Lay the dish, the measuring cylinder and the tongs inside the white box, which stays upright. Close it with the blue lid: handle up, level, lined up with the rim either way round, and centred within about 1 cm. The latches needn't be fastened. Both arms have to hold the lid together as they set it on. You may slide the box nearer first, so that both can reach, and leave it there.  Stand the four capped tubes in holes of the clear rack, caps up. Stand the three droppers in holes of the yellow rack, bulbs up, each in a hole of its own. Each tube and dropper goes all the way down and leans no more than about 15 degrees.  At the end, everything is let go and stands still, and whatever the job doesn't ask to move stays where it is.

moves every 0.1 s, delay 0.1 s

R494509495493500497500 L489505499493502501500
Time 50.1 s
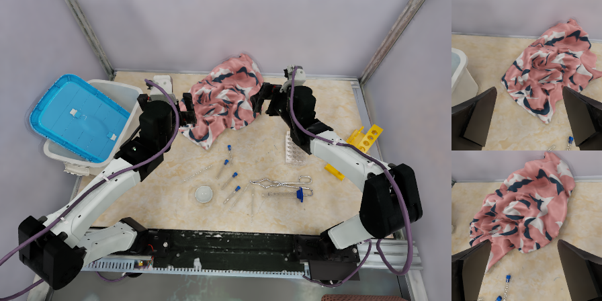C562 R536665392468529590592532523089 L465649375503520598600492499088

R487518489485500493500 L478510497485503503500
R482526485479500490500 L468512496479505504500
R477526483477500489500 L465508495477506503500
R480529481475501489491 L469511493475509503492
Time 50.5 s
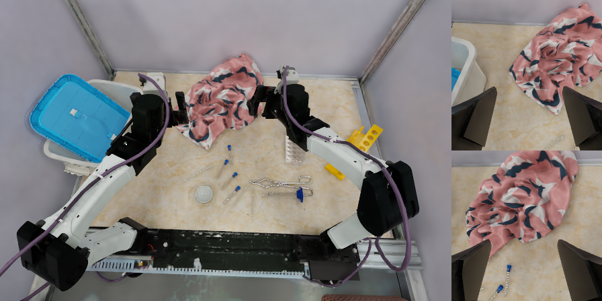C562 R532670390468542585593530521089 L457652375502533595600495500088

R484533480474503488491 L472520490473510504492
R486534479473503487478 L473524488471511504482
R486534478473503486484 L473523487471512504488
R486533476473503486471 L472518487472511503480
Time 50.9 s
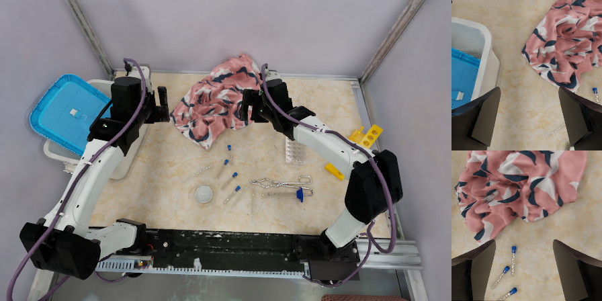C562 R525679385472564572596525515071 L446656375504555584600498497074

R487532475473503486481 L472516487473511503488
R488532473473503486475 L472516486473511503485
R489531473473503485487 L471516485473511503493
R489531471473503485487 L470516484473511503494
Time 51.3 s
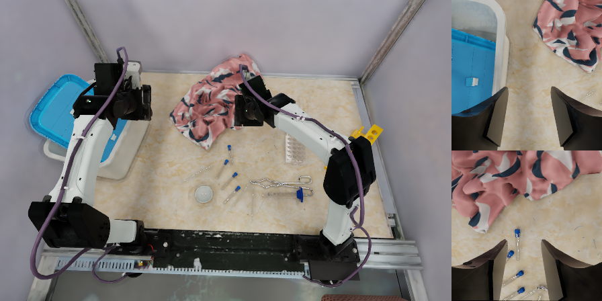C562 R518689381480582553598518510041 L435662375506575566600501491055

R489530470472503485494 L470515483473511503500
R490530469472502485500 L470514483473511503500
R492528468473502486500 L472513482475510502500
R497522470478501488500 L479510483480508501500
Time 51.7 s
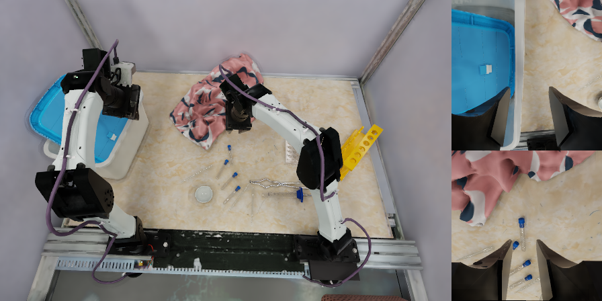C562 R511698377490594533599509506031 L425667375505589546599503483051

R502519471481501490500 L489505483486506500500
R504514476485501493500 L498499486492504499500
R502511482487501495500 L501495490496503499500
R501510485489501496500 L501495494
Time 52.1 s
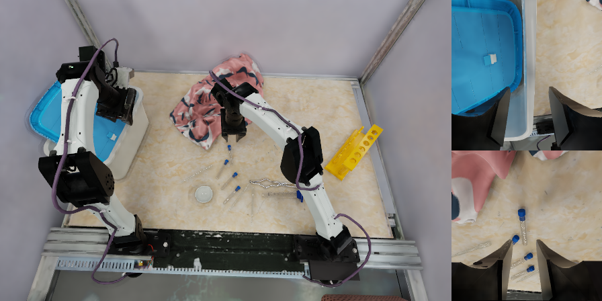C562 R510705372497598518600502504031 L420670372506594533598502478051

R501510487491501496500 L501496496
R502509487491501496500 L501496497
R502507488492500496500 L501497498
R500506489493500497500 L500499498
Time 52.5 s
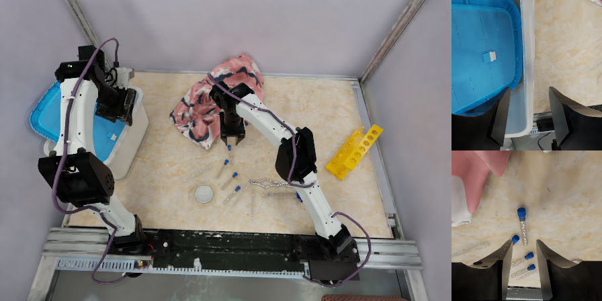C562 R509708371499599511600501504031 L421669371506595532597502477051

R501507489493500497500 L500500499
R502504489494500497500
R502501490495500498500
R502499491496500498500
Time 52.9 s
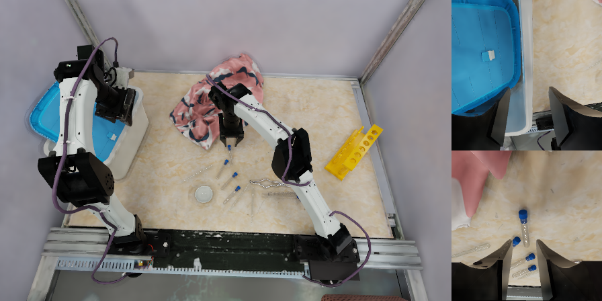C562 R509710370499600507600500504031 L421669370507595531597501476051

R502498491497501498500
R502498492497501498500
R502498492497501498500
R502498493498500498500
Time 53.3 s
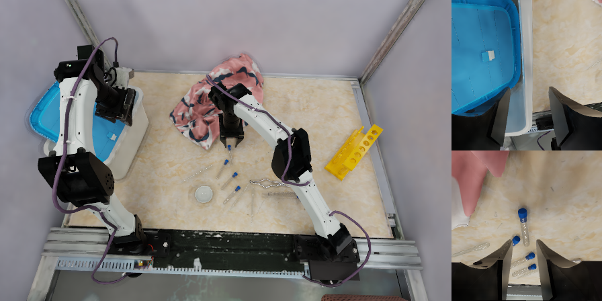C562 R509710370500600506600500504031 L421669370507595531597501476051

R501499495
R500501496
R500501498
hold
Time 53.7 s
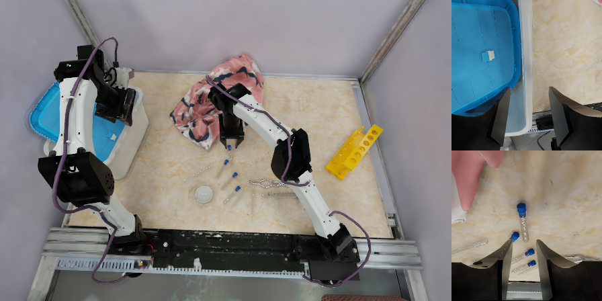C562 R509710368501600505600499504031 L421669370507595531597501476051

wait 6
R500506501499501500500
R500512501
R499517500498502500500
R499520500497503500500
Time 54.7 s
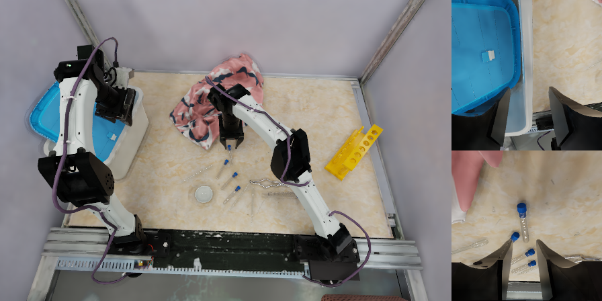C562 R509711368502600504600498504031 L421669370507595531597501476051

R498520501497503501500
R498520501497503501500
R499515501498503501500
R499513501498502501500
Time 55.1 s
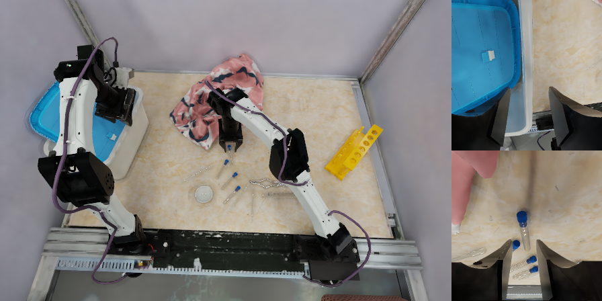C562 R509716367502600501600498502031 L421669370507595531597501476051

R500511502498502502500
R500511502498502502500
R500513502497502501500
R500513501497501501500
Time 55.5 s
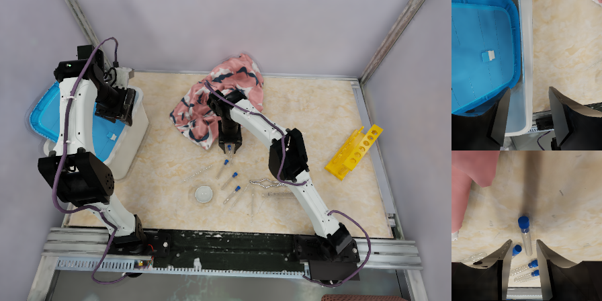C562 R508719367502600500600498501031 L421669370507595531597501476051

R500512501
R500506502
R500500503
R500500503
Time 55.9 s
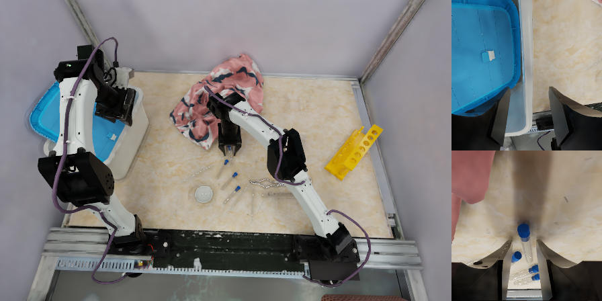C562 R508722366503600498600497501031 L421669370507595531597501476051

R500501503
R500500503
R500501503
R500501503
R500500503
R500500503
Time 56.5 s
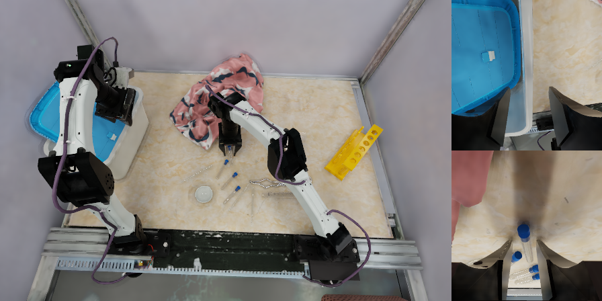C562 R508722366501600496600499500031 L421669370507595532597501476051

R500500503
R500500503
R500500503
R500500503
R500500503501500500470
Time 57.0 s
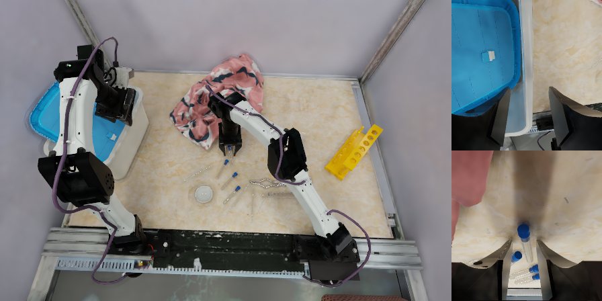C562 R508722366501600496600499500031 L421669370507595532597501476051

R500500503501500500470
R499500502501500500481
R499500500501500500491
R499500500501500500491
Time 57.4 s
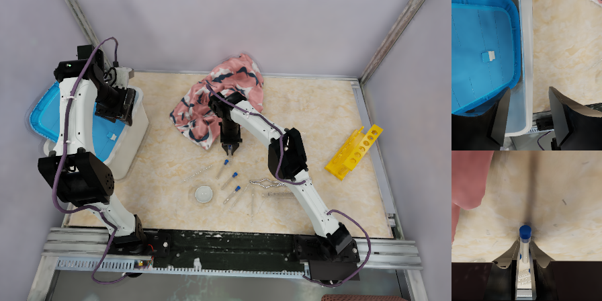C562 R508722367501600497600499500011 L421669370507595532597501476051

R499500500500500500491
R500497501501500500491
R501493501
R501489501
R502486501502500500491
R504477502505500500491
R506468504507500500491
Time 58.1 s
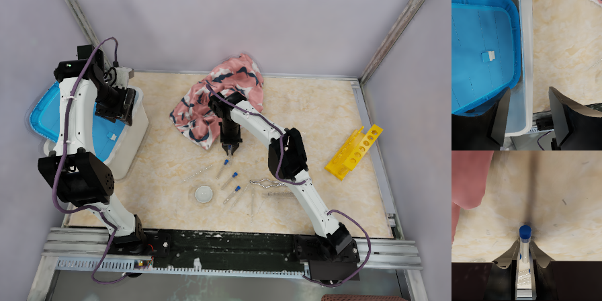C562 R508722367501600497600499500011 L421669370507595532597501476051

R512464514514499501491
R516461524521499502491
R518457530526498504491
R517453538531498506491
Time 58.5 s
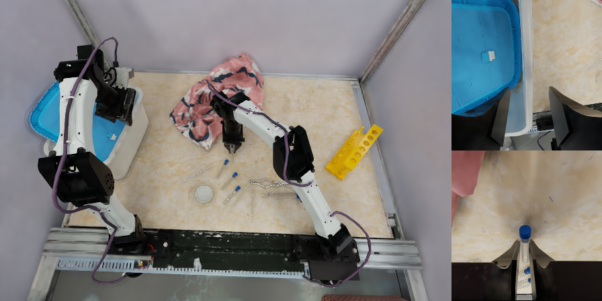C562 R512719369502600507600498500011 L421669370507595532597501476051

R514451543533497506491
R513453543534497506491
R512455543534497505491
R513457541533498504491
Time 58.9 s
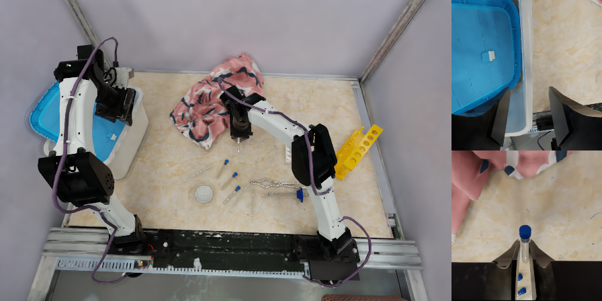C562 R517710377498594533600502502011 L421669370507595532597501476051

R513456541534501503491
R513455540534503503491
R513455537534505503491
R513455535534507502491
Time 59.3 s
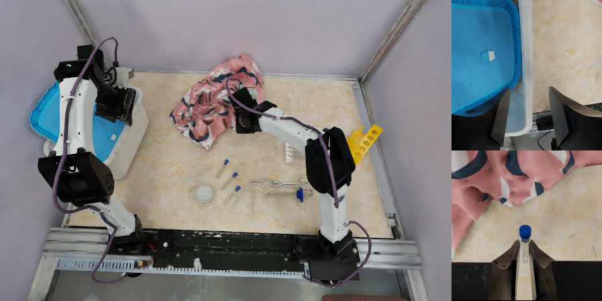C562 R522705385497582557600502502011 L421669370507595532597501476051

R514456533534510502491
R514457531533513501491
R514458527532516501491
R514459523531517500491
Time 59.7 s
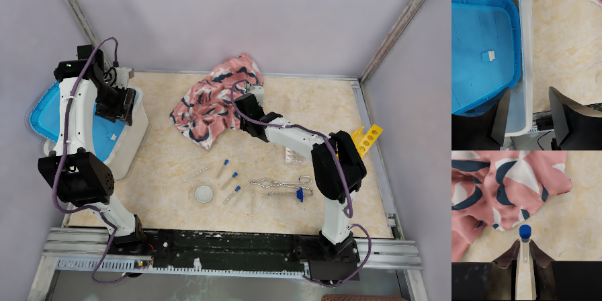C562 R527701392504565576600502494011 L421669370507595532597501476051

R520459517530519499491
R523459511530519499491
R531457504529519498491
R539456500528519497491
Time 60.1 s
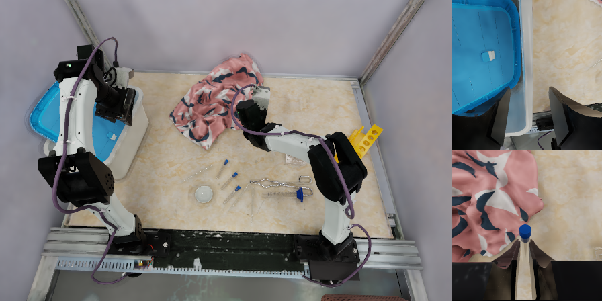C562 R534699396520546587597500478011 L421669370507595532597501476051

R532457499523515498491
R534457497520513498491
R537460495518511498491
R544464490516511496491
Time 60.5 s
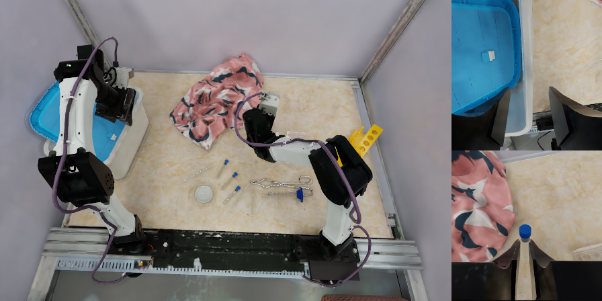C562 R543694394533529590594500466011 L421669370507595532597501476051

R537468493513510497491
R538469494512510497491
R538470492512509496491
R544474487511508495491
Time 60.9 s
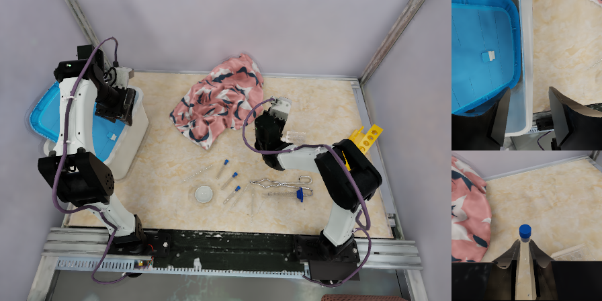C562 R554690390541518589591500458011 L421669370507595532597501476051

R537475490509507496491
R533479492509507497491
R528484494509506497491
R528491492508505496491
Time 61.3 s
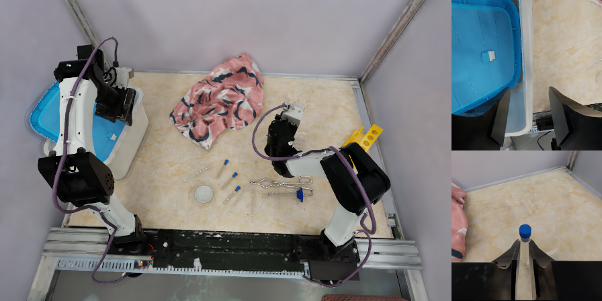C562 R566688386548511587587498452011 L421669370507595532597501476051

R525493493507504497491
R515498497505503498491
R506503500503501498491
R501509502
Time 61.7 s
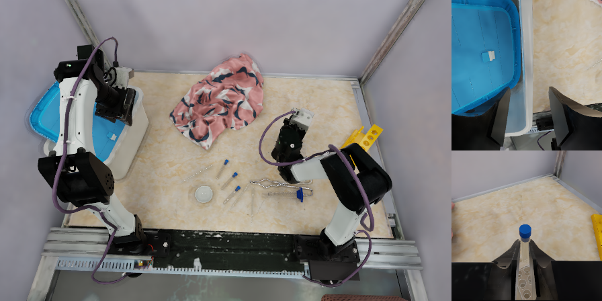C562 R573687383552504585585500447011 L421669370507595532597501476051

R501511501
R501510501
R501508502
R500509502
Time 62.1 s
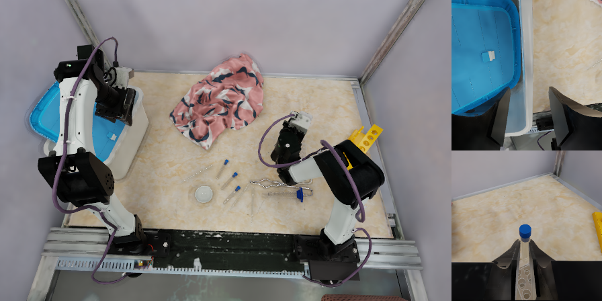C562 R573690383553503585585500447011 L421669370507595532597501476051

R501510502
R501507501
R501504501
hold
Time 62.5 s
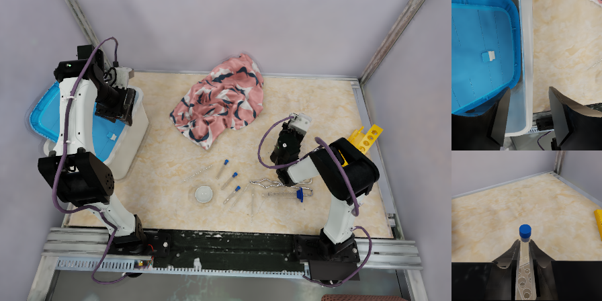C562 R573693383553503585585501447011 L421669370507595532597501476051

R500501502
R500502502
R500502502
R500502502
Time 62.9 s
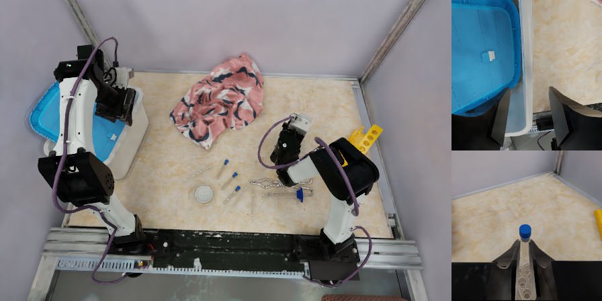C562 R573692383553503585585501447011 L421669370507595532597501476051

R500501502
hold
R499500502
R498500501
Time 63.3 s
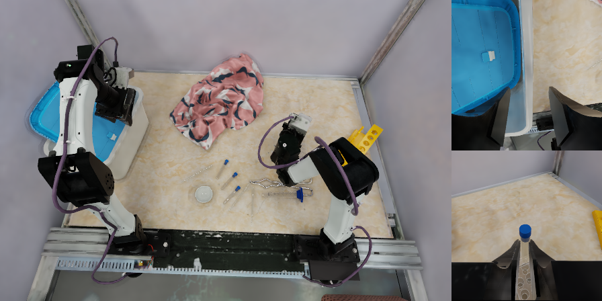C562 R574693383553503585585499447011 L421669370507595532597501476051

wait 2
R498504500
R498506500
R498508500
R497507499
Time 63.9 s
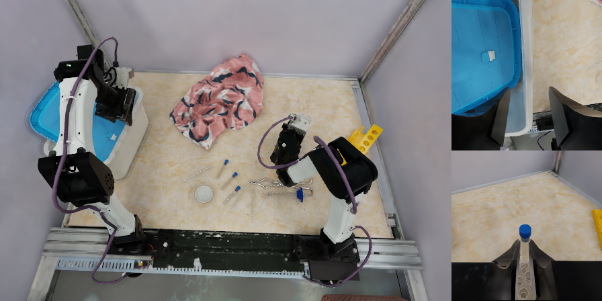C562 R574695383553504585585497447011 L421669370507595532597501476051

R497505499503500502491
R497503499504500502491
R497500499504500502491
R497497499504500502491
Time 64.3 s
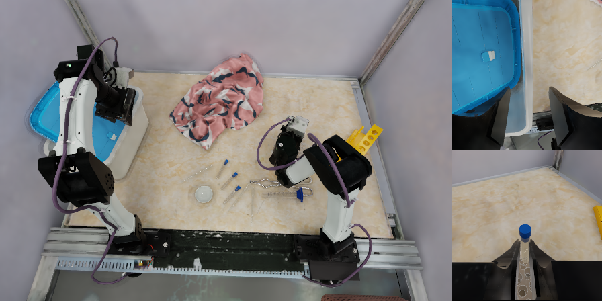C562 R574698383553505585585495447011 L421669370507595532597501476051

R497494499504500502491
R498494499503500502491
R498495499503500502491
R498496499502500502491
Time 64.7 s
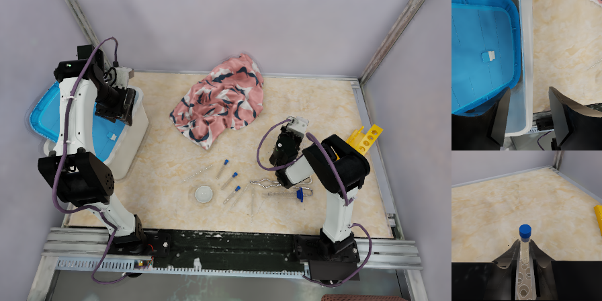C562 R574698383553504585585496447011 L421669370507595532597501476051

R498496499502500502491
R499497499
R499497499
R499497499
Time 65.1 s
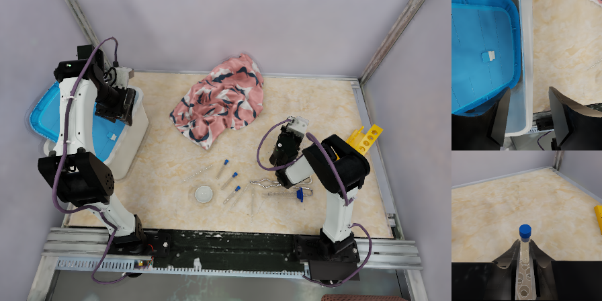C562 R574698383553504585585497447011 L421669370507595532597501476051

R499498499
R499498499
R499498499
R499498499
R500498499
R501498499
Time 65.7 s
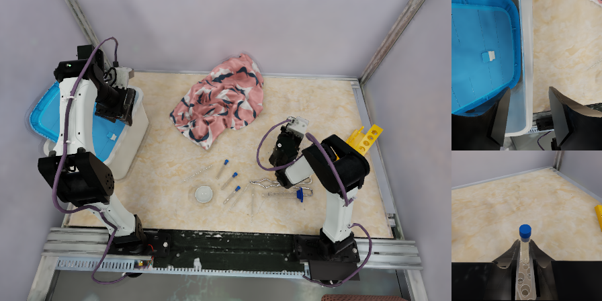C562 R573698383553503585585498447011 L421669370507595532597501476051

R501498499
hold
hold
hold
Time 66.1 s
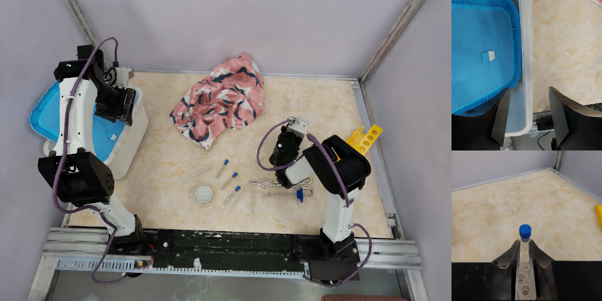C562 R573697383553503585585499447011 L421669370507595532597501476051

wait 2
R500503500
R500505500
R501508500
R501511500
R501515500
R501520500
R501522499
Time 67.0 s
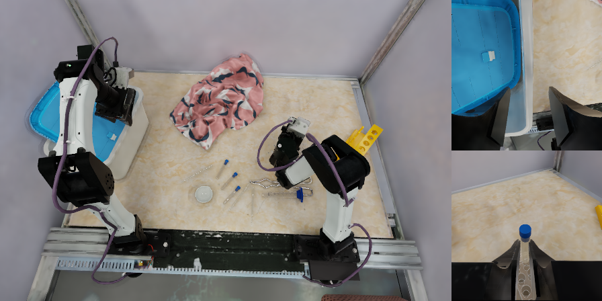C562 R573697383553502585585500447011 L421669370507595532597501476051

R501521499
R501517500
R501517500
R501517500
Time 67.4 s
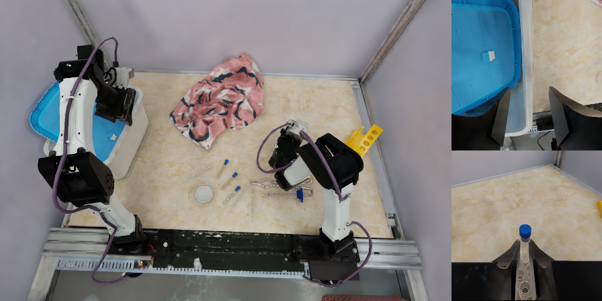C562 R573701383553503585585499447011 L421669370507595532597501476051

R501517500
R501514501
R500509501
R500506502
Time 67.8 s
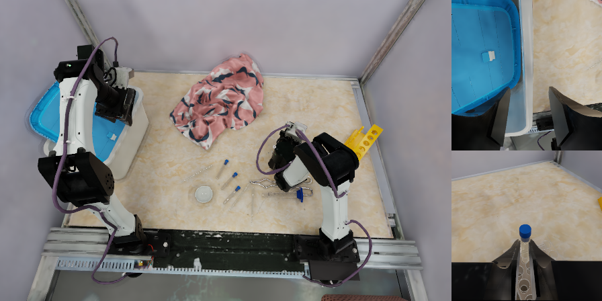C562 R574704382553504585585497447011 L421669370507595532597501476051

R500505502
R500505502
R500505502
R500504502
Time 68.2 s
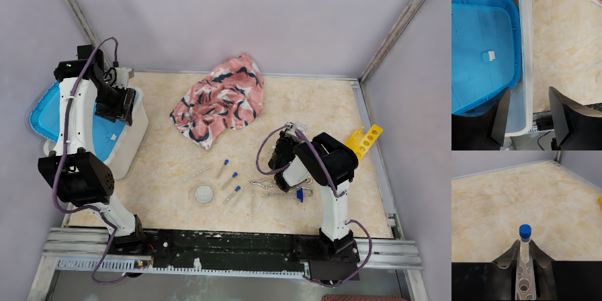C562 R574705382553504585585497447011 L421669370507595532597501476051

R500501502
R500500502
R500500502
hold
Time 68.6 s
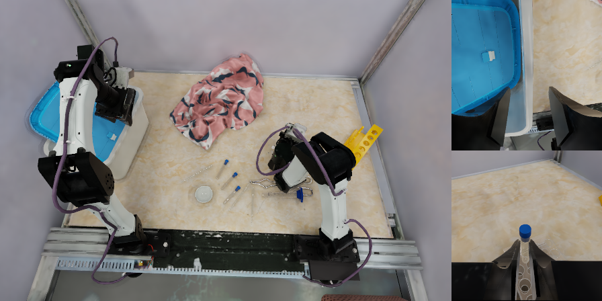C562 R574706382553503584585498447011 L421669370507595532597501476051

hold
hold
R499500500500500500519
R500500500500500500519
R500500500500500500517
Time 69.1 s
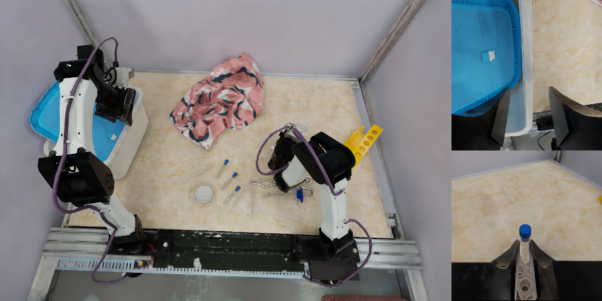C562 R574706382554504584584498446019 L421669370507595532597501476051

R500497501
R499496501
R499496501
R500496501
R495494493
R491492485
R487488479
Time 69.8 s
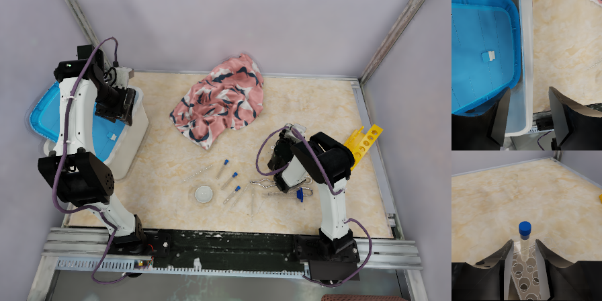C562 R573707382553504584585497447028 L421669370507595532597501476051

R485484473
R486468480
R488455487
R481458496495498502500
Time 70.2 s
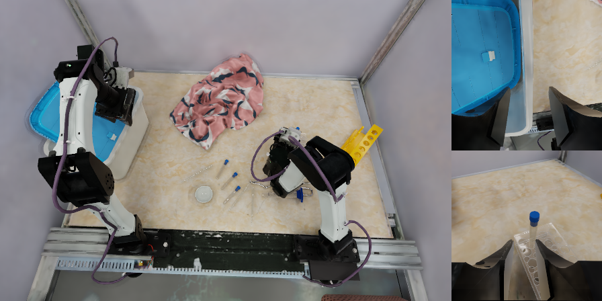C562 R567701377551502586586500449028 L421669370507595532597501476051

R473472500486493500500
R476494500482492496500
R473518499476488494500
R470537497471484493500
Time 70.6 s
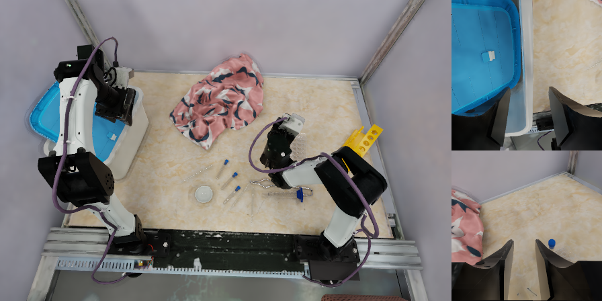C562 R559684380547503588587512452028 L421669370507595532597501476051

R463541497469481494500
R459533496469479498500
R459529492469480501500
R461530488468482502500
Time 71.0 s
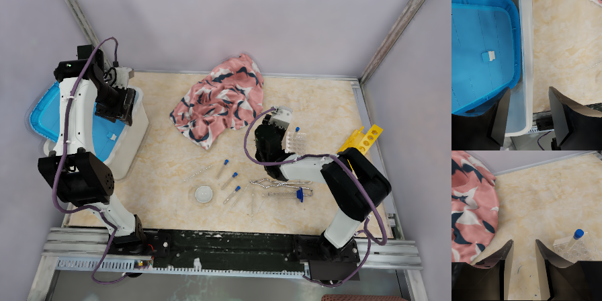C562 R548690384532522592594505466028 L421669370507595532597501476051

R464531482466484502500
R466532477465486502500
R470536472464488502500
R473541468462490502500
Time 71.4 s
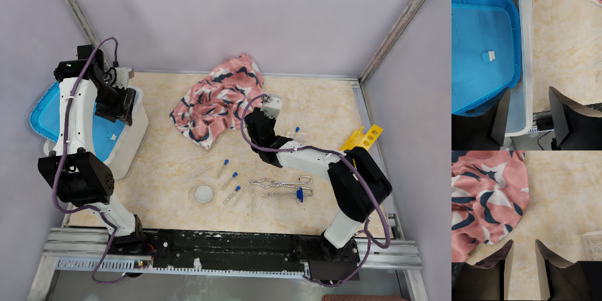C562 R535690386514542590597511479028 L421669370507595532597501476051

R477546463460492501500
R479544459460493500500
R481539456460496500500
R483534454461497500500
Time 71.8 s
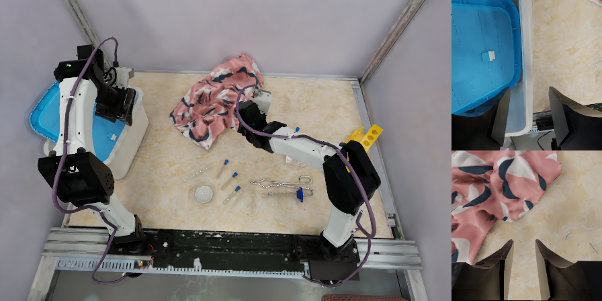C562 R524696383502565576597516484028 L421669370507595532597501476051

R486531452461499500500
R489530450460501499500
R492528448460503498500
R493525447460504497500
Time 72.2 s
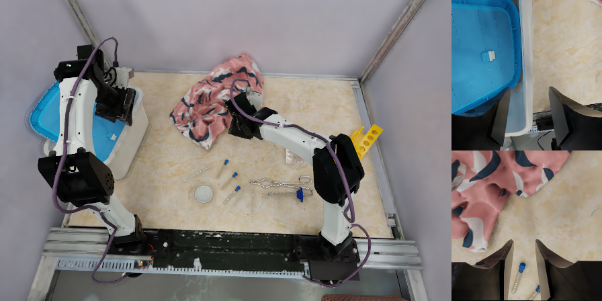C562 R514700379494582557596521480028 L421669370507595532597501476051

R496523444460505496500
R499520442460506495500
R501517441460507494500
R502515440460508494500
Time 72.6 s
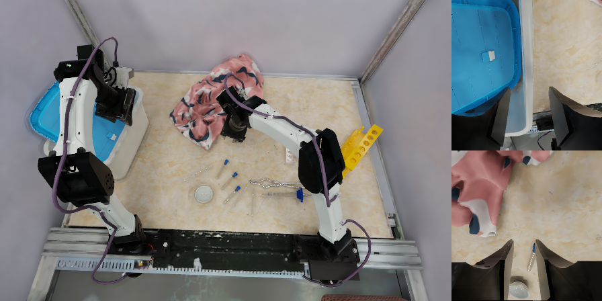C562 R507704372490594533593521470028 L421669370507595532597501476051

R502514440460508494500
R504513440462508493500
R508510447468506492500
R511511452473504492500
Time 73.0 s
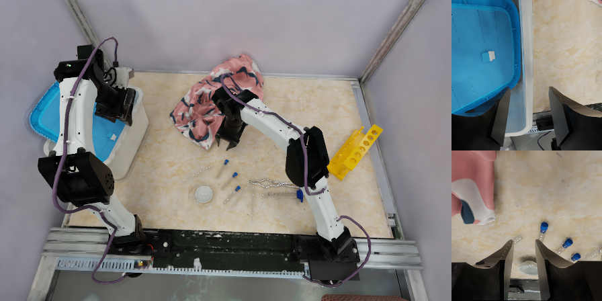C562 R502707365487599509590515458028 L421669370507595532597501476051

R513511458477503492500
R513512463481502492500
R512513467483501492500
R512513469484501492500
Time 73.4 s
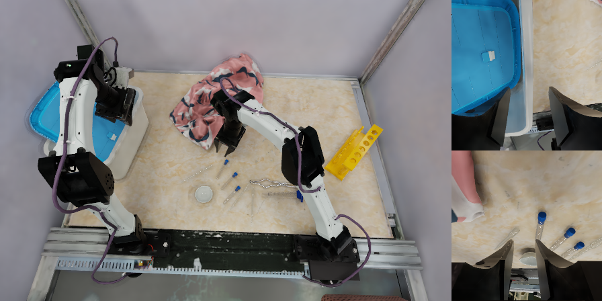C562 R501709360487599498588511453028 L421669370507595532597501476051

R513513470484500492500
R513513470484500491500
R513512471485500491500
R514508472486500491500
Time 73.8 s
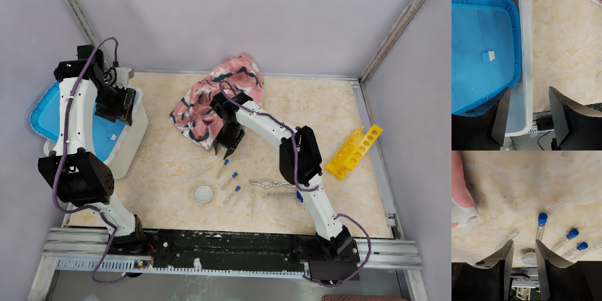C562 R500712359486599493587509452028 L421669370507595532597501476051

R515504473488500492500
R515501474489499492500
R515501475489499492500
R516501475489499492500
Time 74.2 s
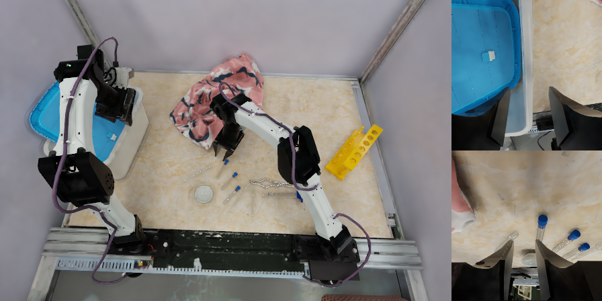C562 R500713358486599491587508451028 L421669370507595532597501476051

R516501475489499492500
R515501476490499492500
R514501478491499492500
R512502482492499493500
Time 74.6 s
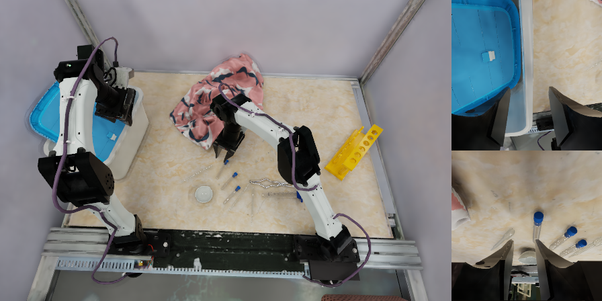C562 R501713356488599488587505451028 L421669370507595532597501476051

R511502486494499494500
R509502491495500496500
R506501496497500498500
R503501499
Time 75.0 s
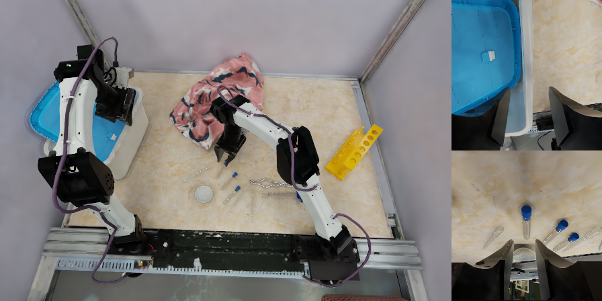C562 R503713352492598483587499452028 L421669370507595532597501476051

hold
R500501502
R500500503
R500500503
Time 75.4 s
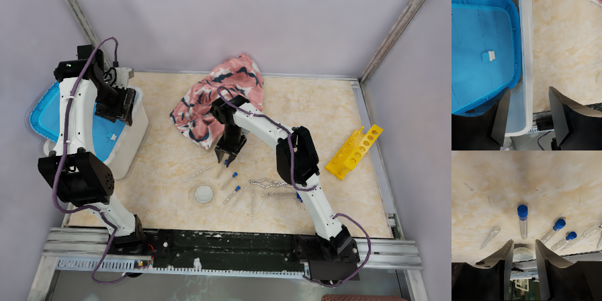C562 R503713351493598481587497452028 L421669370507595532597501476051

R500500503
R499500502
R499499502
hold
R499500502
hold
R499507501
R499512501501499501500
R500516500
R501516499
R501515499
R500513500
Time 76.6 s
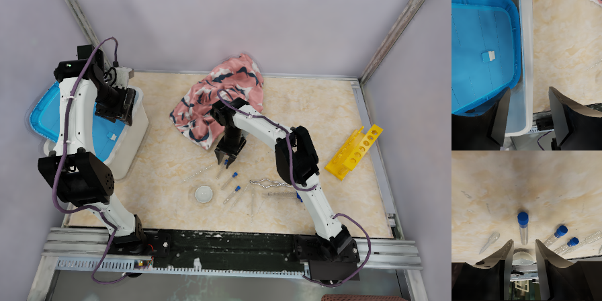C562 R503717351492598482587498452028 L421669370507595532597501476051

R500513499500498501500
R501514499
R501514499
R502513498
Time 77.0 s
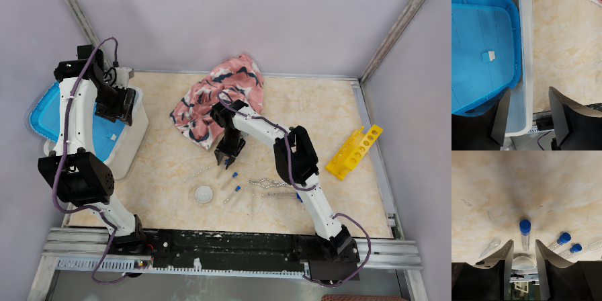C562 R502719351491598482588499452028 L421669370507595532597501476051

R502510499
R502507498
R502504499
R502504499
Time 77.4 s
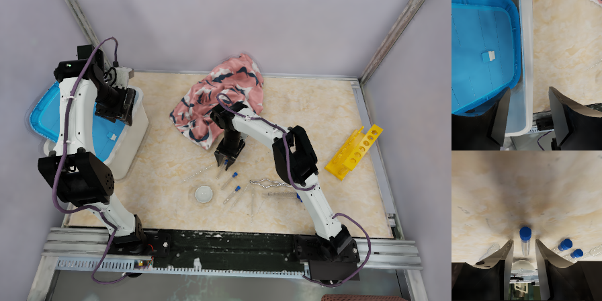C562 R502721351491598482588499452028 L421669370507595532597501476051

R503504498
R503503498
R503503498
R502501499
hold
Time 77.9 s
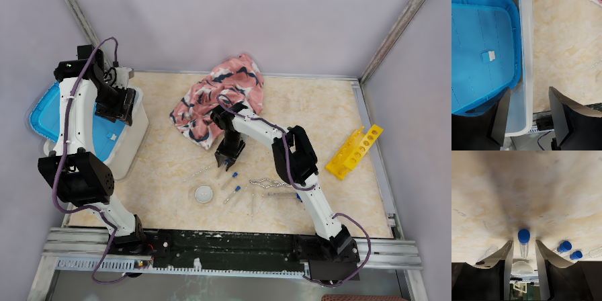C562 R503722351491598482588499453028 L421669370507595532597501476051

hold
R501500500501500499472
R501500500501500499472
R500500501501500500482
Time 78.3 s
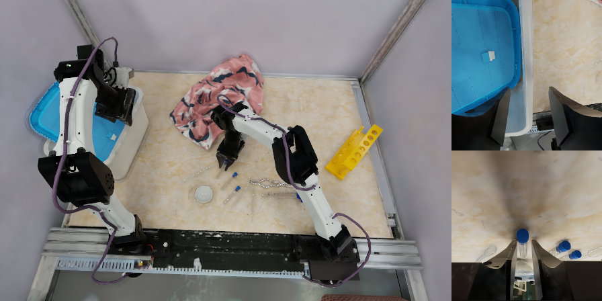C562 R503722350491598480588499453015 L421669370507595532597501476051

R499500502501501500491
R499500502501500500491
R499500502501500500491
R499489502
R499478502
R501468500504499499491
R503458500507497499491
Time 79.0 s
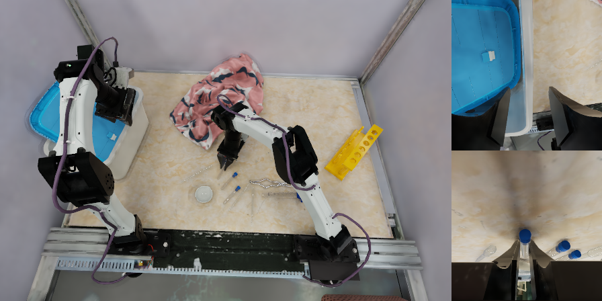C562 R503722351491598481588499453011 L421669370507595532597501476051

R509457495513493498491
R512454491519489498491
R514458490524486497491
R511463496528486497491
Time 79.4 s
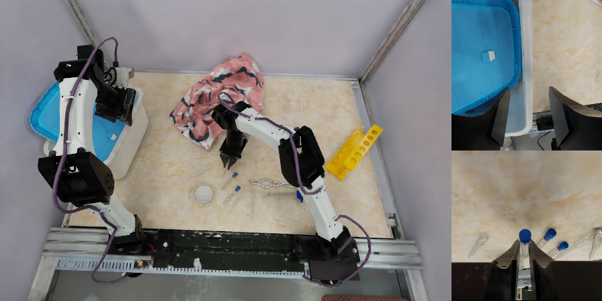C562 R507715348497599488591498458011 L421669370507595532597501476051

R510472509530487496491
R512478516531489495491
R513480522532491494491
R513479525532492494491
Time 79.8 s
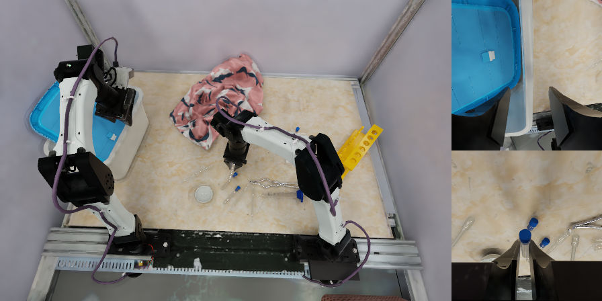C562 R512710346503599511595500469011 L421669370507595532597501476051

R512476528533493495491
R511474530534493495491
R511474532535494495491
R510473533535495494491
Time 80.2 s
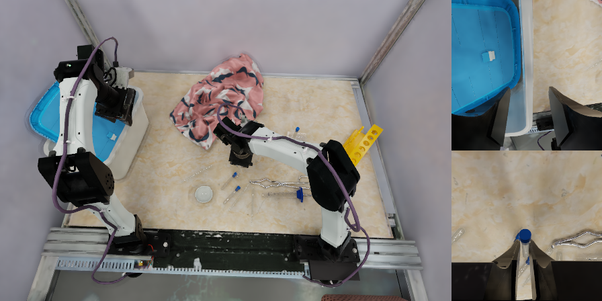C562 R518709350510593535597499477011 L421669370507595532597501476051

R510472534536495495491
R510470535536496495491
R513468536536497495491
R512464537537497496491
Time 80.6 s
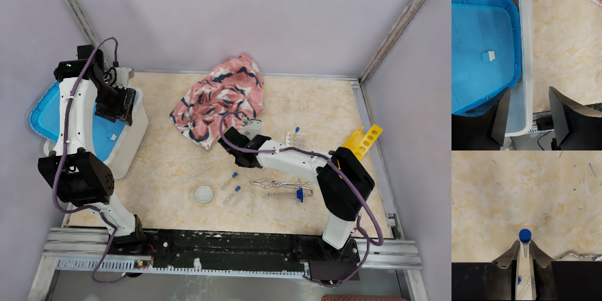C562 R525708355514580558598495482011 L421669370507595532597501476051

R516461538538498496491
R520458537538499496491
R525452537536502497491
R528448538535504499491
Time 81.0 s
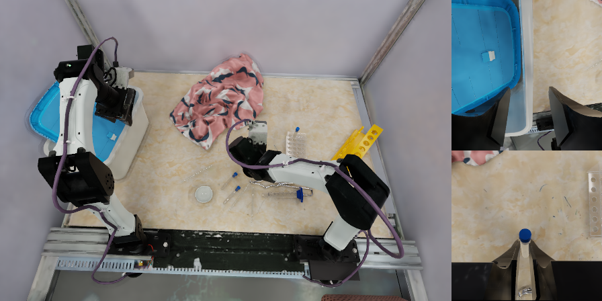C562 R532706360516560578599491487011 L421669370507595532597501476051

R528448536531505501491
R531448531527507502491
R532448526523508503491
R536448523520508503491
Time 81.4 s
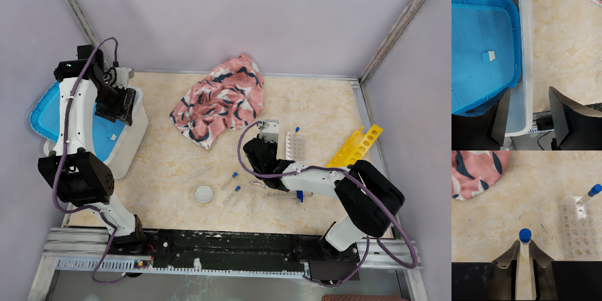C562 R542699366520541589598490483011 L421669370507595532597501476051

R529455519517507503491
R530457516514508503491
R531460513512508503491
R538461512510508504491
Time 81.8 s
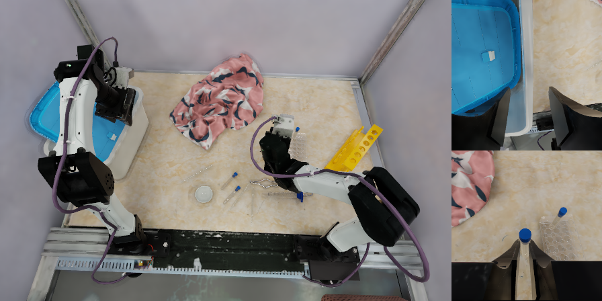C562 R552691370526531592597492476011 L421669370507595532597501476051

R532465510509507504491
R532472510509506504491
R532480510509505503491
R531486510507505503491
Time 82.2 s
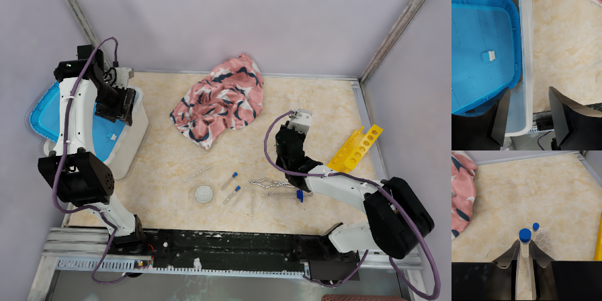C562 R564684371534526591594495466011 L421669370507595532597501476051

R521496509507503503491
R506500509508500504491
R498506508507498504491
R497505509506498503491
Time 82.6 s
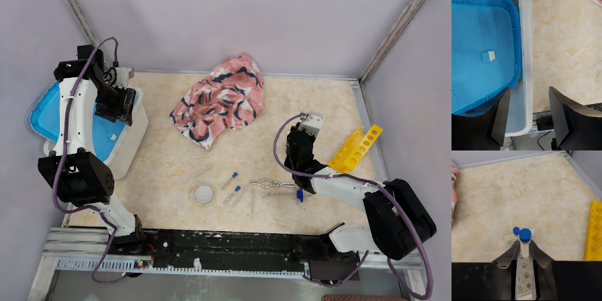C562 R573687371538524589592496461011 L421669370507595532597501476051

R497502510506499503491
R496498510507499503491
R496498509506499503491
R497499508505499503491
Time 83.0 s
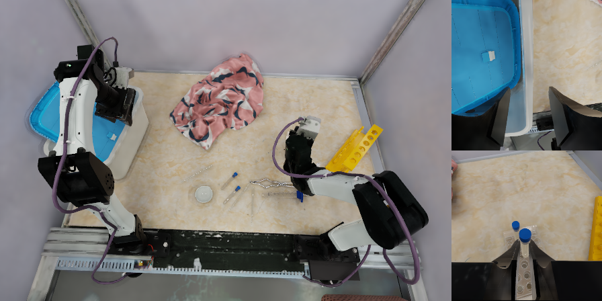C562 R573692371538524589592496462011 L421669370507595532597501476051

R497498508505499503491
R497498508505499503491
R497499508505499503491
R497499508505499503491
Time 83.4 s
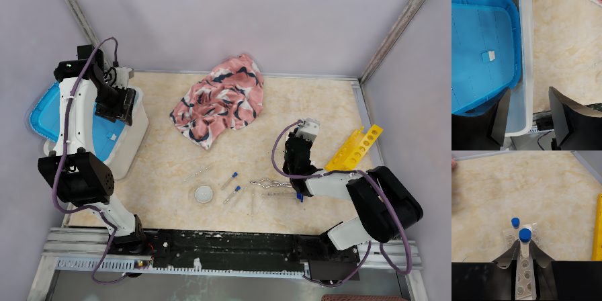C562 R573695371538524590592497462011 L421669370507595532597501476051

R497495508505499503491
R497492508505499503491
R496490508505499502491
R497490508505500502491
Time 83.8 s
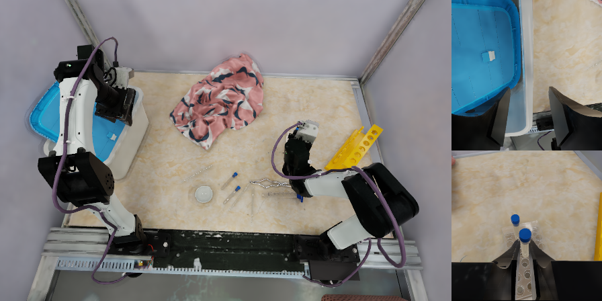C562 R573697372537524590593497462011 L421669370507595532597501476051

R497491508504500502491
R497492507504500502491
R498492507503500502491
R498492506503500501491
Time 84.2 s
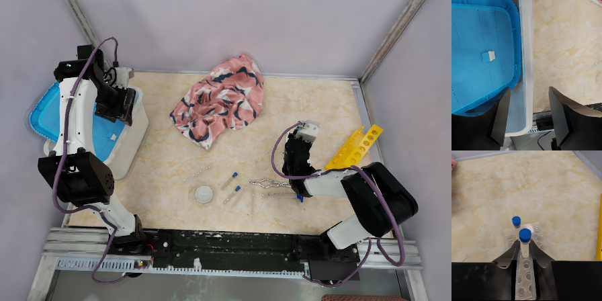C562 R572696372537522590593498462011 L421669370507595532597501476051

R498493505
R497494505
R497495504
R498497502
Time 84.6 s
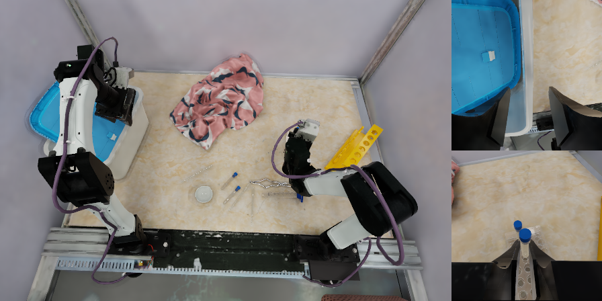C562 R572695373537521590592500462011 L421669370507595532597501476051

hold
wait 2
R500504498
R501507497
R501509497
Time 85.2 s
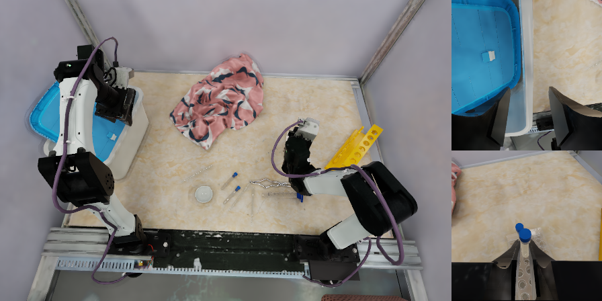C562 R572694374537520591592500462011 L421669370507595532597501476051

R502512495
R502510495
R502509494
R502507494
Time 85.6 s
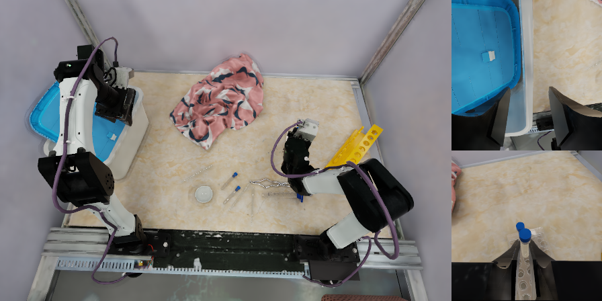C562 R572696374537520591592501462011 L421669370507595532597501476051

R502507494
R503508494
R503508494
R502507494
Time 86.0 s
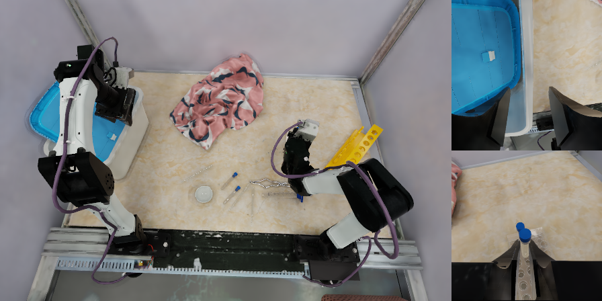C562 R572696374537519591592501462011 L421669370507595532597501476051

R501505497
R500502499
hold
hold
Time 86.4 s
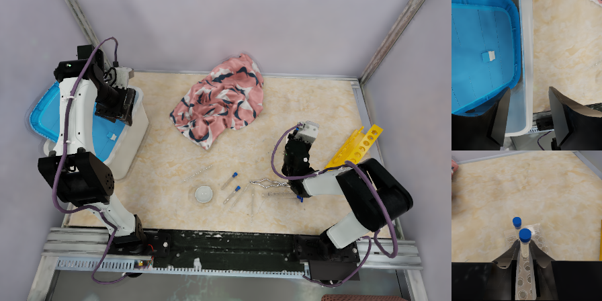C562 R573697373537521590592500462011 L421669370507595532597501476051

hold
R500501500
R499504500
R499507500
R499509500
R500510501
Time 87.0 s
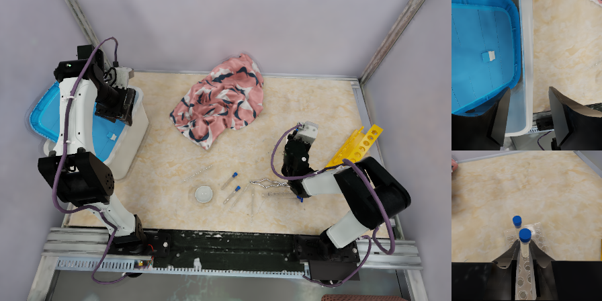C562 R572699373537521590592499462011 L421669370507595532597501476051

R500509501
R500506501
R500505501
R500504501
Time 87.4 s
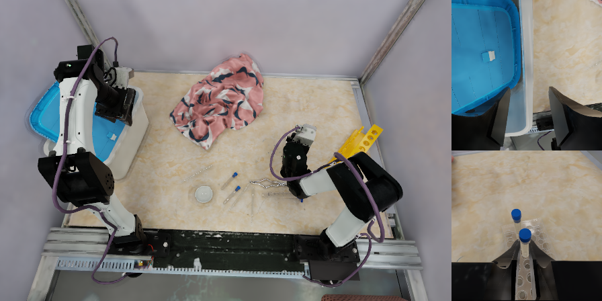C562 R572702373537521590592499462011 L421669370507595532597501476051

R499504501
R500507501
R499507501
R500506501
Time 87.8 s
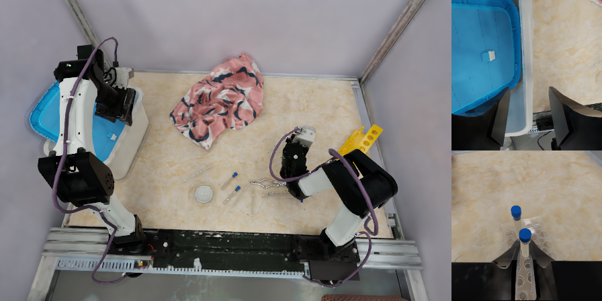C562 R572704373537521590592499462011 L421669370507595532597501476051

R500503501
hold
hold
hold
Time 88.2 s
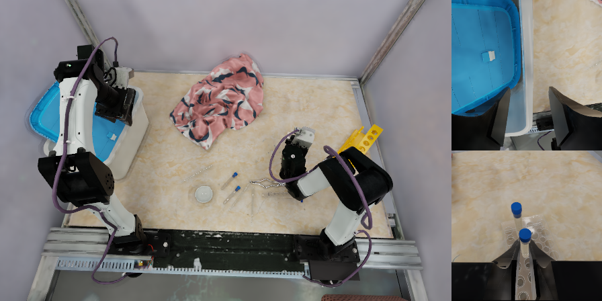C562 R572706373537521590593499462011 L421669370507595532597501476051

hold
hold
hold
hold
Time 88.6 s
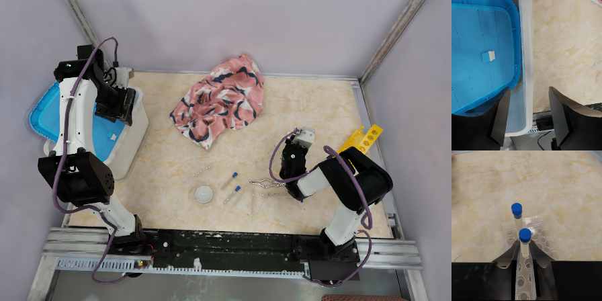C562 R572705373537520591593500462011 L421669370507595532597501476051

R500500500500500500519
R500500500500500500519
R500500500500500500517
hold
hold
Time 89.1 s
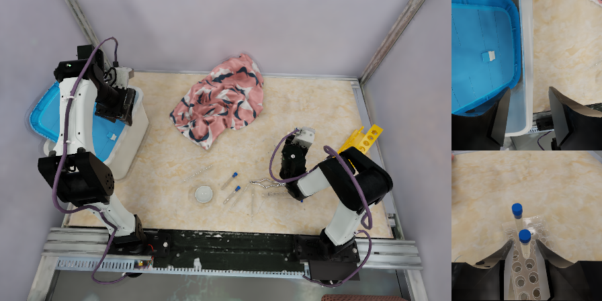C562 R572705373537520591593500462028 L421669370507595532597501476051

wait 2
R497497492
R495493484
R491489476499500501500
R488483472498501502500
R480481474492503507500
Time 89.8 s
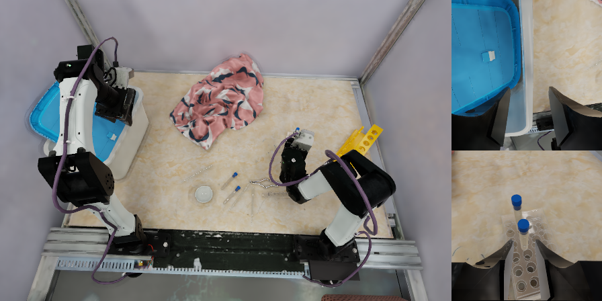C562 R570705369535521591593499464028 L421669370507595532597501476051

R476487475484506509500
R474494476476508510500
R473499476472508510500
R476508469467508509500
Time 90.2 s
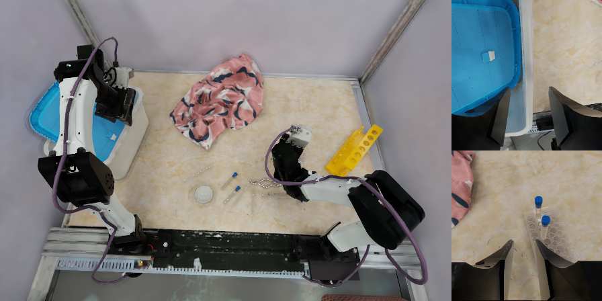C562 R560696366532531589593508464028 L421669370507595532597501476051

R477510464465508509500
R474510463464508511500
R473513462464507511500
R476522459464507510500
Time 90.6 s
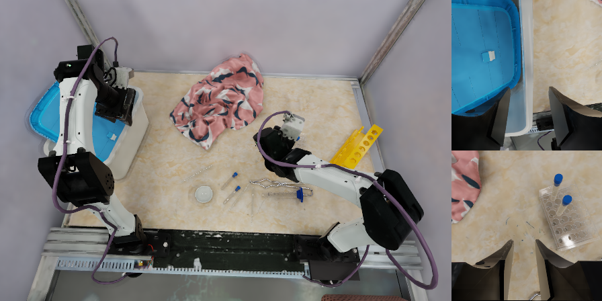C562 R550694364530556578590511458028 L421669370507595532597501476051

R478525457465506509500
R476523459466506510500
R472518463468506511500
R470515465469506512500
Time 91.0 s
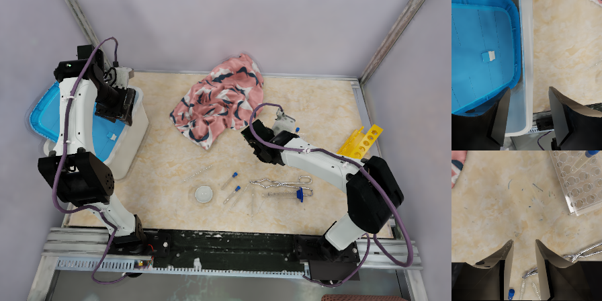C562 R541701357524579556587508451028 L421669370507595532597501476051

R469512465470506512500
R469509465470505512500
R469507465470505512500
R469504466470506511500
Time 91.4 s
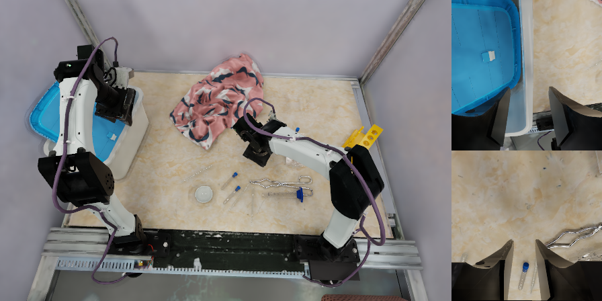C562 R530706351513593533584508446028 L421669370507595532597501476051

R469501466470506511500
R470500467470506511500
R474498468472506510500
R480497471476505507500
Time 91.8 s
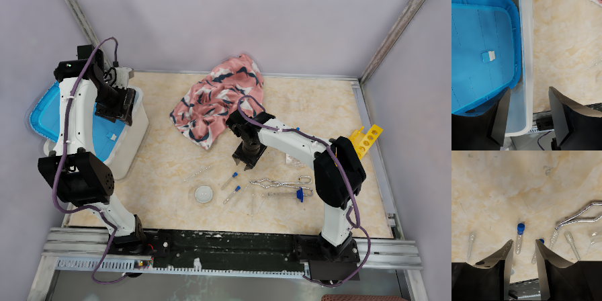C562 R518708346500599510581506442028 L421669370507595532597501476051

R486500475480504505500
R492502479484504502500
R495504482487504501500
R497504486489504500500
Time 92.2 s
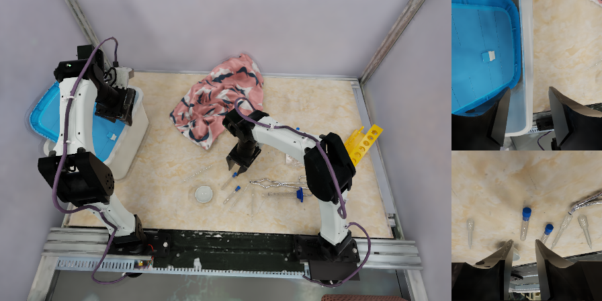C562 R512710341492600495580503440028 L421669370507595532597501476051

R498503488491503500500
R498502490492503500500
R497503491492503500500
R497503492493503500500
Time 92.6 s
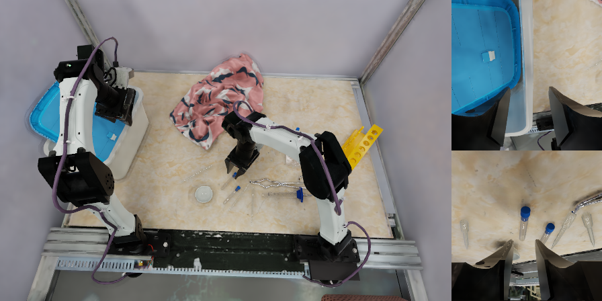C562 R511712339490599489579501439028 L421669370507595532597501476051

R499502493494503499500
R500498494495503499500
R501496495496503499500
R502496495496503498500
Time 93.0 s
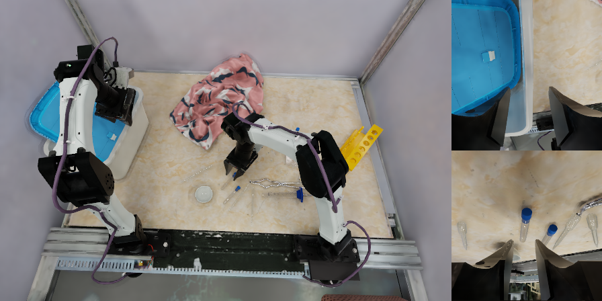C562 R510714339489598487579501439028 L421669370507595532597501476051

R502496495496503498500
R503496495496503498500
R503496495497503498500
R503497496497502498500
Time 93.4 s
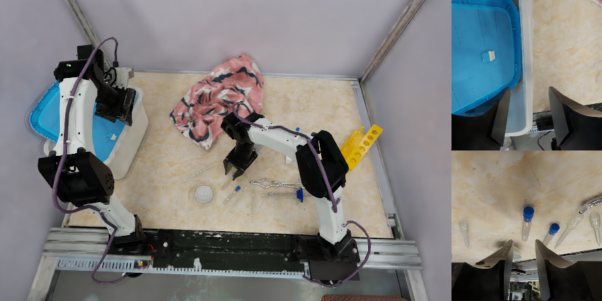C562 R509714339488598486579501438028 L421669370507595532597501476051

R504498497498501498500
R502498498
hold
hold
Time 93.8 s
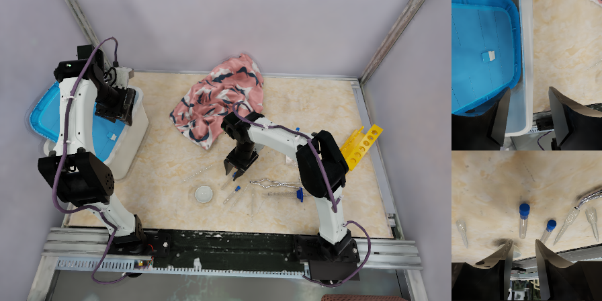C562 R510713338489598484578499437028 L421669370507595532597501476051

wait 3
R499508502500502500500
R499514502500503501500
R499518502500505501500
R500517501500504501500
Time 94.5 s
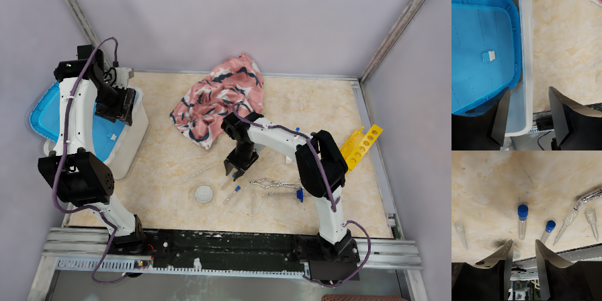C562 R510714338489598484577498436028 L421669370507595532597501476051

R500517500500504501500
R500516500
R500516499
R501513499
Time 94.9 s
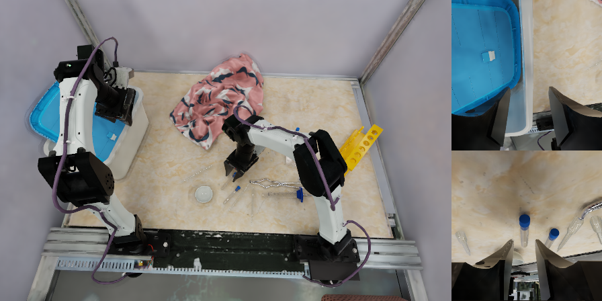C562 R510717338488598485575499434028 L421669370507595532597501476051

R501513498
R501514498
R502514497
R502512497
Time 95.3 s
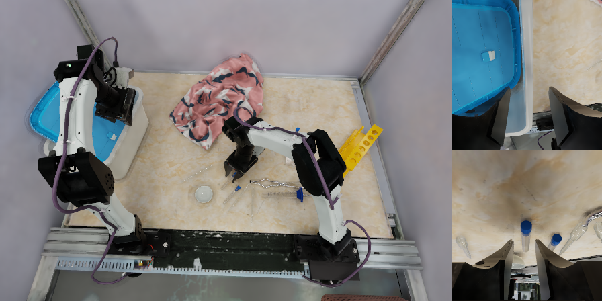C562 R510719339488598485574499433028 L421669370507595532597501476051

R502509497
R502507498
R502506498
R502506497
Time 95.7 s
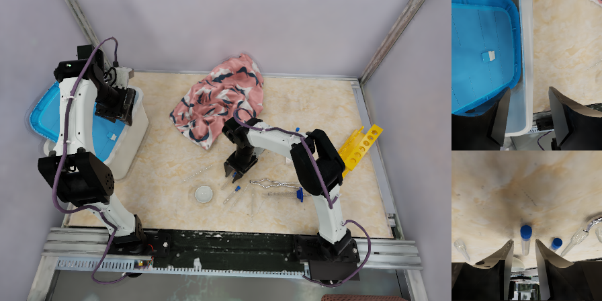C562 R510721339488598485574499433028 L421669370507595532597501476051

R502505497
R501504498
hold
hold
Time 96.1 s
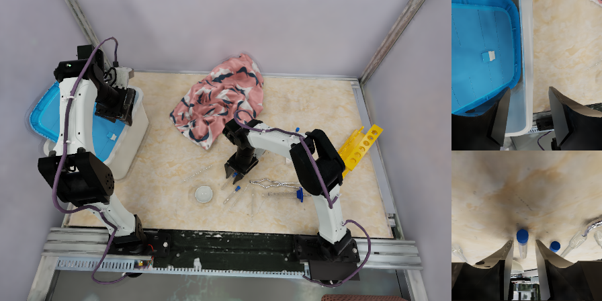C562 R510722338488598485574499433028 L421669370507595532597501476051

hold
hold
hold
R501500500500500499472
R501500500500500499472
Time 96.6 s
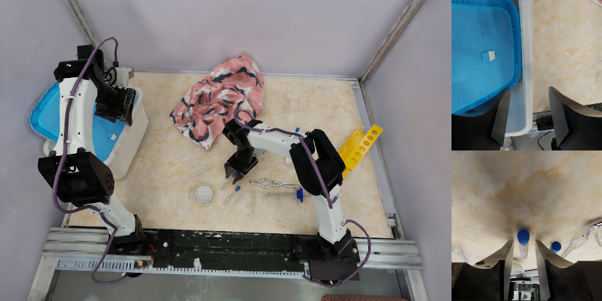C562 R510722338488598485574499433023 L421669370507595532597501476051

R501500500500500500482
R500500500500500500491
R500500500500500500491
R501500500500500499491
R501489500
R500479500
R502468502503500501491
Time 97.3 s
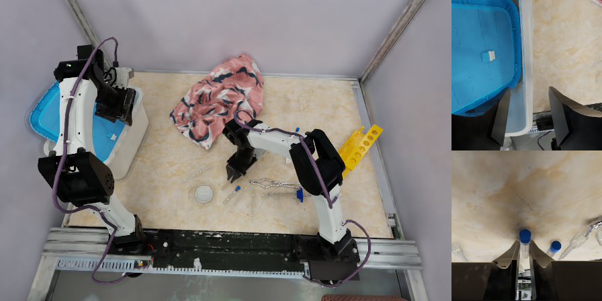C562 R510722338487598484574498433011 L421669370507595532597501476051

R503458506506500502491
R510455513515501504491
R516452520523501505491
R521454525528499500491
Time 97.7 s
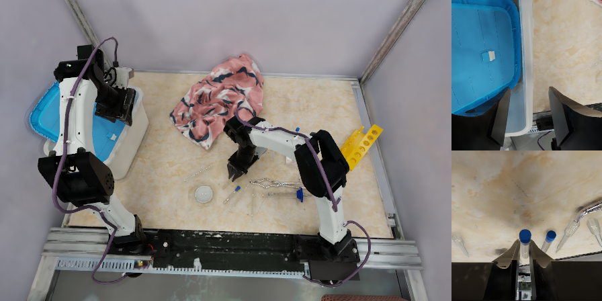C562 R512716338487598487574500432011 L421669370507595532597501476051

R521459530530498495491
R517465534529496488491
R517469533527494483491
R519467533525493480491
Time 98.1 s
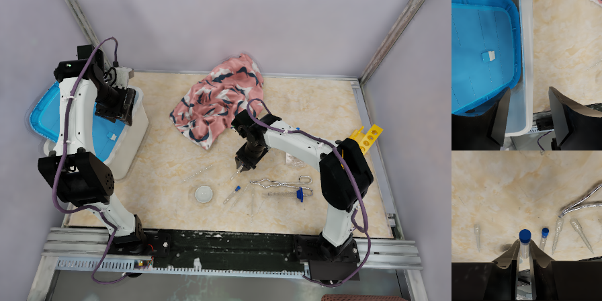C562 R519707344493599509573511433011 L421669370507595532597501476051

R517462532525491479491
R521463530525490478491
R526465529524489477491
R531466530524488477491
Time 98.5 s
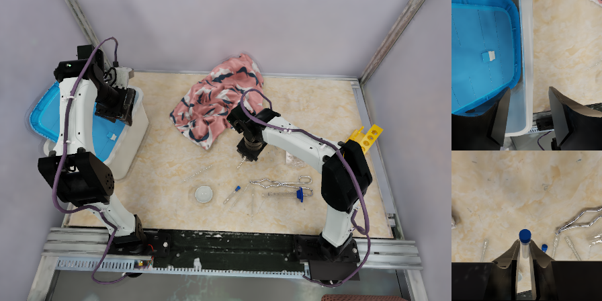C562 R524701353510596527579509439011 L421669370507595532597501476051

R532462533525486479491
R534459536527484481491
R536456539529483483491
R540457537530485483491
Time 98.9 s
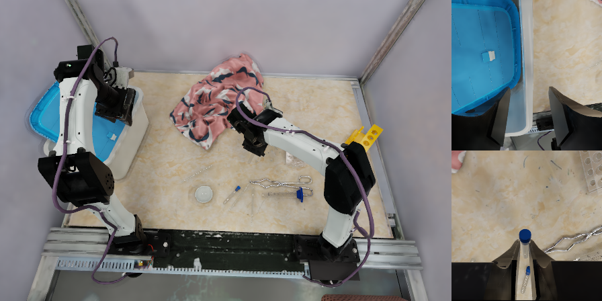C562 R532697359523587544587502450011 L421669370507595532597501476051

R543456539531488483491
R530462532526493487491
R529460528527496488491
R530458525529499488491
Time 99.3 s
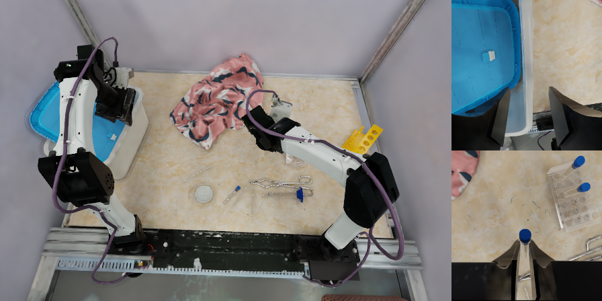C562 R544692365529574561592497461011 L421669370507595532597501476051

R538458519531503487491
R542452517534507488491
R540450517536510489491
R540452514536512490491
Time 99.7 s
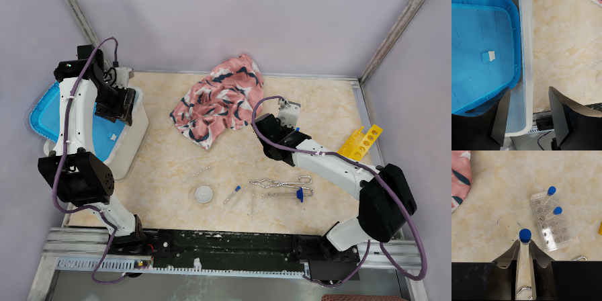C562 R554688366536556574592493461011 L421669370507595532597501476051

R538467512534513491491
R536480510532513492491
R524492510526511496491
R513495510520508499491
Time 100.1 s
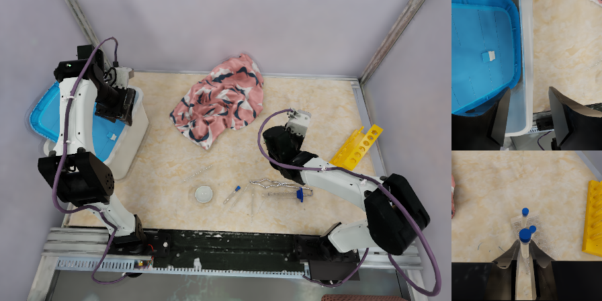C562 R566688366547534582588491453011 L421669370507595532597501476051

R503494512516506502491
R501491509512505502491
R502493506510504502491
R503493504508504502491
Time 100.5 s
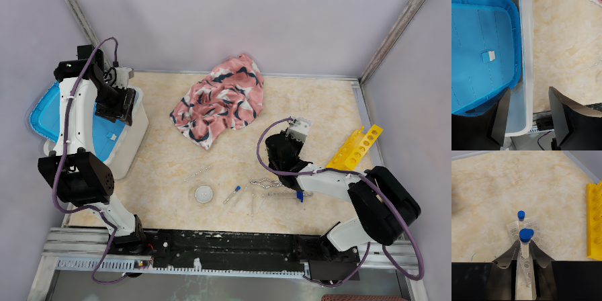C562 R567692368550526583586495450011 L421669370507595532597501476051

R504497503507503501491
R504498502506503500491
R503498503506503500491
R503497503505503501491
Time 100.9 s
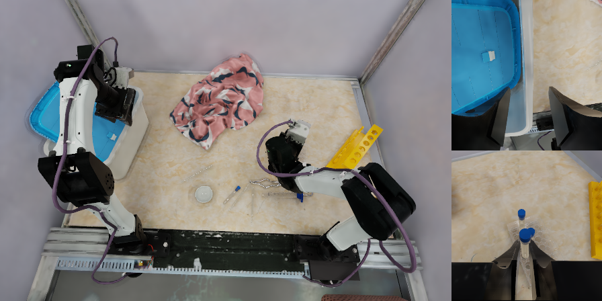C562 R567694368550524583586496450011 L421669370507595532597501476051

R502496503505503501491
R503496502505503501491
R503494502505503501491
R503493502505503501491
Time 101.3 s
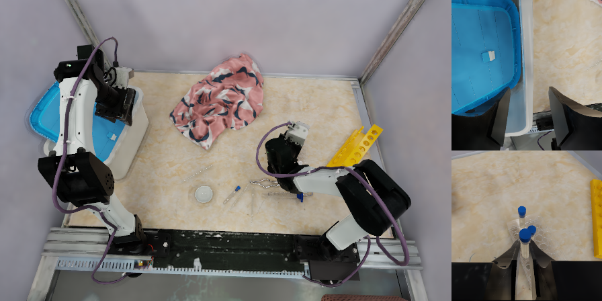C562 R567697368550524583586496450011 L421669370507595532597501476051

R502490502505503501491
R502489502505503501491
R503490502505503500491
R503490502505503500491
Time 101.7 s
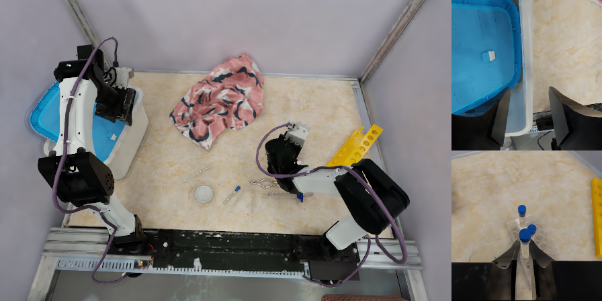C562 R567697369550523583586497449011 L421669370507595532597501476051

R503491502504503500491
R502494501502502500491
R501496500
R500498500
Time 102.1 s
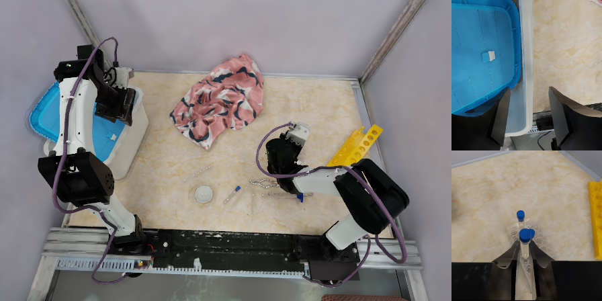C562 R568695369552521583585499447011 L421669370507595532597501476051

R500498501
R499498501
R499498501
R499498501
hold
R499498501
R499498501
R499498501
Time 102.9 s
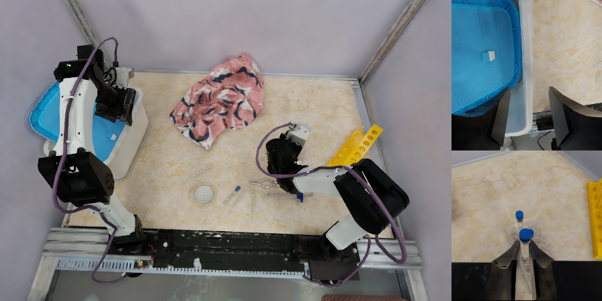C562 R568695369552520583585498447011 L421669370507595532597501476051

R499498501
R498498501
R498497501
R498498501
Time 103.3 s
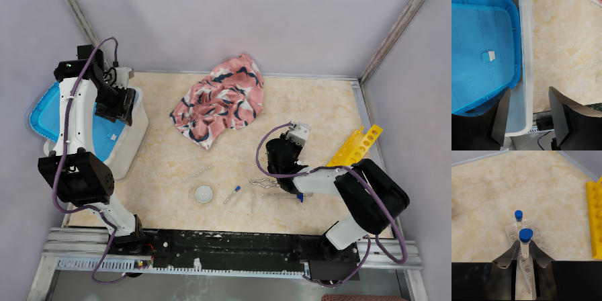C562 R568695369553521583585498447011 L421669370507595532597501476051

R498498501
hold
hold
hold
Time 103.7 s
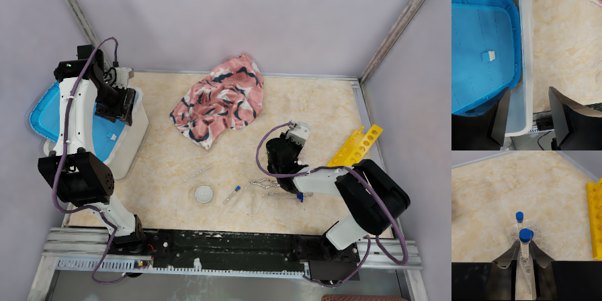C562 R568694369552520583585498447011 L421669370507595532597501476051

hold
R499504500
R498507499
R497509498
R497510498
R498510499
R499510499
R499509498
R499509498
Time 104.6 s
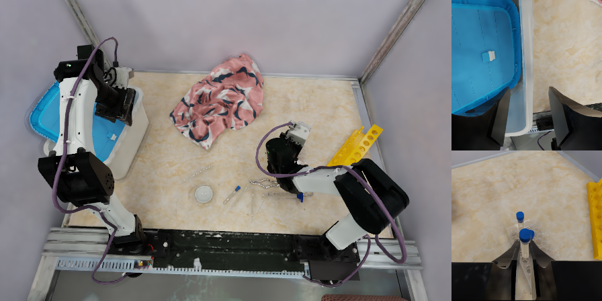C562 R568695369552520583585499447011 L421669370507595532597501476051

R500509498
R500508498
R500506497
R501504497
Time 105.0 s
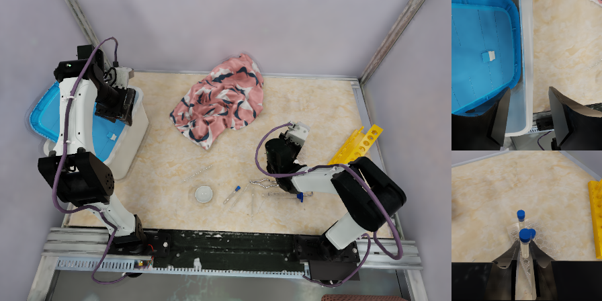C562 R568696369552520583585499447011 L421669370507595532597501476051

R501502497
R500502498
hold
hold
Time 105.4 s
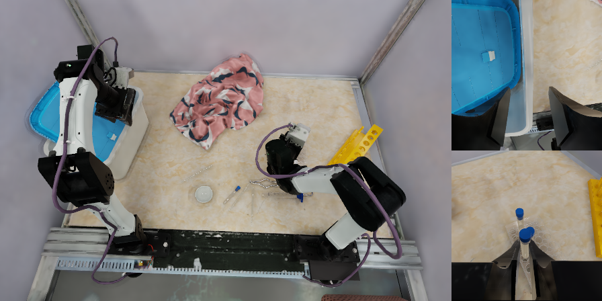C562 R568697369552521583585499447011 L421669370507595532597501476051

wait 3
R501502499
R501504499
R501507499
R501508499
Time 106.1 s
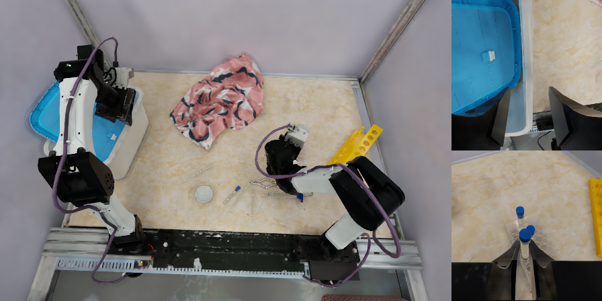C562 R568698369552521583585498447011 L421669370507595532597501476051

R500509500
R500509500
R500509501
R500508501
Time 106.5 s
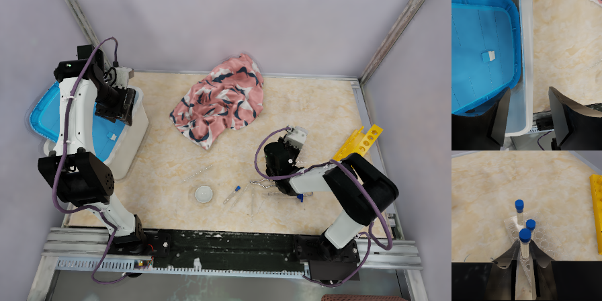C562 R568701368552521582585497447011 L421669370507595532597501476051

R500506501
R500505501
R500505501
R500505501
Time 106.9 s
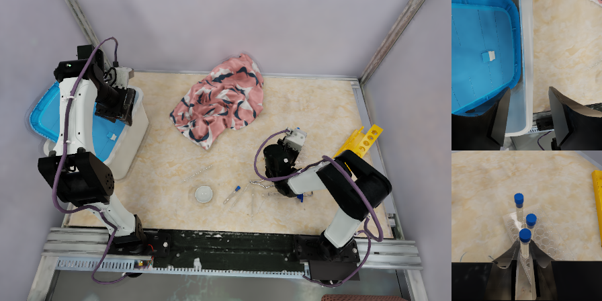C562 R568704368552521582585497447011 L421669370507595532597501476051

R500503501
hold
hold
hold
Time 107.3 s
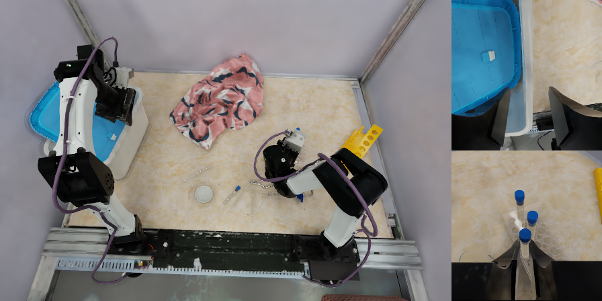C562 R568705368552521583585498447011 L421669370507595532597501476051

hold
hold
hold
hold
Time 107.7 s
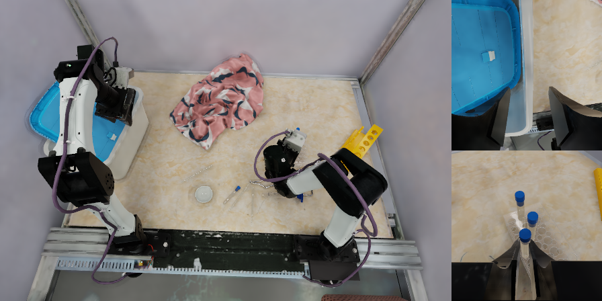C562 R568705368552521583585499447011 L421669370507595532597501476051

R501500500500500499514
R501500500500500499514
R501500500500500499513
hold
hold
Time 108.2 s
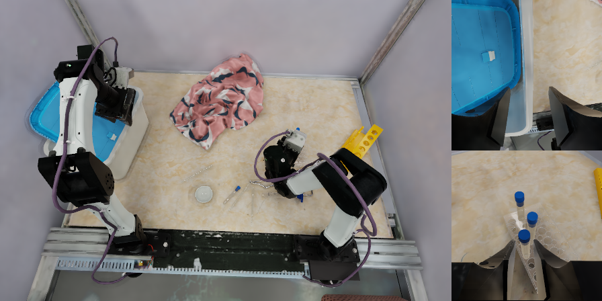C562 R568705368552520583584500446023 L421669370507595532597501476051

hold
hold
R496497493
R492494485
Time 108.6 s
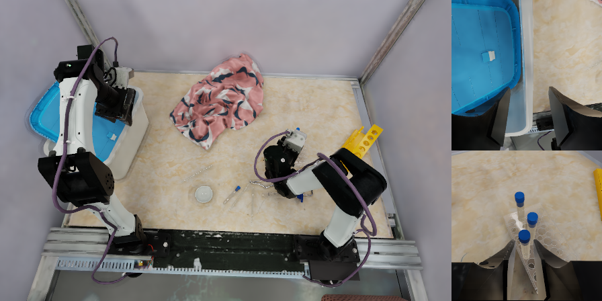C562 R568705368553520583584499447023 L421669370507595532597501476051

R487491478499500500500
R485487475499501502500
R482488475493503508500
R480492475487505511500
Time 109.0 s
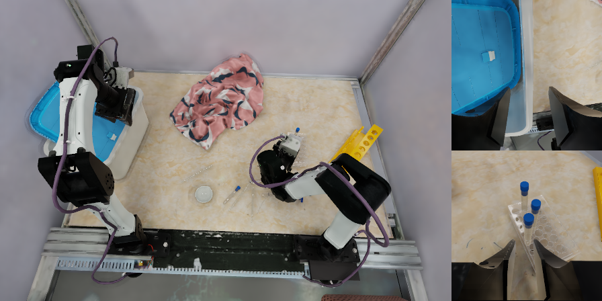C562 R563704363551521584586497449023 L421669370507595532597501476051

R476497476482506514500
R477503470477506515500
R477509464472505516500
R476510460469505518500
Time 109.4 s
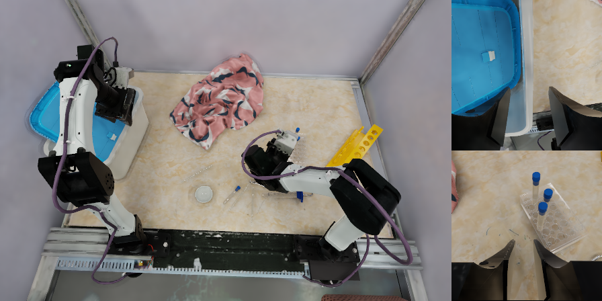C562 R554701360550534580584503446023 L421669370507595532597501476051

R477511459468505518500
R480515457468506516500
R482516457468505514500
R478513459469505515500
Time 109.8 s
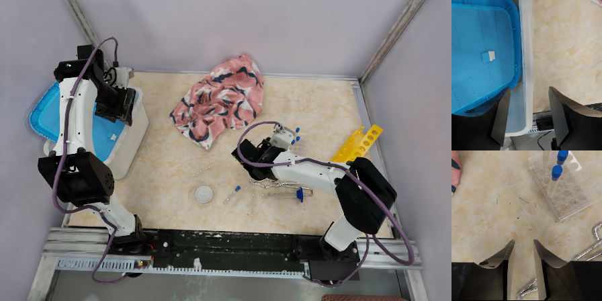C562 R545702354543560568582506443023 L421669370507595532597501476051

R475508462470505516500
R473505463471505517500
R472504463471505517500
R472504462471505516500
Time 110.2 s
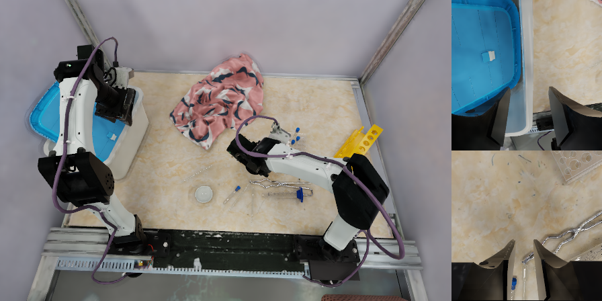C562 R537705346533580550580505440023 L421669370507595532597501476051

R472503463471505516500
R471501463471506516500
R471500464471506517500
R470498464471506517500
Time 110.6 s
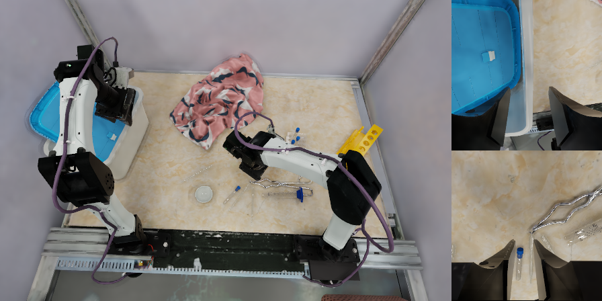C562 R527707339520593530578504437023 L421669370507595532597501476051

R471498465471506517500
R474497468473506515500
R480496474477506512500
R485499479481506510500
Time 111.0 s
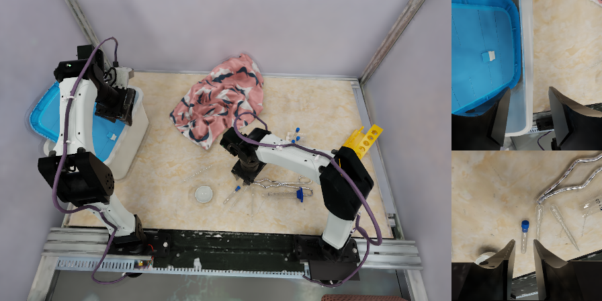C562 R518708332505599510576502436023 L421669370507595532597501476051

R489501483485505508500
R492502487488505506500
R493503489490505505500
R495505490490505504500
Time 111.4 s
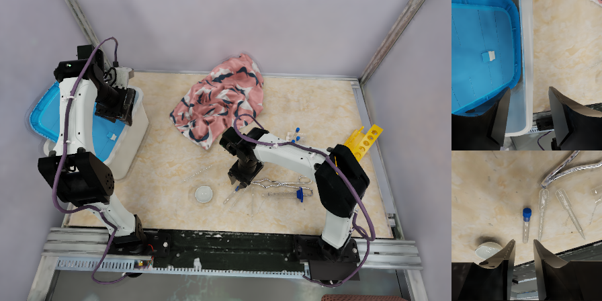C562 R514710328498600500576501435023 L421669370507595532597501476051

R497506490490505503500
R498507489490505502500
R499507490491505502500
R500504491492505502500
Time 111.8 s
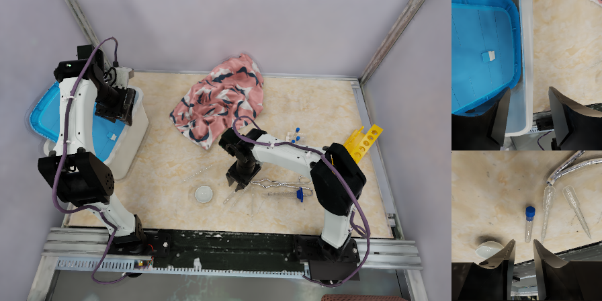C562 R512712327495600496575501434023 L421669370507595532597501476051

R501501492493505501500
R502499493494505501500
R503498494494505500500
R503498493494504500500
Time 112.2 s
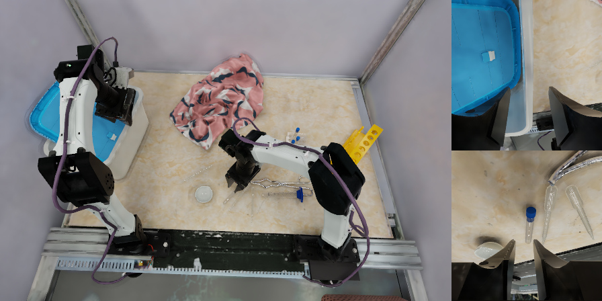C562 R511713327493600495575502434023 L421669370507595532597501476051

R503498494494504500500
R504498494494504499500
R504499494495503499500
R503499495497501499500
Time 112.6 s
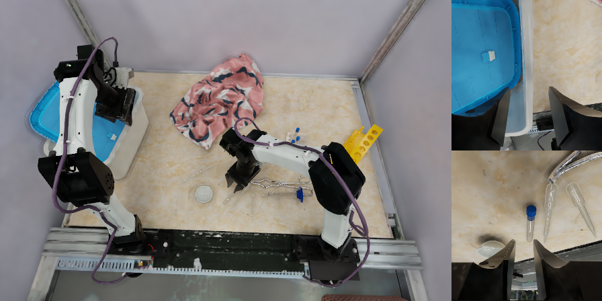C562 R511713327492599492573501432023 L421669370507595532597501476051

R502499497
hold
hold
hold
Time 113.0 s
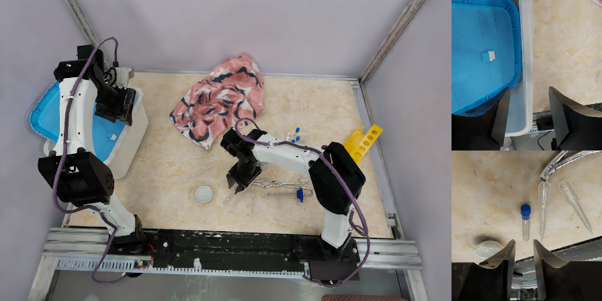C562 R512713325493599490572498431023 L421669370507595532597501476051

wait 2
R499507501
R499513501
R499518501500498501500
R499517500
R498514502
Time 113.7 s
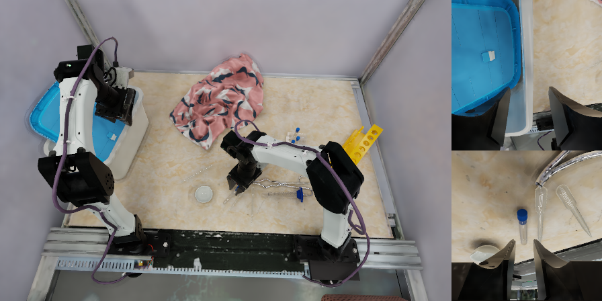C562 R513716325494599489572497431023 L421669370507595532597501476051

R497511503502498502500
R497511504502498502500
R498510503
R498510502
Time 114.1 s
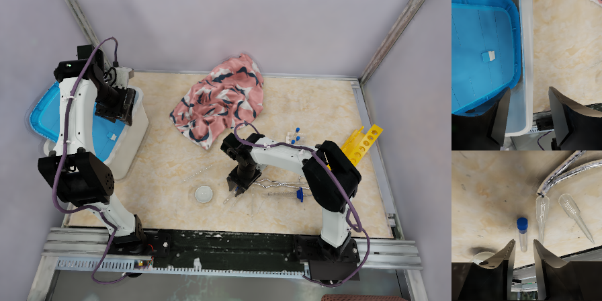C562 R512719325494599489572497431023 L421669370507595532597501476051

R499510502
R499510502
R499508502
R498506502
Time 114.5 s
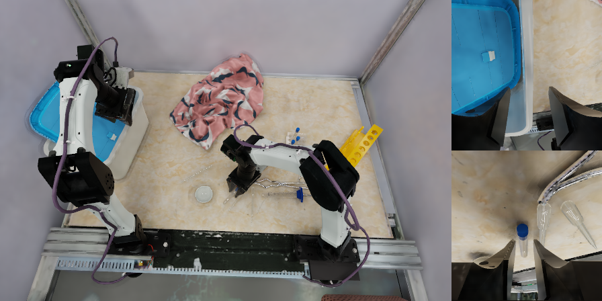C562 R513721325494599489572497431023 L421669370507595532597501476051

R498504502
R499503502
R499503502
R499503502
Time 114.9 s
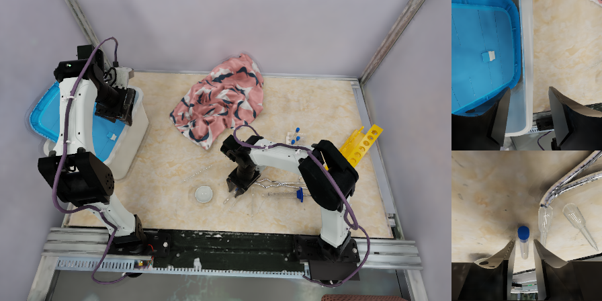C562 R512721325494599490572497431023 L421669370507595532597501476051

R500503501
R500502501
hold
hold
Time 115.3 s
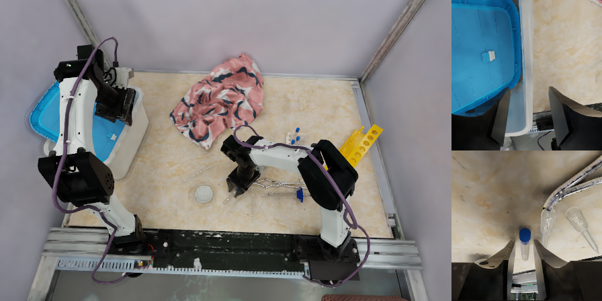C562 R512722325493599490573498432023 L421669370507595532597501476051

hold
R500500500500500500477
R500500500500501500477
R500500500500501500486
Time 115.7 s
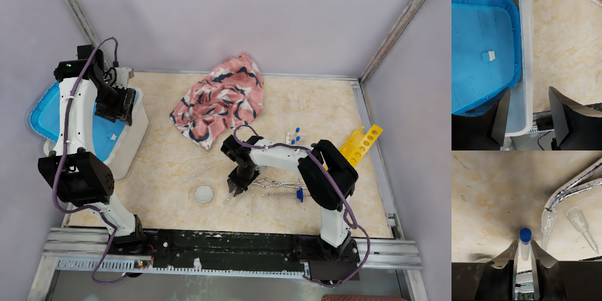C562 R512722325492599490574499432013 L421669370507595532597501476051

R500500500500501500490
R500500500500501500490
R500500500500501500491
R500496500
R499493501
R498489501
R498485502
R498473504
R497461506500502499491
R508458516502504493491
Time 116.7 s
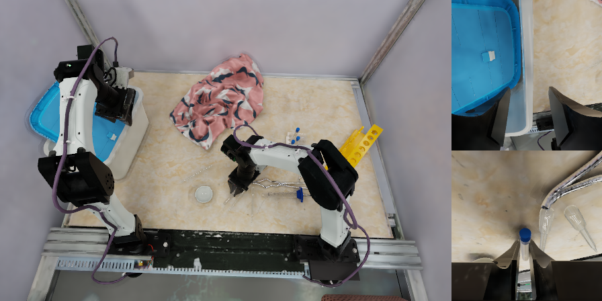C562 R512721325493599489574497432011 L421669370507595532597501476051

R520460524503507487491
R525470520503507487491
R536478518508503486491
R543483514513496487491
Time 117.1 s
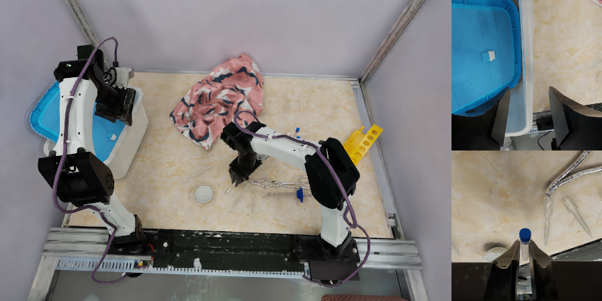C562 R515712332499600491570494429011 L421669370507595532597501476051

R536484511513495490491
R538479513518491492491
R537477518522487494491
R543478521525484493491
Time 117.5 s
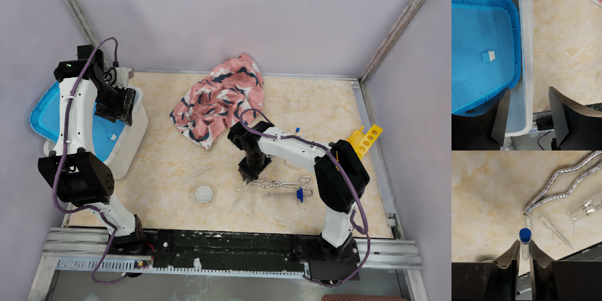C562 R525711333509600500572493431011 L421669370507595532597501476051

R544477526527483493491
R542476533529482493491
R542476536529482492491
R529480530523486493491
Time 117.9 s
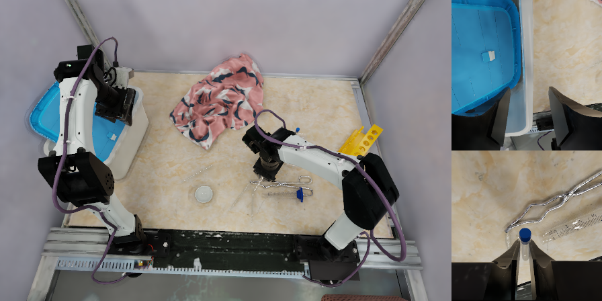C562 R539707336514597520581500442011 L421669370507595532597501476051

R528478532523486492491
R529477534523486491491
R526480528520488492491
R530475531522489492491
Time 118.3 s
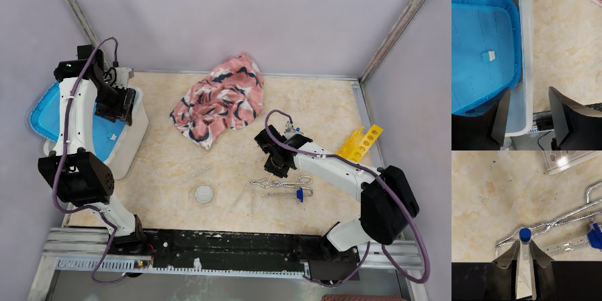C562 R549705341517591537588503453011 L421669370507595532597501476051

R530472534525488491491
R525476530522490492491
R527473533525492491491
R526471536527492490491
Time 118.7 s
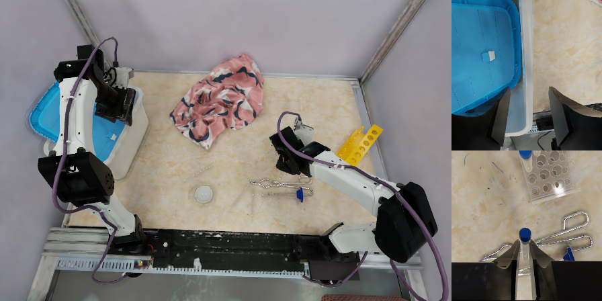C562 R558702346518584552593503462011 L421669370507595532597501476051

R530470538531494489491
R532467539534496488491
R528463541536499488491
R525462541537501489491
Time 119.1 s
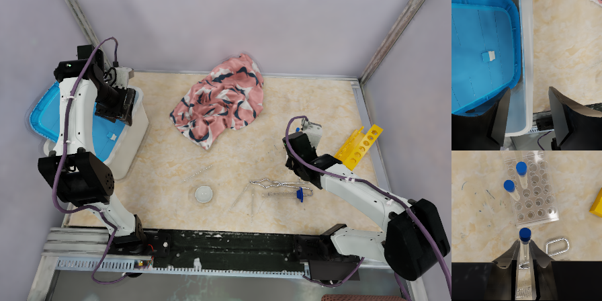C562 R567700351522570568595500469011 L421669370507595532597501476051

R522460540537503490491
R521459539538505491491
R521458538539506492491
R519459536539507493491
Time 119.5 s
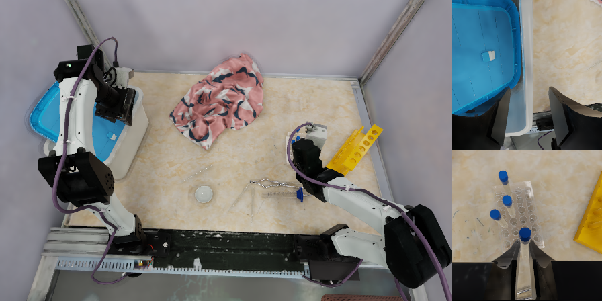C562 R575699357528549583595496470011 L421669370507595532597501476051

R515462530533507495491
R509467524527505498491
R506471518521504500491
R505476514518504501491
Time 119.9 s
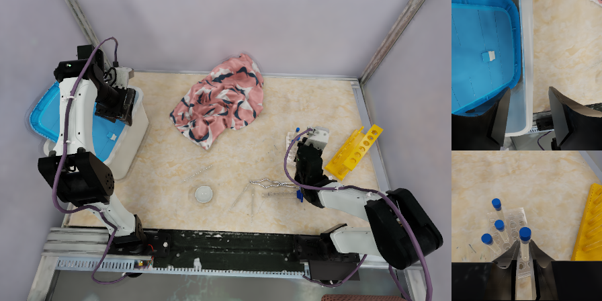C562 R579697363533529590594494467011 L421669370507595532597501476051

R504481511515504501491
R503484510513503501491
R503485509512503502491
R503486508512503502491
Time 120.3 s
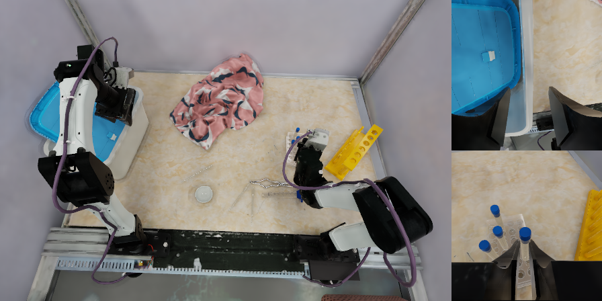C562 R580698365535522591594495466011 L421669370507595532597501476051

R503487507510503502491
R502487506508502502491
R502487505506502501491
R502488504506502501491
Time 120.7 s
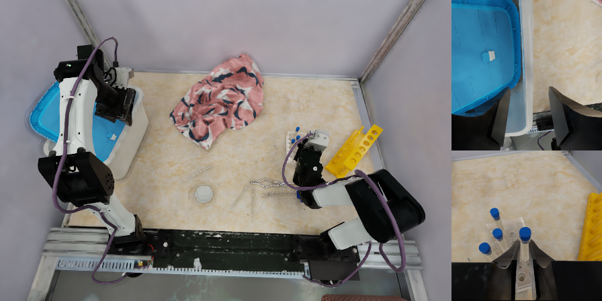C562 R580697366535518592593497464011 L421669370507595532597501476051

R501488504506502501491
R501488504506502501491
R501488503505501501491
R501490503504501501491
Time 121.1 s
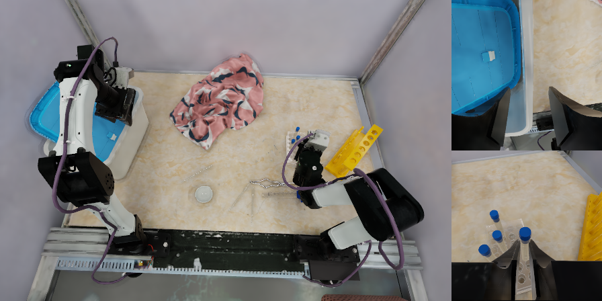C562 R580696366536516592593498464011 L421669370507595532597501476051

R500493502
R500495501
R500496501
R500497501
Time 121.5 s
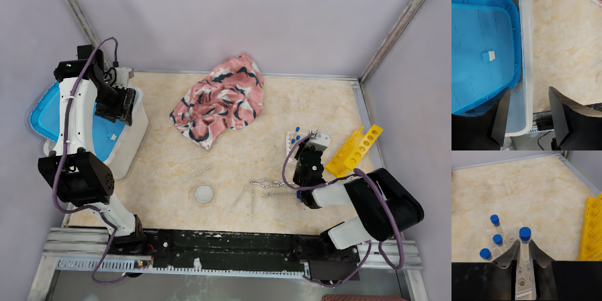C562 R580695367537514592593499463011 L421669370507595532597501476051

R500497501
R499497501
R499498501
hold
hold
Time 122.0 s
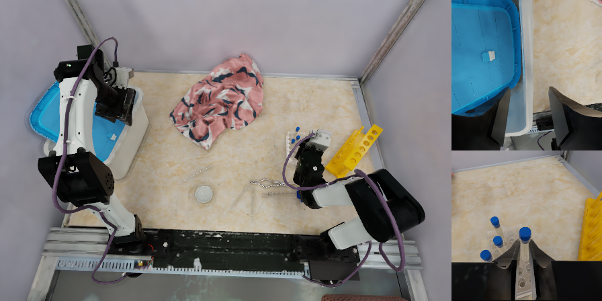C562 R581694367537514592593500463011 L421669370507595532597501476051

hold
R500502502
R501504504
R502506505
R502507507
R499506506
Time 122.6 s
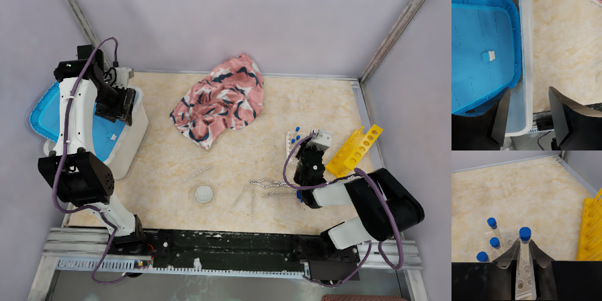C562 R582695367538514591592500461011 L421669370507595532597501476051

R497503505
R495500504
R496500504
R496501504
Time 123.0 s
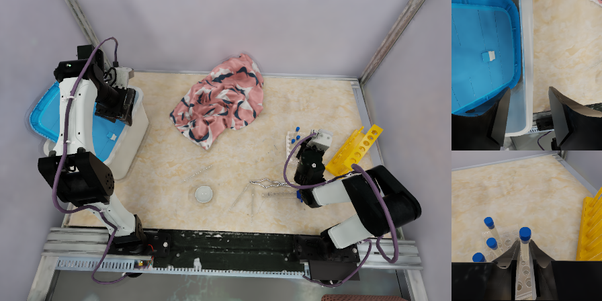C562 R583696367538514591592499461011 L421669370507595532597501476051

R496501504
R497501503
R498501502
hold
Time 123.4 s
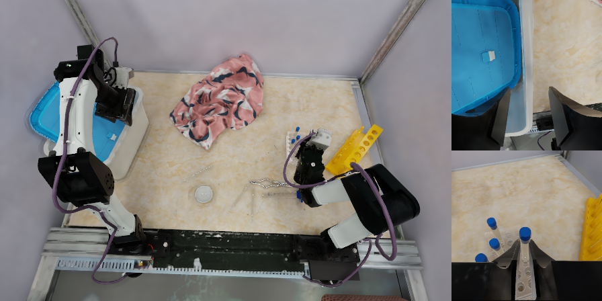C562 R582696368537514592593500463011 L421669370507595532597501476051

hold
hold
hold
R500503499
R501505499
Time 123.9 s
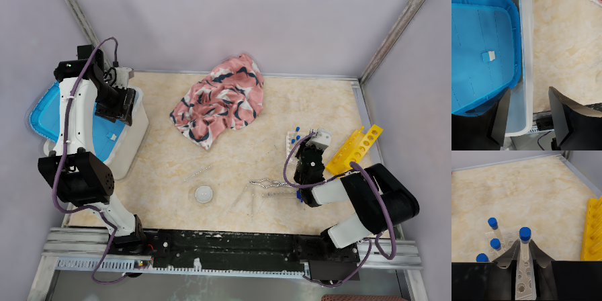C562 R582696368536514592593500463011 L421669370507595532597501476051

R501507499
R501508498
R501510498
R501512497
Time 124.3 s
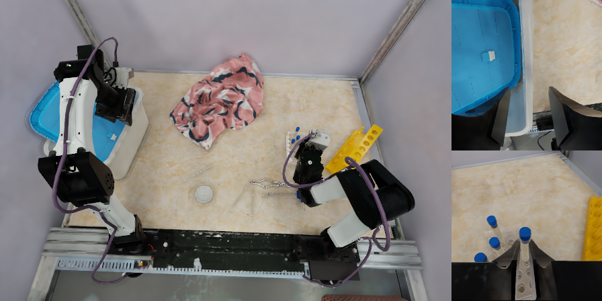C562 R581698369537514592593500463011 L421669370507595532597501476051

R501514496
R501514495
R501511495
R502510494
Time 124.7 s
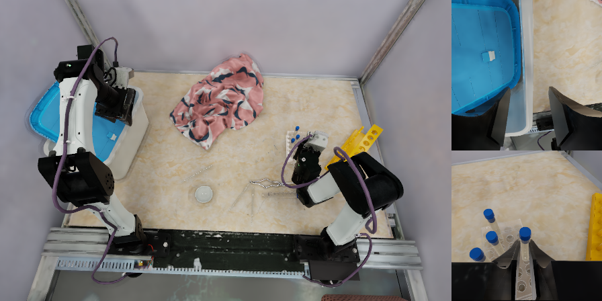C562 R581702369537514592593500463011 L421669370507595532597501476051

R502510494
R502511493
R502508493
R502506493
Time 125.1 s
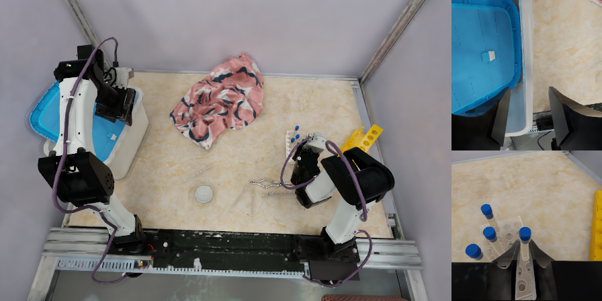C562 R581704370537513592593500463011 L421669370507595532597501476051

R502503493
R502503493
R502505493
R502505493
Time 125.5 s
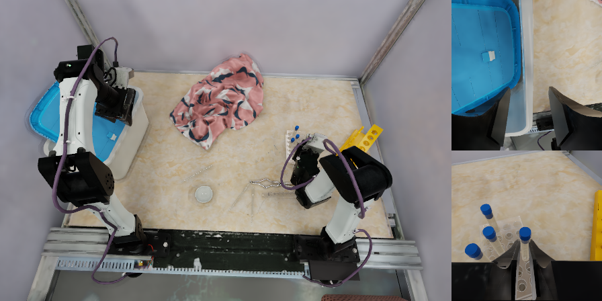C562 R581704370537513592593501463011 L421669370507595532597501476051

R502504494
R501503496
R500502498
R500502498
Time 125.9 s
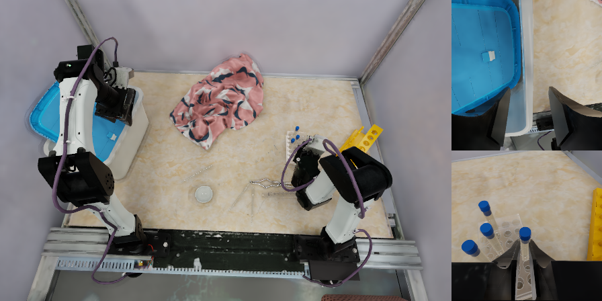C562 R582705368537513592593500463011 L421669370507595532597501476051

R500502499
R500502499
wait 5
R500501499499500500519
R500501499499500500519
R500501499499500500517
hold
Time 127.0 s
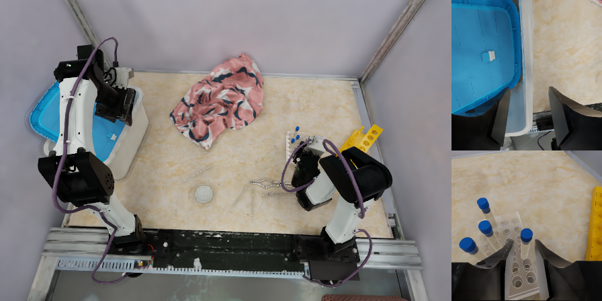C562 R582706368537515592593499463028 L421669370507595532597501476051

R500497501
R500496502
R499496502
R496493493
R493490485
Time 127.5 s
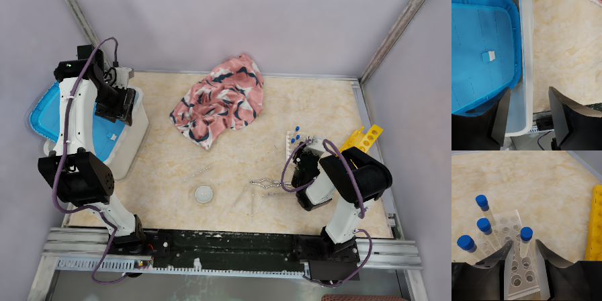C562 R582706367537515592593498463028 L421669370507595532597501476051

R492486477
R489484474
R490474478500502500500
R492465481499504499500
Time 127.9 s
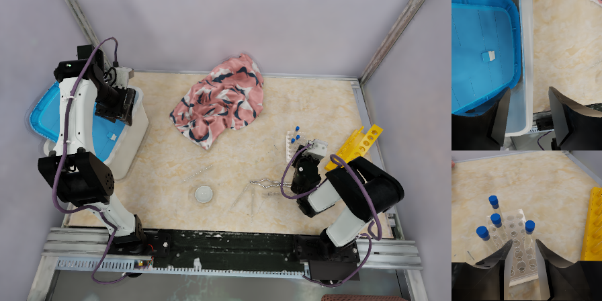C562 R578700362534513593594501465028 L421669370507595532597501476051

R493459484498504497500
R493458486496504496500
R483473492489503497500
R473487496483502499500
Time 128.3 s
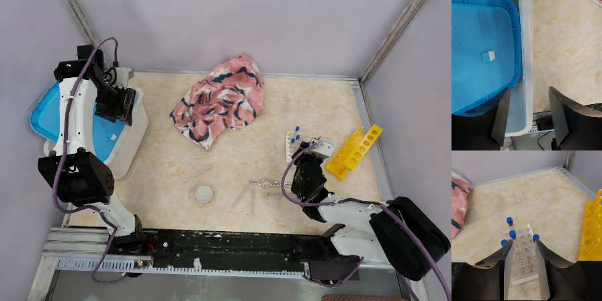C562 R574682358535507593593508465028 L421669370507595532597501476051

R475502498482501499500
R473521499479500500500
R473533500477500503500
R471533502479500504500
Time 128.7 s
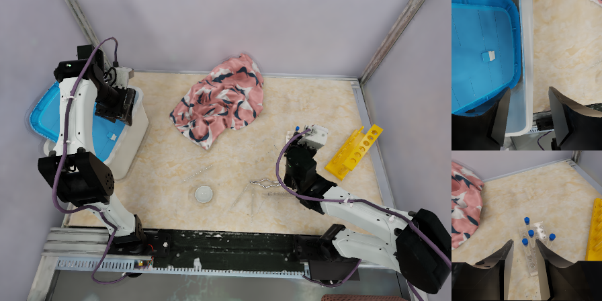C562 R565677359533519592593509465028 L421669370507595532597501476051

R465530504480499508500
R462529503480497511500
R464527503482497511500
R460526503481497512500
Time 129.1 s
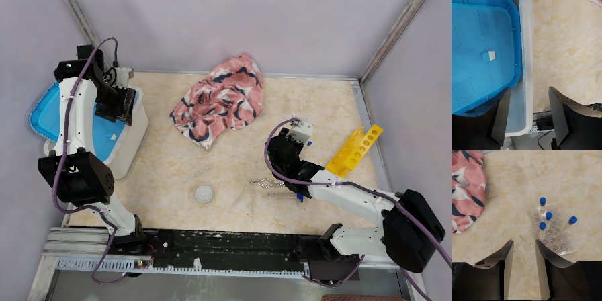C562 R555684362530537588593510464028 L421669370507595532597501476051

R458527502480497512500
R461524501482497511500
R459524500480498512500
R458525498478499512500
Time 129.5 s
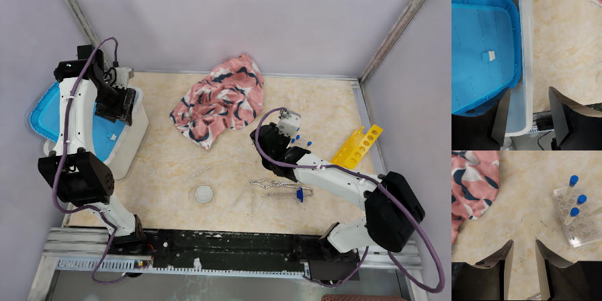C562 R544690365523553582592516464028 L421669370507595532597501476051

R463521498481500510500
R462522496479501511500
R462524491477503511500
R459521490474505512500
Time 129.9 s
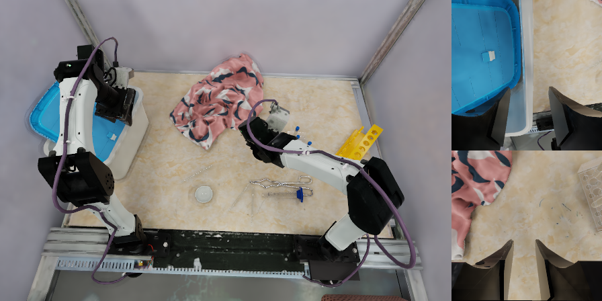C562 R533694367516568572589522460028 L421669370507595532597501476051

R458521488472508511500
R464520481471510510500
R468519476470511508500
R472519472469512507500
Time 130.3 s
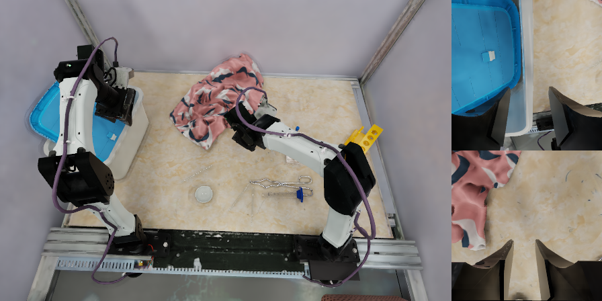C562 R520697368509583555582525449028 L421669370507595532597501476051

R472518470469513506500
R471518468469514507500
R471518466469514507500
R469518464469514508500
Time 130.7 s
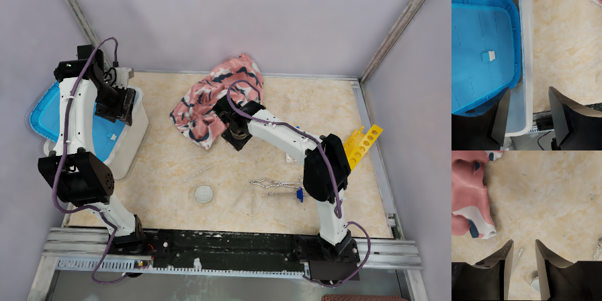C562 R509700365504594534573520434028 L421669370507595532597501476051

R468517464469514509500
R467517464471513509500
R469516465473512508500
R475514469477510506500
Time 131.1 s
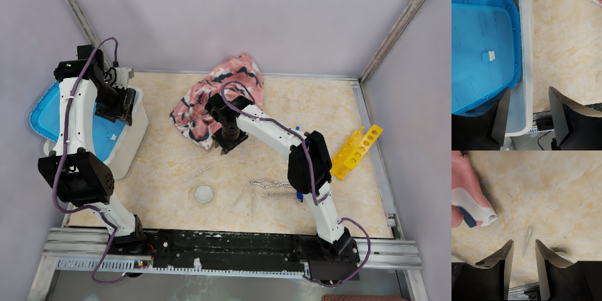C562 R499704359495599512562512422028 L421669370507595532597501476051

R481516474481508505500
R487517479485506503500
R490518483487505502500
R492520485489504501500
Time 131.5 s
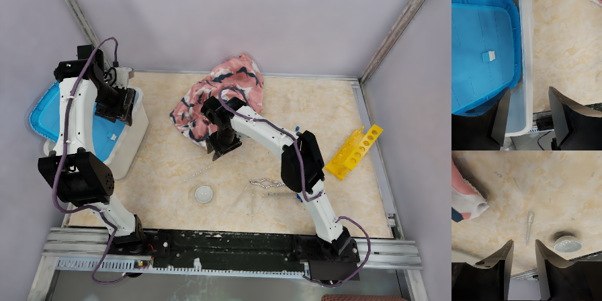C562 R492706355488599499555506416028 L421669370507595532597501476051

R493521486490503500500
R493521487491502500500
R494521487492502499500
R495523486492501499500
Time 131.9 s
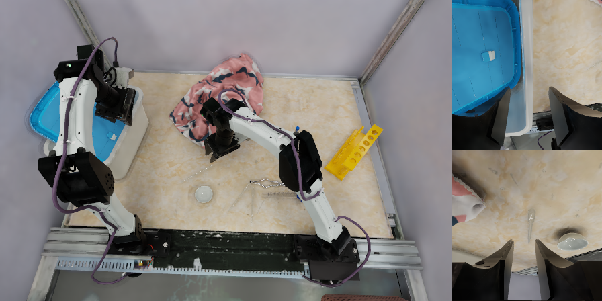C562 R490708354485599496551504414028 L421669370507595532597501476051

R496522486492501498500
R498520487492500498500
R499517488493500498500
R500514489494500498500
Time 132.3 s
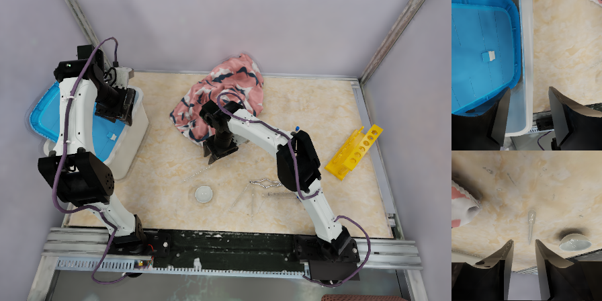C562 R489710353484599494550503414028 L421669370507595532597501476051

R501512490495500498500
R502512490495500497500
R502512490495500497500
R502510492496500497500
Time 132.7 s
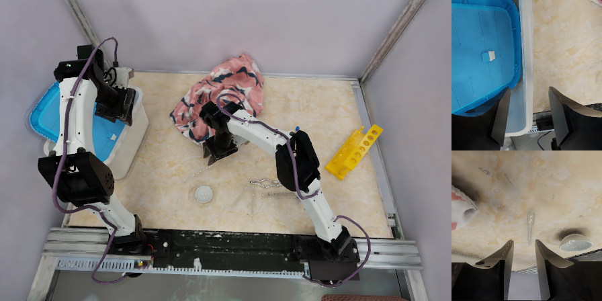C562 R489712352484598492550501413028 L421669370507595532597501476051

R502506494497500498500
R503501496
R503498499
R502498499
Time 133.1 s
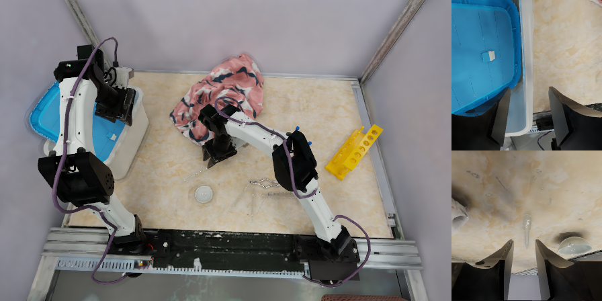C562 R488714351485598490550499414028 L421669370507595532597501476051

R501497501
R500497501
R500497502
R500497502
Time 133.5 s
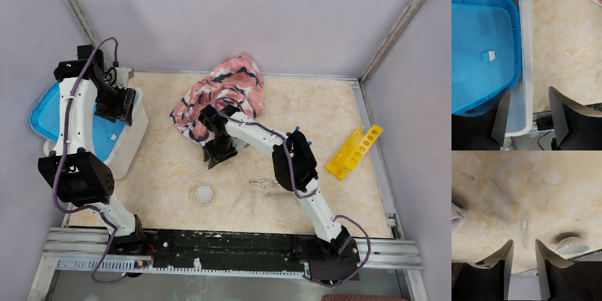C562 R489714350486598489550497414028 L421669370507595532597501476051

R500497502
R500497502
R499497502
R499497502
R499504501
R499509501501499501500
R499514500
R499513500501499502500
R497512502502499502500
R496511503502499503500
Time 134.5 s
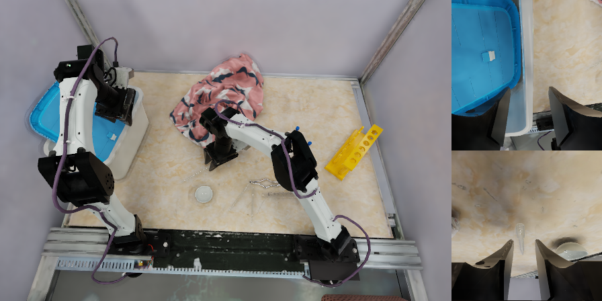C562 R490718349487598488550496414028 L421669370507595532597501476051

R495508504502499503500
R496510503502499503500
R497510502
R498510502
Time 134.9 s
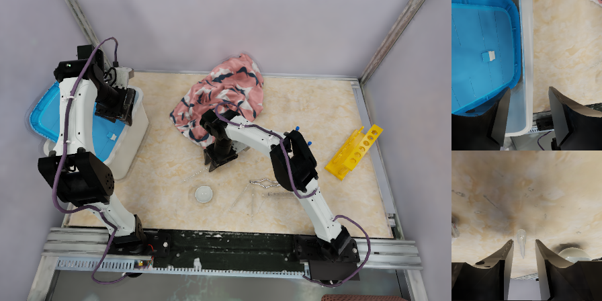C562 R489720349486598489550497414028 L421669370507595532597501476051

R497507502
R496504503
R497503502
R498503501
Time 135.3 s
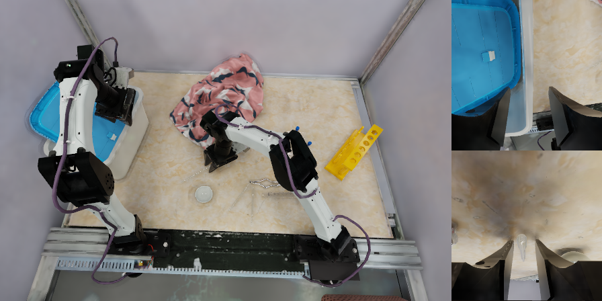C562 R489721350485598489550498414028 L421669370507595532597501476051

R499504501
R499504501
R499503501
R499502501
hold
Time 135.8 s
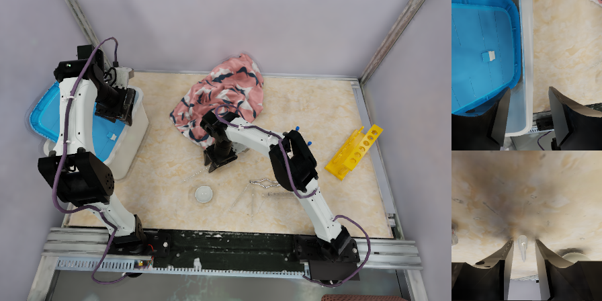C562 R489722350484598490550499414028 L421669370507595532597501476051

hold
hold
hold
hold
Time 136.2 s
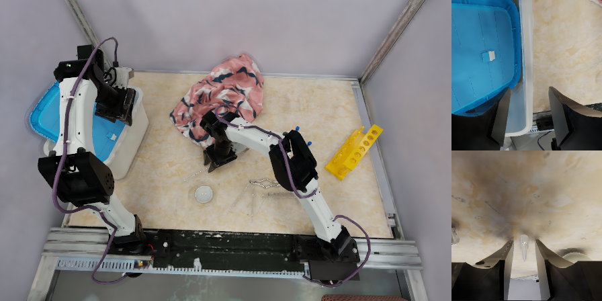C562 R488722350484598490551499414028 L421669370507595532597501476051

hold
hold
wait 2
R501502500500501499472 L499513500
R501501500500501499472 L499526500
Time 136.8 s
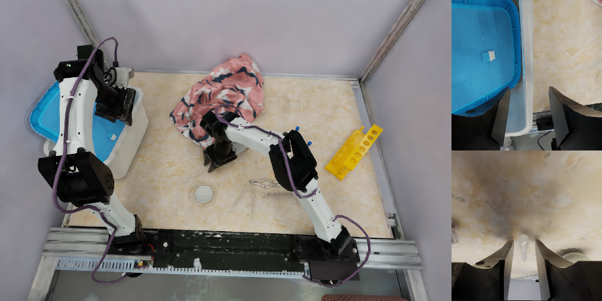C562 R488722350484598490551500414023 L421669370507595532597501476051

R501501500500501499483 L498535500501499501500
R501501500500501499491 L498534503503499501500
R501501500500501499491 L497521507506499502500
R500501500500501499491 L496512510508499503500
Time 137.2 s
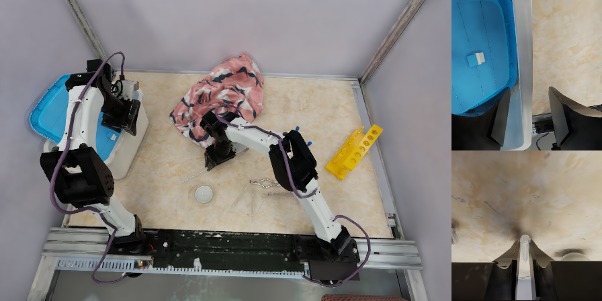C562 R488722350484598490551499414010 L421682368508596526597498477051

R500490500 L497503509507499502460
R500479500 L497498506506499502460
R504469501 L498495504505499502460
R507461502502500499491 L499495503504499501485
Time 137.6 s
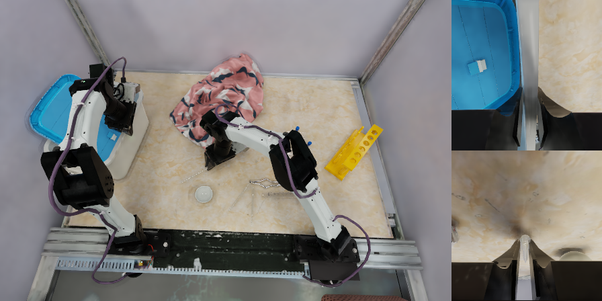C562 R488720350484598489551499414010 L420685370507596529597500476016

R522462504505499496491 L499495502504499501485
R534461506508498493491 L499495502503499501485
R543458511511498492491 L499495502
R538462511511498494491 L500496502
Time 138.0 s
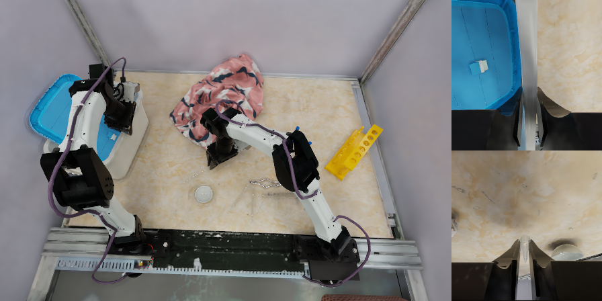C562 R493716349489599490552497414010 L420684370506595531597502477016

R542467512511498492491 L501497501
R544471510511497491491 L502498500
R550473509512496489491 L502498500
R542474508511496491491 L502498500
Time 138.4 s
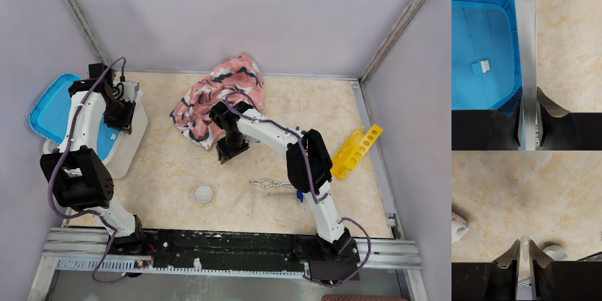C562 R503710351497600496552499415010 L420684371505595532597503477015

R542470511512496491491 L508499504500495499490
R543470512513496491491 L514499508500491499490
R550471511513496489491 L518499512500487499490
R543474509511497491491 L516499511500488498490
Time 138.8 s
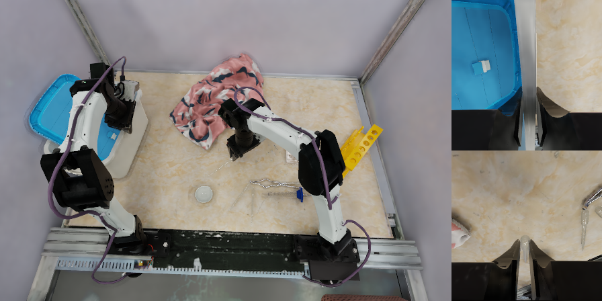C562 R514705353505600504554501416010 L421683371503595533598504480015

R543472511512497491491 L517500513500486497490
R544472511512496490491 L517501515500484497490
R551472511512496488491 L520502518499483498490
R542474511511496490491 L515503517499485498490
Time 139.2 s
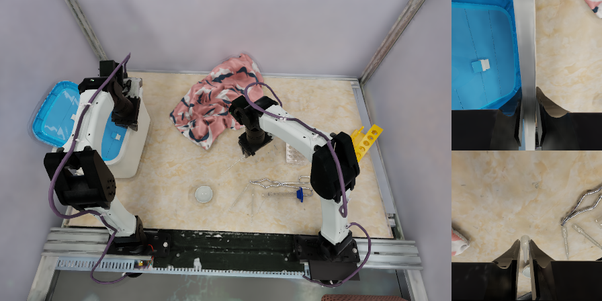C562 R525701355513599510556502417010 L425682373500594534600504491014

R544472511512497490491 L515504518499485499490
R546472510512496489491 L516504517499485499490
R552472509513496487491 L519504518499483498490
R543474510512497490491 L516504515499486499490
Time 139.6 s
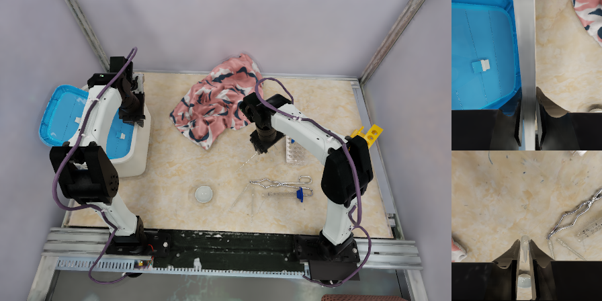C562 R537697356521596517558502418010 L429682377495594534600504504014

R543472512513497489491 L517503515498486498490
R543472513513496489491 L518503516498485498490
R549472514514496488491 L520504518498483498490
R542474513513497490491 L517505514498487499490
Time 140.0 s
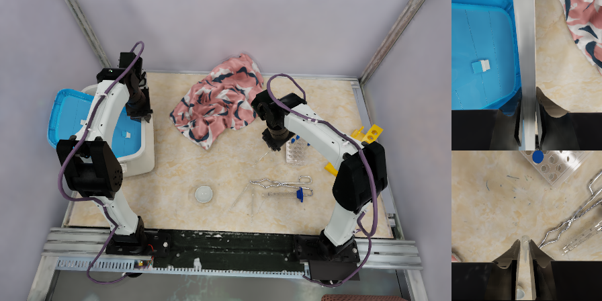C562 R548692357528593523560502420010 L434682381492594534599503516014

R542472514514497489491 L512505508498491499490
R542471514514496488491 L507505504498494499490
R548471514514496487491 L504505503498496499490
R541473513513497489491 L504505503498497499490
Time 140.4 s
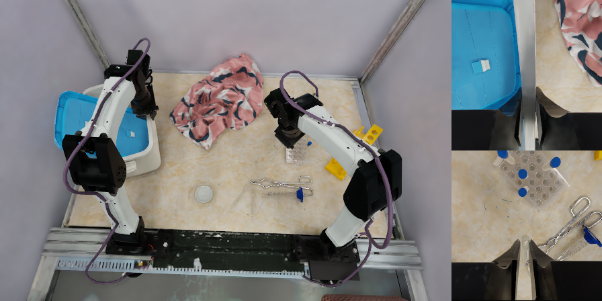C562 R559687359535589530562502422010 L436682383489594533597503523014

R542471514514497489491 L504505503498497499490
R542470515515496488491 L503505503498497499490
R548470515515497487491 L503505501
R541472513513498488491 L502505500
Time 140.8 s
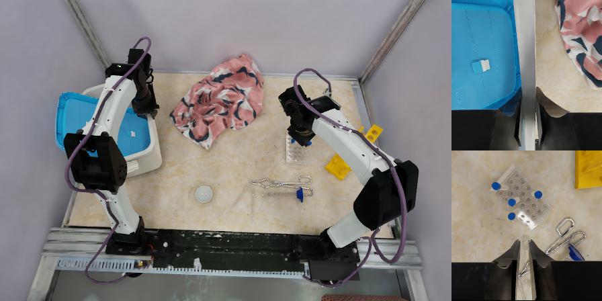C562 R570683360540584537564503423010 L437682384488594533597503526014

R541470515514498488491 L502505498
R542470515514497487491 L502504498
R548470514515497486491 L502504498
R540471513514498488491 L502504498
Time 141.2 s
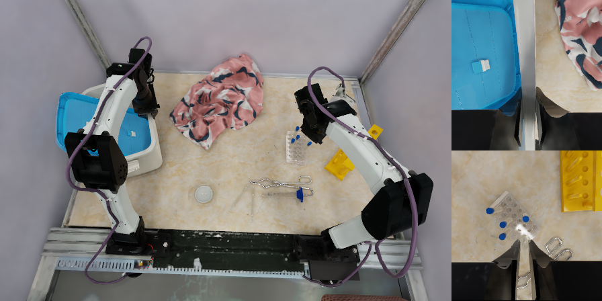C562 R581679362546577543566503425010 L437682384488594533596503526014

R540467514515498488491 L501504498
R541467516515497487491 L501504498
R548467516516498486491 L502504498
R540469513514499488491 L502503498
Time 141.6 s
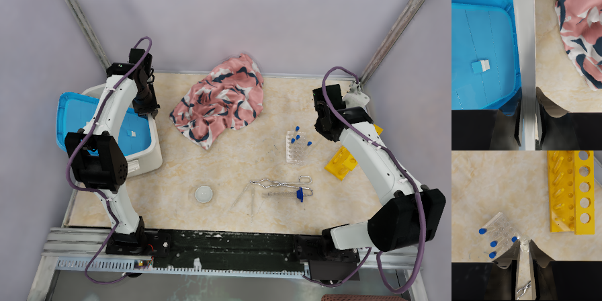C562 R592675364551570550569502427010 L437682384488594533596504526014

R539465515515498488491 L502503498
R539464516516498487491 L502503498
R546465515516498486491 L502503498
R536468512515498489491 L502502498
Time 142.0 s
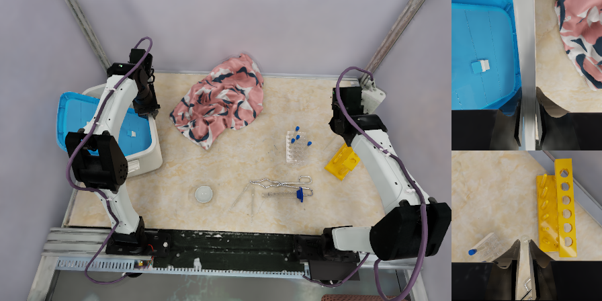C562 R604670366556561555570501428010 L437683384488594532596504526014

R535464515516497489491 L502502498
R535462516517495489491 L502502498
R541461516517495488491 L502502498
R533465514516496489491 L501502498
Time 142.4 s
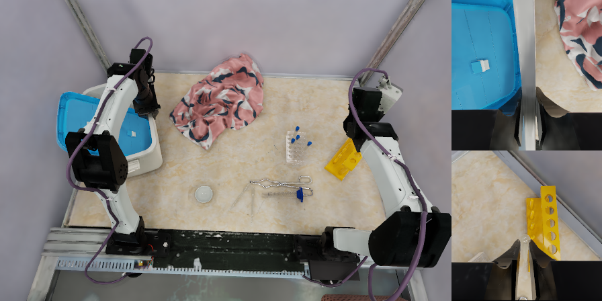C562 R616667367561553559570499429010 L437683384488594532597504526014

R531462516517495489491 L501502498
R532461516517494488491 L502502498
R540458515518495487491 L502502498
R533460513517496488491 L502502498
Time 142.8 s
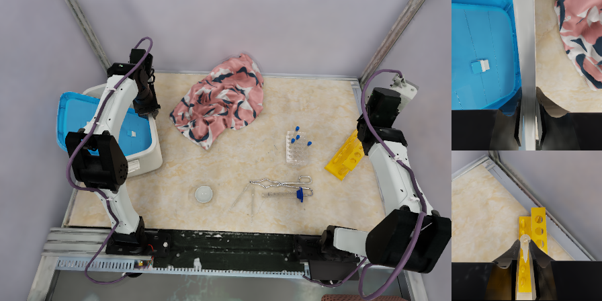C562 R627663369563544564572498430010 L437683384488594532597504526014

R526470514516495489491 L501501498
R521480514515495489491
R522488512514496490491
R518487511512497491491
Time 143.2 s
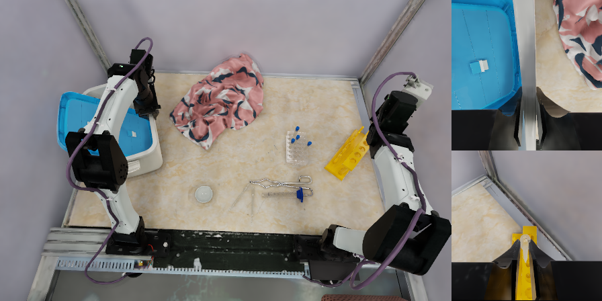C562 R635661370565535568573498432010 L438683384489594532597503526015

R511486511511497493491
R505485510511497494491
R503487507510498494491
R504491505509499495491
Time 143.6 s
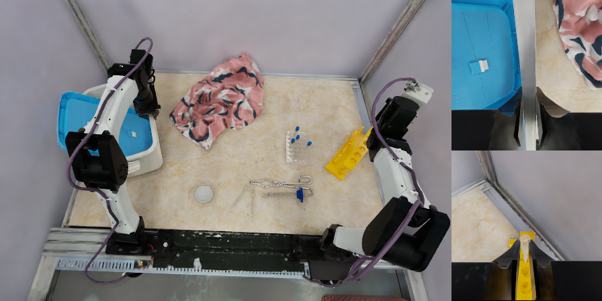C562 R638664372564531570574498433010 L438683384489594532597503526015

R504491505508499495491
R504490505508500496491
R505490505508500496491
R505489504508500496491
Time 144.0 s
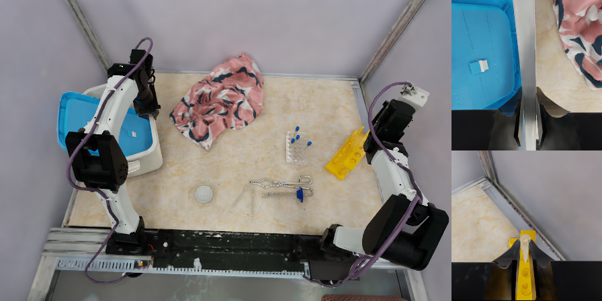C562 R638667372564531571575498434010 L438683384489594532597503526015

R504487504508500496491
R504484504508500496491
R504484504508500496491
R504484503508500496491
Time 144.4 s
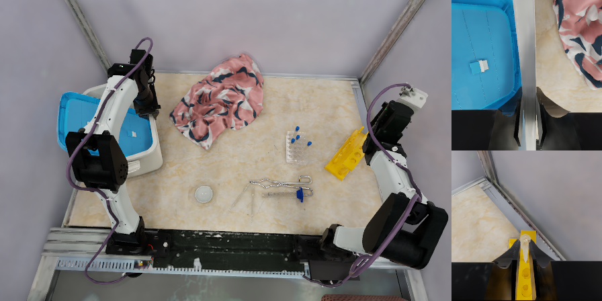C562 R638668372564530571575498434010 L438683384489594532597503526015

R504484503507500496491
R504484503506500496491
R503485503506500497491
R502488502505500498491
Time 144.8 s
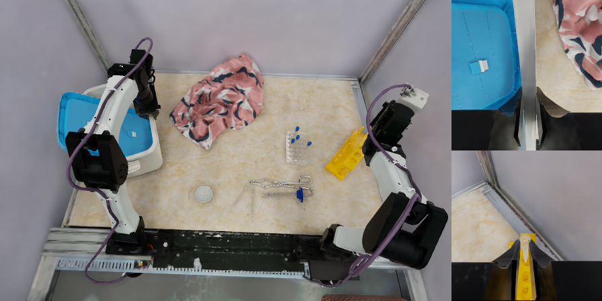C562 R639667373564526572575499433011 L438683384489594532597503526015

R501492501503500499491
R500496500
R499498499
hold
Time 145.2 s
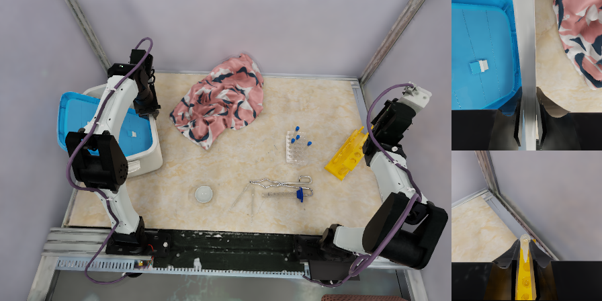C562 R639664373565523573574500433011 L438683384489594532597503526015

hold
hold
hold
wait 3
R499502500
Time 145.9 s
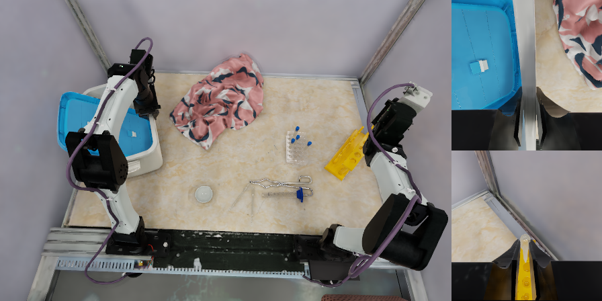C562 R639663373565522573574500433011 L438683384489594532597503526015

hold
hold
hold
hold
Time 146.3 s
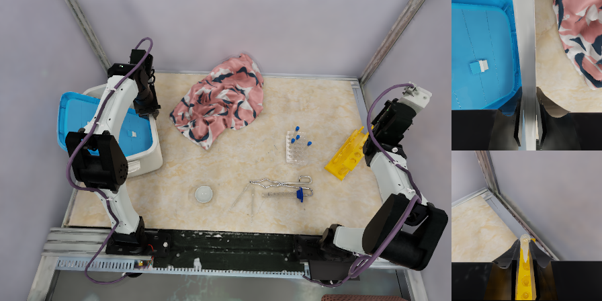C562 R639664373565523572575500433010 L438683384489594532597503526015

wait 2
R499504500501500499491 L500500500500500500532
R498509500502500498491 L500500500500500500532
R498515500502500498491 L499500501500501501529
R499519500 L490498507503502507500
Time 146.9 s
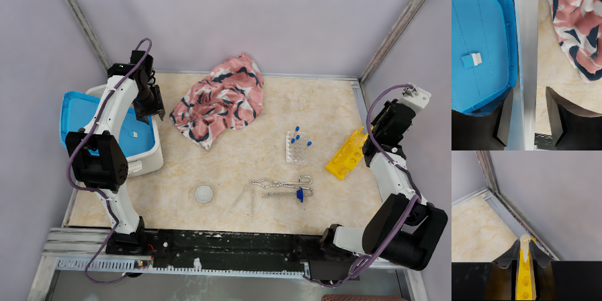C562 R639665373565523572575500433010 L441684381495596528596497527044

R501521501 L488498509504503508500
R502523502 L488498509504503508500
R502530502 L488498509504502508500
R501534502 L491498508503502506500
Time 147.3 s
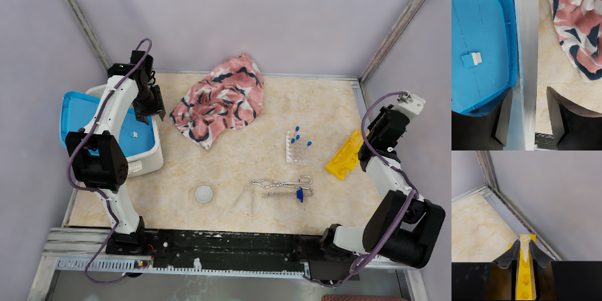C562 R639671372565522573575500433010 L440684382494596528596498527045

R501533502 L493483505502501504500
R501530502 L496469503
R502521502503501498491 L499466502
R502514502503501498491 L493462491506498499500
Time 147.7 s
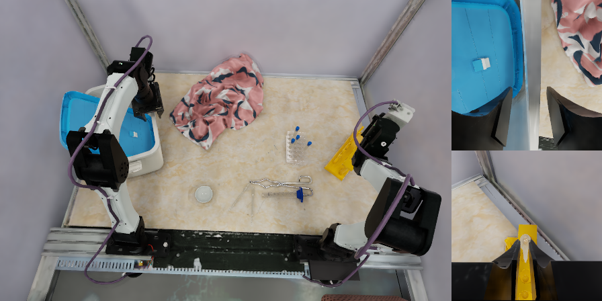C562 R639681372565524572575499433010 L438680385490594532597502525045

R502511502503501498491 L487466477509495497500
R501509501502501498491 L486472473508495497500
R501513500 L480463472516493495500
R501515499 L478460475522493494500
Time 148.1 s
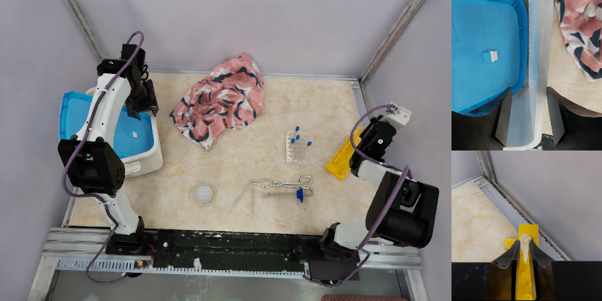C562 R639683373565521573575500433011 L435674380489593535596501528046

R501514499 L482470479519494494500
R501512499 L483469481522494493500
R500508499 L484468485524495492500
R500506499 L488477487520496492500
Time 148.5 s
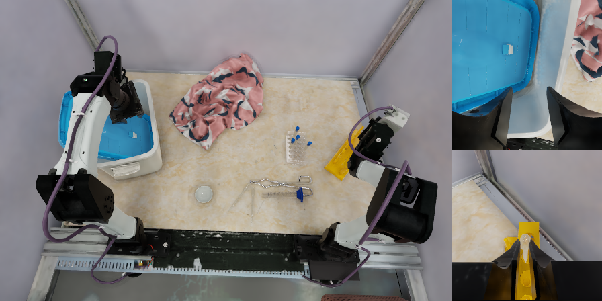C562 R639685373565521573575500433011 L427666372489587549593492535046

R500507498 L485471484522496492500
R500508498 L485467485525496493500
R500507498 L489474487521498493500
R500505499 L487470484523497493507
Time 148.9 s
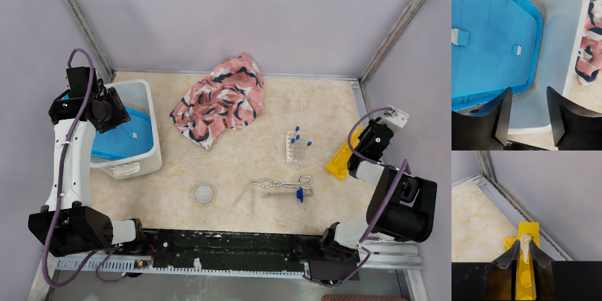C562 R639686373565521573574500433011 L419662365488578561589481541046

L487466485525498493507
L490474488521499494505
L488471484523499494505
L489468484525500494505
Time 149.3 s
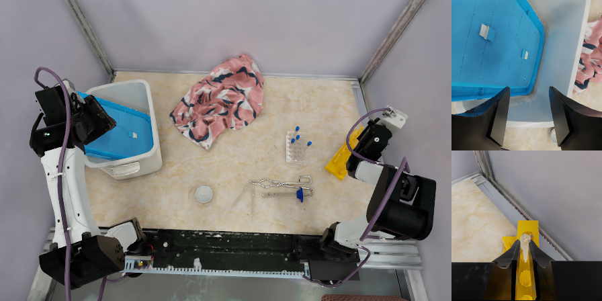C562 R639687372566521572574499433011 L412656358486567573585469544052

L491475487521500494500
L489475484524500495500
L491475484526501495500
L485482477529500494505
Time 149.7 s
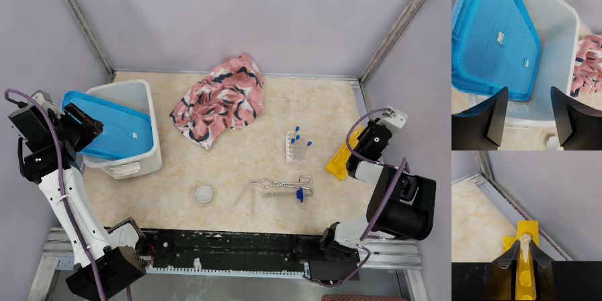C562 R639687372566520572574499433011 L405651351483554582579458544056

L482483474531499495505
L487487477533501495505
L489491479533503496500
L498488489526507498500
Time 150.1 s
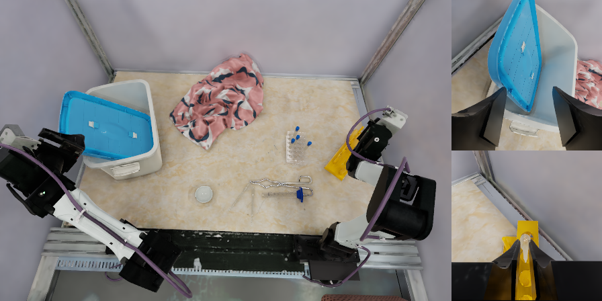C562 R639687372566520572574499433011 L393653340473535590569442543062

L498490489525507500500
L497490489524507501500
L497496487521505501500
L499500493516505501500
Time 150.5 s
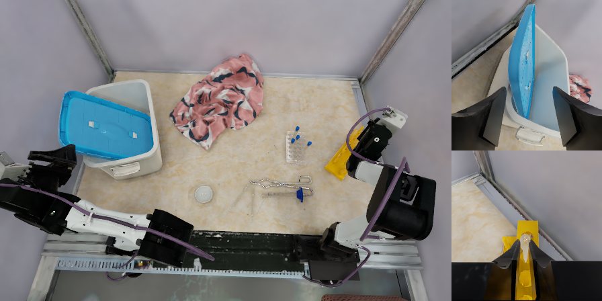C562 R639687372566520572574499433011 L388657334470516594564430532062

L505497502511508504500
L506500506508507505500
L505503505506506504500
L505504504505505502500
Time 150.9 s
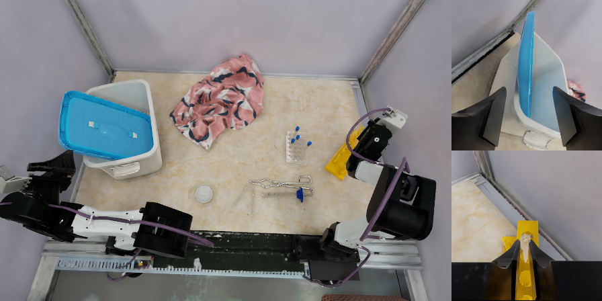C562 R639687372566520572574499433011 L386660333470506595565428525062

L505502504504504502500
L506501504503504502500
L506502504503504502500
L505503503503503501500
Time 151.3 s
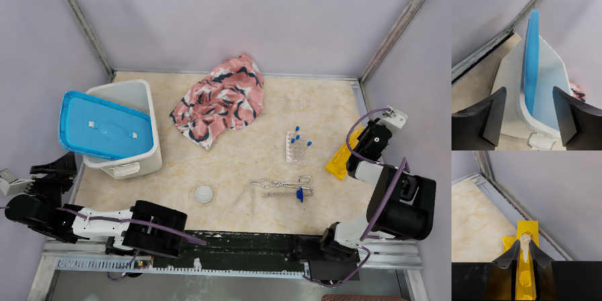C562 R639687372566520572574499433011 L385663334471504596565427523062

L504504502502503500500
L504501502502503500500
L505498502502503501500
L506497502502503501500
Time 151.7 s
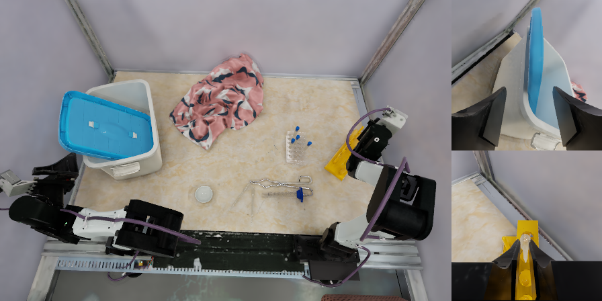C562 R639687372566521572574499433011 L385665334472503596565427522062

L506497502501503500500
L506497501
L505498501
L505498501
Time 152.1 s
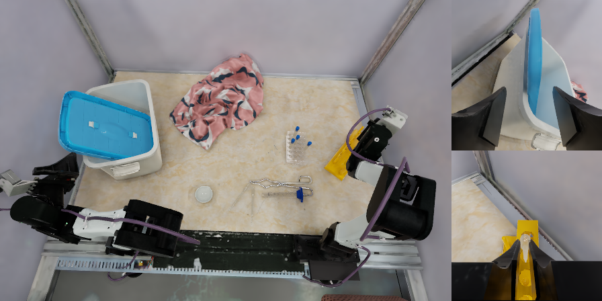C562 R639687372566521572574499433011 L385665335472502596566427521062

L504498501
L504498501
L503498501
L502498500
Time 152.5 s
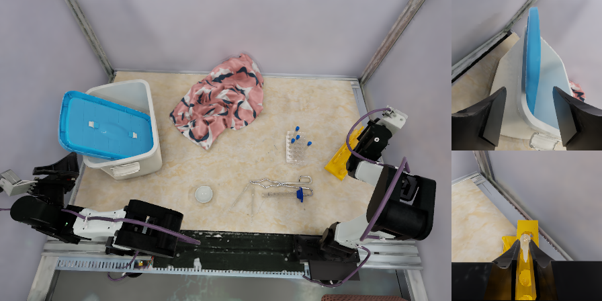C562 R639687372566521572574499433011 L386665335473502596565427520062

hold
hold
hold
hold
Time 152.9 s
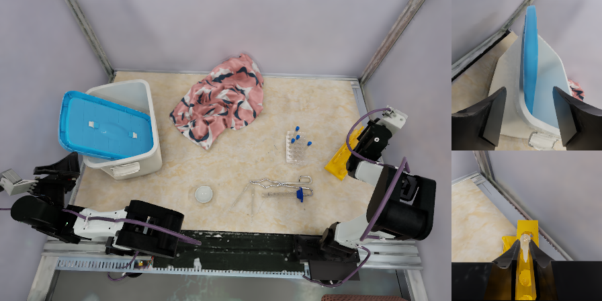C562 R639687372566521572574499433011 L387665335474502597565427519062

hold
R500500500501499500523
R500500500500499500523
R500500500500499500520
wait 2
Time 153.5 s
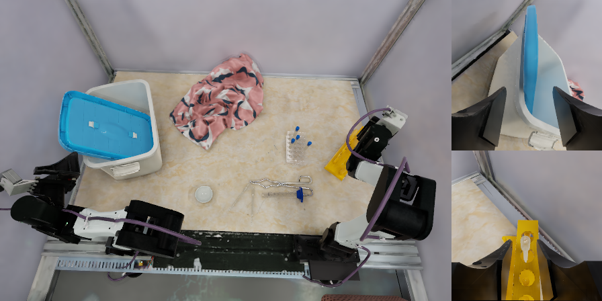C562 R639687372566521572574499433032 L387665335474502597565427519062

hold
hold
R495496492
R490492486
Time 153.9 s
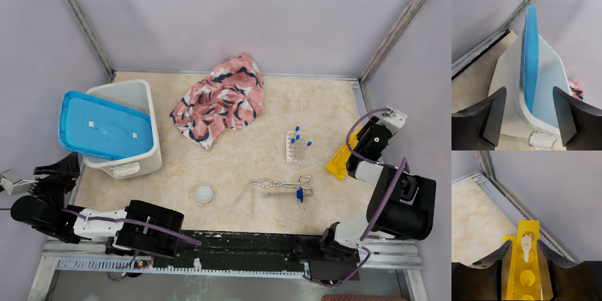C562 R639687372565521573574499433032 L387665335474502597565426519062

R483489479
R479482477
R471484478496499502500
R466492477489498504500
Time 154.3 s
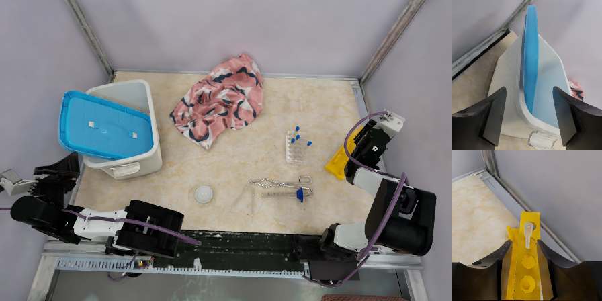C562 R633684368563521574576499435032 L387665335474502597565426519062

R465501477485498506500
R463506476482498507500
R463507476480499508500
R464503477481499507500
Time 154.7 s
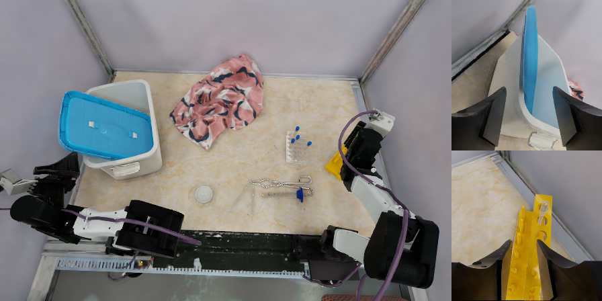C562 R621683363557532576581495441032 L386664335474502597565427519062

R463502476481499507500
R464504473481500507500
R466505472481500506500
R466506471481500506500
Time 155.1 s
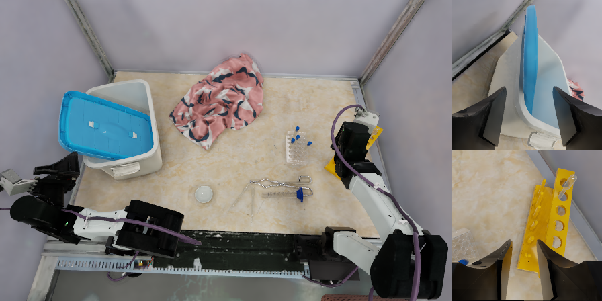C562 R606684359548549573586492449032 L386664335474502597565427519062

R466506471481500506500
R467505472482501506500
R467507473482501505500
R467511472481501504500
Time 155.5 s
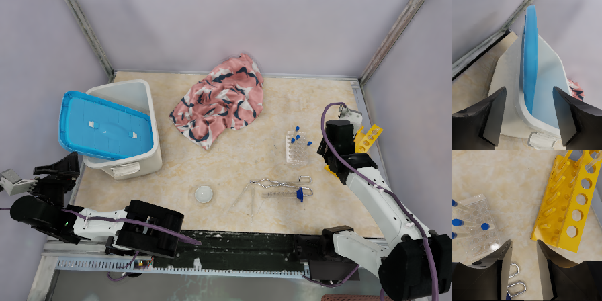C562 R593686354539564567590491457032 L386664335474502597565427519062

R468513472481501504500
R467512472482500504494
R467511473483500504494
R465510474483499505500
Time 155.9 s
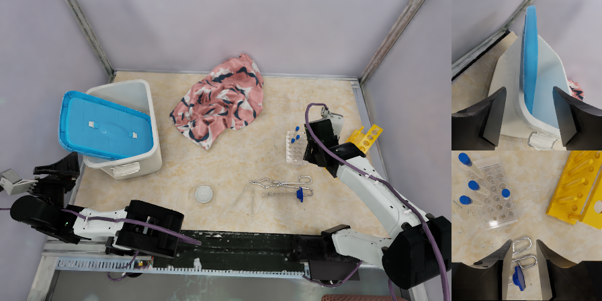C562 R580690348532577556592488464029 L386664335474502597565427519062

R463510475482499506500
R462509475482499506500
R462508475482498506500
R461507473482498506500
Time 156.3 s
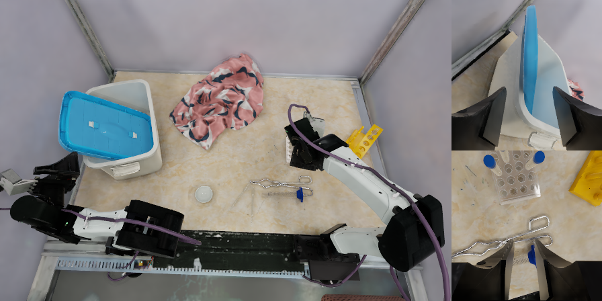C562 R568695343524587544595488471027 L386664335474502597565427519062

R461507473481498506500
R462505474482498506500
R461505474481498506500
R461503473481497506500
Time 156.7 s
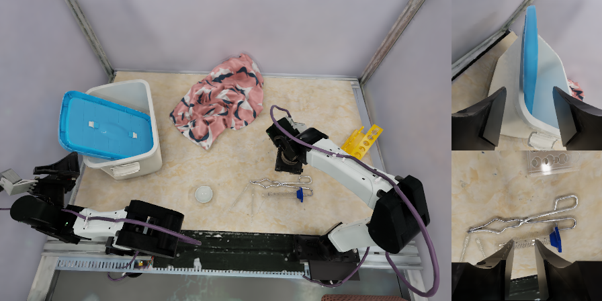C562 R554698338515594530597491478027 L386664335474502597565427519062

R462502473481497505500
R462503472481497505500
R462504472481497505500
R464505473481497504500
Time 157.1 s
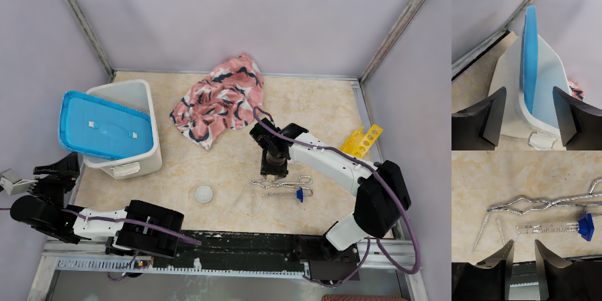C562 R541701332507599516599496486027 L386664335474502597565427519062

R475502478485498503500
R485507483489500501500
R494510486492501500500
R496514489494501499500
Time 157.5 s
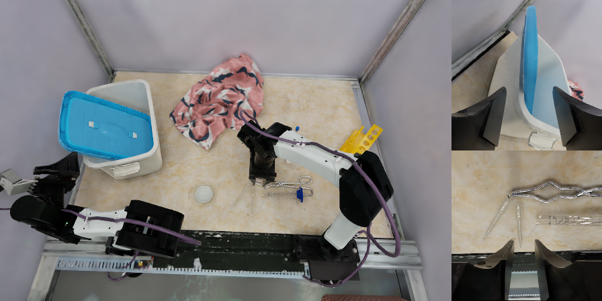C562 R532704328501600504599499490027 L386664335474502597565427519062

R497516490495501499500
R499516490495501498500
R500514491496501498500
R500512492496501498500
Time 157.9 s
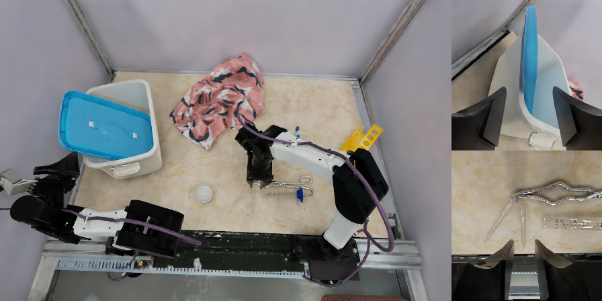C562 R530708327500600501600500490027 L386664335474502597565427519062

R500512492497501498500
R501511491496501498500
R501511491496501497500
R502508491496501497500
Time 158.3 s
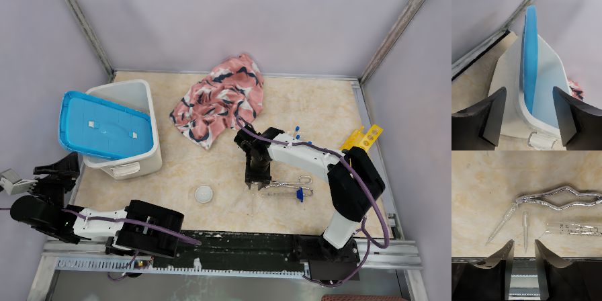C562 R529710327498600500600502490027 L386664335474502597565427519062

R503506492497501497500
R505503492497501497500
R505502492497501497500
R506502492497501497500
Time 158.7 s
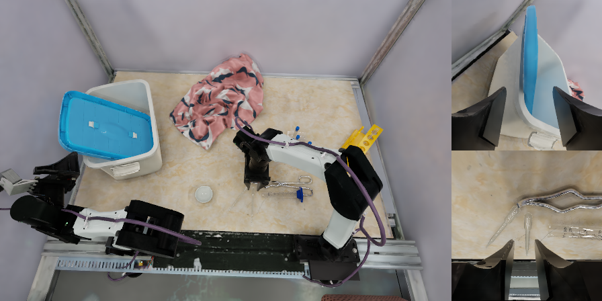C562 R528712327498600500600502491027 L386664335474502597565427519062

R506502492497501497500
R506502492497501497500
R505501493498501497500
R504500494498500497500
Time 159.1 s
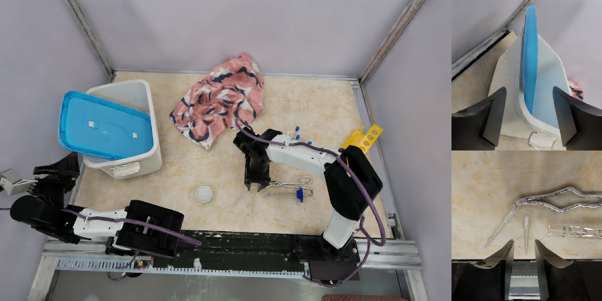C562 R529712326499600499600501490027 L386664335474502597565427519062

R503500496
R503500498
hold
hold
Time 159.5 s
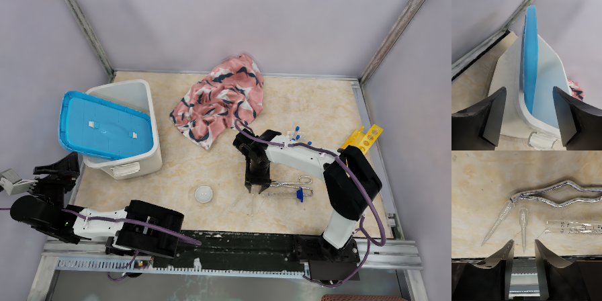C562 R529712325501600496600499490027 L386664335474502597565427519062

R500499502
R499499503
R499499503
R499499503
R499499503
R499499503
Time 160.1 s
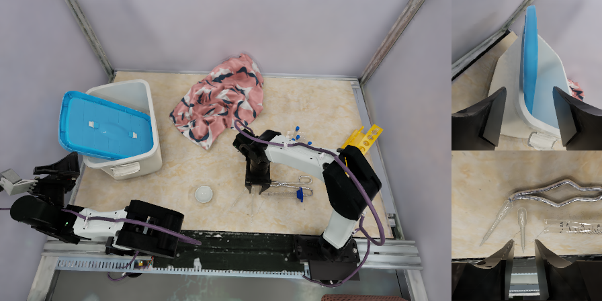C562 R530713324502600496599498490027 L386664335474502597565427519062

R499499503
R499506503
R499512503502500501500
R499517503
R500517502
R502517501
R501515501
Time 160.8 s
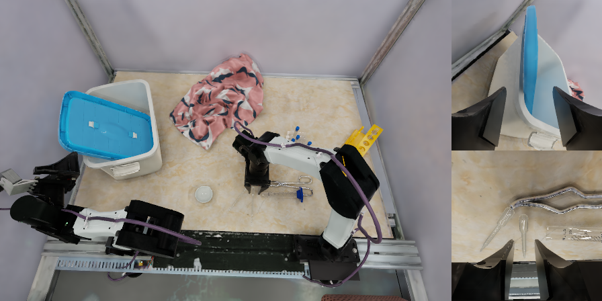C562 R529715325501600497600499490027 L386664335474502597565427519062

R501515501
R502512501
R503513500
R503513500
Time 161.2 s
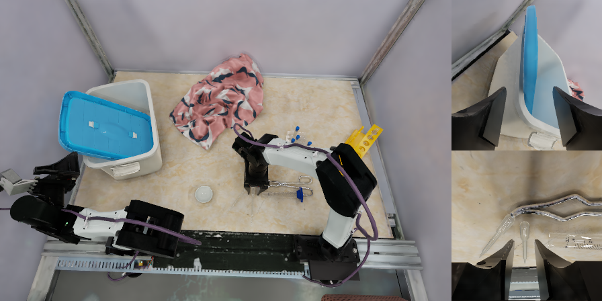C562 R529718325501600497600499490027 L386664335474502597565427519062

R503513500
R503511499
R503508500
R503506499
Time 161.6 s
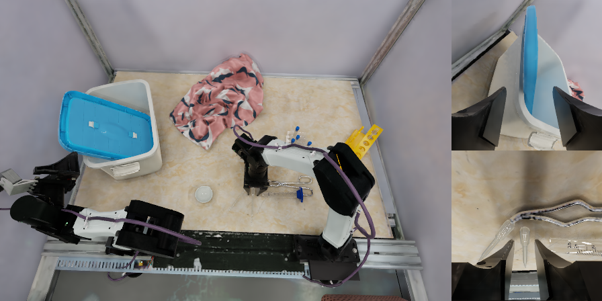C562 R529720325501600497600499490027 L386664335474502597565427519062

R503506499
R503505499
R503504499
R501502500
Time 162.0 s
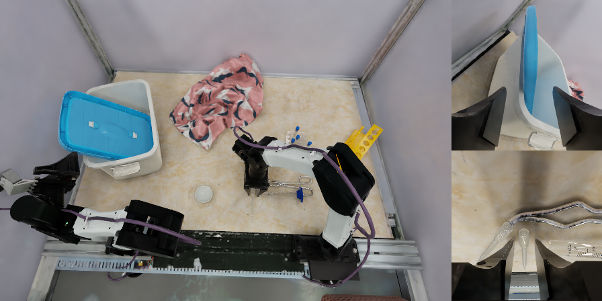C562 R529721325501600497600499490027 L386664335474502597565427519062

hold
hold
hold
hold
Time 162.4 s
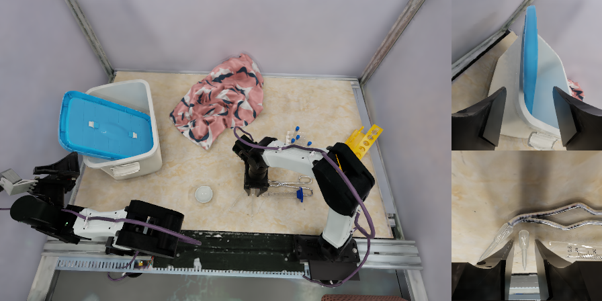C562 R529721325500600498600499490027 L386664335474502597565427519062

R501501499500499500474
R501501499500499500474
R501500500500499500484
R501500500500499500491
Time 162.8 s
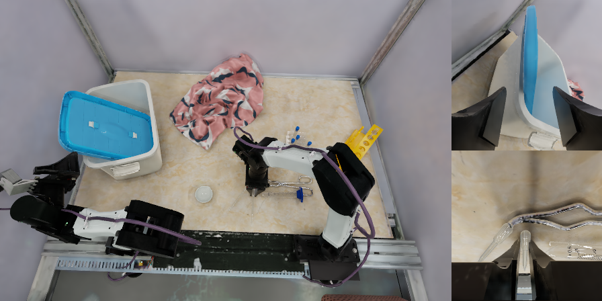C562 R529722325501600498600499490010 L386664335474502597565427519062

R501500500500499500491
R501500500500500500491
R501496499
R501493498
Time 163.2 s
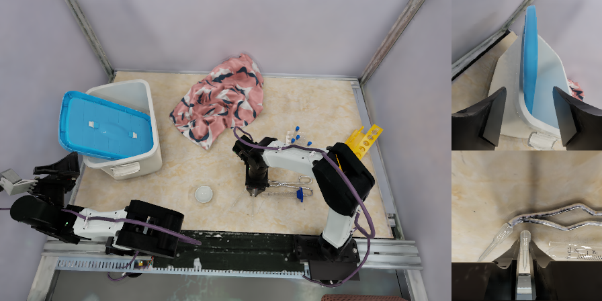C562 R529722325501600498600499491010 L386664335474502597565427519062

R501489498
R501486497
R502475497
R502464498
R513453511508503499491
R522447525516505497491
R533447536522507495491
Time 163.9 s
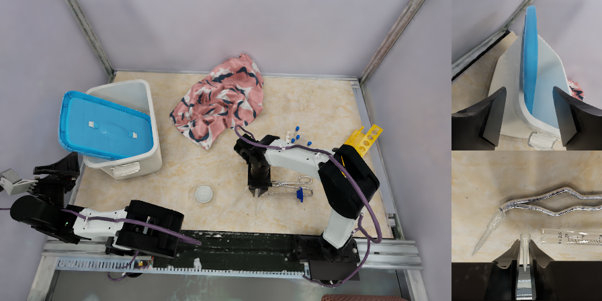C562 R532716324503600498600497491010 L386664335474502597565427519062

R541449543525509492491
R545452544526509491491
R546454544527508490491
R544456541526508490491
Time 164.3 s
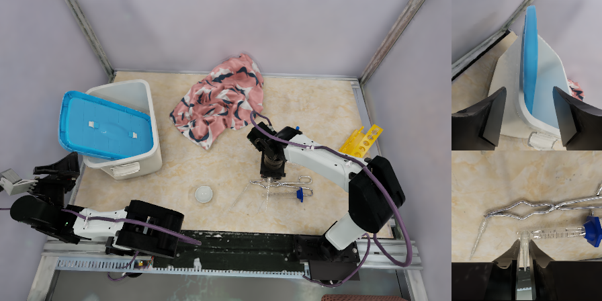C562 R544704334511598518598492482010 L386664335474502597565427519062

R542459537524507491491
R537465531521506492491
R536468529520506492491
R537468529521506493491
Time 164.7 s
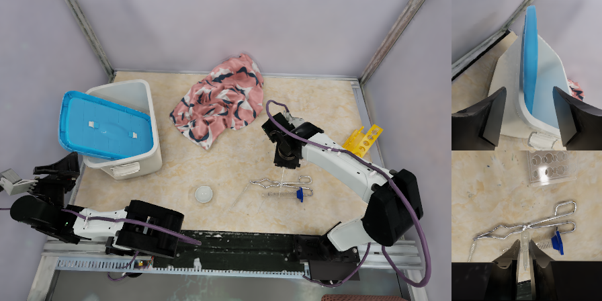C562 R556695343521591536596488474010 L386664335474502597565427519062

R536470527521506493491
R538469527522506493491
R538467528523506493491
R537468527522506494491
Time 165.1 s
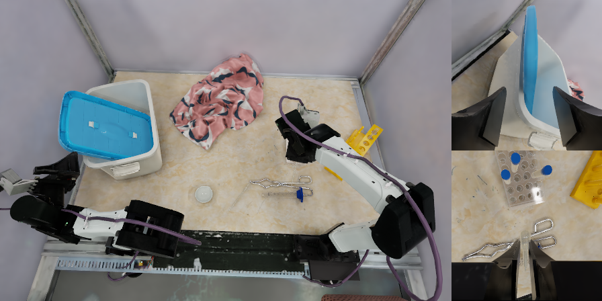C562 R567689348530583547593485468010 L386664335474502597565427519062

R538466527523507494491
R539465527523507494491
R537465525523506494491
R539463524523506493491
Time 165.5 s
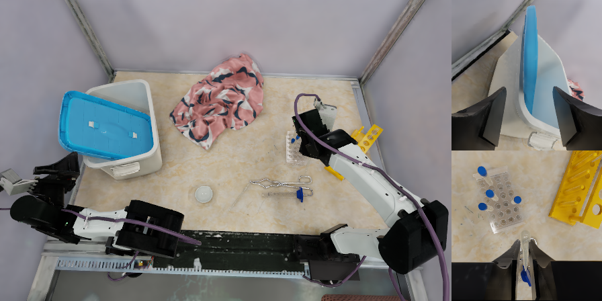C562 R579683353538572557590484460010 L386664335474502597565427519062

R539461523524506493491
R538460522524506493491
R544454521526507493491
R549449520529507492491
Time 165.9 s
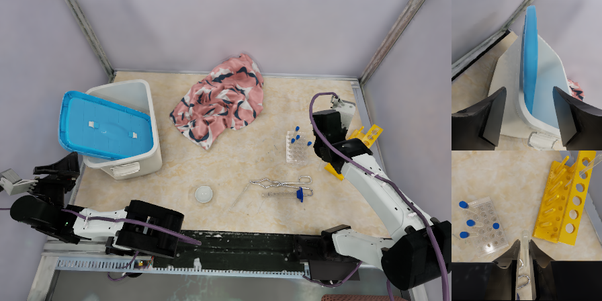C562 R591677356546560565587484453010 L386664335474502597565427519062

R555443518531508491491
R557438516533507490491
R555434516534506490491
R553432515534505490491
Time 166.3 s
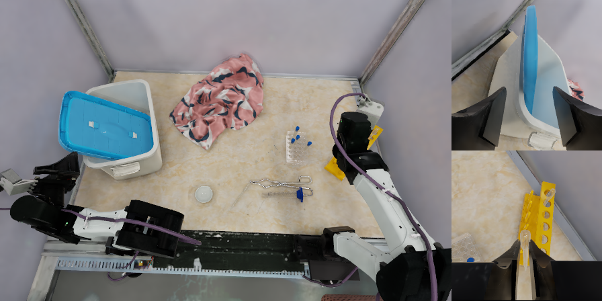C562 R609668357559540570580486441010 L386664335474502597565427519062

R548444514533503490491
R543455514532501490491
R526466512526498492491
R511478512520496494491
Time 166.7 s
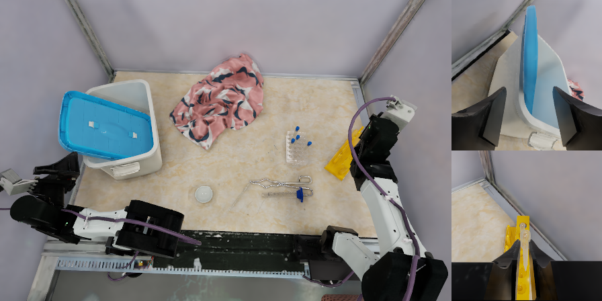C562 R627661357569520570572492431010 L386664335474502597565427519062

R500484514517495495491
R497494512514495497491
R498494509511496498491
R499490508511497498491
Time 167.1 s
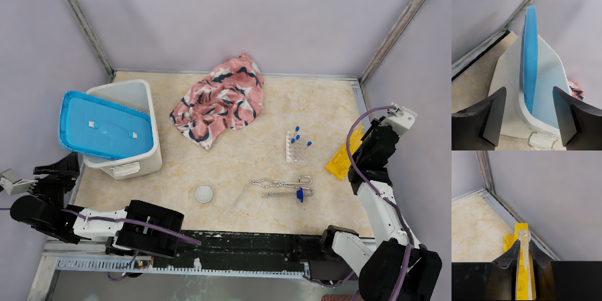C562 R629664358569513572573494431010 L386664335474502597565427519062

R499486508512497498491
R499488507511497498491
R499491506509497499491
R499489506509497499491
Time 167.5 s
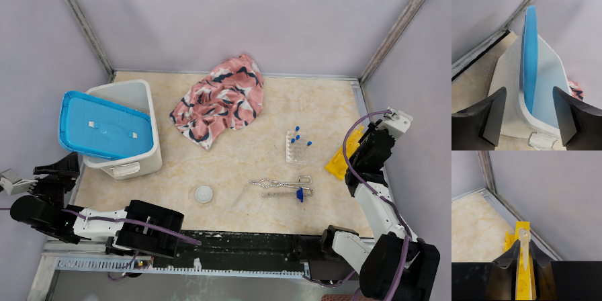C562 R629667359568511572573495432010 L386664335474502597565427519062

R499488507509498499491
R499490507509498499491
R499490506509498499491
R498487506509497499491
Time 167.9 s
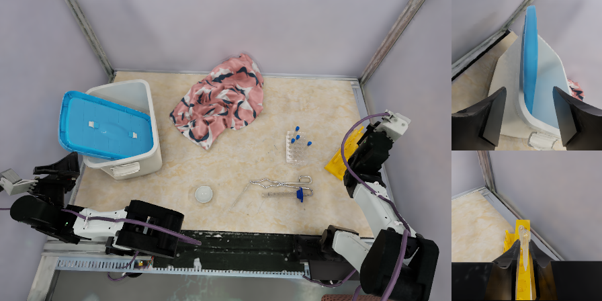C562 R629669359568511572573495432010 L386664335474502597565427519062

R498483506509497499491
R499481506509497499491
R499481506508498499491
R499482506508498499491
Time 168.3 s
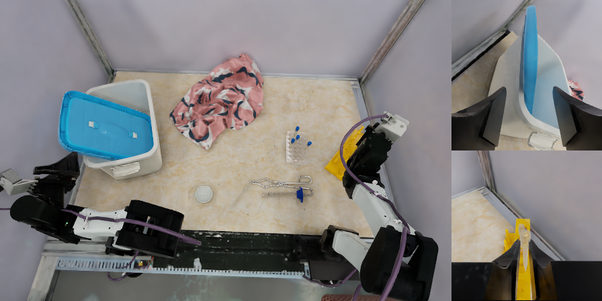C562 R629670359568510572573495432010 L386664335474502597565427519062

R499482506508498499491
R499483505507498499491
R499487504506498499491
R499491503504499500491
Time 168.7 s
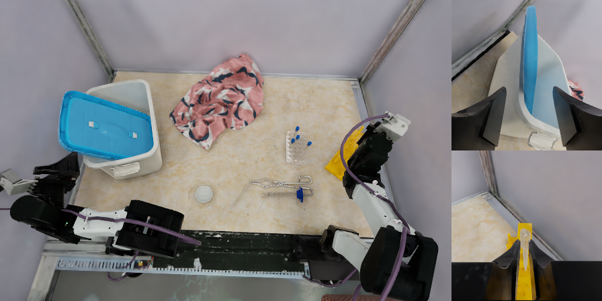C562 R629668360567507574574498433010 L386664335474502597565427519062

R500493502
R500496501
R500497501
R500498500
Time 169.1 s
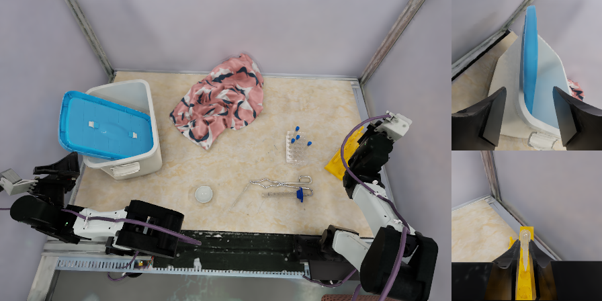C562 R628666360567505574574499433010 L386664335474502597565427519062

R500498500
R500497500
R500497501
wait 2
R500503499
R500503499
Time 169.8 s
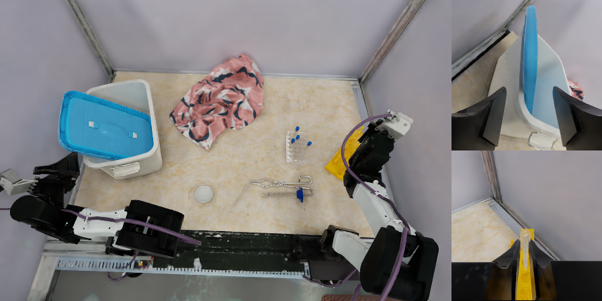C562 R629665361567504574574499433010 L386664335474502597565427519062

R500503499
R498505497
R496506496
R497506496
R497507496
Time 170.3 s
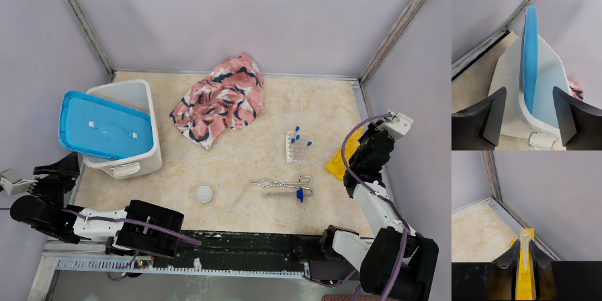C562 R628665360567504574574500433010 L386664335474502597565427519062

R499514496
R498519497
R498524497
R498526498
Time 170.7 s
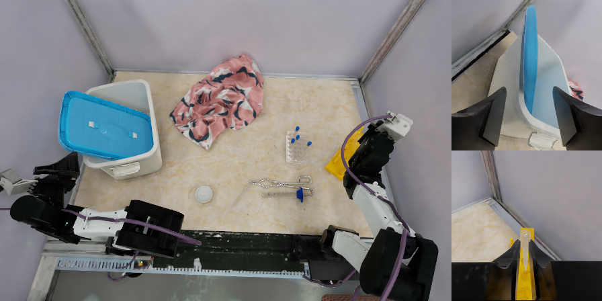C562 R628666360567504574574500433010 L386664335474502597565427519062

R499529498
R499531498
R499531498
R499530498
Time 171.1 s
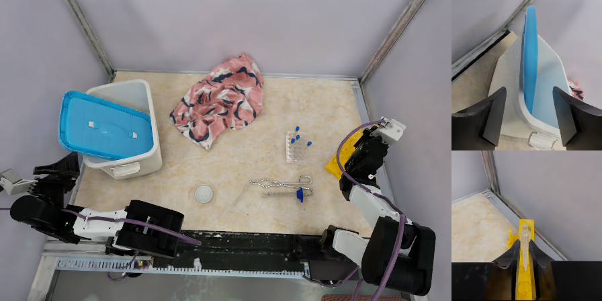C562 R628674360567506574574498433010 L386664335474502597565427519062

R499519498503500499491
R498514498504500499491
R498511498505500499491
R498513498504500499491
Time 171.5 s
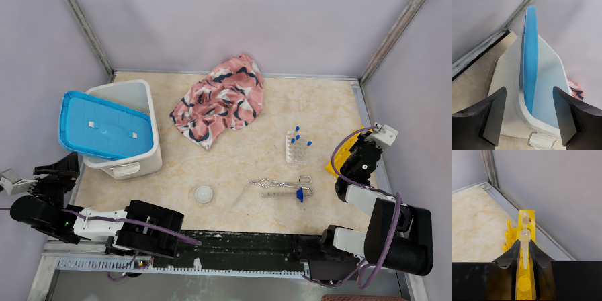C562 R628681360567507574574498433010 L386664335474502597565427519062

R499514497
R498511496
R498508496
R498510496
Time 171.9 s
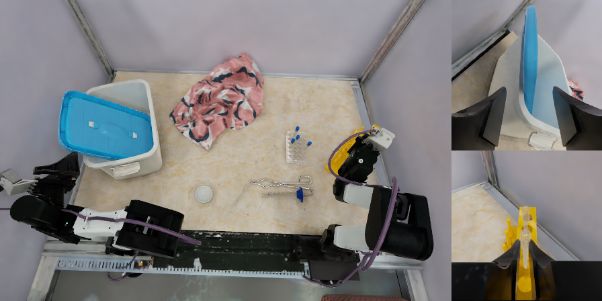C562 R628684360567505574574499433010 L386664335474502597565427519062

R498513495
R498513495
R498511495
R498507495
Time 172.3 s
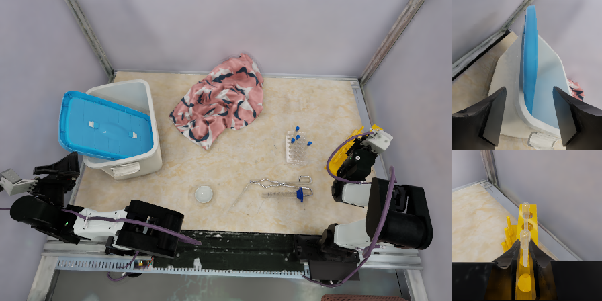C562 R628687361567505574574499433010 L386664335474502597565427519062

R498505495
R498504495
R498505494
R498506494
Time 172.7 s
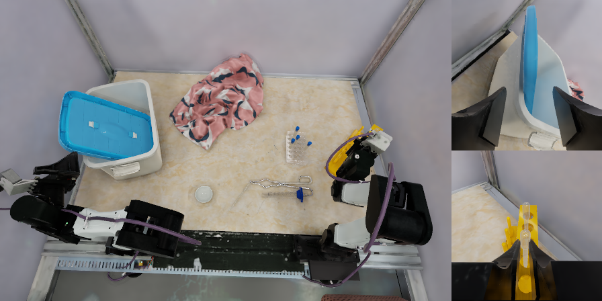C562 R628687361567504574574500433010 L386664335474502597565427519062

R498507495
R499504497
hold
hold
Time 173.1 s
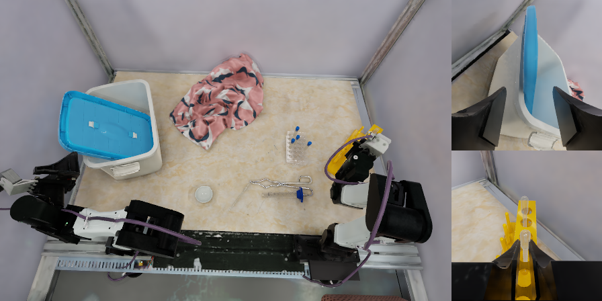C562 R628689359567504574574499433011 L386664335474502597565427519062

hold
hold
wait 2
R499500500500500500519
R500500500500500500519
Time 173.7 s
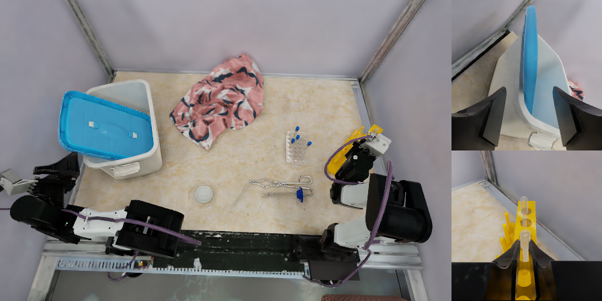C562 R628688359567504574574500433011 L386664335474502597565427519062

R500500500500500500517
hold
hold
hold
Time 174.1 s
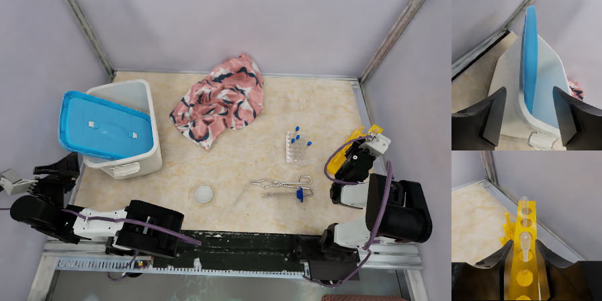C562 R628688359567504574574500433028 L386664335474502597565427519062

hold
R495498493
R489495486
R483491481
R481486480
R482477486
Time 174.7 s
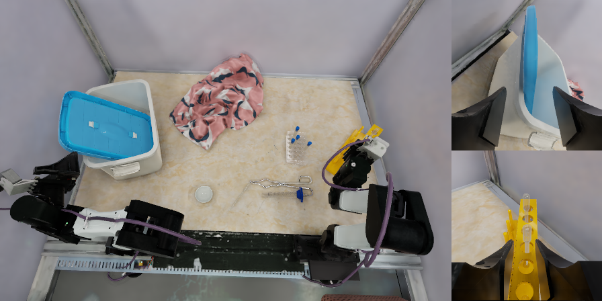C562 R624686356566502575575501434028 L386664335474502597565427519062

R482472491495502501500
R475479498487502505500
R468486504481502508500
R474503503479502508500
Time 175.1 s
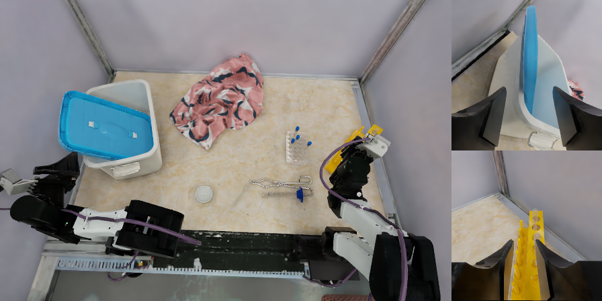C562 R615672355565499576576506436028 L386664335474502597565427519062

R473524499473503510500
R473535495470504512500
R479527495476504509500
R473522496477503511500
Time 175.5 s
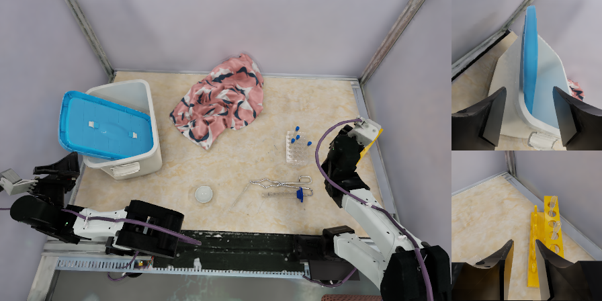C562 R605673358562519576577503436028 L386664335474502597565427519062

R472524492476504512500
R478518493480504509500
R472514491480503510500
R472514485478504511500
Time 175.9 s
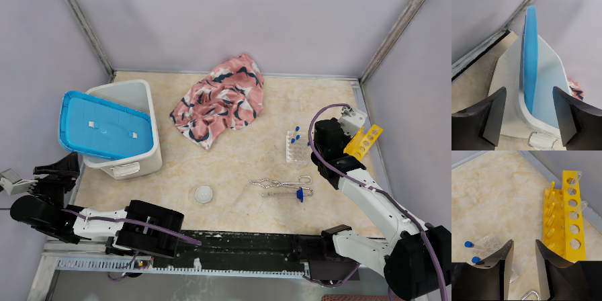C562 R595677360558539572577502437028 L386664335474502597565427519062

R477509487481503509500
R472506486481502510500
R470508480478502511500
R473506482480501510500
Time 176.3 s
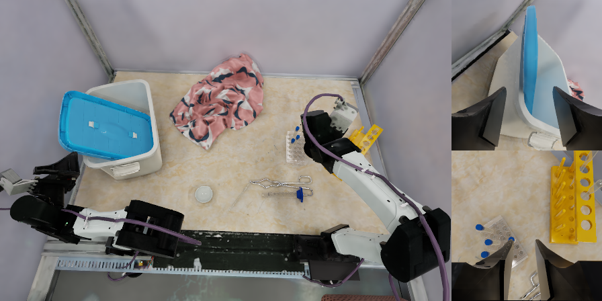C562 R586678360554554564576501435028 L386664335474502597565427519062

R468502481479501511500
R469501475478502511500
R471499476480501510500
R468498474479501511500
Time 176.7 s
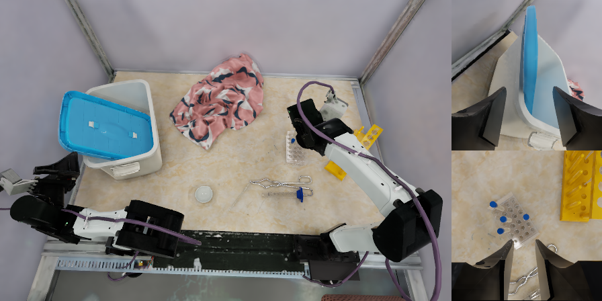C562 R574677359546569556577502436028 L386664335474502597565427519062

R468499469477501511500
R472498471478501509500
R468501469477500510500
R468505465476501510500
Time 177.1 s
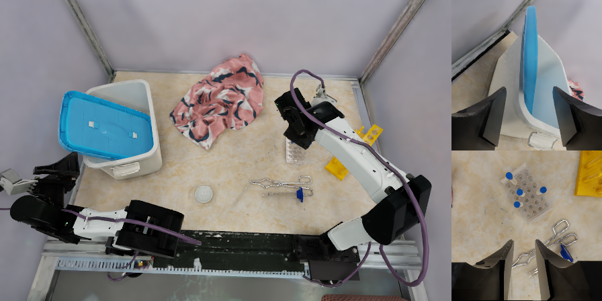C562 R563675356535581546577503436028 L386664335474502597565427519062

R474505468478501509500
R471509467478501510500
R471513465477501511500
R474512468479500509500
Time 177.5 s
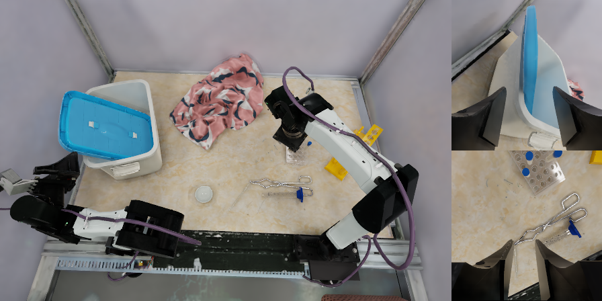C562 R553678351525591533577502436028 L386664335474502597565427519062

R471516467479500510500
R471519467479500510500
R472519468480500510500
R472524467479500510500
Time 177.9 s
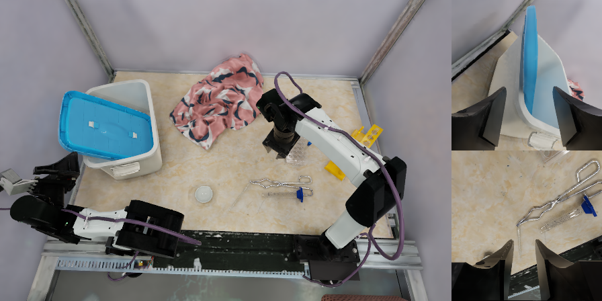C562 R543683345514597520577502437028 L386664335474502597565427519062

R473529466479500510500
R472533465479500510500
R471535466479500510500
R470535468480500511500
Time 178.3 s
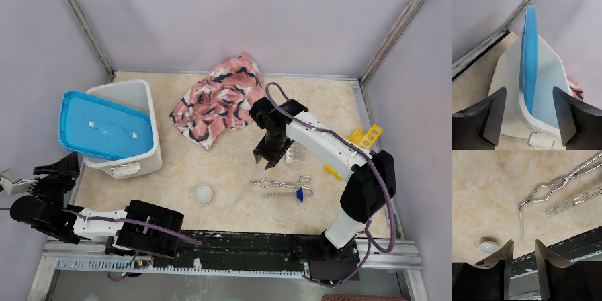C562 R534691339503600505578501437028 L386664335474502597565427519062

R472533471481501510500
R479524476485501508500
R486522481488501506500
R492521485491501503500
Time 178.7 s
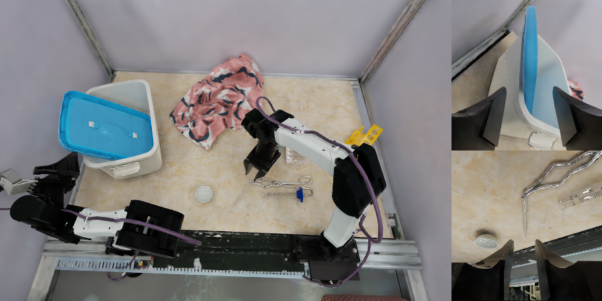C562 R526701333493599493578501437028 L386664335474502597565427519062

R496522487492501501500
R498521488492501500500
R499518488493500500500
R500514488493500500500
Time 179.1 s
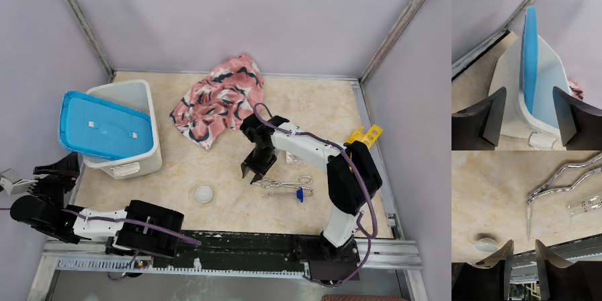C562 R524707332490599491578502437028 L386664335474502597565427519062

R501512488493500499500
R502512487493500499500
R503512487493500498500
R503512486493500498500
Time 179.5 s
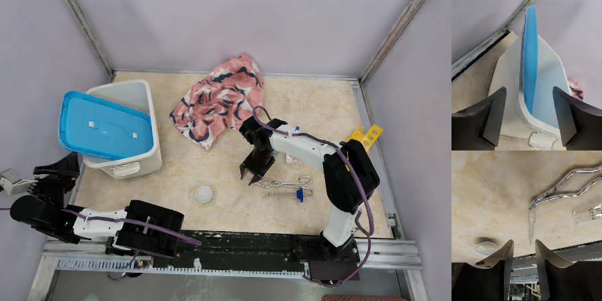C562 R523710333488599490578503437028 L386664335474502597565427519062

R503509487493500498500
R503506487493500498500
R504504487493500497500
R505503487493500497500
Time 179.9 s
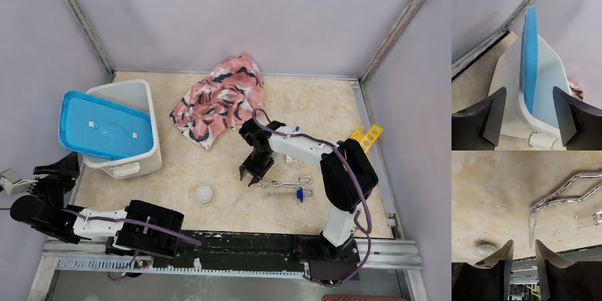C562 R523712333488599490578504437028 L386664335474502597565427519062

R505503486493500497500
R505502486493500497500
R505502487493500497500
R505501489494500497500
R505500492496500498500
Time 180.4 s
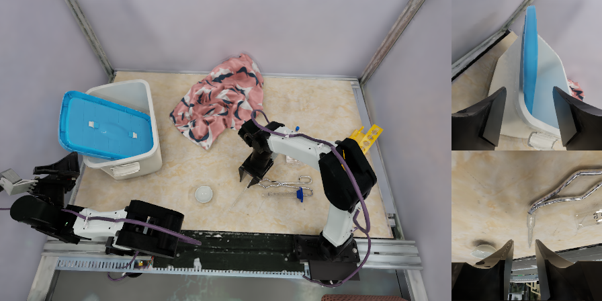C562 R522713331488599487578501437028 L386664335474502597565427519062

R503499496
R501499499
hold
hold
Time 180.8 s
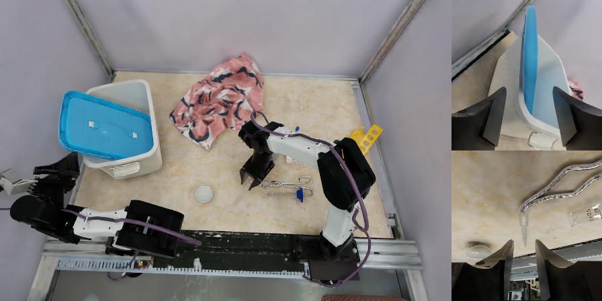C562 R523713329490598484578498437028 L386664335474502597565427519062

hold
R499506500
R498512500501499501500
R497516500
R495514502
R494514504502499502500
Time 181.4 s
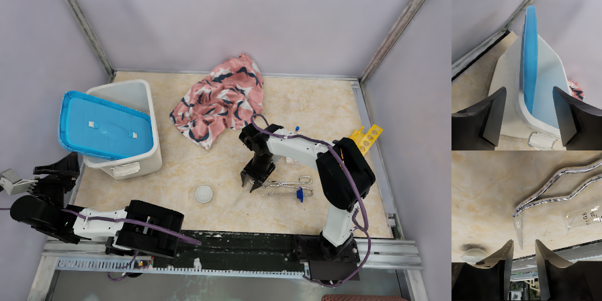C562 R524715327491598483578496437028 L386664335474502597565427519062

R494512504502499502500
R495513504
R496510504
R496510504
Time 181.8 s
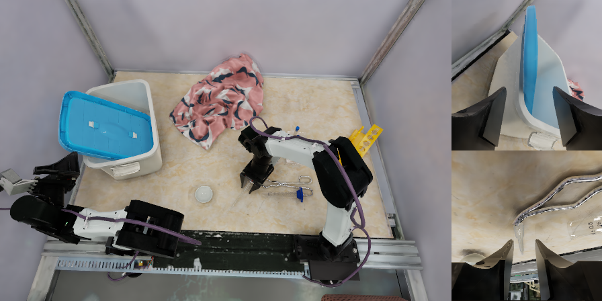C562 R524718328490598483578497438028 L386664335474502597565427519062

R496510504
R496510504
R497509503
R497507503
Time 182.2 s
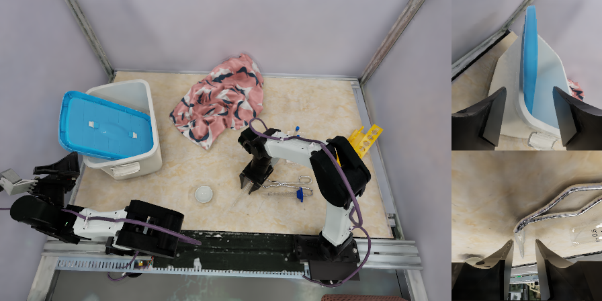C562 R524720328490598483578497438028 L386664335474502597565427519062

R497504503
R497504503
R497504503
R497503503
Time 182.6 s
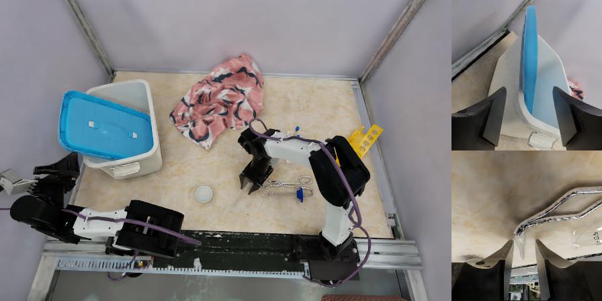C562 R524721328490598484578498438028 L386664335474502597565427519062

R498503502
R498502501
hold
hold
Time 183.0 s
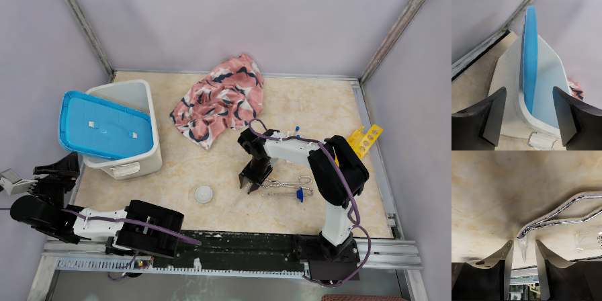C562 R523722329489598484578499437028 L386664335474502597565427519062

hold
hold
hold
R501500500500499500472
R501500500500499500472
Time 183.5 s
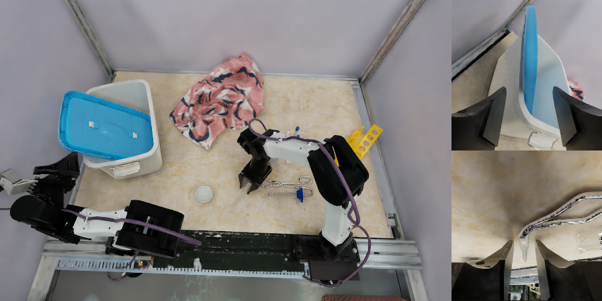C562 R523722329489598485578499438023 L386664335474502597565427519062

R501500500500499500483
R501500500500499500491
R501500500500500500491
R501500500500500500491
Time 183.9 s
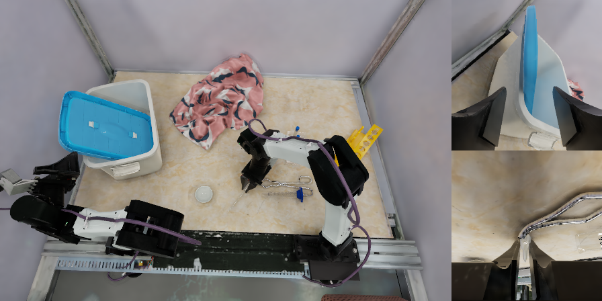C562 R523722329489598485578499438011 L386664335474502597565427519062

R500496500
R499492500
R498488500
R497485501
R497472502
R497460505502500500491
R508455513508501497491
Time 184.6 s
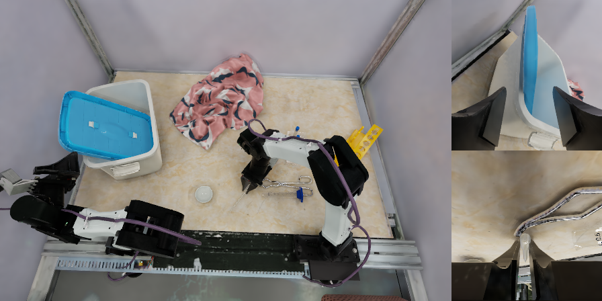C562 R523721327491598483579497438011 L386664335474502597565427519062

R521455519514501494491
R529460520516501491491
R537465524518501488491
R542469527518502486491
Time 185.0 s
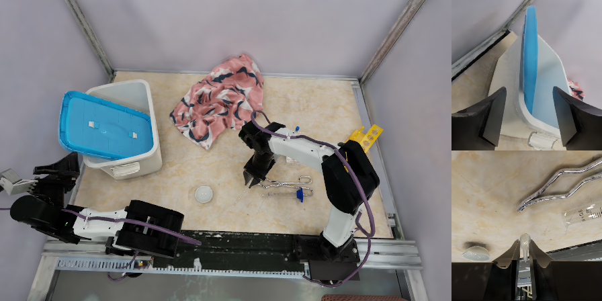C562 R526711330494599490579499439011 L386664335474502597565427519062

R542471529518502487491
R544468530520502487491
R545466530521502486491
R543467528520502487491
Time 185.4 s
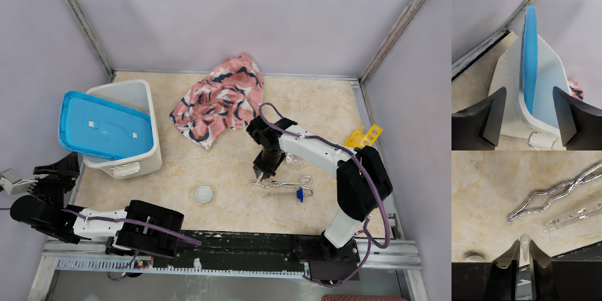C562 R536705335505600503579498439011 L386664335474502597565427519062

R547467526520502486491
R549467525520502485491
R549468523520502485491
R556464523522502483491
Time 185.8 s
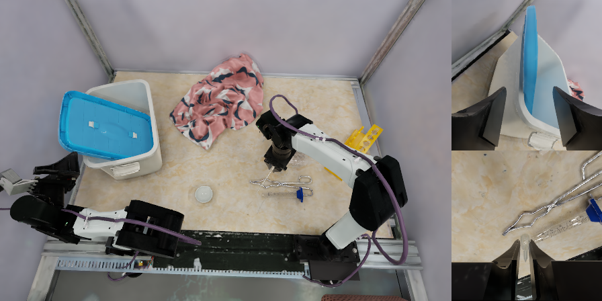C562 R547698341516597518578499438011 L386664335474502597565427519062

R564461523523503480491
R570456524525503479491
R573452524527503478491
R573450522528503478491
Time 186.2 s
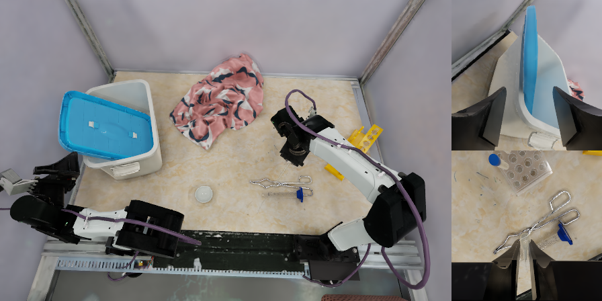C562 R562689345529589534578498437011 L386664335474502597565427519062

R573449522529503477491
R572448520529503477490
R571447518530503477491
R570445514530503477491
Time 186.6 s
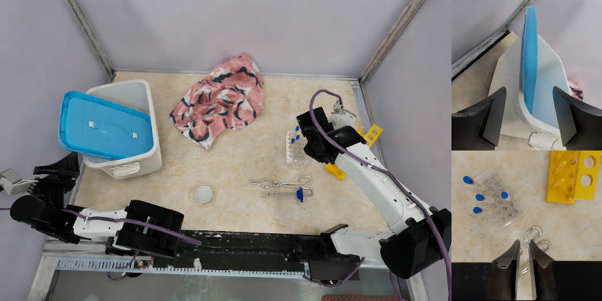C562 R582678347544574551577498437011 L386664335474502597565427519062

R569443512530504477491
R568440510531504478491
R567439509531504478491
R558453508528503480491
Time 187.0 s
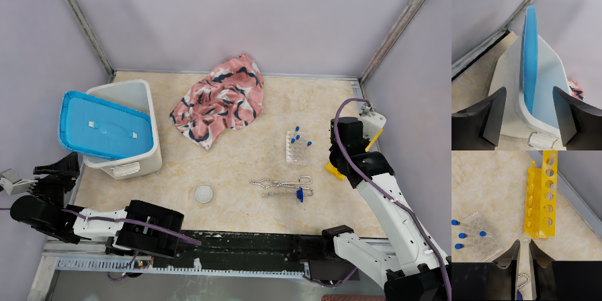C562 R601668346556552565576497435011 L386664335474502597565427519062

R545465509524502483491
R532476511520499487491
R519478512516498491491
R510480511515498494491
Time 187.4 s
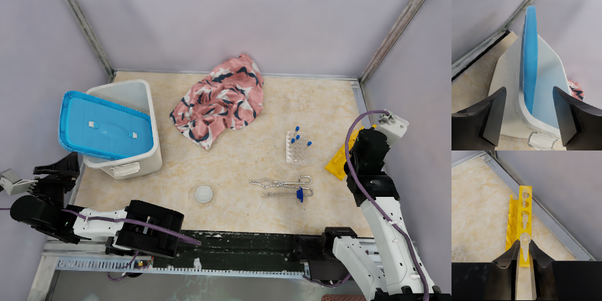C562 R615665345565533568574494433011 L386664335474502597565427519062

R504481510514499497491
R503486507512500498491
R504489505511501499491
R504489504511501499491
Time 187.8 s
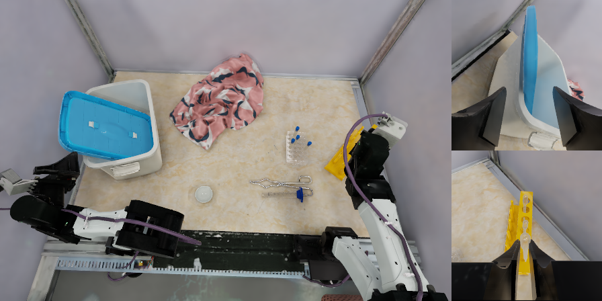C562 R616666347564529571576494435011 L386664335474502597565427519062

R504490504510502499491
R504489504510502499491
R505487504510502500491
R505485503510502500491
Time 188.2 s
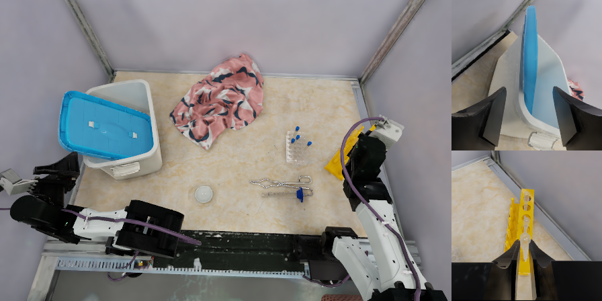C562 R616669347563529572576494435011 L386664335474502597565427519062

R505483503510502500491
R505483503510502500491
R505482503510503500491
R505482503509503500491
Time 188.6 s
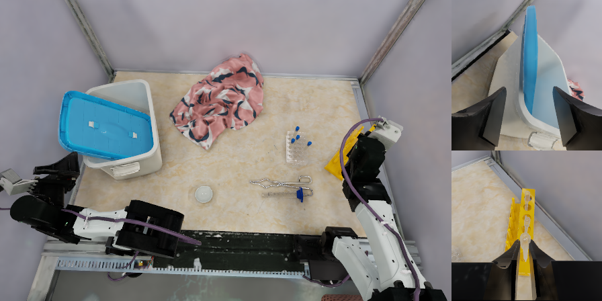C562 R616670347563528572576495435011 L386664335474502597565427519062

R504483502509502500491
R504487501507502500491
R503491501505502500491
R501496501
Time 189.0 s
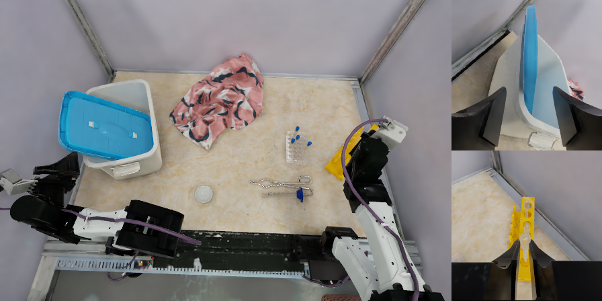C562 R617666348564522573575499434011 L386664335474502597565427519062

hold
R500503500
R500503500
R500503500
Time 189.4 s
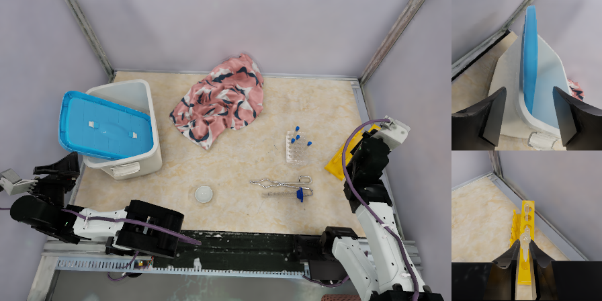C562 R617665348565521573575500434011 L386664335474502597565427519062

R499502500
hold
hold
hold
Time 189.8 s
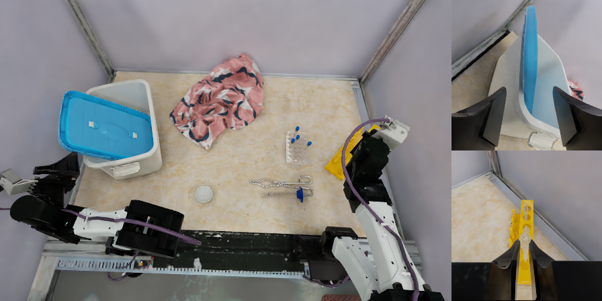C562 R618665348565521573574500433011 L386664335474502597565427519062

hold
R499506499
R497511499
R498516499
R498518500
R498519501
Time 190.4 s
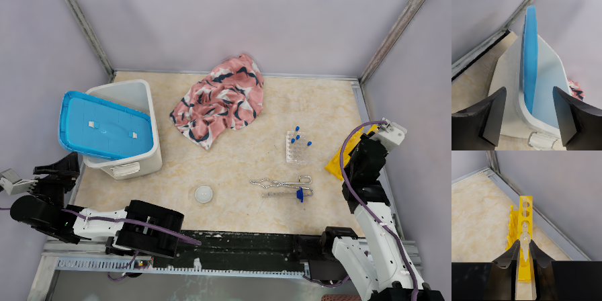C562 R617669347566523572574498433011 L386664335474502597565427519062

R498520502
R498522502
R498522503
R498512504503499500491
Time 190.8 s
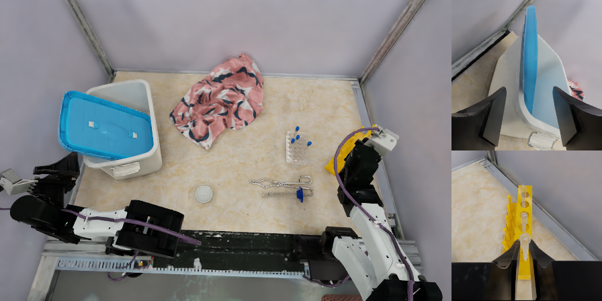C562 R617677347566525571574497433011 L386664335474502597565427519062

R498509504504499500491
R498506504505499500491
R498510503504499500491
R498509503
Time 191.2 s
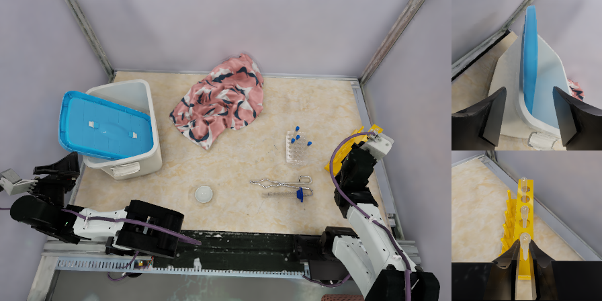C562 R617682347566524571574498433011 L386664335474502597565427519062

R499505503503499500491
R499503503504499500491
R498504503504499500491
R498507502
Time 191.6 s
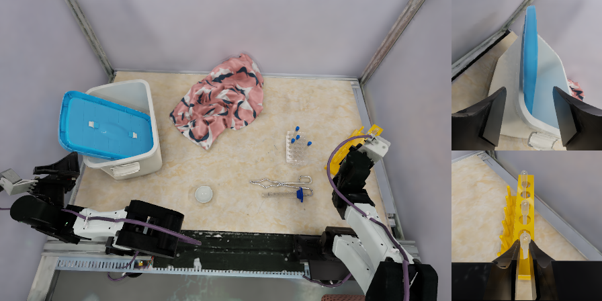C562 R617686347566524571574498433011 L386664335474502597565427519062

R499506502
R499504502
R499501502
R498499503
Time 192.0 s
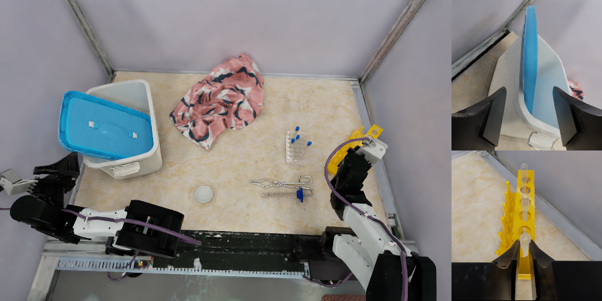C562 R617689347566524571574498433011 L386664335474502597565427519062

R498497502
R498498502
R499499501
R499499501
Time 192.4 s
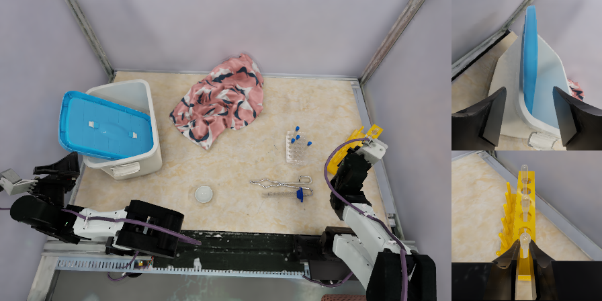C562 R617688347566523572574499433011 L386664335474502597565427519062

hold
hold
hold
hold
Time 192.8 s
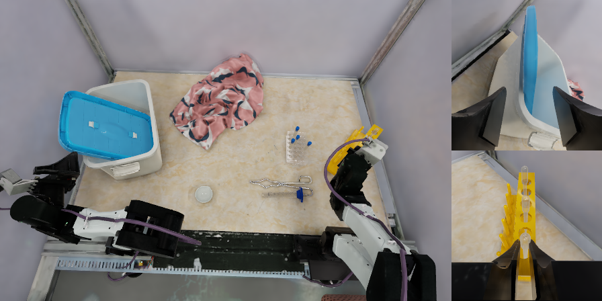C562 R617688347566522572574499433011 L386664335474502597565427519062

R499500501499499500523 L497499509499502501500
R499500501499499500523 L494498518498505501500
R499500500499499500520 L492497524498505502500
L488495524498502503500
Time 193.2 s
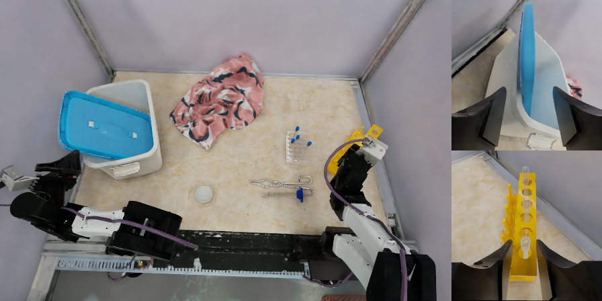C562 R617688348565522572574499433032 L387665338479503598566426517062

L487496522499498504500
L488493521500497505500
R494497493 L486493522501496505500
R489493487 L485493522501496505500
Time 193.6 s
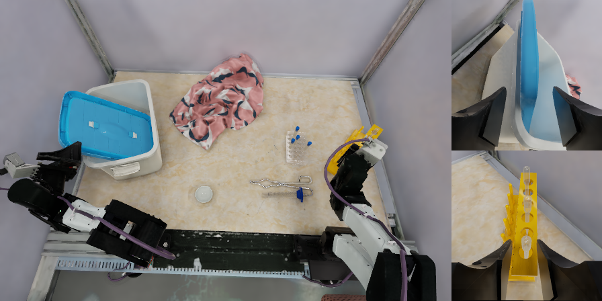C562 R617688348565522573575499434032 L386666345482506598564425516062

R484488482500500501500 L487492515501496505500
R483486479 L489490508501496505500
R484484489498500505500 L490489502502496506460
R483478501498498509500 L492490501502497505460
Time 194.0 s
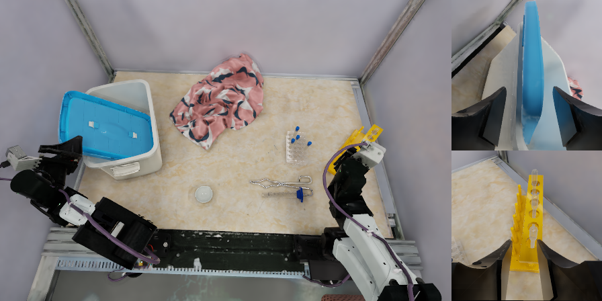C562 R610683344561520577578503438032 L385667350481507598564425517057

R482469512499496512500 L494490501502498505460
R478469517500494513500 L495491501501499504476
R474471519500490514500 L495493501501499503480
R472473520500489515500 L496494501501499502483
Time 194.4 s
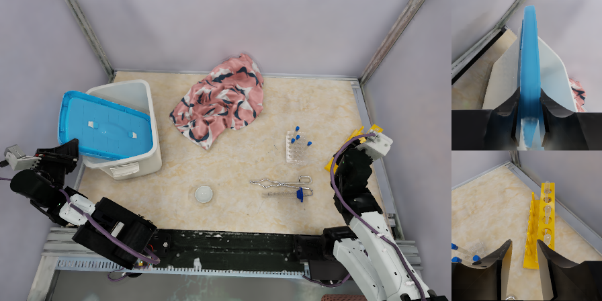C562 R605672348555523580580512441032 L384666350480505598566427517018

R479482514500491512500 L497495500501499501483
R478479516501491512500 L498496500501499501484
R476477517501490512500 L498496500
R473469521502489514500 L499496500
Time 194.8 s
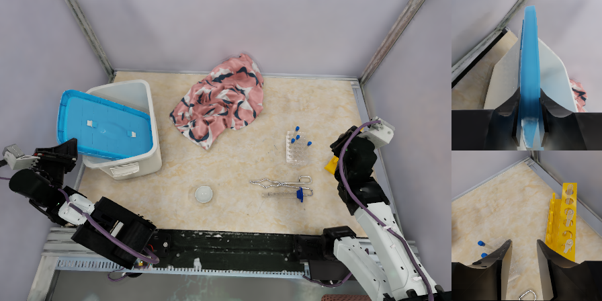C562 R599666353545529584583521448032 L384665350480505598567428518017

R478470517503492512500 L499497500
R477471516503491512500 L500498500
R475474516502490513500
R471468520502488514500
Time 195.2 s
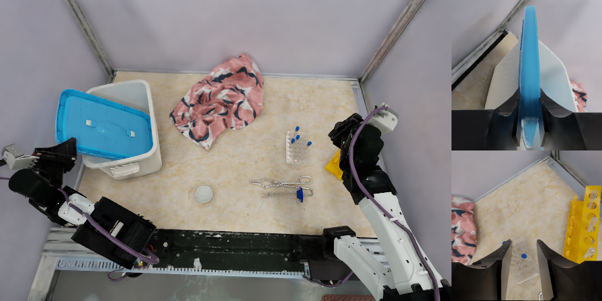C562 R593658359535530589584532456032 L383665350479504598567428518017

R468464523503487517500
R466464523503486518500
R469470519502487517500
R471475517501488516507 L506486501499501503490
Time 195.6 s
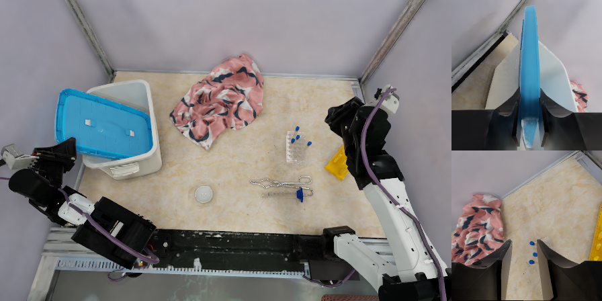C562 R585648366519531593583545467032 L383664350478504598567428518017

R472479515500489515507 L510472502498501507490
R473479515500489515506 L514458503497501511490
R478482512500491513500 L513464502497501511490
R478482511500491513506 L513472502495500509490
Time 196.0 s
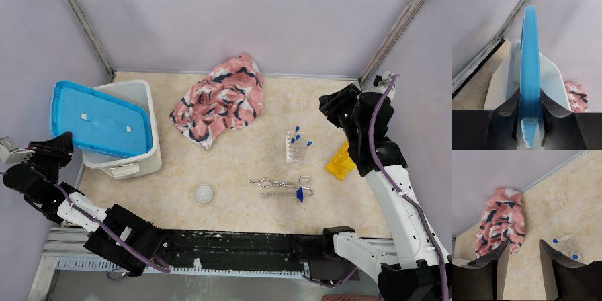C562 R577643371505533594579556476039 L385653351479500598574435516017

R479483510500490513506 L512481502493499506490
R477481512500490515500 L512479503492499507490
R482483511500492512500 L511480502493499507490
R481484511500492513507 L513478501494498510490
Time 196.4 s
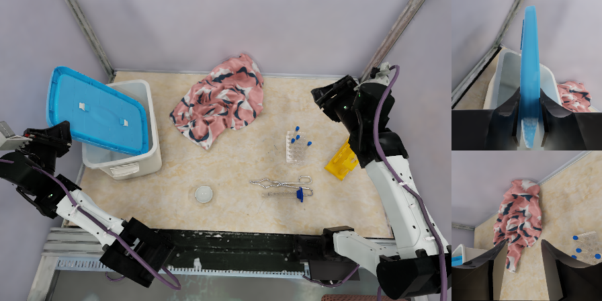C562 R571640374493534594574565482045 L389641352480499598581443516017

R481485510500491513507 L515479502493498511490
R478484511500490515505 L519476503492498513490
R483485510500492512500 L515480502493498511490
R481484511500491513508 L516481502493497514490
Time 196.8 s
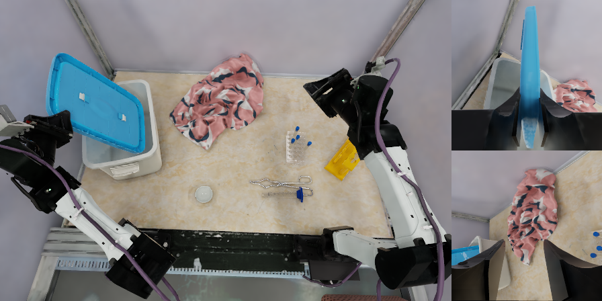C562 R565638376481534592567573487051 L395631353481499598587454516017

R480482511500490514508 L518484503492496515490
R478481512500489515505 L521483504491496516490
R477482512500488516506 L526479505491497519490
R476482511499487517506 L526478503492495521490
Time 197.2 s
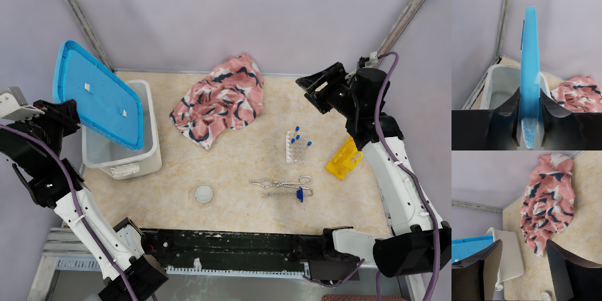C562 R559638379468535588559580489059 L404622356483499599593466516017

R478480511500488516505 L522483502492494521490
R478479510500488517505 L522486503491493522490
R478478510500487517500 L520487503491491523490
R481479509500488516500 L516488503492490523490
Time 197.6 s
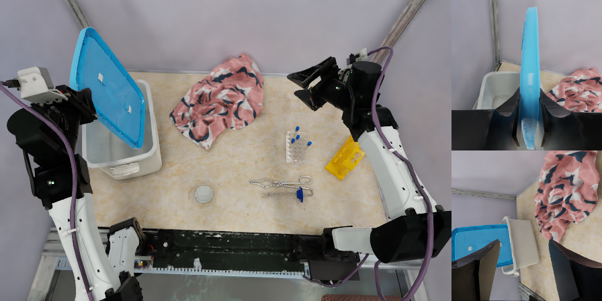C562 R552637381454534582547588490067 L417614358486500599598484514017

R482480509499487516500 L517488505493490523490
R482481507499487516500 L516490505493489524490
R483482506499487515500 L515489505494489524490
R484483505498486515500 L519487506494490525490
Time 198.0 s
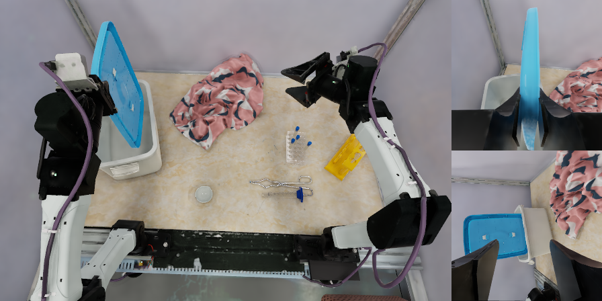C562 R546636383441531574535593490068 L430610360487502599599503513017

R484483505497486514500 L519486505495490525490
R486483504497486514500 L519487505495490525490
R486485503496486514500 L523489505497492525490
R487487501496485514500 L526491506498494526490
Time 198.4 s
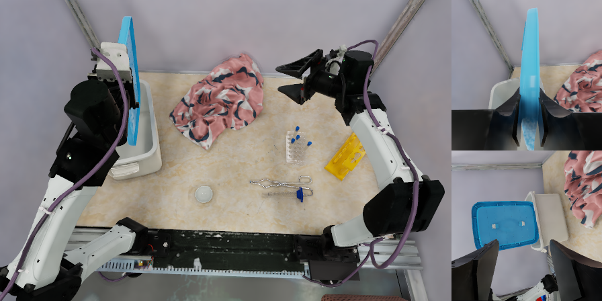C562 R541635384429527565524596487068 L442607363486503599596524513017

R489487501496486513500 L523490505500495524490
R488488501495484514500 L525491503503501524490
R486488501494482515500 L527493501505505524490
R485488500492480517500 L528498499508511524490
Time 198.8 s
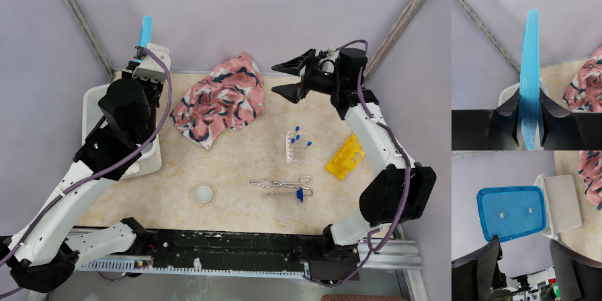C562 R537636385418522553514597481068 L453606364487500599590542512017

R484490500491479518500 L530508499509514525490
R489489498494484514500 L528512497510517525490
R493487496499489509500 L528509495512521523490
R498484496503494505500 L528505493514524521490
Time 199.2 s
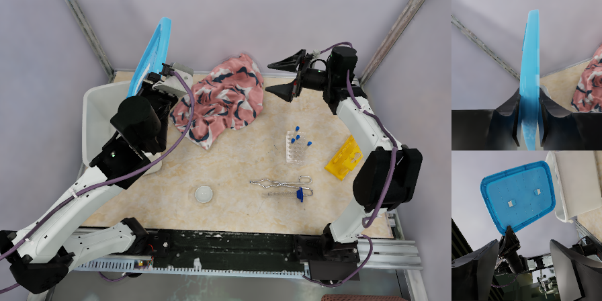C562 R533637386409514538503596471068 L461610364498492600581558506017

R499484496505496503500 L529505492515526520490
R499487498504497502500 L530507491516527519490
R499488499504498501500 L529509492516528519490
R500490499504499501500 L527511491516528519490
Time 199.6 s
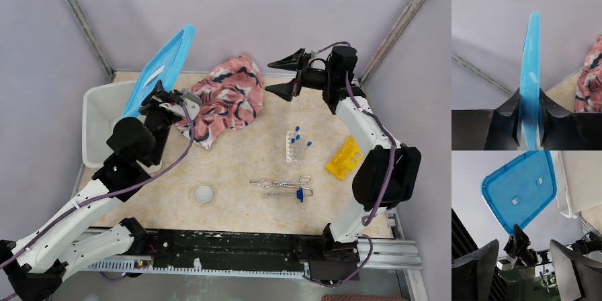C562 R533635385407511535501596471068 L467614361522483596573568496017

R500495500 L527510489517529518490
L528510486517530517490
R500502500 L529510484518531517490
R500503500 L530509483518531517490
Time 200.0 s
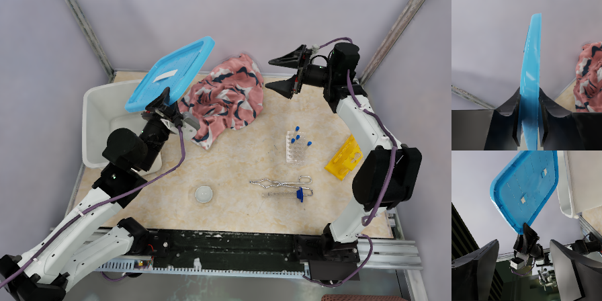C562 R533632385407509535500597475068 L471620359545478587563577487017

R500503500 L529509481519532516490
R500503500 L529509480520532516490
R500503500 L528509478521532515490
R500503500 L527509478520530515490
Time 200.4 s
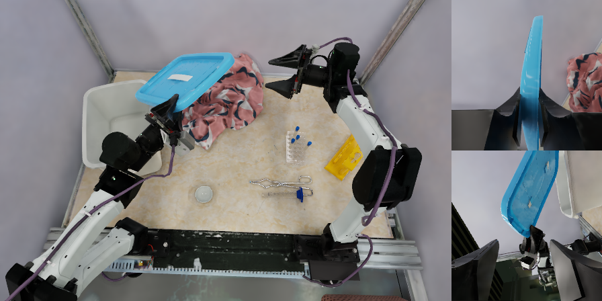C562 R533632385407509535500597475068 L476625357567476570550584481017

R500503500 L525509479519527514490
R500503500 L521508480518523512490
R500503500 L515504483515517509490
R500502501 L511504485514514508490
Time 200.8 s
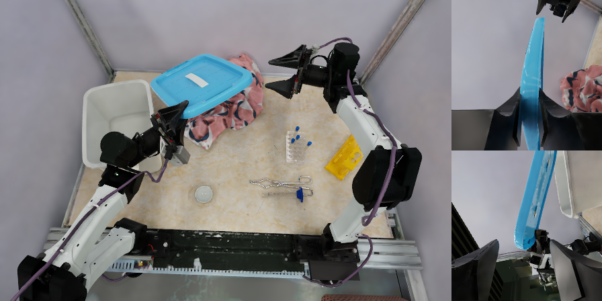C562 R533632385407509535500597475068 L482628353584476549538590479016

R500501501 L508505487513511507490
L507508489512511508490
L507513491511510508490
L507514492511510508490
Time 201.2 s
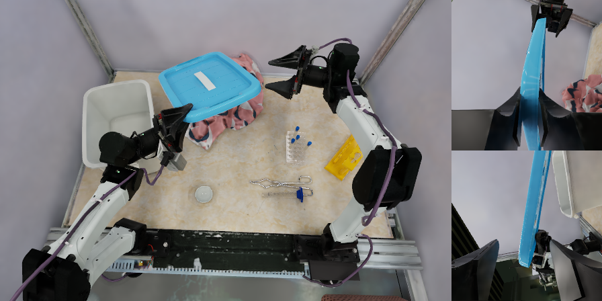C562 R533633385407509535500597475068 L484628350590476537533593482016

L505512493509507506490
L503509494508505505490
L501507495507502504490
L500506497506500503490
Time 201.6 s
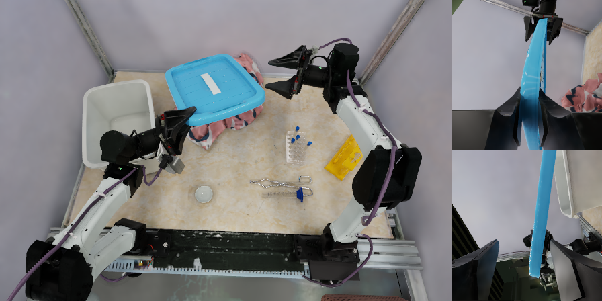C562 R533633385407509535500597475068 L486630348593477529528594483016

L499508499505499503490
L498508500504499503490
L499507500504499502490
L499505500503499502490
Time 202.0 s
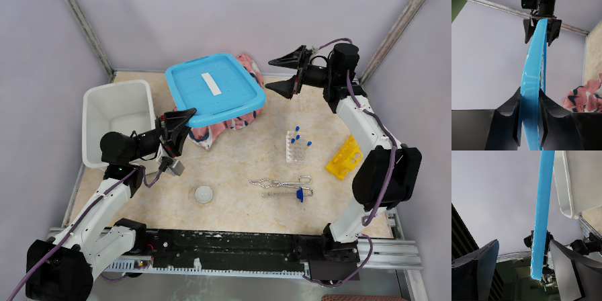C562 R533633385407510535500597475068 L486631348593478528527595485016

L499502500
hold
hold
hold
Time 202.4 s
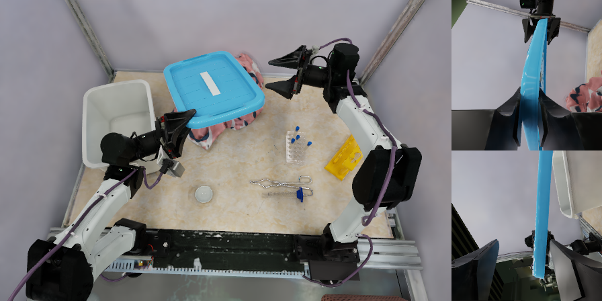C562 R533633385407510535500597475068 L485631348594478528526596489016

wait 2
R496504502499498501500
R492508504498497502500
R489511506497496502500
R485513507497494503500
R484512506498493504500
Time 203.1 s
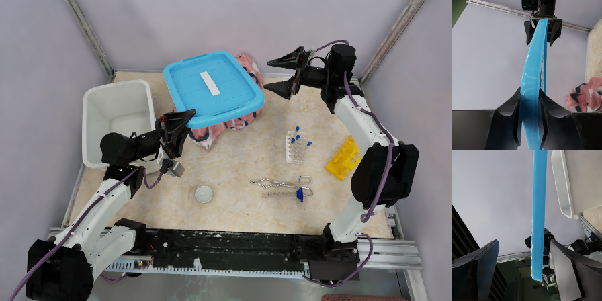C562 R532636387407510534500596471068 L485631348593478528526596489016

R484507505499493504500
R484503504501493505500
R484501503501493505500
R488497501503494504500
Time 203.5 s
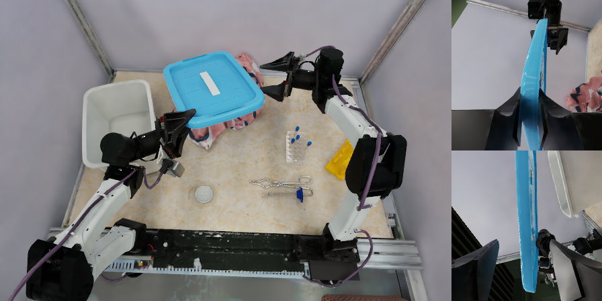C562 R528642390405510530498594465068 L485631348593478528526596489016

R492493499504495503500
R487490496505496502500
R481488495505496502500
R478489495504496502500
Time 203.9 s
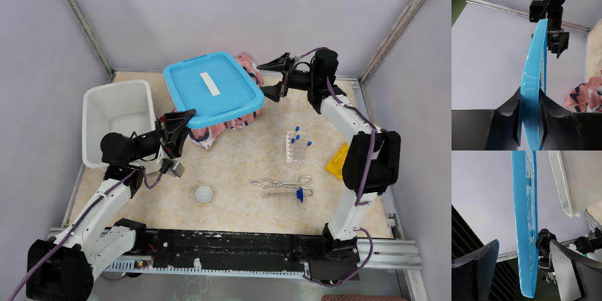C562 R525643390404508528498594465068 L485632348593478528526596488016

R478491497504498502500
R483493500503499501500
R487495502503501501500
R488495503503501501500
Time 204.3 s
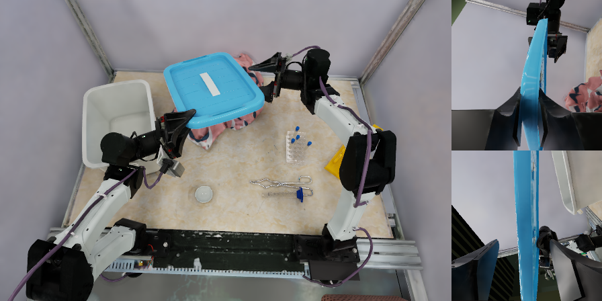C562 R519641388403507524498594466068 L485632348594479528526596488016

R489495502
R489495502503500501500
R488495502
R489495502503500501500
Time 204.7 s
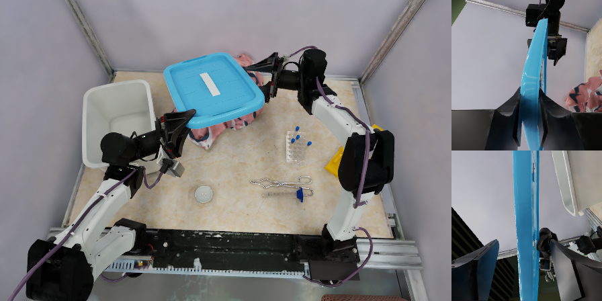C562 R517641388403507525498594466068 L485632348594479528526596488016

R491495502503500501500
R494494502503500501500
R496494503503500501460
R497494503503500501460
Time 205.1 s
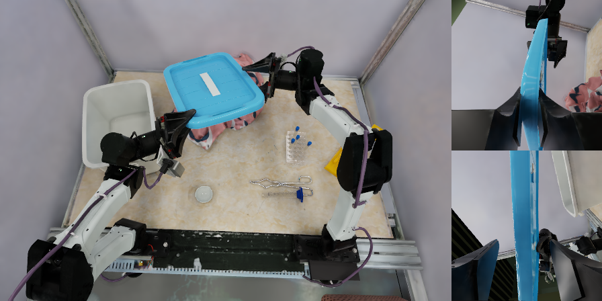C562 R515642388403507525499594466063 L485632348593478528526596488016

R497495502502500501460
R497497500502500501470
R498498500501500501475
R500498500501500501484
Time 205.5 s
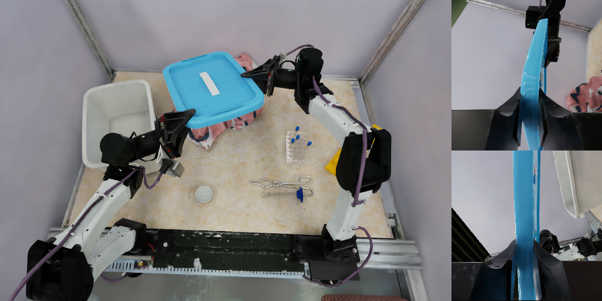C562 R514641389403507525498594467017 L485631348593478528526596489016

R500499500501500500484 L501501500
R500499500501500500485 L502501500
L502502500
L501501500
L501501500
hold
L501501500
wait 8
L501501501499500500540
L501501501499500500540
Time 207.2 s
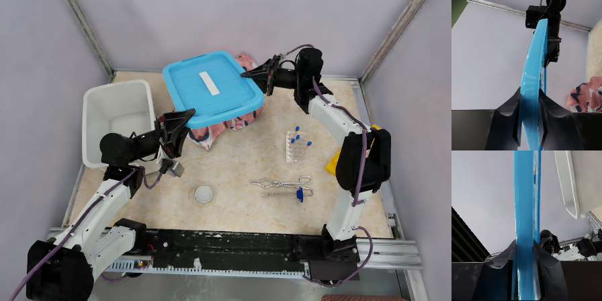C562 R514640389403506525498595468016 L485631348593478529526596489017

L500501501499500500540
L500501501499500500508
hold
hold
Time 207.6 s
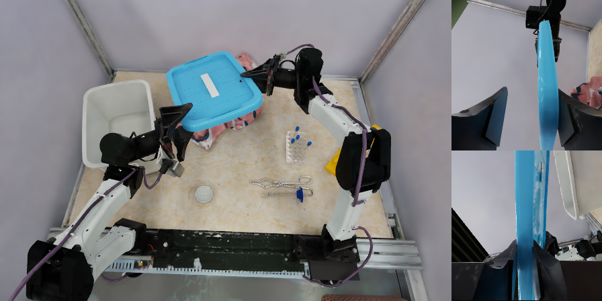C562 R514641389404506526498595469016 L485631348593478528526596489059

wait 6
R513493502499503500490
R526486505499506500490
R533482506499507500490
R543474506500509501490
R548466505502511501490
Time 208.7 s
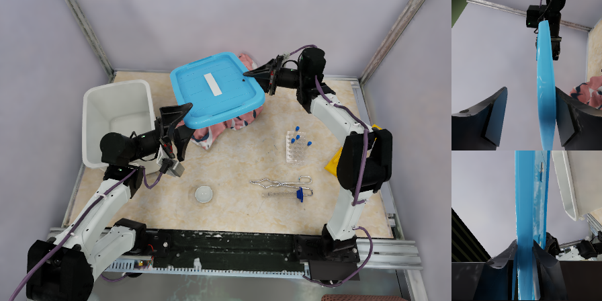C562 R518641391405508529497594466016 L485631348593478528526596489059

R544460500503509501490
R543458497504509501490 L487504496
R542459497503509501490 L474507491
R539463497502508501490 L468508488
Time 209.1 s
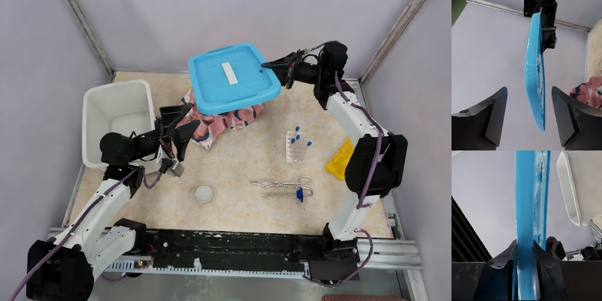C562 R531635395408507539494594467016 L484631348593478529526596488059

R542464498502509501490 L479516483496501502500
R543463498501509501490 L495522480493502504500
R540464496501508501490 L504524481491502505500
R541462496501508501490 L513533488486499508500
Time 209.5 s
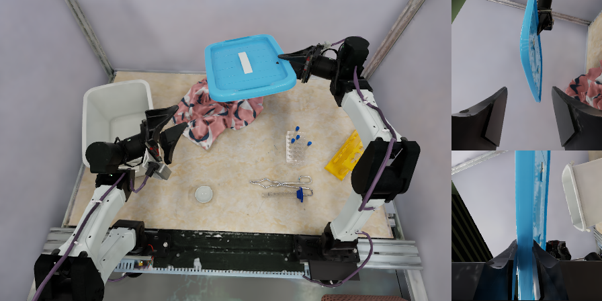C562 R543629397412507548491594468016 L476631345593479531525596489059

R541461495502508501490 L523543496480498510500
R538464494501507501490 L525546502478496510500
R539464493501508501490 L524542507479492511500
R540463493501508501490 L521542509480489513500
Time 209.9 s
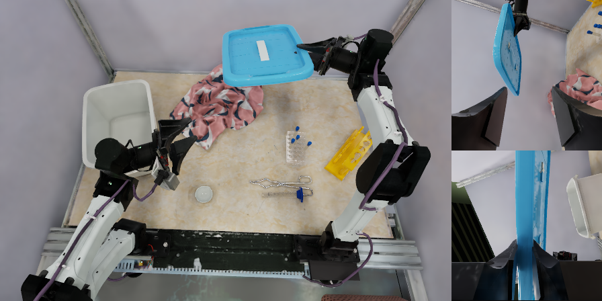C562 R555623400417507556488595470016 L485638340595490529518595475059

R537465492500507501490 L519538508483489513500
R539463493501508501490 L520536507484489513500
R539465494500508501490 L519536508484488514500
R536471495499507501490 L518533507485489513500
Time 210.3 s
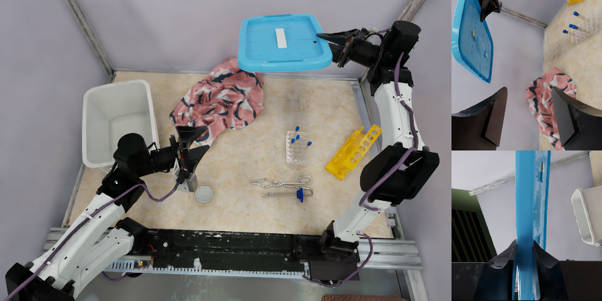C562 R567614401423506564485595473016 L493647339594506534509591460059

R525481495498504501490 L521531505485490513500
R513493495497501502490 L523531505484489513500
R505503497495499502490 L518522504487490509500
R502506497495499502490 L521522503486490509494
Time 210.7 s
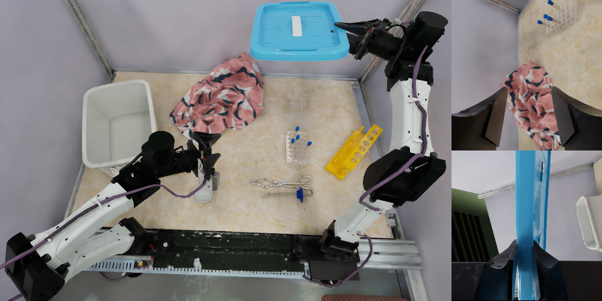C562 R574607400427505568485596477016 L503658339590526536497584445059

R503506498496499502490 L521524504484490509494
R503505498497499502490 L520519504487491508495
R503504499497500502490 L524521501485492508495
R503504499 L524523500484491509495
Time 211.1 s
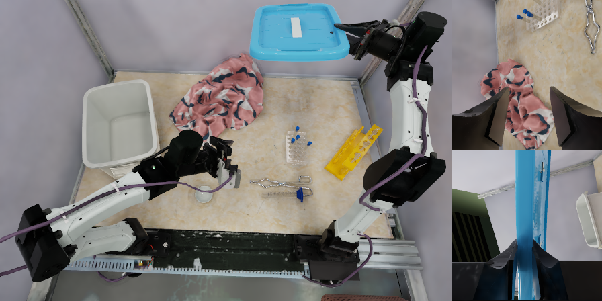C562 R574607400426505567484596475016 L511666339583542536492574433053

R503504500 L522518500487493507500
R502502500 L525521498486493507500
R501499499 L525524497484492508500
R500496498 L522519498486493507500
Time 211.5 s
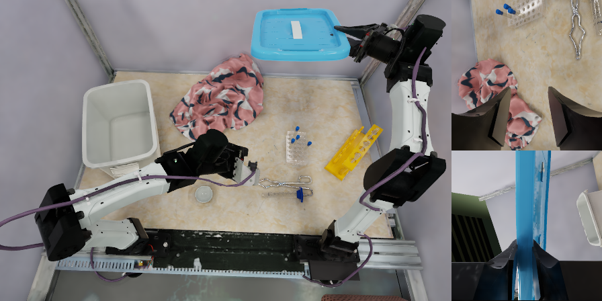C562 R574609400426506567482594472016 L519673339576555534489563423050

R500496498 L527520497485494507494
R500496498 L526523496483493508494
R500497498 L523519496486494507500
R500497498 L526523494484494508500
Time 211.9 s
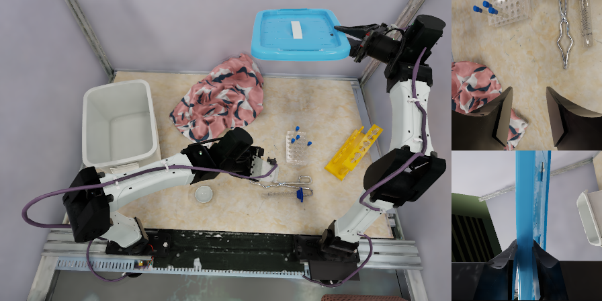C562 R575609400426506567482594472016 L528680338568567529488550414044

R499497498 L525526492483494510500
R499496498 L522521494485495508500
R499495498 L525524493484495509500
R499496498 L523528490482494510500
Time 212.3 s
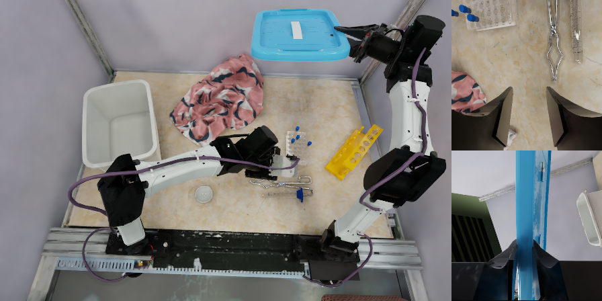C562 R575609400426506567482594472016 L537687338560577522488536407044

R499496498 L521522490484495508500
R499496498 L524525488482496509500
R499497498 L521526485481496510500
R500497499 L522522487482497508500
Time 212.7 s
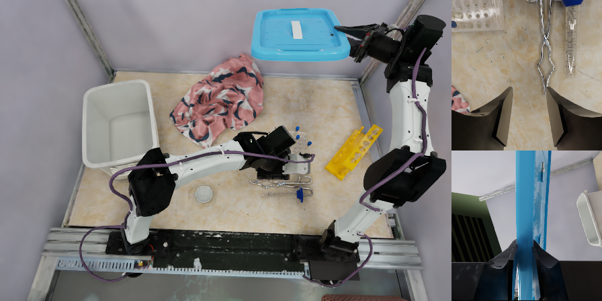C562 R574609400426506567482594472016 L545694337551585515491523403044

L516525486484498507500
L506525483486499507500
L504521485489499505500
L505517487491500503500
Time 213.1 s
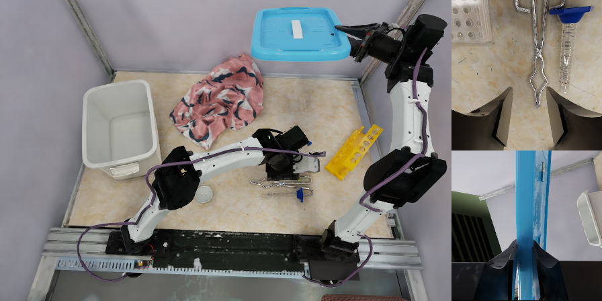C562 R574608400426506568482595473016 L551701336544590507494510401044

L506514489493500501500
L506511490494501501500
L506510492494501500500
L507509492494501500500
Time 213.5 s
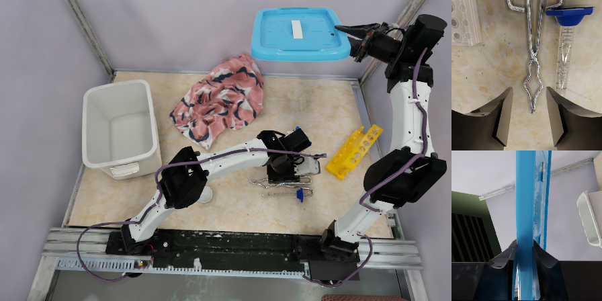C562 R574608400426506568482595473016 L551706335541591504495506400044

L506510491494501500500
L505509492495501500500
L504507492495501500500
L503504492496501500500
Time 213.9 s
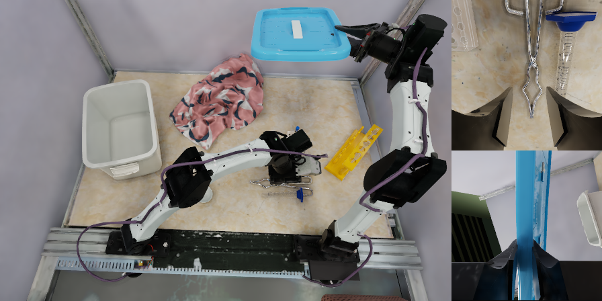C562 R574608400426506568482595473016 L553708335540592502496504400044

L503502492496502499500
L502501492497502499500
L502501492497502499500
R500502501 L502502493497502499500
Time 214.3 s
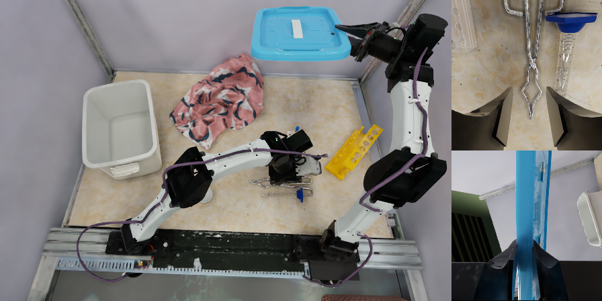C562 R574608400426505568483595474016 L553708335540592501496503400044

R500502501 L502502493497502499500
R500502501 L501502495
R500502501 L500502497
R500502501 L499502499
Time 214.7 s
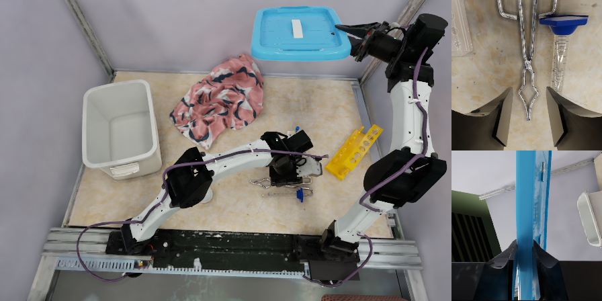C562 R574608400426505568483595474016 L554708333541591498494501400044

R500502501 L499502500
R500502501 L499502500
R500502501 L499502500
R500502501 L499502500
R500502501 L499502500
R500502501 L499502500
R500502501 L499502500
R500502501 L499502500
L499502500
L498510502
R500502501 L498516504501500501500
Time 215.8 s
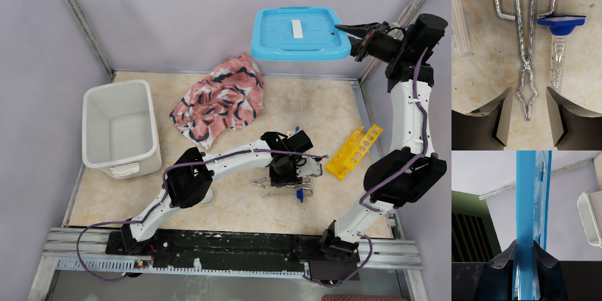C562 R574608400426505568483595473016 L553709333541591498494500400044

L500515505
L502514507
L504511509503500498500
L503510510503501498500
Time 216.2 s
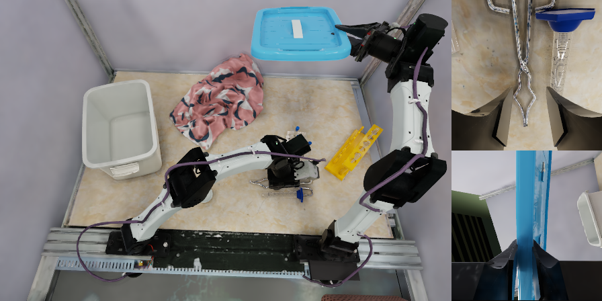C562 R574608400426505568483595473016 L552714332539592496494499400044

L503507509503501498500
L504507509503500498500
L503507508503500498500
L503506508503500498500
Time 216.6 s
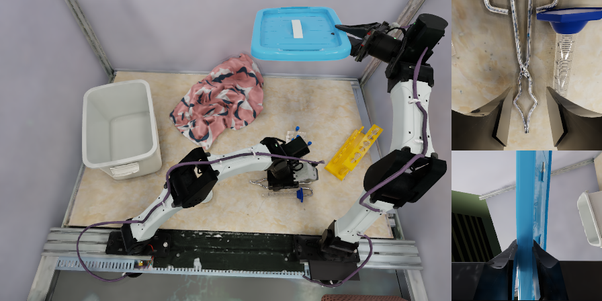C562 R574608400426505568483595473016 L552717332539592497493499400044

L502507508503500499500
L503507508
L503506508
L502504508
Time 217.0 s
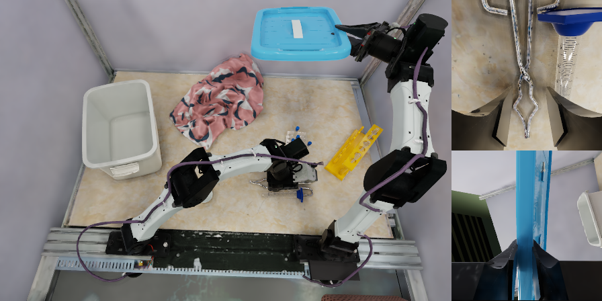C562 R574608400426505568483595473016 L553719332539592497493499400044

L501501508
L501500508
L501500507
L501500507
L501500508
L501500507
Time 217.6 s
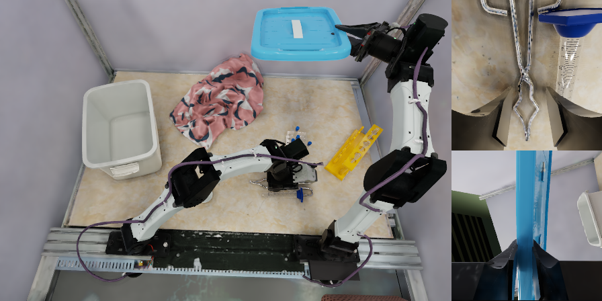C562 R574608400426505568483595473016 L553719333539592497493500400044

L501500505
L500500503
L499500503
L499500502
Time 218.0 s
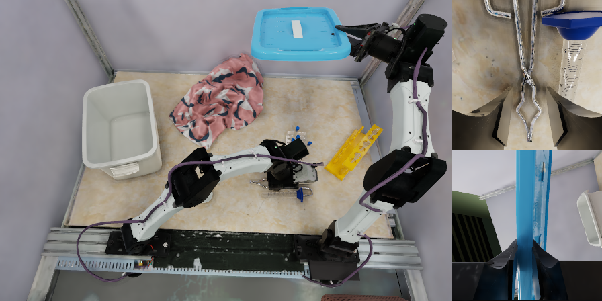C562 R574608400426506568482595473016 L553719333540592498492501400044

L499500502
L499500502
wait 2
L500500501500500499460
L500500501500500500460
L499500501500499500469
L498500500500499500482
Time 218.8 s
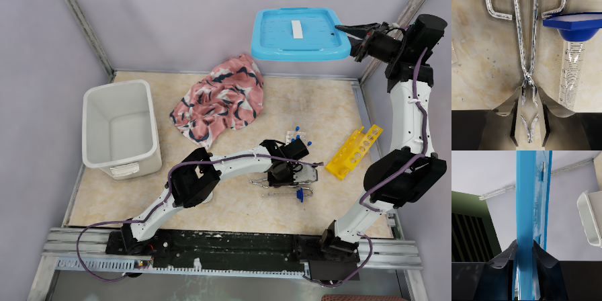C562 R574608400427506568482595473016 L554719334541591498492502400019

L498500500499499500482
L498500500499499500482
L499497501
L499493501
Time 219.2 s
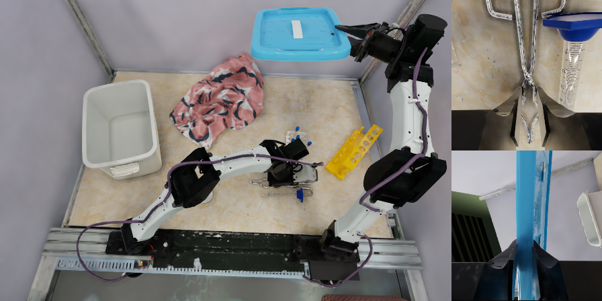C562 R574608400427506568482595473016 L554719334541591499492502400019

L500489502
L500485503
L502474503
L504463504
L502453504500498499490
L497448503500497499490
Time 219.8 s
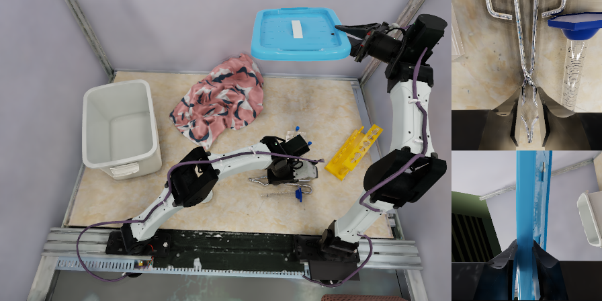C562 R574608400427506568482595473016 L553715335539592499494502400019

L480455503500492500490
L468457505500488501490
L461454507501484499490
L471453506502486497490
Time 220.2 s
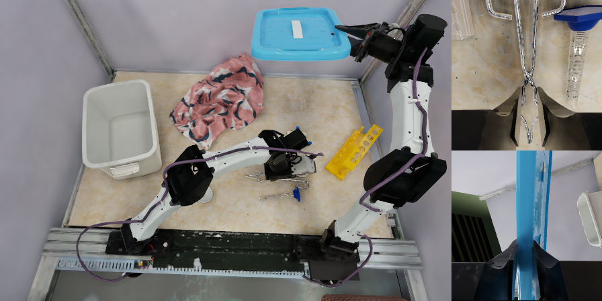C562 R574608400427506568482595473016 L547711337535594501499502400019

L473453506503485495490
L473457505503485495490
L465461504502483497490
L475463506503486496490
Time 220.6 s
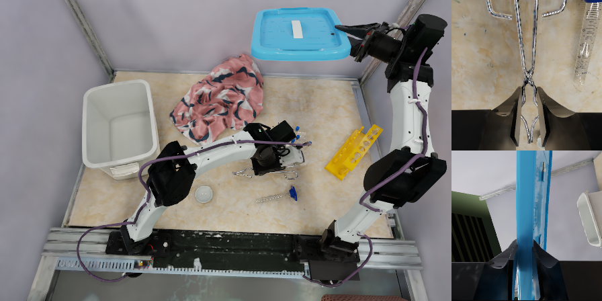C562 R574608400427506568482595473016 L535704340532594507513504401019

L476461509504485495490
L473461507503485495490
L465462506503483497490
L473464506503486496490
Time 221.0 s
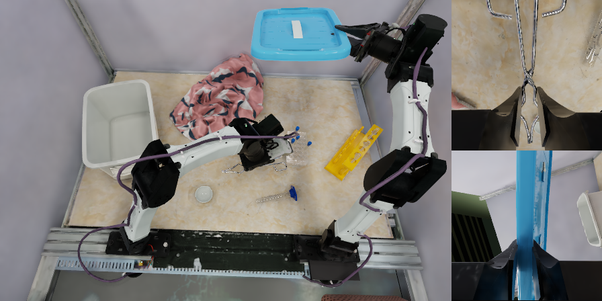C562 R574608400427506568482595473016 L525699343530594514526506404019

L471463506503485496490
L469465504503485497490
L462465503502484498490
L470468503502486498490
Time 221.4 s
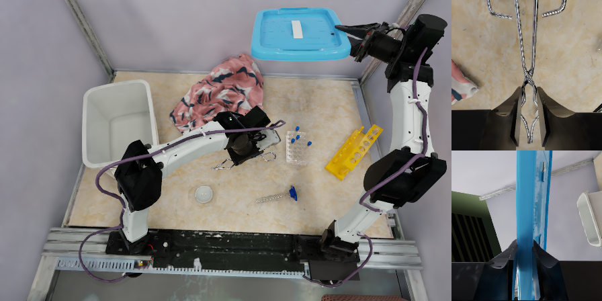C562 R574608400427506568482595473016 L516693347528594520539508408019

L469466504502486498490
L467467503502485498490
L461468502502484499490
L467471501502486499490
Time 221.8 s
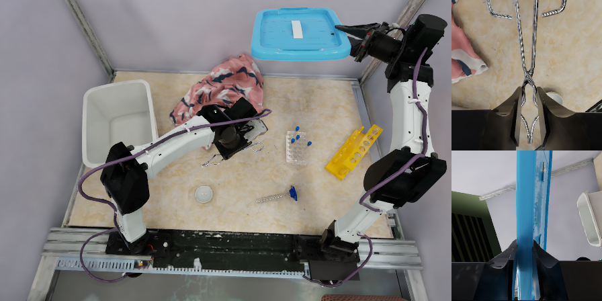C562 R574608400427506568482595473016 L505688350524594525550510414019

L467469502503486499490
L466469502503485499490
L460468502502484499490
L467471501502486499490
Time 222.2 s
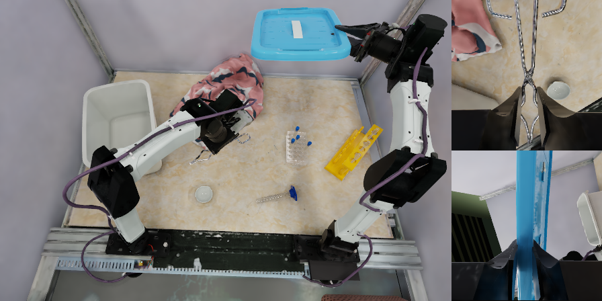C562 R574608400427506568482595473016 L495683353519594529561512422019

L466470501503486499490
L466470500503486499490
L461468502503484499490
L468470502503486499490
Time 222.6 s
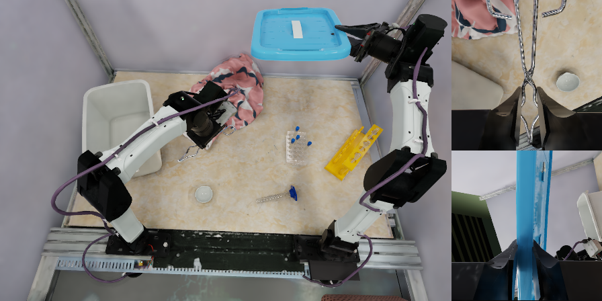C562 R574608400427506568482595473016 L484678356513594532571513431019

L468469502504486499490
L468467503504486499490
L462463506506484499490
L469463506507486498490
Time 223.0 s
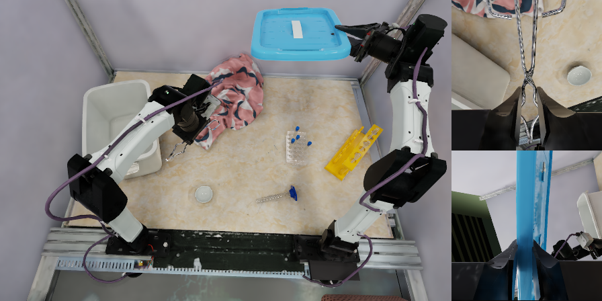C562 R574608400427506568482595473016 L472676358506594532579515441019

L468465505507486498490
L467467504506485499490
L460468506506483499490
L469471505506486499490
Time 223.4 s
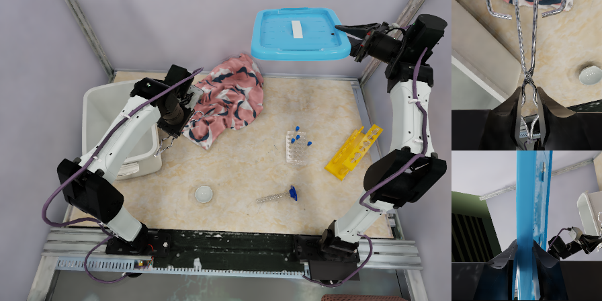C562 R574608400427506568482595473016 L461671361500594535587517453019

L469473504507486499490
L468474504507486500490
L461473506508484500490
L469474505507486500490
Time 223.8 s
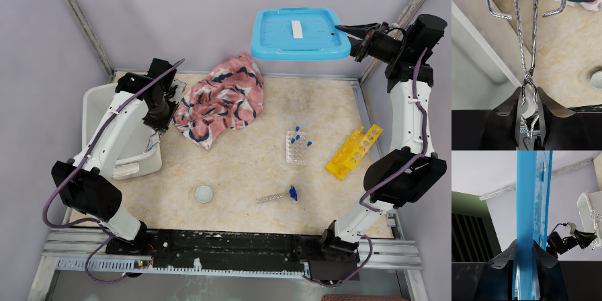C562 R574608400427506568482595473016 L450670363494594535592519466019

L469475506508486500490
L469477506508486500490
L461479508508484500490
L469479507508486500490
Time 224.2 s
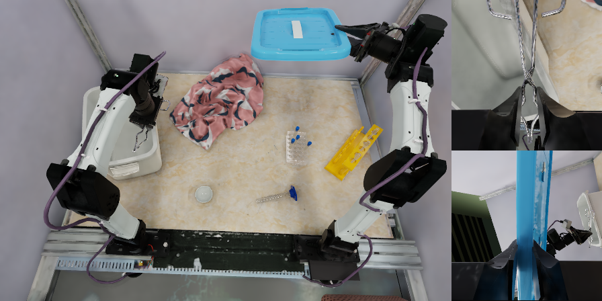C562 R574608400427506568482595473016 L438668365487593535596521479019

L470480510508487501490
L470482513508487501490
L462484515509484501490
L469486514508486501490
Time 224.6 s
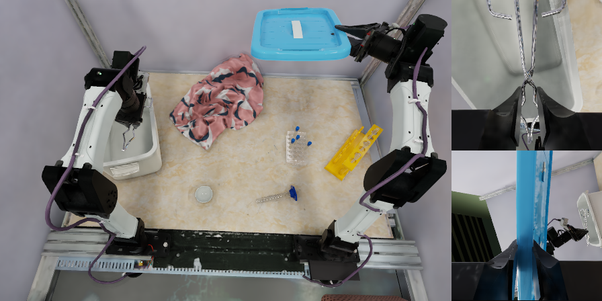C562 R574608400427506568482595473016 L427667367481592534597522493019

L469490515507486502490
L470491518508486502490
L462492520509484502490
L463504519509484503490
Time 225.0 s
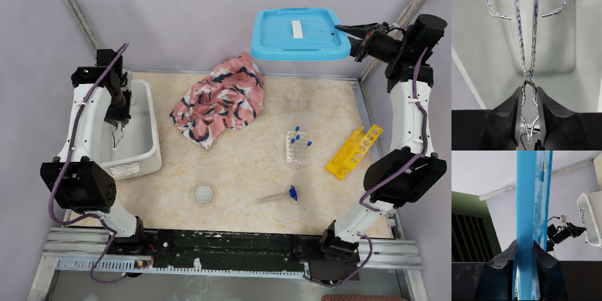C562 R574608400427506568482595473016 L416669368476592532597524506019

L471514517508487503490
L482519516508491502490
L491529512506494501490
L494532513507496501490
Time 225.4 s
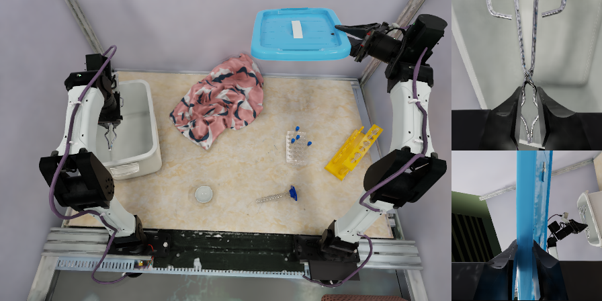C562 R574608400427506568482595473016 L407676370471591530595525517019

L497527513508497502490
L498526514508498502490
L498524517510498502490
L498516517510498502490
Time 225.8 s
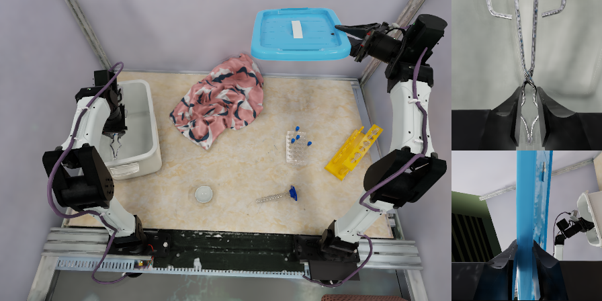C562 R574608400427506568482595473016 L407690369470591528595525518019

L498520516509498502490
L498523517509498502490
L498529516508498502490
L499530514507498502490
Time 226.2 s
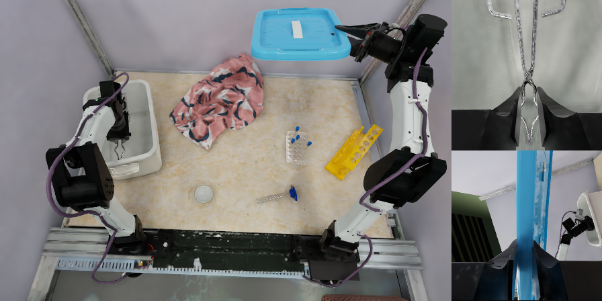C562 R574608400427506568482595473016 L407700369470591530595525518019

L498521516507498501490
L498514518508498502490
L498509519508498502490
L499508517507498501490
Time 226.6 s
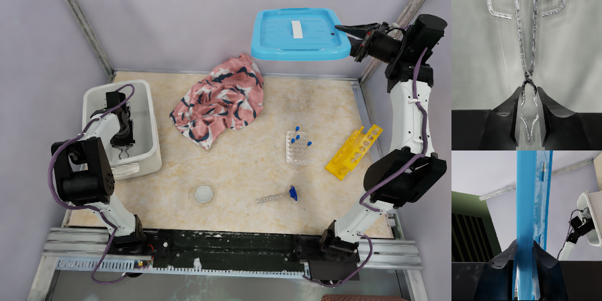C562 R574608400427506568482595473016 L406710369470591530595525519019

L499508513506498501490
L500503512505498501490
L500501512505498501490
L500501512505498501490
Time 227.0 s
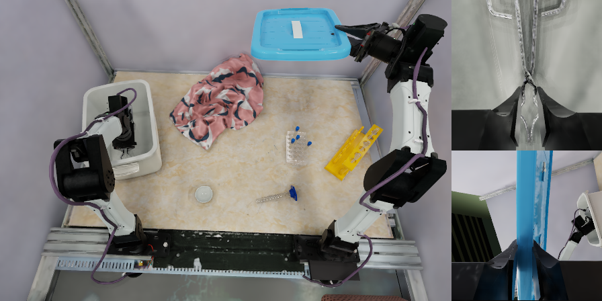C562 R574608400427506568482595473016 L406714370470590531595525519019

L500503512505498501490
L500504510504498501490
L500504510504498501490
L500501510504498501490
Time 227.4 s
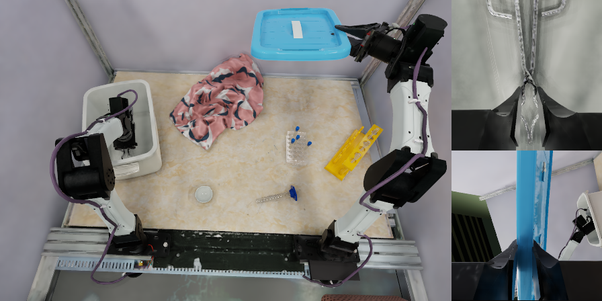C562 R574608400427506568482595473016 L406716371469589533595525520019

L501499508503498500490
L501498507
L501497506
L501497506
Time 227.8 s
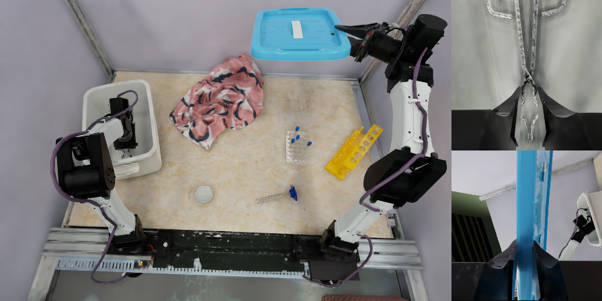C562 R574608400427506568482595473016 L406717371469589534595525520019

L501497506
L501497506
L501497506
L501496506
L500496505
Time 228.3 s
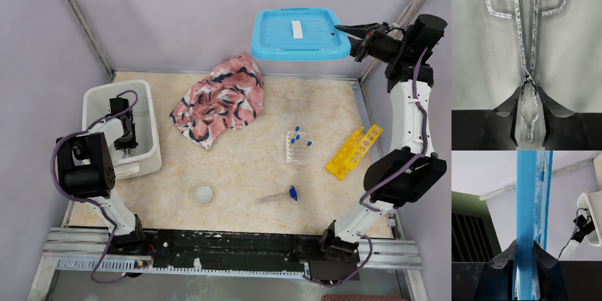C562 R574608400427506568482595473016 L406717372469589533594524522019

L500496505
L499496504
L500496503
L500497502
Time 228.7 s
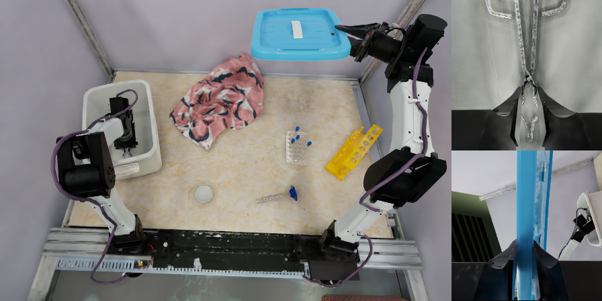C562 R574608400427506568482595473016 L406717372469589534594525523019

hold
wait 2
L500499499500501500514
L500499499500500500512
L500499499500500500511
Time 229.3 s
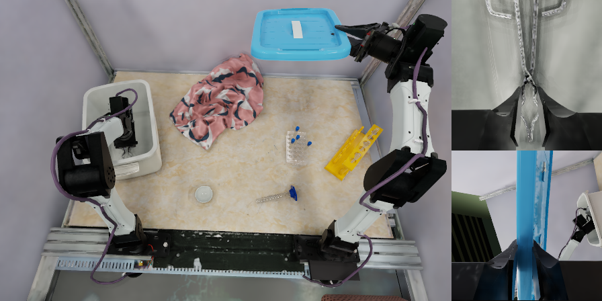C562 R574608400427506568482595473016 L406716373469589534594525523025

hold
hold
hold
L501489499
L501479499
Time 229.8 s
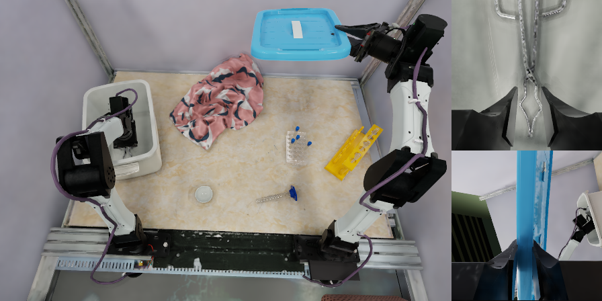C562 R574608400427506568482595473016 L406716373468589534594525523031

L501465500
L501454500
L501447498
L502446494
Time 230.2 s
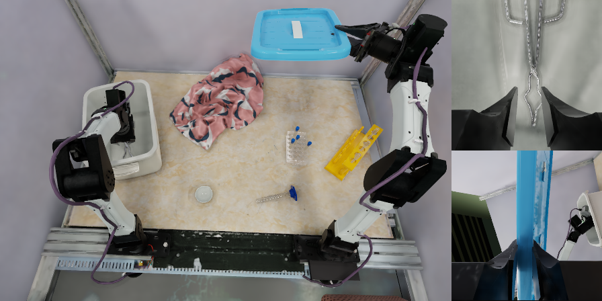C562 R574608400427506568482595473016 L405707375468588536594525523031

L502444491497501500500
L503443488496501499500
L506440486495500499500
L510438483495500499500
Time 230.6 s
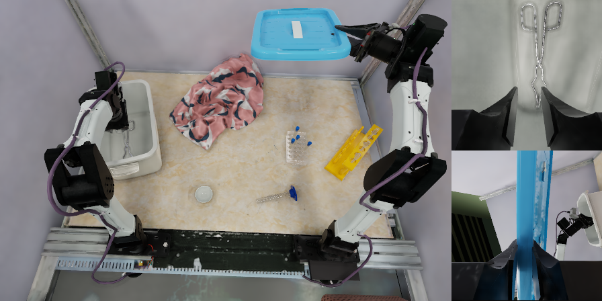C562 R574608400427506568482595473016 L405688377468587538594525524031

L523452479494504499500
L534467474493507498500
L538481471492508498500
L541489473493510498500
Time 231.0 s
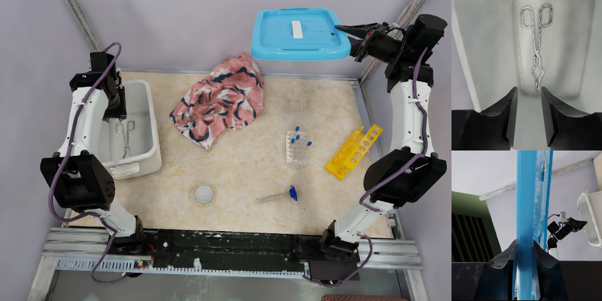C562 R574608400427506568482595473016 L412673375470587539595525518031

L541491477495511498500
L543492478496512498500
L532495481496509498500
L532498481495509498500
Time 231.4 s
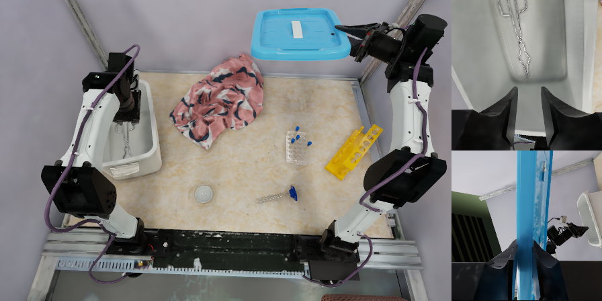C562 R574608400427506568482595473016 L425669369476589539597525504031

L534499481495510498500
L541499480495512497500
L535498482496510497500
L534498482497510497500
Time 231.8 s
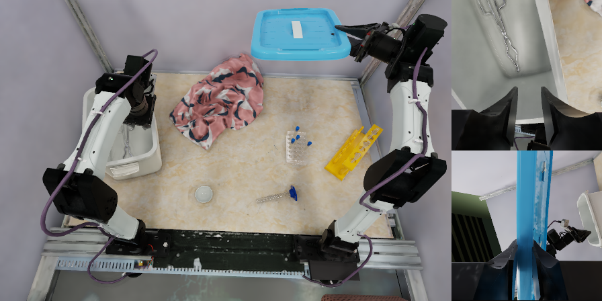C562 R574608400427506568482595473016 L436668365481590539597525491031

L536499481496510497500
L542500481496512497500
L536501483496510497500
L534502483497510497500
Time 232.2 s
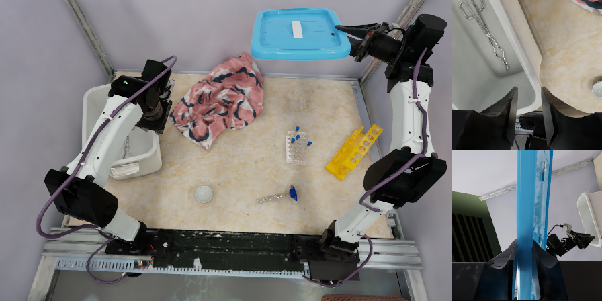C562 R574608400427506568482595473016 L448667361486591539595524478031

L535503483497510496500
L541504482496512496500
L535505483496510496500
L535508483495510497500
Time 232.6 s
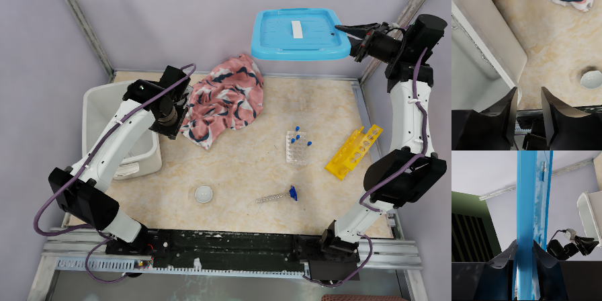C562 R574608400427506568482595473016 L459667357492592539592522466031

L535511484495509497500
L541514483495511497500
L535515485495509498500
L535520487494509498506
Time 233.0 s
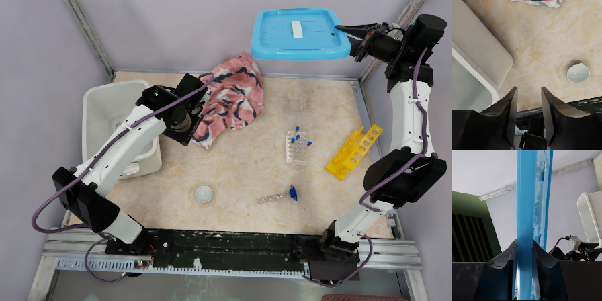C562 R574608400427506568482595473016 L470668352499592539587520456031

L536523489494509498506
L542526488494511498505
L536524489494509498500
L537525488494510498500
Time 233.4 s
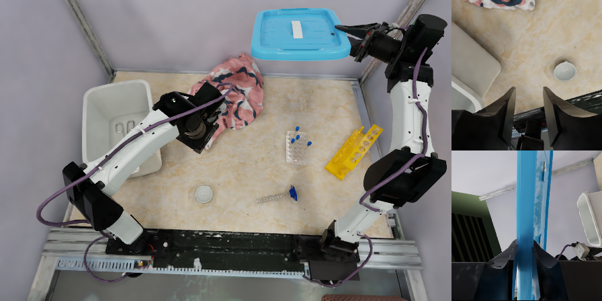C562 R574608400427506568482595473016 L481671348504593537582518446036

L537526488494510498500
L542528486494511499500
L536526488494509499500
L537525488495510499505
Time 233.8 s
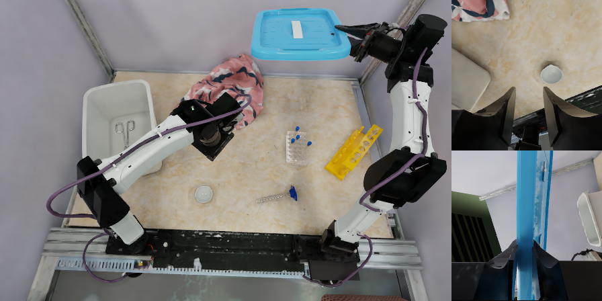C562 R574608400427506568482595473016 L491675344508594534575517436036

L538522489495510498505
L544522488495511497500
L538519489496510497500
L540518489496511497500
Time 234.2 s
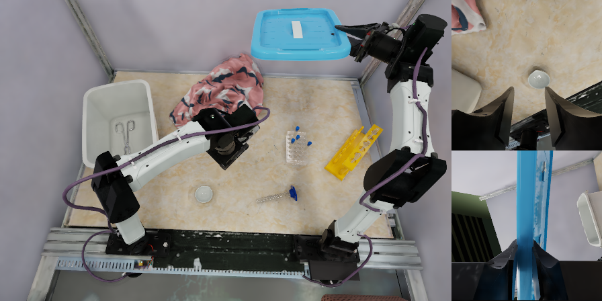C562 R574608400427506568482595473016 L502681340511595530568515428041

L540516490496511497500
L547518488496513497500
L539517490496512497500
L538519488496513498500
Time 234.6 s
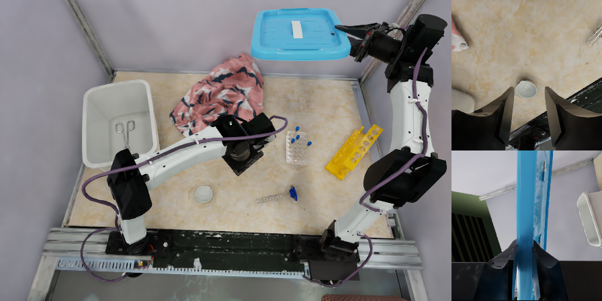C562 R574608400427506568482595473016 L513684337515595527561512422041

L538518488496513498500
L546518488496515497500
L539517489496513497500
L538519486495513498500
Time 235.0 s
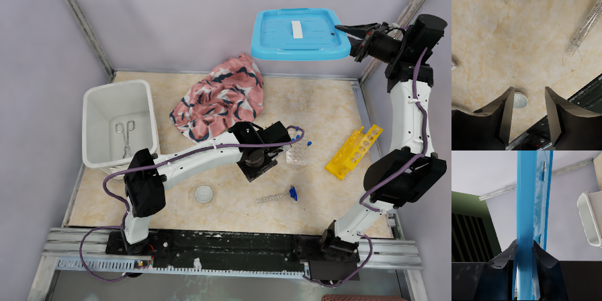C562 R574608400427506568482595473016 L524688333519595524552510415041

L538518486495513498500
L545519486496515498500
L536518486496513499500
L535520484495514500500
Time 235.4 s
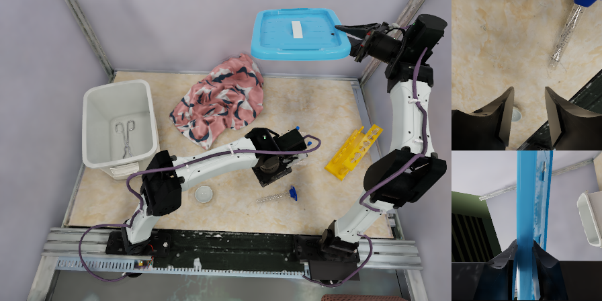C562 R574608400427506568482595473016 L536692330524595520543508410041

L535520485495514500500
L539519485495515499500
L531520484495513500500
L520525483494512502500
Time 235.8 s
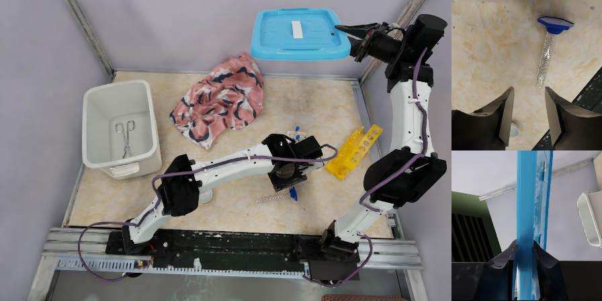C562 R574608400427506568482595473016 L548695327529594516533506406041

L512526486494509503500
L510524490495508502500
L509523492495507502500
L509521491496506501500
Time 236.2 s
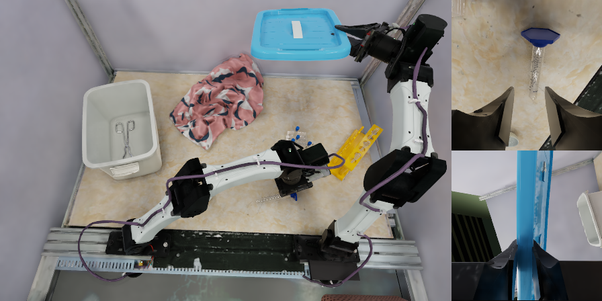C562 R574608400427506568482595473016 L552700324528595513527505404041

L510518492496506500500
L510517492496506500500
L511516493496506500500
L511517493497505499500
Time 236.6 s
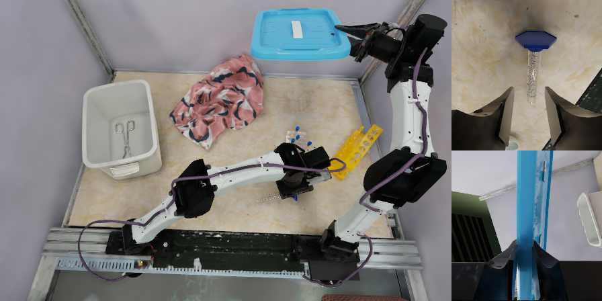C562 R574608400427506568482595473016 L554703323527596511524504403041

L509516493497505500500
L506514492497504500500
L504514493496504500500
L504513494496503500500
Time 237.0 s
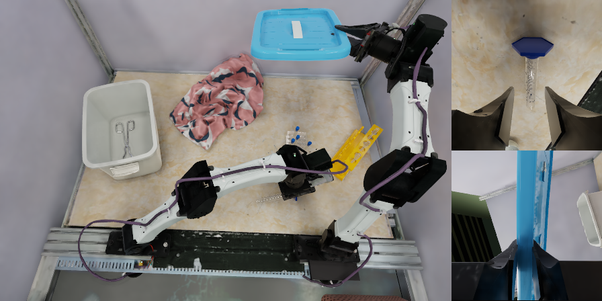C562 R574608400427506568482595473016 L555704322528595511522504403041

L503512495497503500500
L503513495497503501500
L502512496497503501500
L500510496497502501500
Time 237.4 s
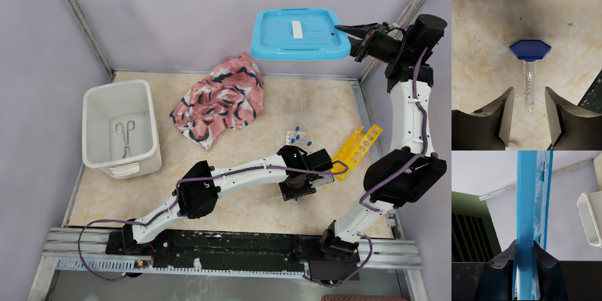C562 R574608400427506568482595473016 L556706322529595509521503402041

L500504497
hold
L499498500
L498498501
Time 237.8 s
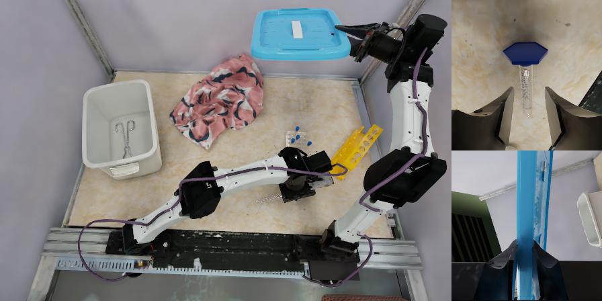C562 R574608400427506568482595473016 L557708321528596506519501402041

L498498500
L498498500
L498498501
L498498501
L499497501
L499497501
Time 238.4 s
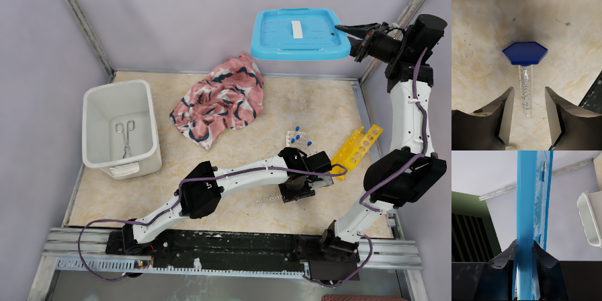C562 R574608400427506568482595473016 L556708321528596506519501402041

L500496501
L500496501
L500504502
L501512503501499500500
L501512503
L503512504
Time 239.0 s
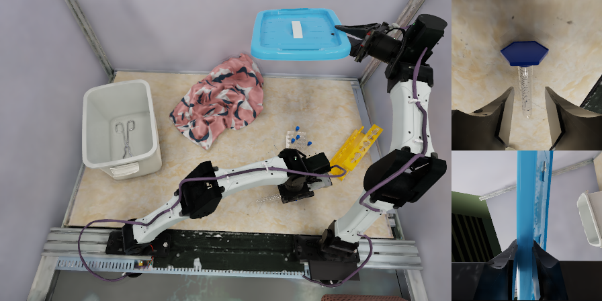C562 R574608400427506568482595473016 L556711320527596506519500402041

L504512505
L503515505
L502513503
L502512503502499499500
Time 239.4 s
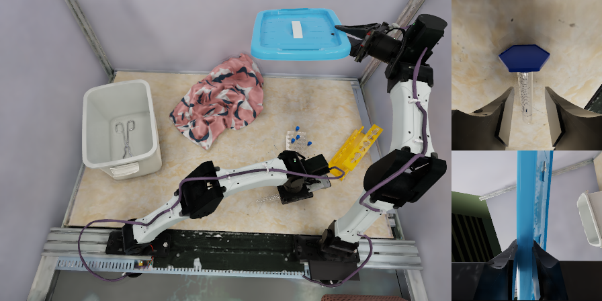C562 R574608400427506568482595473016 L556713320528596506519501402041

L502513503
L501512503
L503508504
L505506504
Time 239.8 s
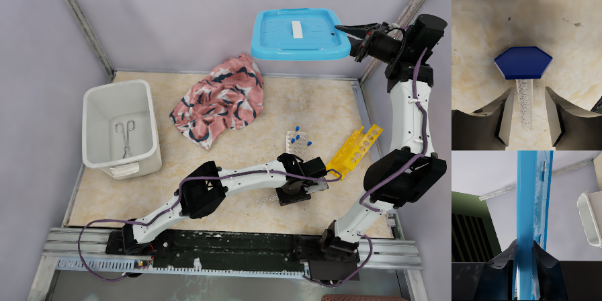C562 R574608400427506568482595473016 L556717320527596506519500402041

L504506504
L501506503
L501505503
L500504503
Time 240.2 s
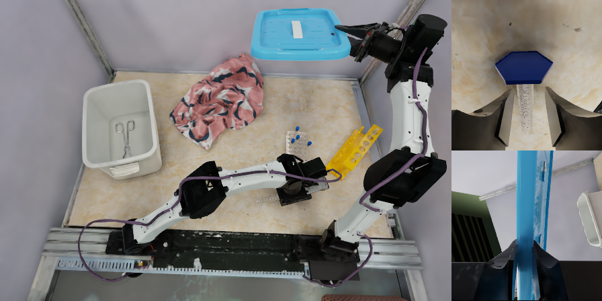C562 R574608400427506568482595473016 L557718320529596506519501402041

L501503503
L500503503
L500503502
L500503502
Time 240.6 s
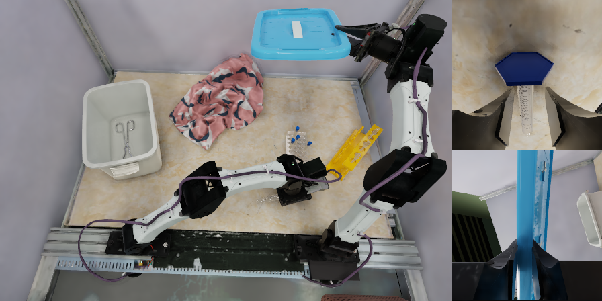C562 R574608400427506568482595473016 L557718321529595507519501402041

L499503501
L499502501
L499502500
L499502500
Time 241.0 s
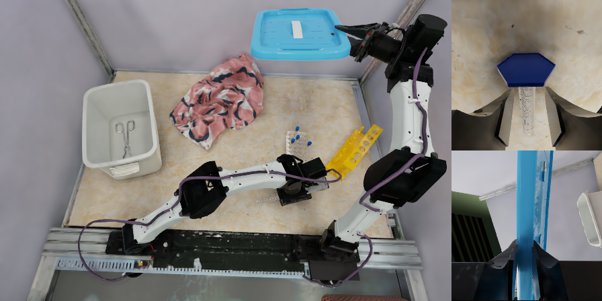C562 R574608400427506568482595473016 L557718321529595507519502402041

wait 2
L500501500500500501469
L500501500500500501469
L500501500500500501478
L500501500500500501492
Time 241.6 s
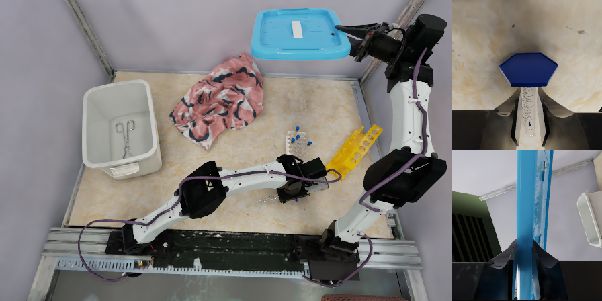C562 R574608400427506568482595473016 L557718321529595508519502402019

L500502500500500501492
L500501500500500501492
L498490500
L496479501500499501490
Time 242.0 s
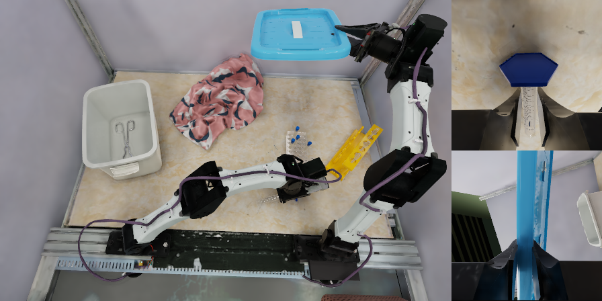C562 R574608400427506568482595473016 L557718321529595508519502402019

L483473505499495500490
L472469510500491499490
L461468514500487499490
L469465514501489497490
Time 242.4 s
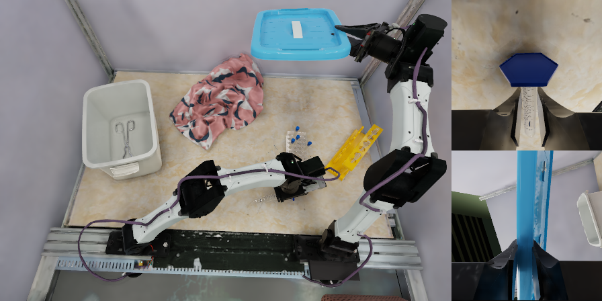C562 R574608400427506568482595473016 L552717322524597507523502403019

L473459517502488494490
L472462515502488494490
L462467514501486496490
L470471513502488496490
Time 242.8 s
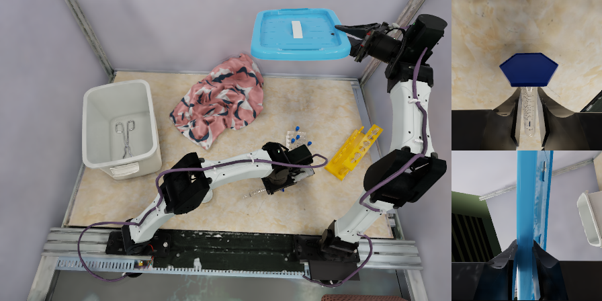C562 R574608400427506568482595473016 L542709327523597510534502406019

L471469515502488495490
L470469515502488495490
L462469514502487496490
L469472512502489496490
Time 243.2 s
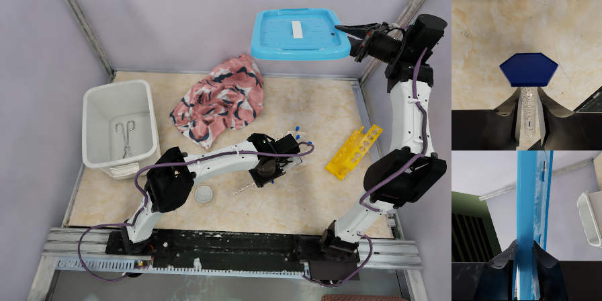C562 R574608400427506568482595473016 L532704331522597513545502411019

L467470512502488497490
L466471511502488497490
L457473511501486499490
L462477509500488499490
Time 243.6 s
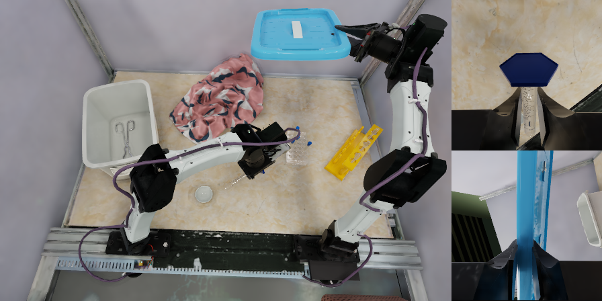C562 R574608400427506568482595473016 L524698336522596517555502416019

L462475510501488499490
L462475509501488499490
L456475508500487499490
L462477506500489499490
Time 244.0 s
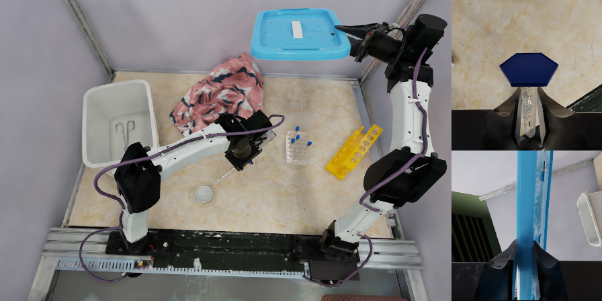C562 R574608400427506568482595473016 L514692341520596520564502424019

L461476507501489499490
L461476506501489499490
L456476507500488500490
L462479505500489500490
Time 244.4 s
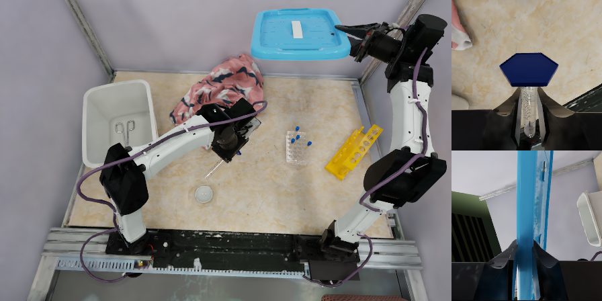C562 R574608400427506568482595473016 L503686346519596522573502431019

L462479505500489500490
L462477505500489500490
L458474508501488499490
L465474507502489498490
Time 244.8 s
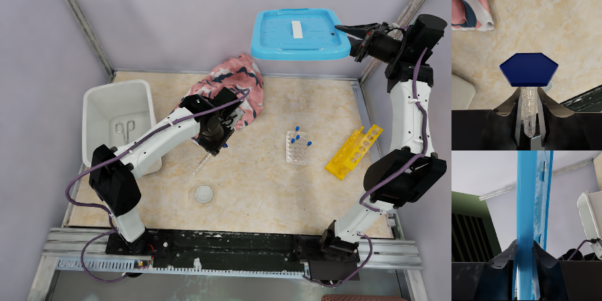C562 R574608400427506568482595473016 L492683350514596523580502440019

L466471507503490497490
L467469507503490497490
L461468510503488497490
L468472508502490498490
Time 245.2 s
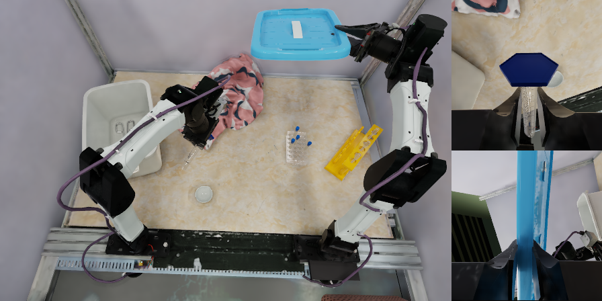C562 R574608400427506568482595473016 L482678354511596524587503451019

L467474506502491498490
L467475505502491498490
L461475507502489498490
L466477506502491498490
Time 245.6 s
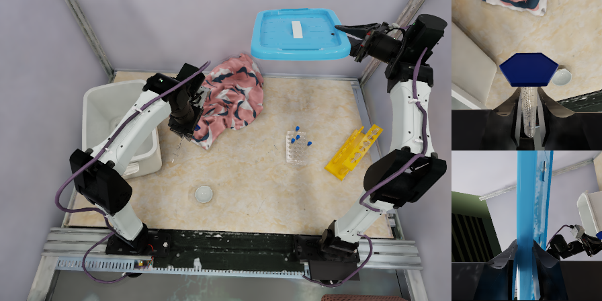C562 R574608400427506568482595473016 L471673359507596526593503463019

L466479506503491498490
L466482506502492498490
L460483508502490498490
L467483508502492498490
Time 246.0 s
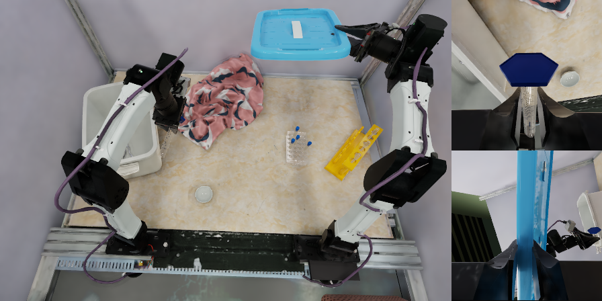C562 R574608400427506568482595473016 L459669363504596527597503475019

L468487508502492498490
L469492509501492498490
L463495511500490498490
L468497510499492499490
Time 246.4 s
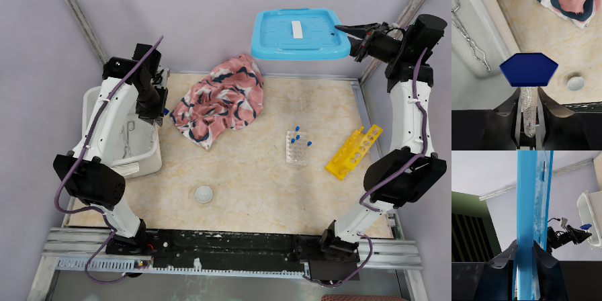C562 R574608400427506568482595473016 L448665367501595530599503488019

L469498510500492499490
L469498511500493499490
L463498513500490498490
L468497511501492499490
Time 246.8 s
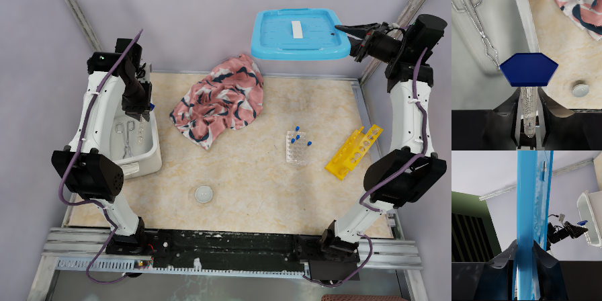C562 R574608400427506568482595473016 L436665372497596529600503500019

L468499511501492498490
L469500510500492498490
L463499514501490498490
L469500511501492499490
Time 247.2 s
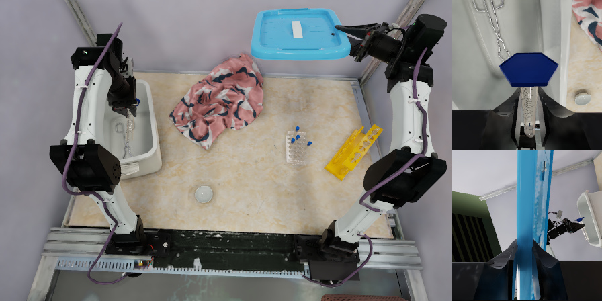C562 R574608400427506568482595473016 L425666376494596528599503512019

L476513507500494499490
L484524505501496499490
L484529506501496499490
L487538506502496499490
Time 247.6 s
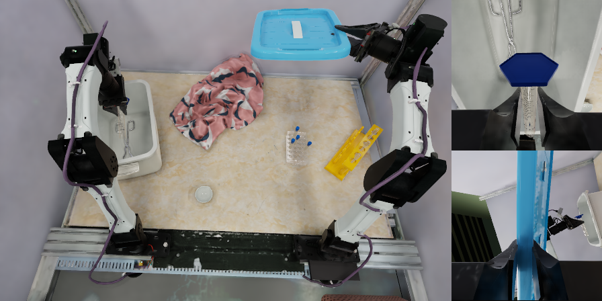C562 R574608400427506568482595473016 L417671378492596525598503521019

L491536508505498500490
L497534509506499500490
L499532509508500500490
L499528511510500501490
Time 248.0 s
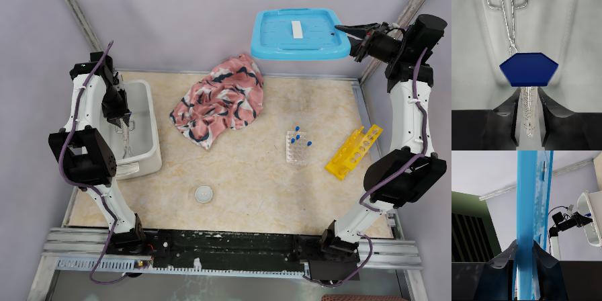C562 R574608400427506568482595473016 L414686377492598519597503523019

L499520511510500501490
L499521510510500501490
L499523512510500501490
L500517509509500500490
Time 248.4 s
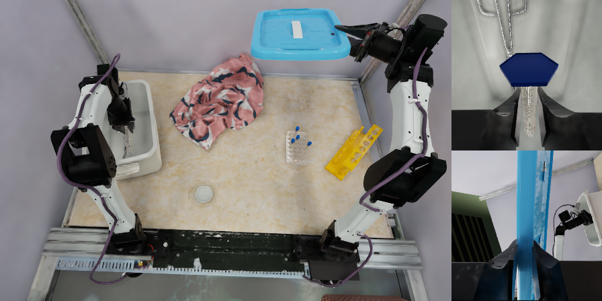C562 R574608400427506568482595473016 L414697378492597521597503523019

L500519508508500500490
L500519510508500500490
L500519508507500500490
L500519506506500500490
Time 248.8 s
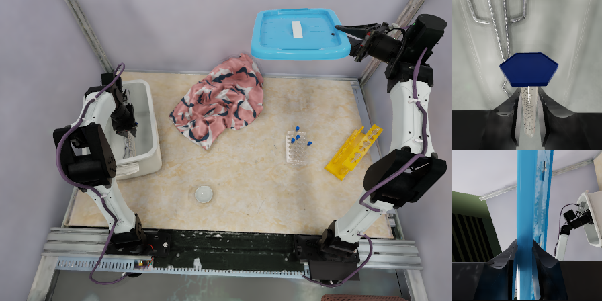C562 R574608400427506568482595473016 L414705378492597524597503523019

L500518507505500500490
L500518506504500500490
L501518504503500500490
L501514502
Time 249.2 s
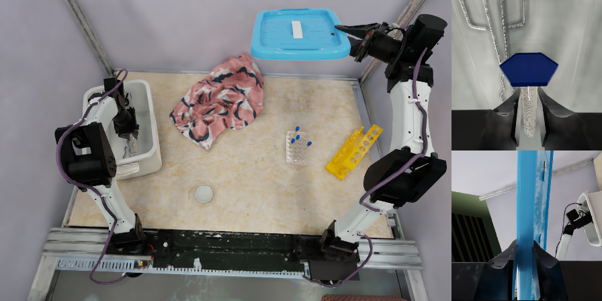C562 R574608400427506568482595473016 L414710379491596526597503523019

L502513501
L502511502
L502513502
L502514500
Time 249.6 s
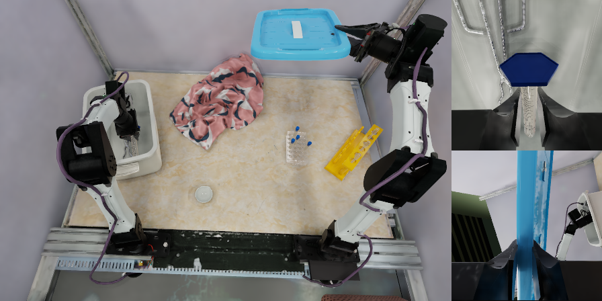C562 R574608400427506568482595473016 L414712380491596527597502523019

L502514500
L502511500
L502507500
L502505500
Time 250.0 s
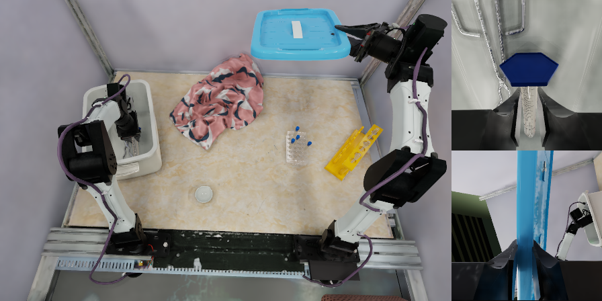C562 R574608400427506568482595473016 L414715380491596527597502523019

L502505499
L502504499
L503505498
L502503499
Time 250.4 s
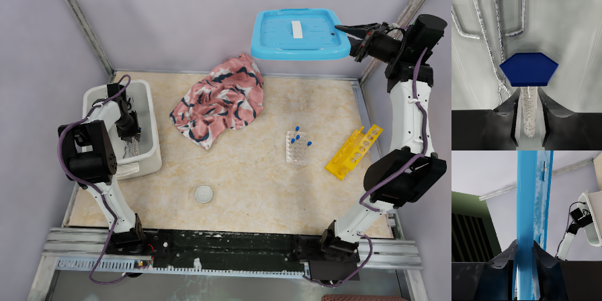C562 R574608400427506568482595473016 L414716380491596527597502523019

L502501500
L501499502
L501498502
L501498500
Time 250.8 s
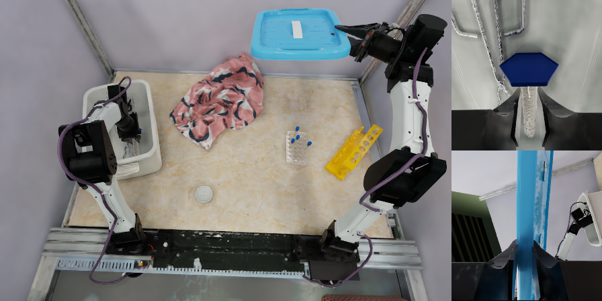C562 R574608400427506568482595473016 L414717379491596527597502523019

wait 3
L501498500
L501498500
hold
L500498500501500499514
L500498500501500499514
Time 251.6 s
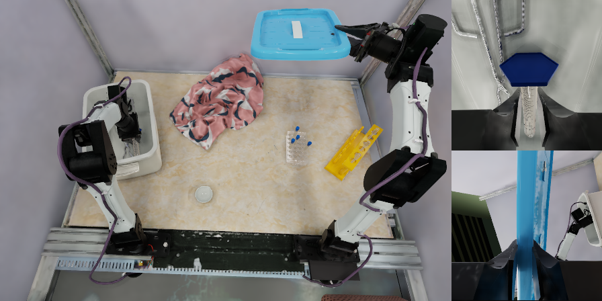C562 R574608400427506568482595473016 L414717379491596527597502523019

L500498500501500500513
L500498501
L499497502
L499497502
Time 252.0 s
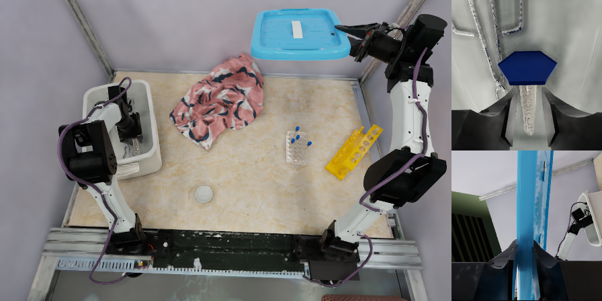C562 R574608400427506568482595473016 L414717379492596527597502523032

L499497502
L499487501
L499478501
L499466500
L499455501
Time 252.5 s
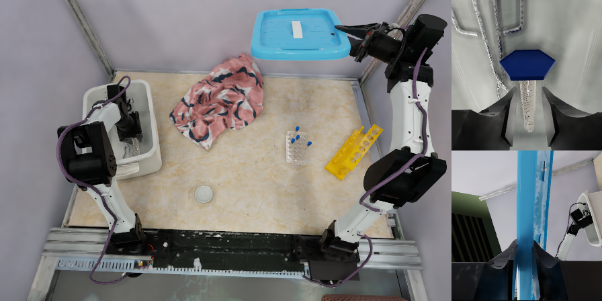C562 R574608400427506568482595473016 L414715379492596528597501523032

L499446501
L500443498
L500440494496500499500
L501439491495500499500
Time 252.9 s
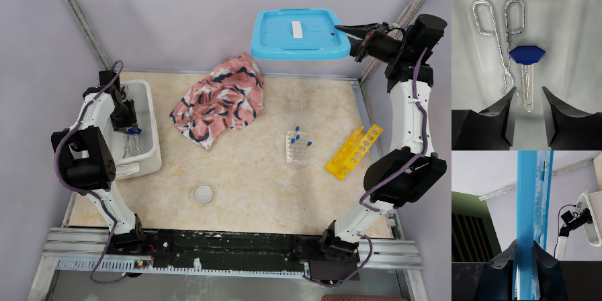C562 R574608400427506568482595473016 L414699382491594532597501523032

L513440481494503498500
L524443470493505496500
L535458460492508495500
L541469458492509494500
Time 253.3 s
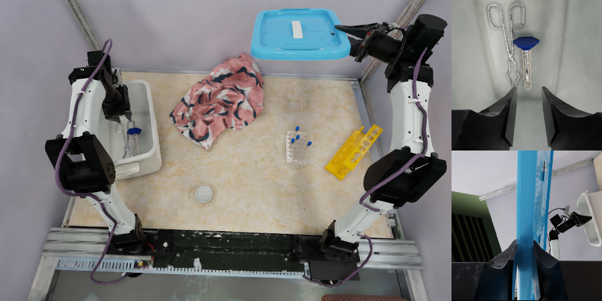C562 R574608400427506568482595473016 L416680380492594533598501522032

L542479460493510494500
L531490468493507495500
L530496469492506495500
L531499468492507495500
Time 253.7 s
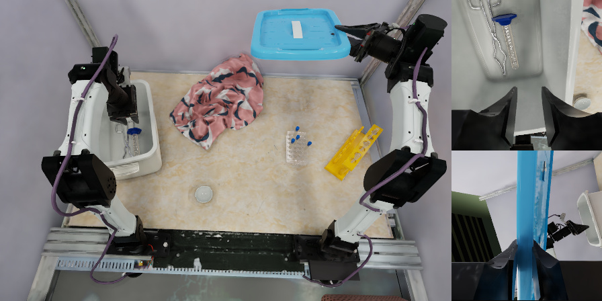C562 R574608400427506568482595473016 L427671371499594533599497512032

L536497465492508495500
L531496470494507496500
L531494470495507496500
L531496470494506496500
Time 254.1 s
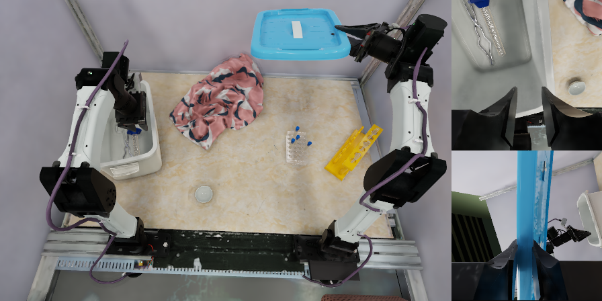C562 R574608400427506568482595473016 L436668363504595530600494504032

L535499466493507495500
L529500472493506496500
L530504471493506496500
L530509470493506496500
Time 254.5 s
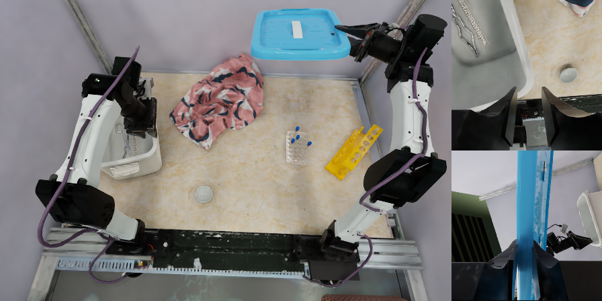C562 R574608400427506568482595473016 L446666355510595529600491497032

L535513467493507496500
L529511473494506496500
L527515478496505496500
L526522481496505496500
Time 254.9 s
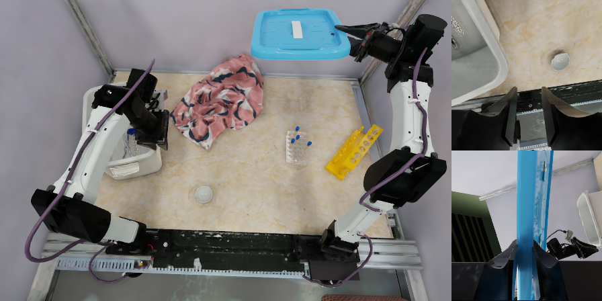C562 R574608400427506568482595473016 L455668346515596525599488489032

L529530479496505496500
L526523485497505497500
L525524489499504496500
L524527491500503496500
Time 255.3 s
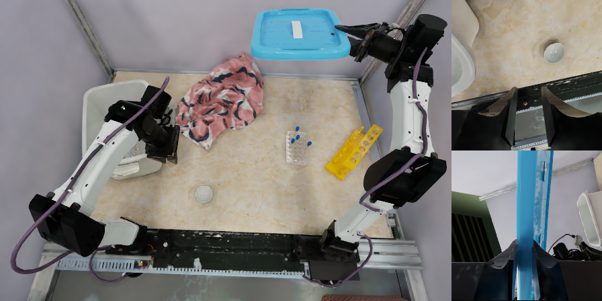C562 R574608400427506568482595473016 L462675338518596520597485484032

L527535488499504496500
L523528490498504497500
L524528493499503497500
L524530494500503496500
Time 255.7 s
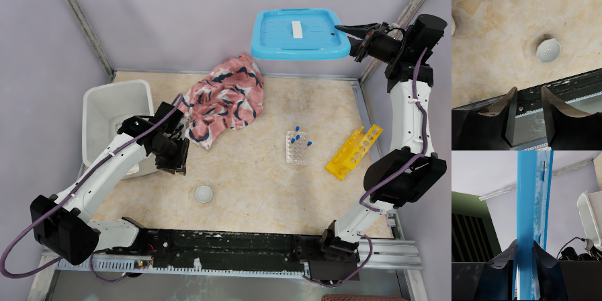C562 R574608400427506568482595473016 L468684332521596518596482479032

L525535489500504497500
L521529491499504497500
L518525496500502497500
L514522501501501497500
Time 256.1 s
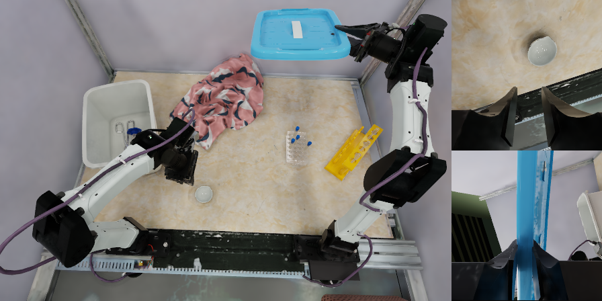C562 R574608400427506568482595473016 L473693327524596516595480474032

L511524500
L510521499
L509518500
L508515501
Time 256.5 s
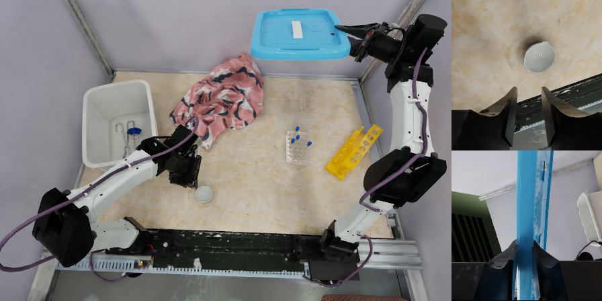C562 R574608400427506568482595473016 L476699326526595517594479474032

L506515501499501500500
L505515500
L504516499
L504517498497501501500
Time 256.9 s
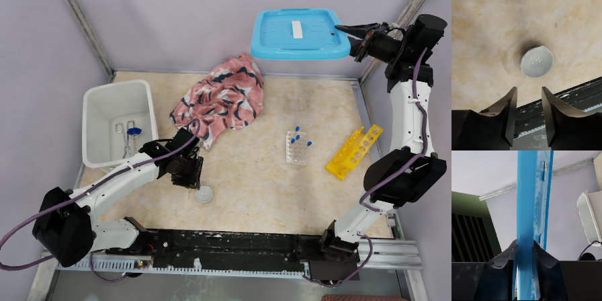C562 R574608400427506568482595473016 L477701327528594519594477473032

L503515498497501502500
L502512498497501502500
L502510498497501502500
L500509498497501502500
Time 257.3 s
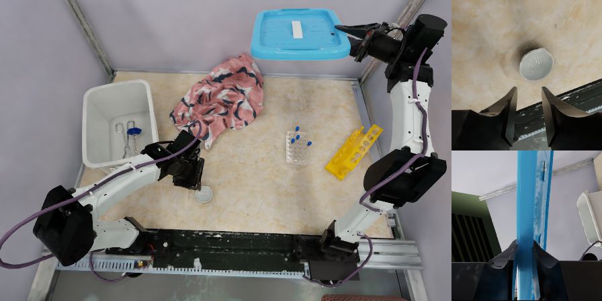C562 R574608400427506568482595473016 L478703326529594519593477473032

L500509498496501502500
L499509498496501502500
L499508498497501502500
L500505499
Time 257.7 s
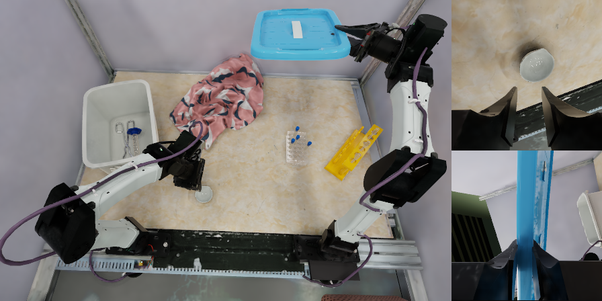C562 R574608400427506568482595473016 L478704326528595517594478473032

hold
hold
hold
hold
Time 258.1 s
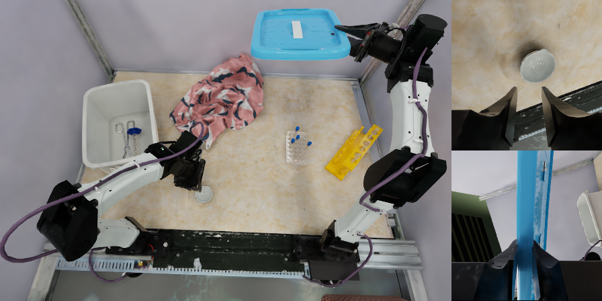C562 R574608400427506568482595473016 L478705326527595516594478473032

hold
L500506500
L501512501
L502517502
L503518504
L504516506
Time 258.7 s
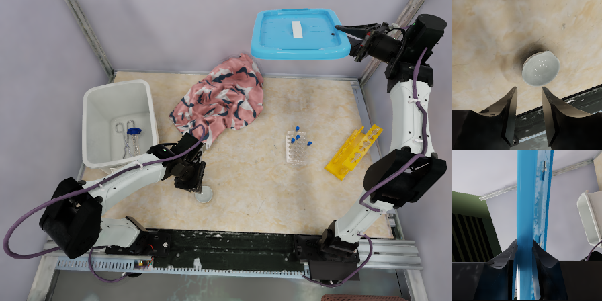C562 R574608400427506568482595473016 L478709326526595515594478474032

L505514507
L504510506
L504509505
L503507505
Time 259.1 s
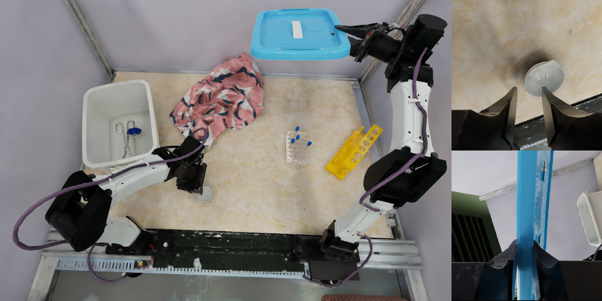C562 R574608400427506568482595473016 L479714326526595515594478473032

L502508504
L502508503
L501509502
L501508502
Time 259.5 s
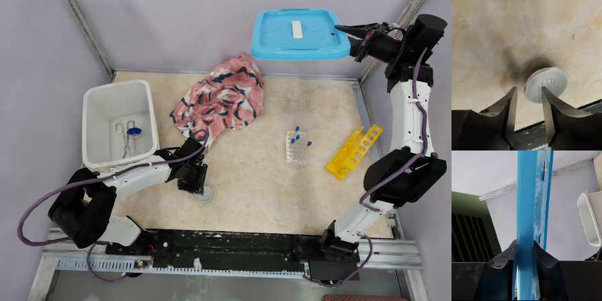C562 R574608400427506568482595473016 L479717327527595515594478473032

L501505502
L501502503
L501500503
L501499502
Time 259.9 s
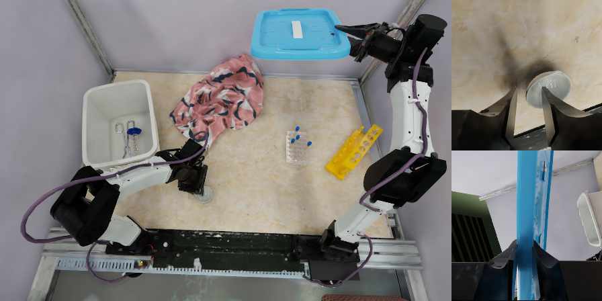C562 R574608400427506568482595473016 L479718327527595515594478473032

hold
hold
hold
L500500501500500500468
L500500501500500500468
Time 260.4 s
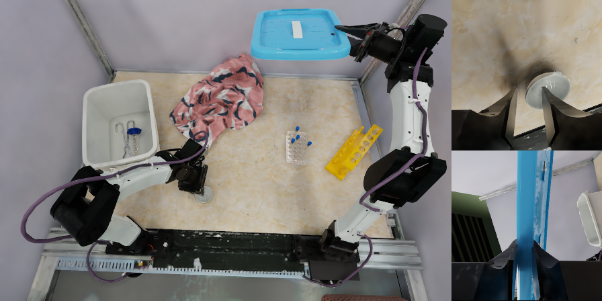C562 R574608400427506568482595473016 L479718327527595516594478473027

L500500501499500500479
L498501500
L497501500
L497501500
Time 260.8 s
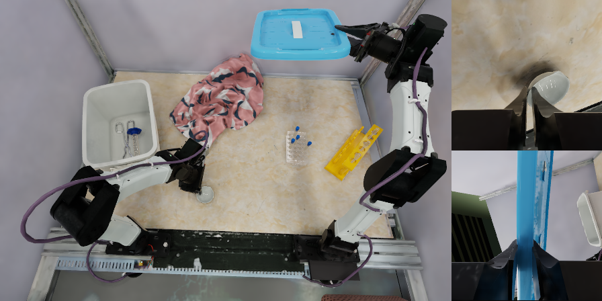C562 R574608400427506568482595473016 L480718327529595515593476473005

L497490500
L497478500
L494463501
L493449503
L490437507
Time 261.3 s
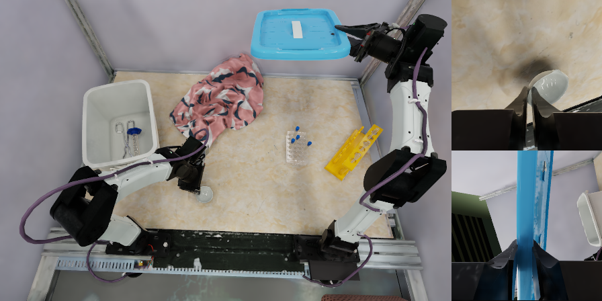C562 R574608400427506568482595473016 L480714327527596513593478472005

L485433508502498499496
L474434508500495500496
L465435507499493500496
L457435507498490500496
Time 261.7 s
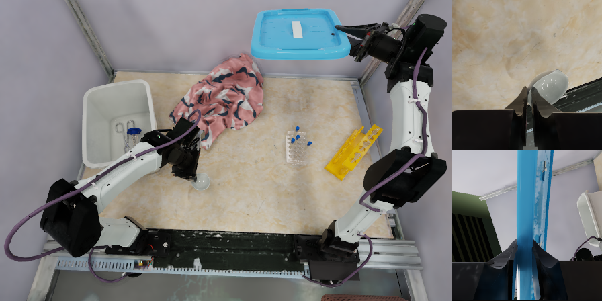C562 R574608400427506568482595473016 L476696333527595518594478475005

L454434508498489500496
L451437508498489499496
L449441509497489499496
L453454506496491499496
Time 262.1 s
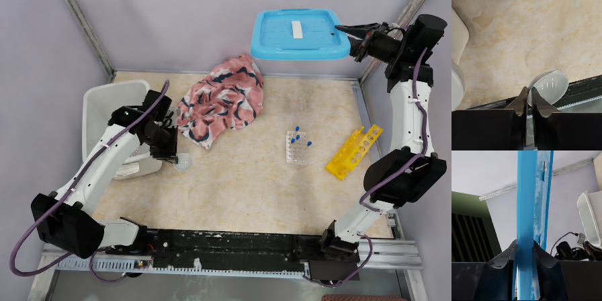C562 R574608400427506568482595473016 L462677341524594523597479488005

L459466505495492499496
L465474503495494498496
L476480499497496498496
L475482503499496497496
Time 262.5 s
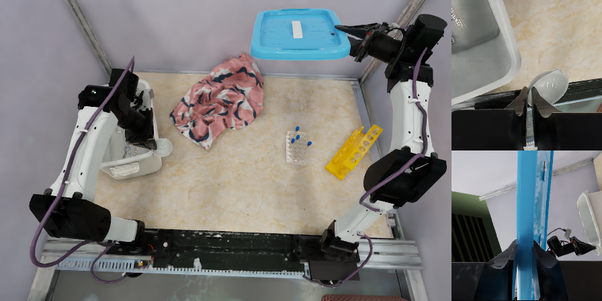C562 R574608400427506568482595473016 L447667347520595523598480500005

L472484506499495497496
L465483512500492497496
L473486511501494498496
L474492509501494498496
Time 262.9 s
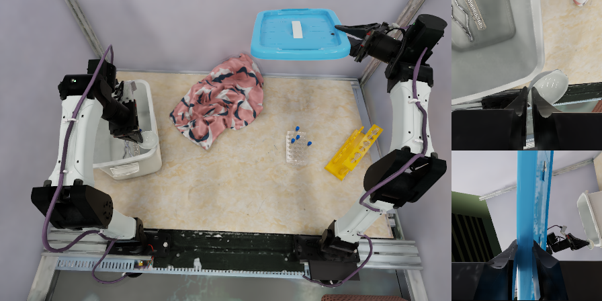C562 R574608400427506568482595473016 L437664351518596524598480508005

L473496509501494497496
L465498514501491497496
L472498513502493498496
L479507512503495498496
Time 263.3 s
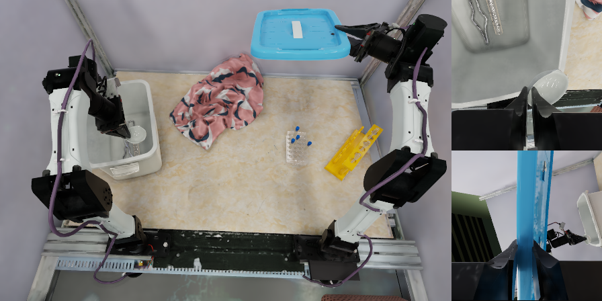C562 R574608400427506568482595473016 L427665355516596523596479517005

L483515511504496498496
L481521513505495498497
L485532510503495498496
L492538509504497499496
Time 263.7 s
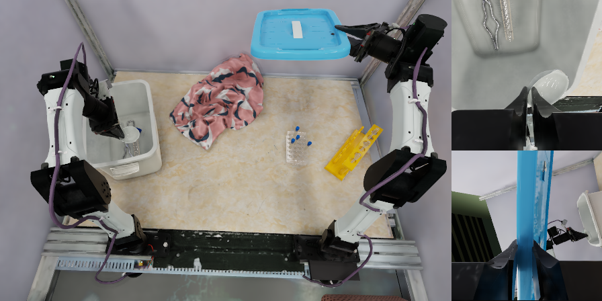C562 R574608400427506568482595473016 L420671357515596523595479522005

L498535508505499499497
L499535508506500499496
L498532510508499500497
L498523510508499500496
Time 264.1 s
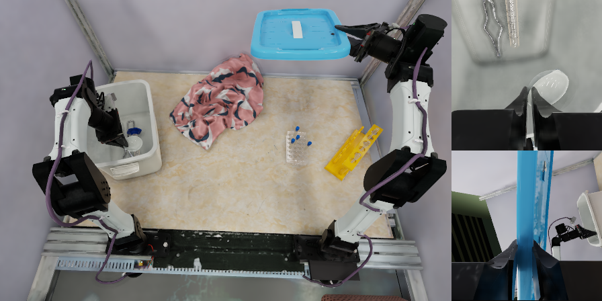C562 R574608400427506568482595473016 L419686357516597520595479524005

L499525509508499500496
L498526511508499500496
L499520509508499500497
L499522508507499500496
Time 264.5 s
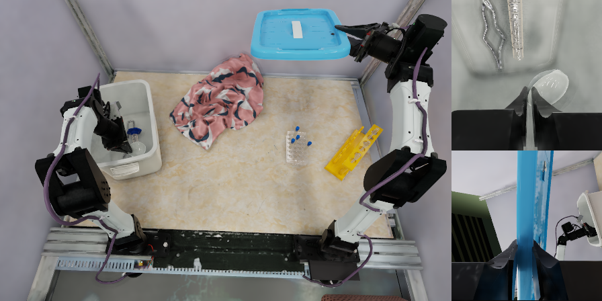C562 R574608400427506568482595473016 L419696357516596521595479523005

L499521510507499500497
L499520508506499499497
L500520507505499499497
L500517508504499499497
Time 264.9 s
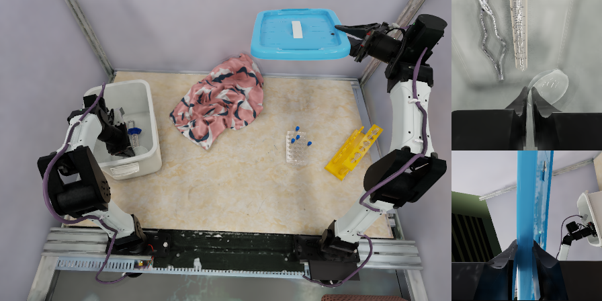C562 R574608400427506568482595473016 L419704357515596523595479523005

L500516507504499499497
L500513506504499499497
L501508505504499499497
L501506504503499499497
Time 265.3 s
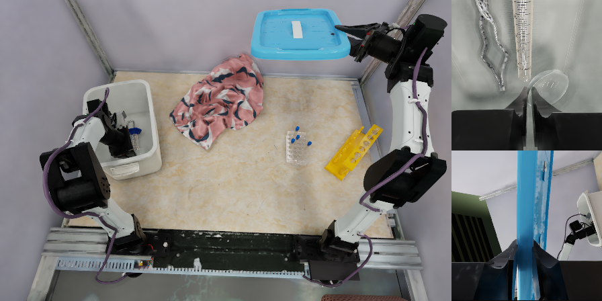C562 R574608400427506568482595473016 L419710358515596524595479523005

L501506504503499499497
L501508503502499498497
L502509502
L502508502
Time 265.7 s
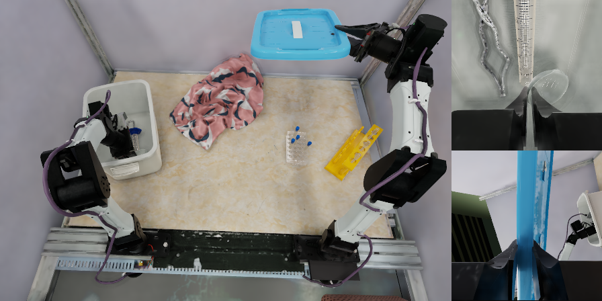C562 R574608400427506568482595473016 L419712358515596525595479522005

L502504502502499498497
L502501502503499498497
L502499503503499498497
L502498502502499498497
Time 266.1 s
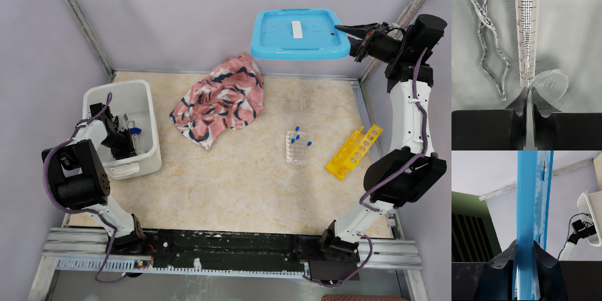C562 R574608400427506568482595473016 L419714359515596525595479522005

L502498502
L502498501
L502498501
L501498501
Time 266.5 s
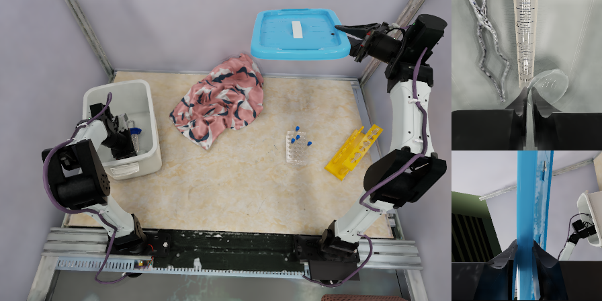C562 R574608400427506568482595473016 L419714359516595526595478522005

L500498500
L500498500
hold
hold
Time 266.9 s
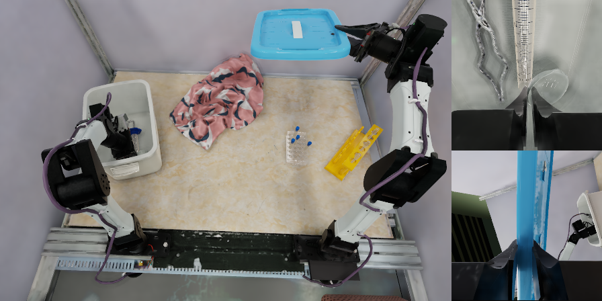C562 R574608400427506568482595473016 L419714359517595526595477522005

L500498501
L500498501
L500498501501500501523
L500498501501500501523
L499498501501500501520
L499498500
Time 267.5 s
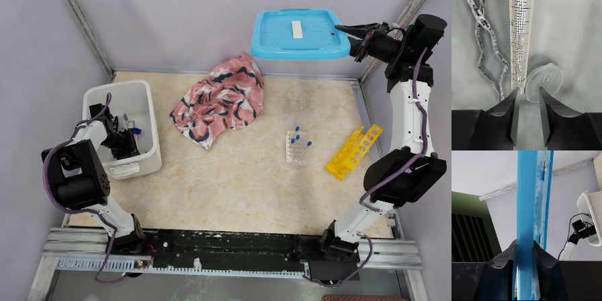C562 R574608400427506568482595473016 L419714359517595526595477523026

hold
hold
hold
hold
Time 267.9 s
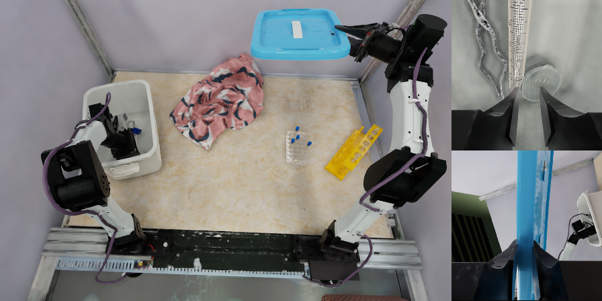C562 R574608400427506568482595473016 L419713359517595527595477522026

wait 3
L500490500
L500480500
L500466500
L499454502
L499446503
L500446499
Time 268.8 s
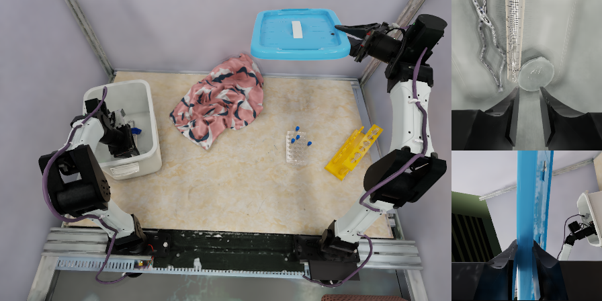C562 R574608400427506568482595473016 L419705360516594529595477522026

L502459494497500499500
L503461491495500499500
L503460491495500498500
L502457493496500499500
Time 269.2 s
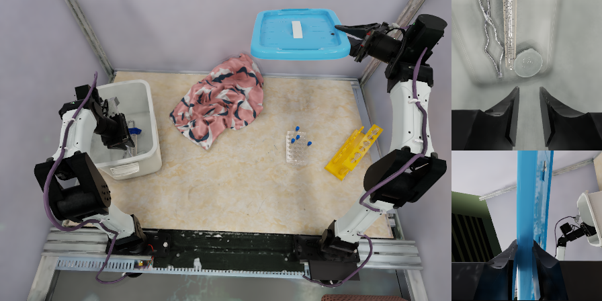C562 R574608400427506568482595473016 L419692361516594530595477522026

L505455491501504505500
L510458486504509510500
L514463481506513516500
L515465484509516519500
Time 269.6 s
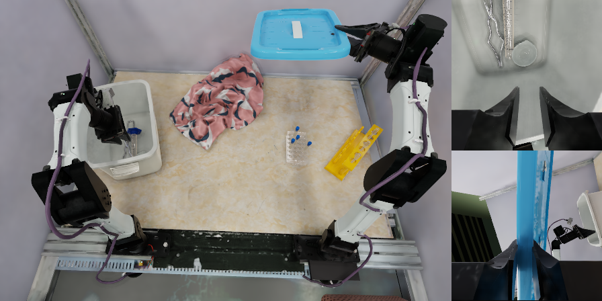C562 R574608400427506568482595473016 L420680359512594533596481519026

L512472486510516521500
L509481486509515522500
R486505498501498500490 L505490488507513520500
R472510496502497500490 L502493493507512519500
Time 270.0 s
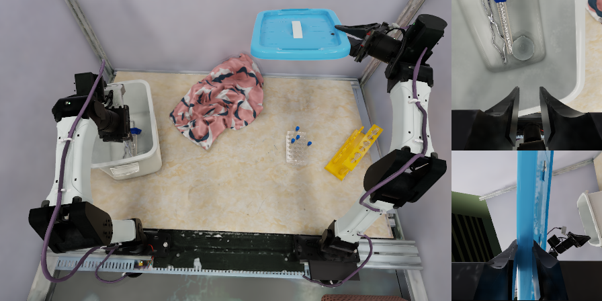C562 R574608400427506568482595473016 L426669354503590544600496501026

R461515495503496500490 L499492498508510518500
R464507493504497500490 L497495502506507514500
R463497489507497499490 L499495502506507514500
R465490487510498499490 L499494503507508514500
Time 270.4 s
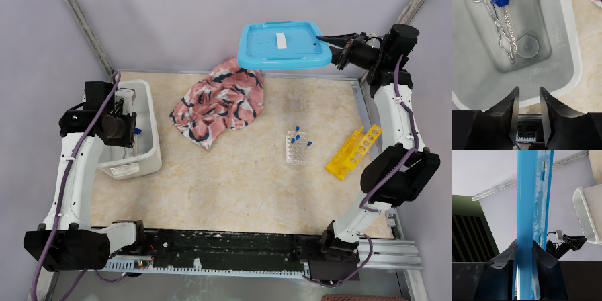C562 R564618401423508563483593468016 L428667351496586550599510491026

R460492485511498499490 L501495501508509515500
R468491487510499500490 L500494502507508513500
R465495488509498500490 L499493503508507513508
R466497490509499501490 L499494504508507514508
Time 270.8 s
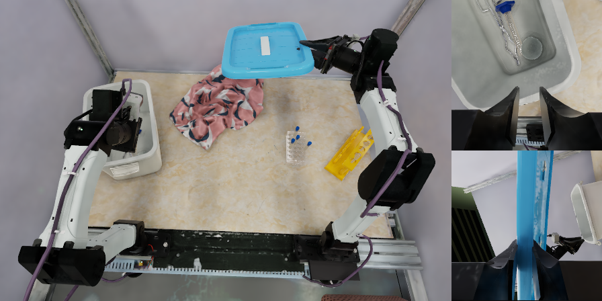C562 R553620399420506560485595472016 L430666349492582557597520484027

R461499490509499501490 L501496502508508515507
R469495491508499501490 L500495503507507513500
R467493490509499501490 L499494504508506513506
R468493491510499501490 L499494505508506514506
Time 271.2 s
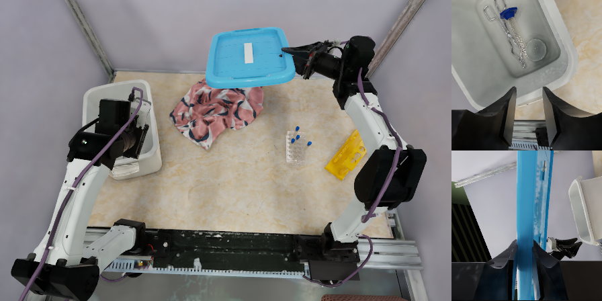C562 R542624398418505557487595473016 L432665347490577563593531478035

R462499491509499501490 L500496503509508516500
R469497492508499501490 L500495504507506513500
R467499492508499501490 L498494504508506513505
R467502495508499501490 L498494505509506514505
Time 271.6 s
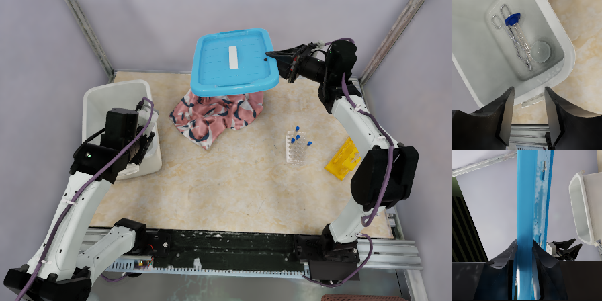C562 R531626395416502554488596477016 L433664345488572569587541472041

R462507497508500501490 L501497503510507515500
R469507499507500501490 L501495503508506513500
R467512500506499501490 L499492504509505513505
R467516502506500501490 L499491505510505514505
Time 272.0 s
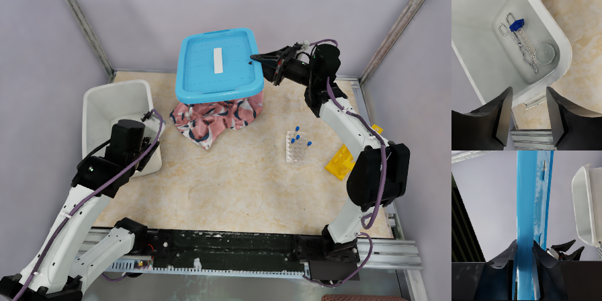C562 R520627393414499551488597481016 L435665343488565575580551468045

R461518502507500501490 L500494503510506515500
R468514501506500500490 L500494503508505513500
R465513499507499500490 L499491504509504513500
R466511500508500501490 L499491504509504514500
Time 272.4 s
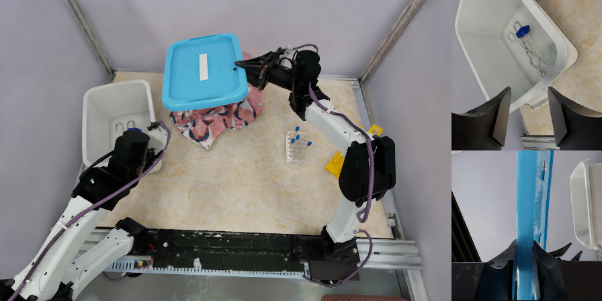C562 R509632392412499548488598481016 L436664342488558581572561467049

R462510501509500501490 L501492502510506515500
R468507500509500501490 L500492502508505512500
R466505499509499501490 L499489502509504512505
R465498500511500502490 L500489502509504513505
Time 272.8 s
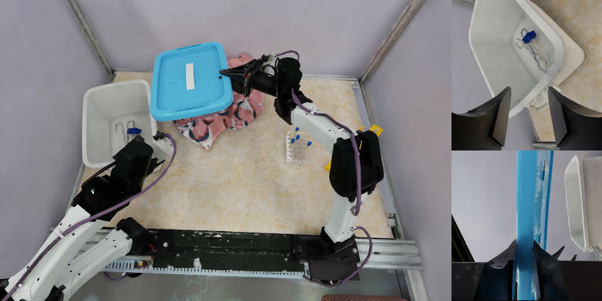C562 R498640391410500544490598480016 L437664340490550586563570466050

R461495500513500503490 L501491501510506516500
R468492500513500504490 L501493502508504513500
R466495498512499503490 L499490501509503513500
R465496499512499503490 L499488501510503513500
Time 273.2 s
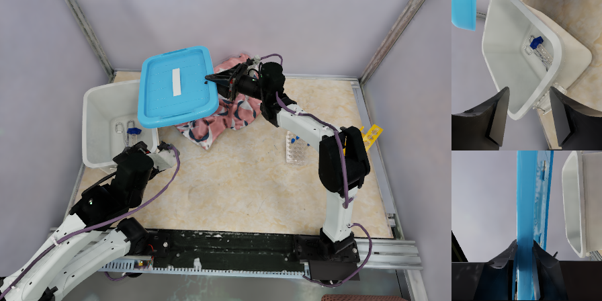C562 R487644390409499541491598483016 L438663338493543590553578467053

R460496501512500504490 L501488499510505515500
R468493499511500504490 L500490500508504512500
R466496497511499504490 L499489500509503513500
R465496497511499504490 L499489499509503513500
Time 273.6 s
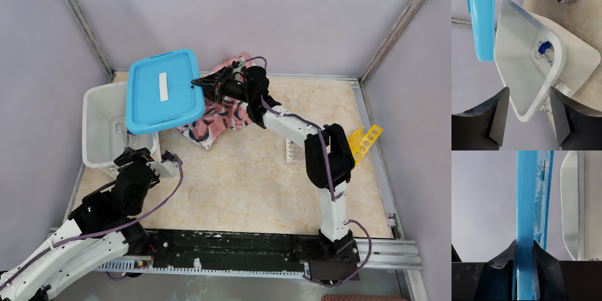C562 R476648390408498538492599486016 L439661337497535594542585470053

R460495499512499504490 L501489497510505515500
R469493499511500504490 L501489499508504512500
R467496495510500504490 L500488499509503513500
R466498493510500504490 L500488498510503514500
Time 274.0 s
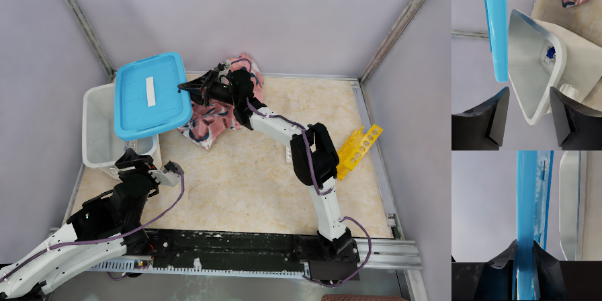C562 R466652389406497534492599489016 L440660335502527596531591474053

R464496495510501504490 L501489496510505515500
R460499491510501504490 L501490497508503511500
R459501486509501504490 L497490500505499508500
R466499488508501504490 L496492502503496505500
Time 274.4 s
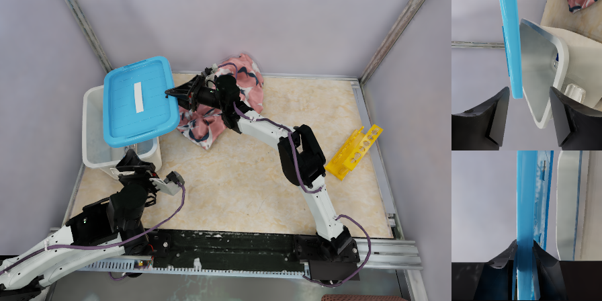C562 R455656386405495532492599491016 L442659334507520598521596479053

R468499487508502504490 L497494502502496504500
R472496489508503504490 L498495502502496503500
R475494490508504504490 L498496502502497502500
R482490494507504505490 L500497502501498502500
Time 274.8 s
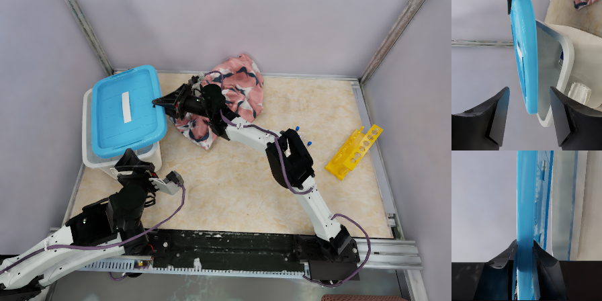C562 R444661381405496530493599492016 L441658334505518598519596481053

R484490495507503504490 L501499501
R486492496506503504490
R487493496506503504490
R487493495506503504490
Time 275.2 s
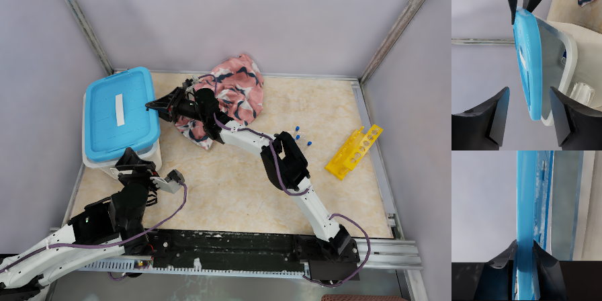C562 R440661379405495531492600494016 L441657334503517598517597482053

R488493495506503503490
R488494495505502503490
R489494495505502503490
R489495495505502503490
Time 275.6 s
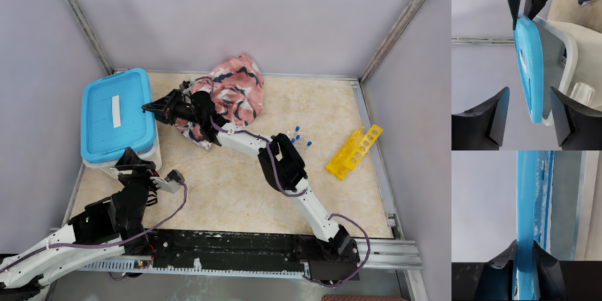C562 R437662378405494532492600495016 L441657334503517598517597482053

R490495496505502503490
R492493498505502503490
R495491500505502503490
R497488501505502504490
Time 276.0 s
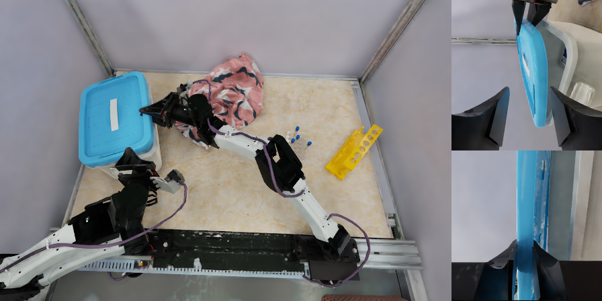C562 R435664376405495531493600494016 L441657334503517598517597482053

R498485501505502504490
R498485501505502504490
R498486501505502503490
R498490500504501503490
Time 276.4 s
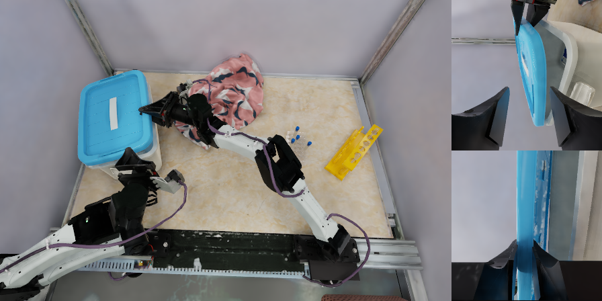C562 R435663377406493532492600496016 L441657334503517598517597482053

R498494498503501502490
R499498498
hold
R500502500
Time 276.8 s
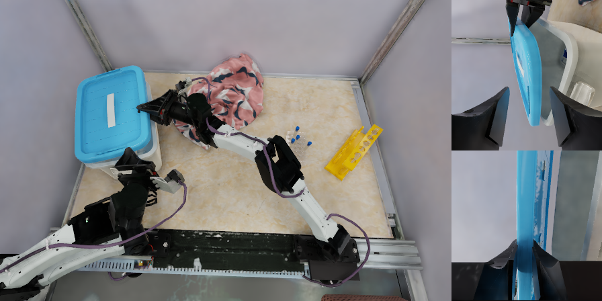C562 R434660377406490533490599499016 L440657334503517598517597482053

R501503501
R501504501
R501504501
R501503501
R501504501
R501503501
R501503501
R501503501 L498502507501499499500
R501503501 L497505512501499498500
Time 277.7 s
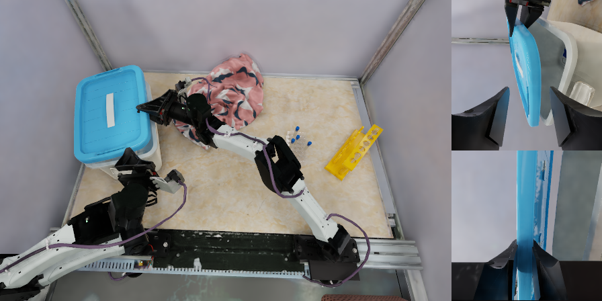C562 R434660376406490533489599500016 L441658334503518598517597482053

R501503501 L497506515
R501503500 L503507516
R501502501 L509504515501505500500
L511502515502505500500
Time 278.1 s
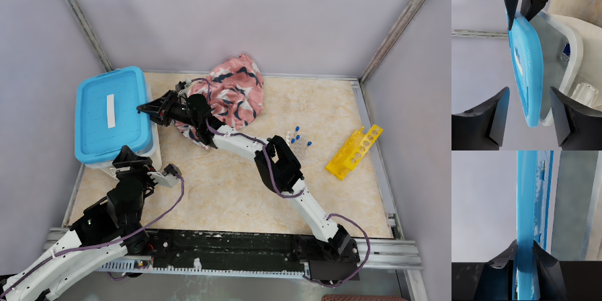C562 R434661376406491533490599499016 L437659338499518598521596483053

R500498501 L509502512501504500500
R500497501 L509503512501504501500
R500497500 L507503512501503502500
R500497501 L505504513
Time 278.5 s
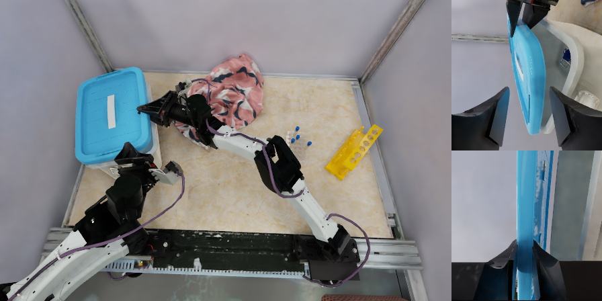C562 R434662376406491533490599499016 L439659340501517598522596483053

R500497501 L505504512
R500498500 L505503509
R500498500 L505501506
R500497500 L504501505
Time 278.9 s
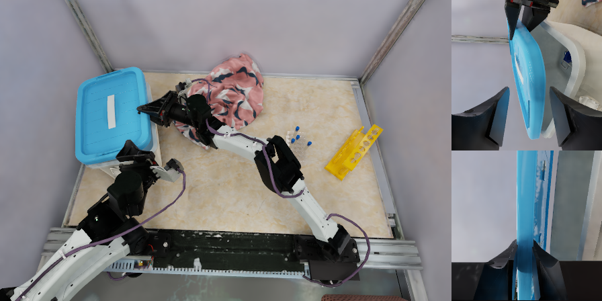C562 R434662376406491533490599499016 L439660342501517598521596483053

R500498500 L503502504
R500498500 L502502504
R500498500 L501502503
R500498500 L501501502500500501460
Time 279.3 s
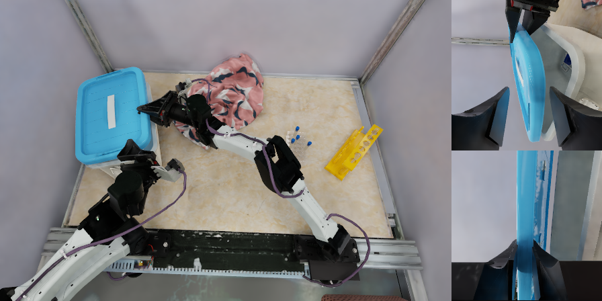C562 R434662376406491533490599499016 L440660343502517599520597483053

R500498500 L501500501500500500460
R500498500 L501500500500500500469
L500496500501500498493
R500501498 L500496500501500498493
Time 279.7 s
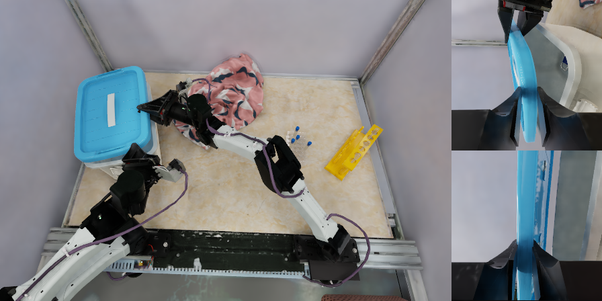C562 R434661377406490534489599498016 L440661343502518598518597482020

R500501498 L500496500501500499493
L499496500501500499504
L499496500
L499496500
L499496499
L499496499
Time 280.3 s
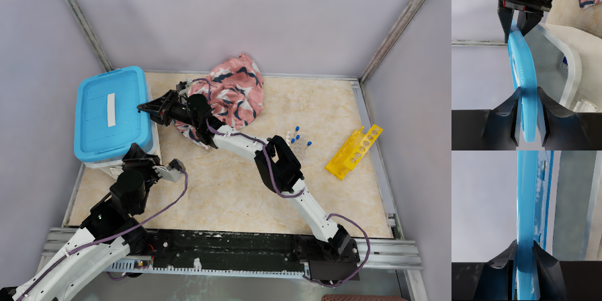C562 R434661377406490534489599498016 L440661343503518598519597482019

L499496499
L500496499
L500496499
L500496500
L500496500
L500496500
L500496500
L500497500
L500497500
L500497500
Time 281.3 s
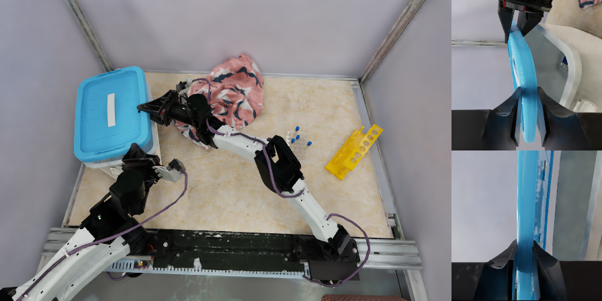C562 R434661377406490534489599498016 L440661343503518598519597482019

L500497500
R501506499501499500490 L501503499502499499500
R501511498 L503509498
R502516497502498500490 L503514498502498500500
R502521497 L502519499502497500500
R502522499 L501519500501497500500
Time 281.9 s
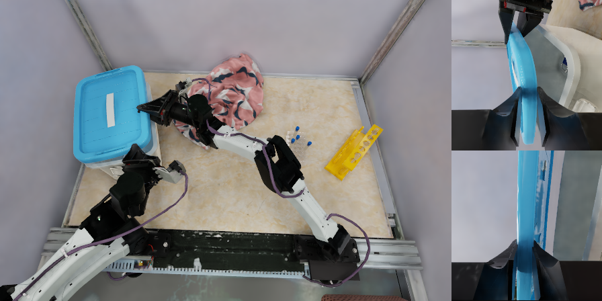C562 R434660376406488532487599500016 L441661342503517599519597483019

R501522499 L500517501501497500500
R500521500 L499516501501497501500
R500522500 L499518501
R499523500 L498518500
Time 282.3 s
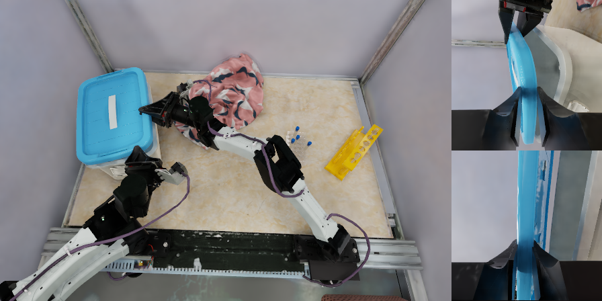C562 R435662376406488532488599501016 L441664342503516599520597484019

R499525499 L498519500
R499526500 L498520500
R499525500 L498519500499498502500
R498523500 L497517500499498502500
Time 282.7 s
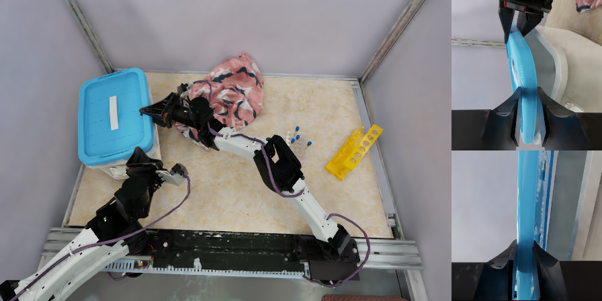C562 R435664376406489532489599503016 L442665342503514599521597485019

R498522500497499500490 L497515500498498502500
R498521500497499500490 L498515500498498503500
R498522500497499500490 L499515500498498503500
R498522500497499500490 L499515500498498503500
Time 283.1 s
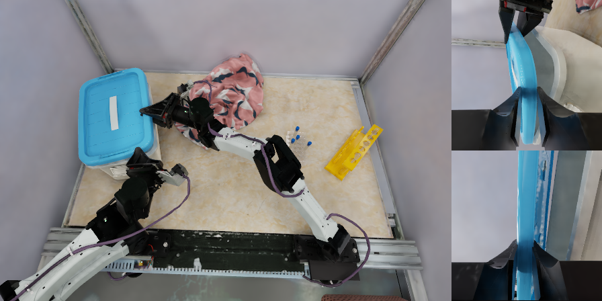C562 R435664376406488532488599503016 L442666342503514599521597486019

R498521500497499500490 L498513500498498503500
R499516500496499499490 L498509500499498502500
R499512500497500498490 L498505500
R500508500497500498490 L499502500
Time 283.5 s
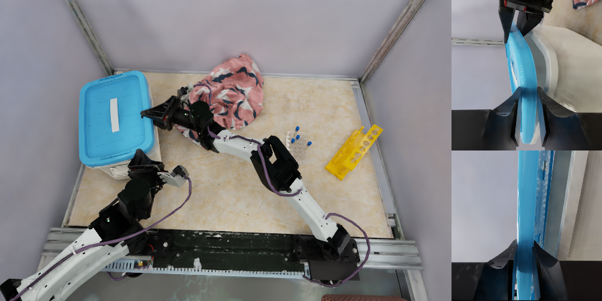C562 R435667376406486532486599502016 L441669342502515599520597485019

R500508500498500498490 L499502500
R499507500498500497490
R499506500
R499505500
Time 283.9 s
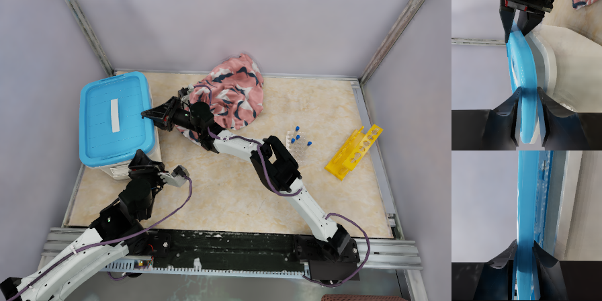C562 R435668376406487532486599501016 L441669342502515599519597485019

R499505500
R499505500
R499504500
R499503500
R500502500
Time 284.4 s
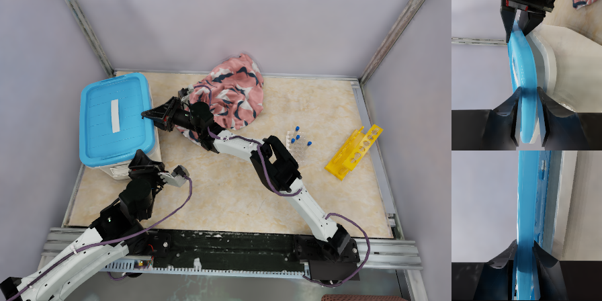C562 R435669376406488532487599500016 L441669342501515599519597485019

R500501499
hold
hold
R500498500501500500514 L500497500500500500514
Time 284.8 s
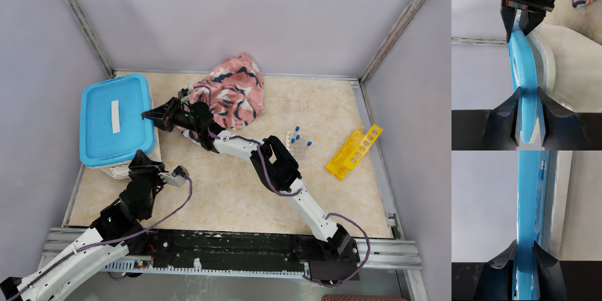C562 R435669376406489532488599500016 L441670342501515599519597485019

R500496500501500500509 L500495500500500500507
R500496500500500500507 L500495500500500500505
L501496500
R499499501496500500500 L502497500
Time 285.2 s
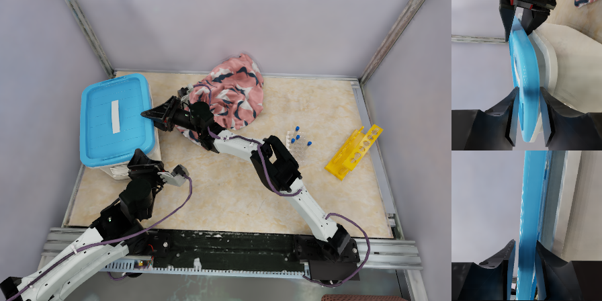C562 R435669376406488531489599504023 L441669342500514599520597486026

R499498501495500500500 L502497500
R500498502495500501500 L508497499499505500500
R500498501495500501500 L515497498499508500500
R504499502495500501500 L520497497499511500500
R508501504495500501500 L524497496499513500500
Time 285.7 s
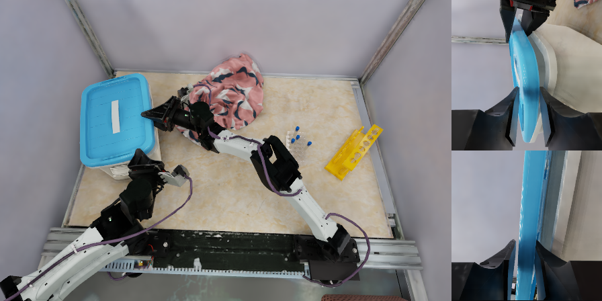C562 R435669376406488531489599504022 L442669342502514599519597486026

R513502505496501500500 L523498495499513500500
R516502505 L523498495499513501500
R518501505 L525498494499514501500
R518499505 L527498493499515501500
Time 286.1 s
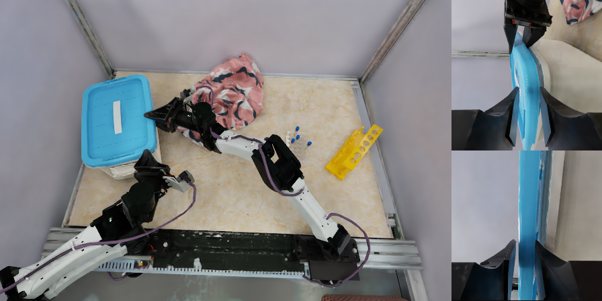C562 R438671376406491532490599499022 L448669341512514598518597484026

R522497506 L531498491499517500500
R526497508502500502500 L533499489499518500500
R535493511502500502500 L534499487498519500519
R540488514503500503500 L533499486499518500519
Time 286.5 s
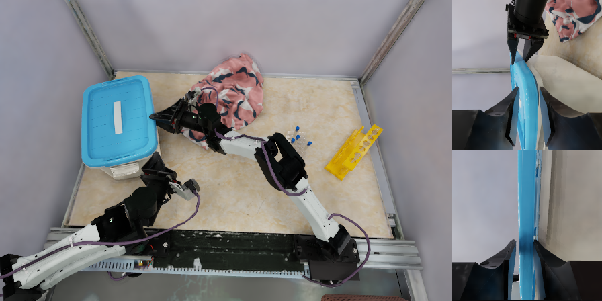C562 R442673376405492531491600498022 L457669338526514596515597482028

R534485513503501503500 L524499490499514500515
R531472513505501506523 L515499493499509501500
R526451510508501509523 L508499497498505501500
R523440506510500511517 L506499498498504500500
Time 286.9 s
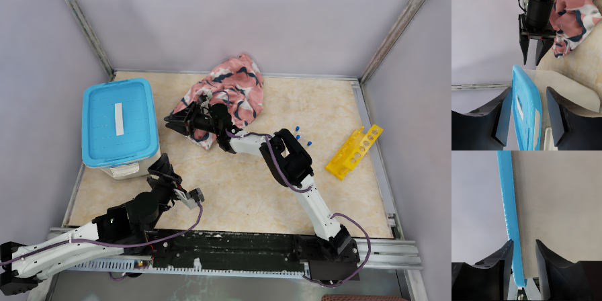C562 R452683379405501532498600491036 L463669335536514592513597480045

R521436504510500511500 L505499498499504500500
R520439505510501511500 L505500498499504500500
R519446506509501510500 L505500498499504500500
R518452506508502510500 L503500498499503500500
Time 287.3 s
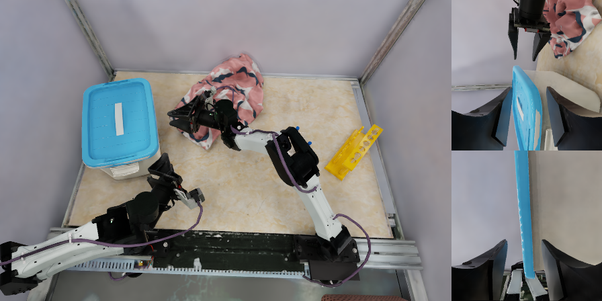C562 R456677379405499530496600492045 L463668335537514592513597480045

R516455506508502510500 L502500498
R516455505508502510500 L500502499
R516451505509502510500 L499502500
R514449505509502510500 L499502500
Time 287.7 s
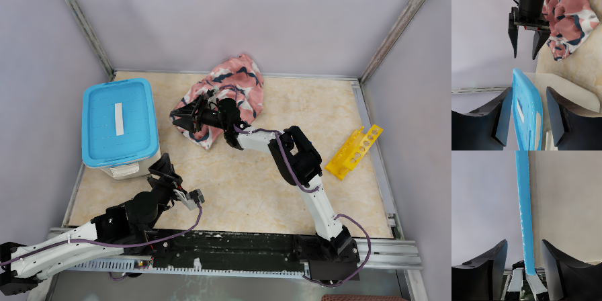C562 R458677380405500530497600491045 L464668335539515591512597479045

R512448505509502511500
R510450504509501511500
R509454503509501510500
R509455504508502510500
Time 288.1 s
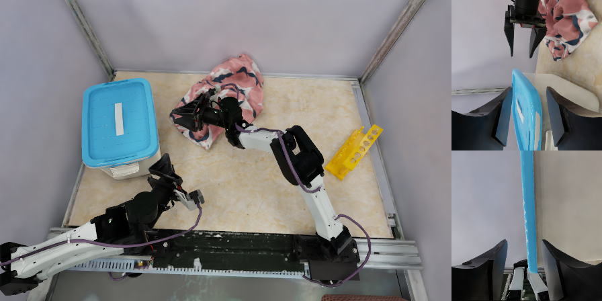C562 R459675380405499530497600492045 L464668334540515590512597479045

R509456504508502510500
R508457504508502510500
R506464503507502509500
R503476501506501506500
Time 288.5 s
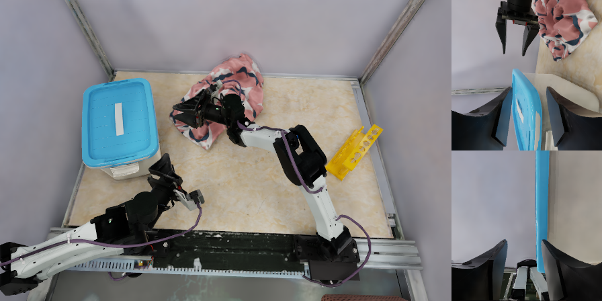C562 R461669381405494531493600496045 L464668334540515591512597479045

R500490500503500504500
hold
R498502501
R498504501
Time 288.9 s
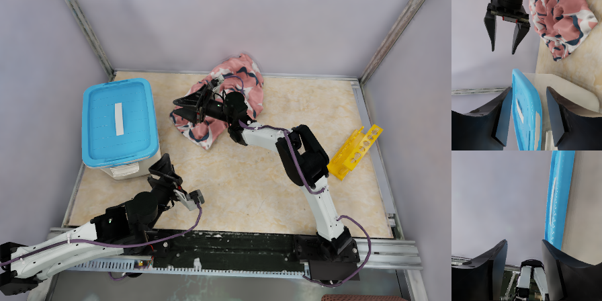C562 R462663381406488531488599500045 L464668334540515591512597479045

R498505501
R498506501
R498506501
R498506501
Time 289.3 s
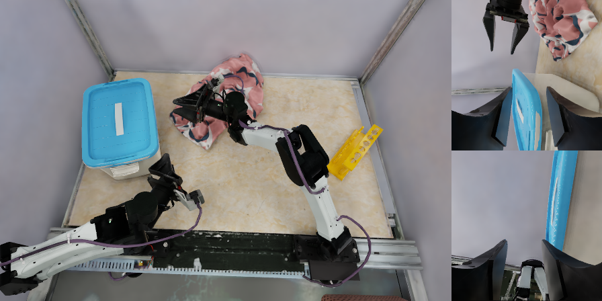C562 R462662381406487531487599501045 L464668334540515591512597479045

R498507501
R499508501
R499509501
R499509500
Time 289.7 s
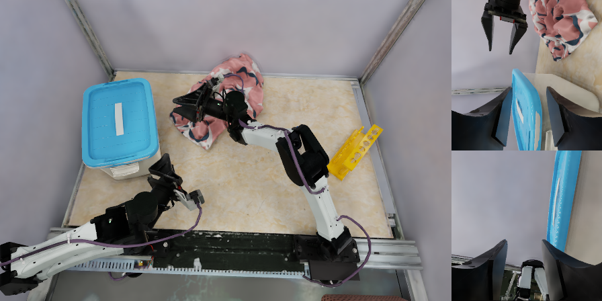C562 R462661381406487530487599501045 L464668334540515591512597479045

R499509500
R499506500
R500504500
R500503500
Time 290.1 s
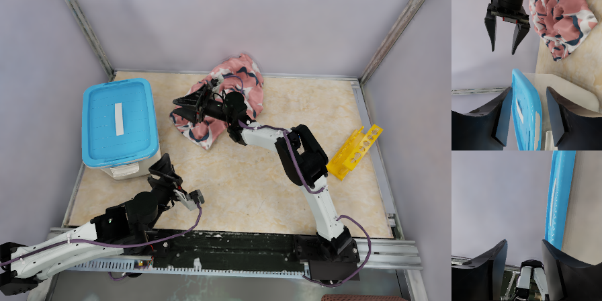C562 R461663381406488531487599500045 L464668334540515591512597479045

R500502500
R500502500
R500502500
R500502500
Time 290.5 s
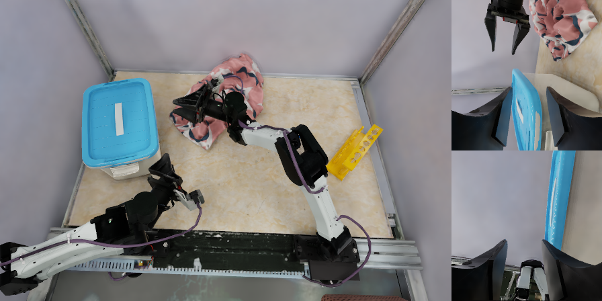C562 R461663381406488531487599500045 L464668334540515591512597479045

hold
hold
hold
hold
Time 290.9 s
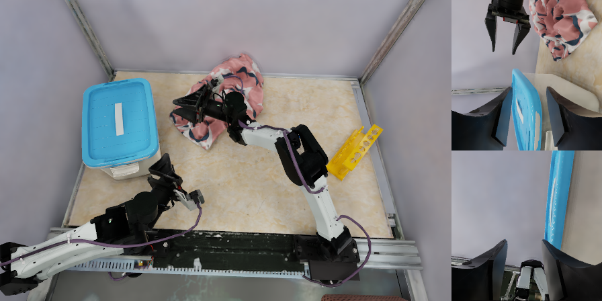C562 R461663381406488531488599500045 L464668334540515591512597479045

hold
hold
hold
hold
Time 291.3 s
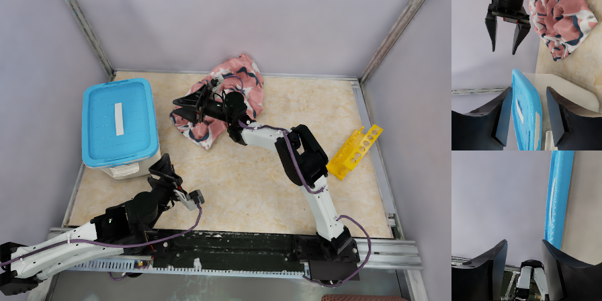C562 R461663381406488531488599500045 L464668334540515591512597479045

done
